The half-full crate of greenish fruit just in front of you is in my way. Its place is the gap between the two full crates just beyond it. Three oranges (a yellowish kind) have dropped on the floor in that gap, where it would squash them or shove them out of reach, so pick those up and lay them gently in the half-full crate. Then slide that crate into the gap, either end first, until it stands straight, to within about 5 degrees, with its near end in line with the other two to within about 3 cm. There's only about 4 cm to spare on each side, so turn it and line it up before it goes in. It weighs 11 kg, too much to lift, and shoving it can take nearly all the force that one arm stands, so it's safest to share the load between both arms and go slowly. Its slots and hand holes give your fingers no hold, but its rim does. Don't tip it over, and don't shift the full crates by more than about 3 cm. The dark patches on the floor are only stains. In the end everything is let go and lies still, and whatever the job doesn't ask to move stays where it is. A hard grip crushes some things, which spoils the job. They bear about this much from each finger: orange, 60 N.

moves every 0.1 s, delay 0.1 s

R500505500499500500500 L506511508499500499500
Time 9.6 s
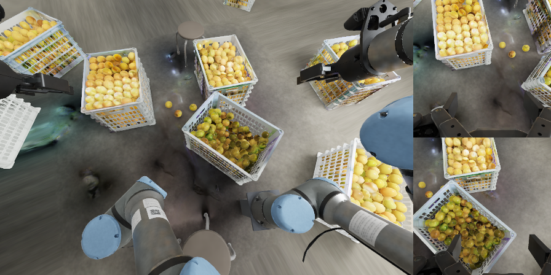C567 R583587334495589546599500511088 L404583315495587548600502507088

R499511499498499500500 L512521517498499499500
R499518499497499499500 L520536528496499498500
R498521498496499499500 L523541533496498498500
R498523499496499499500 L526547536495498498500
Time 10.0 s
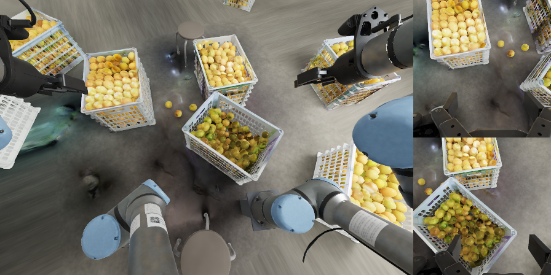C567 R583591334495590544599500511088 L409591321496589546600501509088

R498524498496499499500 L526546536496498498500
R498524499496499499500 L526547536495499498500
R499524498496499499500 L526547536495499498500
R498524499496498499500 L526547537495498498500
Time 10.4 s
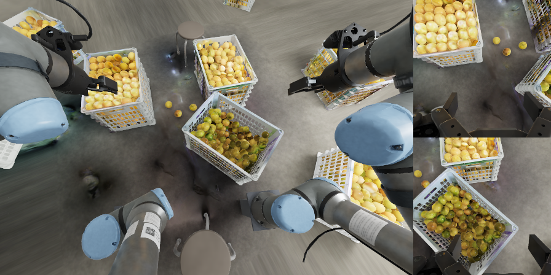C567 R582599333496592539599499512088 L418608334497591540599498511088

R499524498496498499500 L526547536496498498500
R498524498496499499500 L526547536496498498500
R498524498496499499500 L526548536495498498500
R498524498496499499500 L526547537495498498500
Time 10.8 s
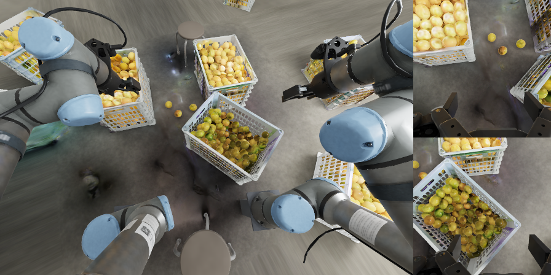C567 R582607332496594534599499514088 L427625347499594535599497513088

R498524499495499499500 L526546538495498498500
R498524498495499499500 L526546537496499498500
R498524499496499499500 L526546537495498498500
R499524498496498499500 L526546537495498498500
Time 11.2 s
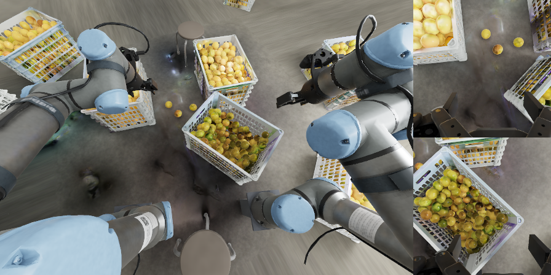C567 R581616331497596529599498516088 L436642361500596529599495515088

R498524499496498500500 L526546537495498498500
R498524498495498500500 L526547537496498498500
R498524498496499500500 L526547537496498499500
R499524498496499499500 L526546537495498499500
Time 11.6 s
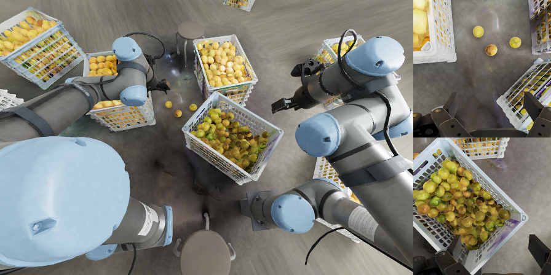C567 R580625331497597524598499518088 L446659374502597524598493518088

R499524498496499499500 L526546537495499499500
R498523498496499499500 L526546537495498498500
R498523498496499499500 L526548537495498498500
R498524498496498499500 L526547536496498498500
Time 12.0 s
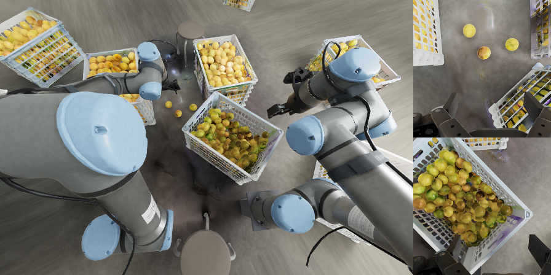C567 R580633330498598519598498519088 L455675387503598518598493521088

R498525498495498499500 L526548536495499498500
R498525498495498500500 L526548535495498498500
R498524498496499500500 L526548536495498498500
R498524498496499500500 L526549534496498499500
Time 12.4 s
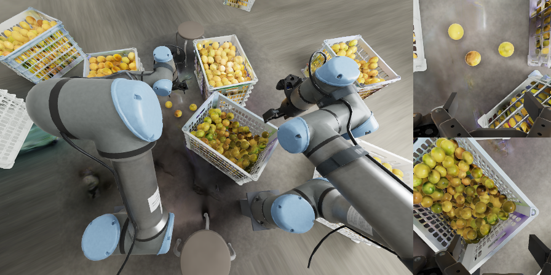C567 R579642329498599513598499521088 L464692400505599512597492524088

R498524498496499499500 L526549535496498499500
R498524499495498499500 L525550534495498499500
R498525498496498499500 L525551534495498499500
R498526498496498500500 L524553530495499499500
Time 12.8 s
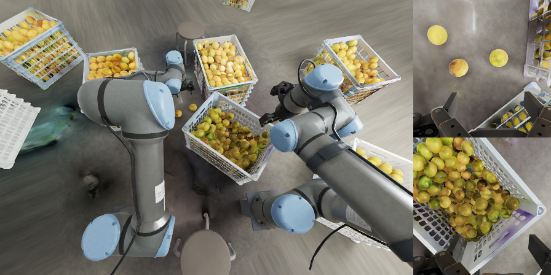C567 R579650329499600508597499523088 L473709413506600507596492527088

R498527497496499500500 L522555528496499499500
R498525498495499500500 L516556518497499499500
R499523498495499499500 L511555511
R499518499496499499500 L506545503
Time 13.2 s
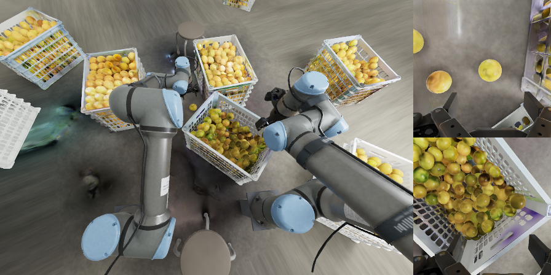C567 R578659328500600503597500524088 L480729422507600502596492528088

R499514499 L504535503
R499507500 L502519501
R499503500 L502509500
hold
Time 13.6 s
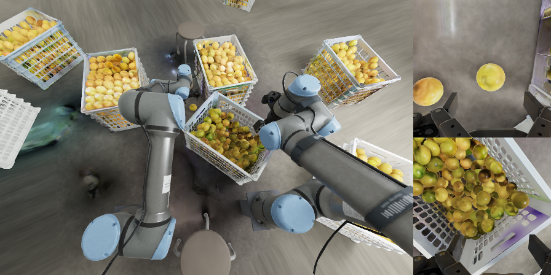C567 R578664327500600500597500525088 L481740423507600502596492528088

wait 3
R508500504 L502510501
R516500508 L503519501
R528500514 L504530502
R532500516 L505535502
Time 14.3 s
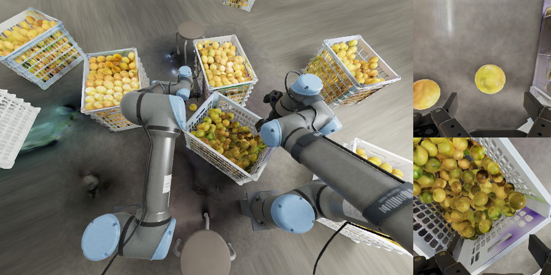C567 R581664329500600500597500525088 L482744423508600502596492528088

R534500517 L505537502
R531500516 L504535502
R525499513 L503527501
R520499510 L502521501
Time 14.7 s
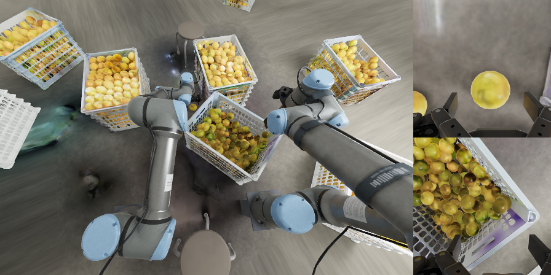C567 R592664335500600500597500525088 L483756423508600502596492528088

R510499505 L501511500500500500460
R505500502 L500505501500500500460
L500500501500500500460
L500500501500500500460
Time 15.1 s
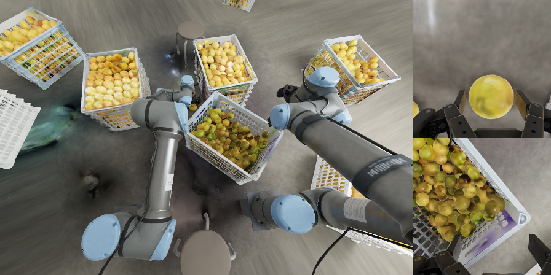C567 R596664337500600500597500525088 L484760423508600502596492528063

L499500500500500500471
L499500500500500500473
L500500500500500500473
L500500500500500500473
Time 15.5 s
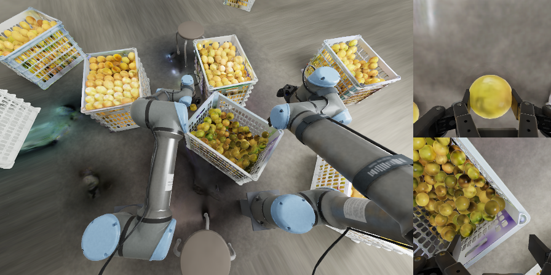C567 R596664337500600500597500525088 L484760424508600502596492528054

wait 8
R500500505 L498485499
R501501509 L497470499
R503501515 L496449498
R504501516 L497439499
R504501518 L499434491
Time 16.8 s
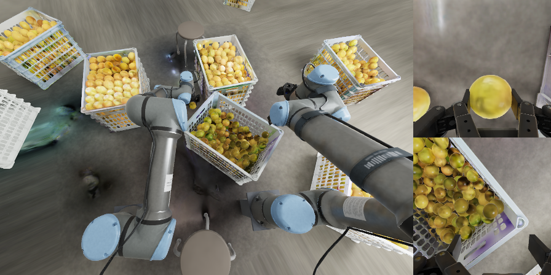C567 R597664340500600500597500525088 L483750423508600502596492528054

R503501518 L501435485
R503502518 L504437477
R503501518 L507438475
R504502518 L509438472
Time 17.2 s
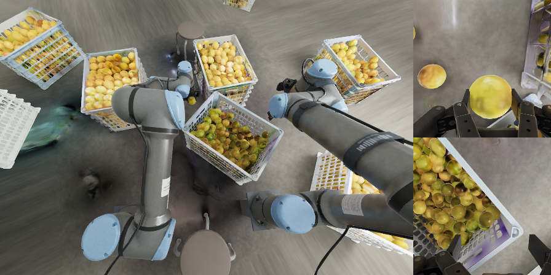C567 R598664346500600500597500525088 L483728417508600502596492528054

R504501519 L510438472500501501490
R504502518 L511439471
R503501518 L512440472
R503502518 L514442470
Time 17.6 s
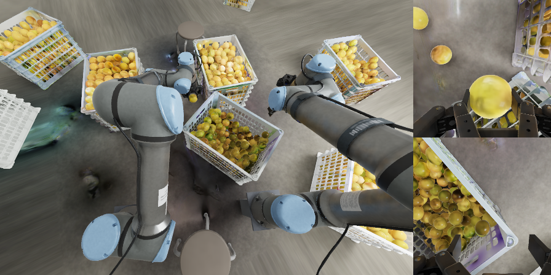C567 R599665353500600500597500525088 L486707406507600501596493528054

R503502519 L517443469500500501490
R504502519 L522448465
R504502520 L525452462500501502490
R504502520 L531463456
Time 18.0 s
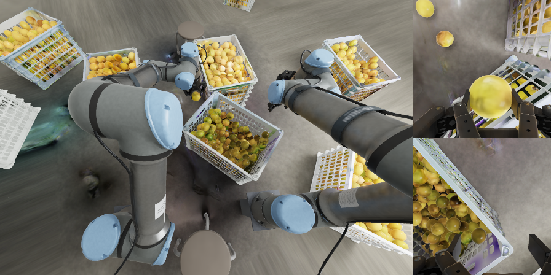C567 R600665360500600500597500525088 L493688395506600501596494528054

R504502520 L535470453
R504501520 L540484451500500501490
R504502519 L541491452500500502490
R504502519 L543501451
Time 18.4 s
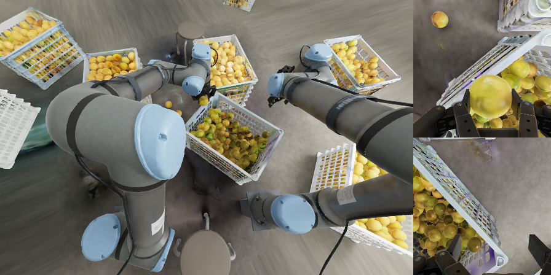C567 R602665367500600500597500525088 L505679378504600501596496527054

R504502518 L542504451500501501490
R503502518 L542508452
R503502518 L542509452500501501490
R503502518 L542511452
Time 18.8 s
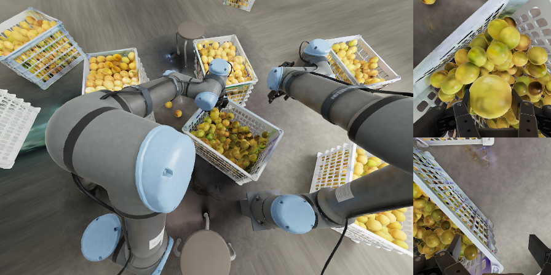C567 R603666374500600500597500525088 L520681360503600500596498526054

R504502519 L542512452500500502490
R504502519 L541516453
R504502520 L541520454
R504502520 L529538466500501501490
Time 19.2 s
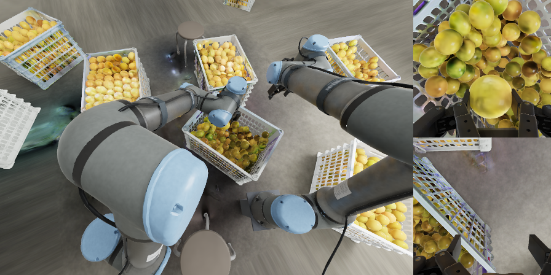C567 R604666381500600500597500525088 L535686343501600500597499526054

R504503520 L520550477
R504503519 L507562491
R503502519 L504564495
R503502518 L500562500
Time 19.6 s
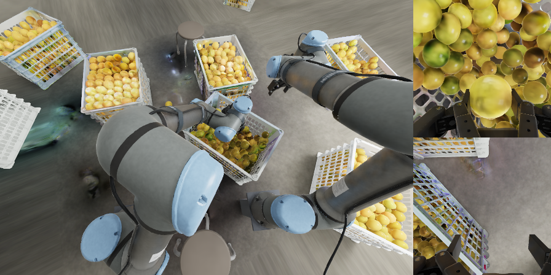C567 R606667388500600500597500525088 L542704336500600500597500525054

R503502517 L500559500
R503502512 L500546500
R502502510 L500536500
R501501505 L500519501
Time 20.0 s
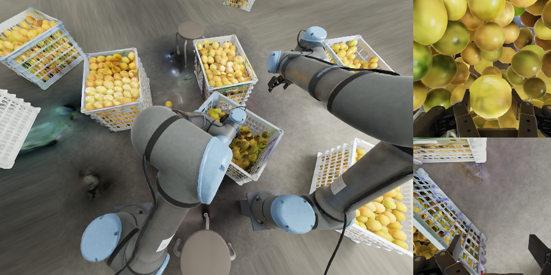C567 R607667394500600500597500525088 L542724335500600500597500525054

R500501502 L500512501
L501504501500500500517
L501502500500500500517
L501499501500500500517
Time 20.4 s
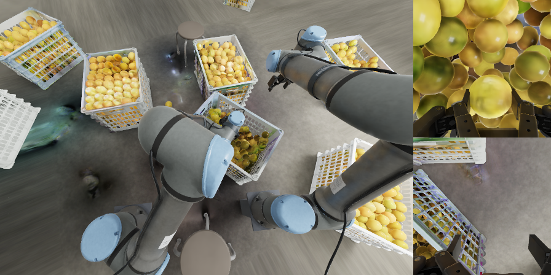C567 R607667395500600500597500525088 L542728336500600500597500525057

L500500500500500500509
hold
hold
hold
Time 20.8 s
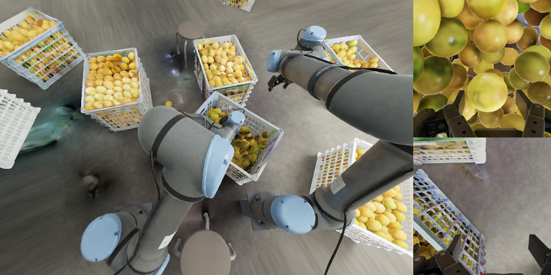C567 R607667394500600500597500525088 L542728336500600500597500525071

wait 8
L500485500
L500469500
L500448500
L500440500
L500434500
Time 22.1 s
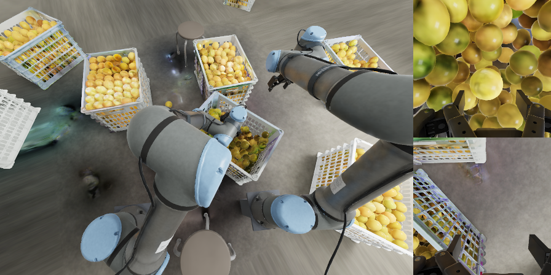C567 R607667394500600500597500525088 L542717336500600500597500525071

R500500500 L499433500
R500501501 L489438511501498501517
L478445522501496502517
L464460536500493504516
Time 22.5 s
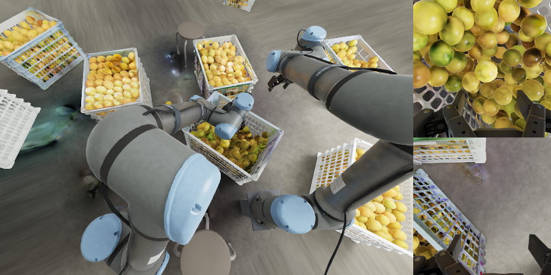C567 R607667394500600500597500525088 L540694337499600500596501526078

L459469540500493504500
L454478544500492505500
L454480545501492505500
L453483546501492505500
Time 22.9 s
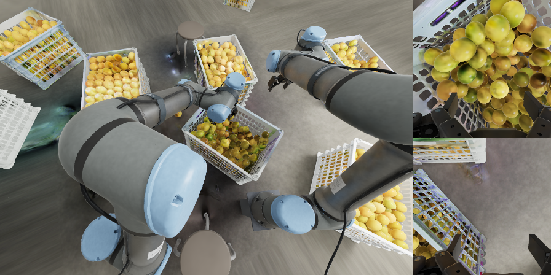C567 R607668394500600500597500525088 L526683352494600500593506535087

L453487545501492505500
L452492545500492505500
L452494546500491506500
L452501546501491506500
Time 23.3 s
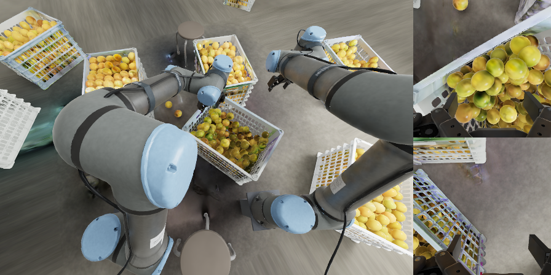C567 R607668395500600500597500525088 L509679368487599500589511544087

L453506545501491506500
L454516544501492505500
L455521544501492505500
L456529542501492505500
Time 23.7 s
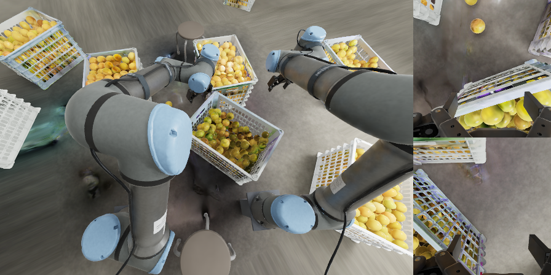C567 R607668395500600500597500525088 L492681384481598499583517554087

L458531542502491506500
L460536540502491506500
L461537540502492506500
L461539538502492505500
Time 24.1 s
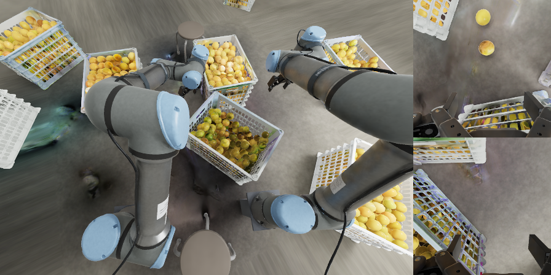C567 R607668395500600500597500525088 L477693399474597499575521562087

L461539538502492505500
L462541537502492505500
L463542537502493505500
L462543536502493505500
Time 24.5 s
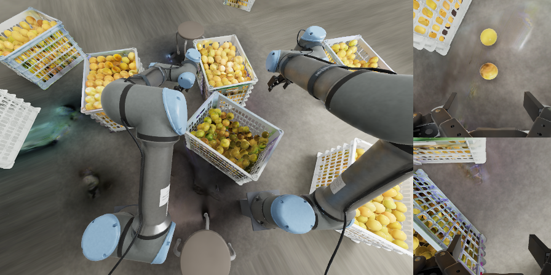C567 R607668395500600500597500525088 L464707413468595499568524570087

R500501500 L462543535503492505500
L462545533502493505500
L464547529502494504500
R500500500 L468550519501496503500
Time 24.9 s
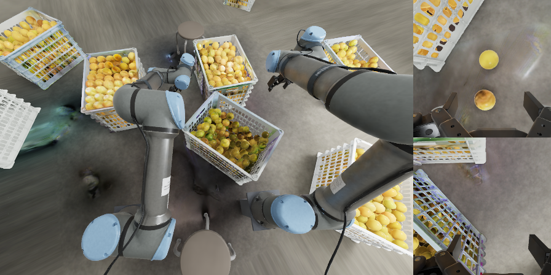C567 R607668395500600500597500525088 L450722425462593499560525576087

L472551509501497502500
L479543502
L484534500
L492518500
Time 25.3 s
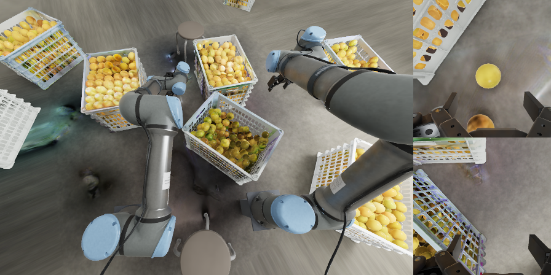C567 R607668395500600500597500525088 L441738429460592499557526578087

L496508499
hold
hold
hold
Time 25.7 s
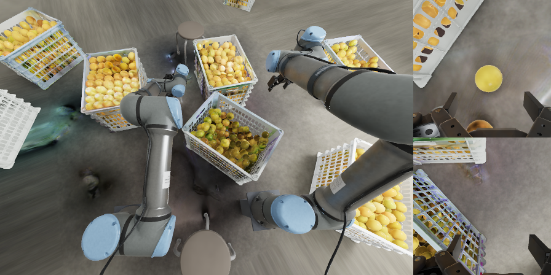C567 R607668395500600500597500525088 L440742429460592499557526578087

hold
L496508500
L493516500
L488528500
L486533499
L486534499
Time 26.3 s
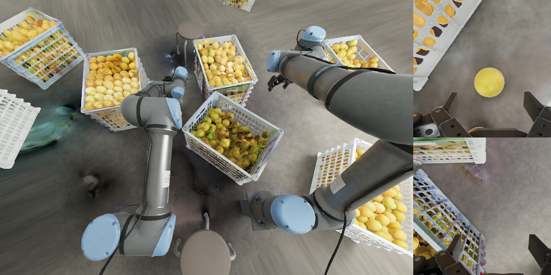C567 R607668395500600500597500525088 L437748429460592499557526578087

L487532499
L490526499
L492521499
L496511499500500500460
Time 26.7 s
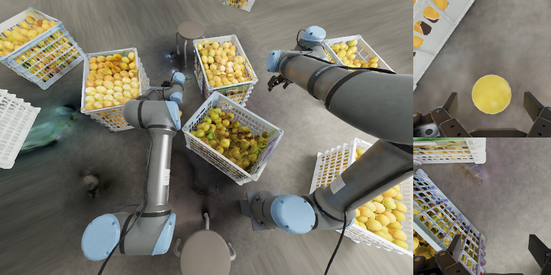C567 R607668395500600500597500525088 L433758429460592499557526578087

L498505500500500500460
L499501500500500500460
L500501500500500500460
L500501499500500500472
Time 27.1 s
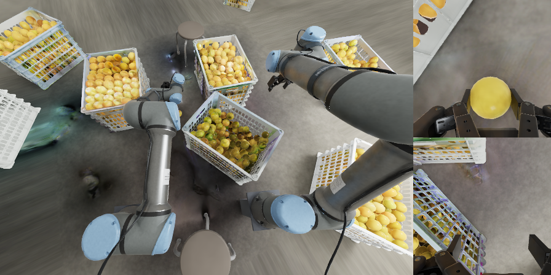C567 R607668395500600500597500525088 L432760429460592499557526578052

L500501499500500500476
L500501499499500500476
L500501500499500500476
hold
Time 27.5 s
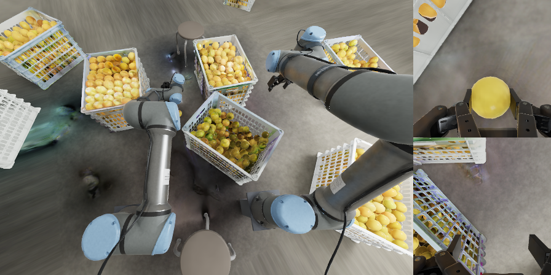C567 R607668395500600500597500525088 L432760429460592498557526578051

hold
hold
hold
hold
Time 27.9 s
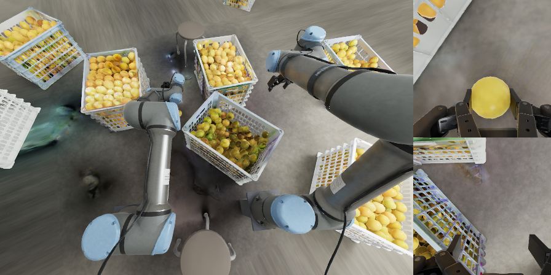C567 R607668395500600500597500525088 L432760429460592498557526578051

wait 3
L506486500
L512471500
L522451498
L527441499501501499490
L532439490501501497490
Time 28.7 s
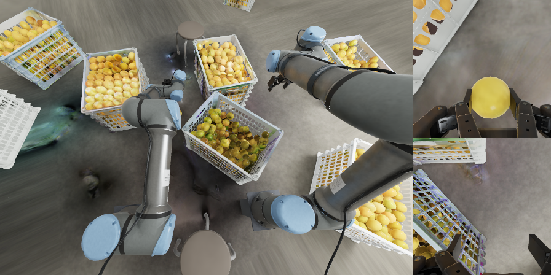C567 R607668395500600500597500525088 L436750428460592498557527578051

L535442484501501496490
L537446475501501496490
L538447474501501496490
L538448471501501495490
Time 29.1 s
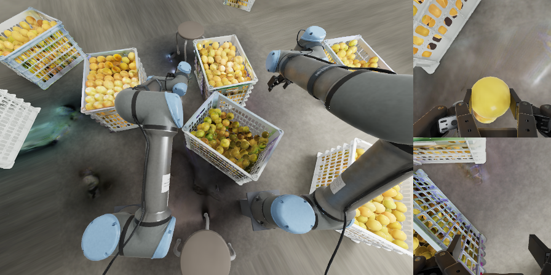C567 R607668395500600500597500525088 L448731421464593498559524577051

L539448472501501495490
L539449470501502495490
L539450470501502495490
L538450469501501494490
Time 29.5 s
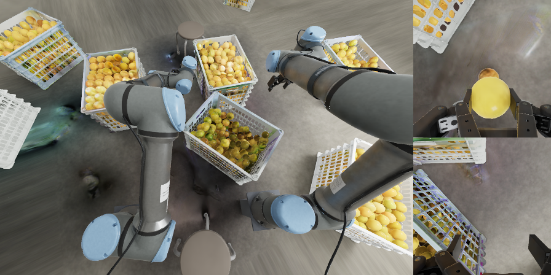C567 R607668395500600500597500525088 L462714411470595499561520577051

L538450469500501495490
L539451468500501495490
L541453467501502495490
L542456465501502494490
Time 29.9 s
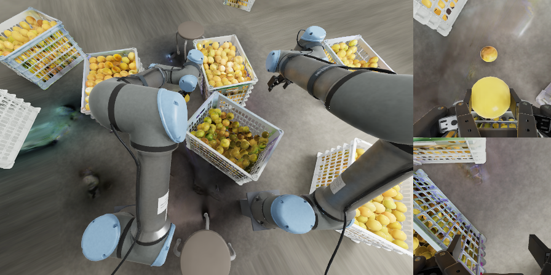C567 R607668395500600500597500525088 L475697399476597500563516576051

L543458464501502494490
L545463463501501494490
L547468461501501494490
L550478459501502494490
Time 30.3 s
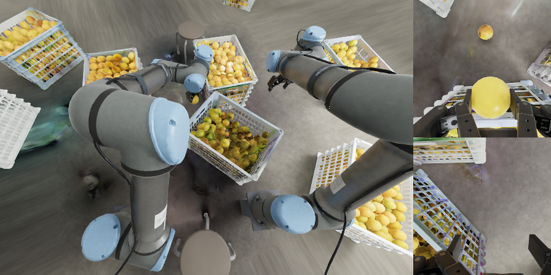C567 R607668395500600500597500525088 L491683386483599501566511575051

L552484457501502495490
L553493457501502495490
L553498458501501495490
L553505458501501494490
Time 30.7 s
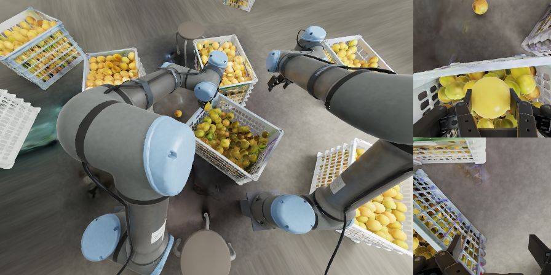C567 R607668395500600500597500525088 L509679371489599502568506573051

L553508458501501494490
L552511457501502494490
L551512458501502495490
L552513458501502496490
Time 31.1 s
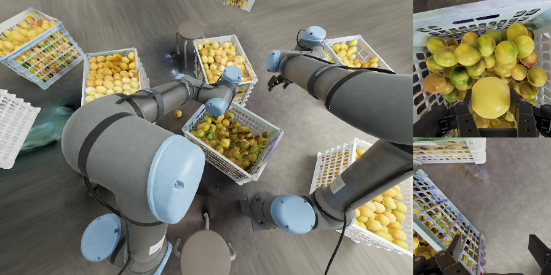C567 R607668395500600500597500525088 L527683356496600502569501572051

L554512460500501496490
L556513461499501497490
L557511464498501498490
L550522471498501500490
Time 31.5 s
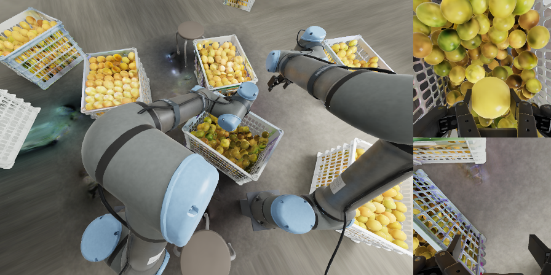C567 R607668395500600500597500525088 L547688342500600502570498571051

L542535477
L523554487
L512561495
L501564499
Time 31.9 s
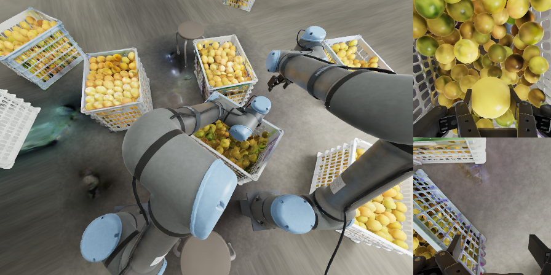C567 R607668395500600500597500525088 L560702335500600500571500571051

L501560499
L500547499
L500537500
L501521500
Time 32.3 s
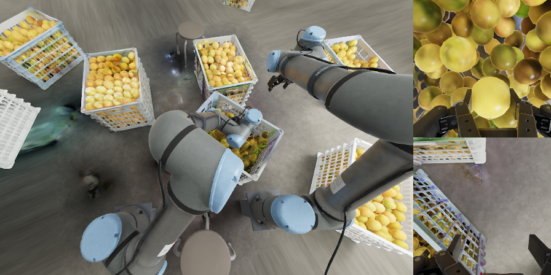C567 R607668395500600500597500525088 L559722335500600500571500571051

L501513500
L501503501500501500520
L501501501500501500520
L501499501500501500520
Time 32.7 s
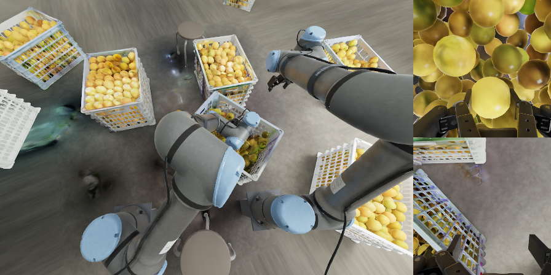C567 R607668395500600500597500525088 L559727335500600500571500571055

L501500500500500500511
hold
hold
hold
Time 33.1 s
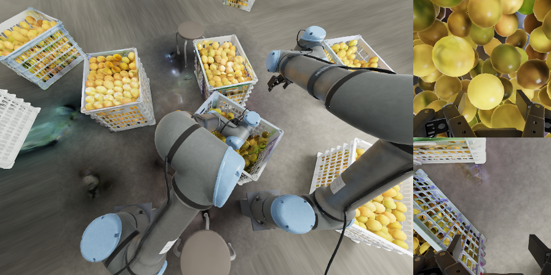C567 R607668395500600500597500525088 L560726335499600500571500570070

hold
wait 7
R502500497499498501500 L500484500
R503501493498496502500 L500468500
R505501489497494503500 L500447500
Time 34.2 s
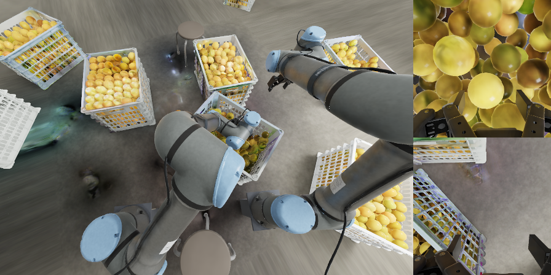C567 R607668394500600499596500526088 L560724335499600500571501570070

R505500487496494503500 L500438500
R506500485496493503500 L498432501
R505500484496493503500 L497432502
R506499484497493504500 L482442514501502500517
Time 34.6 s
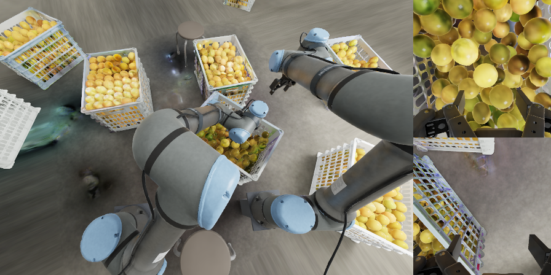C567 R608669390496600494594505534088 L559703334499600500571501570070

R505501482497493504500 L467453525501504500517
R506500483497493504500 L451469535501506501516
R505501483497493503500 L448477536501507502500
R505500484497493503500 L445483538502507502500
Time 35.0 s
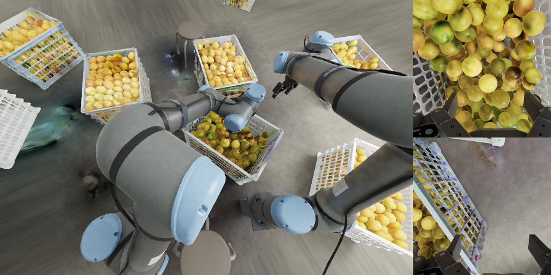C567 R610669384492599490590511542088 L548688343499600501575501566087

R504500484498493503500 L445483538502507502500
R504500485498493503500 L445484538502506502500
R505501485498494503500 L445485539501507502500
R505501485497494504500 L445488539501507502500
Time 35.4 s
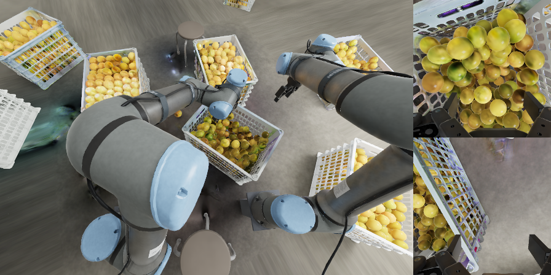C567 R611670379490598486586516549088 L528682356496600503580501560087

R505501484497494504500 L444490539501507502500
R504500484498493504500 L445491540502507503500
R504500485498493503500 L444493540501507503500
R504501484498493504500 L445500540501507503500
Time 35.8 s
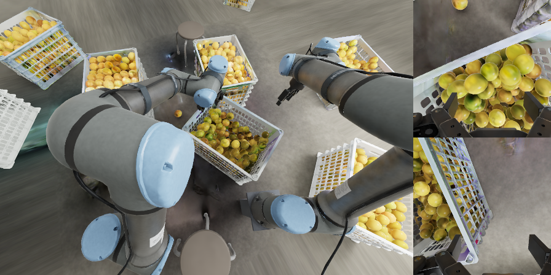C567 R613671373487597481580522555088 L508679370493600505585503552087

R505501484497494504500 L445509538501507503500
R505501483498494505500 L449522536501508503500
R505500483498493504500 L451531534501508503500
R504501483498493504500 L456542531501507503500
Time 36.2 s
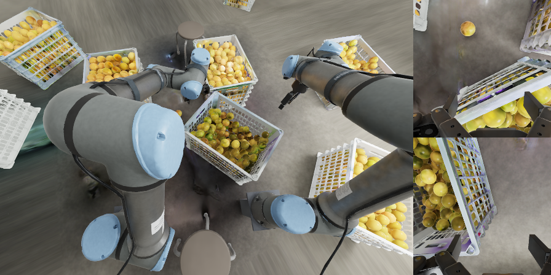C567 R614671368483596477574527561088 L490683383490599506590506544087

R504501484498493504500 L458546529501507503500
R504501485498494504500 L462550526500507502500
R504500485498494504500 L463550526500507502500
R504500484498494504500 L464552525501506502500
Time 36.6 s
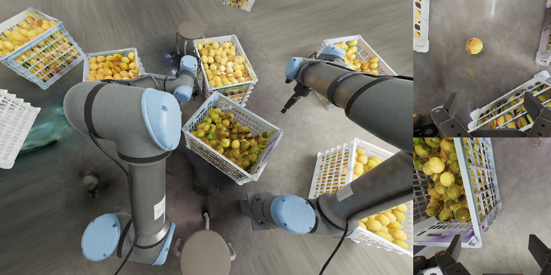C567 R616672362481594473567533566088 L475699393488599508593509536087

R504501484498494505500 L465553525501506503500
R504501484498494505500 L466555522501506503500
R504501485498494505500 L469557521500506502500
R504502485498494504500 L476557515500504501500
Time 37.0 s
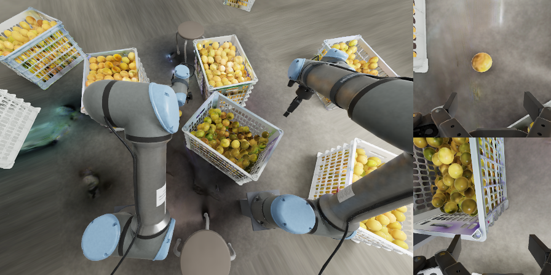C567 R617673357478592469560538570088 L463719402485598510595511528087

R504502486499494504500 L482557512
R503501488499496503500 L489546507
R503500490499497503500 L492537505
R502499495 L496518502
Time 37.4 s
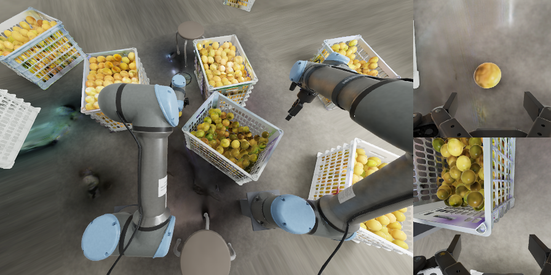C567 R618674352476591466554542573088 L457737406485598510596512526087

R501499497 L498509501
hold
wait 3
L498509501
L497518501
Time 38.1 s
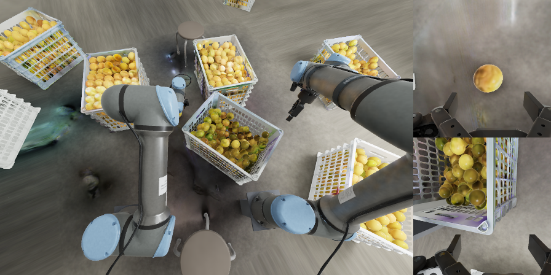C567 R618673351475590465552543574088 L456741406485598510596512526087

L496529502
L495534503
L495536504
L495534503
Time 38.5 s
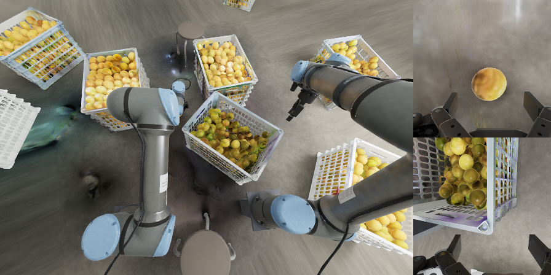C567 R618673351475590465552543574088 L455751407485598510596512526087

L496526503
L496520502
L498510502500500500460
L499505500500500500460
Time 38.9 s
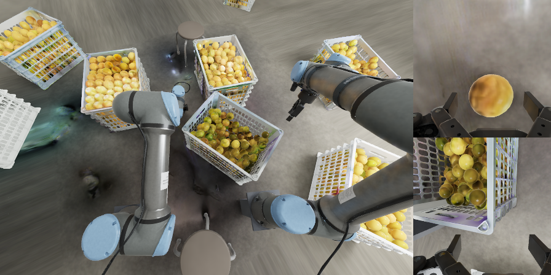C567 R618673351475590465552543574088 L453760408485598510596512526086

L500500500500500500460
L500500499500500500460
L500500499500500501471
L500500499500500501471
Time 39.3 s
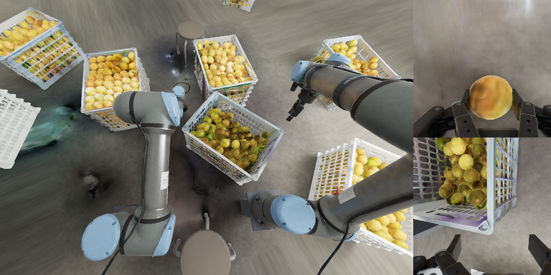C567 R618673351475590465552543574088 L453760408485598510596512526055

L500500500500500500471
hold
hold
hold
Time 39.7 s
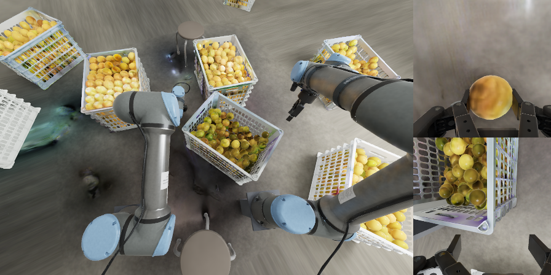C567 R618673351475590465552543573088 L453760408485598510596512526055

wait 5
L502485498
L505470497
L509449494
L512439495
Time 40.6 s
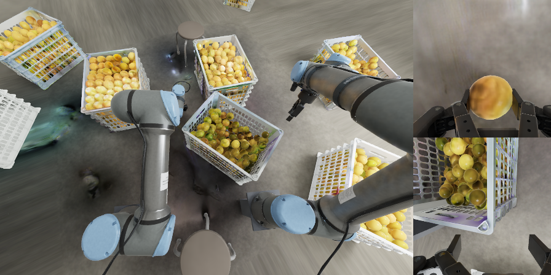C567 R618673351475590465552543573088 L454754407485598510596512526055

L518434491500498500490
L523436490500498499490
L528438487500497498490
L530440486500497497490
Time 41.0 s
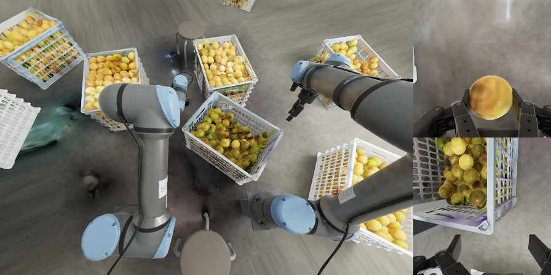C567 R618673351475590465552543573088 L461733403485598509595512528055

L531440485499496497490
L532441485499496498490
L532441484499496498490
L533441484500496498490
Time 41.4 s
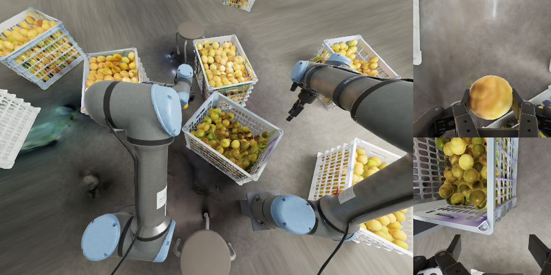C567 R618673351475590465552543573088 L472712398488599507594509532055

L534442483499497497490
L536444482499497497490
L540448480499496497490
L543451478500495497490
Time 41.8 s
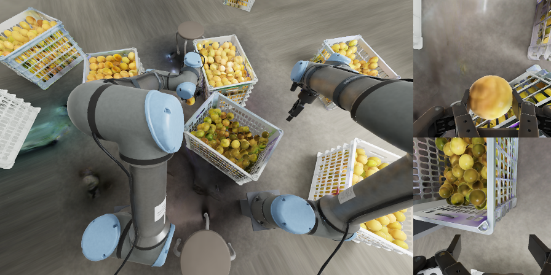C567 R618673351475590465552543573088 L484692391491599505593507536055

L549461475499496497490
L553470472499496497490
L557484469499496497490
L558492467499496497490
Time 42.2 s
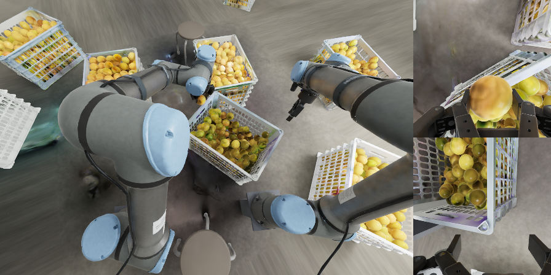C567 R618673351475590465552543573088 L502680382494600504591504540055

L557501466499496497490
L557506466499496498490
L557510467499496498490
L557514466499497498490
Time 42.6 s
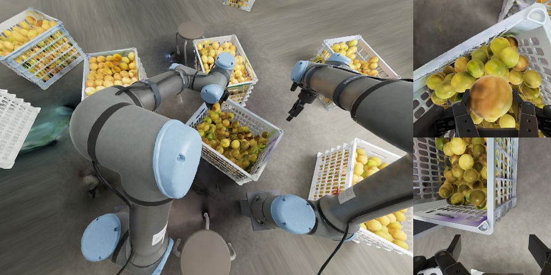C567 R618673351475590465552543573088 L522680370496600502589502545055

L556517467499497498490
L556520467499497498490
L546534474499497498490
L537544479499497498490
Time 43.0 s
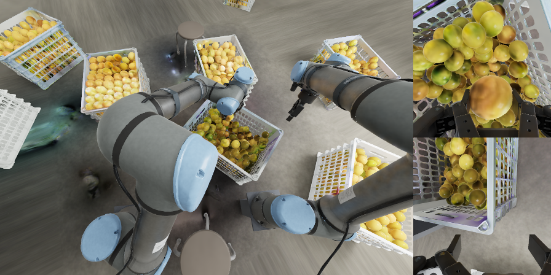C567 R618673351475590465552543573088 L542687358499600501588501548055

L518558490
L508564494
L500565500
L500561500
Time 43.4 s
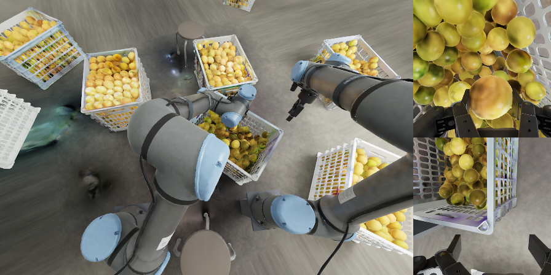C567 R618673351475590465552543573088 L549707354500600500587500550055

L500548500
L500537500
L500521500
L500513501
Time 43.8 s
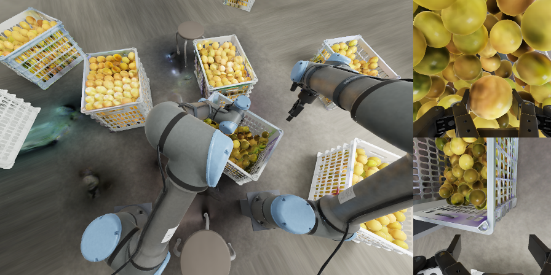C567 R618673351475590465552543573088 L549724354500600500587500550055

L500504501500500500515
L500502501500500500515
L500500501500500500515
L500500501500500500508
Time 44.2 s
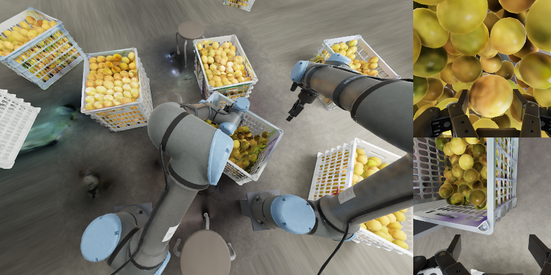C567 R618673351475590465552543573088 L549726354500600500587501550066

hold
hold
hold
hold
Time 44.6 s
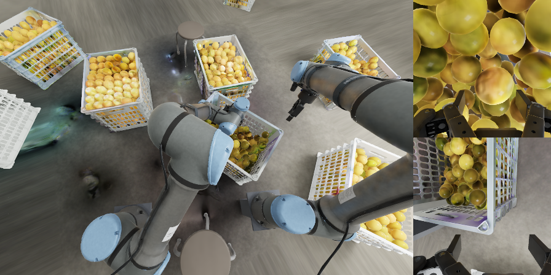C567 R618673351475590465552543573088 L549726354500600500587501550070

hold
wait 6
R501501501500500500460 L500485500
R501503502500500500460 L500470500
R502505503500500500460 L501448500
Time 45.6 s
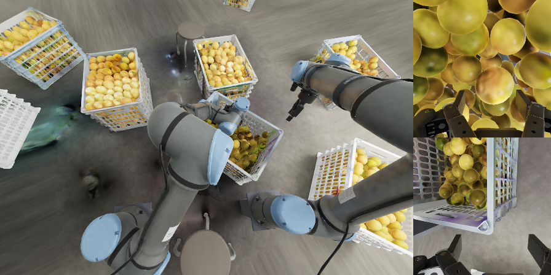C567 R618673351475590465553543573078 L549724354499600499587501550070

R502506503500500500460 L501440500
R502506503500500500460 L499433500
R502506503500500500460 L499432500
R502506503500500500467 L483441494501498495460
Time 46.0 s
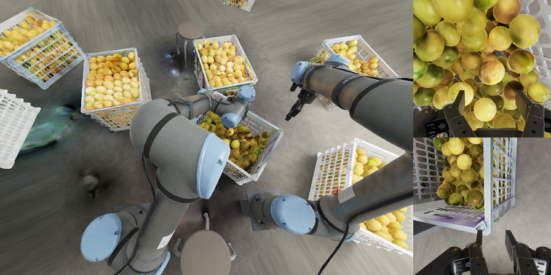C567 R619675352475590465553543573024 L549703354499600499587501550070

R503506503500500500484 L468452487502496492460
R502507503500499500493 L450468479502494489460
R502507503 L447475478502493489460
R502507503 L442483476501493487463
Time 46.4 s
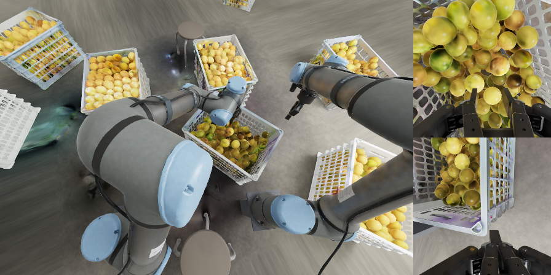C567 R620677353475590465552543574000 L537688349509600501584492554032

R502507503 L443485476501493487474
R502507503 L442487475501493487489
R502507502 L442487476501493487500
R502507502 L442488476500493487500
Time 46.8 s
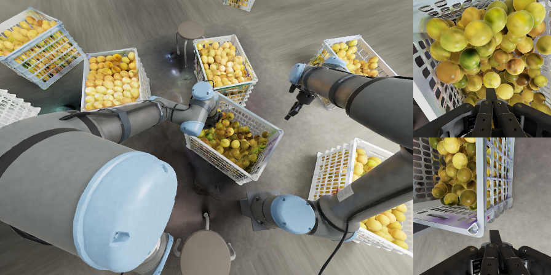C567 R620679354475590465552543574000 L516683340524597503576479561000

R502508502 L442488476500493487500
R501509502 L442491476500493487500
R501509501 L441493476500493487500
R499511498 L443502480499493486500
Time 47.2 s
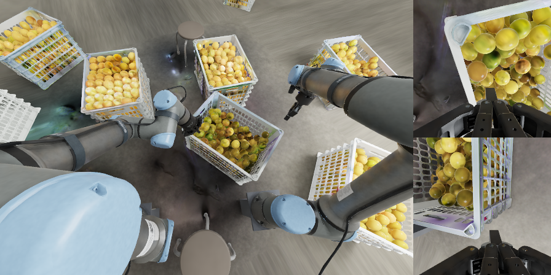C567 R621681355475590465552543574000 L495680331539592506566468568000

R497514494 L444509484499493486500
R494516491 L459519494499494488500
R492516490 L472523501499496491500
R494510493 L489517504499498496500
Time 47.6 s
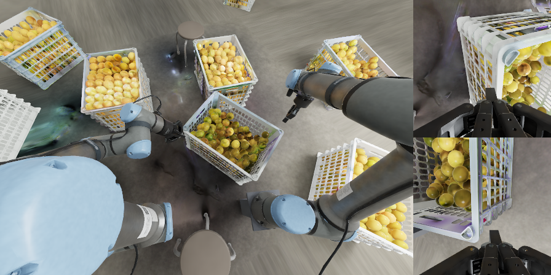C567 R620685353475591465552543574000 L477684326552585508554459573000

R497505497 L495508501
hold
hold
hold
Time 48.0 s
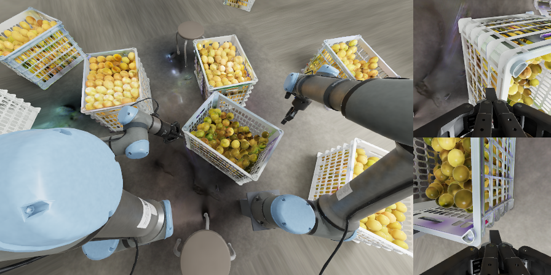C567 R619687351475590465552543574000 L475687327554584508553458574000

R498506499 L502505501
R497512498 L503511503
R495520495 L504519505
R495523493 L504522506
R494523491 L505522508
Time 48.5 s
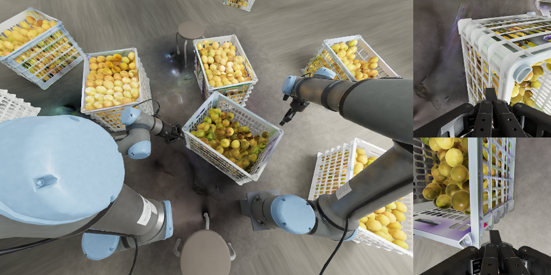C567 R618692350475590465552543574000 L476691328554584508553458574000

R494521491 L506520508
R494516492 L506515508
R494512492 L506511507
R496506495 L504505505
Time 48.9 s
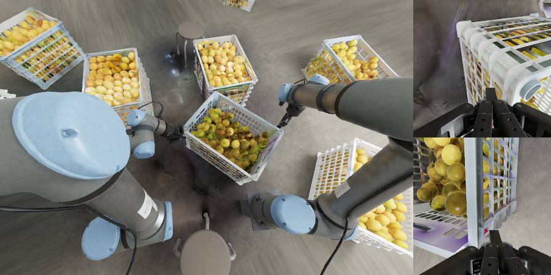C567 R616698348475590465552543574000 L477698331554584508553458574000

R498503497 L502502502
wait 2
R499500499 L501500502
R498500498 L502500503
R498500497 L503499503
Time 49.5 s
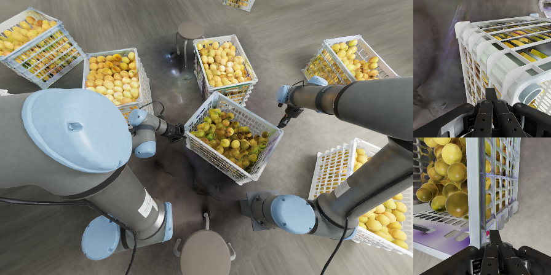C567 R615699346475590465552543574000 L478699332554584508553458574000

R498499498 L502499502
R499499498 L502498501
R498499498501501500500 L501498501
R498499498 L502498501501501500500
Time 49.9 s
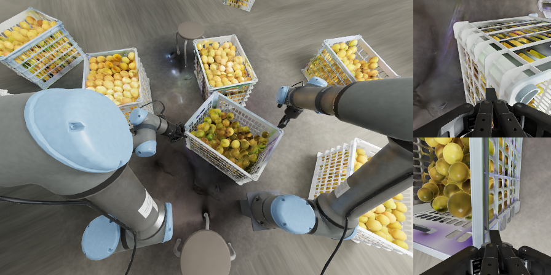C567 R614700345475590465552543574000 L479699332554584508553458574000

R497498498 L501498502
R497498497 L501498502
R497498496499501500500 L501499502
R497498496
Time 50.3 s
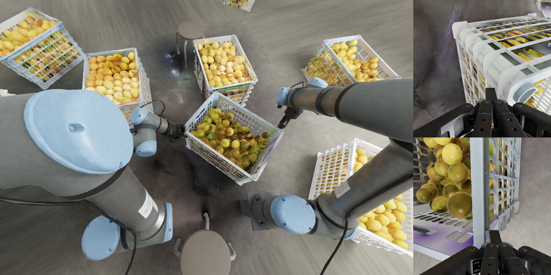C567 R614700345475591466553542574000 L479698333554584509553458573000

R497497495 L502499501
R497498496 L501499501
R497496495500501500500 L501500502500501501500
R498498496 L501500502
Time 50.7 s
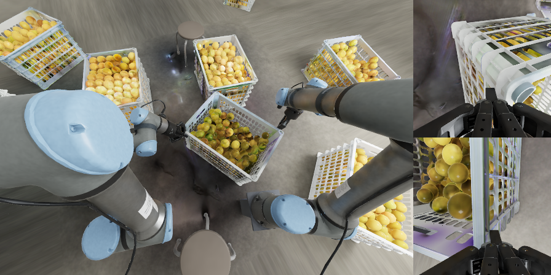C567 R614700345475591466553542573000 L480698333554584509553458573000

R497495494
R497498496
R497496495500501500500 L501500501
R497499496 L501500501501501500500
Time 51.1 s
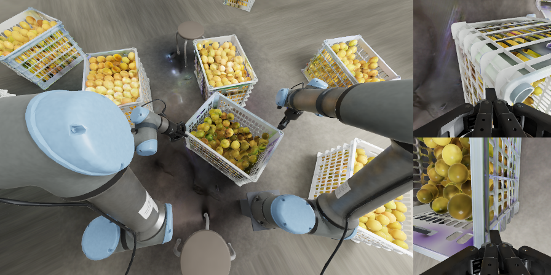C567 R614700344475591466554542573000 L480698333554584508554458573000

R495495494 L500500501
R494496494500502501500 L500499502
R495498496 L500499502
R495495493 L499499502
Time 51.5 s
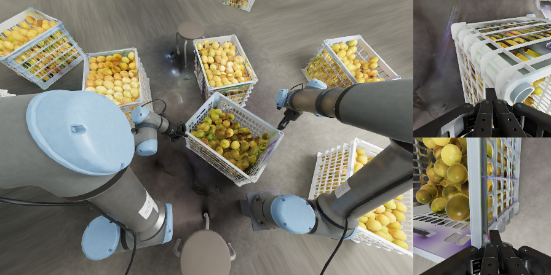C567 R613700343475591466555542572000 L480698333553584508555458572000

R500500500500500500500 L500500500
R500500500
R501502503 L500500499
R501499502
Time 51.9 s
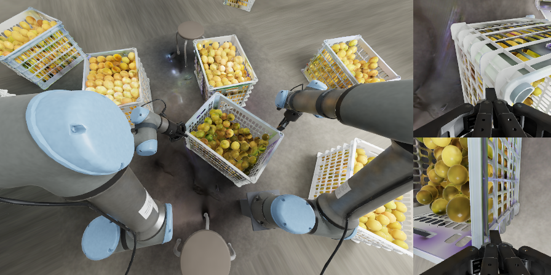C567 R613700342475591466555542572000 L480698333554584508555458572000

R501499502
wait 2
R504499498 L498501500
R506497496 L498502501
R505497497 L499502501
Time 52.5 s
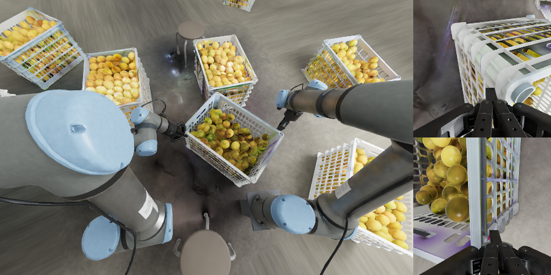C567 R614700342475591466555542572000 L479698333554584509555458572000

R501497498
R498499498 L501500501
R498499497 L501499501
R497499498 L502499502
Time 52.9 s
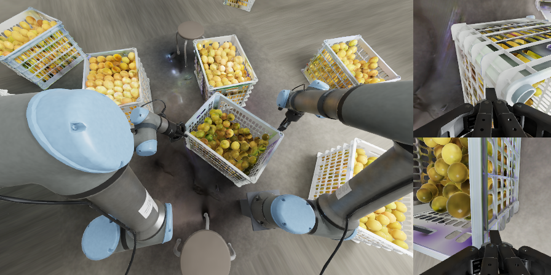C567 R614700341475591466555542572000 L479699334554584509555457572000

R497498498500501501500 L502499502500501501500
R497498497 L502499502
R497498497 L501498502
R496498496 L500498503
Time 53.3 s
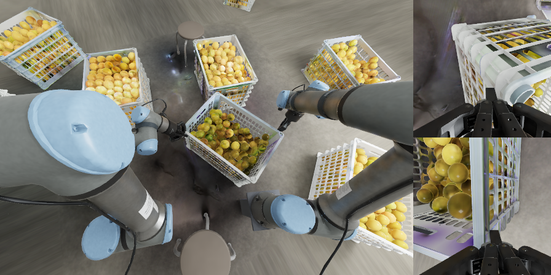C567 R614700341474591466555542572000 L480699334553585508556458572000

R496497494500501500500 L500498503
R496499495 L500498504
R494495493500502500500 L499498504501501501500
R494496494 L499498505
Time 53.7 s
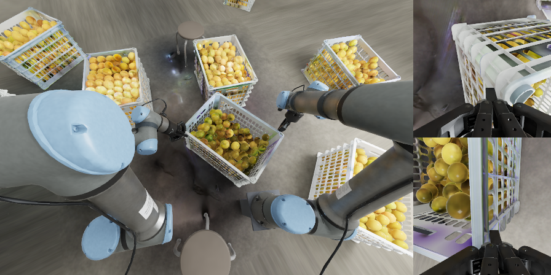C567 R614700340475591466556542571000 L479699334553585508556459572000

R495498496 L500498505
R494495493500502501500 L500498507
R496498496 L501498504
R494496494500502501500 L501497507502501500500
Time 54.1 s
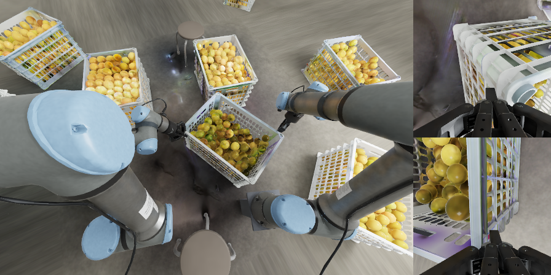C567 R613700339474591467557542571000 L479699334552585507557459571000

R496499496 L501498504
R495497495 L500498504
R494496495 L500497505501501500500
R496498496499501501500 L500497505
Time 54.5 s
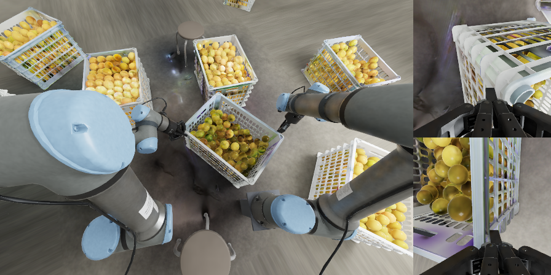C567 R613700339474591467558542570000 L479699335552585507557459571000

R495496494 L500497507
R496499496 L500497507
R494495494500502501500 L500497506502501500500
R493496494 L500497506
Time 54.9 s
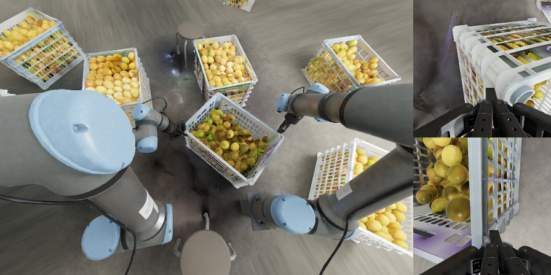C567 R612700338473591467558542570000 L479699335551585507558459570000

R495498496 L500497505
R494495494500502500500 L500497505502501500500
R496498496 L500497505
R493495494500502501500 L500497506
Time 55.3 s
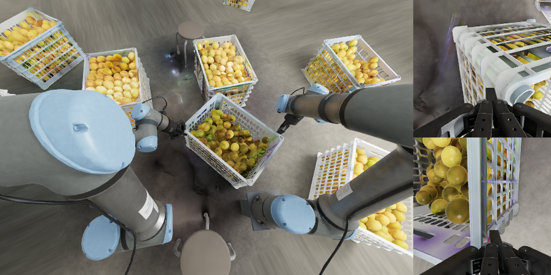C567 R612700337473591467559542569000 L478699336551586507559459569000

R493496495 L500497506
R494499497 L500498505
R493496495500502501500 L500498506502501501500
R494498496 L500498505
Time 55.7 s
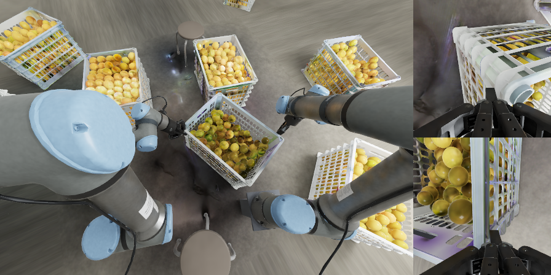C567 R611700336473591468560542568000 L478699336551586507560459569000

R493496495 L500498506
R492495494 L500497506
R495497497 L500497505
R493496496500501501500 L500497505
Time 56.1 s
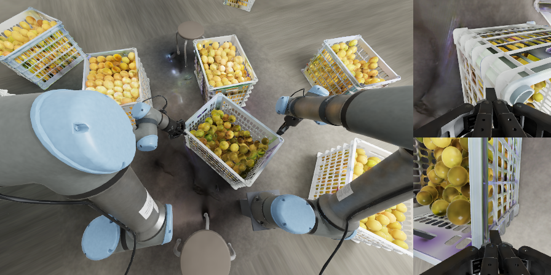C567 R611700335473591468560542568000 L478699337550586507561459568000

R496499499 L500498503
R496496499 L501498503
R498498501 L501499501
R497495501 L501499502
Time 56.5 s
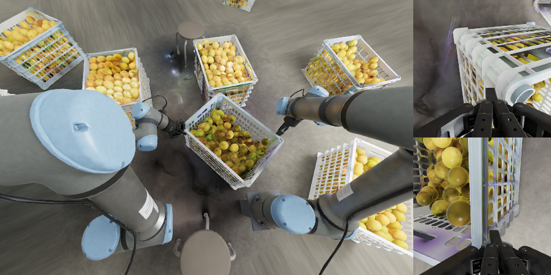C567 R610700335472591468561542567000 L478699337550586507561459568000

R497495501 L502499503
R498498500 L502500501
R498497501 L502499501
R498499500 L501499501
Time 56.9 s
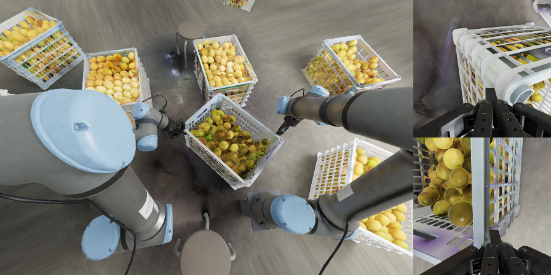C567 R610699335472590468561543567000 L478699337550586508561459568000

R498499500 L501499501
R498499500 L501499501
R498499500 L501499501
R498499500 L501499501
R498499500 L501499501
R498499500 L501499501
R498499500 L501499501
R502499498 L501500500
R506499496 L500501499501501500500
R509499494501501501500 L500502498
R510499494 L500502497
R506499496 L500502497
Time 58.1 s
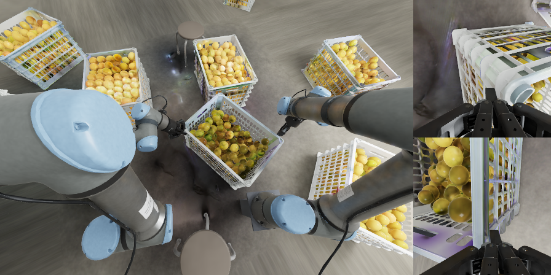C567 R612699333471590468561543567000 L478699337550586508561458567000

R502499498 L501501499501500500500
R498499498 L501500500
R497499497 L501499501
R497498498500501500500 L501499500
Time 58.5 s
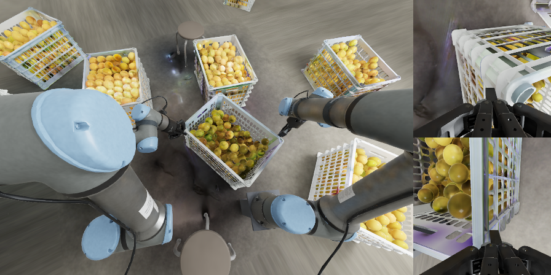C567 R613699332471590469561543567000 L478699337550586509561457566000

R497498497 L502498501500501500500
R497498497 L502498502
R497498496500501500500 L502498503
R496498495 L501499503
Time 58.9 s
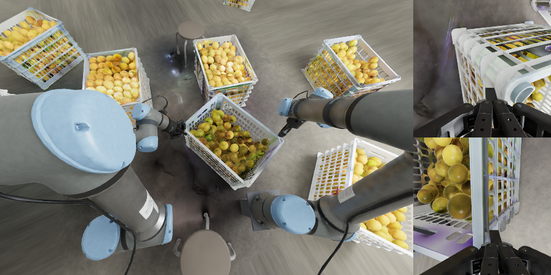C567 R612700332471591469562542566000 L478699337550586508562458566000

R495496495 L501499503501501500500
R495498496500501501500 L501499503
R494496494 L500498504502501501500
R495499496500502501500 L500498504
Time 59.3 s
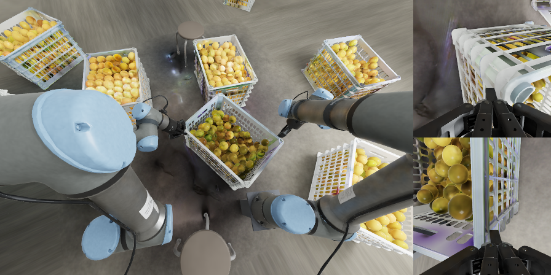C567 R612699331471591469562542566000 L478699337550586508562458566000

R494497495 L500498505
R495498497 L500498505
R494495494 L500498505501501500500
R496498497499501501500 L500498505
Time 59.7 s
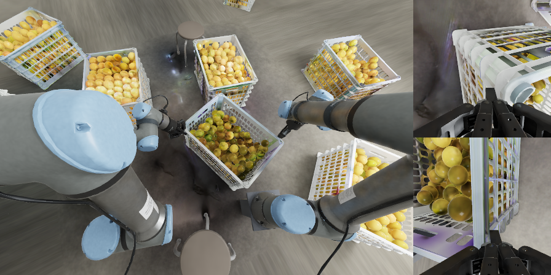C567 R611700330471591470563542565000 L478699337549587508563458565000

R494495495 L500498505502501500500
R495499497 L500498505
R494496495500502501500 L500497508
R496499496 L500498505501501500500
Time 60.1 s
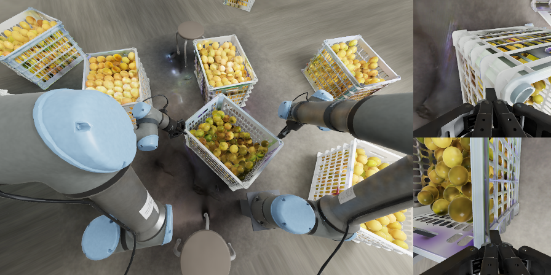C567 R611699330470591470564542564000 L478699338549587508564458565000

R495498495 L500498505
R494497495500502501500 L500497506502501500500
R495498497 L500497505
R493495494 L500497506502501500500
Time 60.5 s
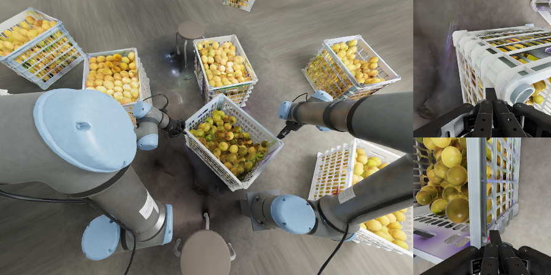C567 R610700329470591470564542564000 L477699338549587508564458564000

R495498497500501501500 L500498506
R494496495 L500498506
R496499496 L501498505502501500500
R494496495501502500500 L500497505
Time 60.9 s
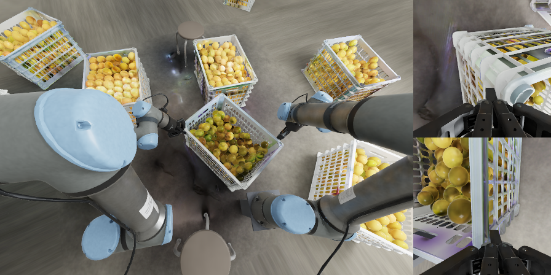C567 R610699328470591470565542563000 L477699339549587507565458563000

R495499497 L500497505
R495497496 L500497506
R496499497499501501500 L501497505502501500500
R494496495 L500497506
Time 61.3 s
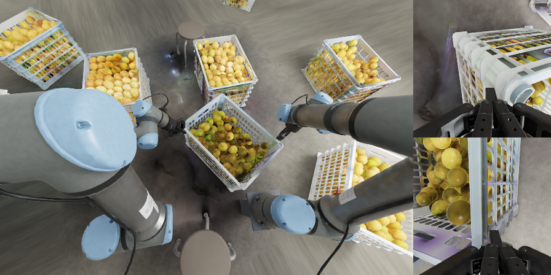C567 R609699327470591471566542563000 L477699340548587507566458563000

R495498496 L500497506
R494496495500502501500 L500498506
R493496495 L500498506
R500500500500500500500 L500500500500500500500
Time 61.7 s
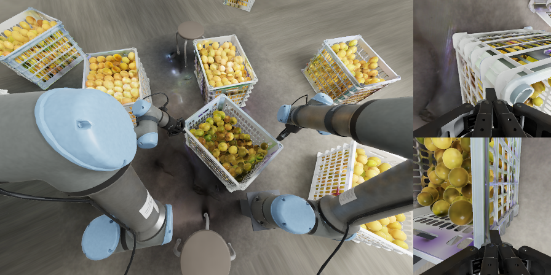C567 R609700326470591471566542562000 L477699340548587508566458562000

R500500500
R506502504 L500500499
R509501509
R506500506
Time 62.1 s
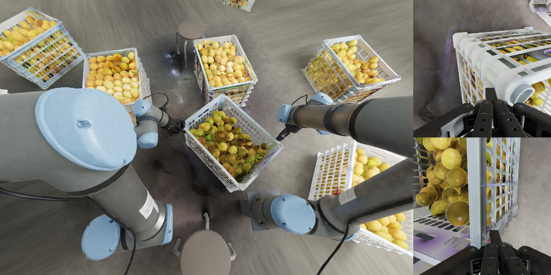C567 R609700327470591471566542562000 L477699340548587507566458562000

R502500504
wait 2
R501499495 L499500500
R502499491 L499500499
R502498487 L500500498
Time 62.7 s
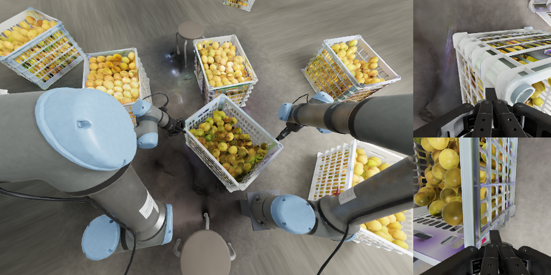C567 R610700328470591471566542562000 L476699340548587508566458562000

R502498488 L501500498
R500498491 L501500499501500501500
R499499495500501501500 L501499500
R498499498 L501499501
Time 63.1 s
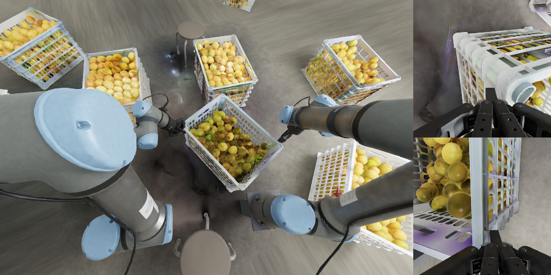C567 R611699324470591471566542562000 L477699340548587508567458562000

R498499498 L501498502
R497499498 L501499502
R497499497 L502498502500501500500
R497499496500501500500 L501498502
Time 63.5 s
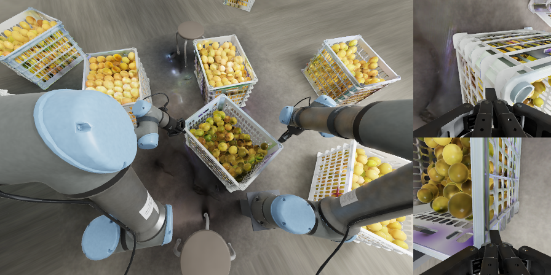C567 R611699324469591471567542562000 L477699340547588508567458562000

R496499495 L501498503
R496499495499502501500 L501498504501501500500
R496499495 L501499504
R496499495 L500499505
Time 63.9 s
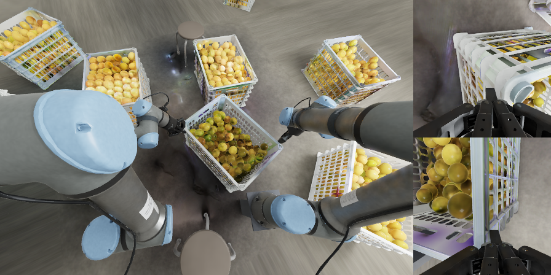C567 R610699323469591472567542561000 L477699340547588508568459561000

R495498494 L500498505502501500500
R496499496500502501500 L500498505
R493497493 L500498507
R495499497 L501498508
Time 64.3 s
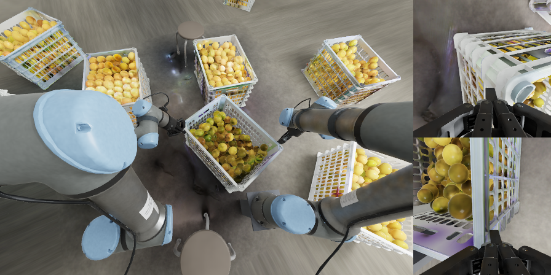C567 R610700322469591472568542560000 L476699340547588508568458560000

R494497495 L501498505501501500500
R496499498 L502498509
R494497496500502500500 L502498505502501500500
R495499497 L502497508
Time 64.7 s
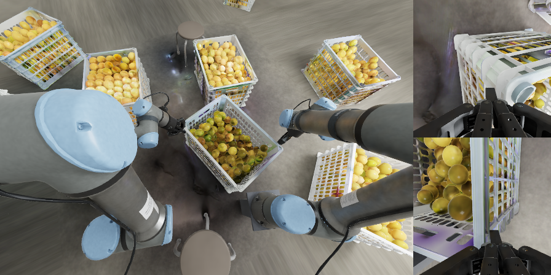C567 R609700321468591472569542559000 L476699340547588508569458560000

R493496495 L503497508
R495498497 L502498506501502500500
R493496495 L503498509
R495498497500501501500 L502498505
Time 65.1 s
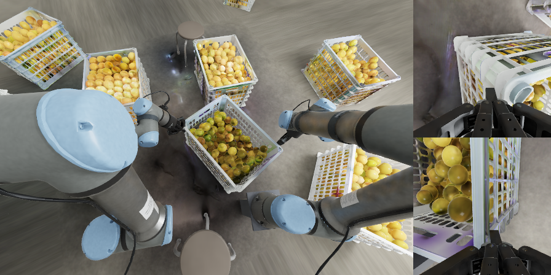C567 R609700320469591472570542558000 L476699342546588508569458559000

R493496497 L502497507
R495499497500502501500 L501498504502501500500
R493497496 L502497506
R494499497 L503497507
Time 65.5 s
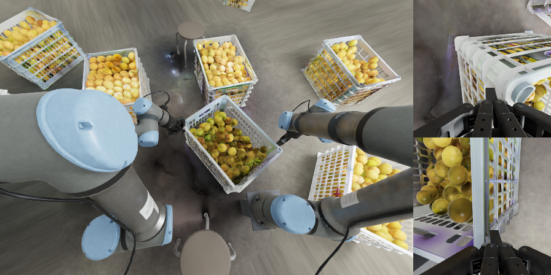C567 R608700319468591473570542558000 L476699342545589508570459558000

R493496495 L501498504
R495498498500501501500 L503498508
R492495495 L502498504501501499500
R495499498 L502498508
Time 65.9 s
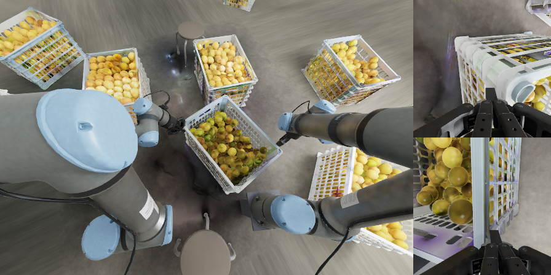C567 R607700319468591473571542557000 L476699342545589508571459557000

R492497496500502501500 L502498504
R491497496 L503497509502502500500
R493498498 L504498508
R491496496500503501500 L502498504
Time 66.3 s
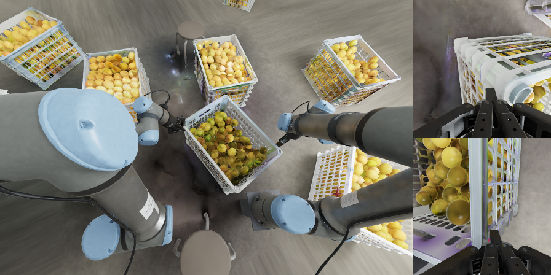C567 R606700318468591473571542556000 L475699343545589508571458557000

R494498498 L504497508
R491496496 L504498507
R494499497 L504498505502501500500
R492496496 L504497507
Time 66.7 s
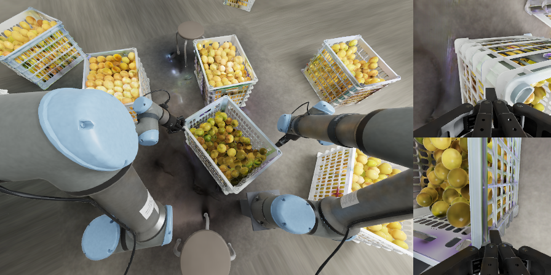C567 R605700317467591474572542555000 L475699343545589509572459556000

R494498498500501501500 L505497507
R491496496 L502498504
R491496497 L503498507501502499500
R495499498 L502498502
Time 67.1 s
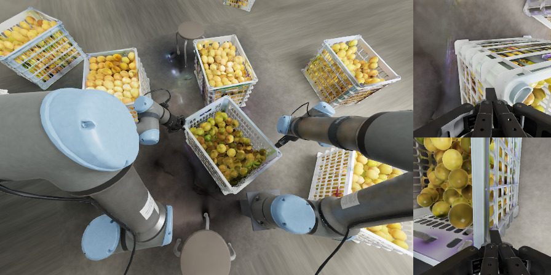C567 R605700316467591474573542554000 L475699344544589509573459555000

R492497497500502501500 L502498504
R494498498 L502498503
R493496498 L502498503501500500500
R495497499 L502498503
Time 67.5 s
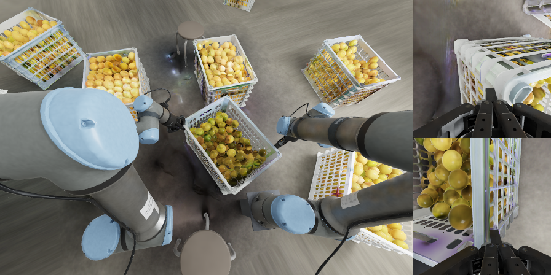C567 R604700316467591474573542553000 L475698345545589508573458554000

R494495499 L501499503
R497499501 L501500501
R497498501 L500500501
R496497502
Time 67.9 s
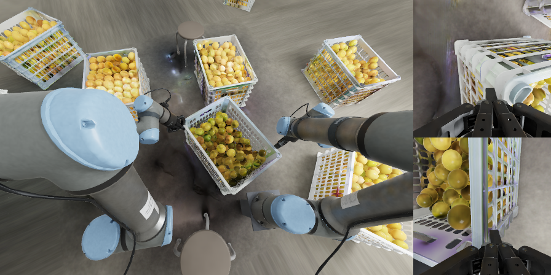C567 R604700315467591474574542553000 L475698345544589509573458554000

R498498501
R498497501 L502500500
R498499501
R498499500
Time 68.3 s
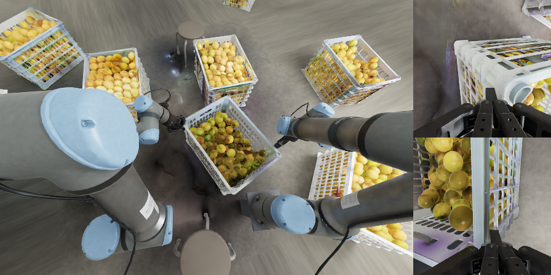C567 R603699316466591474573542553000 L475698345544589509573458553000

R498499500
R498499500
R498499500
R498499500
R498499500
R498499500
R498499500
R501499497 L502501499
R504499494501501501500 L502501499
R507499492 L502502498501501500500
R508500490 L501503497
R507500492 L501503496
R507500491 L501503496
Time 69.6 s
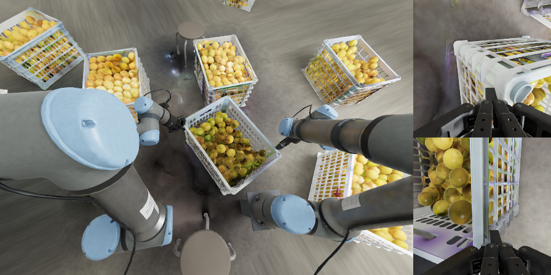C567 R606699313465591475574543553000 L475699345544589510574458552000

R503499494 L501502498
R500499496501501500500 L502501500
R497499498 L502500501500501500500
R497499499 L502499501
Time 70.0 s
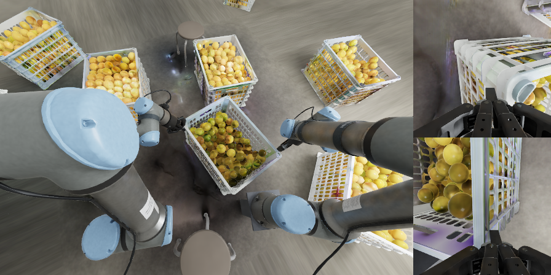C567 R607699311465591476574542553000 L476699344544589510574458552000

R496499498 L502499501
R496499497499501501500 L502499501
R496499497 L502499502501501500500
R496499496 L501499503
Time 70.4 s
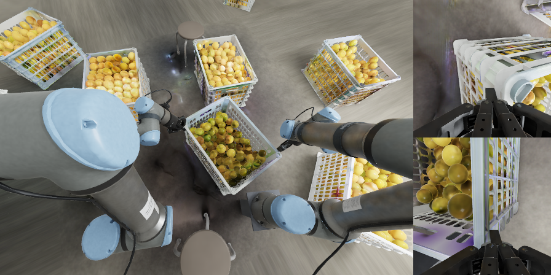C567 R607699311466591477574541552000 L476699344544589510574458552000

R496499496500502501500 L501499503
R496499495 L501499504
R496499496 L501499504501501500500
R495498495 L501499505
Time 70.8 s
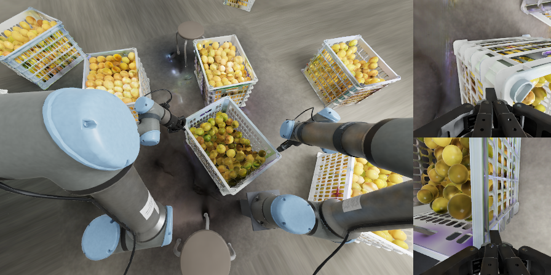C567 R606699310465591477575542552000 L476699345544589510575458551000

R496500497 L501499504
R494497494500502501500 L501499505501501500500
R496499497 L501498505
R495498496 L502498507
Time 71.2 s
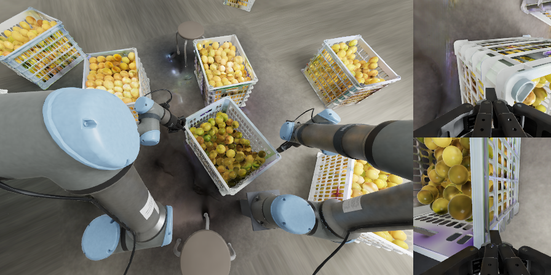C567 R605699309465591477575542551000 L476699345543590510576458550000

R496499497 L502499504501501500500
R495500496500502501500 L502499504
R496500496 L502499505
R496500496 L502498504
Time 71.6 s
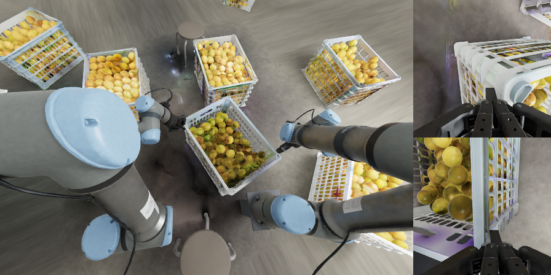C567 R605699309465591478576542550000 L476699346543590510576458549000

R496499495 L502498505501501500500
R494499494 L501498505
R495499496499501501500 L501498505502502500500
R492498493 L501498505
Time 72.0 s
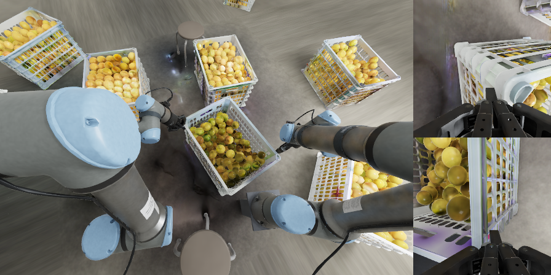C567 R605699308464591478576542549000 L475699346543590509577459549000

R494499497499502501500 L501498506
R493497496 L502498508
R495498498 L502498505
R492496497 L503498509502501500500
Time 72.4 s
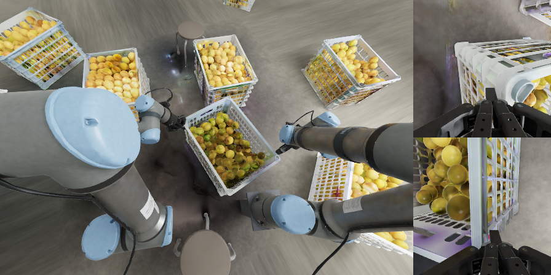C567 R604699307464591478577542548000 L475699347543590510577458548000

R495499498500501501500 L503498504
R493497497 L503498505
R495499498 L504497507502502500500
R494497497501502501500 L503498505
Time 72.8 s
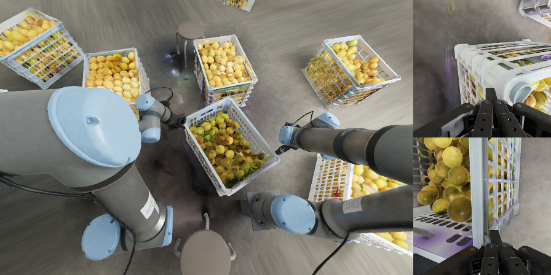C567 R603699306464591478577542547000 L475699348542590510578458547000

R495499498 L504498508
R493497497 L503498504
R494499498500501501500 L503498506
R492496496 L505498507502501500500
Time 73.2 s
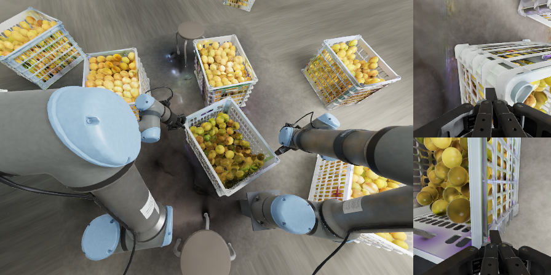C567 R602700306464591479578542546000 L475699348542590510578458546000

R494498498500502501500 L503499504
R491496497 L505498508
R494499499 L501499501
R493497498 L501499502501501499500
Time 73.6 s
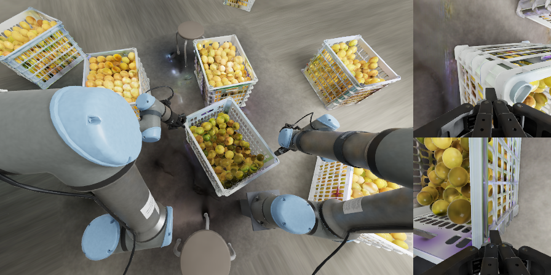C567 R601699305463591479579542545000 L475699349542590511579458545000

R495499499 L501499503
R495498498500501500500 L501499503
R495499498 L501499503500501500500
R494497497 L501499503
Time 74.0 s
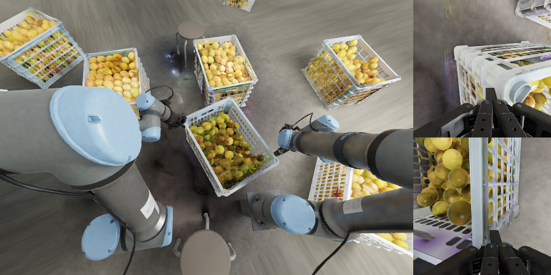C567 R601699305463591480579542545000 L475699349542590511579458544000

R495498498 L502499503
R494496497 L502499503
R497499500 L502499502
R497497499 L501500501
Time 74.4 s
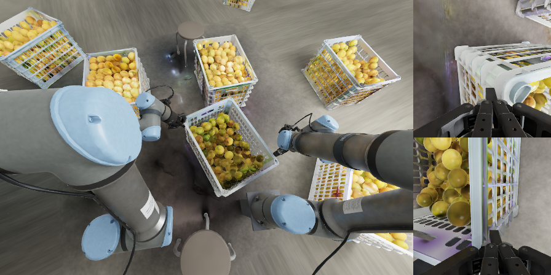C567 R600699304464591480579542544000 L475699350542590511580458544000

R498499500
R498497501
R498499500
hold
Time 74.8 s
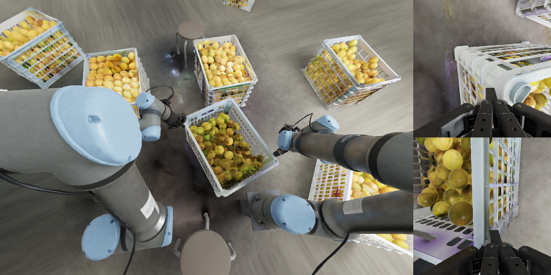C567 R600699304463591480579542544000 L475699350542590511580458544000

R498499500
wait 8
R504499503 L495500498
R510499507 L490500494
R514485509 L486486492
R513472507 L488472493
R511456511 L492456487500497500500
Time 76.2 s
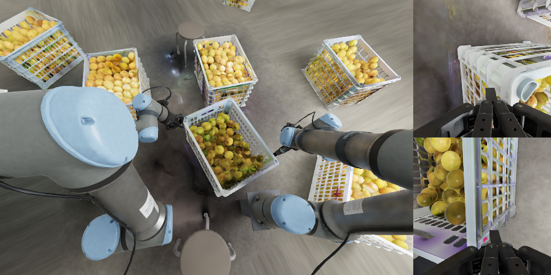C567 R603696306463591480579542544000 L472696348542590511579458543000

R510452517 L495453479500494500500
R501464526 L510464463499487501500
R491479531 L523480454498482501500
R483494534 L535494446497478501500
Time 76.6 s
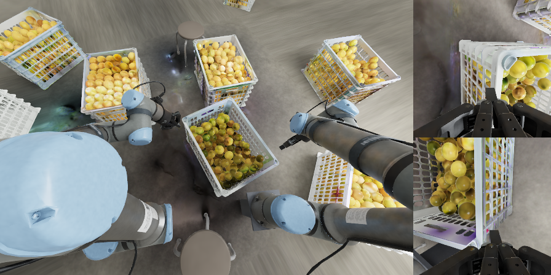C567 R605682313463591480579542544000 L472682339540590515575458551000

R482497534 L535497447497478500500
R482500533500501501500 L536499447498478500500
R481501533 L536501448498478500500
R481503533 L537502448499478499500
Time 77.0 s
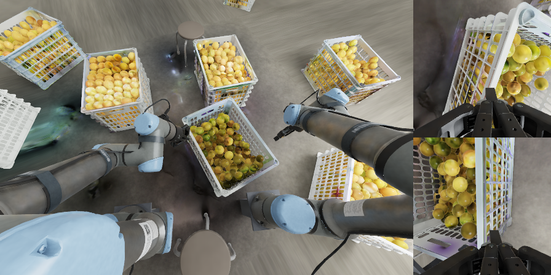C567 R599681324462591480579543544000 L485681320535591522558460571000

R481504533 L537503448499478498500
R481504533 L537504448499478498500
R480504533 L537503448499478498500
R480504533 L537504448500479497500
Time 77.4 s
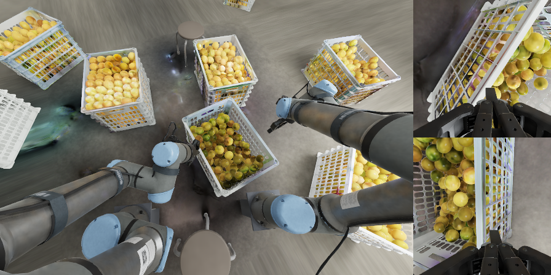C567 R592682336462590480579543544000 L498682302529591530535460585000

R480504533 L537504447500479497500
R481504533 L537505448500478496500
R480504533 L538504448500478496500
R481504532 L538504449501478495500
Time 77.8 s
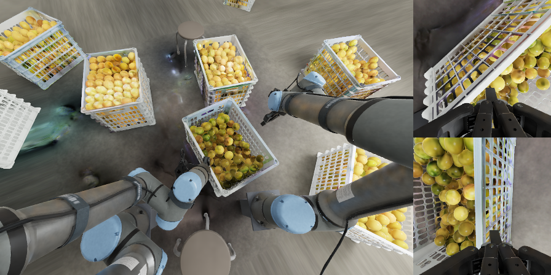C567 R585684348462590480579543544000 L512683283524590538510459591000

R480504532 L538503448501479495500
R481505532 L538504449502479495500
R480505533 L539505449502479495500
R482504531 L540506452502479495500
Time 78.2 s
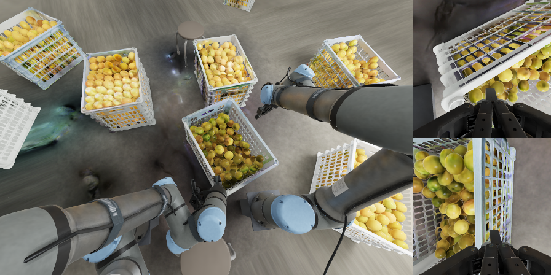C567 R578685359462590480579543544000 L526684265518587545483458589000

R482504530 L539507454502480495500
R486503523 L534507464502484496500
R488503519499500500500 L529507471502487497500
R494501509 L516504486501493498500
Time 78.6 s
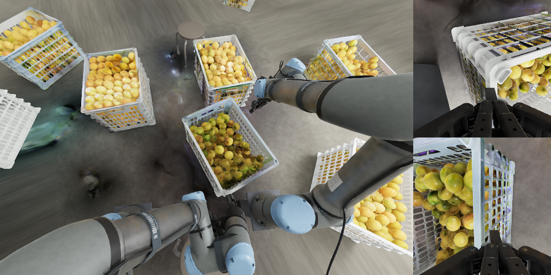C567 R573686369462590480579543544000 L539686250512585551460457581000

R497501505 L507502493
hold
hold
hold
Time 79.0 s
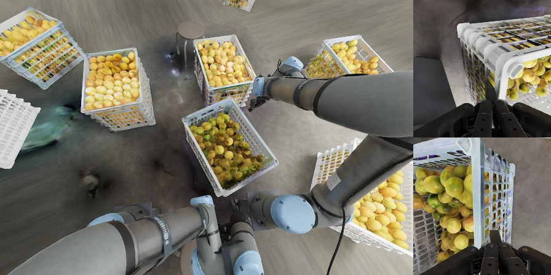C567 R571687371462590480579543543000 L542687247511585552456457579000

R498506500 L500506502
R496511500 L500512503
R494519499500499500500 L499520505
R493523497 L497523506
R492524496 L496523507
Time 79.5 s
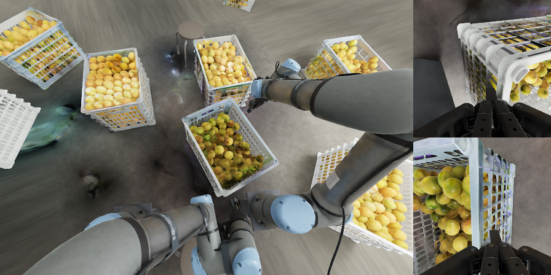C567 R570691371462590480579543544000 L542691248512585552456457579000

R492522496 L496521508
R492516496 L496516507
R493512495 L496512507
R496505496 L497506504
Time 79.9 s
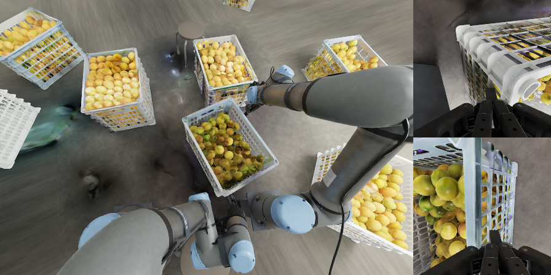C567 R567698370462590479579543544000 L541698251512585552456457579000

R498503498 L498503502
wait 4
R499500499 L500501501
R498500499 L499501502
R498500498 L499501503
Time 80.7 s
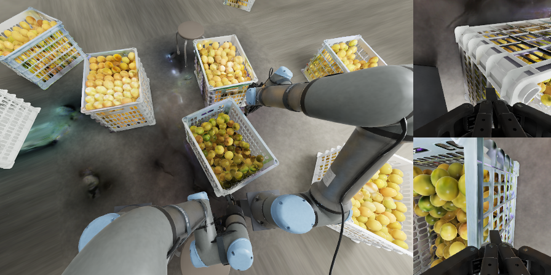C567 R567699369462590479579543544000 L540699252511585552456457579000

R498499499 L499500502
R498499499 L499500502
R497499499 L499500502
R498499499 L498500503
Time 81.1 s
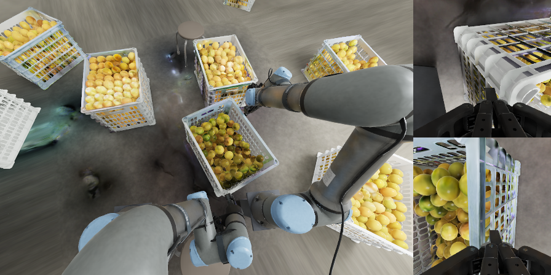C567 R566699369462590479579543544000 L540699252511585552456457579000

R498499498 L499500502
R498498499 L498500502
R497498499 L499499502
R498498499 L499500502
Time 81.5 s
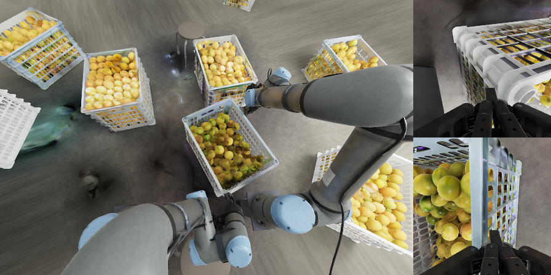C567 R565699368462590479579543544000 L539699253511585552456457579000

R498498499 L499499502
R498498499 L499499502
R497498499 L498500503
R500500500 L500500500
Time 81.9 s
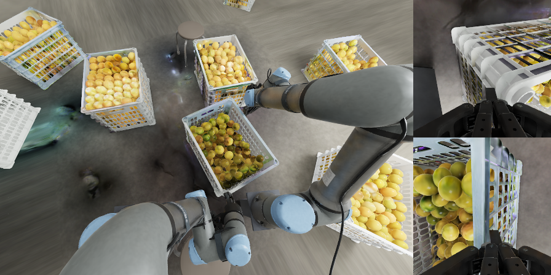C567 R565699368463590479579543544000 L539699254511585552456457579000

L500500500
R501500500
R502500501
R502500502
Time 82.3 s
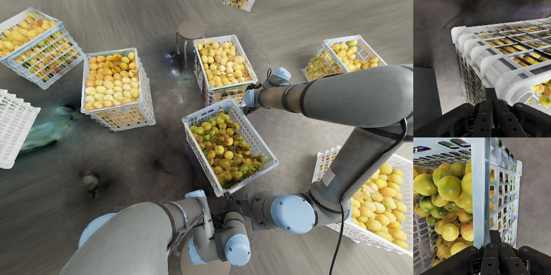C567 R565699368462590479579543544000 L538699254511585552456457579000

R502500502
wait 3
L500500501
L499500502
L499500502
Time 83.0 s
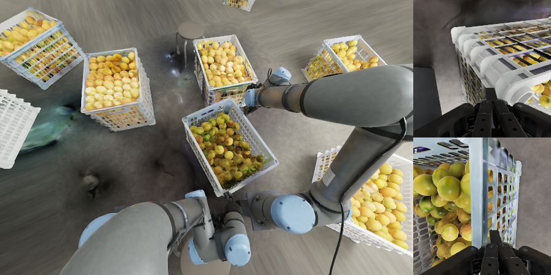C567 R565699368462590479579543544000 L538699254511585552456457579000

L499500502
L500500500
hold
L500500499
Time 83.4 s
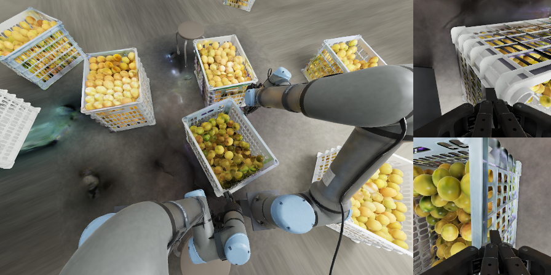C567 R565699368462590479579543544000 L538699254511585552456457579000

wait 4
R501499500 L501498498
R501499499500500499500 L501497497
R500499498 L501497499
R498498498 L501498501
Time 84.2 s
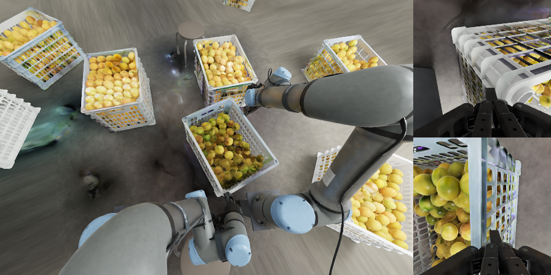C567 R566699368463590479579543544000 L538699254511585552456457579000

R496498498 L501498503
R496497498 L501498503
R496497497 L500497503
R496497497 L500497503
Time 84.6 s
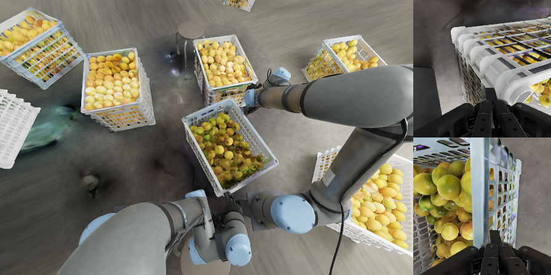C567 R565699367463591479579542544000 L539698254511585552456457579000

R495497497 L499496503
R494497497 L497497503499499500500
R493497498 L496497503
R493497499 L496497503499498501500
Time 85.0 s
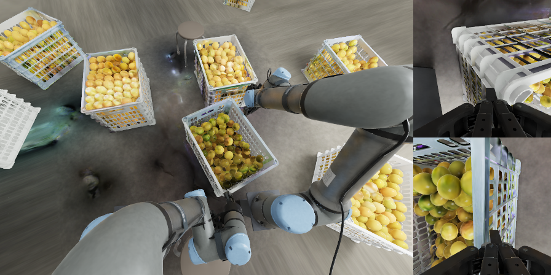C567 R565699367464591480580541544000 L538698254511586551457458580000

R493497499 L495497503500499502500
R493497500 L495497503
R492497500 L496497503500499502500
R492497500 L496497503
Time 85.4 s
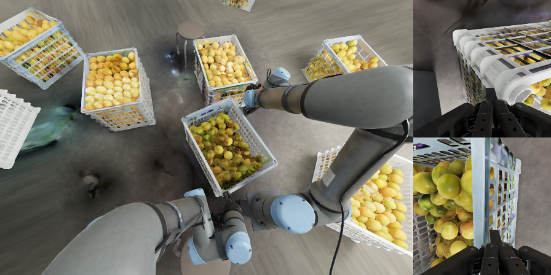C567 R564699367464591479580542544000 L537698254509586549457459580000

R492497500 L496497503500498502500
R491497500 L496498504
R489496500 L495498504500499502500
R491497499 L495498504500499502500
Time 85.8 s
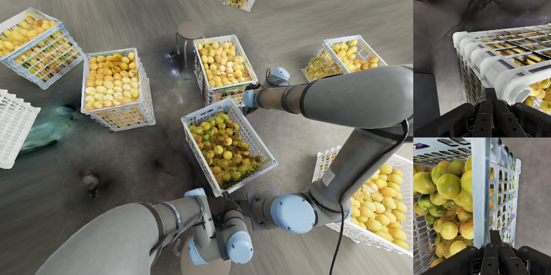C567 R564699367464591479580542544000 L536698254507587549457458580000

R489495499500501501500 L494498503
R487494498 L495498503500498502500
R492497499 L496498503
R489494498 L495498503499499502500
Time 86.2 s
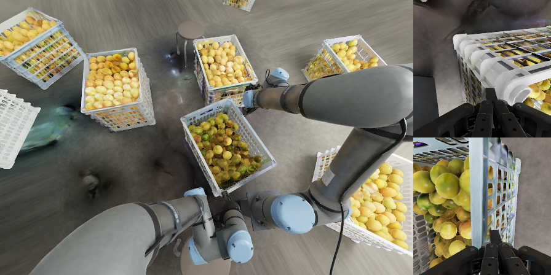C567 R563699367464591479580541543000 L534698254504588548457458580000

R491496499 L495498503
R489494499 L494498503499499502500
R491496500 L495498503
R490494499 L495498503500498502500
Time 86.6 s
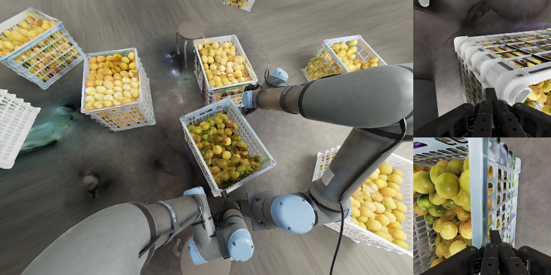C567 R562699367464591479580541543000 L533698254502589546458459581000

R492496499 L497497503
R490493499 L497498503500499502500
R492496500 L497497503
R489492499 L497498503
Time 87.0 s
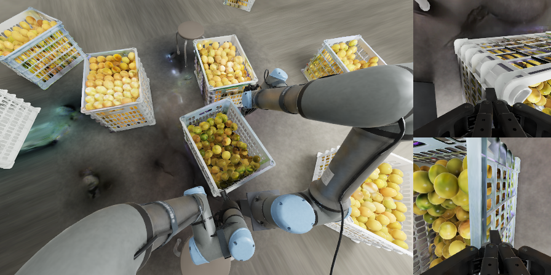C567 R562700367464591479581541542000 L532698254500589546458459581000

R489493498 L496498503500499501500
R491495499 L497498503
R490493498 L497498503500498502500
R491494499 L497498503
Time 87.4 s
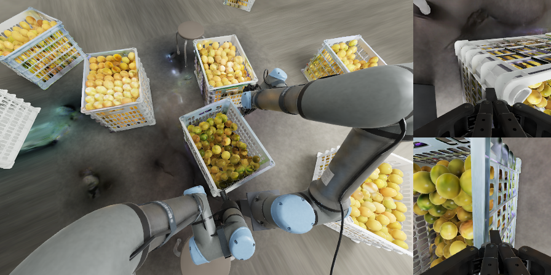C567 R561700366464591479581541542000 L531698253499589545458459581000

R489492498501501502500 L496497504
R490494499 L496496505500498502500
R490492498 L498497504
R492495499 L497495505
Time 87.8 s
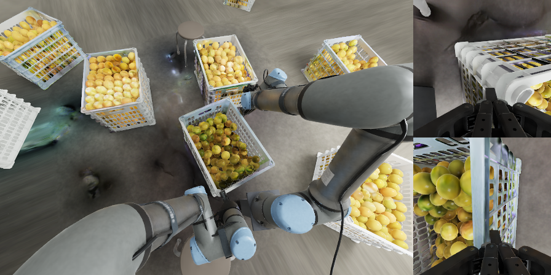C567 R561700366464591480581541542000 L530699253496590544458458581000

R490492498 L500498504
R494496500 L499496504
R493494499 L499499502
R494496499 L499497503
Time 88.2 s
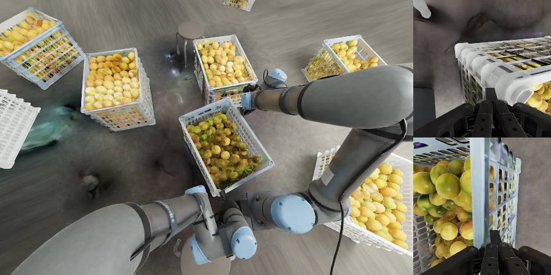C567 R560700366464591480581541542000 L530699253496590544458458581000

R493493498 L500498502
R494495498 L500498502
R493493497 L500498502
R494496498 L500498502
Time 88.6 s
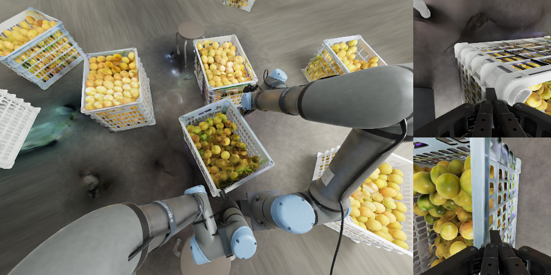C567 R561700366464591480581541542000 L530699254496590544458458581000

R500500500500500500500 L500500500
R500500500
R495491498 L500500499
R495492498
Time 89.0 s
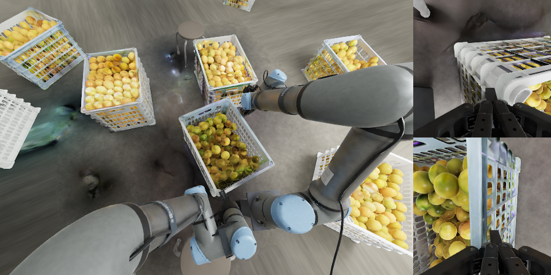C567 R561700366464591480581541542000 L530699254496589545458458580000

R496496499
R496497499
R496496498
R496497499
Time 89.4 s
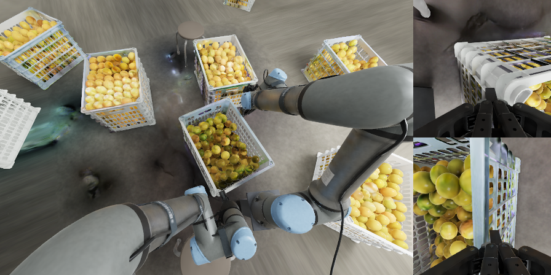C567 R561699366464591480581541542000 L530699253496589545458458580000

R496497499
R497496501501500502500 L503499501500501499500
R498496504501499503500 L505499502501502498500
R497495504501499503500 L505499502
R496496504 L501500502
R495498499 L500500502
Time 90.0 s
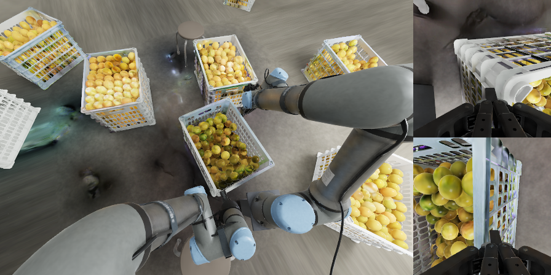C567 R561699367463591480580542543000 L531698254498589546458458581000

R494498499 L500499503
R493497499 L499498503
R492496499 L499497504
R491496499 L497497504500499501500
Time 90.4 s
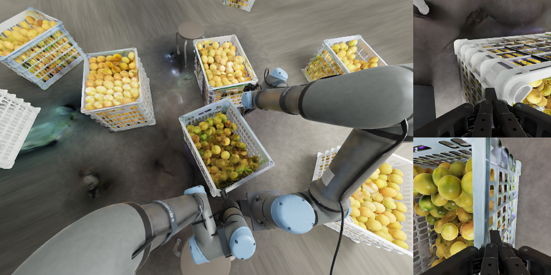C567 R560699367463591481580542543000 L531698254498589545459458581000

R491496499 L496497504499498502500
R491496499 L495497504499498502500
R490495500500501501500 L496498504500499502500
R488494499 L496498504500499502500
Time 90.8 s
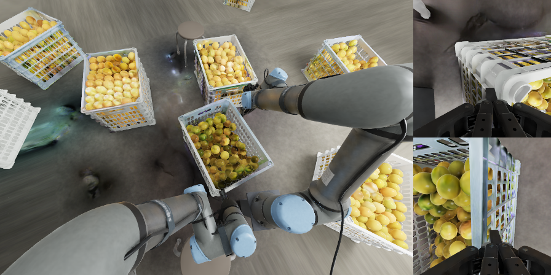C567 R560699367463591480580542542000 L529698254496590543458459581000

R490495499 L496498503
R487494498 L495498504500499503500
R490496499 L495498504
R488493499 L494498504500499502500
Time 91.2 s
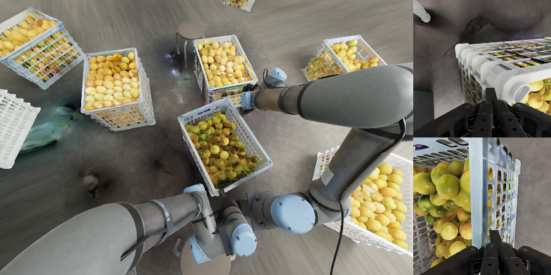C567 R559699367463591481581542542000 L528698254493590542459459581000

R490495499 L495497504
R486492498 L495497504500499502500
R490496499 L492497505
R488494499 L494498504500499502500
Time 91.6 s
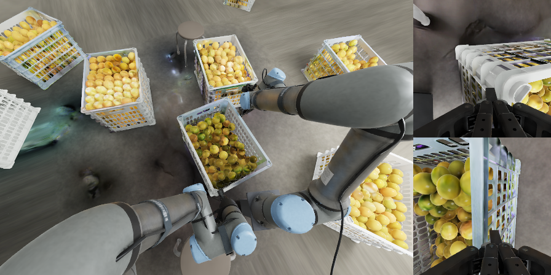C567 R558699367463591481581542541000 L527699254492590542459459581000

R490495500 L490496506499499503500
R486492499 L495498504
R491496499500501502500 L491495507499499503500
R486491499 L491496507499499503500
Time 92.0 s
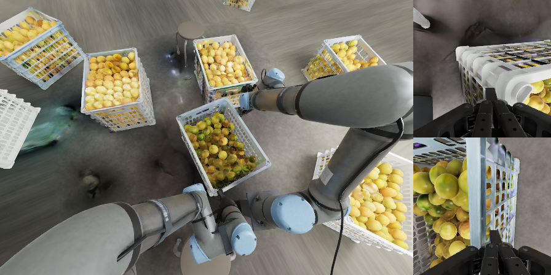C567 R557700367463591480581542541000 L525699254490591541460459582000

R486492498 L495498505
R490495499 L491495508499499503500
R488492498 L496497505
R491496499 L492495507500499502500
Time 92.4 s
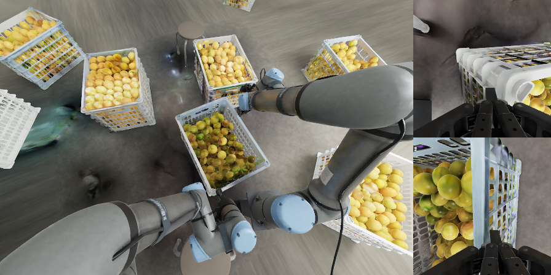C567 R556699367463591481581542541000 L524699254488591540460459582000

R488493499 L496498504
R490496500 L492496506500499502500
R488493499 L495498504
R490495500 L492497505500499502500
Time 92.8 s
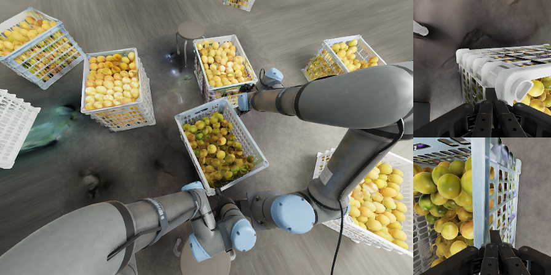C567 R555699367463591481581542540000 L522699255487591539460459582000

R487492499501501501500 L494498504
R490496500 L491496505500499502500
R486492500 L495498505
R486493499 L491496506499499502500
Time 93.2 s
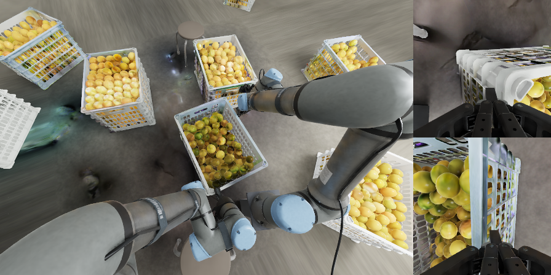C567 R554699367463591481582542540000 L521699255485591539460459582000

R490495499 L496498505
R486492498 L491497506500499502500
R491495499 L495498504501499502500
R486491498 L491497506
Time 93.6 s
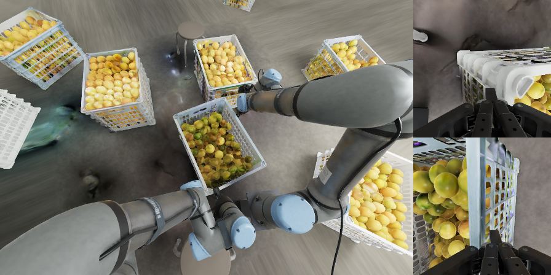C567 R553699367463591481582541540000 L520698255483591538461459582000

R486492497 L494498504
R491496499500501502500 L492497505
R488493498 L495498505
R491496500 L492497505
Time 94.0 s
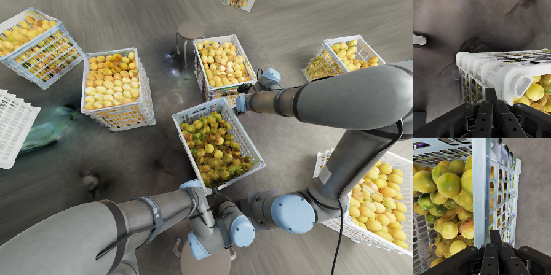C567 R552699366463591482582541540000 L518699256482591537461459582000

R487492498 L495498505
R490495499 L491496507500501500500
R488493499 L496497505
R490496500 L492496507
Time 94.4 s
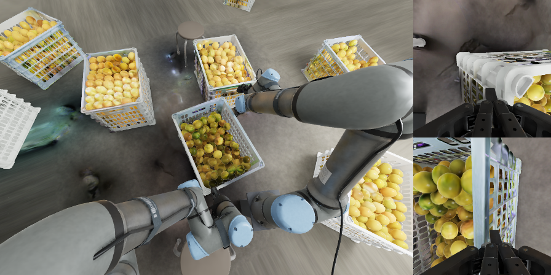C567 R551699366463591482582542539000 L516699256482591537461459583000

R486492499 L496498505
R491495499 L493496506
R489493499 L498498504
R492495499 L493496505
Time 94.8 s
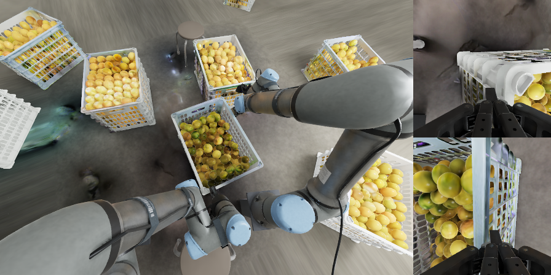C567 R550699366463591482582541539000 L515699256482591537462459583000

R488491498 L496498504
R488492498 L494497505
R491495499 L498498505
R489492498501501502500 L496497506
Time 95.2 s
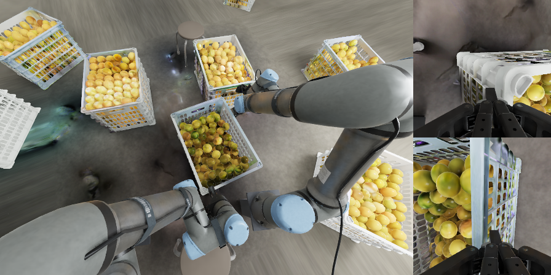C567 R549699366463591482582542539000 L514699256482591537462459583000

R492495499 L498498504
R488491498 L496497506
R489492497 L497497504
R491495498 L495497506
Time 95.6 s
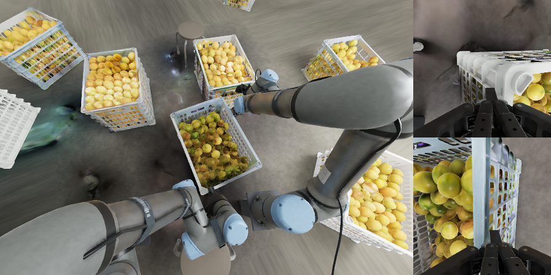C567 R549699366462591482583542538000 L513698257482591537462459583000

R488491497 L497498504
R490493497 L496497505
R494496499 L501498503
R493494498 L499497504
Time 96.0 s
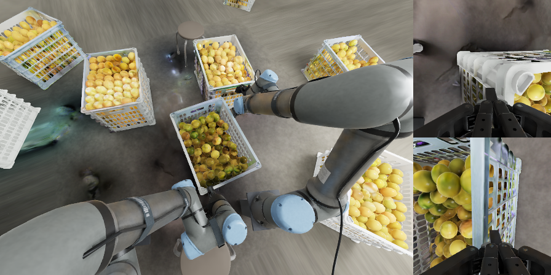C567 R548699365462591483583542538000 L513699257482591537462459583000

R495496499 L500499502
R493493498 L500499502
R493494498 L500499502
R495497499 L500499502
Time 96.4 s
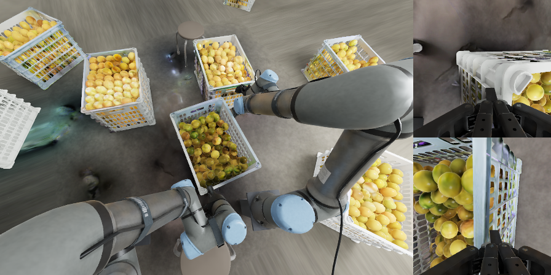C567 R548699365462591483582542538000 L513699257482591537462459583000

R494494498 L500499502
R495496499 L500499502
R494494499 L500499502
R494494498 L500499502
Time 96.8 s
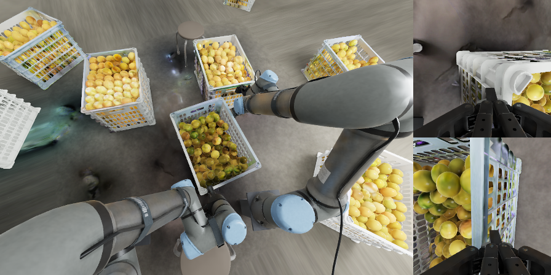C567 R548699365462591483582542538000 L513699257482591537462459583000

R495496498 L500499502
R500500500500500500500 L500500500
R500500500
R505502504 L500500499
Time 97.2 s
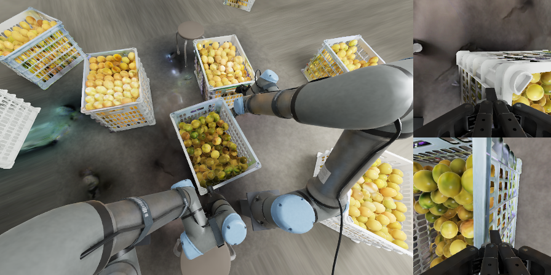C567 R548699365462591483582542538000 L513698257482591537462459583000

R505500503
R503500502
hold
hold
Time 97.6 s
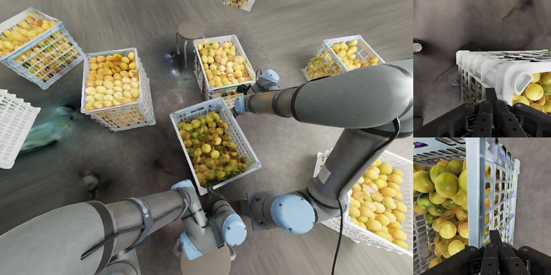C567 R549699366462591483582542538000 L513698257482591538462459582000

R497500503 L496501498500501500500
R494499505500501500500 L492501497500502500500
R493499504 L493500499
R495499500 L498499502
R496499498 L501498504
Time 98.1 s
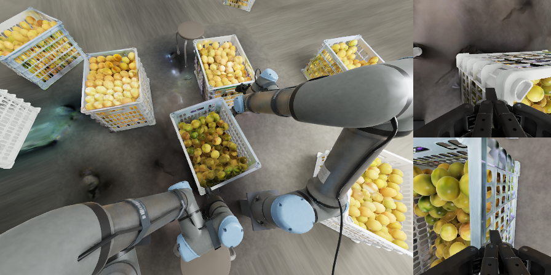C567 R548699367461591483583542537000 L510699256483591538463459583000

R495498497 L501498503
R494497497 L500497504
R495496498 L499497504
R494496498 L498497504
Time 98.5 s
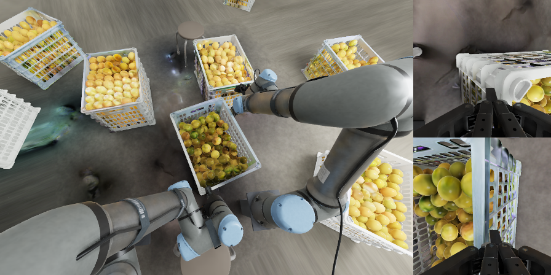C567 R547699367462591483583542537000 L510699256483591537463459584000

R493496499 L497497504
R493496499 L496496506
R492496500 L495495507
R492496501 L497497506502501500500
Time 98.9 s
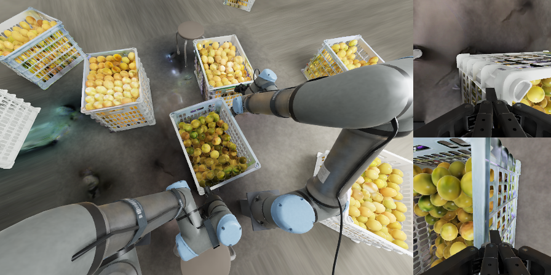C567 R547699367462591483583541537000 L509699256483591537463459584000

R490495500 L496496507
R491496500 L496497506
R490495501500500501500 L496497505
R488494500 L496497505
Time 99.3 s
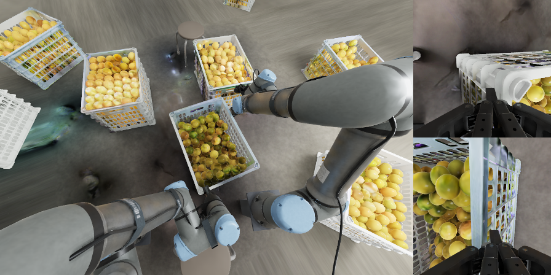C567 R546700366462591483583541536000 L508699256483591537465459584000

R490495500 L497497504
R487492500 L495497505
R490494501 L496497505
R486492501501501501500 L496497505
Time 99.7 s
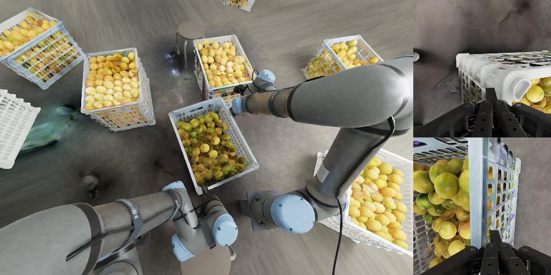C567 R545700366463591482584541536000 L506699257483591538464459584000

R490495501 L497497504
R488492500 L497498504
R490494500 L496498504501501500500
R488492500 L495498504
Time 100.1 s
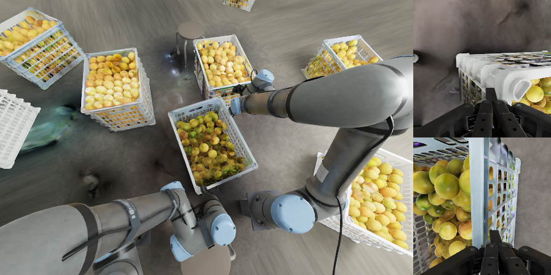C567 R544700366463591483584541535000 L505699257483591538465459584000

R489494500 L496497504
R486490500 L496497504
R489494500 L496498504
R486490500501501502500 L496498505
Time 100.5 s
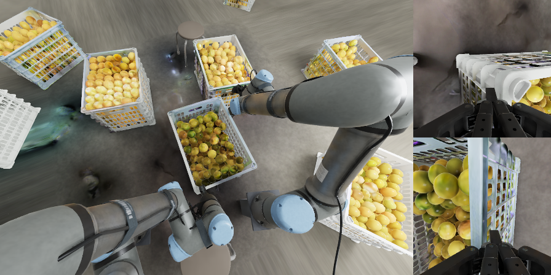C567 R543700366463591483584541535000 L504699257483591538466459584000

R489495500 L494496506
R490495500 L497497505
R489493500 L493496507
R490494500 L497497505
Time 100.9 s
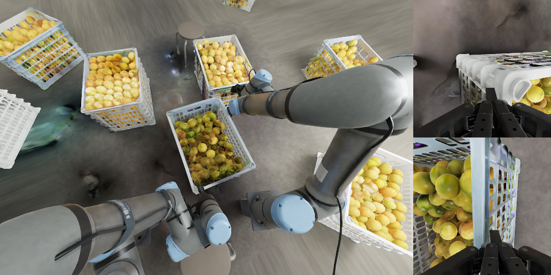C567 R542700366463591483585541535000 L502699257483591538466459584000

R486492499 L494495507
R491495500 L497497505
R486491499 L494495507501501499500
R486492498 L497497506
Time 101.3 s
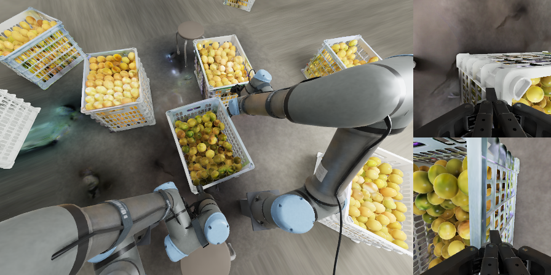C567 R541700366463591483585541534000 L500699258483591538466459584000

R490495498 L495496507
R485491498 L497497506
R485492497 L495496508
R488495499500500502500 L497497506
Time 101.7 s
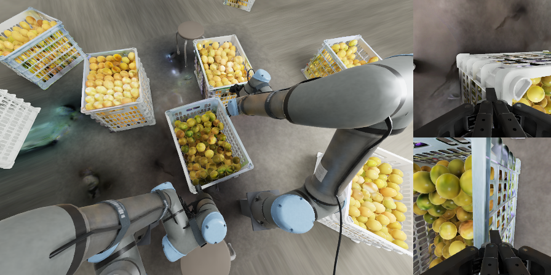C567 R540700366463591483585541534000 L499699258484591537467459585000

R486492498 L496496507
R489495499 L495496508
R485492499 L497496507
R489494499 L494494509
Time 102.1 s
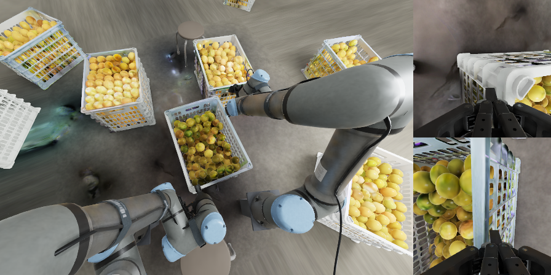C567 R539700366463591483585541534000 L498699258484591537467459585000

R485491499501501502500 L497496506
R490495500 L496495508
R486492499 L497497506502501499500
R490495500 L494494509
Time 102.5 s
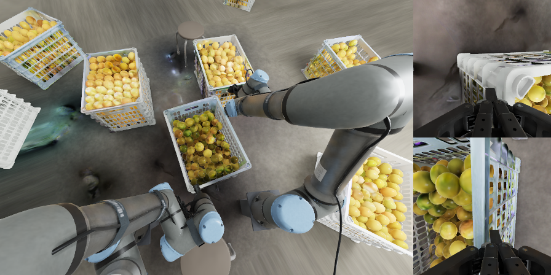C567 R538700366463591484585541533000 L496699258484591537467459585000

R487492500 L497496506
R491494500 L494495507
R488491500 L499497505
R492495500 L494496508
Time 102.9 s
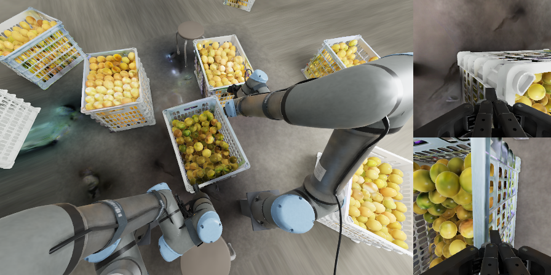C567 R536700366463591484585541533000 L495699259484591538467459585000

R490492500 L498498505
R491495500 L495497506
R491494500 L497497505
R491494500 L495496506
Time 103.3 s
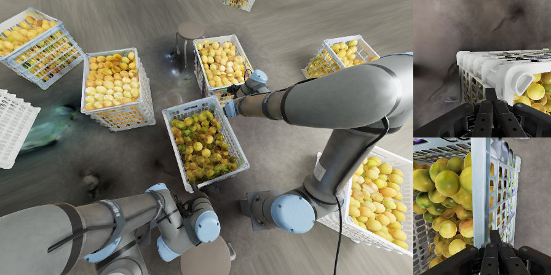C567 R536700366463591484585541533000 L494699260485591538467459585000

R488492501501500502500 L498497505
R491494501 L495496507
R489491501 L497498505
R493495501 L496497506
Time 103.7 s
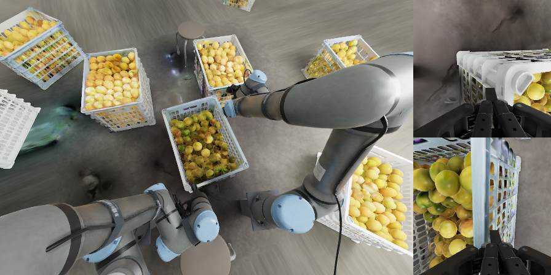C567 R535700365463591484585541533000 L494699260485591538467459585000

R492492501 L499499503
R494496500 L497498504
R494495501 L499499502
R494494500 L499499502
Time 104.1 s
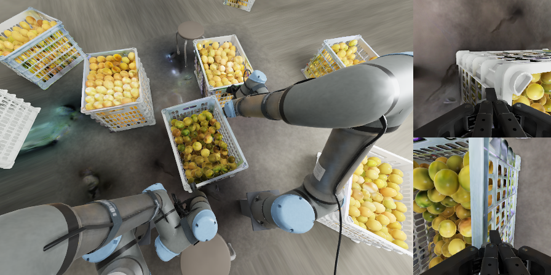C567 R535700365462591484585541533000 L493699260485591538467459585000

R496496500 L499499502
R495494500 L499499502
R495496500 L500499502
R495495500 L500499502
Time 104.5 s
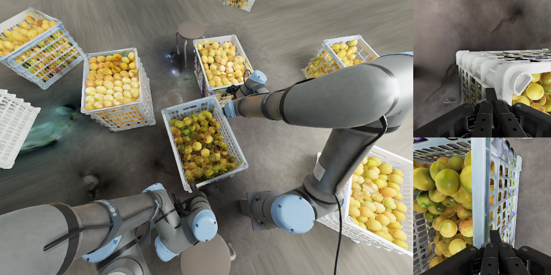C567 R535700365462591484585541533000 L493699260485591538467459585000

R495496500 L500499502
R495496500 L500499502
R495496500 L500499502
R495496500 L500499502
R495496500 L500499502
R495496500 L500499502
R495496500 L500499502
R495496500 L500499502
R497496503500500502500 L498500501
R498496506 L496500499501501501500
R499496508501501502500 L494500497
R500498508 L494500496
R499499504 L497500498
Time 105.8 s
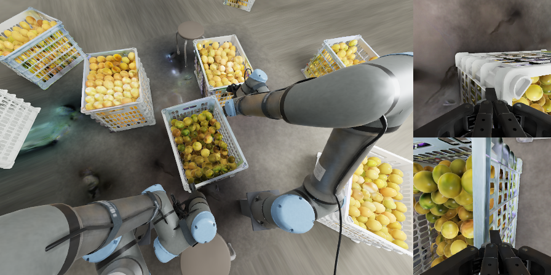C567 R534699367460591485584542533000 L492699260484591539468458585000

R498499501 L500499502
R496498498 L501499504
R495498498 L501498504
R495497497 L501498504
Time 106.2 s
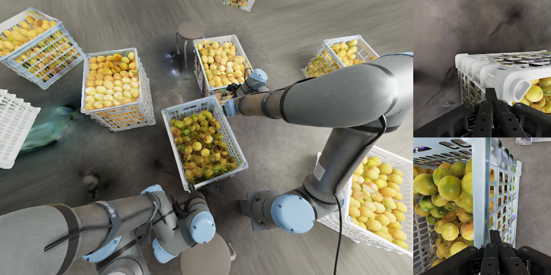C567 R534699368460591485585542532000 L491699260484591539468458585000

R494496497 L500496504
R493496498 L498497505
R492496499 L497496504
R492496500500500502500 L497497505
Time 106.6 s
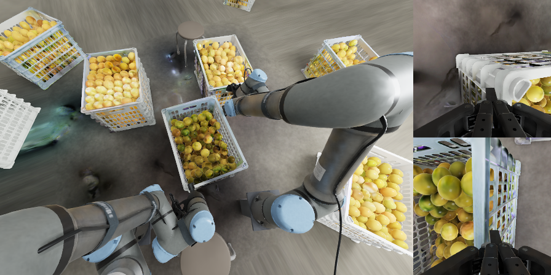C567 R534699368461591485585542532000 L490699260484591538469459585000

R491496500 L497497504
R491496501 L496497505502501499500
R491496501 L495496506
R490496501 L495497507
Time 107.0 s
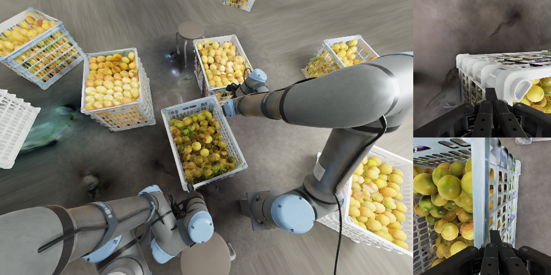C567 R533698368461591485585542531000 L489699260485591539469458586000

R491497501 L497498505501499501500
R490496501 L497498505
R488495501 L495497505
R490495500500500502500 L495497505
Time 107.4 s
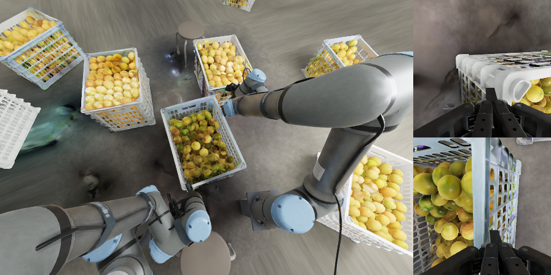C567 R533699368461591485585542531000 L488699260484591539469458586000

R489495501 L496497504501500501500
R489495501 L494496506
R486494500 L496497505
R488494500501500502500 L492496508500499502500
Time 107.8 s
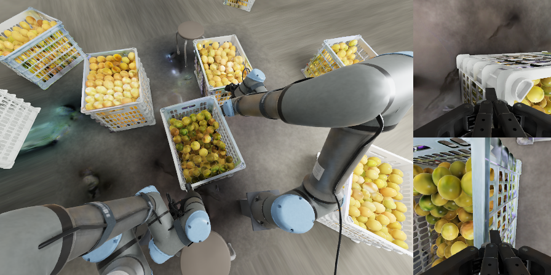C567 R532699368461591485585542531000 L487699260484591538470458586000

R485494500 L495498506
R488494500 L492496507
R485492500 L496497505
R490495499 L493496508501500501500
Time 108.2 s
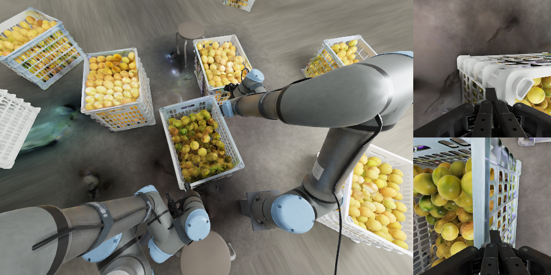C567 R531699368461591486586542530000 L485699261482591538470459586000

R484491499 L496498505
R485492498500500502500 L493496507501500502500
R489494499 L496497505
R485491499 L495497505
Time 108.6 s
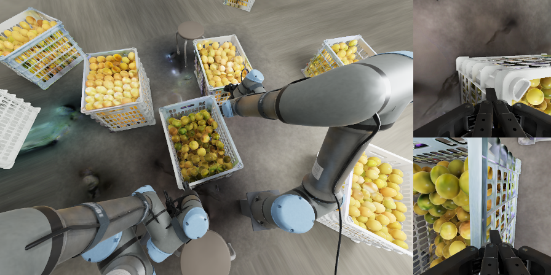C567 R530699368460591485586542530000 L483699261481591537471458586000

R489494500 L496497505
R486491500 L496497505501499501500
R488493501501500502500 L497497504
R485491500 L496497505
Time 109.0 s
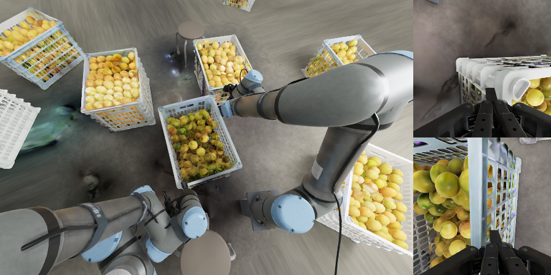C567 R529700367461591485586542530000 L482699261480591537471458586000

R489493501 L495496507500499502500
R485491501 L496498506
R490494500 L494496508
R487491500 L496497506
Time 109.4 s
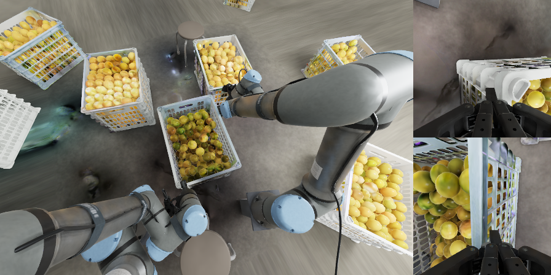C567 R527700368461591486586542529000 L481699261478591536471459586000

R489493500 L493496508
R487490500501501502500 L495497506501499501500
R489494500 L492496508
R485489501 L496497505501499502500
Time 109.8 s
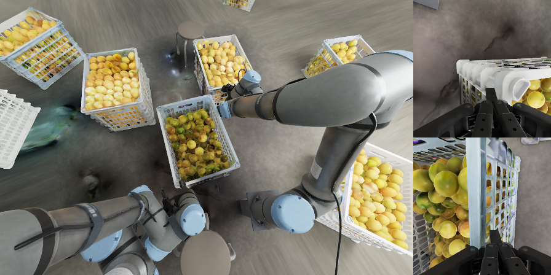C567 R527700367461591485586542529000 L479698262478591536471459587000

R485490500 L496497505
R489493500 L496497505
R486490500 L495496507
R489493500 L497497506501500501500
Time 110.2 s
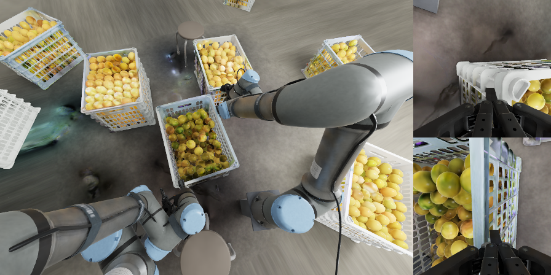C567 R526700367461591486586542528000 L477698262476590536472459586000

R485490501 L497497507
R490493501 L497496509
R486489500 L498497506
R489492501 L495496510501500501500
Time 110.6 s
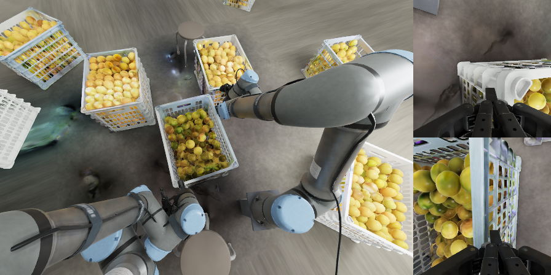C567 R525700367461591486586542528000 L477699263476590535472459587000

R486489500 L498497504
R489492501 L497497504
R487489501 L498497504
R490493501501500502500 L496497507502499501500
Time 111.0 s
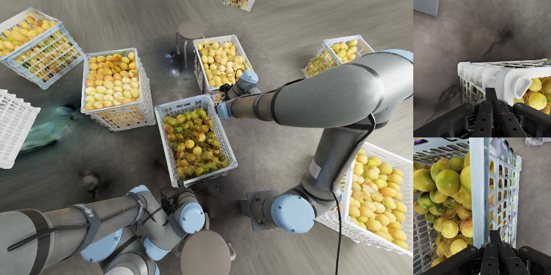C567 R524700367461591486587542528000 L476698263475590535473459587000

R486488500 L498498505
R487489500 L496497507
R489491500 L499497503501500501500
R486488500 L497498503
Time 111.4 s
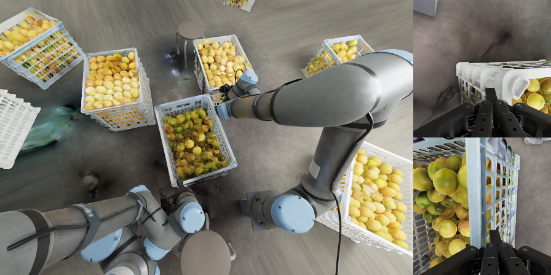C567 R523700367461591486587542528000 L475698263474590535472458586000

R490494500 L499498503
R488490500 L498498504
R492493500 L501499501
R490490500
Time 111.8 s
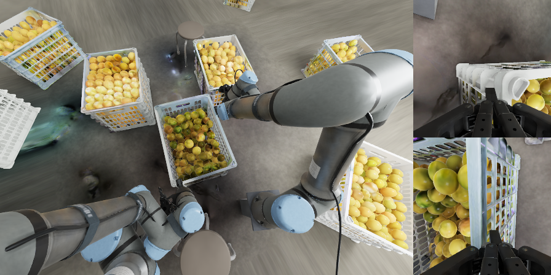C567 R523700367461591486587541528000 L474698263474590535473458587000

R493494500 L501500501
R492491500 L501501501
R493494500
R491490500
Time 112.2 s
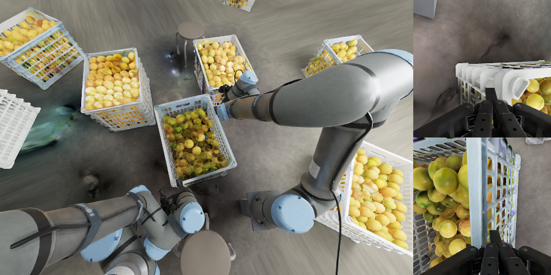C567 R523700367461591486587542528000 L474698263474589536473457586000

R493494499
R492491499
R492493499
R491490500
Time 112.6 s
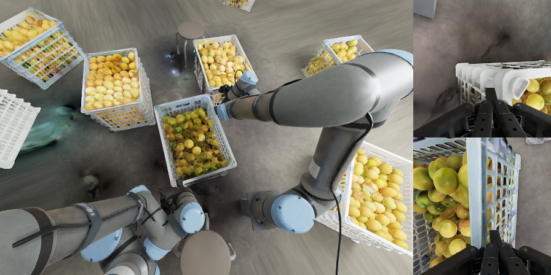C567 R523700367461591487587542528000 L474698263474589536473457586000

R500500500500500500500
R500500500
hold
hold
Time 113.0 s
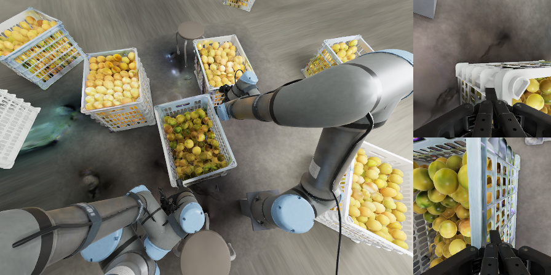C567 R523701367461591487587541528000 L474698263474589536473457586000

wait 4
R500498502 L500500499
R500496503500499500500 L500500499500499500500
R500495505 L500501498
R499494505500498501500 L500501498499498500500
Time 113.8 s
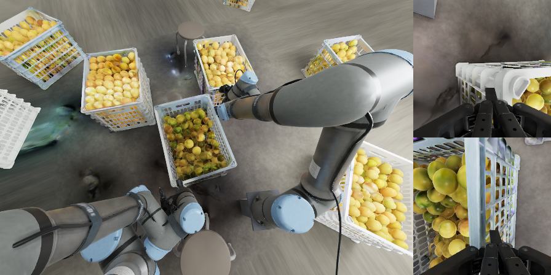C567 R523701367461591486587542528000 L475698263474589536472457586000

R498494503 L501500500
R497495501 L501500502
R496496499 L501499503
R494496498 L500499503
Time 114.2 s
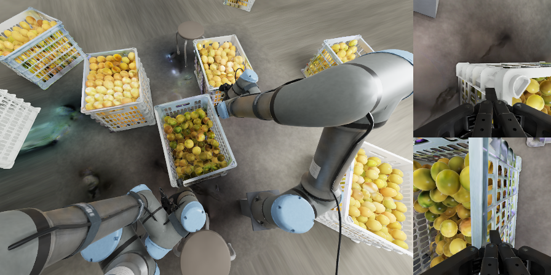C567 R523699368460591486586542529000 L475698264473590535471458586000

R494496498 L500498503
R494495499 L499497504
R493495499 L497497504
R492495499 L496497504501500501500
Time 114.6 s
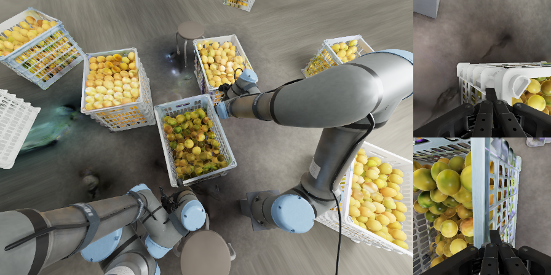C567 R523699367461591486586542529000 L475698264473590534471459587000

R491495500 L496497504
R491495501500500501500 L494497505
R491495501 L495497504501499501500
R490495502 L491497506
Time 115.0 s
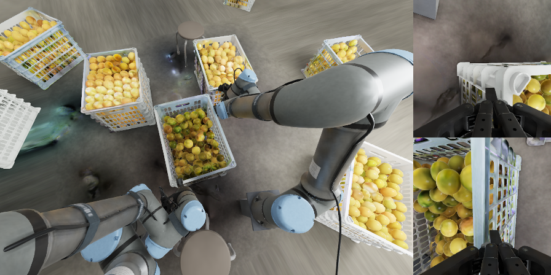C567 R522699367461591486587541528000 L474698264473590534472459587000

R491496502 L495498503
R490496502 L492497505500499502500
R491496502501501501500 L495498504
R490496503 L495498504
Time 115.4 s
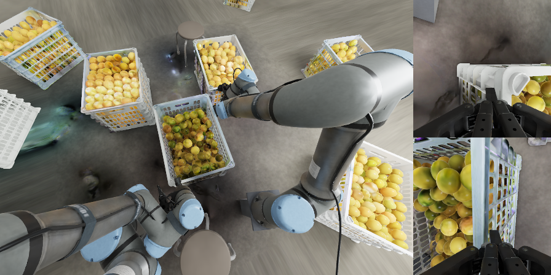C567 R521699367461591485587542528000 L472698264471590533472459587000

R491496502 L495498504501500502500
R491496501 L495498503
R490496501 L493498504
R490496501 L494498504
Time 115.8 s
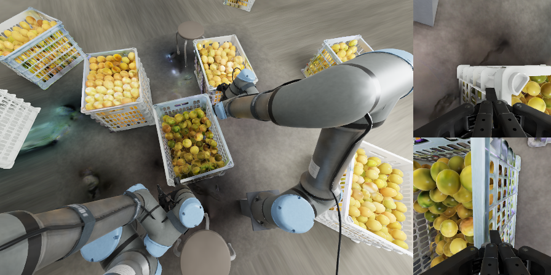C567 R520699368461591486587541527000 L471698265470589533473459587000

R489495502 L495498504501499501500
R487495501 L494498504
R490496501 L494498504501499502500
R486494501 L489498506
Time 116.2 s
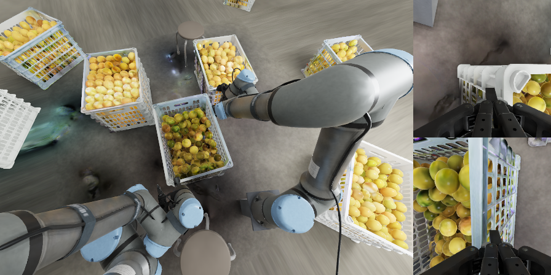C567 R520699368461591486587541527000 L470698265469589533473458587000

R490495501 L494498504
R486494501501501501500 L493498505500500502500
R490495501 L495498503
R487494501 L494498503
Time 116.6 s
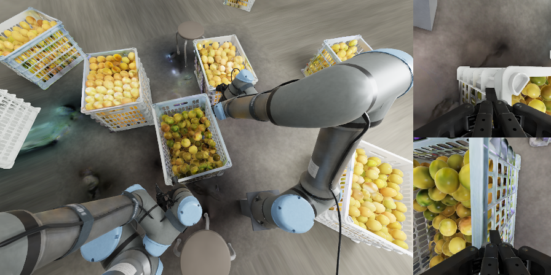C567 R519699368461591487587541526000 L468698266468589532473459587000

R489494501 L495498503
R486493501 L494498503500500501500
R489494501 L495498504
R485493502 L494498504501499502500
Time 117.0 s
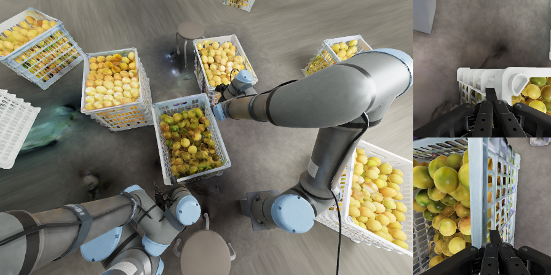C567 R518700367461591487588541526000 L466698266467589532474459587000

R489494502 L495498503
R486492502 L494498504501499502500
R489493502500500502500 L492499505
R486492503 L495498504
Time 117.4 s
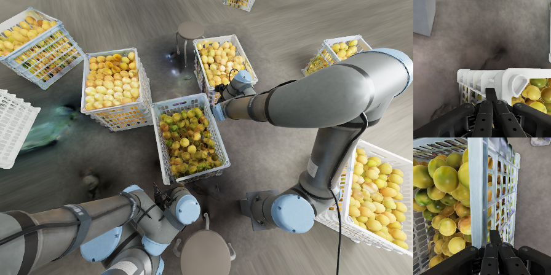C567 R517700367462591487588541526000 L465698266466589532474459587000

R489493501 L493499505
R485491503 L497498501
R488493501 L495498502501500502500
R486491502 L497498499
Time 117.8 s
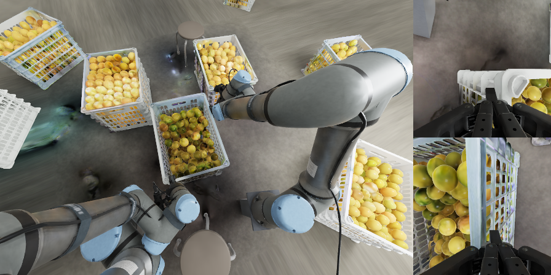C567 R516700367462591486588541525000 L464698266465588531474459587000

R490493501 L496498501
R487492502502500502500 L497499501
R489493501 L497499502
R489492501 L497499502
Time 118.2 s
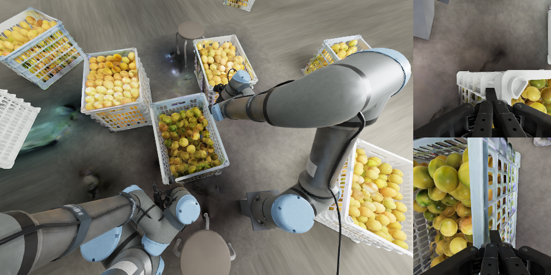C567 R515700367461591487588541525000 L463698266464588532475458587000

R490493501 L498499502500500501500
R491493501 L498499502
R492494501 L498500501
R493494502
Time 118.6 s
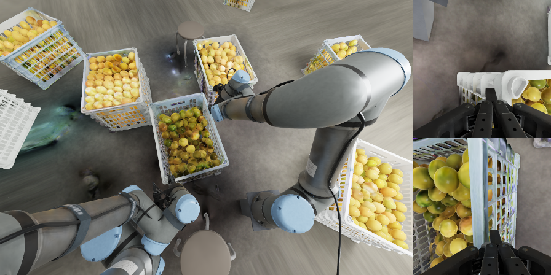C567 R514700368461591488588541525000 L463698266464588531475458587000

R494495502 L499500500
R495495502 L499500500
R495496502 L499501499
R495496502
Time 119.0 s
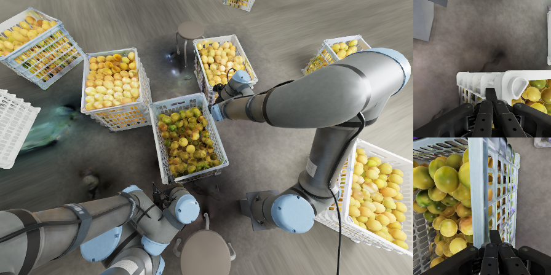C567 R514700367461591487588541525000 L463698266464588532475458587000

R495496502
R495496502
R495496502 L500500500
R495496502
R495496502
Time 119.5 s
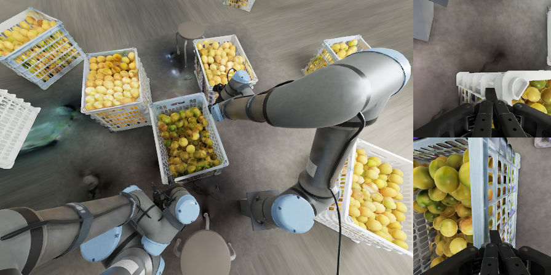C567 R514700368461591487588541525000 L462698266463587532475458587000

R495496502
R495496502
R495496502
R495496502
R495496502
R495496502
R504496505
R512496507
R517482508 L500500499
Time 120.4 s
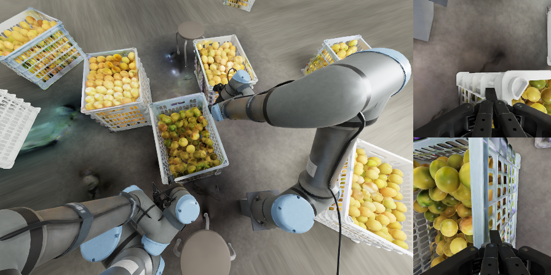C567 R515699368460591488587542526000 L462698266463587532475458587000

R515469506 L500500498
R513452500500504498500 L501500497501500499500
R514449493499507496500 L501501497
R510462479499514492500 L501501497
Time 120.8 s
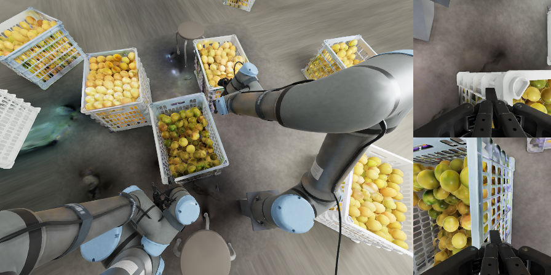C567 R521689369461591488588541523000 L463698266464587532475457587000

R504479470499517491500 L500501497501500499500
R499493463499520489500 L500500497
R499494464500520490500 L500500498501500498500
R497497464500520490500
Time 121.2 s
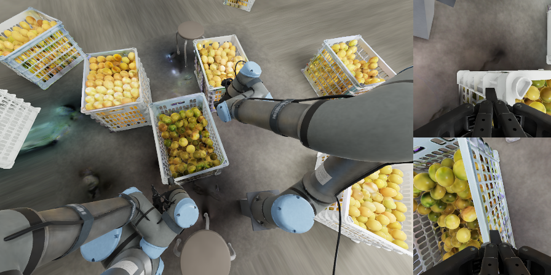C567 R523681359470595494595530503000 L463698265465587534474457586000

R497498464501520490500
R497499464502520491500 L500501499501500499500
R497500463503520491500
R497501463503521492500
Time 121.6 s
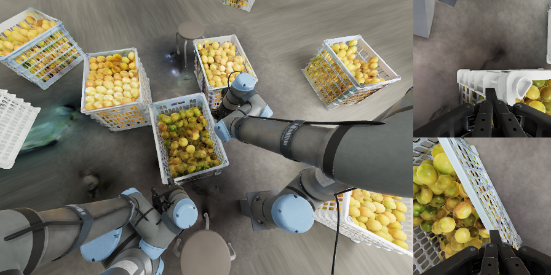C567 R522681346481598501596519479000 L463698265466588534474456586000

R496501463503521491500
R497501464504521492500
R497501463505520492500
R498502463505521493500
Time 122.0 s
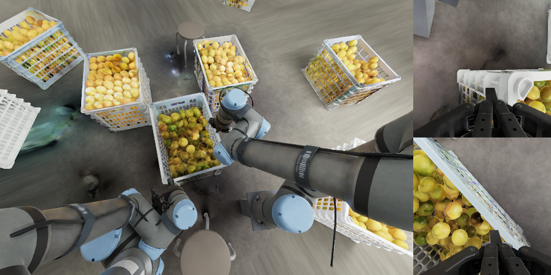C567 R522682332493599509589510455000 L463698264466588534474456586000

R498501463506521494500
R498502463506521494500
R498501463507520494500
R498502463508520495500
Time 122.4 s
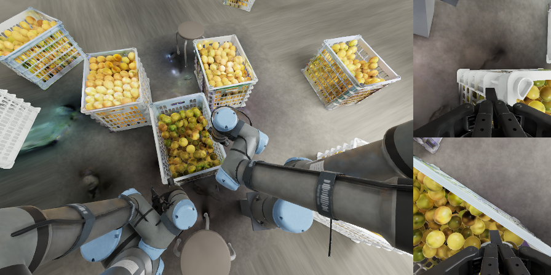C567 R521683319505599516575507434000 L463698264467588535473456586000

R499501462509520496500
R501502461510520497500
R502502460510520497500
R506503459512519498500
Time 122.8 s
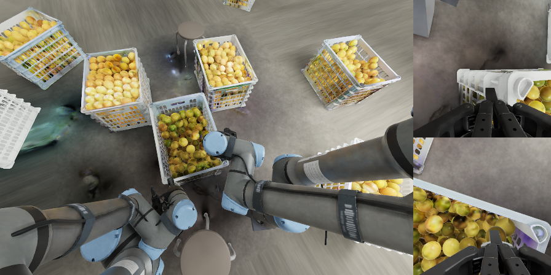C567 R521684305515596525557512419000 L463698264467588534473456586000

R509503458512519500500
R517504457514516503500
R522504456515515505500
R524504462514510506500
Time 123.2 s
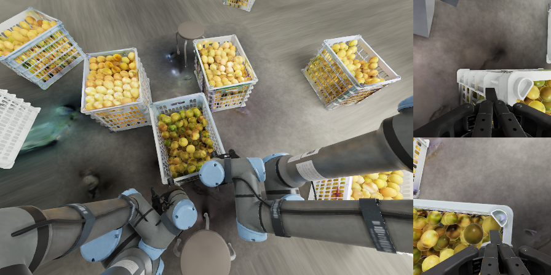C567 R526685290522591535537525411000 L463698264467588534473456586000

R522503469511507506500
R513502484506503504500
R505500493502501502500
hold
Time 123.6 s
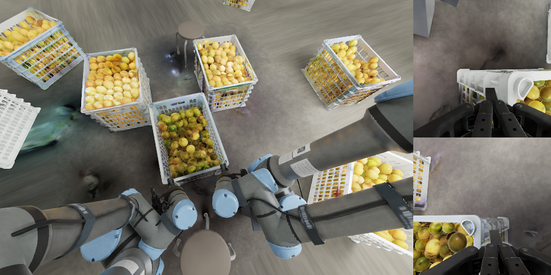C567 R533686280520587544528538412000 L463698264467588534473456586000

hold
hold
hold
R498506501
R497511502 L499500500
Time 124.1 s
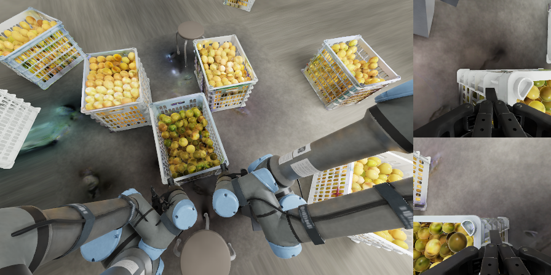C567 R533686280519588544528538412000 L463698264467588534473456586000

R498519504
R498522506
R499523508
R498521510 L499500500
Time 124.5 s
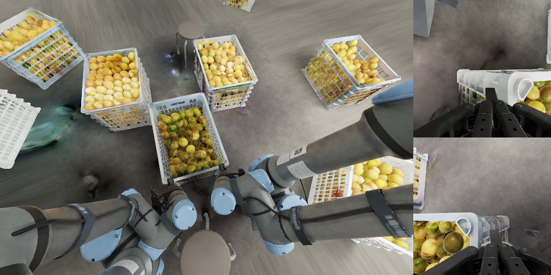C567 R532693282519588544528538412000 L463698264467588535474456586000

R499515509
R499511509
R500505505
R500503503
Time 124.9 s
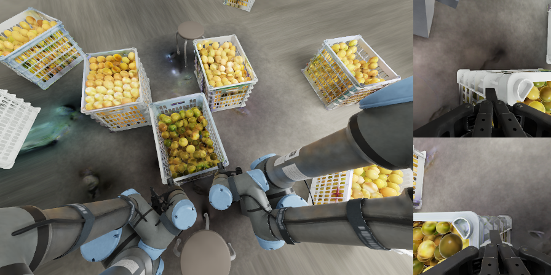C567 R531698285519588544528538412000 L463698264467588534473456586000

hold
hold
hold
hold
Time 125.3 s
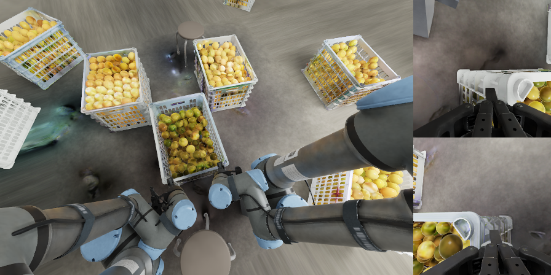C567 R531698285519588544528538412000 L463698264467588535473456586000

R500500501 L499500501
R500500502 L499500502
R500500503 L499500503
R499500503 L500500502
R499500502 L500500502
R498500502 L500500502
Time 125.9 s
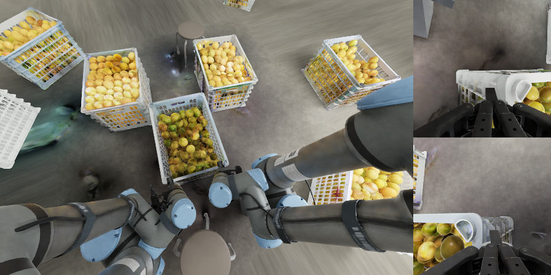C567 R531698286519588544528538412000 L462698265466588534473456586000

R498500502 L500500503
R498500502 L500500503
R498499502 L499500503
R500500500 L500500500
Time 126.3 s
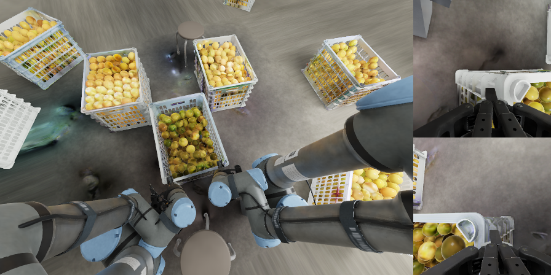C567 R531698287519588544528538412000 L462698266466588534474456586000

L500500500
R500500499
hold
hold
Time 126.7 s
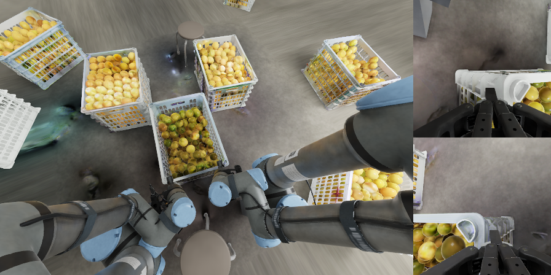C567 R531698287519588544528538412000 L462699266467588534473456586000

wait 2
L500500501
L500500502
L499500503
L499500503
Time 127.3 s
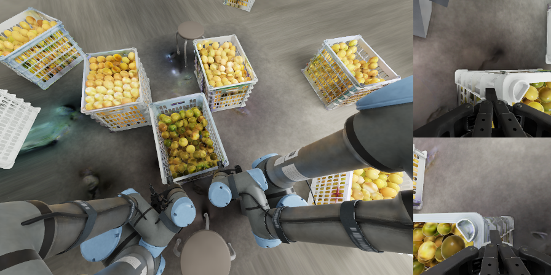C567 R531698286519588544528538412000 L462699266467588534474456586000

L500500500
hold
L500500499
hold
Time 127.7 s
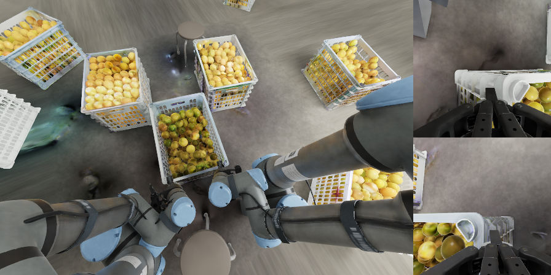C567 R531698286519588544528538412000 L462699266467588534473456586000

hold
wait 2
R500500499 L501500498
R500500499499501500500 L503500497499501499500
R499500499 L503499499
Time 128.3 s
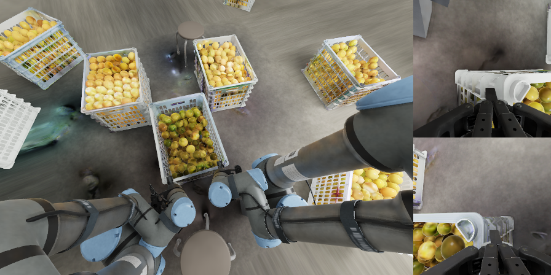C567 R531698286519588544528538412000 L462699266467588534473456586000

R498499501 L503498502
R496499501 L502497504
R496498502 L503496505
R496498502 L502497505
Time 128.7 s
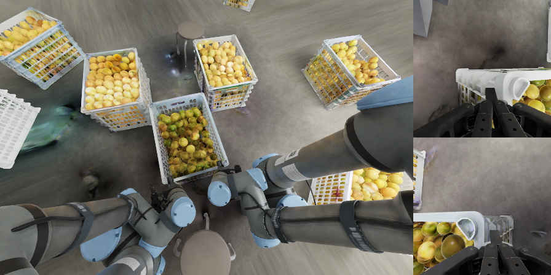C567 R530698286520588543528537411000 L463698266467588534474457587000

R496497503 L502497506
R495497504500499501500 L502497507
R495498505501499502500 L502497508
R495499505 L501498508
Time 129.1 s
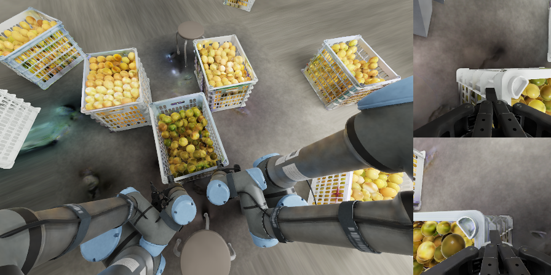C567 R530698287520588543528537411000 L463698267467589533474458587000

R495499506 L501498509
R493498508 L500497510
R494498507502500502500 L501498512
R500500500500500500500 L500500500500500500500
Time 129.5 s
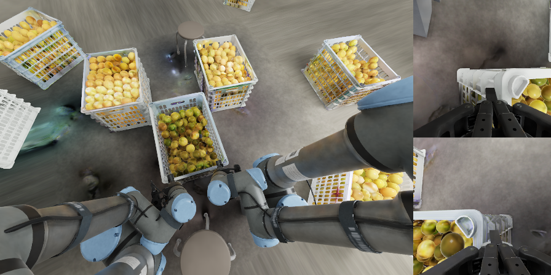C567 R529698287519588543528537411000 L463698267467589532474459587000

R500500500 L500500500
R501500499 L502499492
R502500499 L503499489
R502500496 L503500491
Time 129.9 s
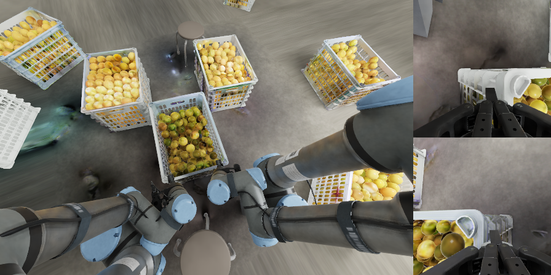C567 R530698287519588543528537411000 L463698266467589532474459587000

L501500497
hold
hold
hold
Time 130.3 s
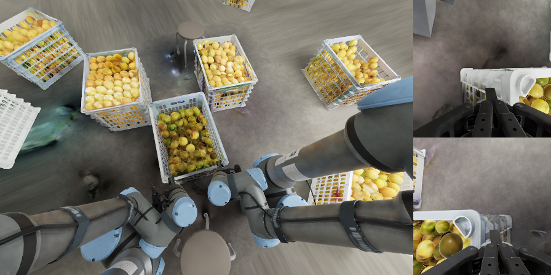C567 R530698286519588543528537411000 L464698265467589532474459587000

hold
R501500502 L498501502501500500500
R500501503 L497501504502500500500
R500501503500500501500 L496502506503499500500
R499501503 L497502507
R498500502 L499501505
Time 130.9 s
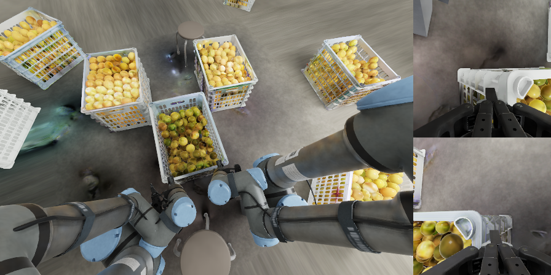C567 R530698287519588543528537411000 L463699266467588534474457586000

R497499502 L501499504
R496498501 L503497504
R496497502 L503496505
R495497503 L502496506
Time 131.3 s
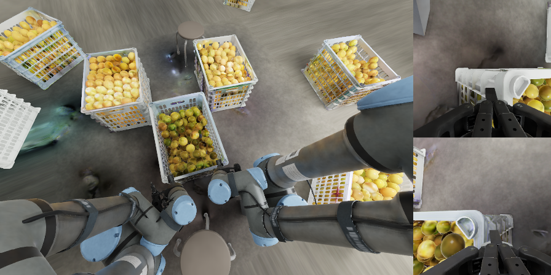C567 R529698288519588543528537411000 L463698268467588534473456586000

R495497503501500501500 L502497506
R494498505 L502497508
R494498505 L502497508
R494498505 L501497509
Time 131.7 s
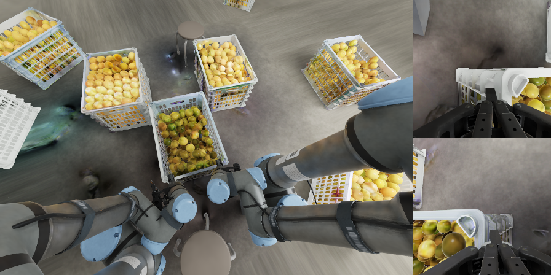C567 R529698288519588543528537411000 L463698268467588534474457586000

R493498507501500502500 L502496511
R491498508 L501496510
R492498507502499503500 L501497513
R490498510502499503500 L501496508
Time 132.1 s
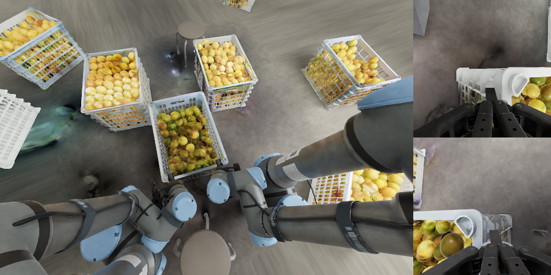C567 R529698288519589542527537411000 L463698269467588533474458587000

R493497508502499503500 L501497512
R500500500500500500500 L500500500500500500500
R500500500 L500500500
R498499503 L502500491
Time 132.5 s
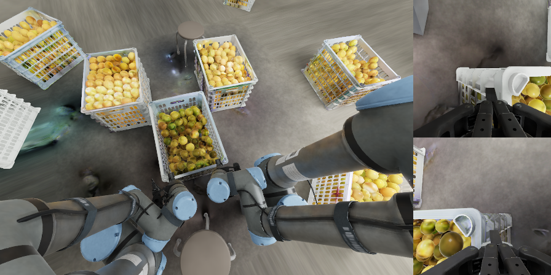C567 R529698288518589542527537411000 L463698269467588533474458587000

R498500503 L501500495
L502500494
hold
hold
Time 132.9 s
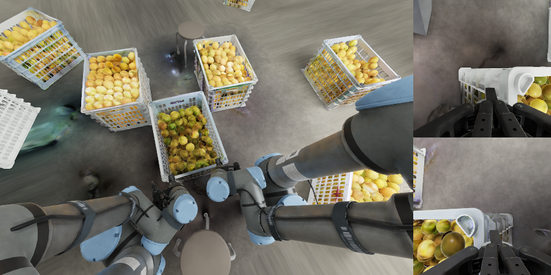C567 R528698289519589542527537411000 L464698267467588533474458587000

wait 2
R501500500501499501500 L496501502501500500500
R503500500502498502500 L493501505502500500500
R503500500502498502500 L495501505
R500500500 L499500504
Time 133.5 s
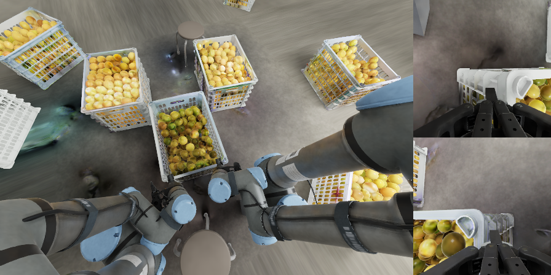C567 R529698289517588544528539412000 L462699268467588534474456586000

R498499500 L502499503
R497499500 L502498504
R497498501 L503497504
R496498501 L503497504
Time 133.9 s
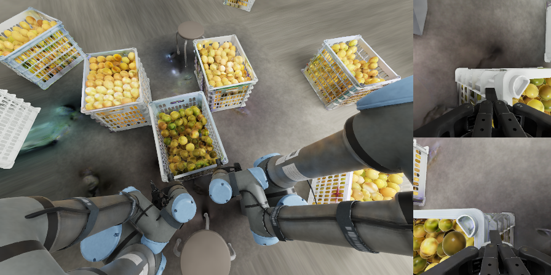C567 R528698289516588544528539412000 L463698269467588534474456586000

R497498502 L503497505
R497497503 L502497505
R496498504 L501497506
R496498504 L501497506
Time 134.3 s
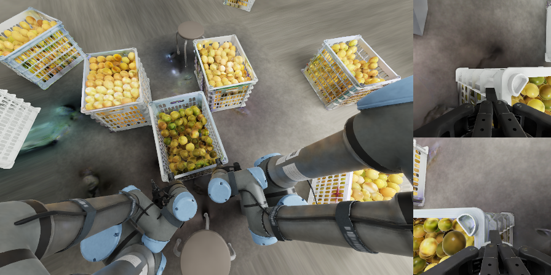C567 R528698289517588544528538412000 L463698270467588534474457586000

R496498504501500502500 L501498506
R495498505 L501498507
R494498506 L501498509
R494498505 L502498510
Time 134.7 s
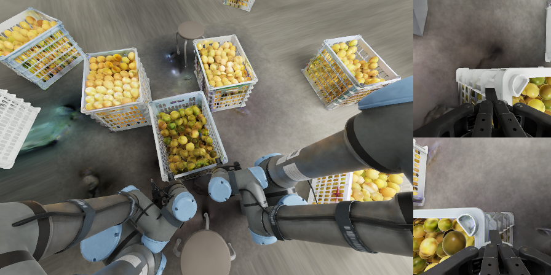C567 R528698290516588544528538412000 L463698270467588533474457587000

R492498508 L502497508
R492498507 L501497510
R494498504501499502500 L501497505
R493498506 L501498506
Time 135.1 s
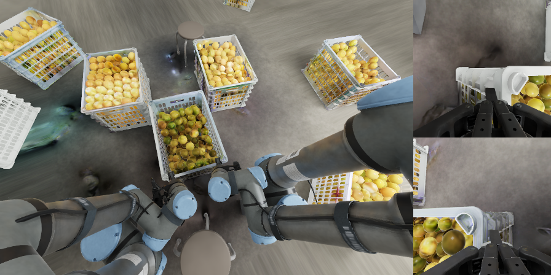C567 R527698290516588544528539412000 L463698271467588534474457586000

R495498504 L501498505
R493498507 L502497508
R495498505502500502500 L501498506
R494499507 L501498506
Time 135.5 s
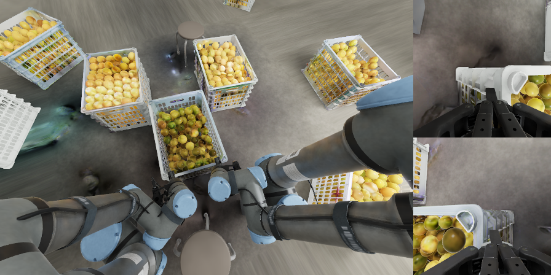C567 R526698291515589544528539412000 L463698271467588534474457586000

R495498505 L501498509
R494498507 L502498505
R495498506 L501499506
R494498508 L502497506
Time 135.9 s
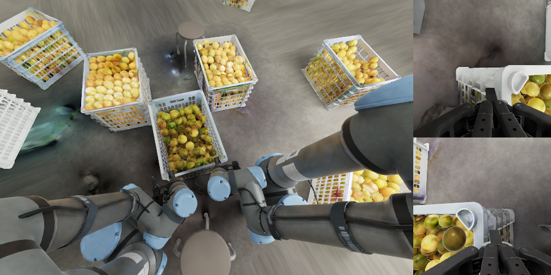C567 R526698291515589544527539412000 L463698272467588534474457587000

R500500500500500500500 L500500500500500500500
R500500500 L500500500
R503500493 L502500498
R506500490 L503500498
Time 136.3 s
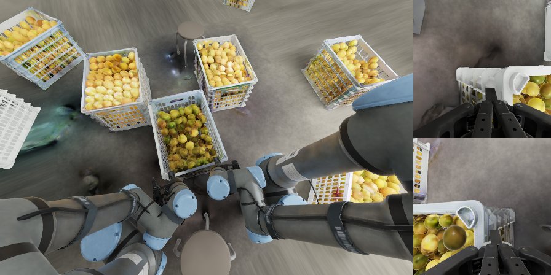C567 R526698291515589544527539412000 L463698272467588534474457587000

R504500491 L502500497
R502500496
hold
hold
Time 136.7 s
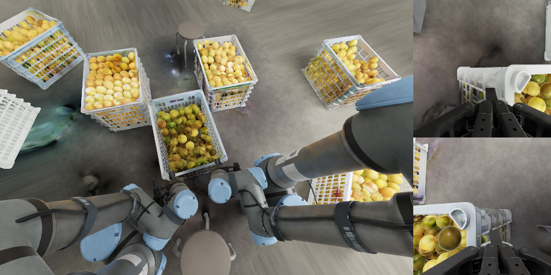C567 R527698289515589544527539412000 L464698271467588534474457587000

hold
R502501502 L499501500
R503501504 L498502500
R504501506501499500500 L498502500501499500500
R503501506 L498502501
R503501506 L499501501
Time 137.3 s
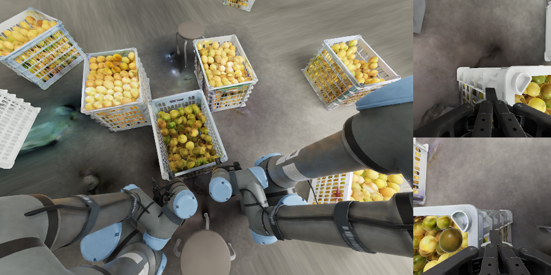C567 R527698290514588544528540412000 L463698271467588534473457586000

R503501506 L498502501500499499500
R502500505 L500501501
R500500503 L501500502
R498499501 L503498502
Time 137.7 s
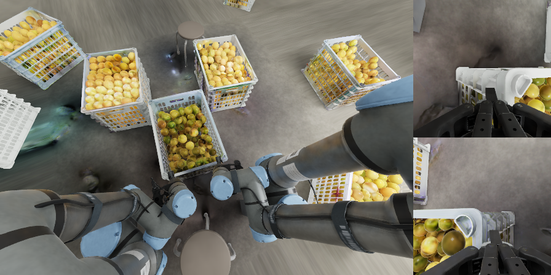C567 R528698292514588545528540413000 L463699272467588534472457586000

R497499501 L503498503
R497498502 L503498504
R497498502 L502497504
R496498502 L501497504
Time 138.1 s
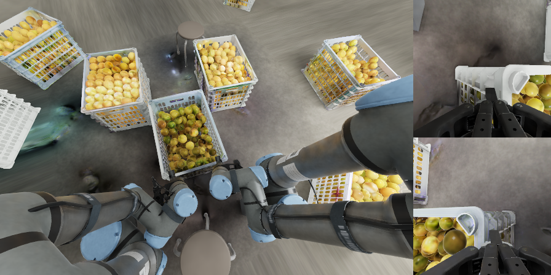C567 R527698292514588545528540413000 L464698273467588534472457586000

R496498502501499501500 L501496504
R496498503 L501497506
R496498504 L501497506
R496498504 L501498507
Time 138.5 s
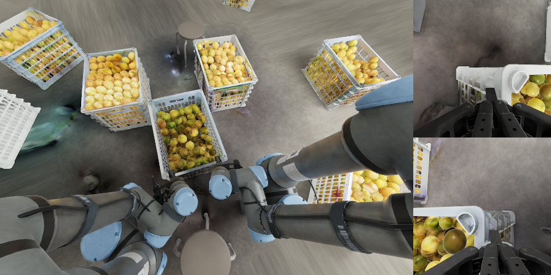C567 R527698293514588545529540413000 L464698273467588533472458586000

R497498504 L500498506
R497498504 L500498506
R497498504501500502500 L500497506
R497498505 L501497507
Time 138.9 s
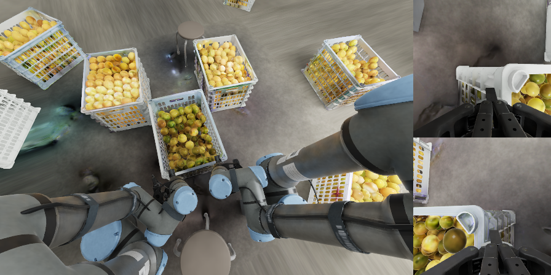C567 R527698293514588545529540413000 L464698274467589533472458586000

R496498504 L500498507
R496498504 L501498507
R495497506 L500497508
R495498504 L501497509
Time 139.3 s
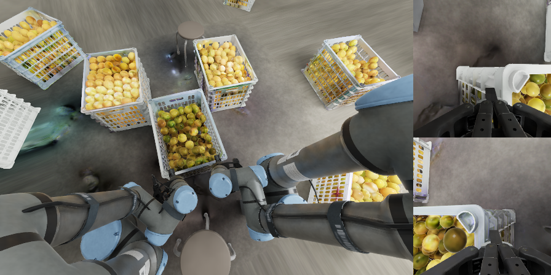C567 R526698294513588545528540413000 L463698274467588533472458586000

R493497507 L501497511
R495499504501500502500 L501497507
R496499504 L500498507
R496498504 L501497509
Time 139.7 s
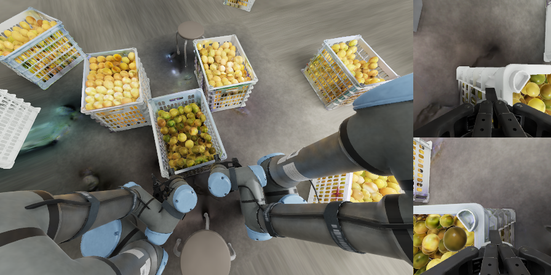C567 R525698295512588545528540413000 L463698275467588533472458586000

R498498504 L501498507
R498499504 L501497506502501500500
R497499504501500501500 L501497507
R497499504 L501497507
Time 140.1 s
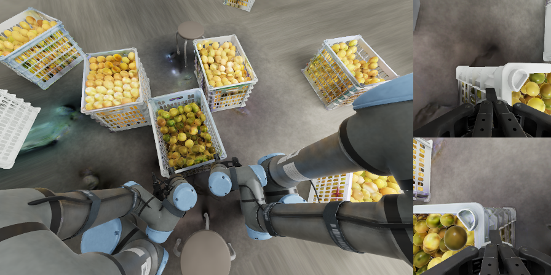C567 R525698295512588545528541413000 L463698276467588533473457586000

R496498504 L500498507
R497498504501499502500 L500497509
R496498505 L500496510
R497499504 L500497507
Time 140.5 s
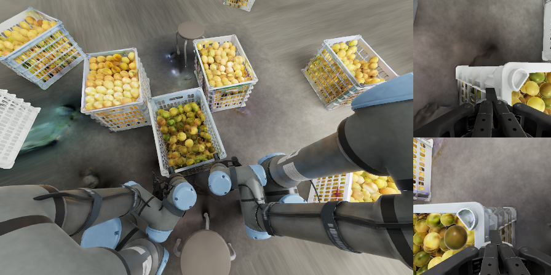C567 R524698296511588545528541413000 L463698277467588534473457586000

R496498505 L500497507
R497499505 L500497507
R497499504 L501497507
R497499504 L501497507
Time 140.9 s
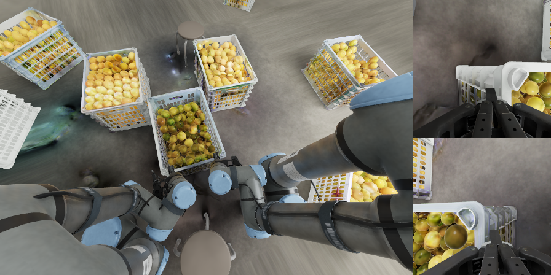C567 R524698297510588545528541413000 L463698278467588534473457586000

R496498505 L501496509
R495498506501500502500 L501497507
R495498504 L501497507
R493498507 L500497508
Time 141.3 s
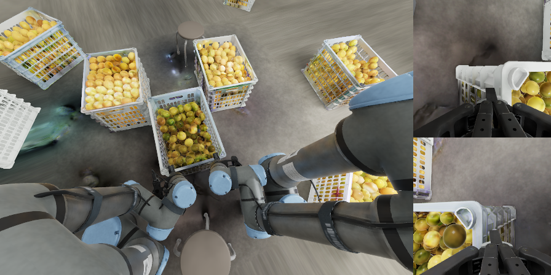C567 R523698297510589545528541413000 L463698278467588534473457586000

R495498505 L500497511
R493497508 L500497506
R493497508 L500497507
R495498505 L501497506
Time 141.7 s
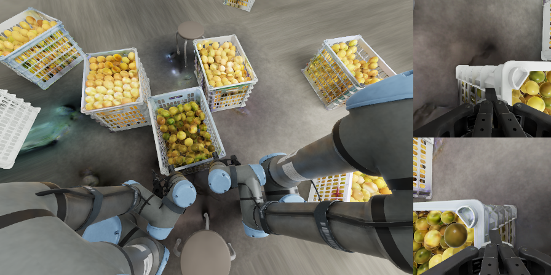C567 R523698297509589545527541413000 L463698279467588533473457586000

R492497509 L500497511
R495498505502500502500 L500498505
R493498508 L500498505
R495498505 L499498505
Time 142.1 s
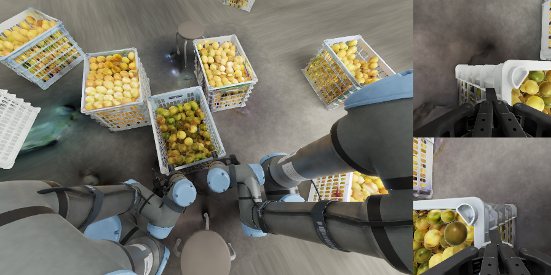C567 R522698298509589545527542413000 L463698280467588534473457586000

R494499508 L500498505
R496498505 L500498506
R494498508 L501497507
R495497505 L501498507
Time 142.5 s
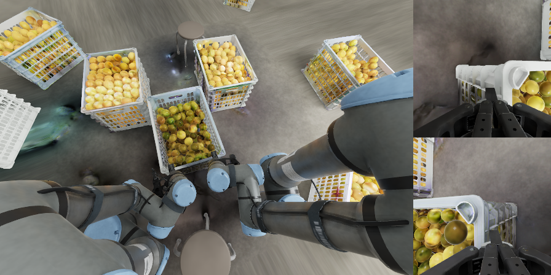C567 R521698298509589545527542413000 L463698280467588534473457586000

R493498507 L502499504
R494498505 L503499506
R496499502 L502500501
R495499504 L502500501
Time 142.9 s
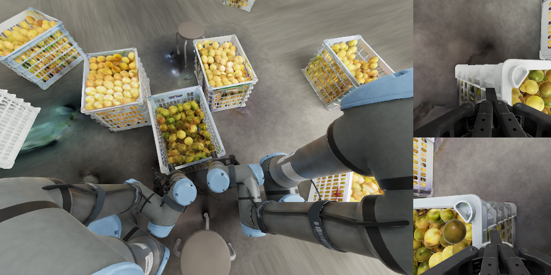C567 R521698299508588546527542413000 L463698281467588534473457586000

R498499502
R498499502
R497499502
R496499503
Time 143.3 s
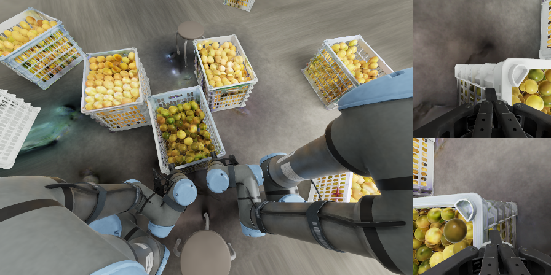C567 R520698299508588546527543414000 L463698281467588535473456586000

R498499501
R498499501
R498499501
R498499502
R498499501
R498498501
R498498501
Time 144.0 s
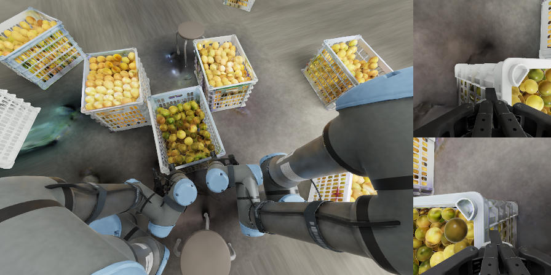C567 R520699299508588546527543414000 L463698281467588535473456586000

R498498501
R498499502
R498499502
R502499502 L499500499
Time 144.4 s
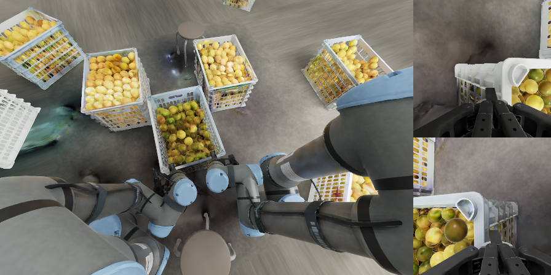C567 R520699299508588546527543414000 L463698281467588535473456586000

R505499503501499501500 L496501498
R507499504 L495501497
R509500504 L494502497
R509500503 L496501497
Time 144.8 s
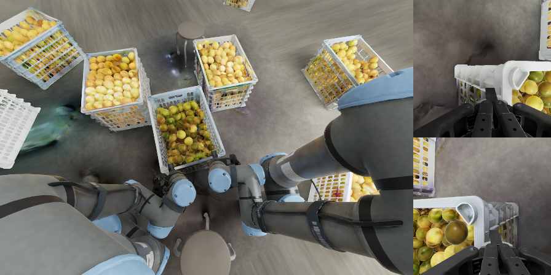C567 R522698300507588547527543414000 L462698281467588535473456586000

R509500503 L496502496
R509500502500499501500 L496502496
R508500502 L496502496
R505500501 L497501499
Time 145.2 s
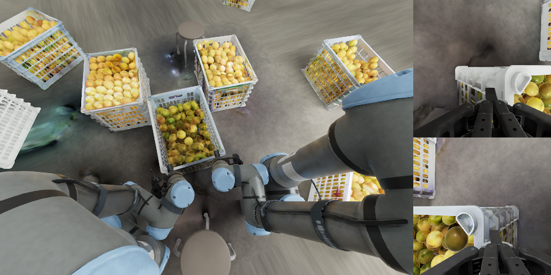C567 R525699300506588547528544414000 L461699280467588535473456586000

R501499501 L500500500
R498499501 L501499502
R496498501 L502499502
R496498502 L502498503
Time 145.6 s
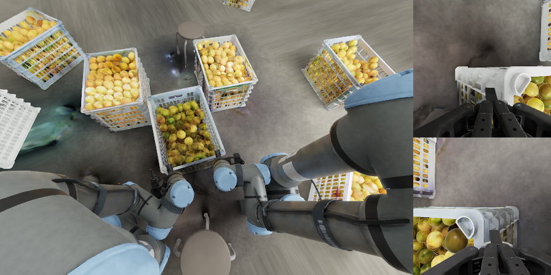C567 R525698301506588547528544414000 L461699280467588535473456586000

R497497502 L502498503
R497497503 L502497503
R497496504 L501497504
R495496504 L500497504
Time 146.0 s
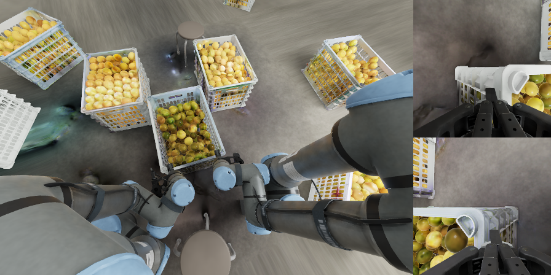C567 R525698301507588546528543414000 L461698281467588534473457586000

R495497504 L499498505
R493496506 L499497506
R495497505 L498498507
R493497508 L500497505
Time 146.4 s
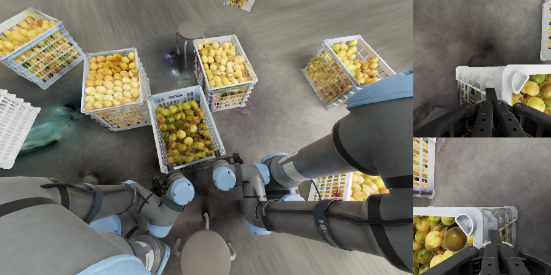C567 R525698301507589546528543414000 L461698281468588534473457586000

R495497505 L499497507
R493497509501500502500 L499497508
R495497505 L500498505
R494497509 L500498507
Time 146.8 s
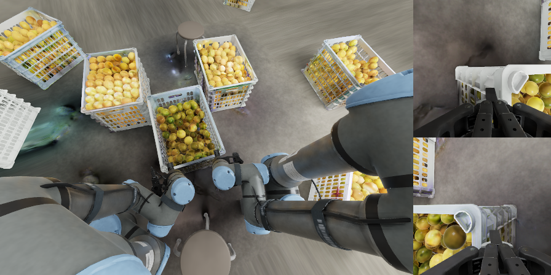C567 R524698301506589546528542414000 L461698281467588534473457586000

R500500500500500500500 L500500500
R500500500 L500500500500500500500
L502500497
R501500498 L502501497
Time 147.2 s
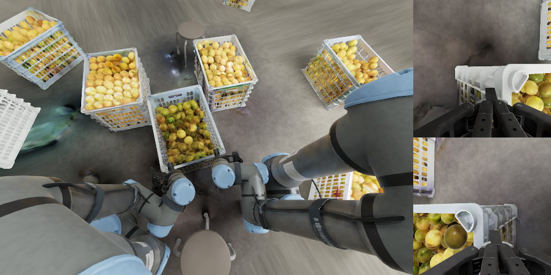C567 R524698301506589545528542414000 L462698282467588534473457586000

L502500496
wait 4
R502501501 L498502501500499500500
R503502501502499499500 L496503503501498500500
R502501502 L497503504
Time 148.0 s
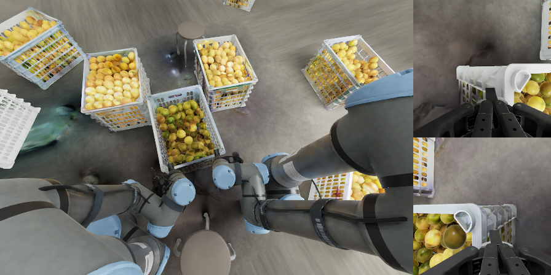C567 R524698301506589546528542414000 L462698281467588534473457586000

L498501503
R498499502 L500499502
R497499501 L500498502
R497498502 L501497503
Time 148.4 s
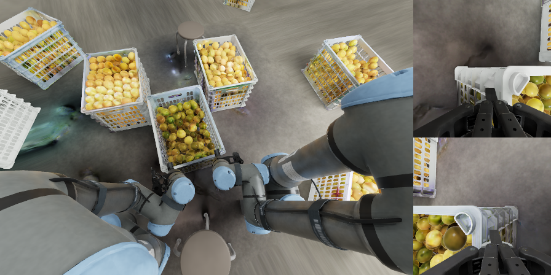C567 R524698302506588547529544415000 L461699282467588534472456585000

R498498501 L501497504
R498497502 L500497505
R497497502 L499496506
R497498503 L498496506
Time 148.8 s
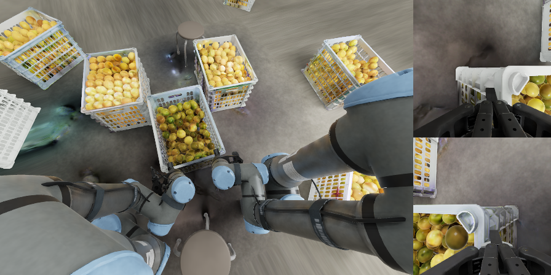C567 R524698302507588547529543415000 L461698282467588533472457586000

R497498503500500501500 L498496507
R497499504 L498496507
R496498504 L497495509
R496498505 L498496508
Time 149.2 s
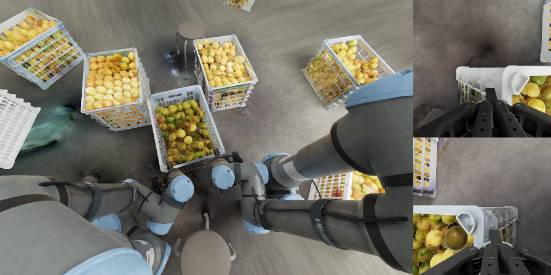C567 R524698302506588546529543414000 L461698282467588533472458586000

R496497505501500502500 L496495510
R494498507 L499496508
R496498506 L497496510
R500500500500500500500 L500500500500500500500
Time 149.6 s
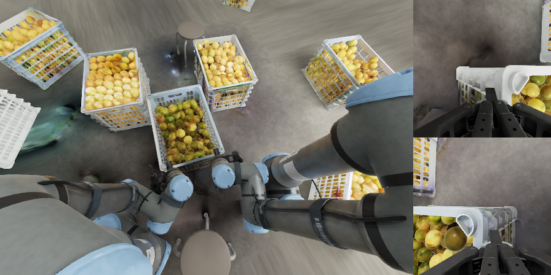C567 R524698303506589546529542414000 L460698283467589533472458586000

R500500500500500500500 L500500500
R498500498 L502500495
R497501498
R498500496 L501500498
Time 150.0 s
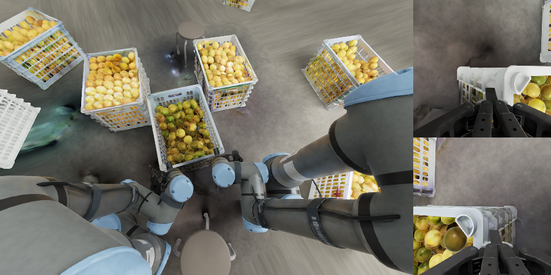C567 R524698302506589545529542414000 L460698282467589533472458586000

hold
hold
R499501501501501501500 L499502502501501500500
R498501502 L498503504502501500500
R498501503 L498502504
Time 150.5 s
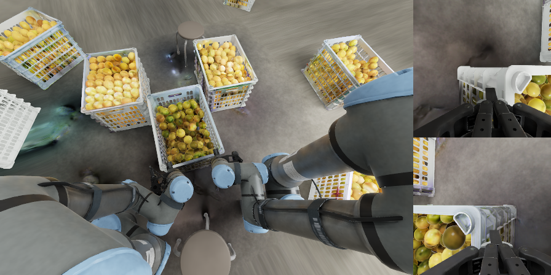C567 R523698302506589546528543414000 L460698282467588534472457586000

R499500502 L499500503
R498499502 L500498502
R498499501 L500498503
R498498502 L501498504
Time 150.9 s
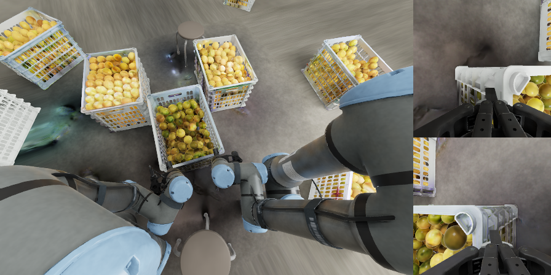C567 R523698303505589546528543414000 L460698283467588535473456586000

R498498502 L501498504
R497497502 L501497505
R497497502 L499496505
R497497503 L498496506
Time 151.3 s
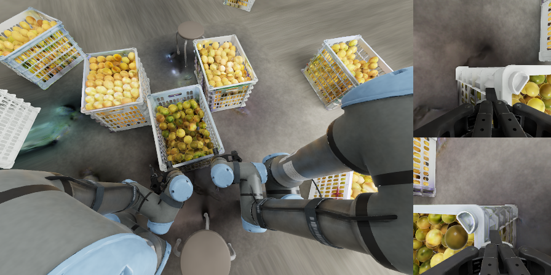C567 R523698303506589546528543414000 L460698283467588534473457586000

R498498504 L497496507
R498498505501500502500 L498496507
R496497506 L498496507
R497498504 L499497507
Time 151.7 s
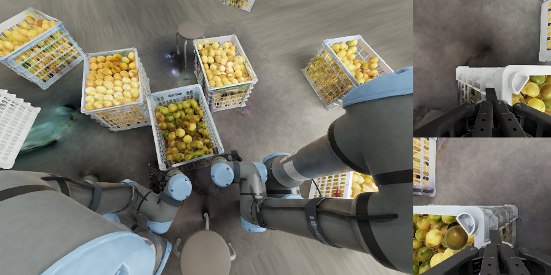C567 R522698303505589546528543414000 L459698284468589533473458586000

R497498504 L499496509502500499500
R497498506 L499496510
R496498507 L500496507
R496498506 L499496509
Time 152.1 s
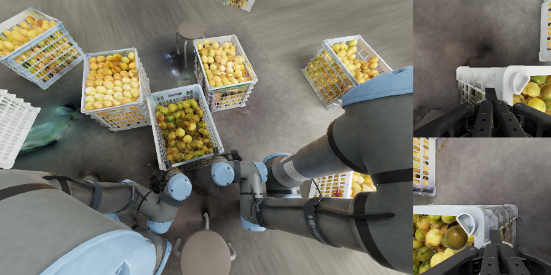C567 R523698303505589545528542414000 L459698284468589533473458587000

R494497509 L500496507
R494497509 L499496509502501499500
R496498505 L500497507
R494496507501500502500 L499498507
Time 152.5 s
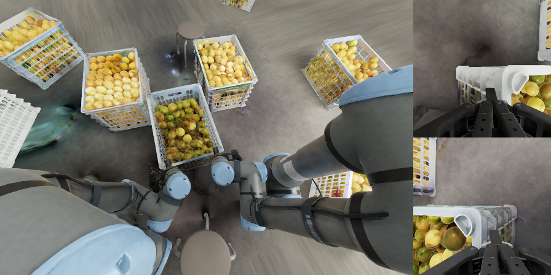C567 R523698304505589546528543414000 L459698285469589534474458587000

R494496507 L499497507
R497498504 L499498506
R498498505 L498498508
R498498506 L497498510
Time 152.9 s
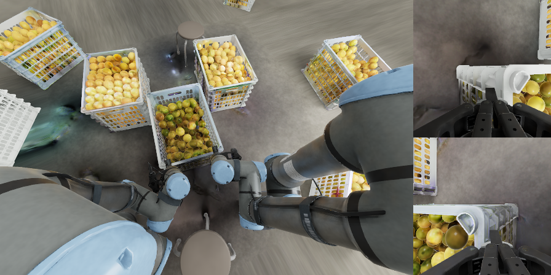C567 R522698305504589546527543414000 L458698286469589534474457587000

R498498505 L500498505
R497498505501500502500 L499498506
R496498504 L500498506
R496498505 L498498509502500499500
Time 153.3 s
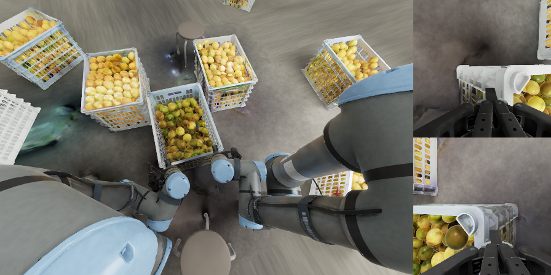C567 R521698306503589545527543414000 L458698286469589534474457587000

R497498505 L500498506
R498498505 L500498506
R498498505 L500498506
R497498507 L499498506
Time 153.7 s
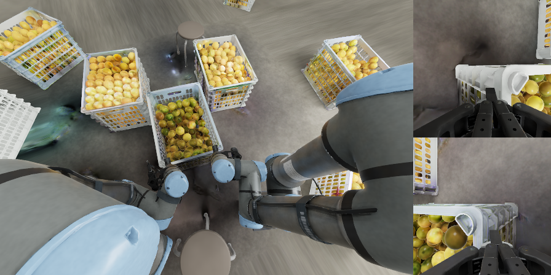C567 R521698307503589546527543414000 L458698288470589535474457586000

R497498505 L499498506
R495498507500500502500 L498498506501501500500
R495498508 L497498508
R495498505 L499498507
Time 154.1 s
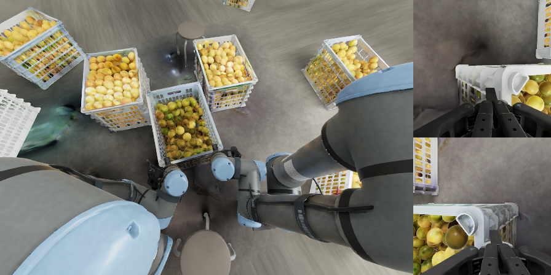C567 R521698307503589545527543414000 L458698288470589535474457586000

R494499509 L497498510501501499500
R496498504 L501498504
R493498508 L501498505
R496498504 L501498504
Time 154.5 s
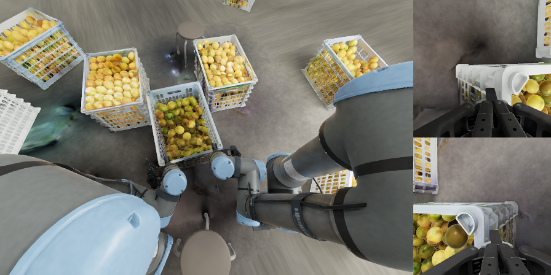C567 R520698308502589545527543414000 L457698289471589535474457587000

R495498504 L500498506502500499500
R496498505 L499498505
R494497506501500502500 L498498505
R493497507 L498498506
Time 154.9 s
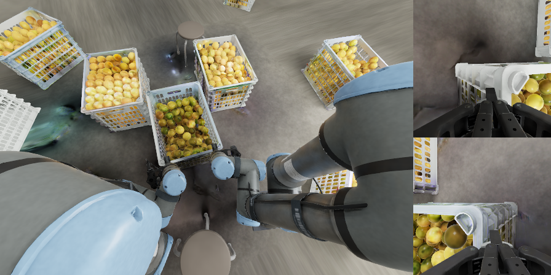C567 R520698309502589545527543414000 L457698290472589536474457586000

R494497505 L499498506
R492497508 L499498507501501500500
R495497506 L498498509
R493498509501500502500 L500497508
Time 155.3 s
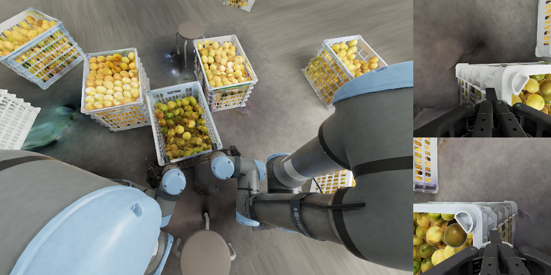C567 R520698309502590545527543414000 L457698290472589536474457587000

R500500500500500500500 L500500500500500500500
R500500500 L500500500500500500500
R502499493 L502500499
R501499495 L503500498
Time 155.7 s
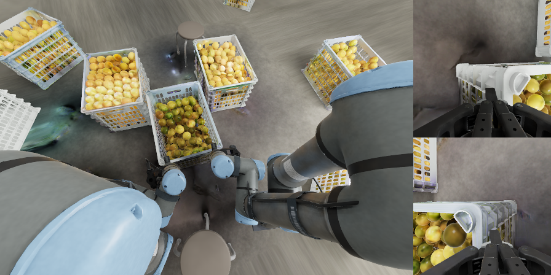C567 R520698309502590544527542413000 L457698290472589536475457587000

R500500496 L503500497
hold
hold
hold
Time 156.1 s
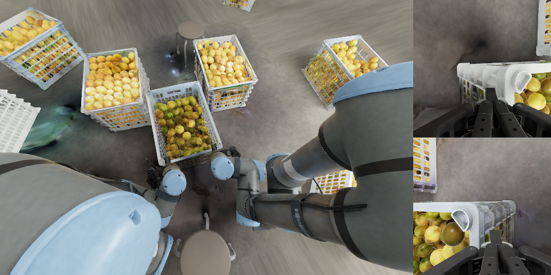C567 R520698308502590544527542413000 L458698289472589535475458587000

hold
R502501503501499501500 L499501502501499500500
R504502505502499501500 L498503504502497500500
R503501505 L498502504501497500500
R501500503 L499500503
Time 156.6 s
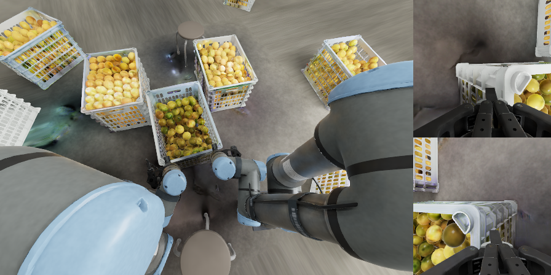C567 R520699309500589546527544414000 L458699290472589536473457586000

R499499502 L500498503
R498498502 L500498503
R497498502 L501498504
R497498502 L501497504
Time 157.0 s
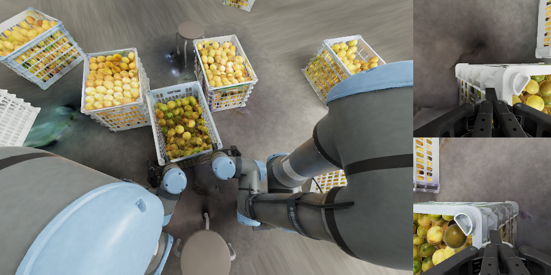C567 R520698309501589546527544414000 L457699290471589535473457586000

R498498502 L501496505
R498497502 L500495506
R498497502 L499495507
R497497503 L497496507
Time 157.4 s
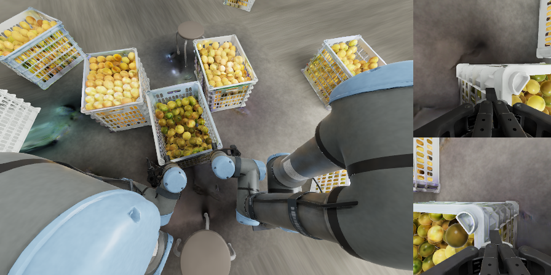C567 R520698310501589546527544414000 L457698290471589534473458587000

R497498504 L497496508
R497498504500500501500 L497496507503500499500
R497499504 L497496507
R497498504 L497496509
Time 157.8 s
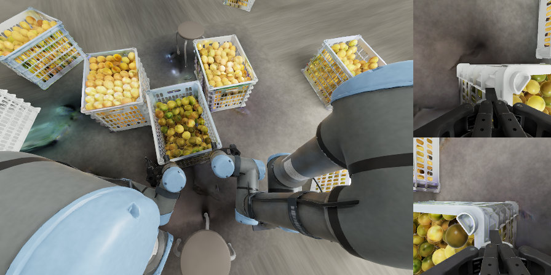C567 R520698310501589545527543414000 L457698291471589535473458587000

R497498505 L497497509
R498498505501500501500 L500497506
R497498505 L501497507502501499500
R496498504 L500497505
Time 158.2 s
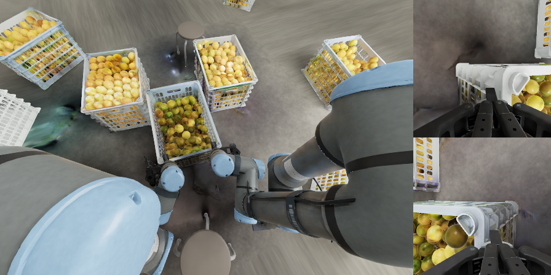C567 R519698311500589545527543414000 L456698292472589535473458586000

R497498505 L501497506
R496497507500500502500 L499497506
R495497508 L498497507
R495497505 L497497506
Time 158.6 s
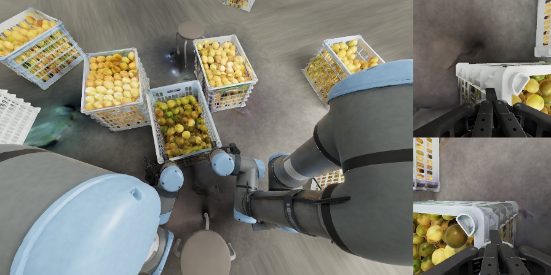C567 R519698311500589545527543414000 L456698292473589535474458587000

R494497509 L497497507502500499500
R496498505 L498497506
R497498505 L499498506
R497498505 L499497506
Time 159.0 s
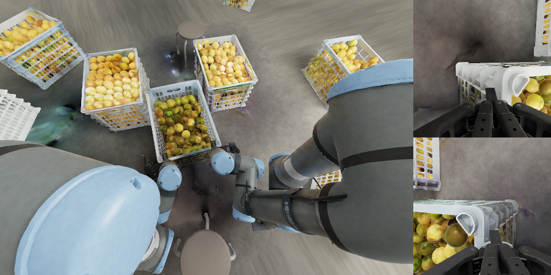C567 R518698312499590544527543414000 L455698293474590536473457587000

R497498504501500502500 L499498506
R495497507 L499497507
R496497505 L499497509502501499500
R494497509 L498497509
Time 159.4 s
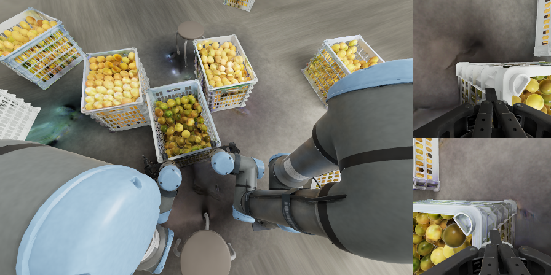C567 R519698312499590544527543414000 L455698293474590536474458587000

R495497508 L499497509
R496497506 L498497511
R494496510 L500496508
R494496510 L500497509
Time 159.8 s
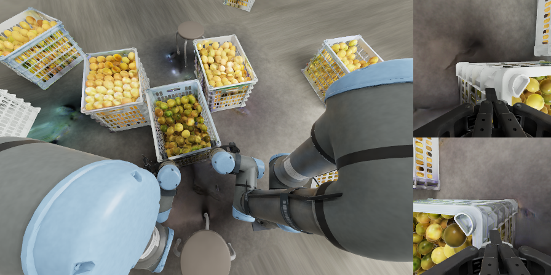C567 R518698313499590544527543414000 L455698294475590536474458587000

R496497505501500502500 L499497505
R494496509 L499496506
R497498505 L498497505
R496497508 L498497506501500499500
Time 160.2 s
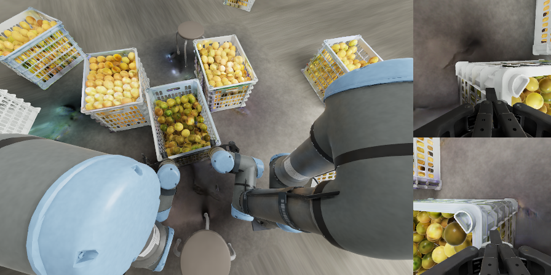C567 R517698314498590544527543414000 L454698295475590537474457587000

R497498505 L499498506
R495498509 L499497507
R496497506501500502500 L498498509
R494497509 L499497508502500500500
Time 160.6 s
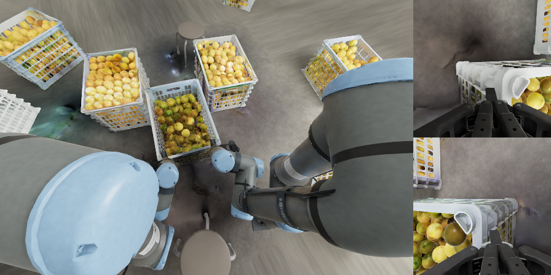C567 R518698314498590544527543414000 L454698295476590536474458587000

R493497510 L498497511
R496498506 L500497506502501499500
R493497510 L500497507
R497497506 L500497506
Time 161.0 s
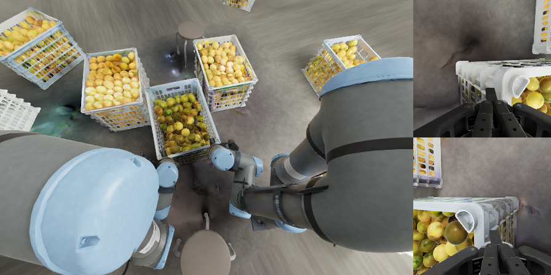C567 R517698315497590544526543414000 L454698296477590537474458587000

R495497509 L499497507
R496497505 L498498506
R495498505500500502500 L498498506
R496498505 L499498507
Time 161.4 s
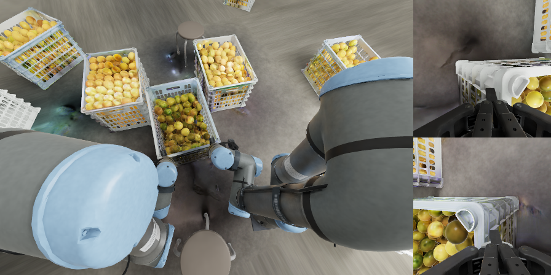C567 R516698316496590544527543414000 L454698297477590537474457587000

R497498505 L500497507
R496497506 L499497507502501499500
R495497507 L500497507
R496497504 L499497506
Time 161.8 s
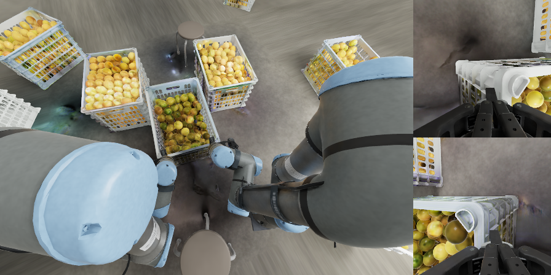C567 R516698317495590543526543414000 L454698298477590537475457587000

R496497505 L498497508
R497498504 L500498504
R498499504 L499498506
R499499502 L502499500
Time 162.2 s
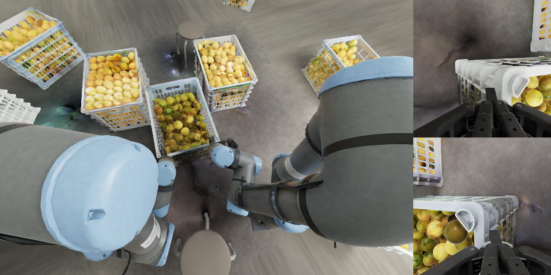C567 R515698317495590543526543414000 L453698299478590538475457587000

R499499502 L503500500
R499499502 L502500499
R499500503 L500502499
hold
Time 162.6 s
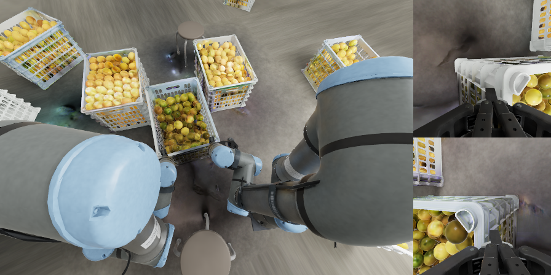C567 R515698317495590544526543414000 L454698298478589539475456586000

R499500501 L500501500
R498499500 L502500500
R498499500 L502500500
R498499500 L502499501
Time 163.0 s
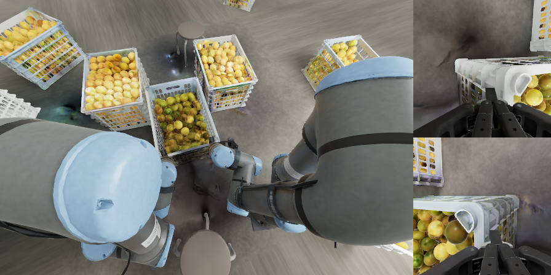C567 R515698317495590544526544414000 L454698298478589539475456586000

hold
hold
hold
hold
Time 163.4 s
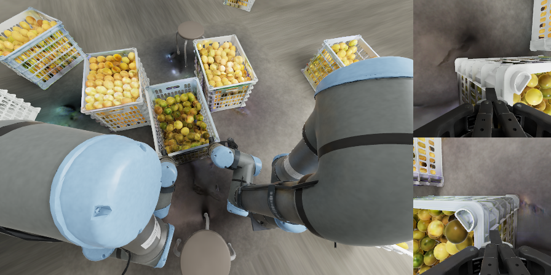C567 R515698317495590544526544414000 L454698298478589539475456586000

R502500500 L499501500
R505501499 L498501501500499500500
R507501498 L497502501499498501500
R509502498 L498502501
R506502499 L498501501
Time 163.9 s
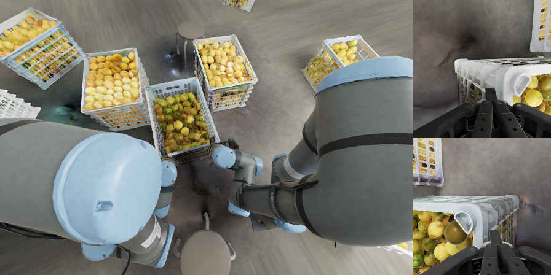C567 R516698317494590544526544414000 L454699299477589539474456586000

R503501500 L499500501
R501500501 L499499502
R501499502 L500498503
R500499502 L500498504
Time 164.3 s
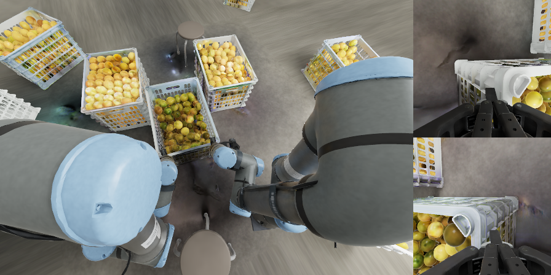C567 R517698317495590544526544414000 L454699299477590538474457586000

R500499502 L499497505
R500499501 L498496505
R500498502 L497495506
R500498502 L497495507
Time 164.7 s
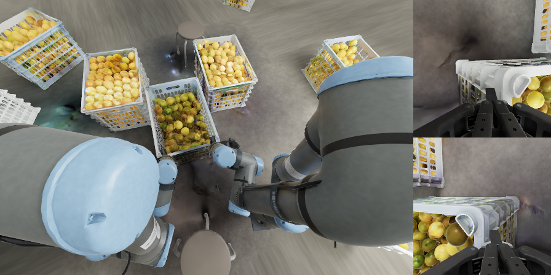C567 R517698318495590544526544414000 L453699299477590537474458587000

R500499503 L498495507
R500499504501499501500 L498495507
R499499504 L498495509502500499500
R499499504 L497496508
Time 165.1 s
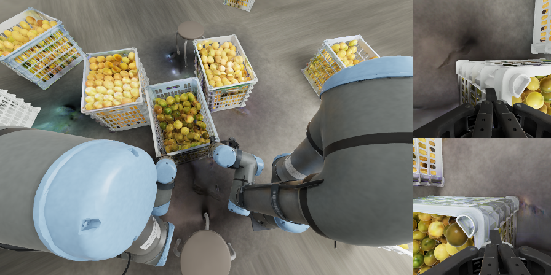C567 R516698318494590544526544414000 L453698300477590537474458587000

R500499504 L497497507
R500500504 L497496507
R500500504 L497497506
R500500504 L496497506
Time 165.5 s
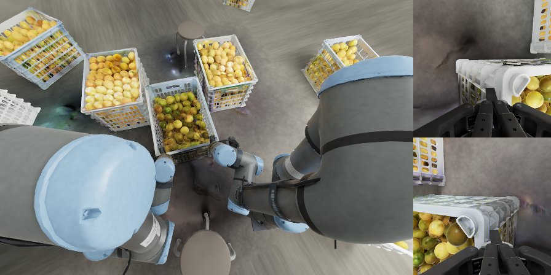C567 R516697319493590544526544414000 L452698301478590537474458587000

R500499504500501501500 L496497507502500499500
R500499504 L497497506
R499499504 L496498507
R499500504 L498497505
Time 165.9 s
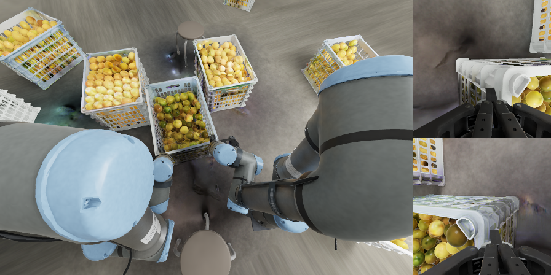C567 R516697319493590544526544414000 L451698301479590538474458587000

R499500505 L498497506
R499499505 L498497506
R499499505 L497497506502501500500
R499499505500500501500 L497497506
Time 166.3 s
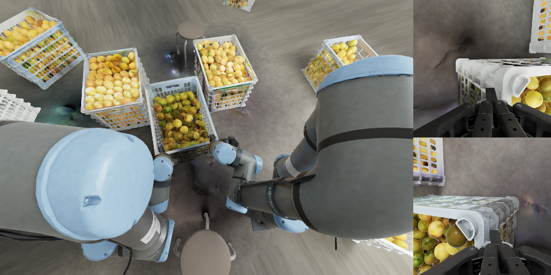C567 R516698320493590544526544414000 L451698302479590538474458587000

R498498507 L497497507
R499499505 L497497508
R499499506 L496497510502501499500
R499499505 L498497504
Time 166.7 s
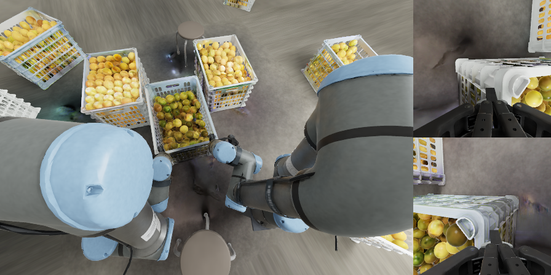C567 R515698320492590543526543414000 L450698303480590538474457587000

R500500509 L497498505
R500500505501500501500 L498497504
R499499505 L496498507
R500500507 L498498505
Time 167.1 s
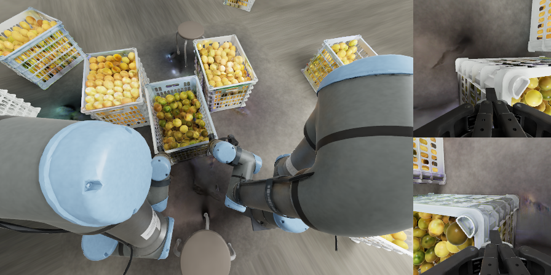C567 R515698321492590543525544414000 L450698303481590539474457587000

R499498506 L496498507501500499500
R500499508 L496498508
R499499505 L497498505
R499499509500500501500 L495497507
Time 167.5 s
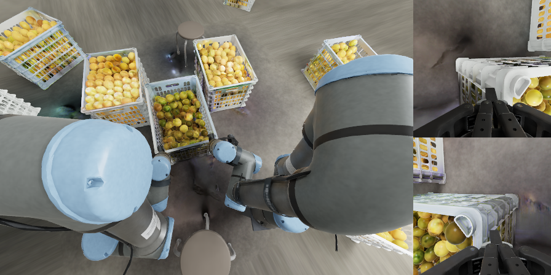C567 R514698322491590543525544414000 L450698304481590539474457587000

R499499505 L498498504
R500500509 L497497507502500500500
R499498506 L497497507
R500500509 L498497507
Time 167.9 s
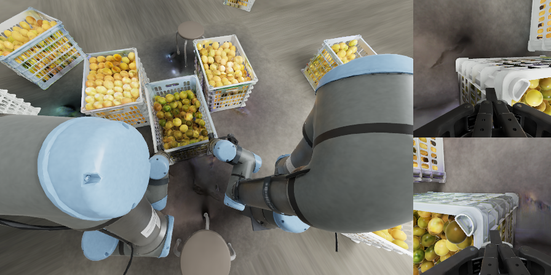C567 R514698322491590542525543413000 L449698304482590539474457587000

R498499505 L498498506501500499500
R500500509 L498498506
R499499505 L498498506
R499499507 L499498506
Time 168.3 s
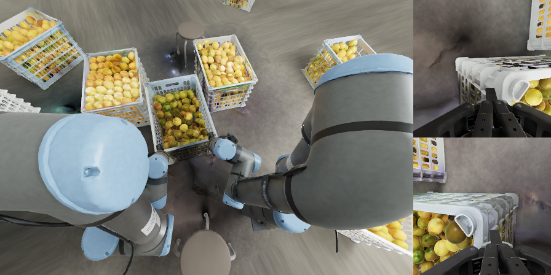C567 R514698323490590542525543413000 L449698305483590539474458587000

R498498505501500501500 L497497510502501500500
R498499508 L498497510
R499499505 L498497506
R499500508 L499497506
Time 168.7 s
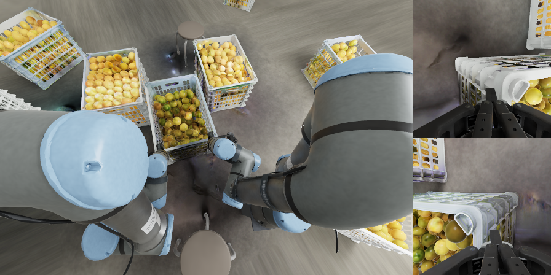C567 R513698324490590542525543414000 L449698306483590540475457587000

R499499505 L498498506
R499500508 L498497508
R500500500500500500500 L500500500500500500500
R500500500 L500500500
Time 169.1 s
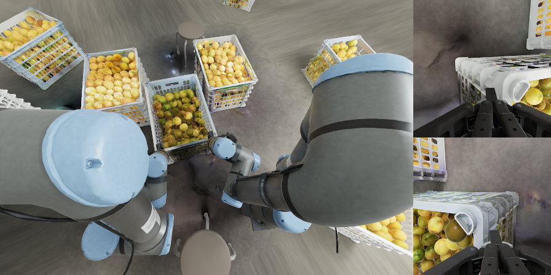C567 R513698324490590542526543414000 L449698306483590539475457587000

R501499494 L503500500
R502500496 L503500500
R502501496 L503500498
R502501499
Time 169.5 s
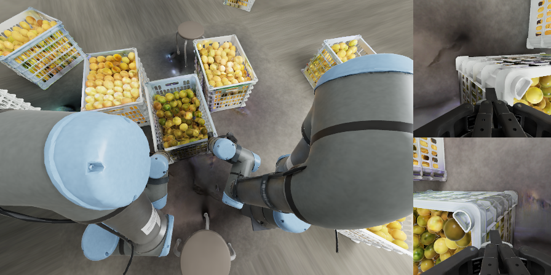C567 R513697323489590542525543414000 L450698306483590540475457587000

R502501499
R502501499
hold
hold
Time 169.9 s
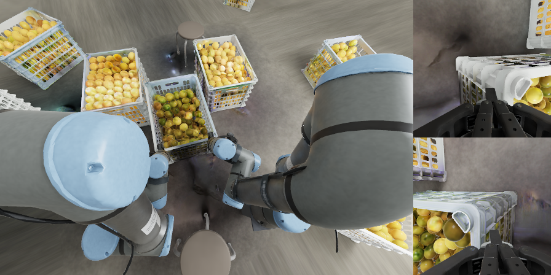C567 R513698323490590542525543413000 L450698306483590540475457587000

R503503501 L499501501
R504505502501500500500 L499503503501499500500
R504505503 L499502503
R502502502 L499501503
R500499502 L499498502
R499498502 L499498503
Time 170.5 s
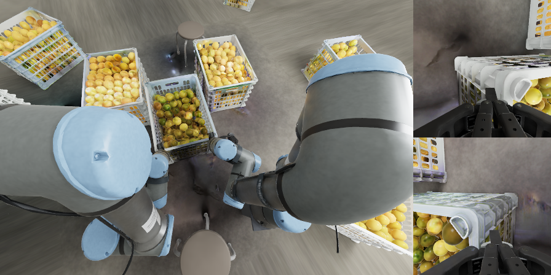C567 R514699324490590543526544414000 L449699306483590540474457586000

R498498503 L500498503
R498498502 L499498505
R498497503 L499497505
R498497502 L499495506
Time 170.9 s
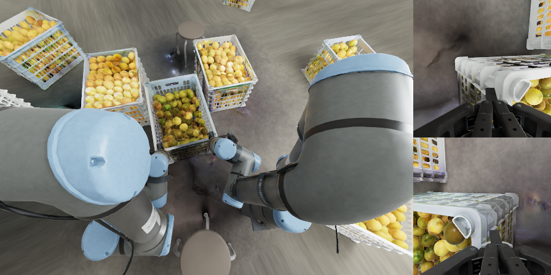C567 R514698324490590543526544414000 L449699307483590539474457587000

R498497503 L498495507
R498498502 L498495508
R498498503 L498495509
R498499503 L497495509
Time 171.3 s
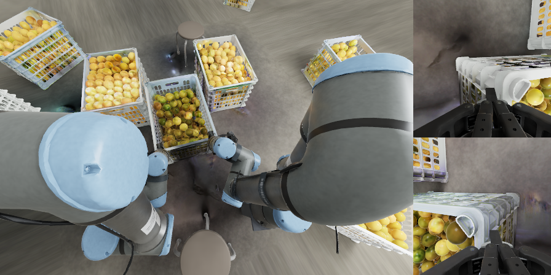C567 R513698325490590543526544414000 L449699306483591539475458587000

R499499504 L496495511502500499500
R499499504 L496495507
R499499505 L495495509
R498499504 L498496506
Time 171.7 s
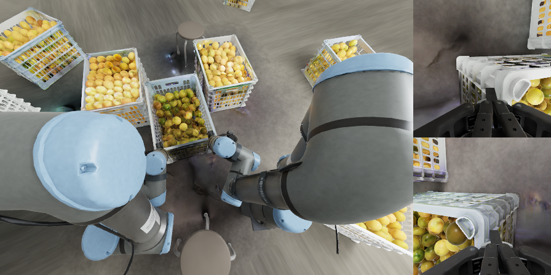C567 R513698325490590542526543414000 L449699307484591538474459587000

R498499505 L495495509503500500500
R498498505 L498497506
R498498505 L496497509
R498498505 L498498505
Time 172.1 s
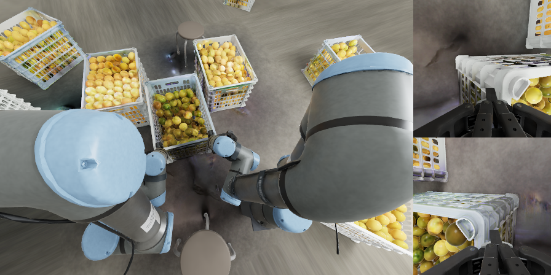C567 R513698326490590542526543414000 L448698308485591540475458587000

R498498506 L498498506502501500500
R498498506501500502500 L498497506
R498497506 L498497506
R498497506 L498497506
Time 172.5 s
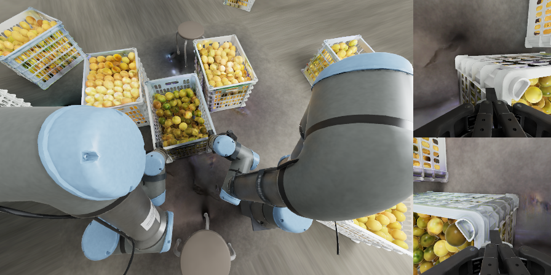C567 R513698327490590542526543414000 L448698308485590540475457587000

R499497505 L498498506
R498497506 L498498507501500499500
R497498506 L498497507
R497498506 L498497507
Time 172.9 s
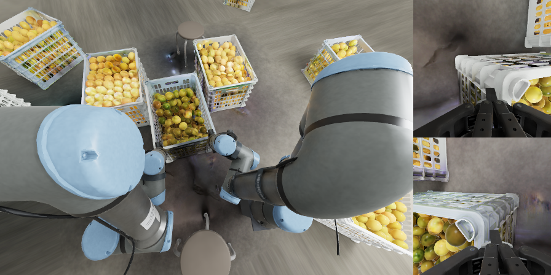C567 R513698327489590542526543414000 L448698309486591540475458587000

R497498505 L498497507
R497497505 L497497507
R497497505 L497497507
R497498506 L497497507
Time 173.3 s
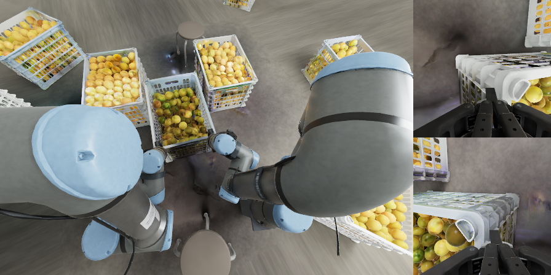C567 R513698328489590542526543414000 L447698310486591540475458587000

R498498506 L498497507
R498498506 L498497507
R498497505 L498497508
R497497506 L497496510502500500500
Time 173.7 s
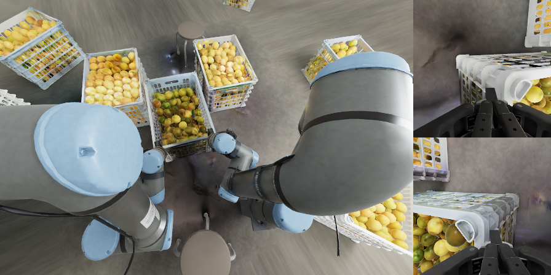C567 R513698329489590542526543414000 L447698310486591540475458587000

R497497506 L499497505
R496497506 L498497508
R497498506 L500498502
R497497506 L499498503501501499500
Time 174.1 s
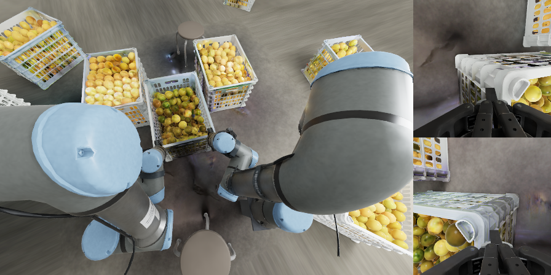C567 R512698329489590542526543414000 L447698311487590541475457587000

R497497506501501502500 L499498503
R496497506 L498499504
R495496509 L498499505
R497497507 L498499506
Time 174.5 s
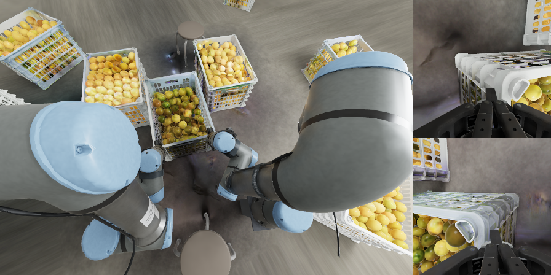C567 R512698330489590542525543413000 L447698311488590541476457587000

R495496510 L498498506
R497497506 L498498505
R496496510 L498498506
R496497507 L499498506
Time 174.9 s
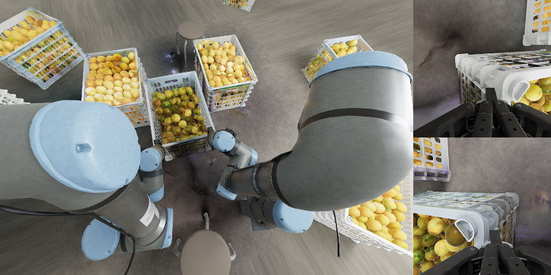C567 R512698330489590542525543413000 L446698312488591541476458587000

R495497510 L499498506
R496497506 L498498506
R495497509 L498498506
R498497507 L497498506
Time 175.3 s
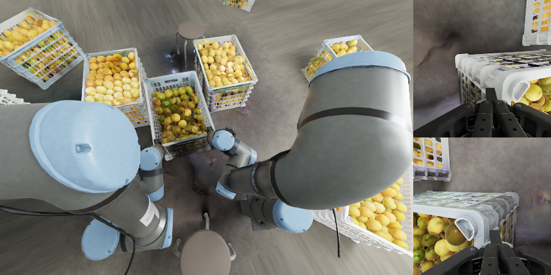C567 R511698331489590542525543413000 L446698313488591541476458587000

R496497508 L498498506
R497497505 L498498505
R495496510 L499498506
R498497505 L499498505
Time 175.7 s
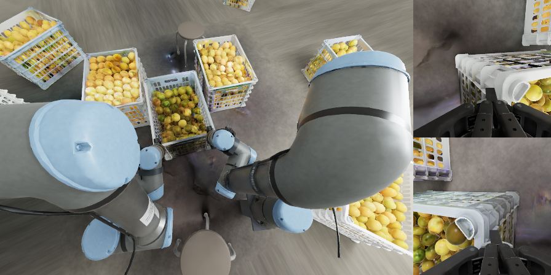C567 R511698332488590542525543413000 L446698313488591541476458587000

R496497508 L500498506
R498499503 L500498503
R496498506 L500499505
R498500502 L500500500
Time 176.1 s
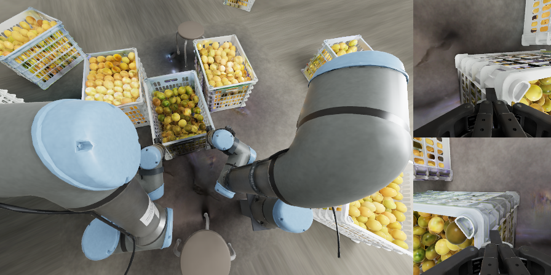C567 R511698333488590542525544413000 L446698314488590541476457587000

R499500501
R500500501 L500501499
L501501499
hold
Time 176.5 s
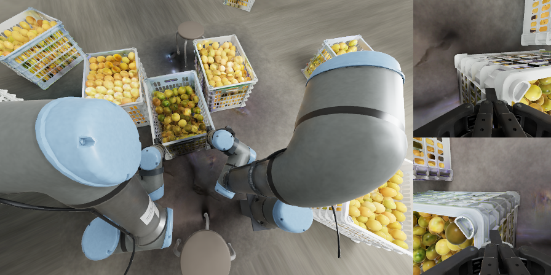C567 R511698333488590542524544414000 L446698314488590542476457587000

R499500501 L501500500
R498500500 L501500501
R498500500 L502500501
R498500500
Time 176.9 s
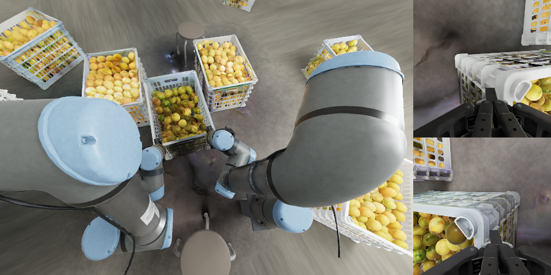C567 R511698333488590543524544414000 L446698314488590542476457587000

hold
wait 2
R501501497 L499501502
R503502494499499500500 L499503503
R504502495 L499502503
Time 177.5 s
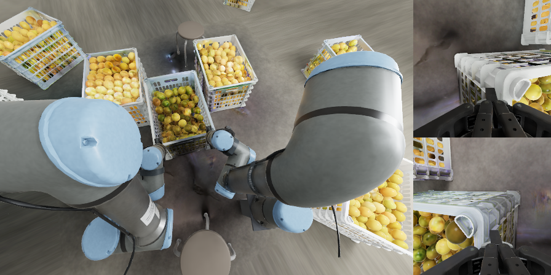C567 R510699332488590543524544414000 L447699314488590542476457587000

R503501498 L499500503
R501498502 L499498503
R500498502 L499498504
R499498502 L498497505
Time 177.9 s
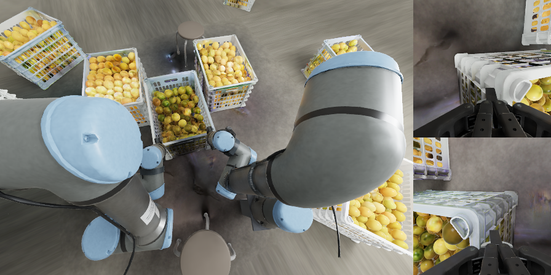C567 R511699332488590542525544414000 L447699315488590541476457587000

R499498502 L498497505
R499497502 L498495506
R499496502 L498494507
R500497502 L497494508
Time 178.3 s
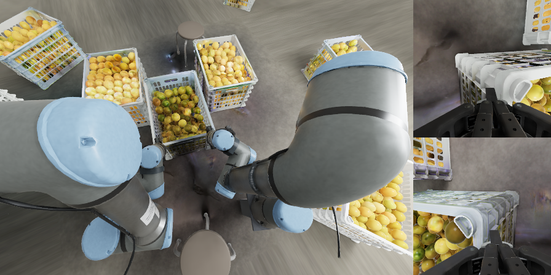C567 R511698332488590542525544414000 L447699315488591540476458588000

R500498502 L497494509503499500500
R500498503 L497494509503500500500
R499498503 L497494509503500500500
R499498504 L496495509
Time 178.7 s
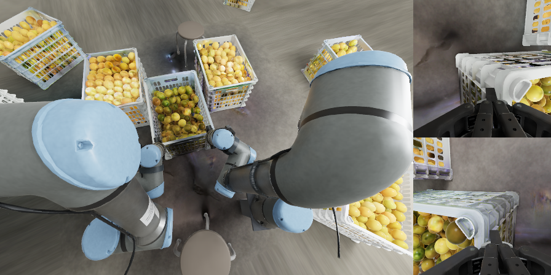C567 R510698333488590541525543413000 L446699315488591540475458588000

R499499504 L496495509
R499499504 L495495509
R499499504 L496496508
R499498504 L495495510
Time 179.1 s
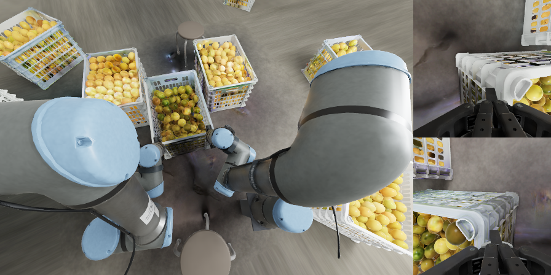C567 R510698333488590541525543413000 L445699316488591540476458587000

R499498505 L495495510
R500498504 L497495507
R499498505 L496495510
R500499504 L498496506
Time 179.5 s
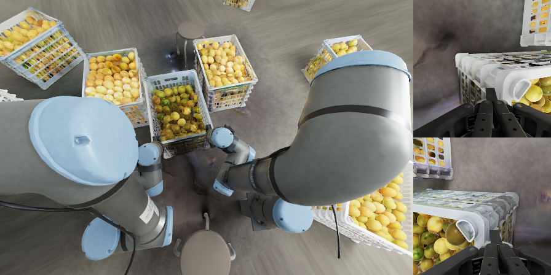C567 R510698334488590541525543413000 L444698317488591541476458587000

R499499505501501500500 L498496507
R499498505 L498496506
R498498507 L497496507
R499498505 L497496507
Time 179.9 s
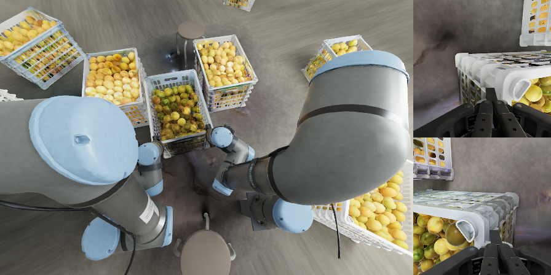C567 R510698334488590541525543413000 L444698317488591541476458587000

R498497508 L497496509
R500498505 L498497507
R498497508 L498497508
R499499504 L498497507
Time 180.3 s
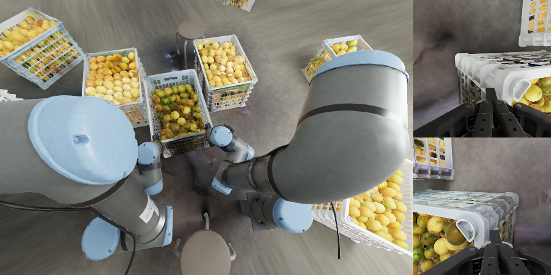C567 R509698335488590541525543413000 L444698318488591541476458587000

R499499504 L498497507502501500500
R500498505 L497497507
R499498505 L497497507
R500498505 L497496507
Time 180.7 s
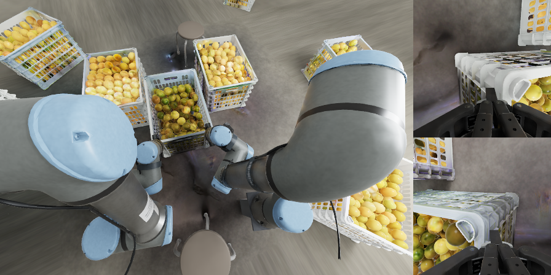C567 R509698336488590541525543413000 L444698319489590541476457587000

R499498505 L496497509
R499498506 L498497506
R498498506501501500500 L497497507
R497497509 L496497508
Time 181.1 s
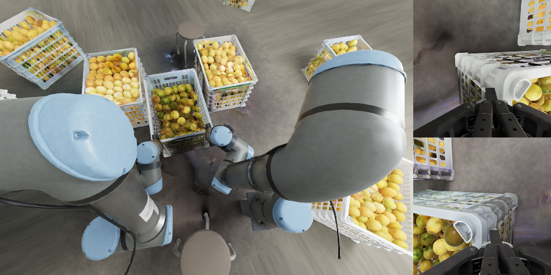C567 R509698336489590541525543413000 L443698319489590541476457587000

R498497506 L496497509
R496497509 L497496506
R498497506 L497496509
R497497508 L497496509
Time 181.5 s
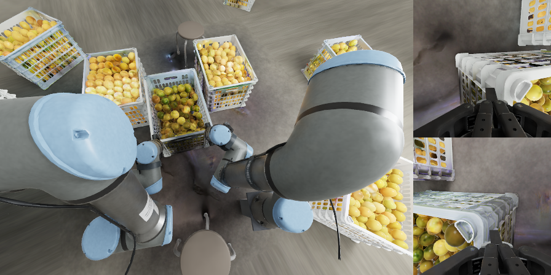C567 R509698337489590541525543413000 L443698320489590541476457587000

R499497506 L498497506
R498496508 L498497506
R499497509 L498497507
R498496508 L497497509
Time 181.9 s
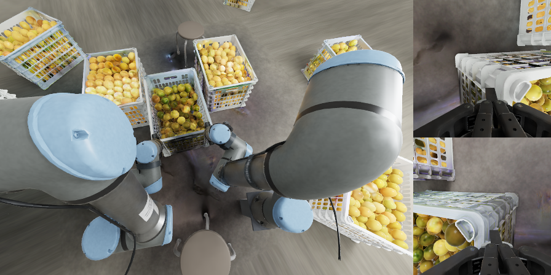C567 R509698337489591541525542413000 L443698320489590541476457587000

R498496511 L497497508
R497496506 L496496512
R497496509 L497496507
R497496508 L496497509
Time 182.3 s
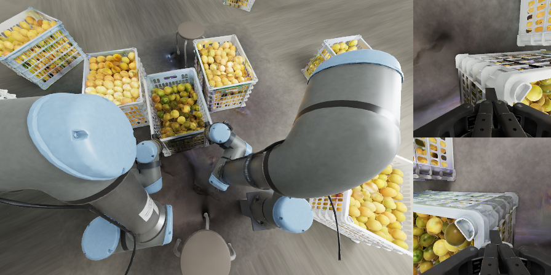C567 R508698338489591541525542413000 L443698320489590541476457587000

R500500500500500500500 L500500500500500500500
R500500500 L500500500
R498499500 L503501492
L506501492
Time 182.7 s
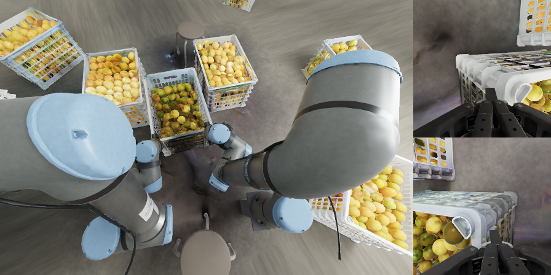C567 R508698338489591541525542413000 L443698320489591541476458587000

R500500496 L506500492
L503500498
L500500500
hold
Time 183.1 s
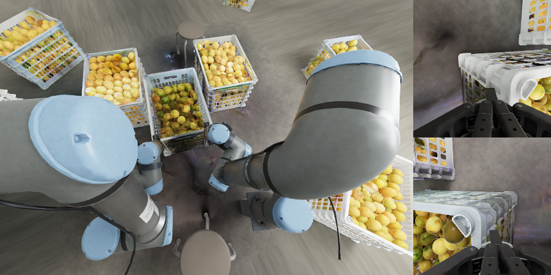C567 R508698338489591541525542413000 L444698318489591541476458587000

hold
R502500499 L499500501
R501501499 L499501504
R501501499 L498501506501499500500
R500501499501500501500 L499502506
R500502499 L499501505
R500503498 L499501506
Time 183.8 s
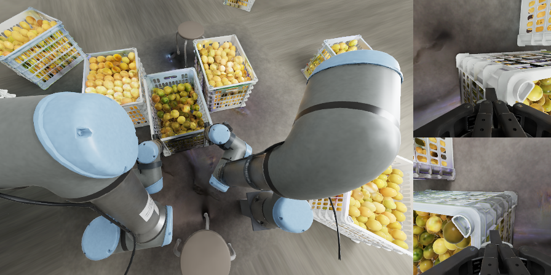C567 R508698338489590541525543413000 L443699320489590542476457587000

R500502499 L499501504
R499500500 L499500503
L499499502
R499499502 L499498503
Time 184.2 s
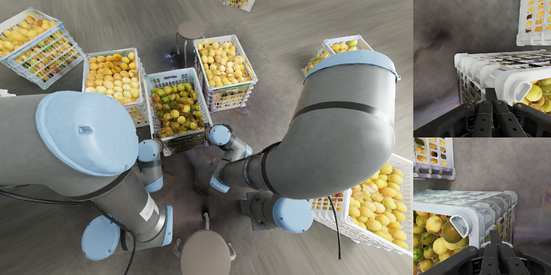C567 R508699337488590542525543413000 L443699321489590541476457587000

R499498502 L499497503
R499497503 L499497504
R499497502 L498496505
R498497503 L498495506
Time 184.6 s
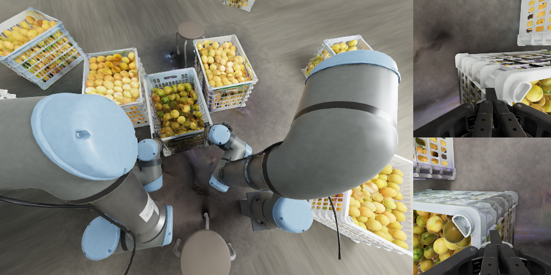C567 R508698338489590542525543413000 L443699321489591541476458587000

R498497502 L498494507
R499498503 L498494508
R499499502 L497494509503500501500
R499499503 L496494509503500501500
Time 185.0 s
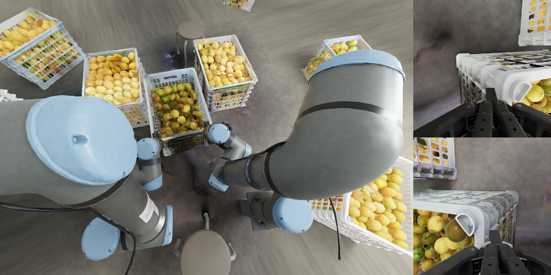C567 R507698338489590541525543413000 L443699321489591540476459588000

R499499504 L496494509503500500500
R499499504 L496495508
R499499505 L496495508
R499499504 L496495508
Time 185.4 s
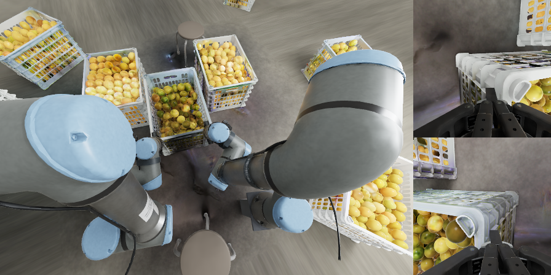C567 R507697339488590541525543413000 L442699322489591540476458588000

R499499505 L495495510
R499499505 L497496508
R499499505 L496494510
R499499506 L498496506
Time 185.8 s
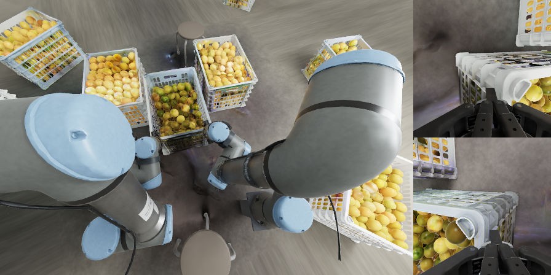C567 R507698339489590541525543413000 L442698323489591540476458587000

R498499509 L498496506
R499499505 L498496506
R498498506 L498496507
R498498509 L497496507
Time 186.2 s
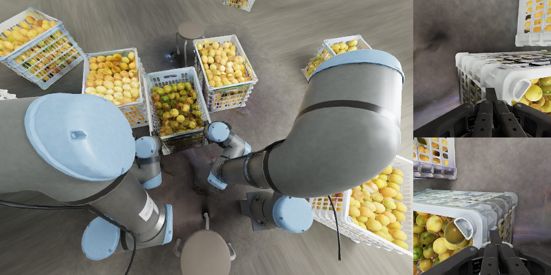C567 R507698340489591541525542413000 L442698324489591541476458587000

R498498506 L497496507
R497498510 L497496508
R498498507 L497496510
R497498511 L498496507
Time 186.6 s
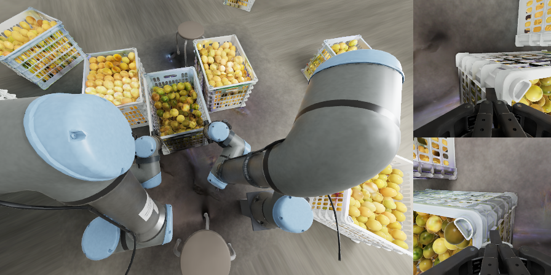C567 R507698340489591541525542413000 L442698324489591540476458588000

R500500500500500500500 L500500500500500500500
R500500500 L500500500
R502499492 L503499500
R499499490 L503500499
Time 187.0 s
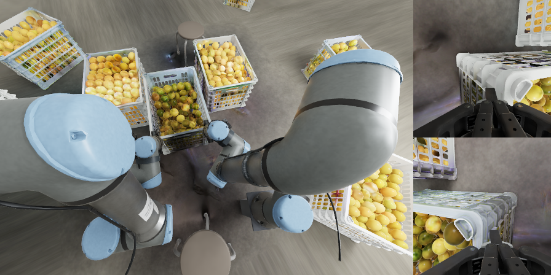C567 R507698340489591540525542413000 L442698324489591540476458588000

R498500491 L503500497
R498500497
hold
hold
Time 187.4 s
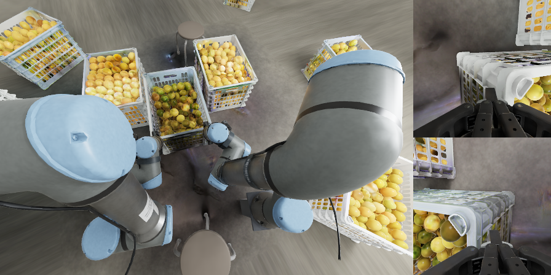C567 R507698338489591540525542413000 L442698323489591540476458588000

hold
R500502503501501500500 L499502502501500501500
R499505506502502501500 L498503505502501501500
R499504506 L499503505
R498501504 L499500504
R499498502 L500499502
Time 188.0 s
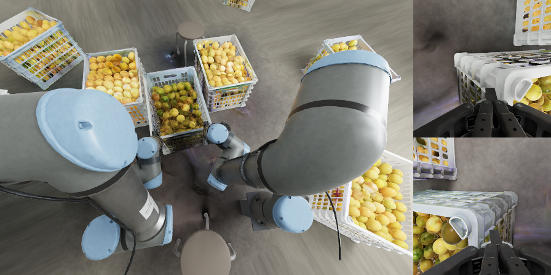C567 R506699340489590542524544413000 L442699325489590542477456587000

R499498502 L499498502
R499498502 L499498503
R498498503 L499497504
R498497503 L499496505
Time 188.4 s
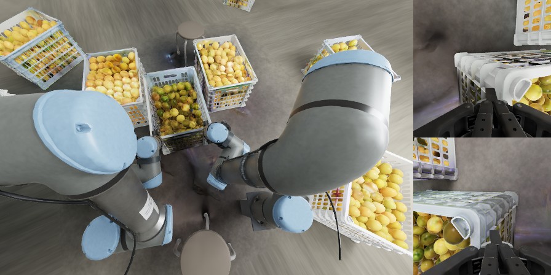C567 R506699340489590542523544413000 L442699325489590541477457587000

R498496503 L498495506
R499496502 L497495507
R499497503 L497494507
R499498503 L497494508
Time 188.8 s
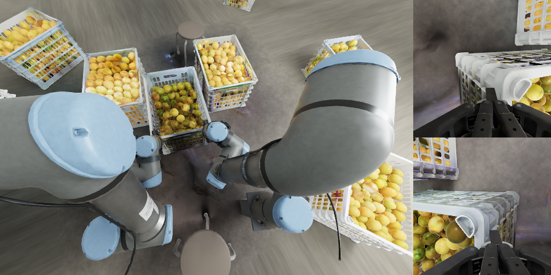C567 R506698341489590542523543413000 L442699325489591540477458588000

R499499504 L497495509
R499498504 L498495509
R499499505 L498495509
R498499504 L498495509
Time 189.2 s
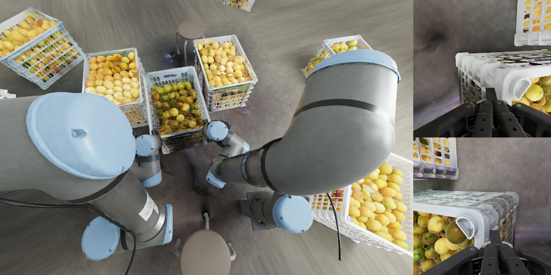C567 R506698341489590542524543413000 L441699325489591540477458588000

R499499505 L498495509
R499498505 L497496509
R497498508 L497496511
R499499505 L497496507
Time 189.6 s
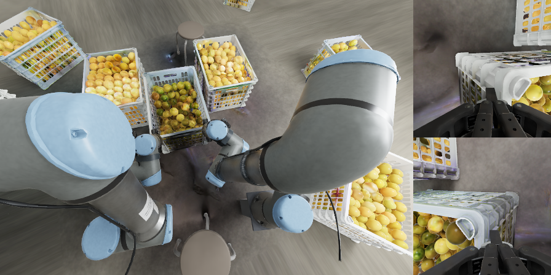C567 R506698342489590542524543413000 L441698326489591540477458588000

R499499505 L496496510
R499499505 L497497505
R498498505 L496496509
R498498505 L498497506
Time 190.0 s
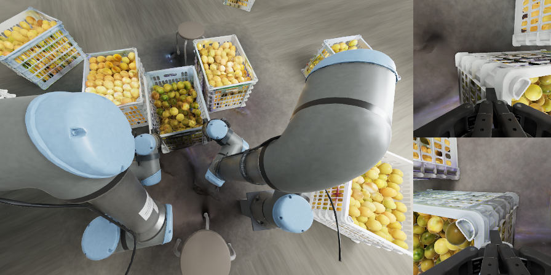C567 R506698343489590541524543413000 L441698326489591541477458588000

R498498506 L496497509
R497497508 L498497506
R499497507 L498497506
R498497510 L498497507
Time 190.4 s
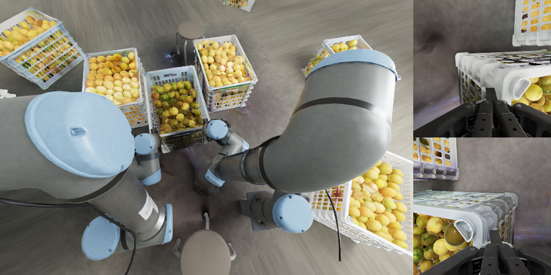C567 R506698343489590541524543413000 L441698327489591541477458588000

R500500500500500500500 L500500500500500500500
R500500500 L500500500
R501501496 L501501499
R497500494 L500500501
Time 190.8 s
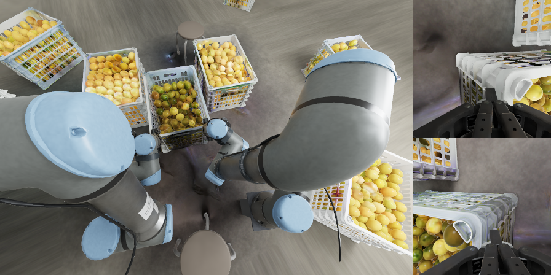C567 R506698343489591541524542413000 L441698327489591541477458588000

R498500494
R498499496
hold
hold
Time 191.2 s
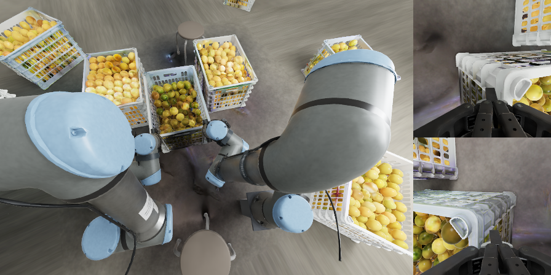C567 R506698342489591541524542413000 L441698327489591541477458588000

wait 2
R500501501501501500500 L499501501501500500500
R499503503 L499503502502500500500
R499503503 L500503502
R499502502 L500502501
R499499502 L500499501
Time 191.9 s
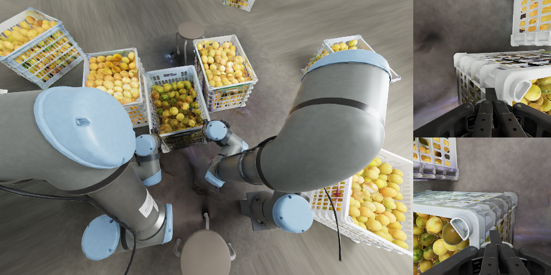C567 R506699342489590542523543413000 L440699327489590543477456587000

R499499502 L499498502
R499498502 L499498503
R499498502 L499498504
R498497502 L499496505
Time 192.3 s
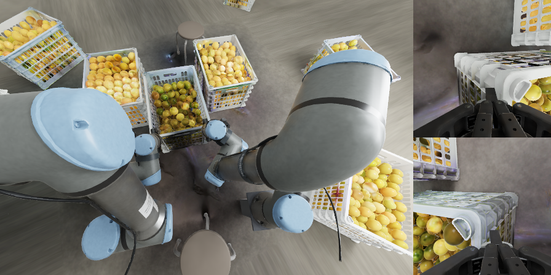C567 R505698343490590542523543413000 L440699327489590542477457587000

R499497502 L499495505
R499497503 L498494506
R499498503 L498495507
R499499504 L498495508
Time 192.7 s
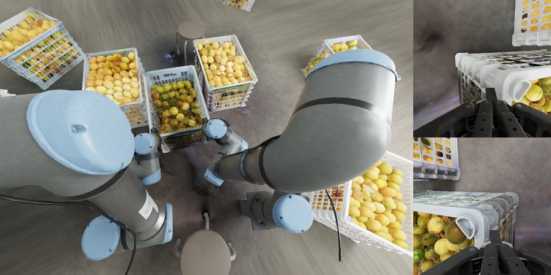C567 R505698343490590542523543413000 L440699327490591541477458588000

R499498504 L498495509
R499498505 L498495509
R499498505 L498495511
R498498506 L498496511
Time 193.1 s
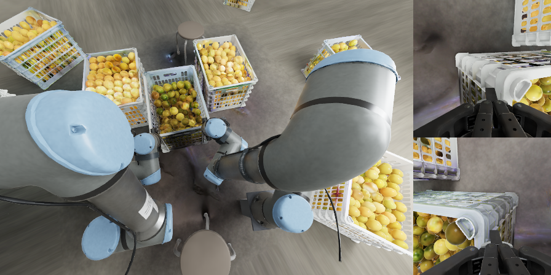C567 R505698344490591541524543413000 L440698328489591541477458588000

R498499505 L498496507
R498499505 L497496507
R499499505 L497496506
R499499505 L496496510
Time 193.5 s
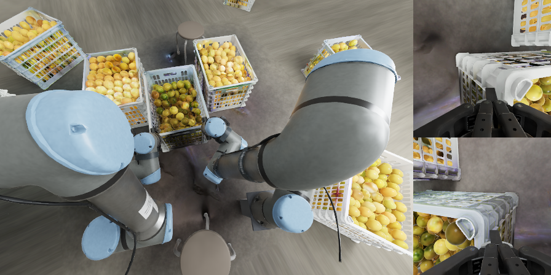C567 R505698345490591541524542413000 L440698328489591541477457588000

R499498506 L498497506
R498498507 L497497508
R498498508 L497496506
R498497507 L497496508
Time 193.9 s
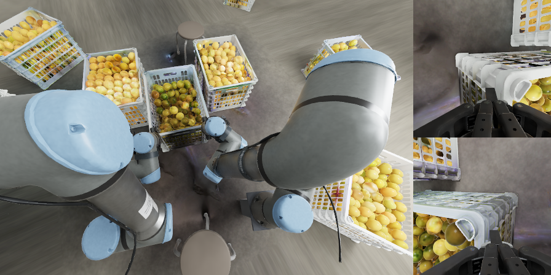C567 R505698345490591541524542412000 L440698329490591541477458588000

R497498511 L498496506
R500500500500500500500 L500500500500500500500
R500500500 L500500500
R501499492 L504499500
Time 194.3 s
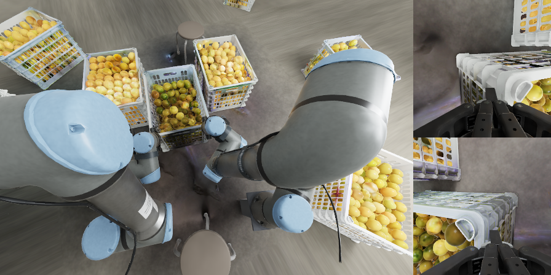C567 R505698345490591541524542412000 L439698328490591541477458588000

R500499495 L504500499
R501500496 L503500498
hold
hold
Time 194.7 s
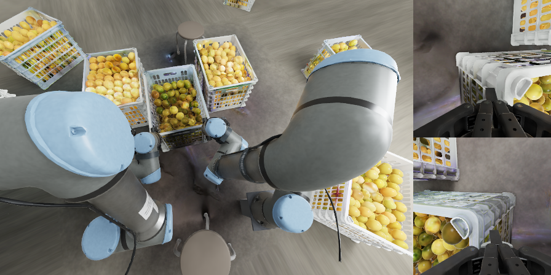C567 R505698344490591541524542412000 L440698328490591541477457588000

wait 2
R500503501501500501500 L500503501
R500505502502501501500 L499504503501500501500
R500505502 L499503504
R500502501 L499501503
R499500501 L500499502
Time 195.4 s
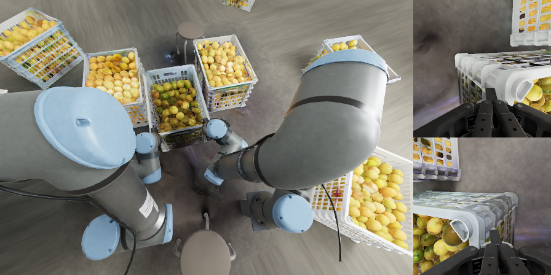C567 R506699345489590542523544413000 L440699329489590542477457587000

R498499502 L499498502
R498498502 L499498503
R498498502 L499497504
R498497502 L499497504
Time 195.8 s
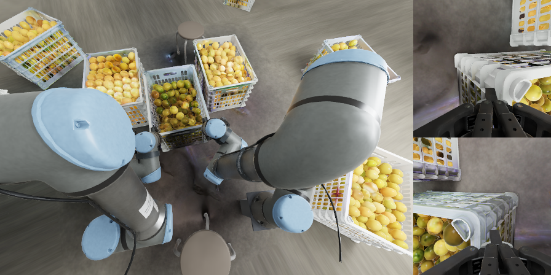C567 R505699345490590542523544413000 L440699330489590541477457587000

R498497503 L499495505
R499497503 L499495505
R499497503 L498495506
R499498503 L498495507
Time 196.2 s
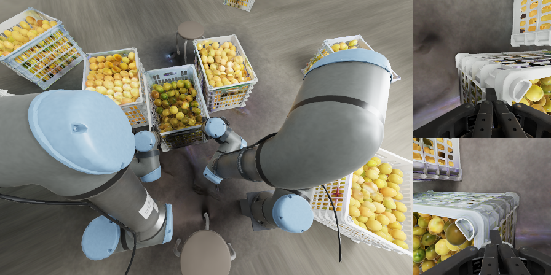C567 R505698346490590542523544413000 L440699329489591540477458588000

R498498503 L498495508
R498498504 L498495509
R498498504 L497495509
R499498505 L497495511
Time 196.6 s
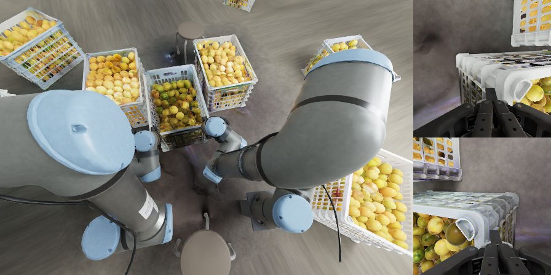C567 R505698346490590542523543413000 L440699329489591540477458588000

R499498506 L497495511
R500500500 L500500500500500500500
R500500500500500500500 L500500500
R500500498 L501501494
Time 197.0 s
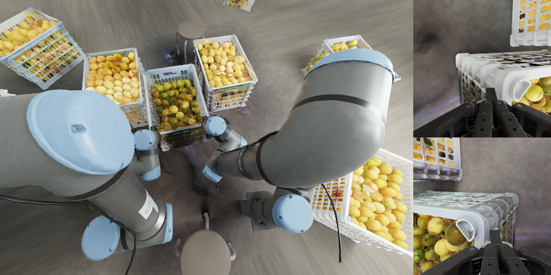C567 R505698347490590542523543413000 L439698330489591540478458588000

L501501495
hold
hold
hold
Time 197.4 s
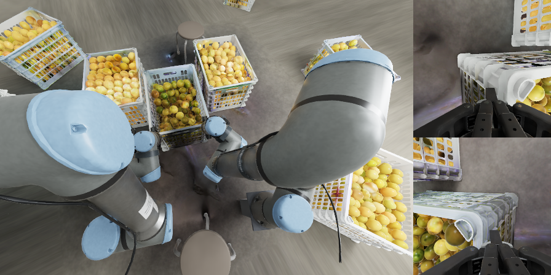C567 R505698346490590542523543413000 L440699329489591540477458588000

R500502499 L499500502501500500500
R500505498501500501500 L499501504503500500500
R500504498 L499501504
R500503499 L500501502
R500500501 L499499501
R499499502 L499498502
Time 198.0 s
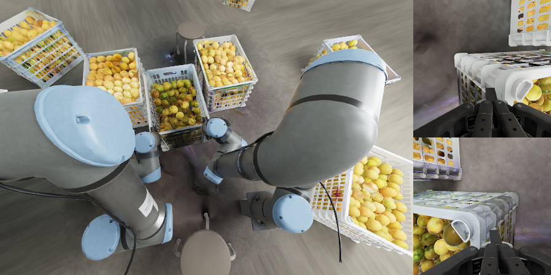C567 R505699346489590542523544413000 L439699330489590542477456587000

R499499502 L499498503
R499498502 L499498503
R499498502 L499498503
R499497502 L499497503
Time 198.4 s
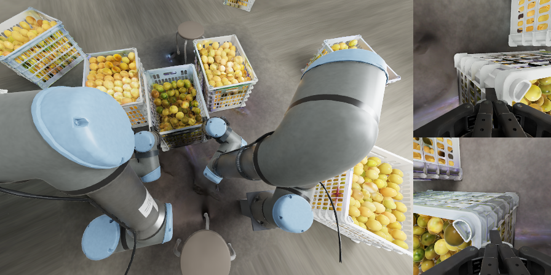C567 R505698346489590542523544413000 L439699331489590542477457587000

R499498502 L499496504
R499497502 L499496505
R499498503 L498495506
R499498503 L498495506
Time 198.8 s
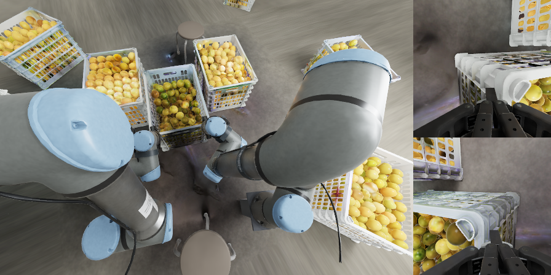C567 R505698347489590542523544413000 L439698330489590541477457588000

R499498504 L498495507
R498498504 L498495507
R498498505 L497495508
R498498505 L497495507
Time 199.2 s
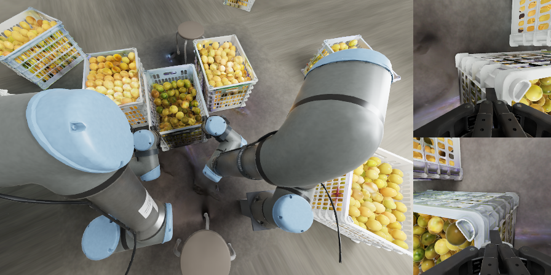C567 R505698347489590542523543413000 L439698331489591541477458588000

R498498505 L497495508
R498498505 L496496507
R498498505 L496496507
R498498505 L496496507
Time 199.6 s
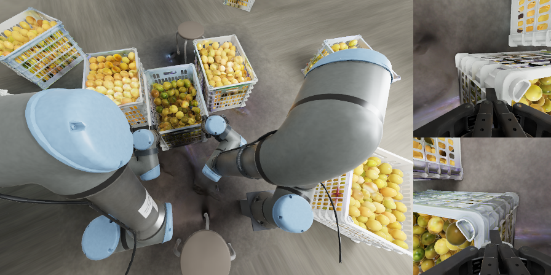C567 R504698347489590542523543413000 L439698332490591541478458588000

R498498505 L497496507
R498498505 L497496507
R498499505 L498497506
R498499505 L498497506
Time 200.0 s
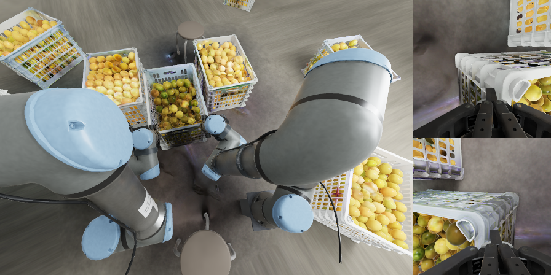C567 R504697348489590542523543413000 L438698332489591541478457588000

R498499506 L498497507
R498498506 L497496509
R497498507 L498497506
R497498509 L497496510
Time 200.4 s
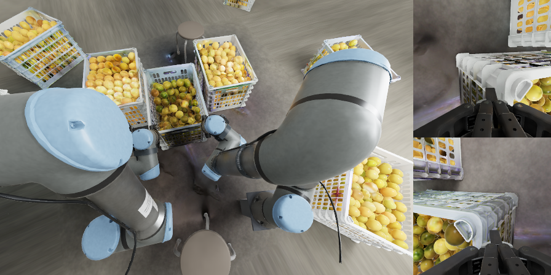C567 R504698348489590541523543413000 L438698332489591541478458588000

R499497507 L497496509
R497497510 L497496505
R498497507 L497496508
R496496510 L498496504
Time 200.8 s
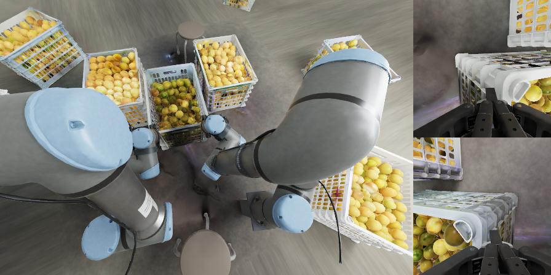C567 R504698349489591541523543413000 L438698332490591541478458588000

R497496508 L498496506
R496497511 L499497505
R500500500500500500500 L500500500500500500500
R500500500 L500500500
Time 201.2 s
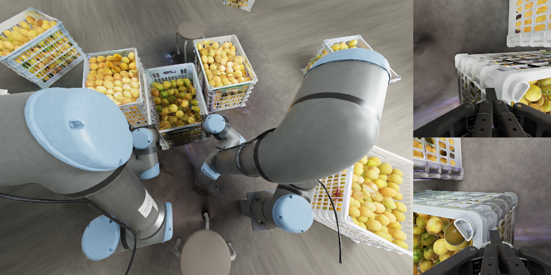C567 R504698349489590541523543413000 L438698333489590542478457587000

R501500496 L500500498
hold
hold
hold
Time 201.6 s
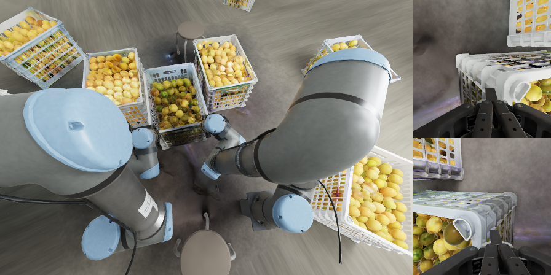C567 R504698349489590541523543413000 L438698333489591541478458588000

hold
R501502500 L499502501501500500500
R501505500502501500500 L500505501502500500500
R500504501 L500505501
R500503501 L500502500
R500500502 L500499501
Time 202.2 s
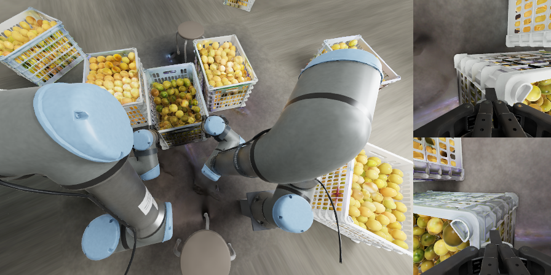C567 R504699349489590543522544413000 L438699333489590543478456587000

R499499502 L499498502
R499499502 L499499503
R499498502 L499499503
R500498502 L499498503
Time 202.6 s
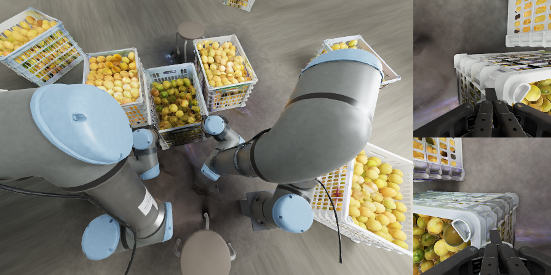C567 R504699349490590543523544413000 L437698333490590543478456587000

R500497503 L499497503
R500497503 L499496504
R499497503 L499496505
R499497503 L499496505
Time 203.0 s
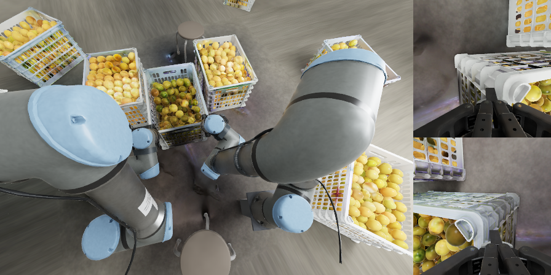C567 R504698350490590543523544413000 L437698333490590542478457587000

R499498503 L498495506
R500498504 L498495507
R500498504 L498495507
R500498505 L498495508
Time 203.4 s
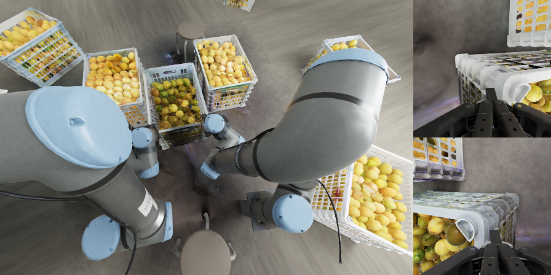C567 R504698350490590542523543413000 L437698333490591541478458588000

R499498505 L498496508
R499498506 L498496508
R499498505 L498496508
R499499505 L498496507
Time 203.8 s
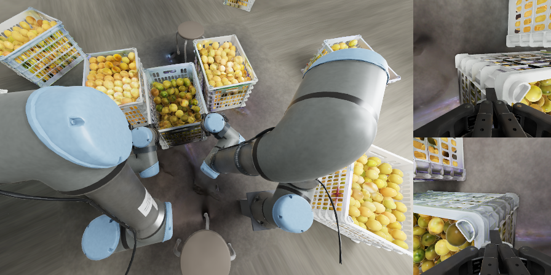C567 R504698350490590542523543413000 L437698334490590541478457588000

R499498506 L498496510
R499499505 L498496506
R499498506 L498496508
R498497508 L498496509
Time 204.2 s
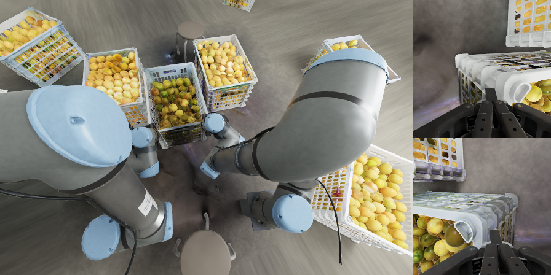C567 R504698350490590542523543413000 L437698334490590541478457588000

R499498509 L498496507
R499498506 L498497506
R498497510 L498496507
R498497506 L498496509
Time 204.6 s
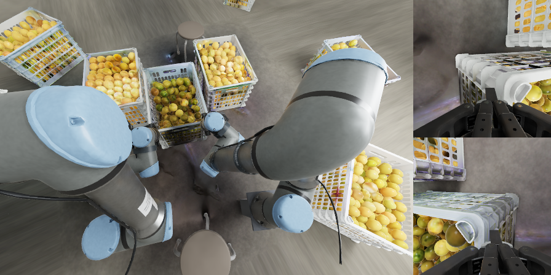C567 R504698351490590542523543413000 L437698335490590541478457588000

R496496510 L498496507
R497497511 L497496511
R498498506 L498497507
R497498510 L498497508
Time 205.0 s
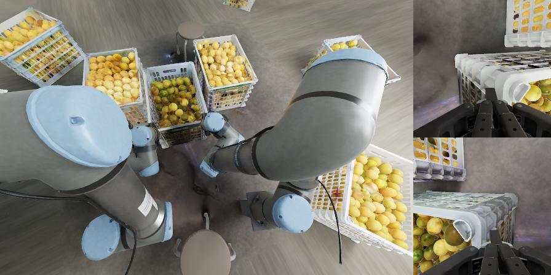C567 R504698352490590542523543413000 L437698336490590542478457587000

R499498505 L498497506
R498497510 L498497508
R499498506 L498497509
R499498506 L498497506
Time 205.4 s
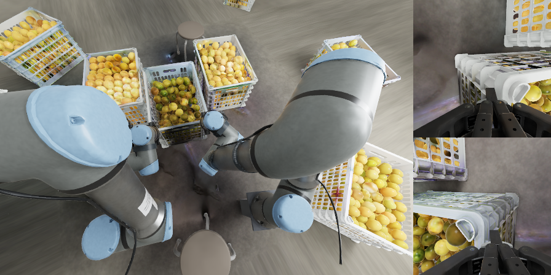C567 R503698353490590542523543413000 L437698336490590542478457588000

R498498506 L498497509
R498498506 L498497504
R497496509 L498497506
R499498506 L498498502
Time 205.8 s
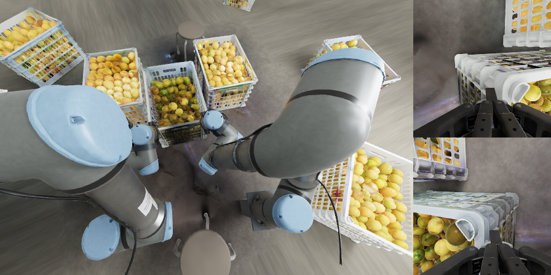C567 R503698353490590542523543413000 L436698337490590542478457587000

R497497508 L498498503
R497497509 L499498503
R498497507 L499498504
R497497510 L499498505
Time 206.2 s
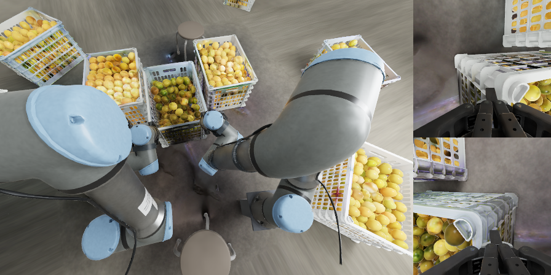C567 R503698354490590542523543413000 L436698337490590542478457587000

R498497507 L499499505
R496497511 L499498505
R497497506 L500498504
R496497511 L499498505
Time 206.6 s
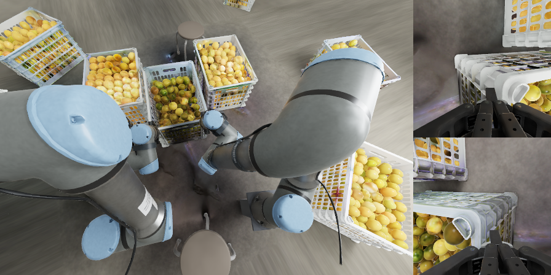C567 R503698354490590542523543413000 L436698338490590542478457587000

R498497507 L498498505
R496497511 L498498505
R498497506 L498498504
R496497510 L498498505
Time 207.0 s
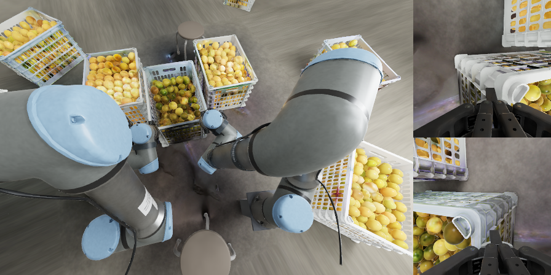C567 R502698355490590542523543413000 L436698338490590542478457587000

R499497506 L498499505
R498497508 L498499505
R500497507 L499498505
R498497509 L500499504
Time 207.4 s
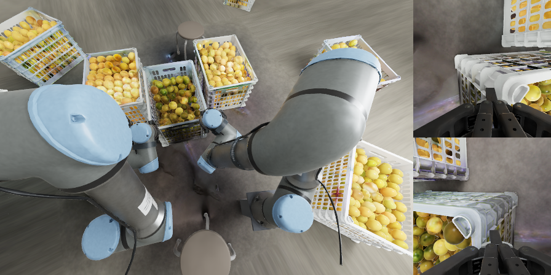C567 R502698356490590542523543413000 L436698339490590542478457587000

R499499504 L500500503
R499499506 L501500502
R500499503
R498500505 L500500501
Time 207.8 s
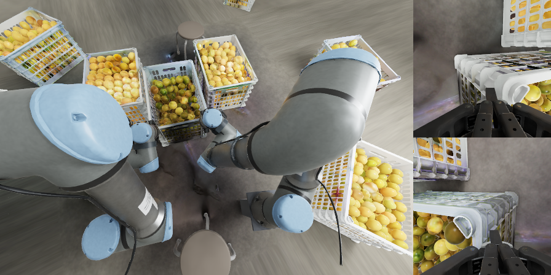C567 R502698356490590542523543413000 L436698339490590542477456587000

L499501500
R499500502
hold
R498500501 L501500500
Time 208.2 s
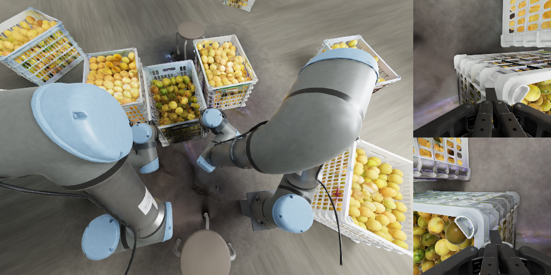C567 R502698356490590542523544413000 L436698339490590543478456587000

R498500501 L501500501
R498500501 L502500501
hold
hold
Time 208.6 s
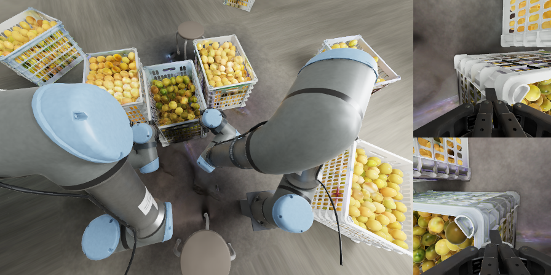C567 R502698356490590543523544413000 L436698339489590543478456587000

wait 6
R500501499500499501500 L500503500500499501500
R501504496 L499506499
R502503497 L499505500
R504503499
R502500501 L500499501
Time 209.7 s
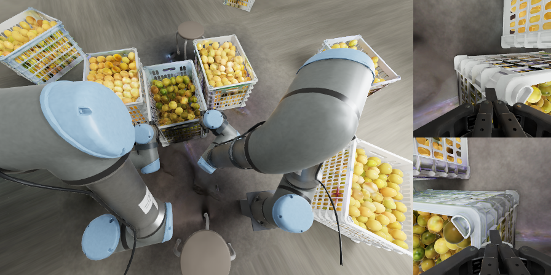C567 R502699356488590543523544413000 L436699339488590543477456587000

R501499501 L500499502
R500499501 L500498502
R499498502 L500498502
R500498502 L500498502
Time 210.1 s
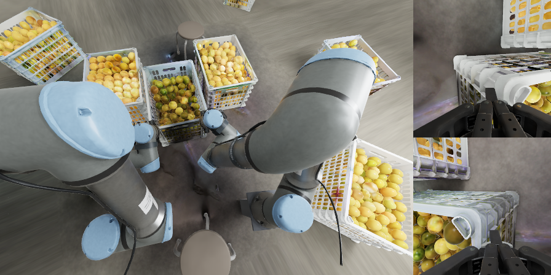C567 R502699356489590542523544413000 L436699340488590543477456587000

R500497502 L500497503
R500497502 L500497504
R499497503 L500495504
R500497503 L499495505
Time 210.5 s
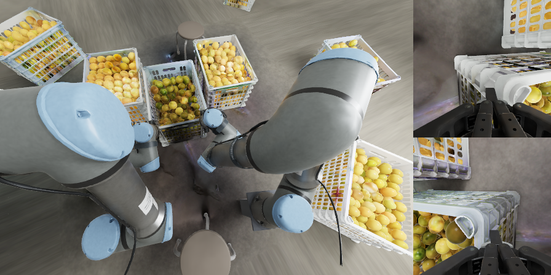C567 R502698356489590542523544413000 L436699340488590542477457587000

R501497504 L498495505
R501497504 L498495506
R500497505 L498495507
R500497505 L498495507
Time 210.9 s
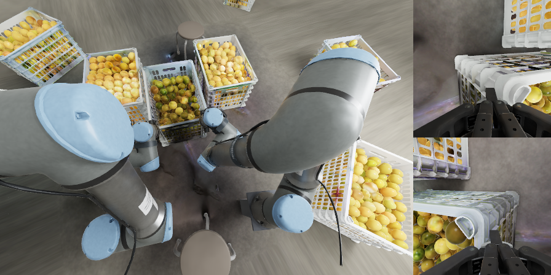C567 R502698357489590542524543413000 L436699340489590541477457587000

R500497506 L497495508
R500497506 L497495507
R499497506 L497495509
R499498505 L498496506
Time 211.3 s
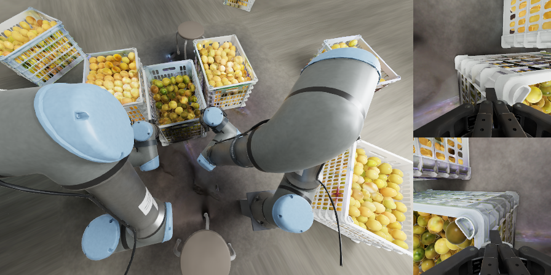C567 R502698357489590542523543413000 L436699340489590541477457587000

R499498506 L497495509
R500498506 L499497505
R500498506 L499497506
R500498505 L499497505
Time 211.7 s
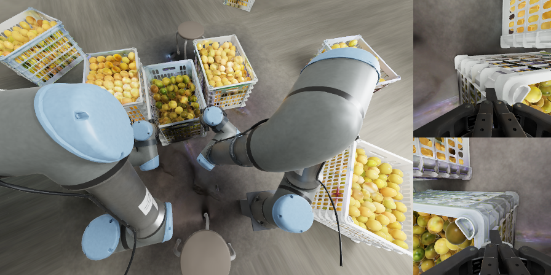C567 R502698358489590542523543413000 L436698341489590542477457587000

R500498506 L499497506
R499498506 L499497506
R500498506 L499497506
R500498505 L499497506
R501498506 L499497506
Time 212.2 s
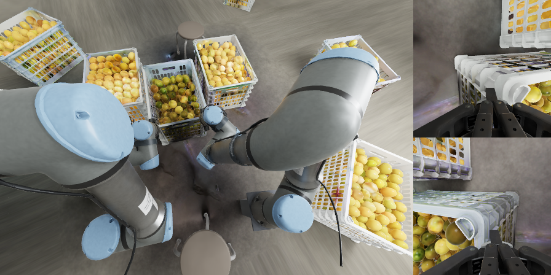C567 R502698359489590542523543413000 L436698342489590542477457587000

R501498506 L499497506
R501498506 L498497506
R500498505 L498497506
R500498506 L498497508
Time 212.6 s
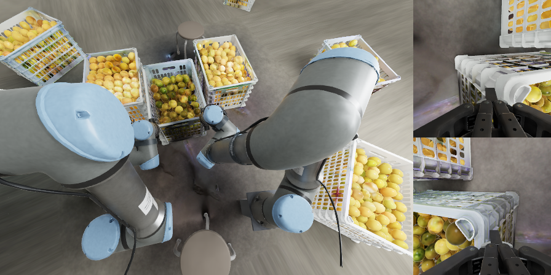C567 R502698360489590542524543413000 L436698342489590542477457587000

R500498506 L498497505
R500498506 L498497506
R499498505 L498497505
R499498506 L498497506
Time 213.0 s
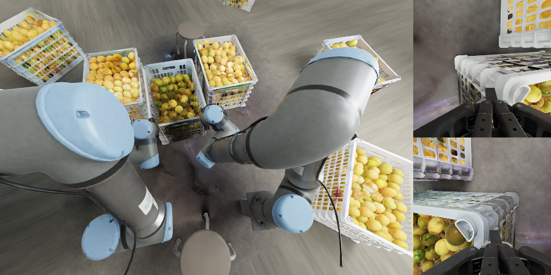C567 R502698360489590542523543413000 L435698343489590542477457587000

R500498506 L499497506
R499497508 L499497507
R500498506 L500497505
R499497506 L499497505
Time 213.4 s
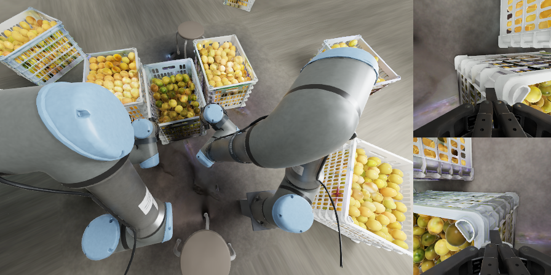C567 R502698361489590542524543413000 L435698343489590542477457587000

R498497508 L498497505
R499497506 L498497505
R498496510 L497497506
R500497507 L497497508
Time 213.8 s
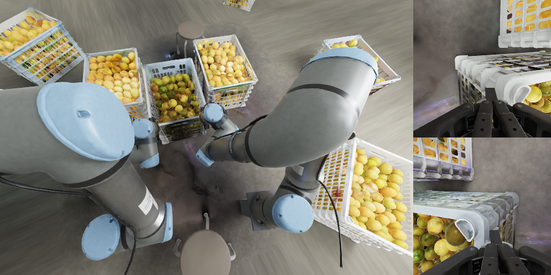C567 R502698361489590541524543413000 L435698344489590542477457587000

R499497509 L498497506
R499496508 L498497508
R499497510 L498496505
R499496508 L497496508
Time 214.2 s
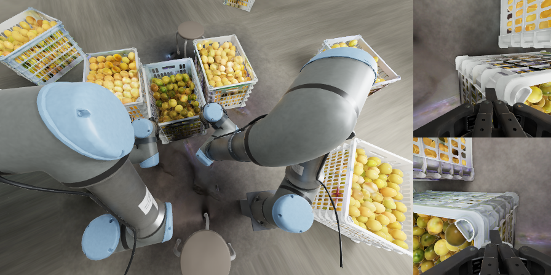C567 R502698361489590541524543413000 L435699344489590541477457587000

R498496512 L498496508
R499497506 L499498505
R498496510 L499498505
R500500500500500500500 L500500500
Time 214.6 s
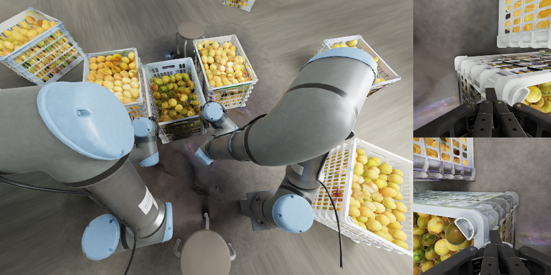C567 R502698362489590542524543413000 L435698345489590542477457587000

R500500500 L500500500
R501501495 L500500497
R498500492 L500501498
R498499494
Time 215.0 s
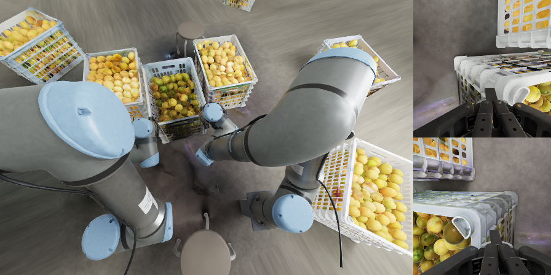C567 R502698362489590541524543413000 L435698345488590543477456587000

R499499496
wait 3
R501502502 L500502501499499499500
R500505505501499500500 L499504502
R499504505 L500503502
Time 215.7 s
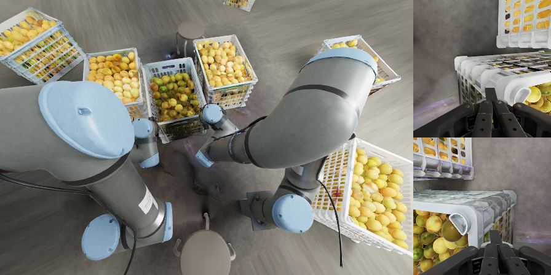C567 R501698361489590542524543413000 L435698345488590542477456587000

R499502503 L500501502
R500499502 L501498502
R500499502 L501498502
R499498503 L502497502
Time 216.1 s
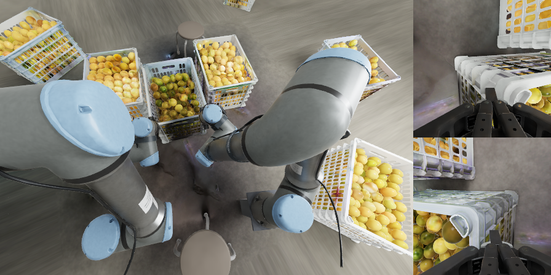C567 R501699362488590542524544413000 L435699345489590542476457587000

R499498502 L501497503
R500497503 L500497503
R500497502 L499497504
R499497503 L499495504
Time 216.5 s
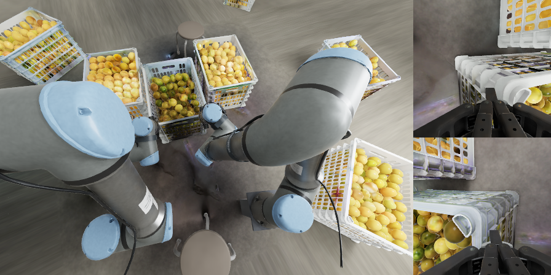C567 R501698363488590542524544413000 L435699345489591541476457587000

R499497502 L499494505
R499497502 L498494505
R499497503 L498494507
R499497503 L498494507
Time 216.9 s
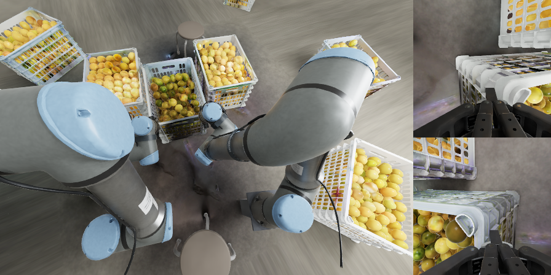C567 R501698363489590542525543413000 L435699345489591540476458588000

R499498504 L498494508
R500498505 L498494509
R499498505 L498494509
R499498505 L499494508
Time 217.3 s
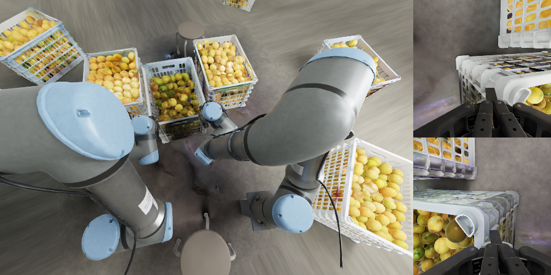C567 R501698363488590542525543413000 L435699346489591540476458588000

R499498505 L498494511
R500498505 L498495507
R500498506 L498494510
R500499505 L498495506
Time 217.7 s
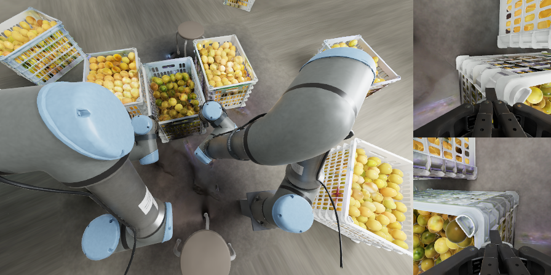C567 R501698364488590542525543413000 L435699346489591540476458588000

R499498506 L498494509
R499498505 L498496503
R499498505 L498496504
R499498506 L498496504
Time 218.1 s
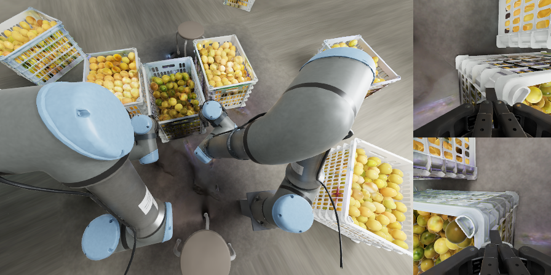C567 R501698364489590541525543413000 L435698347489591541476458587000

R499498506 L498496505
R499498507 L498496505
R498498510 L498496506
R500498506 L498497506
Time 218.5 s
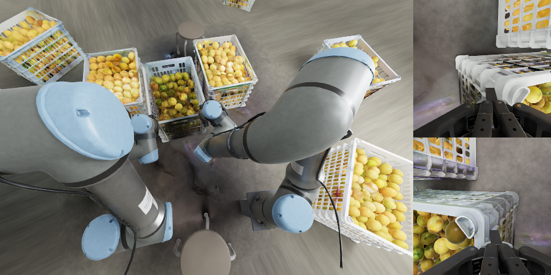C567 R501698365489590541525543413000 L435698347489591541476458587000

R498497508 L499497506
R500497507 L499497506
R498497510 L499496506
R499497508 L499496508
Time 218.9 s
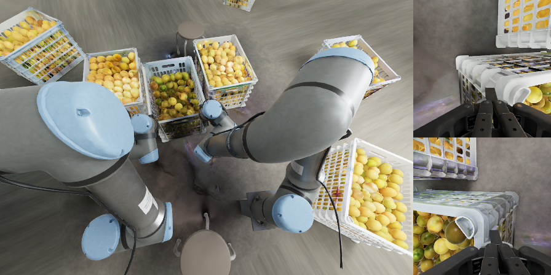C567 R501698365489590541525543413000 L434698348489591541476458587000

R499498510 L499496505
R500500500500500500500 L500500500500500500500
R500500500 L500500500
L503499499
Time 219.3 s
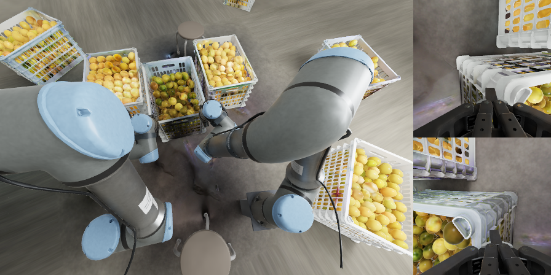C567 R501698365489590541525543413000 L434698347489591540476458588000

R502502497 L504500498
L504500498
hold
hold
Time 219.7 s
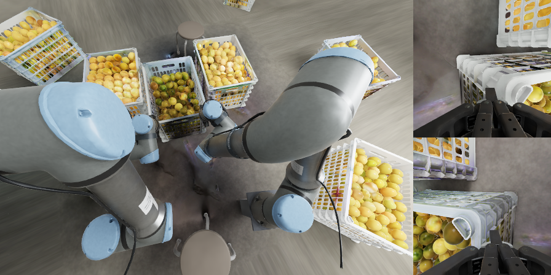C567 R501698365489590541525543413000 L435698347489591541476458587000

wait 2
R500502499 L499501501
R500503499501501500500 L499503503502500501500
R500503499 L499502503
R500501500 L499501502
R500500501 L500499501
R499499501
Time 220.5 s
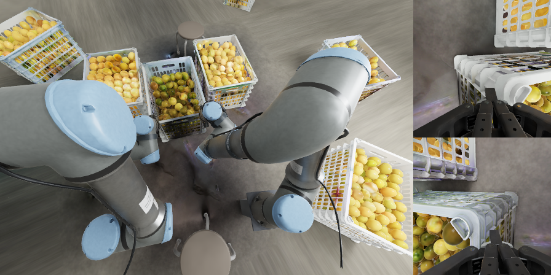C567 R501699365489590542524544413000 L435699348488590542476456587000

R499498502 L500498502
R499498503 L500498502
R499497503 L500497503
R499497503 L500496504
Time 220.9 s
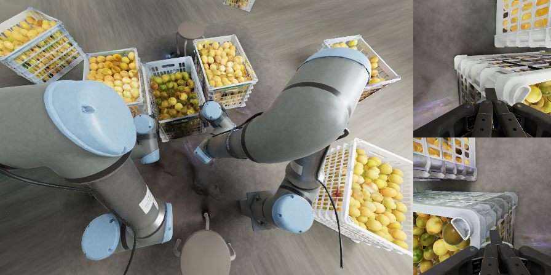C567 R501699365489590542524543413000 L435699348488590542476457587000

R500497502 L499496504
R500496503 L499495505
R500496503 L498494505
R499496504 L497493506
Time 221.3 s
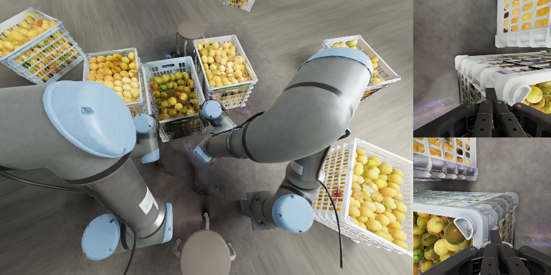C567 R501698366489590542524543413000 L435699348488591541476458587000

R499497503 L497493506
R499497504 L497493507
R499497504 L497494508
R499497505 L497494508
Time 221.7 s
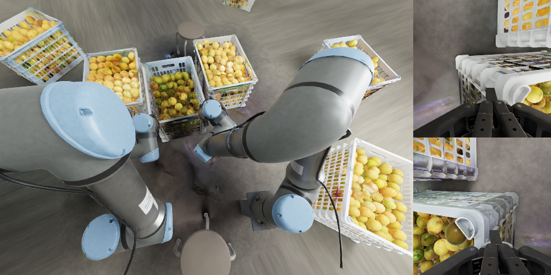C567 R501698366489590541525543413000 L435699348489591540476458588000

R499497505 L497494508
R499497505 L497494508
R499497505 L497495508
R499497505 L496495508
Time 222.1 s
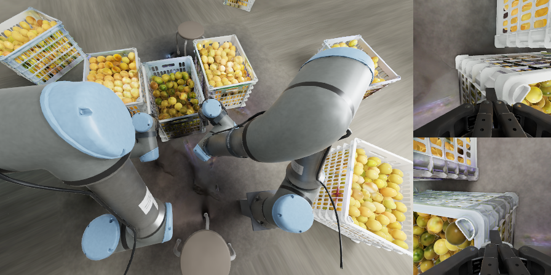C567 R501698366489590541525543413000 L434698349488591541476458588000

R499498506 L497495507
R499498506 L496495509
R499498506 L496495510
R499497506 L498495507
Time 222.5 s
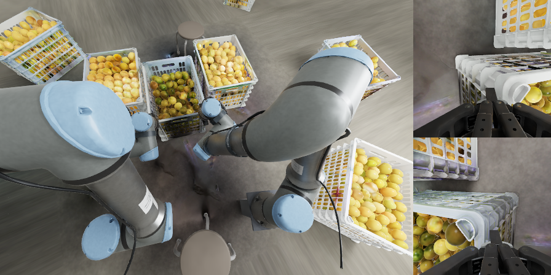C567 R501698367489591541525542413000 L434698350489591541476458587000

R498496508 L497495509
R500498506 L498496505
R499497506 L497496505
R499497506 L497496506
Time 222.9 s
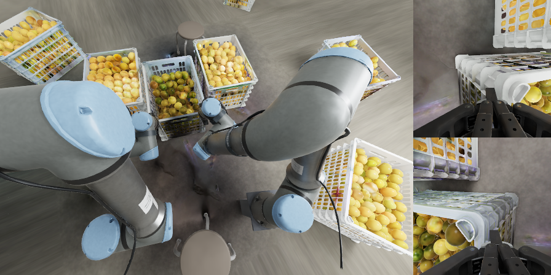C567 R501698368489591541525542413000 L434698350488590541476457587000

R498497506 L497496506
R498497506 L498496506
R497497506 L498496506
R498497506 L498497506
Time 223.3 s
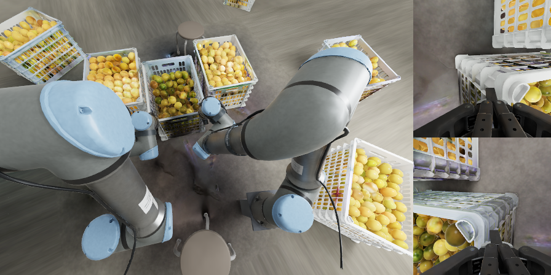C567 R500698368489591541525542413000 L434698351488590541476457587000

R499497506 L498497506
R500497506 L498497506
R499497506 L497497506
R498497506 L497497506
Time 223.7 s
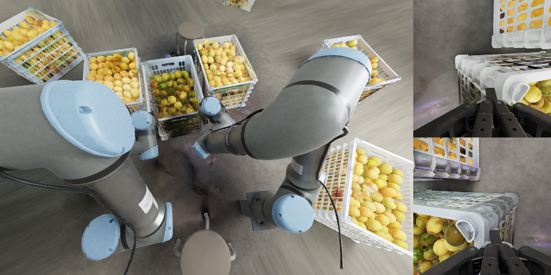C567 R500698369489591541525542413000 L434698352488590541476457587000

R498497506 L496496507
R498496507 L496496509
R498496508 L498497507
R497495510 L497495510
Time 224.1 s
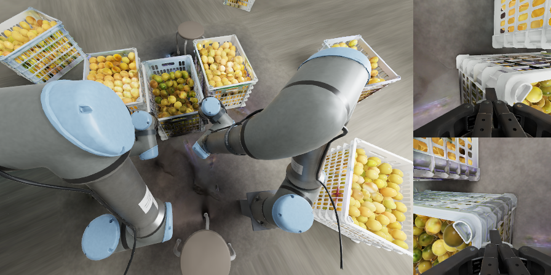C567 R500698369489591541525542413000 L434698351489590541476457587000

R499496507 L497496510
R497495511 L498496507
R498496507 L497495511
R496495512 L497496506
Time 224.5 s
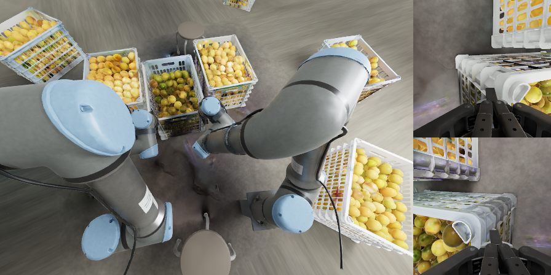C567 R500698369490591541525542413000 L433698352488591541476458588000

R498495507 L497495508
R495493513 L497495505
R496494512 L497495507
R498496507 L497497505
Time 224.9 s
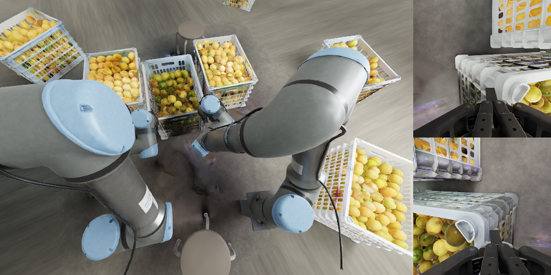C567 R500698370490591540525542413000 L433698353489590541476457587000

R495493513 L497497505
R498496511 L498497506
R499497507 L498497505
R497495510 L498497506
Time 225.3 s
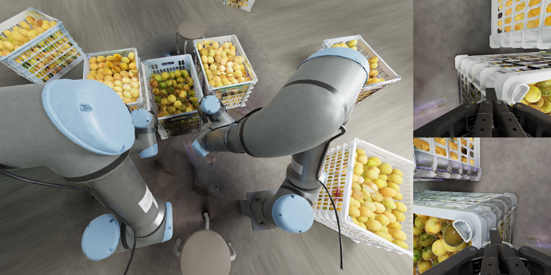C567 R500698371489591541525542413000 L433698354488590541476457587000

R499496506 L499497506
R497495510 L499497506
R499498505 L499498504
R497496508 L499499503
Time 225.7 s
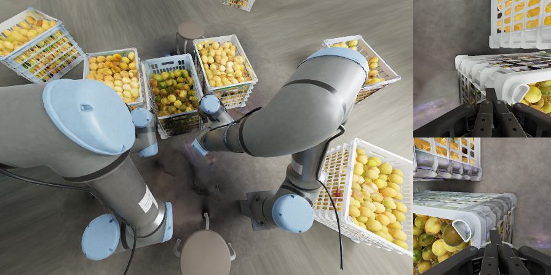C567 R500698372489591541525542413000 L433698354488590541476457587000

R499499503 L499500502
R497498505 L500500502
R499500502 L500500501
R499500501 L501500500
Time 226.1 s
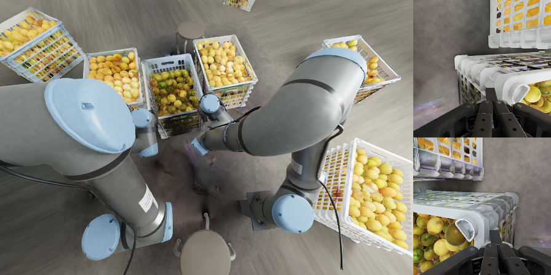C567 R499698372489590541524543413000 L433698355488590542476457587000

R500500501 L500500500
hold
hold
R499500501 L501501500
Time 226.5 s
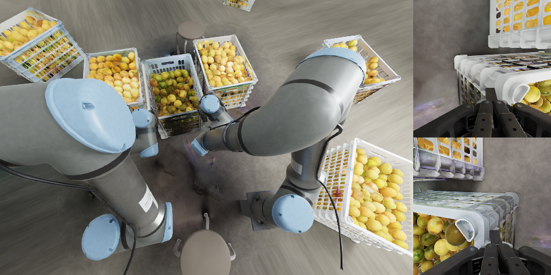C567 R499698372489590542524543413000 L433698355488590542476456587000

L501501501
L501500501
L501500500
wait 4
R500501499 L499501500
R501502498 L500502499
R502503496 L500503499500501499500
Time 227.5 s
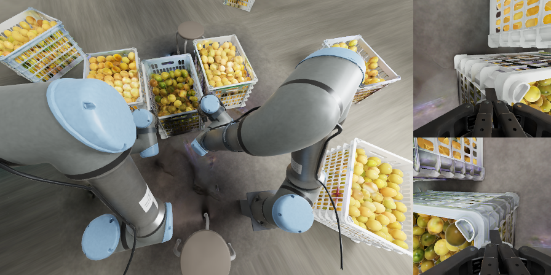C567 R499698372489590542524543413000 L433698355488590542476456587000

R503504495500501501500 L501504499
R501503497 L500503500
R500501499
R499500501 L500500501
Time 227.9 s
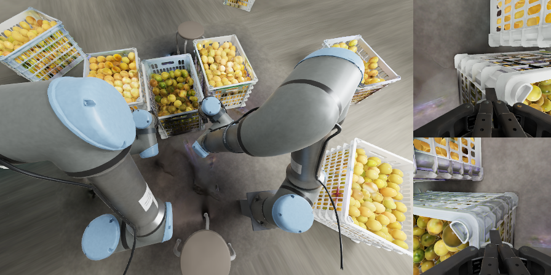C567 R500699371488590542523544413000 L433699355489590542477456587000

R499499501 L500499502
R499498502 L499499502
R499498502 L499498502
R499497502 L499498502
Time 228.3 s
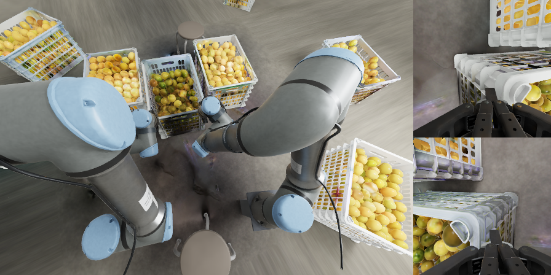C567 R500699371488590542523544413000 L433699355489590542477456587000

R499496502 L499498503
R499496502 L499497504
R499496503 L499496504
R499496503 L499495505
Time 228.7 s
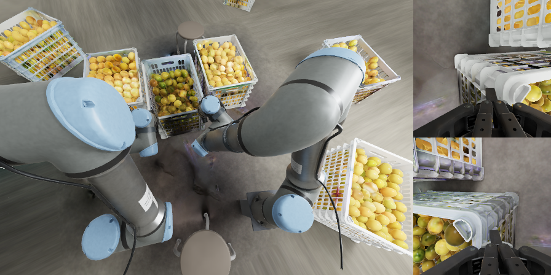C567 R499698372489590542523544413000 L433699355489590542477457587000

R499496503 L499494505
R499497502 L499494506
R500497503 L498494507
R500497504 L498494508
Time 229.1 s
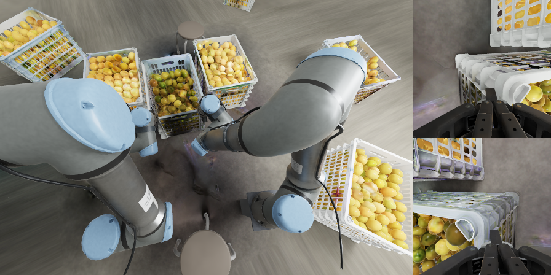C567 R499698372489590542523543413000 L433698355490591541477458588000

R501497505 L498494508
R500497505 L497495508
R500497505 L497495508
R499497505 L497495508
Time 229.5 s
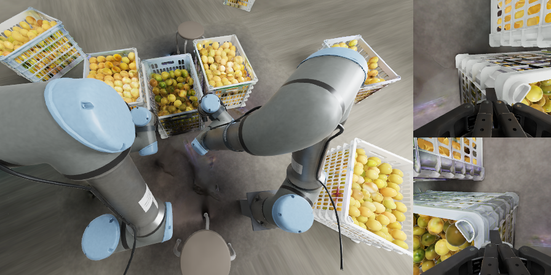C567 R499698373489590541523543413000 L433698355490591541477458588000

R499497506 L496495510
R499498505 L498495506
R499498506 L498496506
R499498505 L498496506
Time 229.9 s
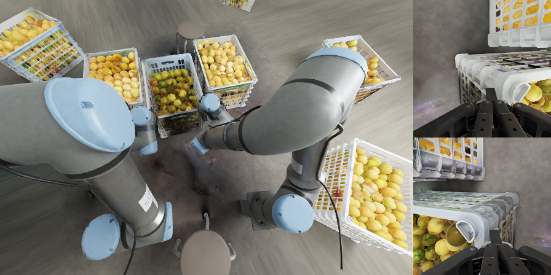C567 R499698373489590541523543413000 L433698356490591541477458588000

R498497505 L498495507
R499497505 L499496507
R499497506 L498496507
R499497506 L497496507
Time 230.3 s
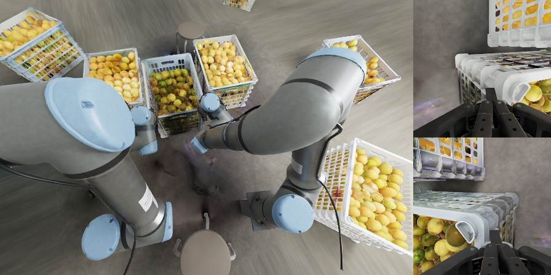C567 R499698374489590541523543413000 L433698357490591541477458588000

R499497506 L497496506
R499497506 L497496508
R497496508 L498496506
R498497506 L497496506
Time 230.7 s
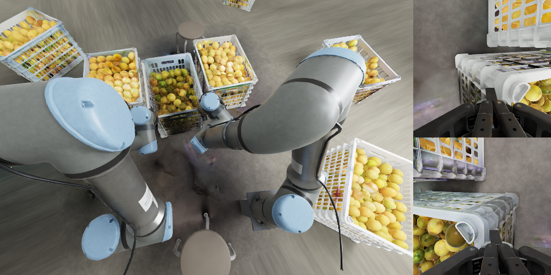C567 R499698374489590541524543413000 L432698357490591541477458588000

R496495509 L497496506
R499496506 L496496508
R497495510 L497496510
R500497506 L499497506
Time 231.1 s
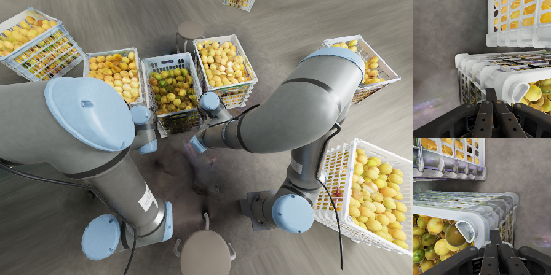C567 R499698375489590541523543413000 L432698358490590541477457587000

R497495510 L498497506
R499497505 L497497505
R498496509 L497496508
R500497506 L498498505
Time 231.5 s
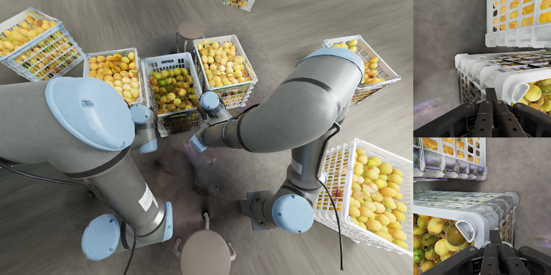C567 R499698376489590541523543413000 L432698358490590541477457587000

R498496508 L498498506
R500497506 L498498506
R498496509 L498497506
R499497506 L499497506
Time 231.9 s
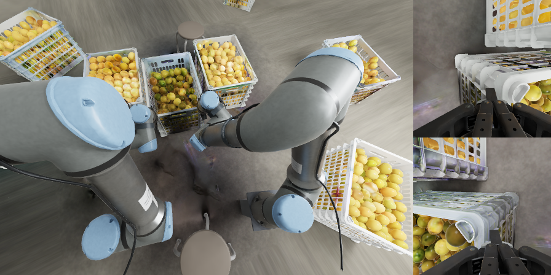C567 R499698376489590541523543413000 L432698359490590541477457587000

R498496509 L499497506
R499497506 L498496508
R498496508 L498496509
R499497506 L499497506
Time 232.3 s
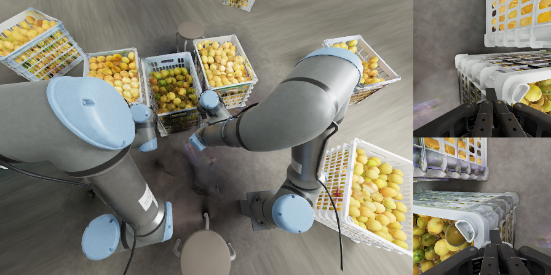C567 R499698377489590541523543413000 L432698360489590541477457587000

R497495509 L498497506
R499497506 L498497506
R499497505 L498497506
R499497506 L498497506
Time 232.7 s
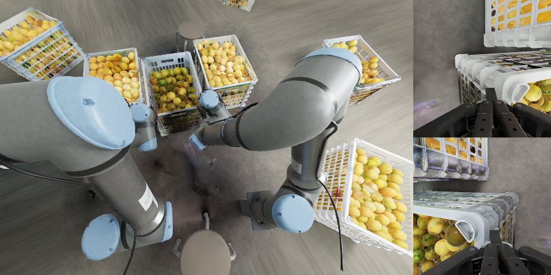C567 R498698378489590541523543413000 L432698360490590541477457587000

R500497506 L498497506
R500498505 L498498505
R500498504 L498499504
R498497506 L499499503
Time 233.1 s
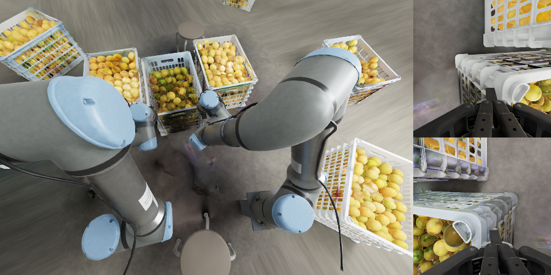C567 R498698378489590541523543413000 L432698361490590541477457587000

R499499502 L499500503
R498498504 L499500502
R500500501 L500500501
R500501501 L501500501
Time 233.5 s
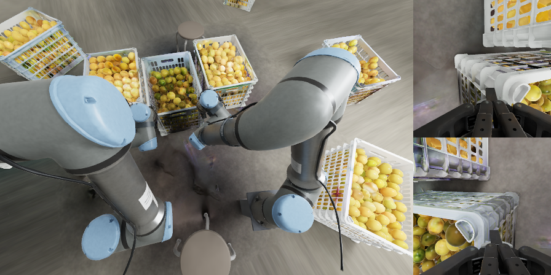C567 R498698378488590542523543413000 L431698361489590542477457587000

hold
hold
R499500500
R498500500
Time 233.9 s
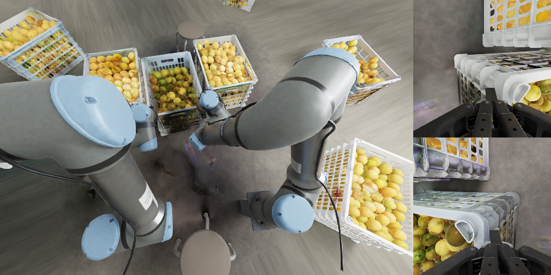C567 R498698378488590542523544413000 L432698361489590542477456587000

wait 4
R501501499 L500501500
R501502498 L500503500
R502503496 L500504499
R502504495500500499500 L500505498
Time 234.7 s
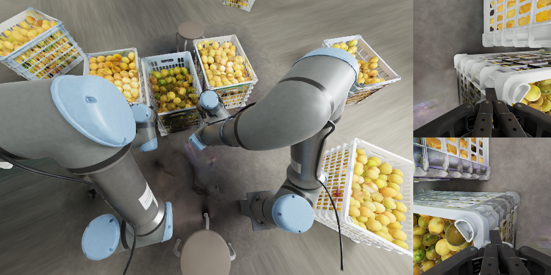C567 R498698378488590542523544413000 L432698361489590543477456587000

R502503496 L500503498
R501501499 L500502500
R500500500 L500500501
R500499501 L499499502
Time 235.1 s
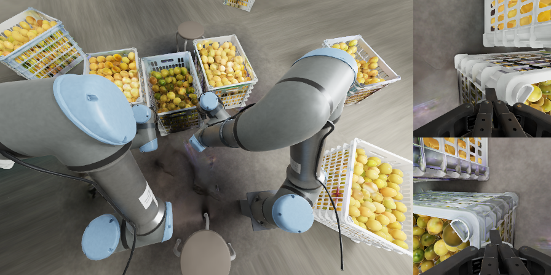C567 R498699377489590542523544413000 L432699361489590543477456587000

R499498502 L499499502
R499497502 L499498502
R500497502 L499498502
R500497502 L499497502
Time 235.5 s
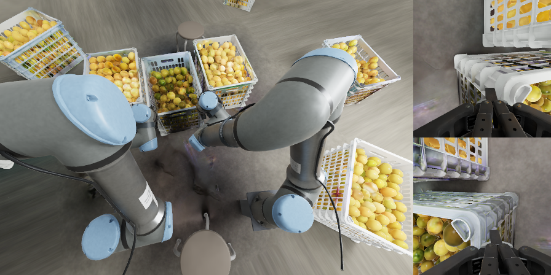C567 R498699378489590542523544413000 L431699361489590542477456587000

R500496503 L499497503
R499495503 L499496503
R499495503 L499496504
R499496502 L498495505
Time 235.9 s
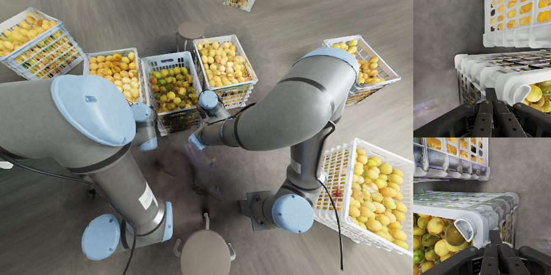C567 R498698378489590542523543413000 L431699361489590542477457587000

R499497503 L498495506
R500496503 L498495506
R501496504 L498495507
R501496505 L497495507
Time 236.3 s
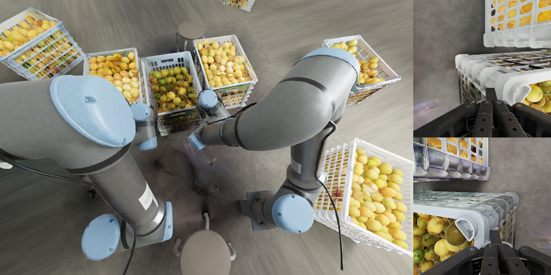C567 R497698378489590542524543413000 L431699361490591541477458588000

R501496505 L496495507
R500496505 L497495507
R500496505 L497495508
R499497506 L498495508
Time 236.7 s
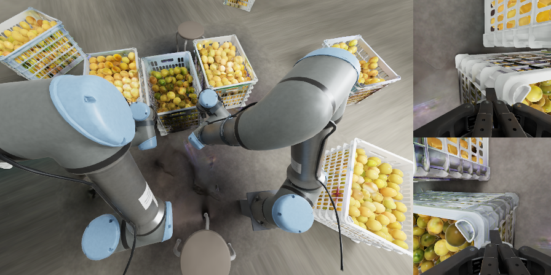C567 R498698379489590541524543413000 L431699361490591541477458588000

R499497506 L498495510
R499497506 L498496505
R499496506 L498497506
R498495508 L497495508
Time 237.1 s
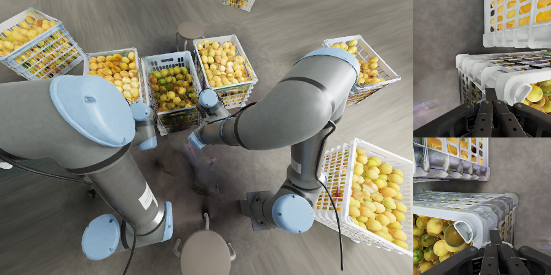C567 R498698379489590541524543413000 L431698362489591541477458588000

R499495507 L497496508
R498495509 L497496505
R499495508 L497496507
R498494511 L498496503
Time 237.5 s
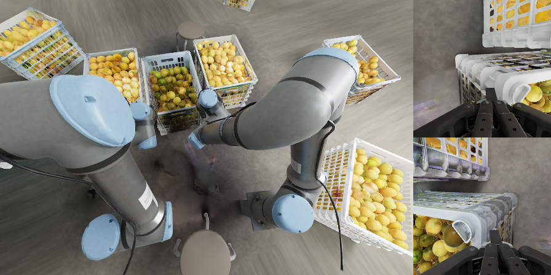C567 R498698379489591541524542413000 L431698362490591541477458588000

R499495508 L498497503
R499493511 L498497504
R500500500500500500500 L500500500500500500500
R500500500 L500500500
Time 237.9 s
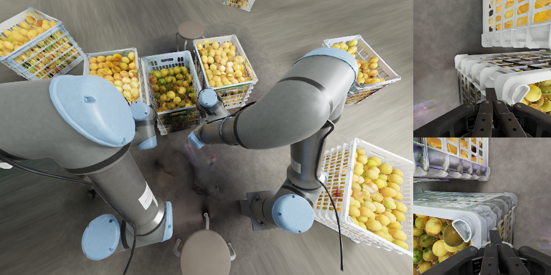C567 R497698380489591541524542413000 L431698362490590542477457587000

R501502495 L500500499
R500500498
hold
hold
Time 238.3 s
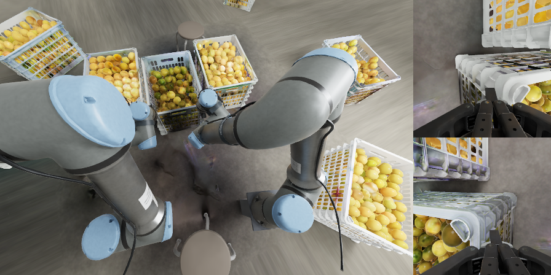C567 R498699379489591541524542413000 L431698362490590541477457587000

hold
R500499500 L500503500501500500500
R500500499502500501500 L500505501502499501500
R500500499 L500505502
R500499500 L500502502
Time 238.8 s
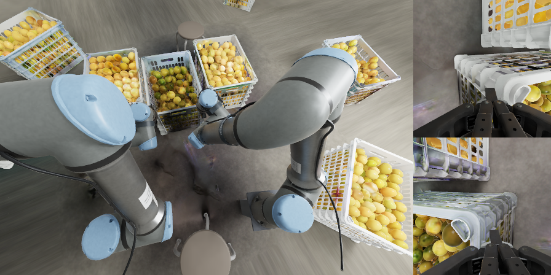C567 R498699379489590542524543413000 L431699362489590543477456587000

R500500501
R500499502 L501499502
R499498502 L501498502
R499498502 L500498503
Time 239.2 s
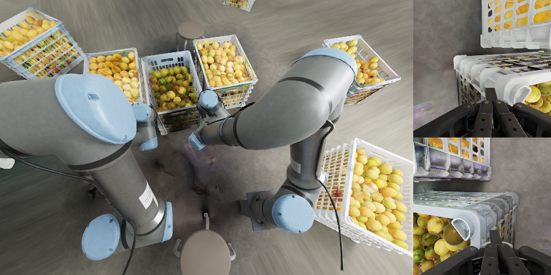C567 R497698379489590542524544413000 L431699363488590543477456587000

R499498502 L500498503
R499497503 L500497504
R500497503 L500496504
R501496503 L499495505
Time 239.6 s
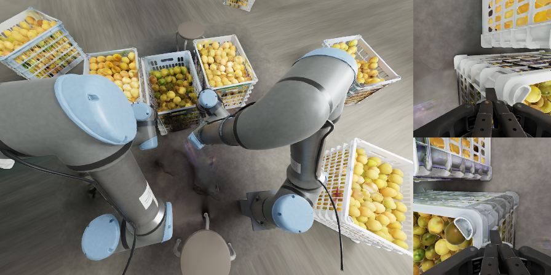C567 R497698380489590542524544413000 L431699363488590542476456587000

R500497503 L498494505
R500496503 L498494506
R499497504 L497493507
R500496504 L497493507
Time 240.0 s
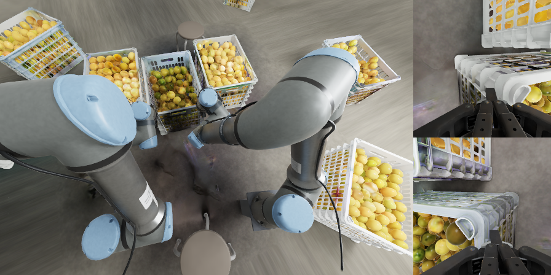C567 R497698380489590542524543413000 L431699363489590541477457587000

R500496505 L497494508
R500496505 L498494508
R499497506 L498494509
R499497506 L498494508
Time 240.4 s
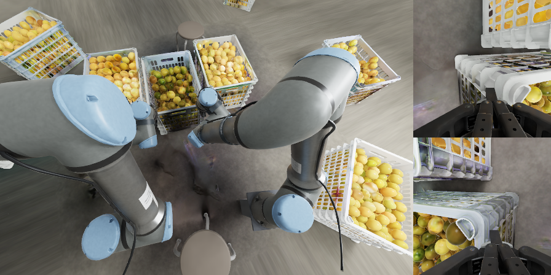C567 R497697380489590542524543413000 L431699363489590541477457587000

R498497506 L498493511
R499497505 L498495508
R498498505 L497495508
R498498505 L497495507
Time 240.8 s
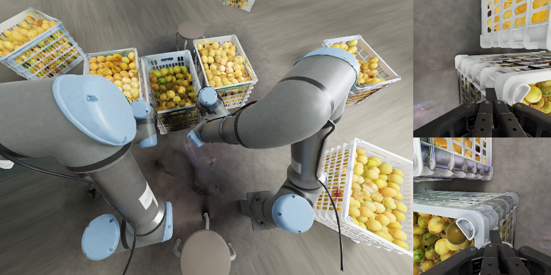C567 R497697381489590542524543413000 L431698364489590541476457587000

R499498506 L496494510
R499498505 L497496507
R499498506 L496496507
R499498505 L497496507
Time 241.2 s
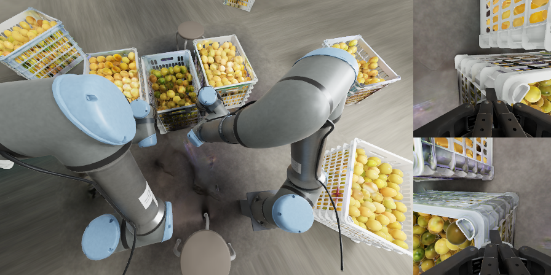C567 R496697382489590542524543413000 L430698365489590542477457587000

R499498506 L497496507
R500498506 L498497507
R500498506 L498497507
R500498505 L498497506
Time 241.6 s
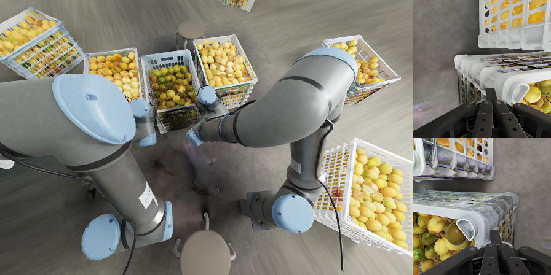C567 R496697382489590542524543413000 L430698366489590542477457587000

R499498505 L498496506
R499498505 L498496506
R498498506 L498496507
R499498506 L497497507
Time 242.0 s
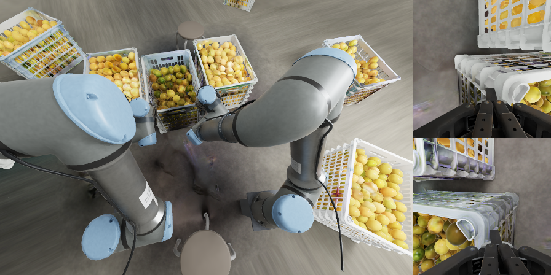C567 R496697383489590542524543413000 L429698366489590542477457587000

R499497506 L497497507
R500497507 L496496510
R499497509 L496496510
R500498506 L497497506
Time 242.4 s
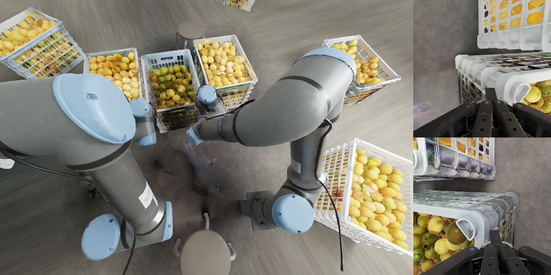C567 R496697383489590542524543413000 L429698366489590542477457587000

R499497510 L498498506
R500500500 L500500500500500500500
R500500500500500500500
R502498491 L501501497
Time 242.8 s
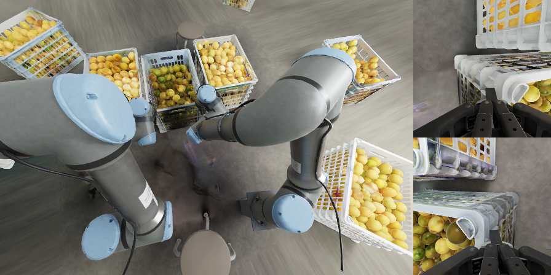C567 R496697384489590542524543413000 L429698367489590542477456587000

R500499489
R499498492
R499500497
hold
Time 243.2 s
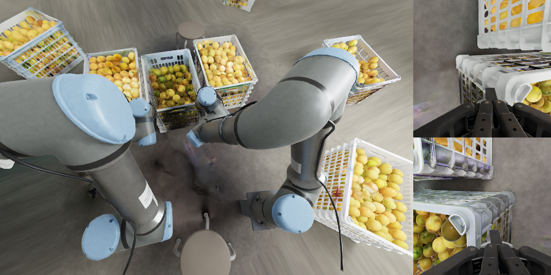C567 R496697381489590542524543413000 L429698366489590542477457587000

hold
R500501502 L499501501
R500503503 L499502502
R499504505 L499503502
R498506505 L500504502
R499506506 L500504502
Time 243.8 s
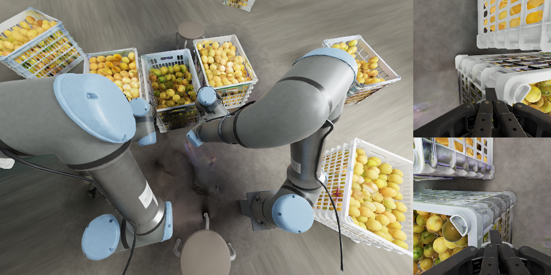C567 R496697382489590542524543413000 L429698367489590542477457587000

R499507506500501500500 L500504503
R500504505 L500502502
R499502503 L500501502
L500500501
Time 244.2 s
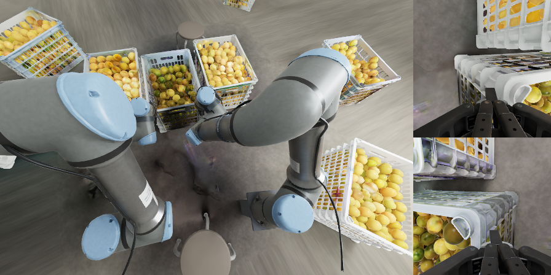C567 R495699384489590542523544413000 L429699368489590542477457587000

R500500502 L499499502
R500499502 L499498502
R500499502 L499498503
R500498502 L499497503
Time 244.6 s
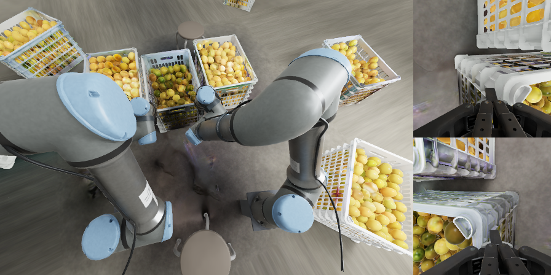C567 R495698384489590542523543413000 L429699368489590541477457587000

R499498503 L499496504
R499497503 L499495505
R499497503 L499494505
R500496503 L498494506
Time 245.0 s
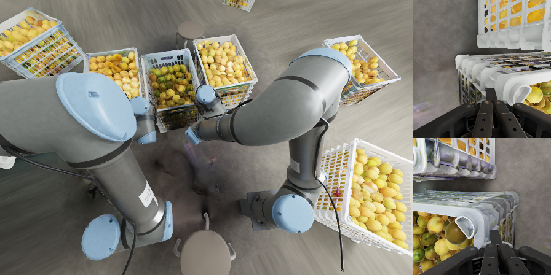C567 R495698384489590542523543413000 L429699368489591540477458588000

R500496504 L498493507
R500496505 L497493507
R500496505 L496493508
R500496505 L496493507503500500500
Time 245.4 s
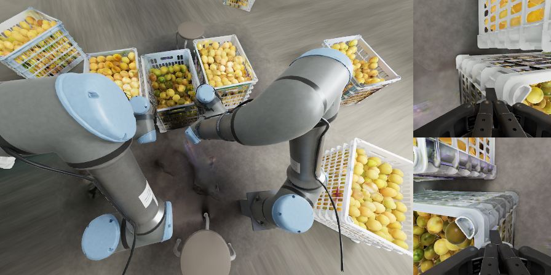C567 R495698384489590541523543413000 L429699368489591540477459588000

R499496506 L496493507
R499496506 L497493507
R499497506 L497494507
R499497506 L497495508
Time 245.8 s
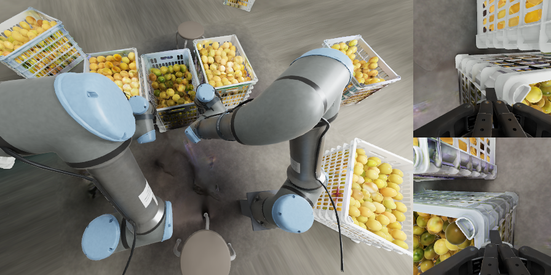C567 R495697385489591541523542413000 L429698369489591541477458588000

R499497506 L497495508
R499498506 L498495507
R499498506 L497495507
R500498507 L497495509
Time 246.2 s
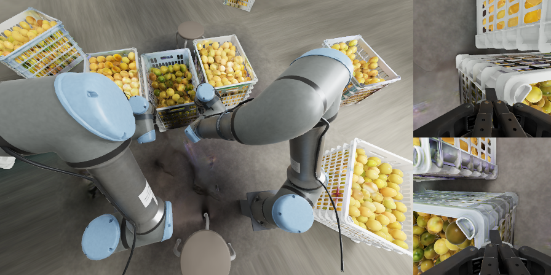C567 R495697386489590541523543413000 L428698369489591541477458588000

R501498506 L498496505
R501498506 L498496506
R501498506 L498496505
R500497509 L498496508
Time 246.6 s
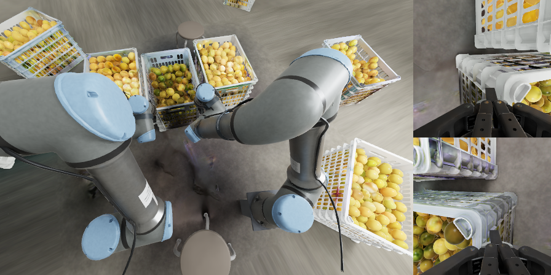C567 R495697386489590541523543413000 L428698370489590541477457587000

R500498506 L499498504
R499497510 L498498504
R500499505 L498498503
R498498508 L499498504
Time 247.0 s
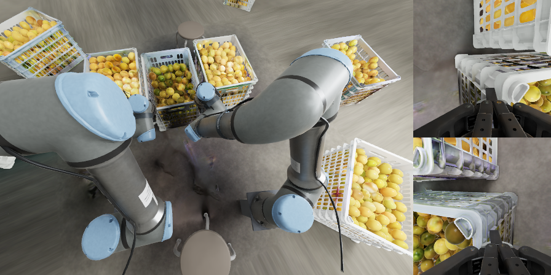C567 R495697387489590541523543413000 L428697371489590542477457587000

R498500508 L499498505
R500500500 L500500500
R500500500
R502499496 L500500498
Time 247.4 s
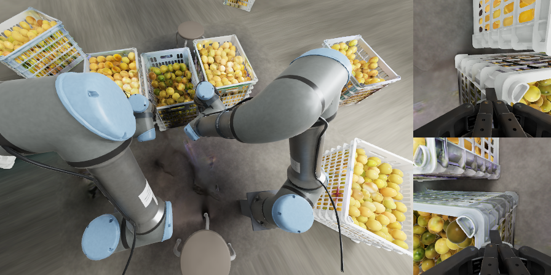C567 R494697387489590541523543413000 L428697371489590542477457587000

hold
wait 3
R500503500 L500502500499500500500
R500505501 L500504501
R500508502 L500506502
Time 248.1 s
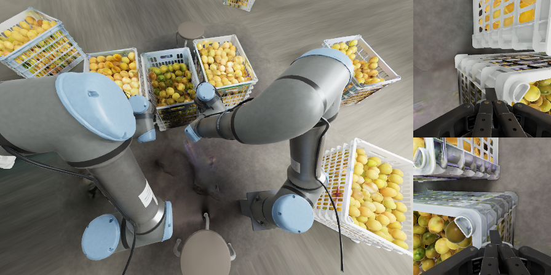C567 R495697387489590542523544413000 L428697371489590542477456587000

R500510502 L500507502
R499506502 L500504502
R500503502 L500502502
R500500502 L500499502
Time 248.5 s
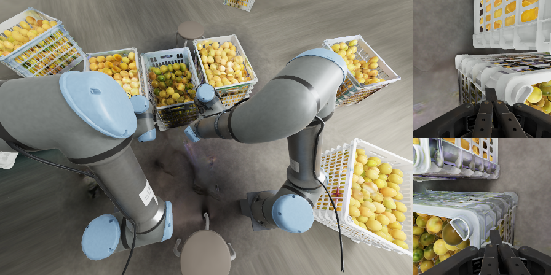C567 R494699387489590542523544413000 L428699371489590542477457587000

R500499502 L499499502
R500499502 L499499501
R500498502 L499498502
R500498503 L499497503
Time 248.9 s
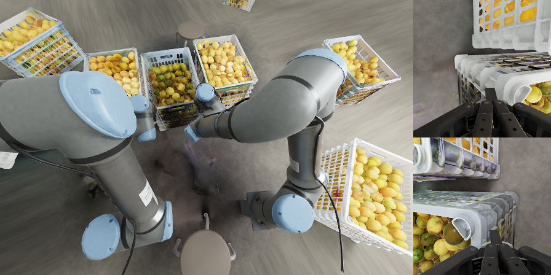C567 R494699388489590542523543413000 L428699372489590541477457587000

R500498503 L499497503
R500497503 L499496504
R500497502 L499495505
R499497503 L498495505
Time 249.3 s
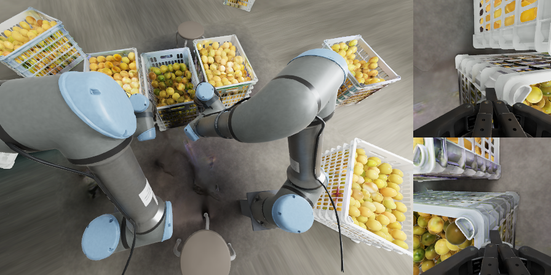C567 R494698388489590542523543413000 L428699372489591541476458588000

R499497504 L498494506
R500497504 L497494506
R500497505 L497494507
R500497506 L496494507
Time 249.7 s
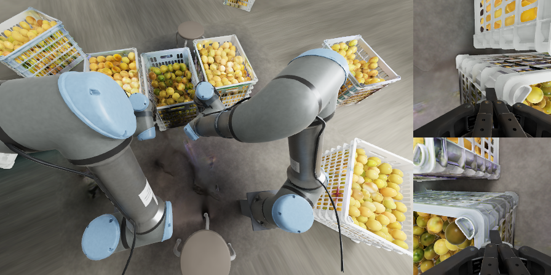C567 R494698388489590541523543413000 L428699372489591540477459588000

R500497506 L496494508
R500498506 L496495507
R500498506 L496495508
R499497508 L496495507
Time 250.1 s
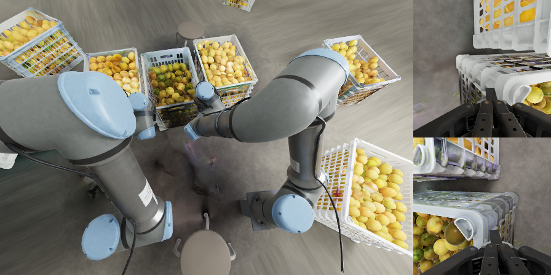C567 R494698388489591541523542413000 L428699372489591540477459588000

R500497508 L496494509
R498497511 L498495505
R500497508 L498494508
R498496513 L498495506
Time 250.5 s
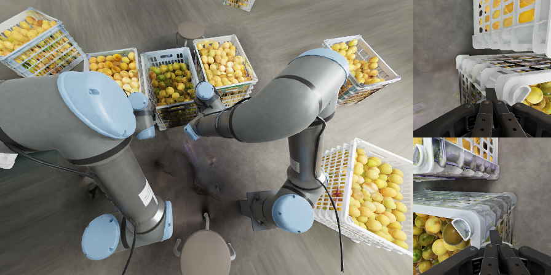C567 R494698388489591541524542412000 L427699372489591540476459588000

R499498511 L498495509
R499498506 L499497505
R498496510 L499497506
R500498506 L499497505
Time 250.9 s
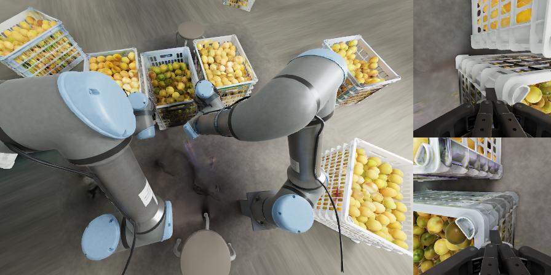C567 R494698390489591541523543413000 L427698373489591541477458588000

R499497509 L498497506
R500499506 L499497506
R498498510 L499498506
R500499506 L499498506
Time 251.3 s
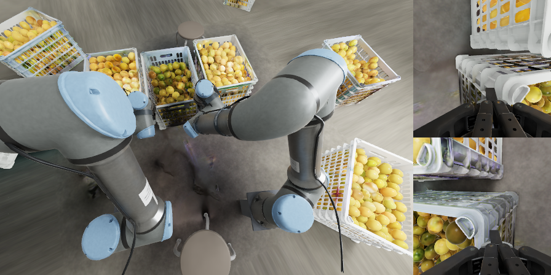C567 R494697390489590541523543413000 L427698374489591541477458588000

R498498510 L498497507
R500498506 L498497508
R498497511 L498496504
R499498510 L498496507
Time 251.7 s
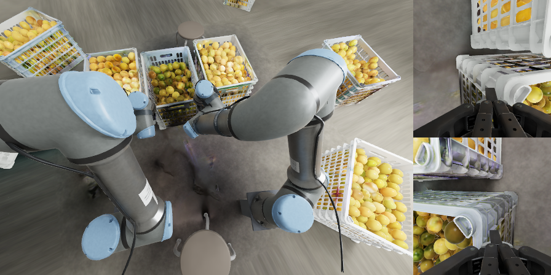C567 R493698391489590541523543413000 L427698374489591541477458588000

R500498507 L498497504
R499498510 L498498505
R499498506 L499498505
R498497510 L499498506
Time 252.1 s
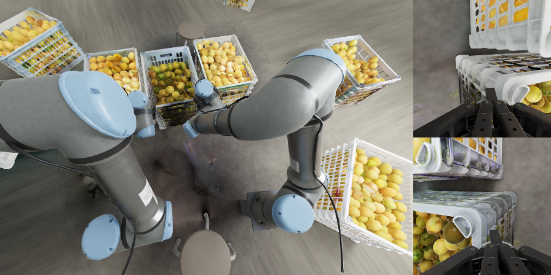C567 R493698392489591541523542413000 L427698375489591541477458588000

R500498507 L499497507
R498496509 L499498509
R498497509 L498497505
R500500500500500500500 L500500500500500500500
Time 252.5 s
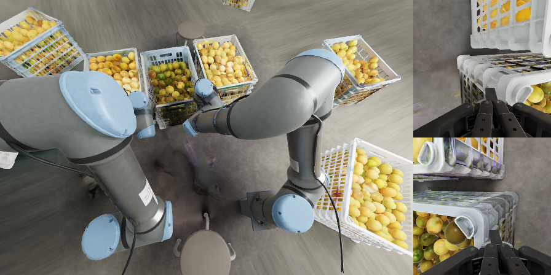C567 R493698392489591541524542413000 L427698374489591540477458588000

R500500500 L500500500
R502500496 L505501494
L504499498
L503500498
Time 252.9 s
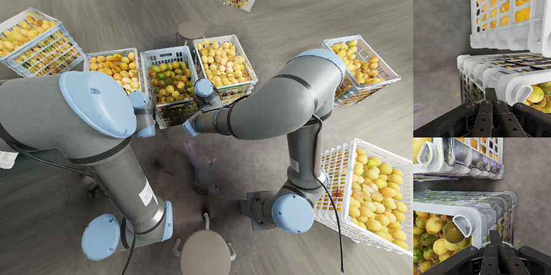C567 R493698392490591541524542412000 L428698374489591540476458588000

hold
hold
R500501501 L499501502501500500500
R500503501501500501500 L499502504
R500504500 L499503505502500501500
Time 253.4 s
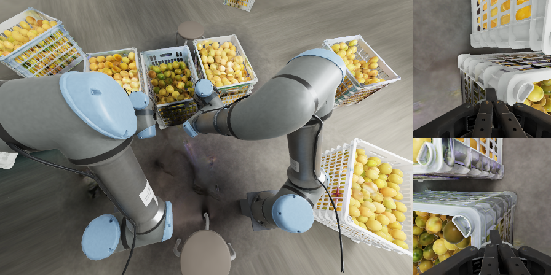C567 R493698392489591541524542413000 L428698374489591541476458588000

R500506499 L499504505
R500505499 L499503503
R500503500 L500501502
R500501501 L500499502
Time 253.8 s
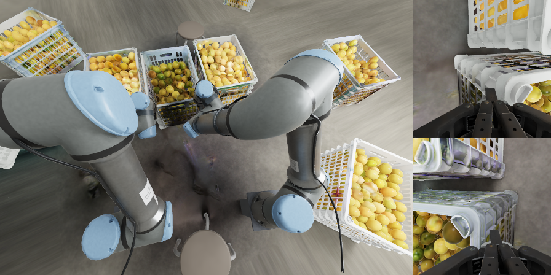C567 R493699392488590542523543413000 L428699376488590542477456587000

R500500502 L500499502
R500499502 L499498502
R500499502 L499498502
R501499502 L499497503
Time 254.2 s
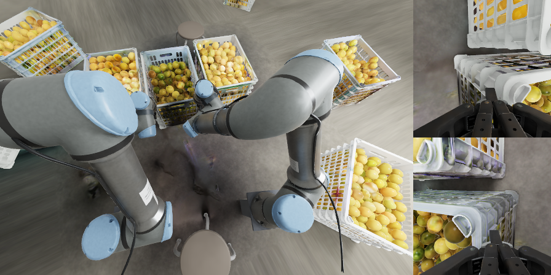C567 R493698392489590542523543413000 L428699376489590542477457587000

R500498503 L499497503
R500498503 L499495504
R499497503 L498494504
R500497502 L498494505
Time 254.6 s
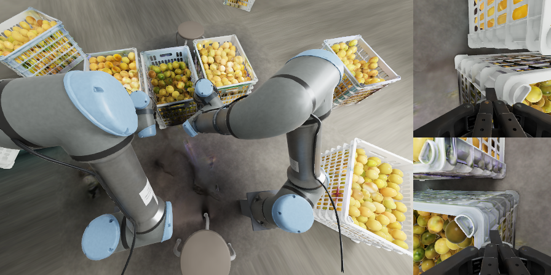C567 R492698393489590542523543413000 L428699376489590541477457587000

R500497503 L498494506
R501497504 L498494507
R501497505 L498494507
R501497505 L498494507
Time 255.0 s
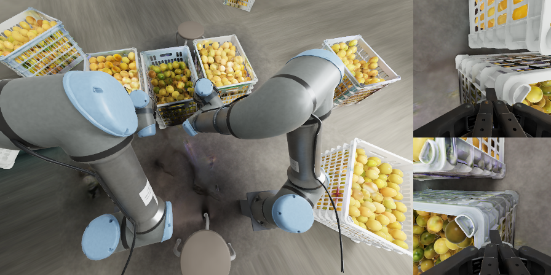C567 R492698393489591541524542413000 L427699376489591541477458588000

R500497505 L497494507
R500497506 L497495508
R500498506 L497495508
R500498506 L498495508
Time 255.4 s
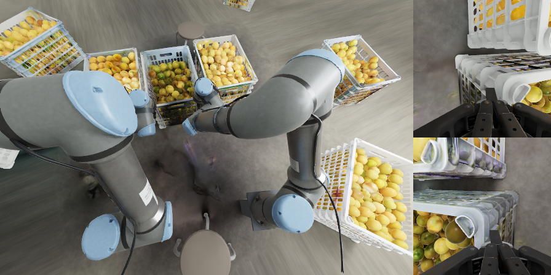C567 R492698393489591541524542413000 L427698376489591541477458588000

R500498506 L497494510
R499498507 L497495510
R500499505 L498496506
R500499505 L498496506
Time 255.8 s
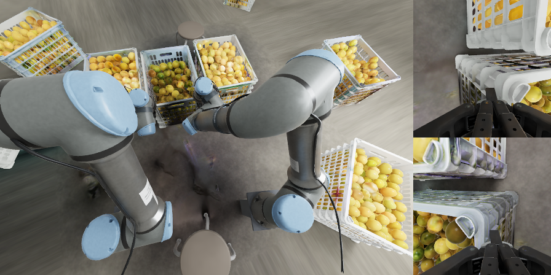C567 R492697394489591541524543413000 L427698377489591541477458588000

R500498505 L498496506
R499498505 L497496506
R500498506 L497496506
R500499506 L497496506
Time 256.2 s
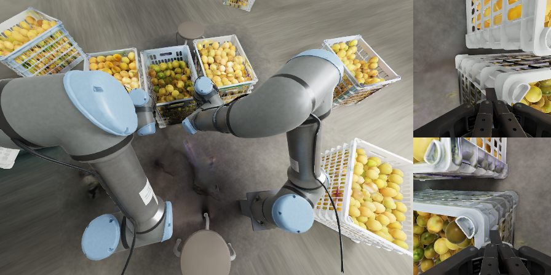C567 R492697395489591541524542413000 L427698378489591541477458588000

R501499506 L498497506
R501498506 L498497506
R501498508 L498497507
R500498507 L498496509
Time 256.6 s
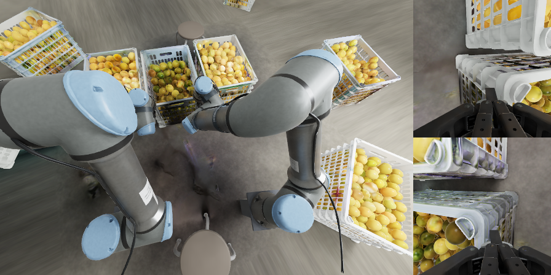C567 R492698395489591541524542413000 L427698378489591541477458588000

R499497509 L498496506
R499497506 L497495510
R500500500500500500500 L500500500500500500500
R500500500 L500500500
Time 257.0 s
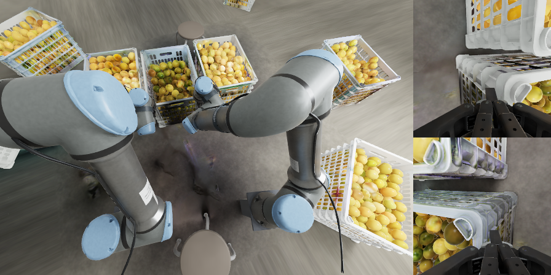C567 R492698395489591541524542412000 L426698379489591541477458588000

R500501492 L501501495
R499500495 L504500494
R499500496 L504500496
L503500498
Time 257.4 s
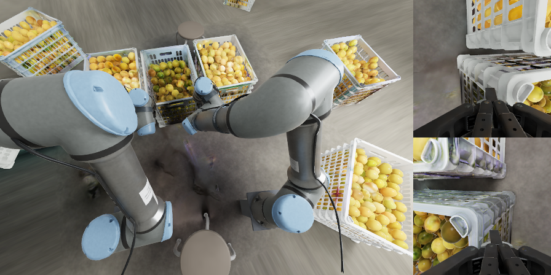C567 R492698394489591540524542412000 L427698377489591541477458588000

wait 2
R500502501 L500501501
R499503502501501500500 L499502503
R499505502502501500500 L499503505501500500500
R499506502 L499504505
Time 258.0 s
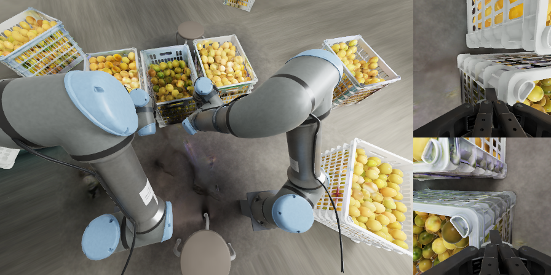C567 R492698394489590541523543413000 L427698378489591541477458587000

R499504501 L500502503
R500502501 L500500502
L500499502
R500500502 L499498502
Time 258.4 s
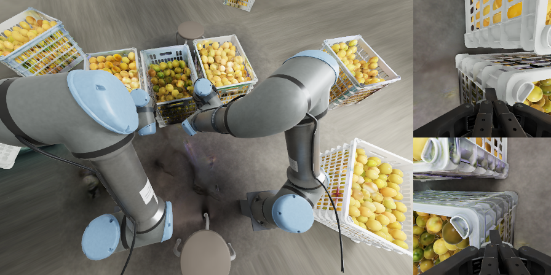C567 R492699395489590542523544413000 L427699379489590542477457587000

R500499502 L499498502
R500498502 L499498502
R500499502 L499498503
R500498503 L499497503
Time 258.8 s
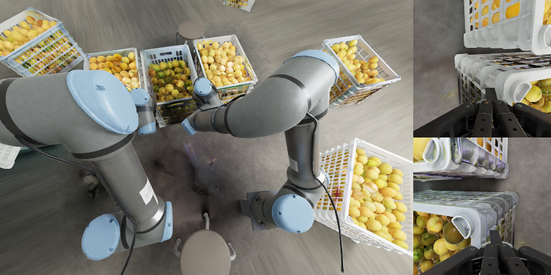C567 R492698395489590542523543413000 L427699379489590541477457587000

R500497503 L499496503
R500497502 L499495503
R499497502 L499495504
R499497502 L499495505
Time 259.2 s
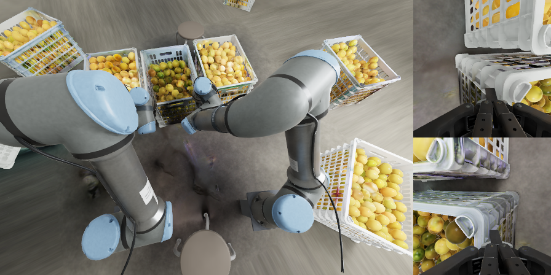C567 R492698396489590542523543413000 L427699379489591541477458588000

R500498503 L498495506
R501498504 L498495506
R501498505 L497495506
R501498505 L496495506
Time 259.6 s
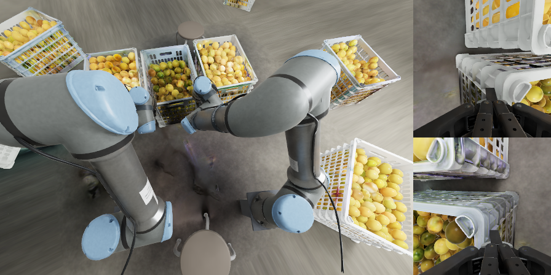C567 R491698396489590541523543413000 L427699380489591540477458588000

R501498506 L496495507
R501498506 L496495507
R501498506 L496495507
R500498505 L497495506
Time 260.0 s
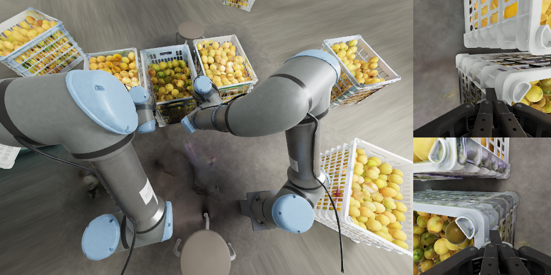C567 R492698397489590541524543413000 L427698380489591540477458588000

R500498505 L497496507
R500498506 L496495508
R500498506 L496495509
R501498506 L497496506
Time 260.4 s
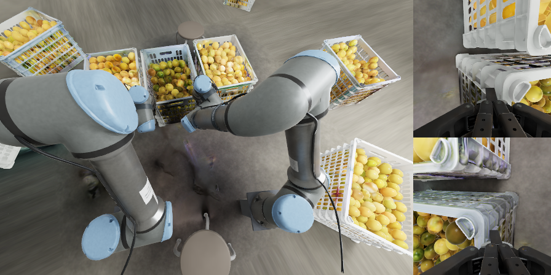C567 R491698397489590541524543413000 L426698381489591540477458588000

R500498506 L496494510
R499498508 L497496507
R499498506 L497495510
R500500500500500500500 L500500500500500500500
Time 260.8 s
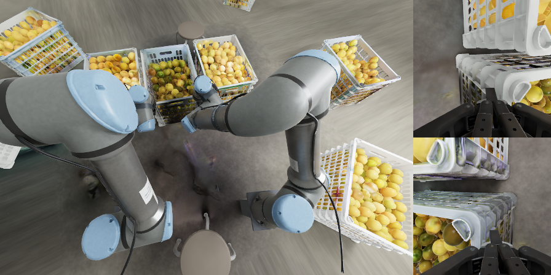C567 R492698397490591541524542413000 L426698381489591540477458588000

R500500500 L500500500
R501501495 L501501495
R498499500 L500500497
hold
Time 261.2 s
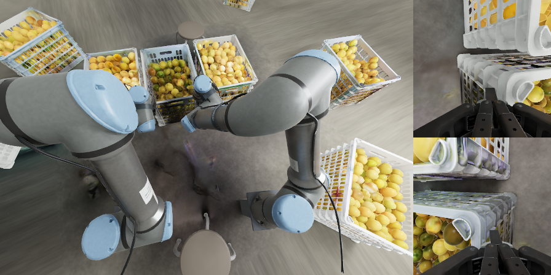C567 R492698397490591541524542412000 L426699381489591540477459588000

hold
hold
R500503500501500501500 L499501501502500500500
R501506500502501501500 L500503502503501500500
R501505500 L500503502
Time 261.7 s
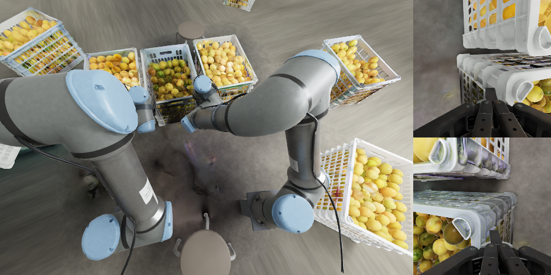C567 R492698397489590542523543413000 L426698381489590541477457587000

R501504500 L500502501
R500501501 L499500501
R500500501 L499499502
R500499502 L499499502
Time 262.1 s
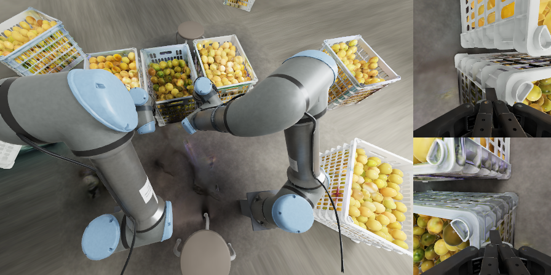C567 R492698397489590543522544413000 L426699381489590543478456587000

R500499502 L499498502
R499498503 L499498502
R500498503 L499497503
R500497503 L499497503
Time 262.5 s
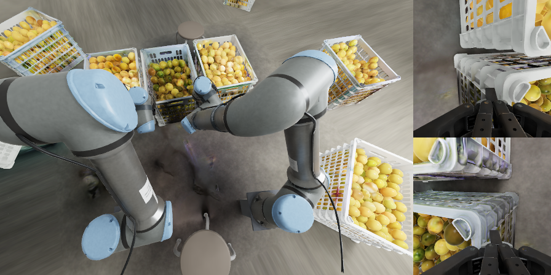C567 R491698397489590543522544413000 L426698382489590542478456587000

R500497502 L499496503
R500497503 L499496504
R500498503 L499495504
R500498503 L499496505
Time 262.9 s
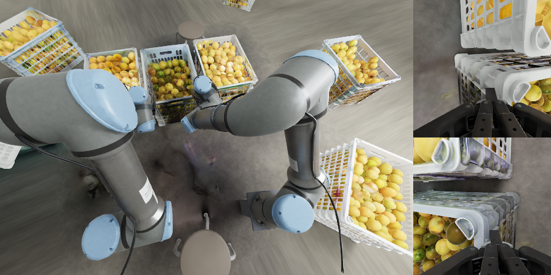C567 R491697398489590542523544413000 L426698382490590542478457588000

R500498504 L498495506
R500498504 L497495506
R500498505 L496495506
R500498505 L497496506
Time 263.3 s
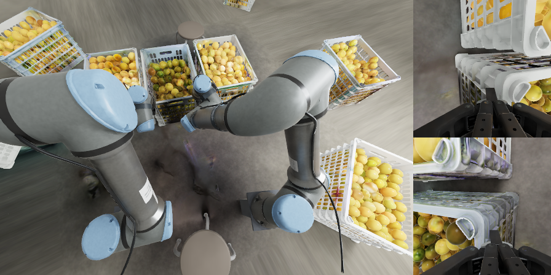C567 R491697398489590542523543413000 L426698382490591541478458588000

R500498506 L497496507
R500498506 L497496507
R499499506 L498496507
R499499506 L498496506
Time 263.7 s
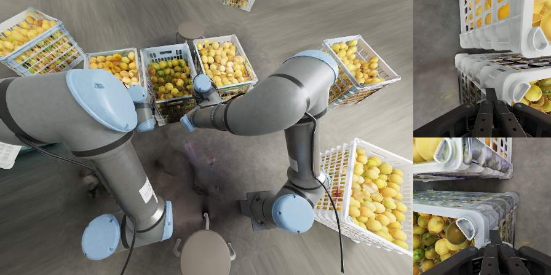C567 R491697399489590542523543413000 L425698383490590541478457588000

R499499506 L498496507
R500498505 L497496507
R501498506 L497495509
R501498506 L497496507
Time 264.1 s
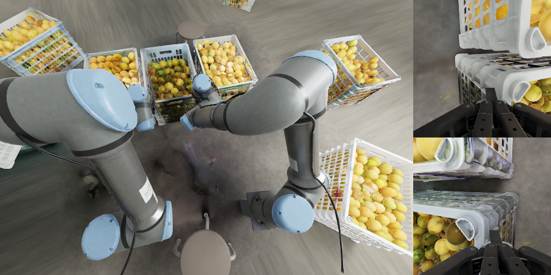C567 R491698399489590542523543413000 L425698383490590541478457588000

R501498507 L497496509
R500497509 L497496506
R500497507 L497496509
R500500500500500500500 L500500500500500500500
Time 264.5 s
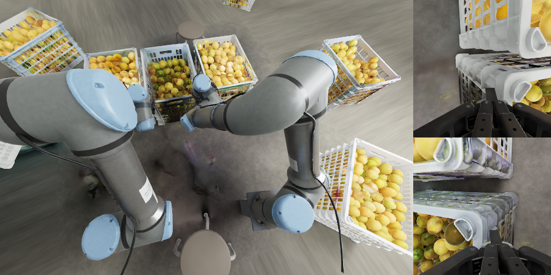C567 R491698399489590542523543413000 L425698383490590541478457588000

R500500500 L500500500
R497499499 L500499498
R497500499
R499502497
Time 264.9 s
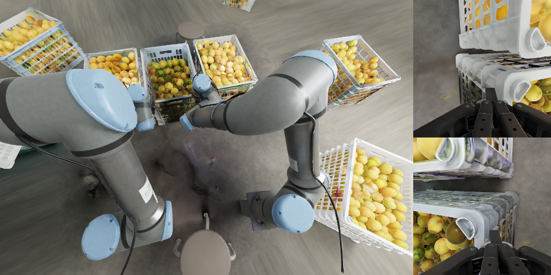C567 R490698399489590542523543413000 L425698383490590541478457588000

hold
hold
R501503501 L500504499501500500500
R500506501501501501500 L500507499
R500505501 L500506500
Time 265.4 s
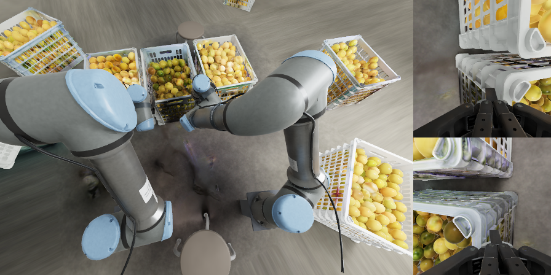C567 R490698399489590542523543413000 L425698383490590542478457587000

R501503500 L500503500
R501500500 L500500501
R500500501 L499499502
R501499502 L499498503
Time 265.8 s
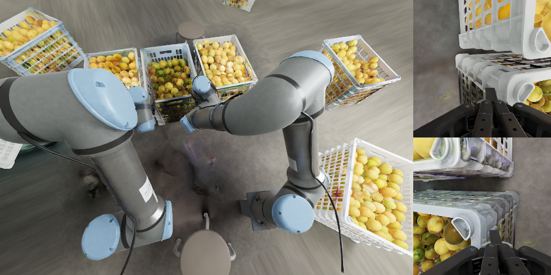C567 R490699399489590542522544413000 L425699383490590542478457587000

R500498502 L499498503
R501498502 L500497503
R500497502 L500497502
R500496503 L500497502
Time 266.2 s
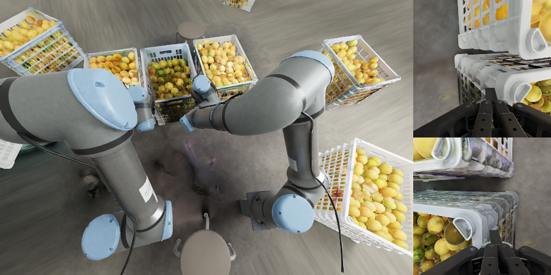C567 R490698399489590542522544413000 L425699384490590542478457587000

R500496502 L499496503
R500497503 L499496504
R500497503 L498496504
R500497504 L498496505
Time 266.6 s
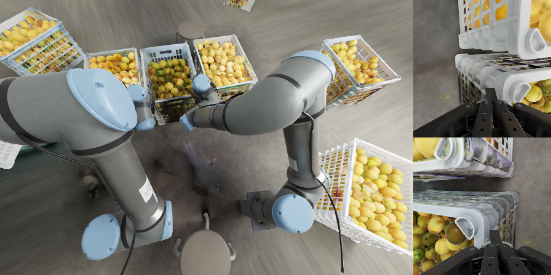C567 R490698400489590542522543413000 L425698384490591541478458588000

R500496505 L498496505
R501496506 L498496506
R501497506 L497496506
R501497507 L497496506
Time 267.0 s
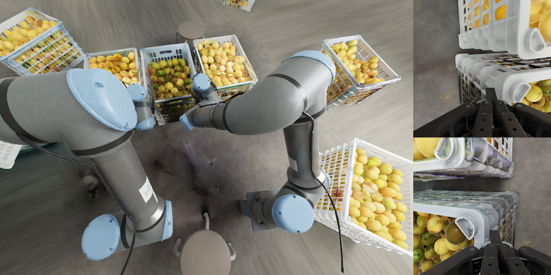C567 R490698400489590541522543412000 L425698384490591541478458588000

R500497506 L496496506
R500497507 L496496506
R500497506 L497497506
R500497506 L497497506
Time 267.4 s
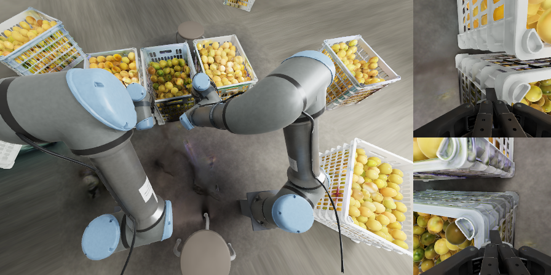C567 R490698401489590541522543412000 L424698385490591541478458588000

R500497506 L498497506
R500497506 L498497506
R500497506 L498497506
R500498506 L499497506
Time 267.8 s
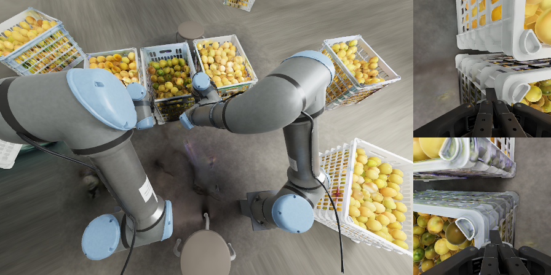C567 R490698401489590542522543412000 L424698385490591541478458588000

R499496508 L499497506
R499496509 L499497507
R499497506 L499497506
R498496510 L499496509
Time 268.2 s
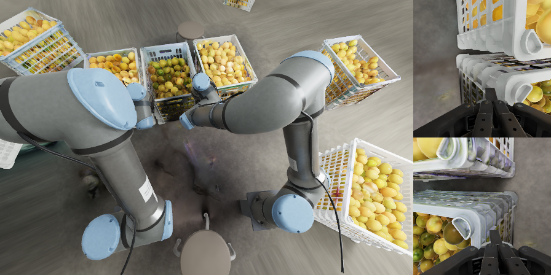C567 R490698402489590542522543412000 L424698386490591541478458588000

R500498505 L500498505
R498497510 L499496509
R501499505 L499498505
R499497509 L499496509
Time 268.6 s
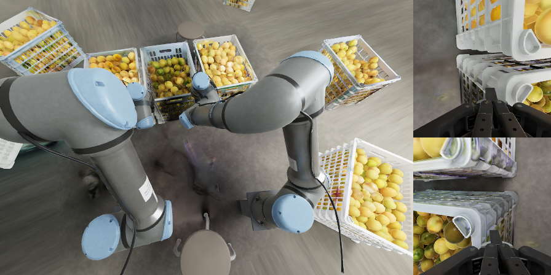C567 R489697402489590542522543413000 L424698386490591541478458588000

R501499505 L499498503
R499498510 L499498504
R501500505 L500498503
R500499505 L500498504
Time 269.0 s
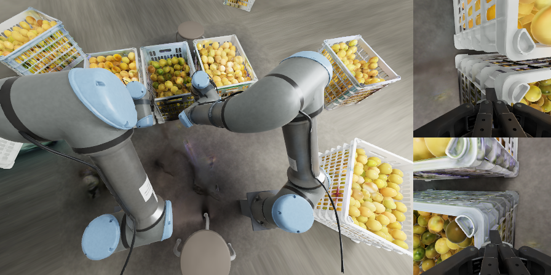C567 R489697403489590542522543413000 L423698387490590541478457588000

R499498507 L499498503
R500499504 L500499503
R499499506 L500500502
R501500503 L500501502
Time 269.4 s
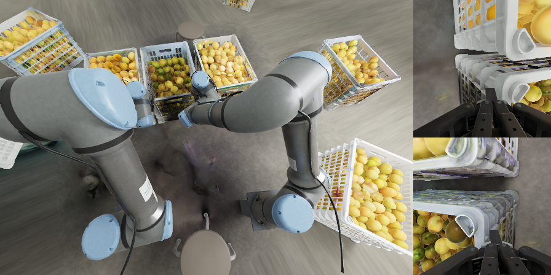C567 R489698403489590542522543412000 L424698387490590541478457588000

R499500505 L501501502
R500501502 L501501501
R500501503 L501501500
R499501503
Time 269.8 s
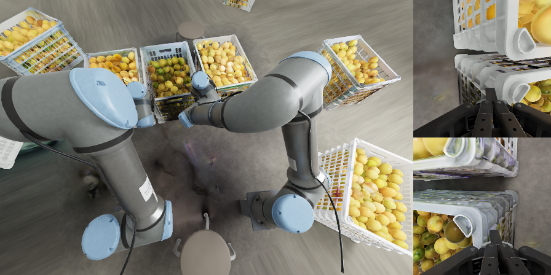C567 R488698403489590542522543413000 L424698388490590542478457587000

hold
L501501500
R499501500
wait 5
R503497491 L502497490
R507493481 L503493480
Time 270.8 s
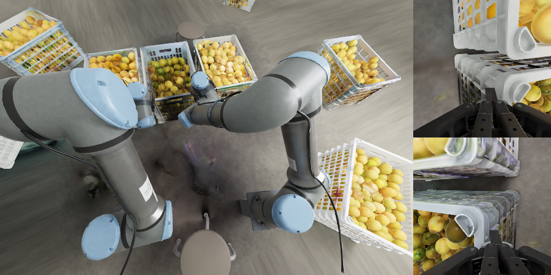C567 R488698404489590542522544413000 L424698387490590542478457587000

R513481473500500499540 L501480470501500500540
R516471473500500500540 L498469470501500501540
R518461476500500500540 L494459471501500500540
R519459479500500500540 L492457474500500500540
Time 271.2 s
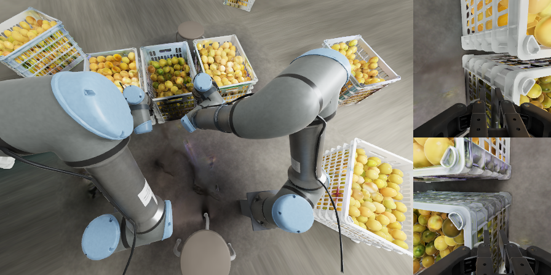C567 R493691395489590542522544413022 L424691377489590542478456587021

R517457484500500500540 L490456478500500500540
R517459486500500500540 L491457480500500500540
R514465490500500500532 L492464485500500500536
R513472492500500500519 L493471488500500500523
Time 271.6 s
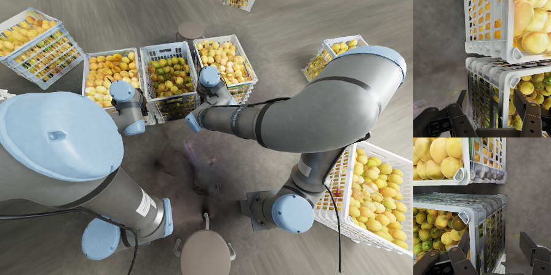C567 R499676389489590543522544413076 L421676369489590542478456587071

R507485496500500500505 L496484494500500500511
R504494498 L498492497
hold
hold
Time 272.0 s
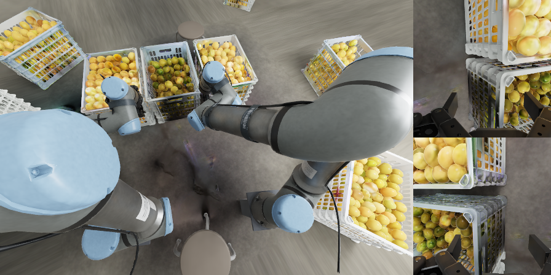C567 R501670388489590543522544413088 L420671367490590542478456587088

hold
hold
hold
hold
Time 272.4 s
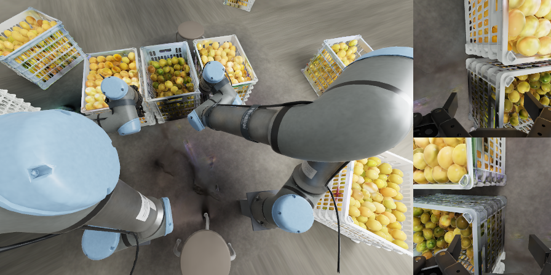C567 R501670388489590543522544413088 L420671367490590542478456587088

hold
hold
hold
hold
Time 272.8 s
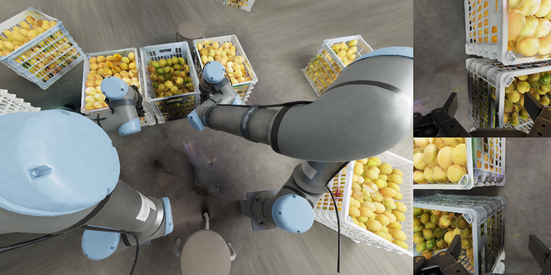C567 R501670388489590543522544413088 L420671367490590542478456587088

hold
hold
hold
hold
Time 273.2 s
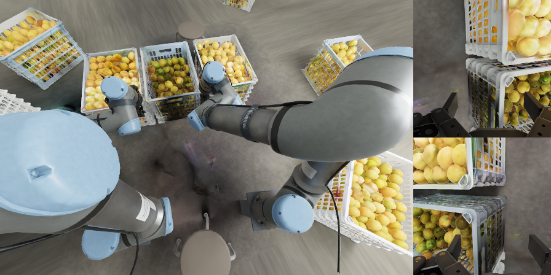C567 R501670388489590543522544413088 L420671367490590542478456587088

done
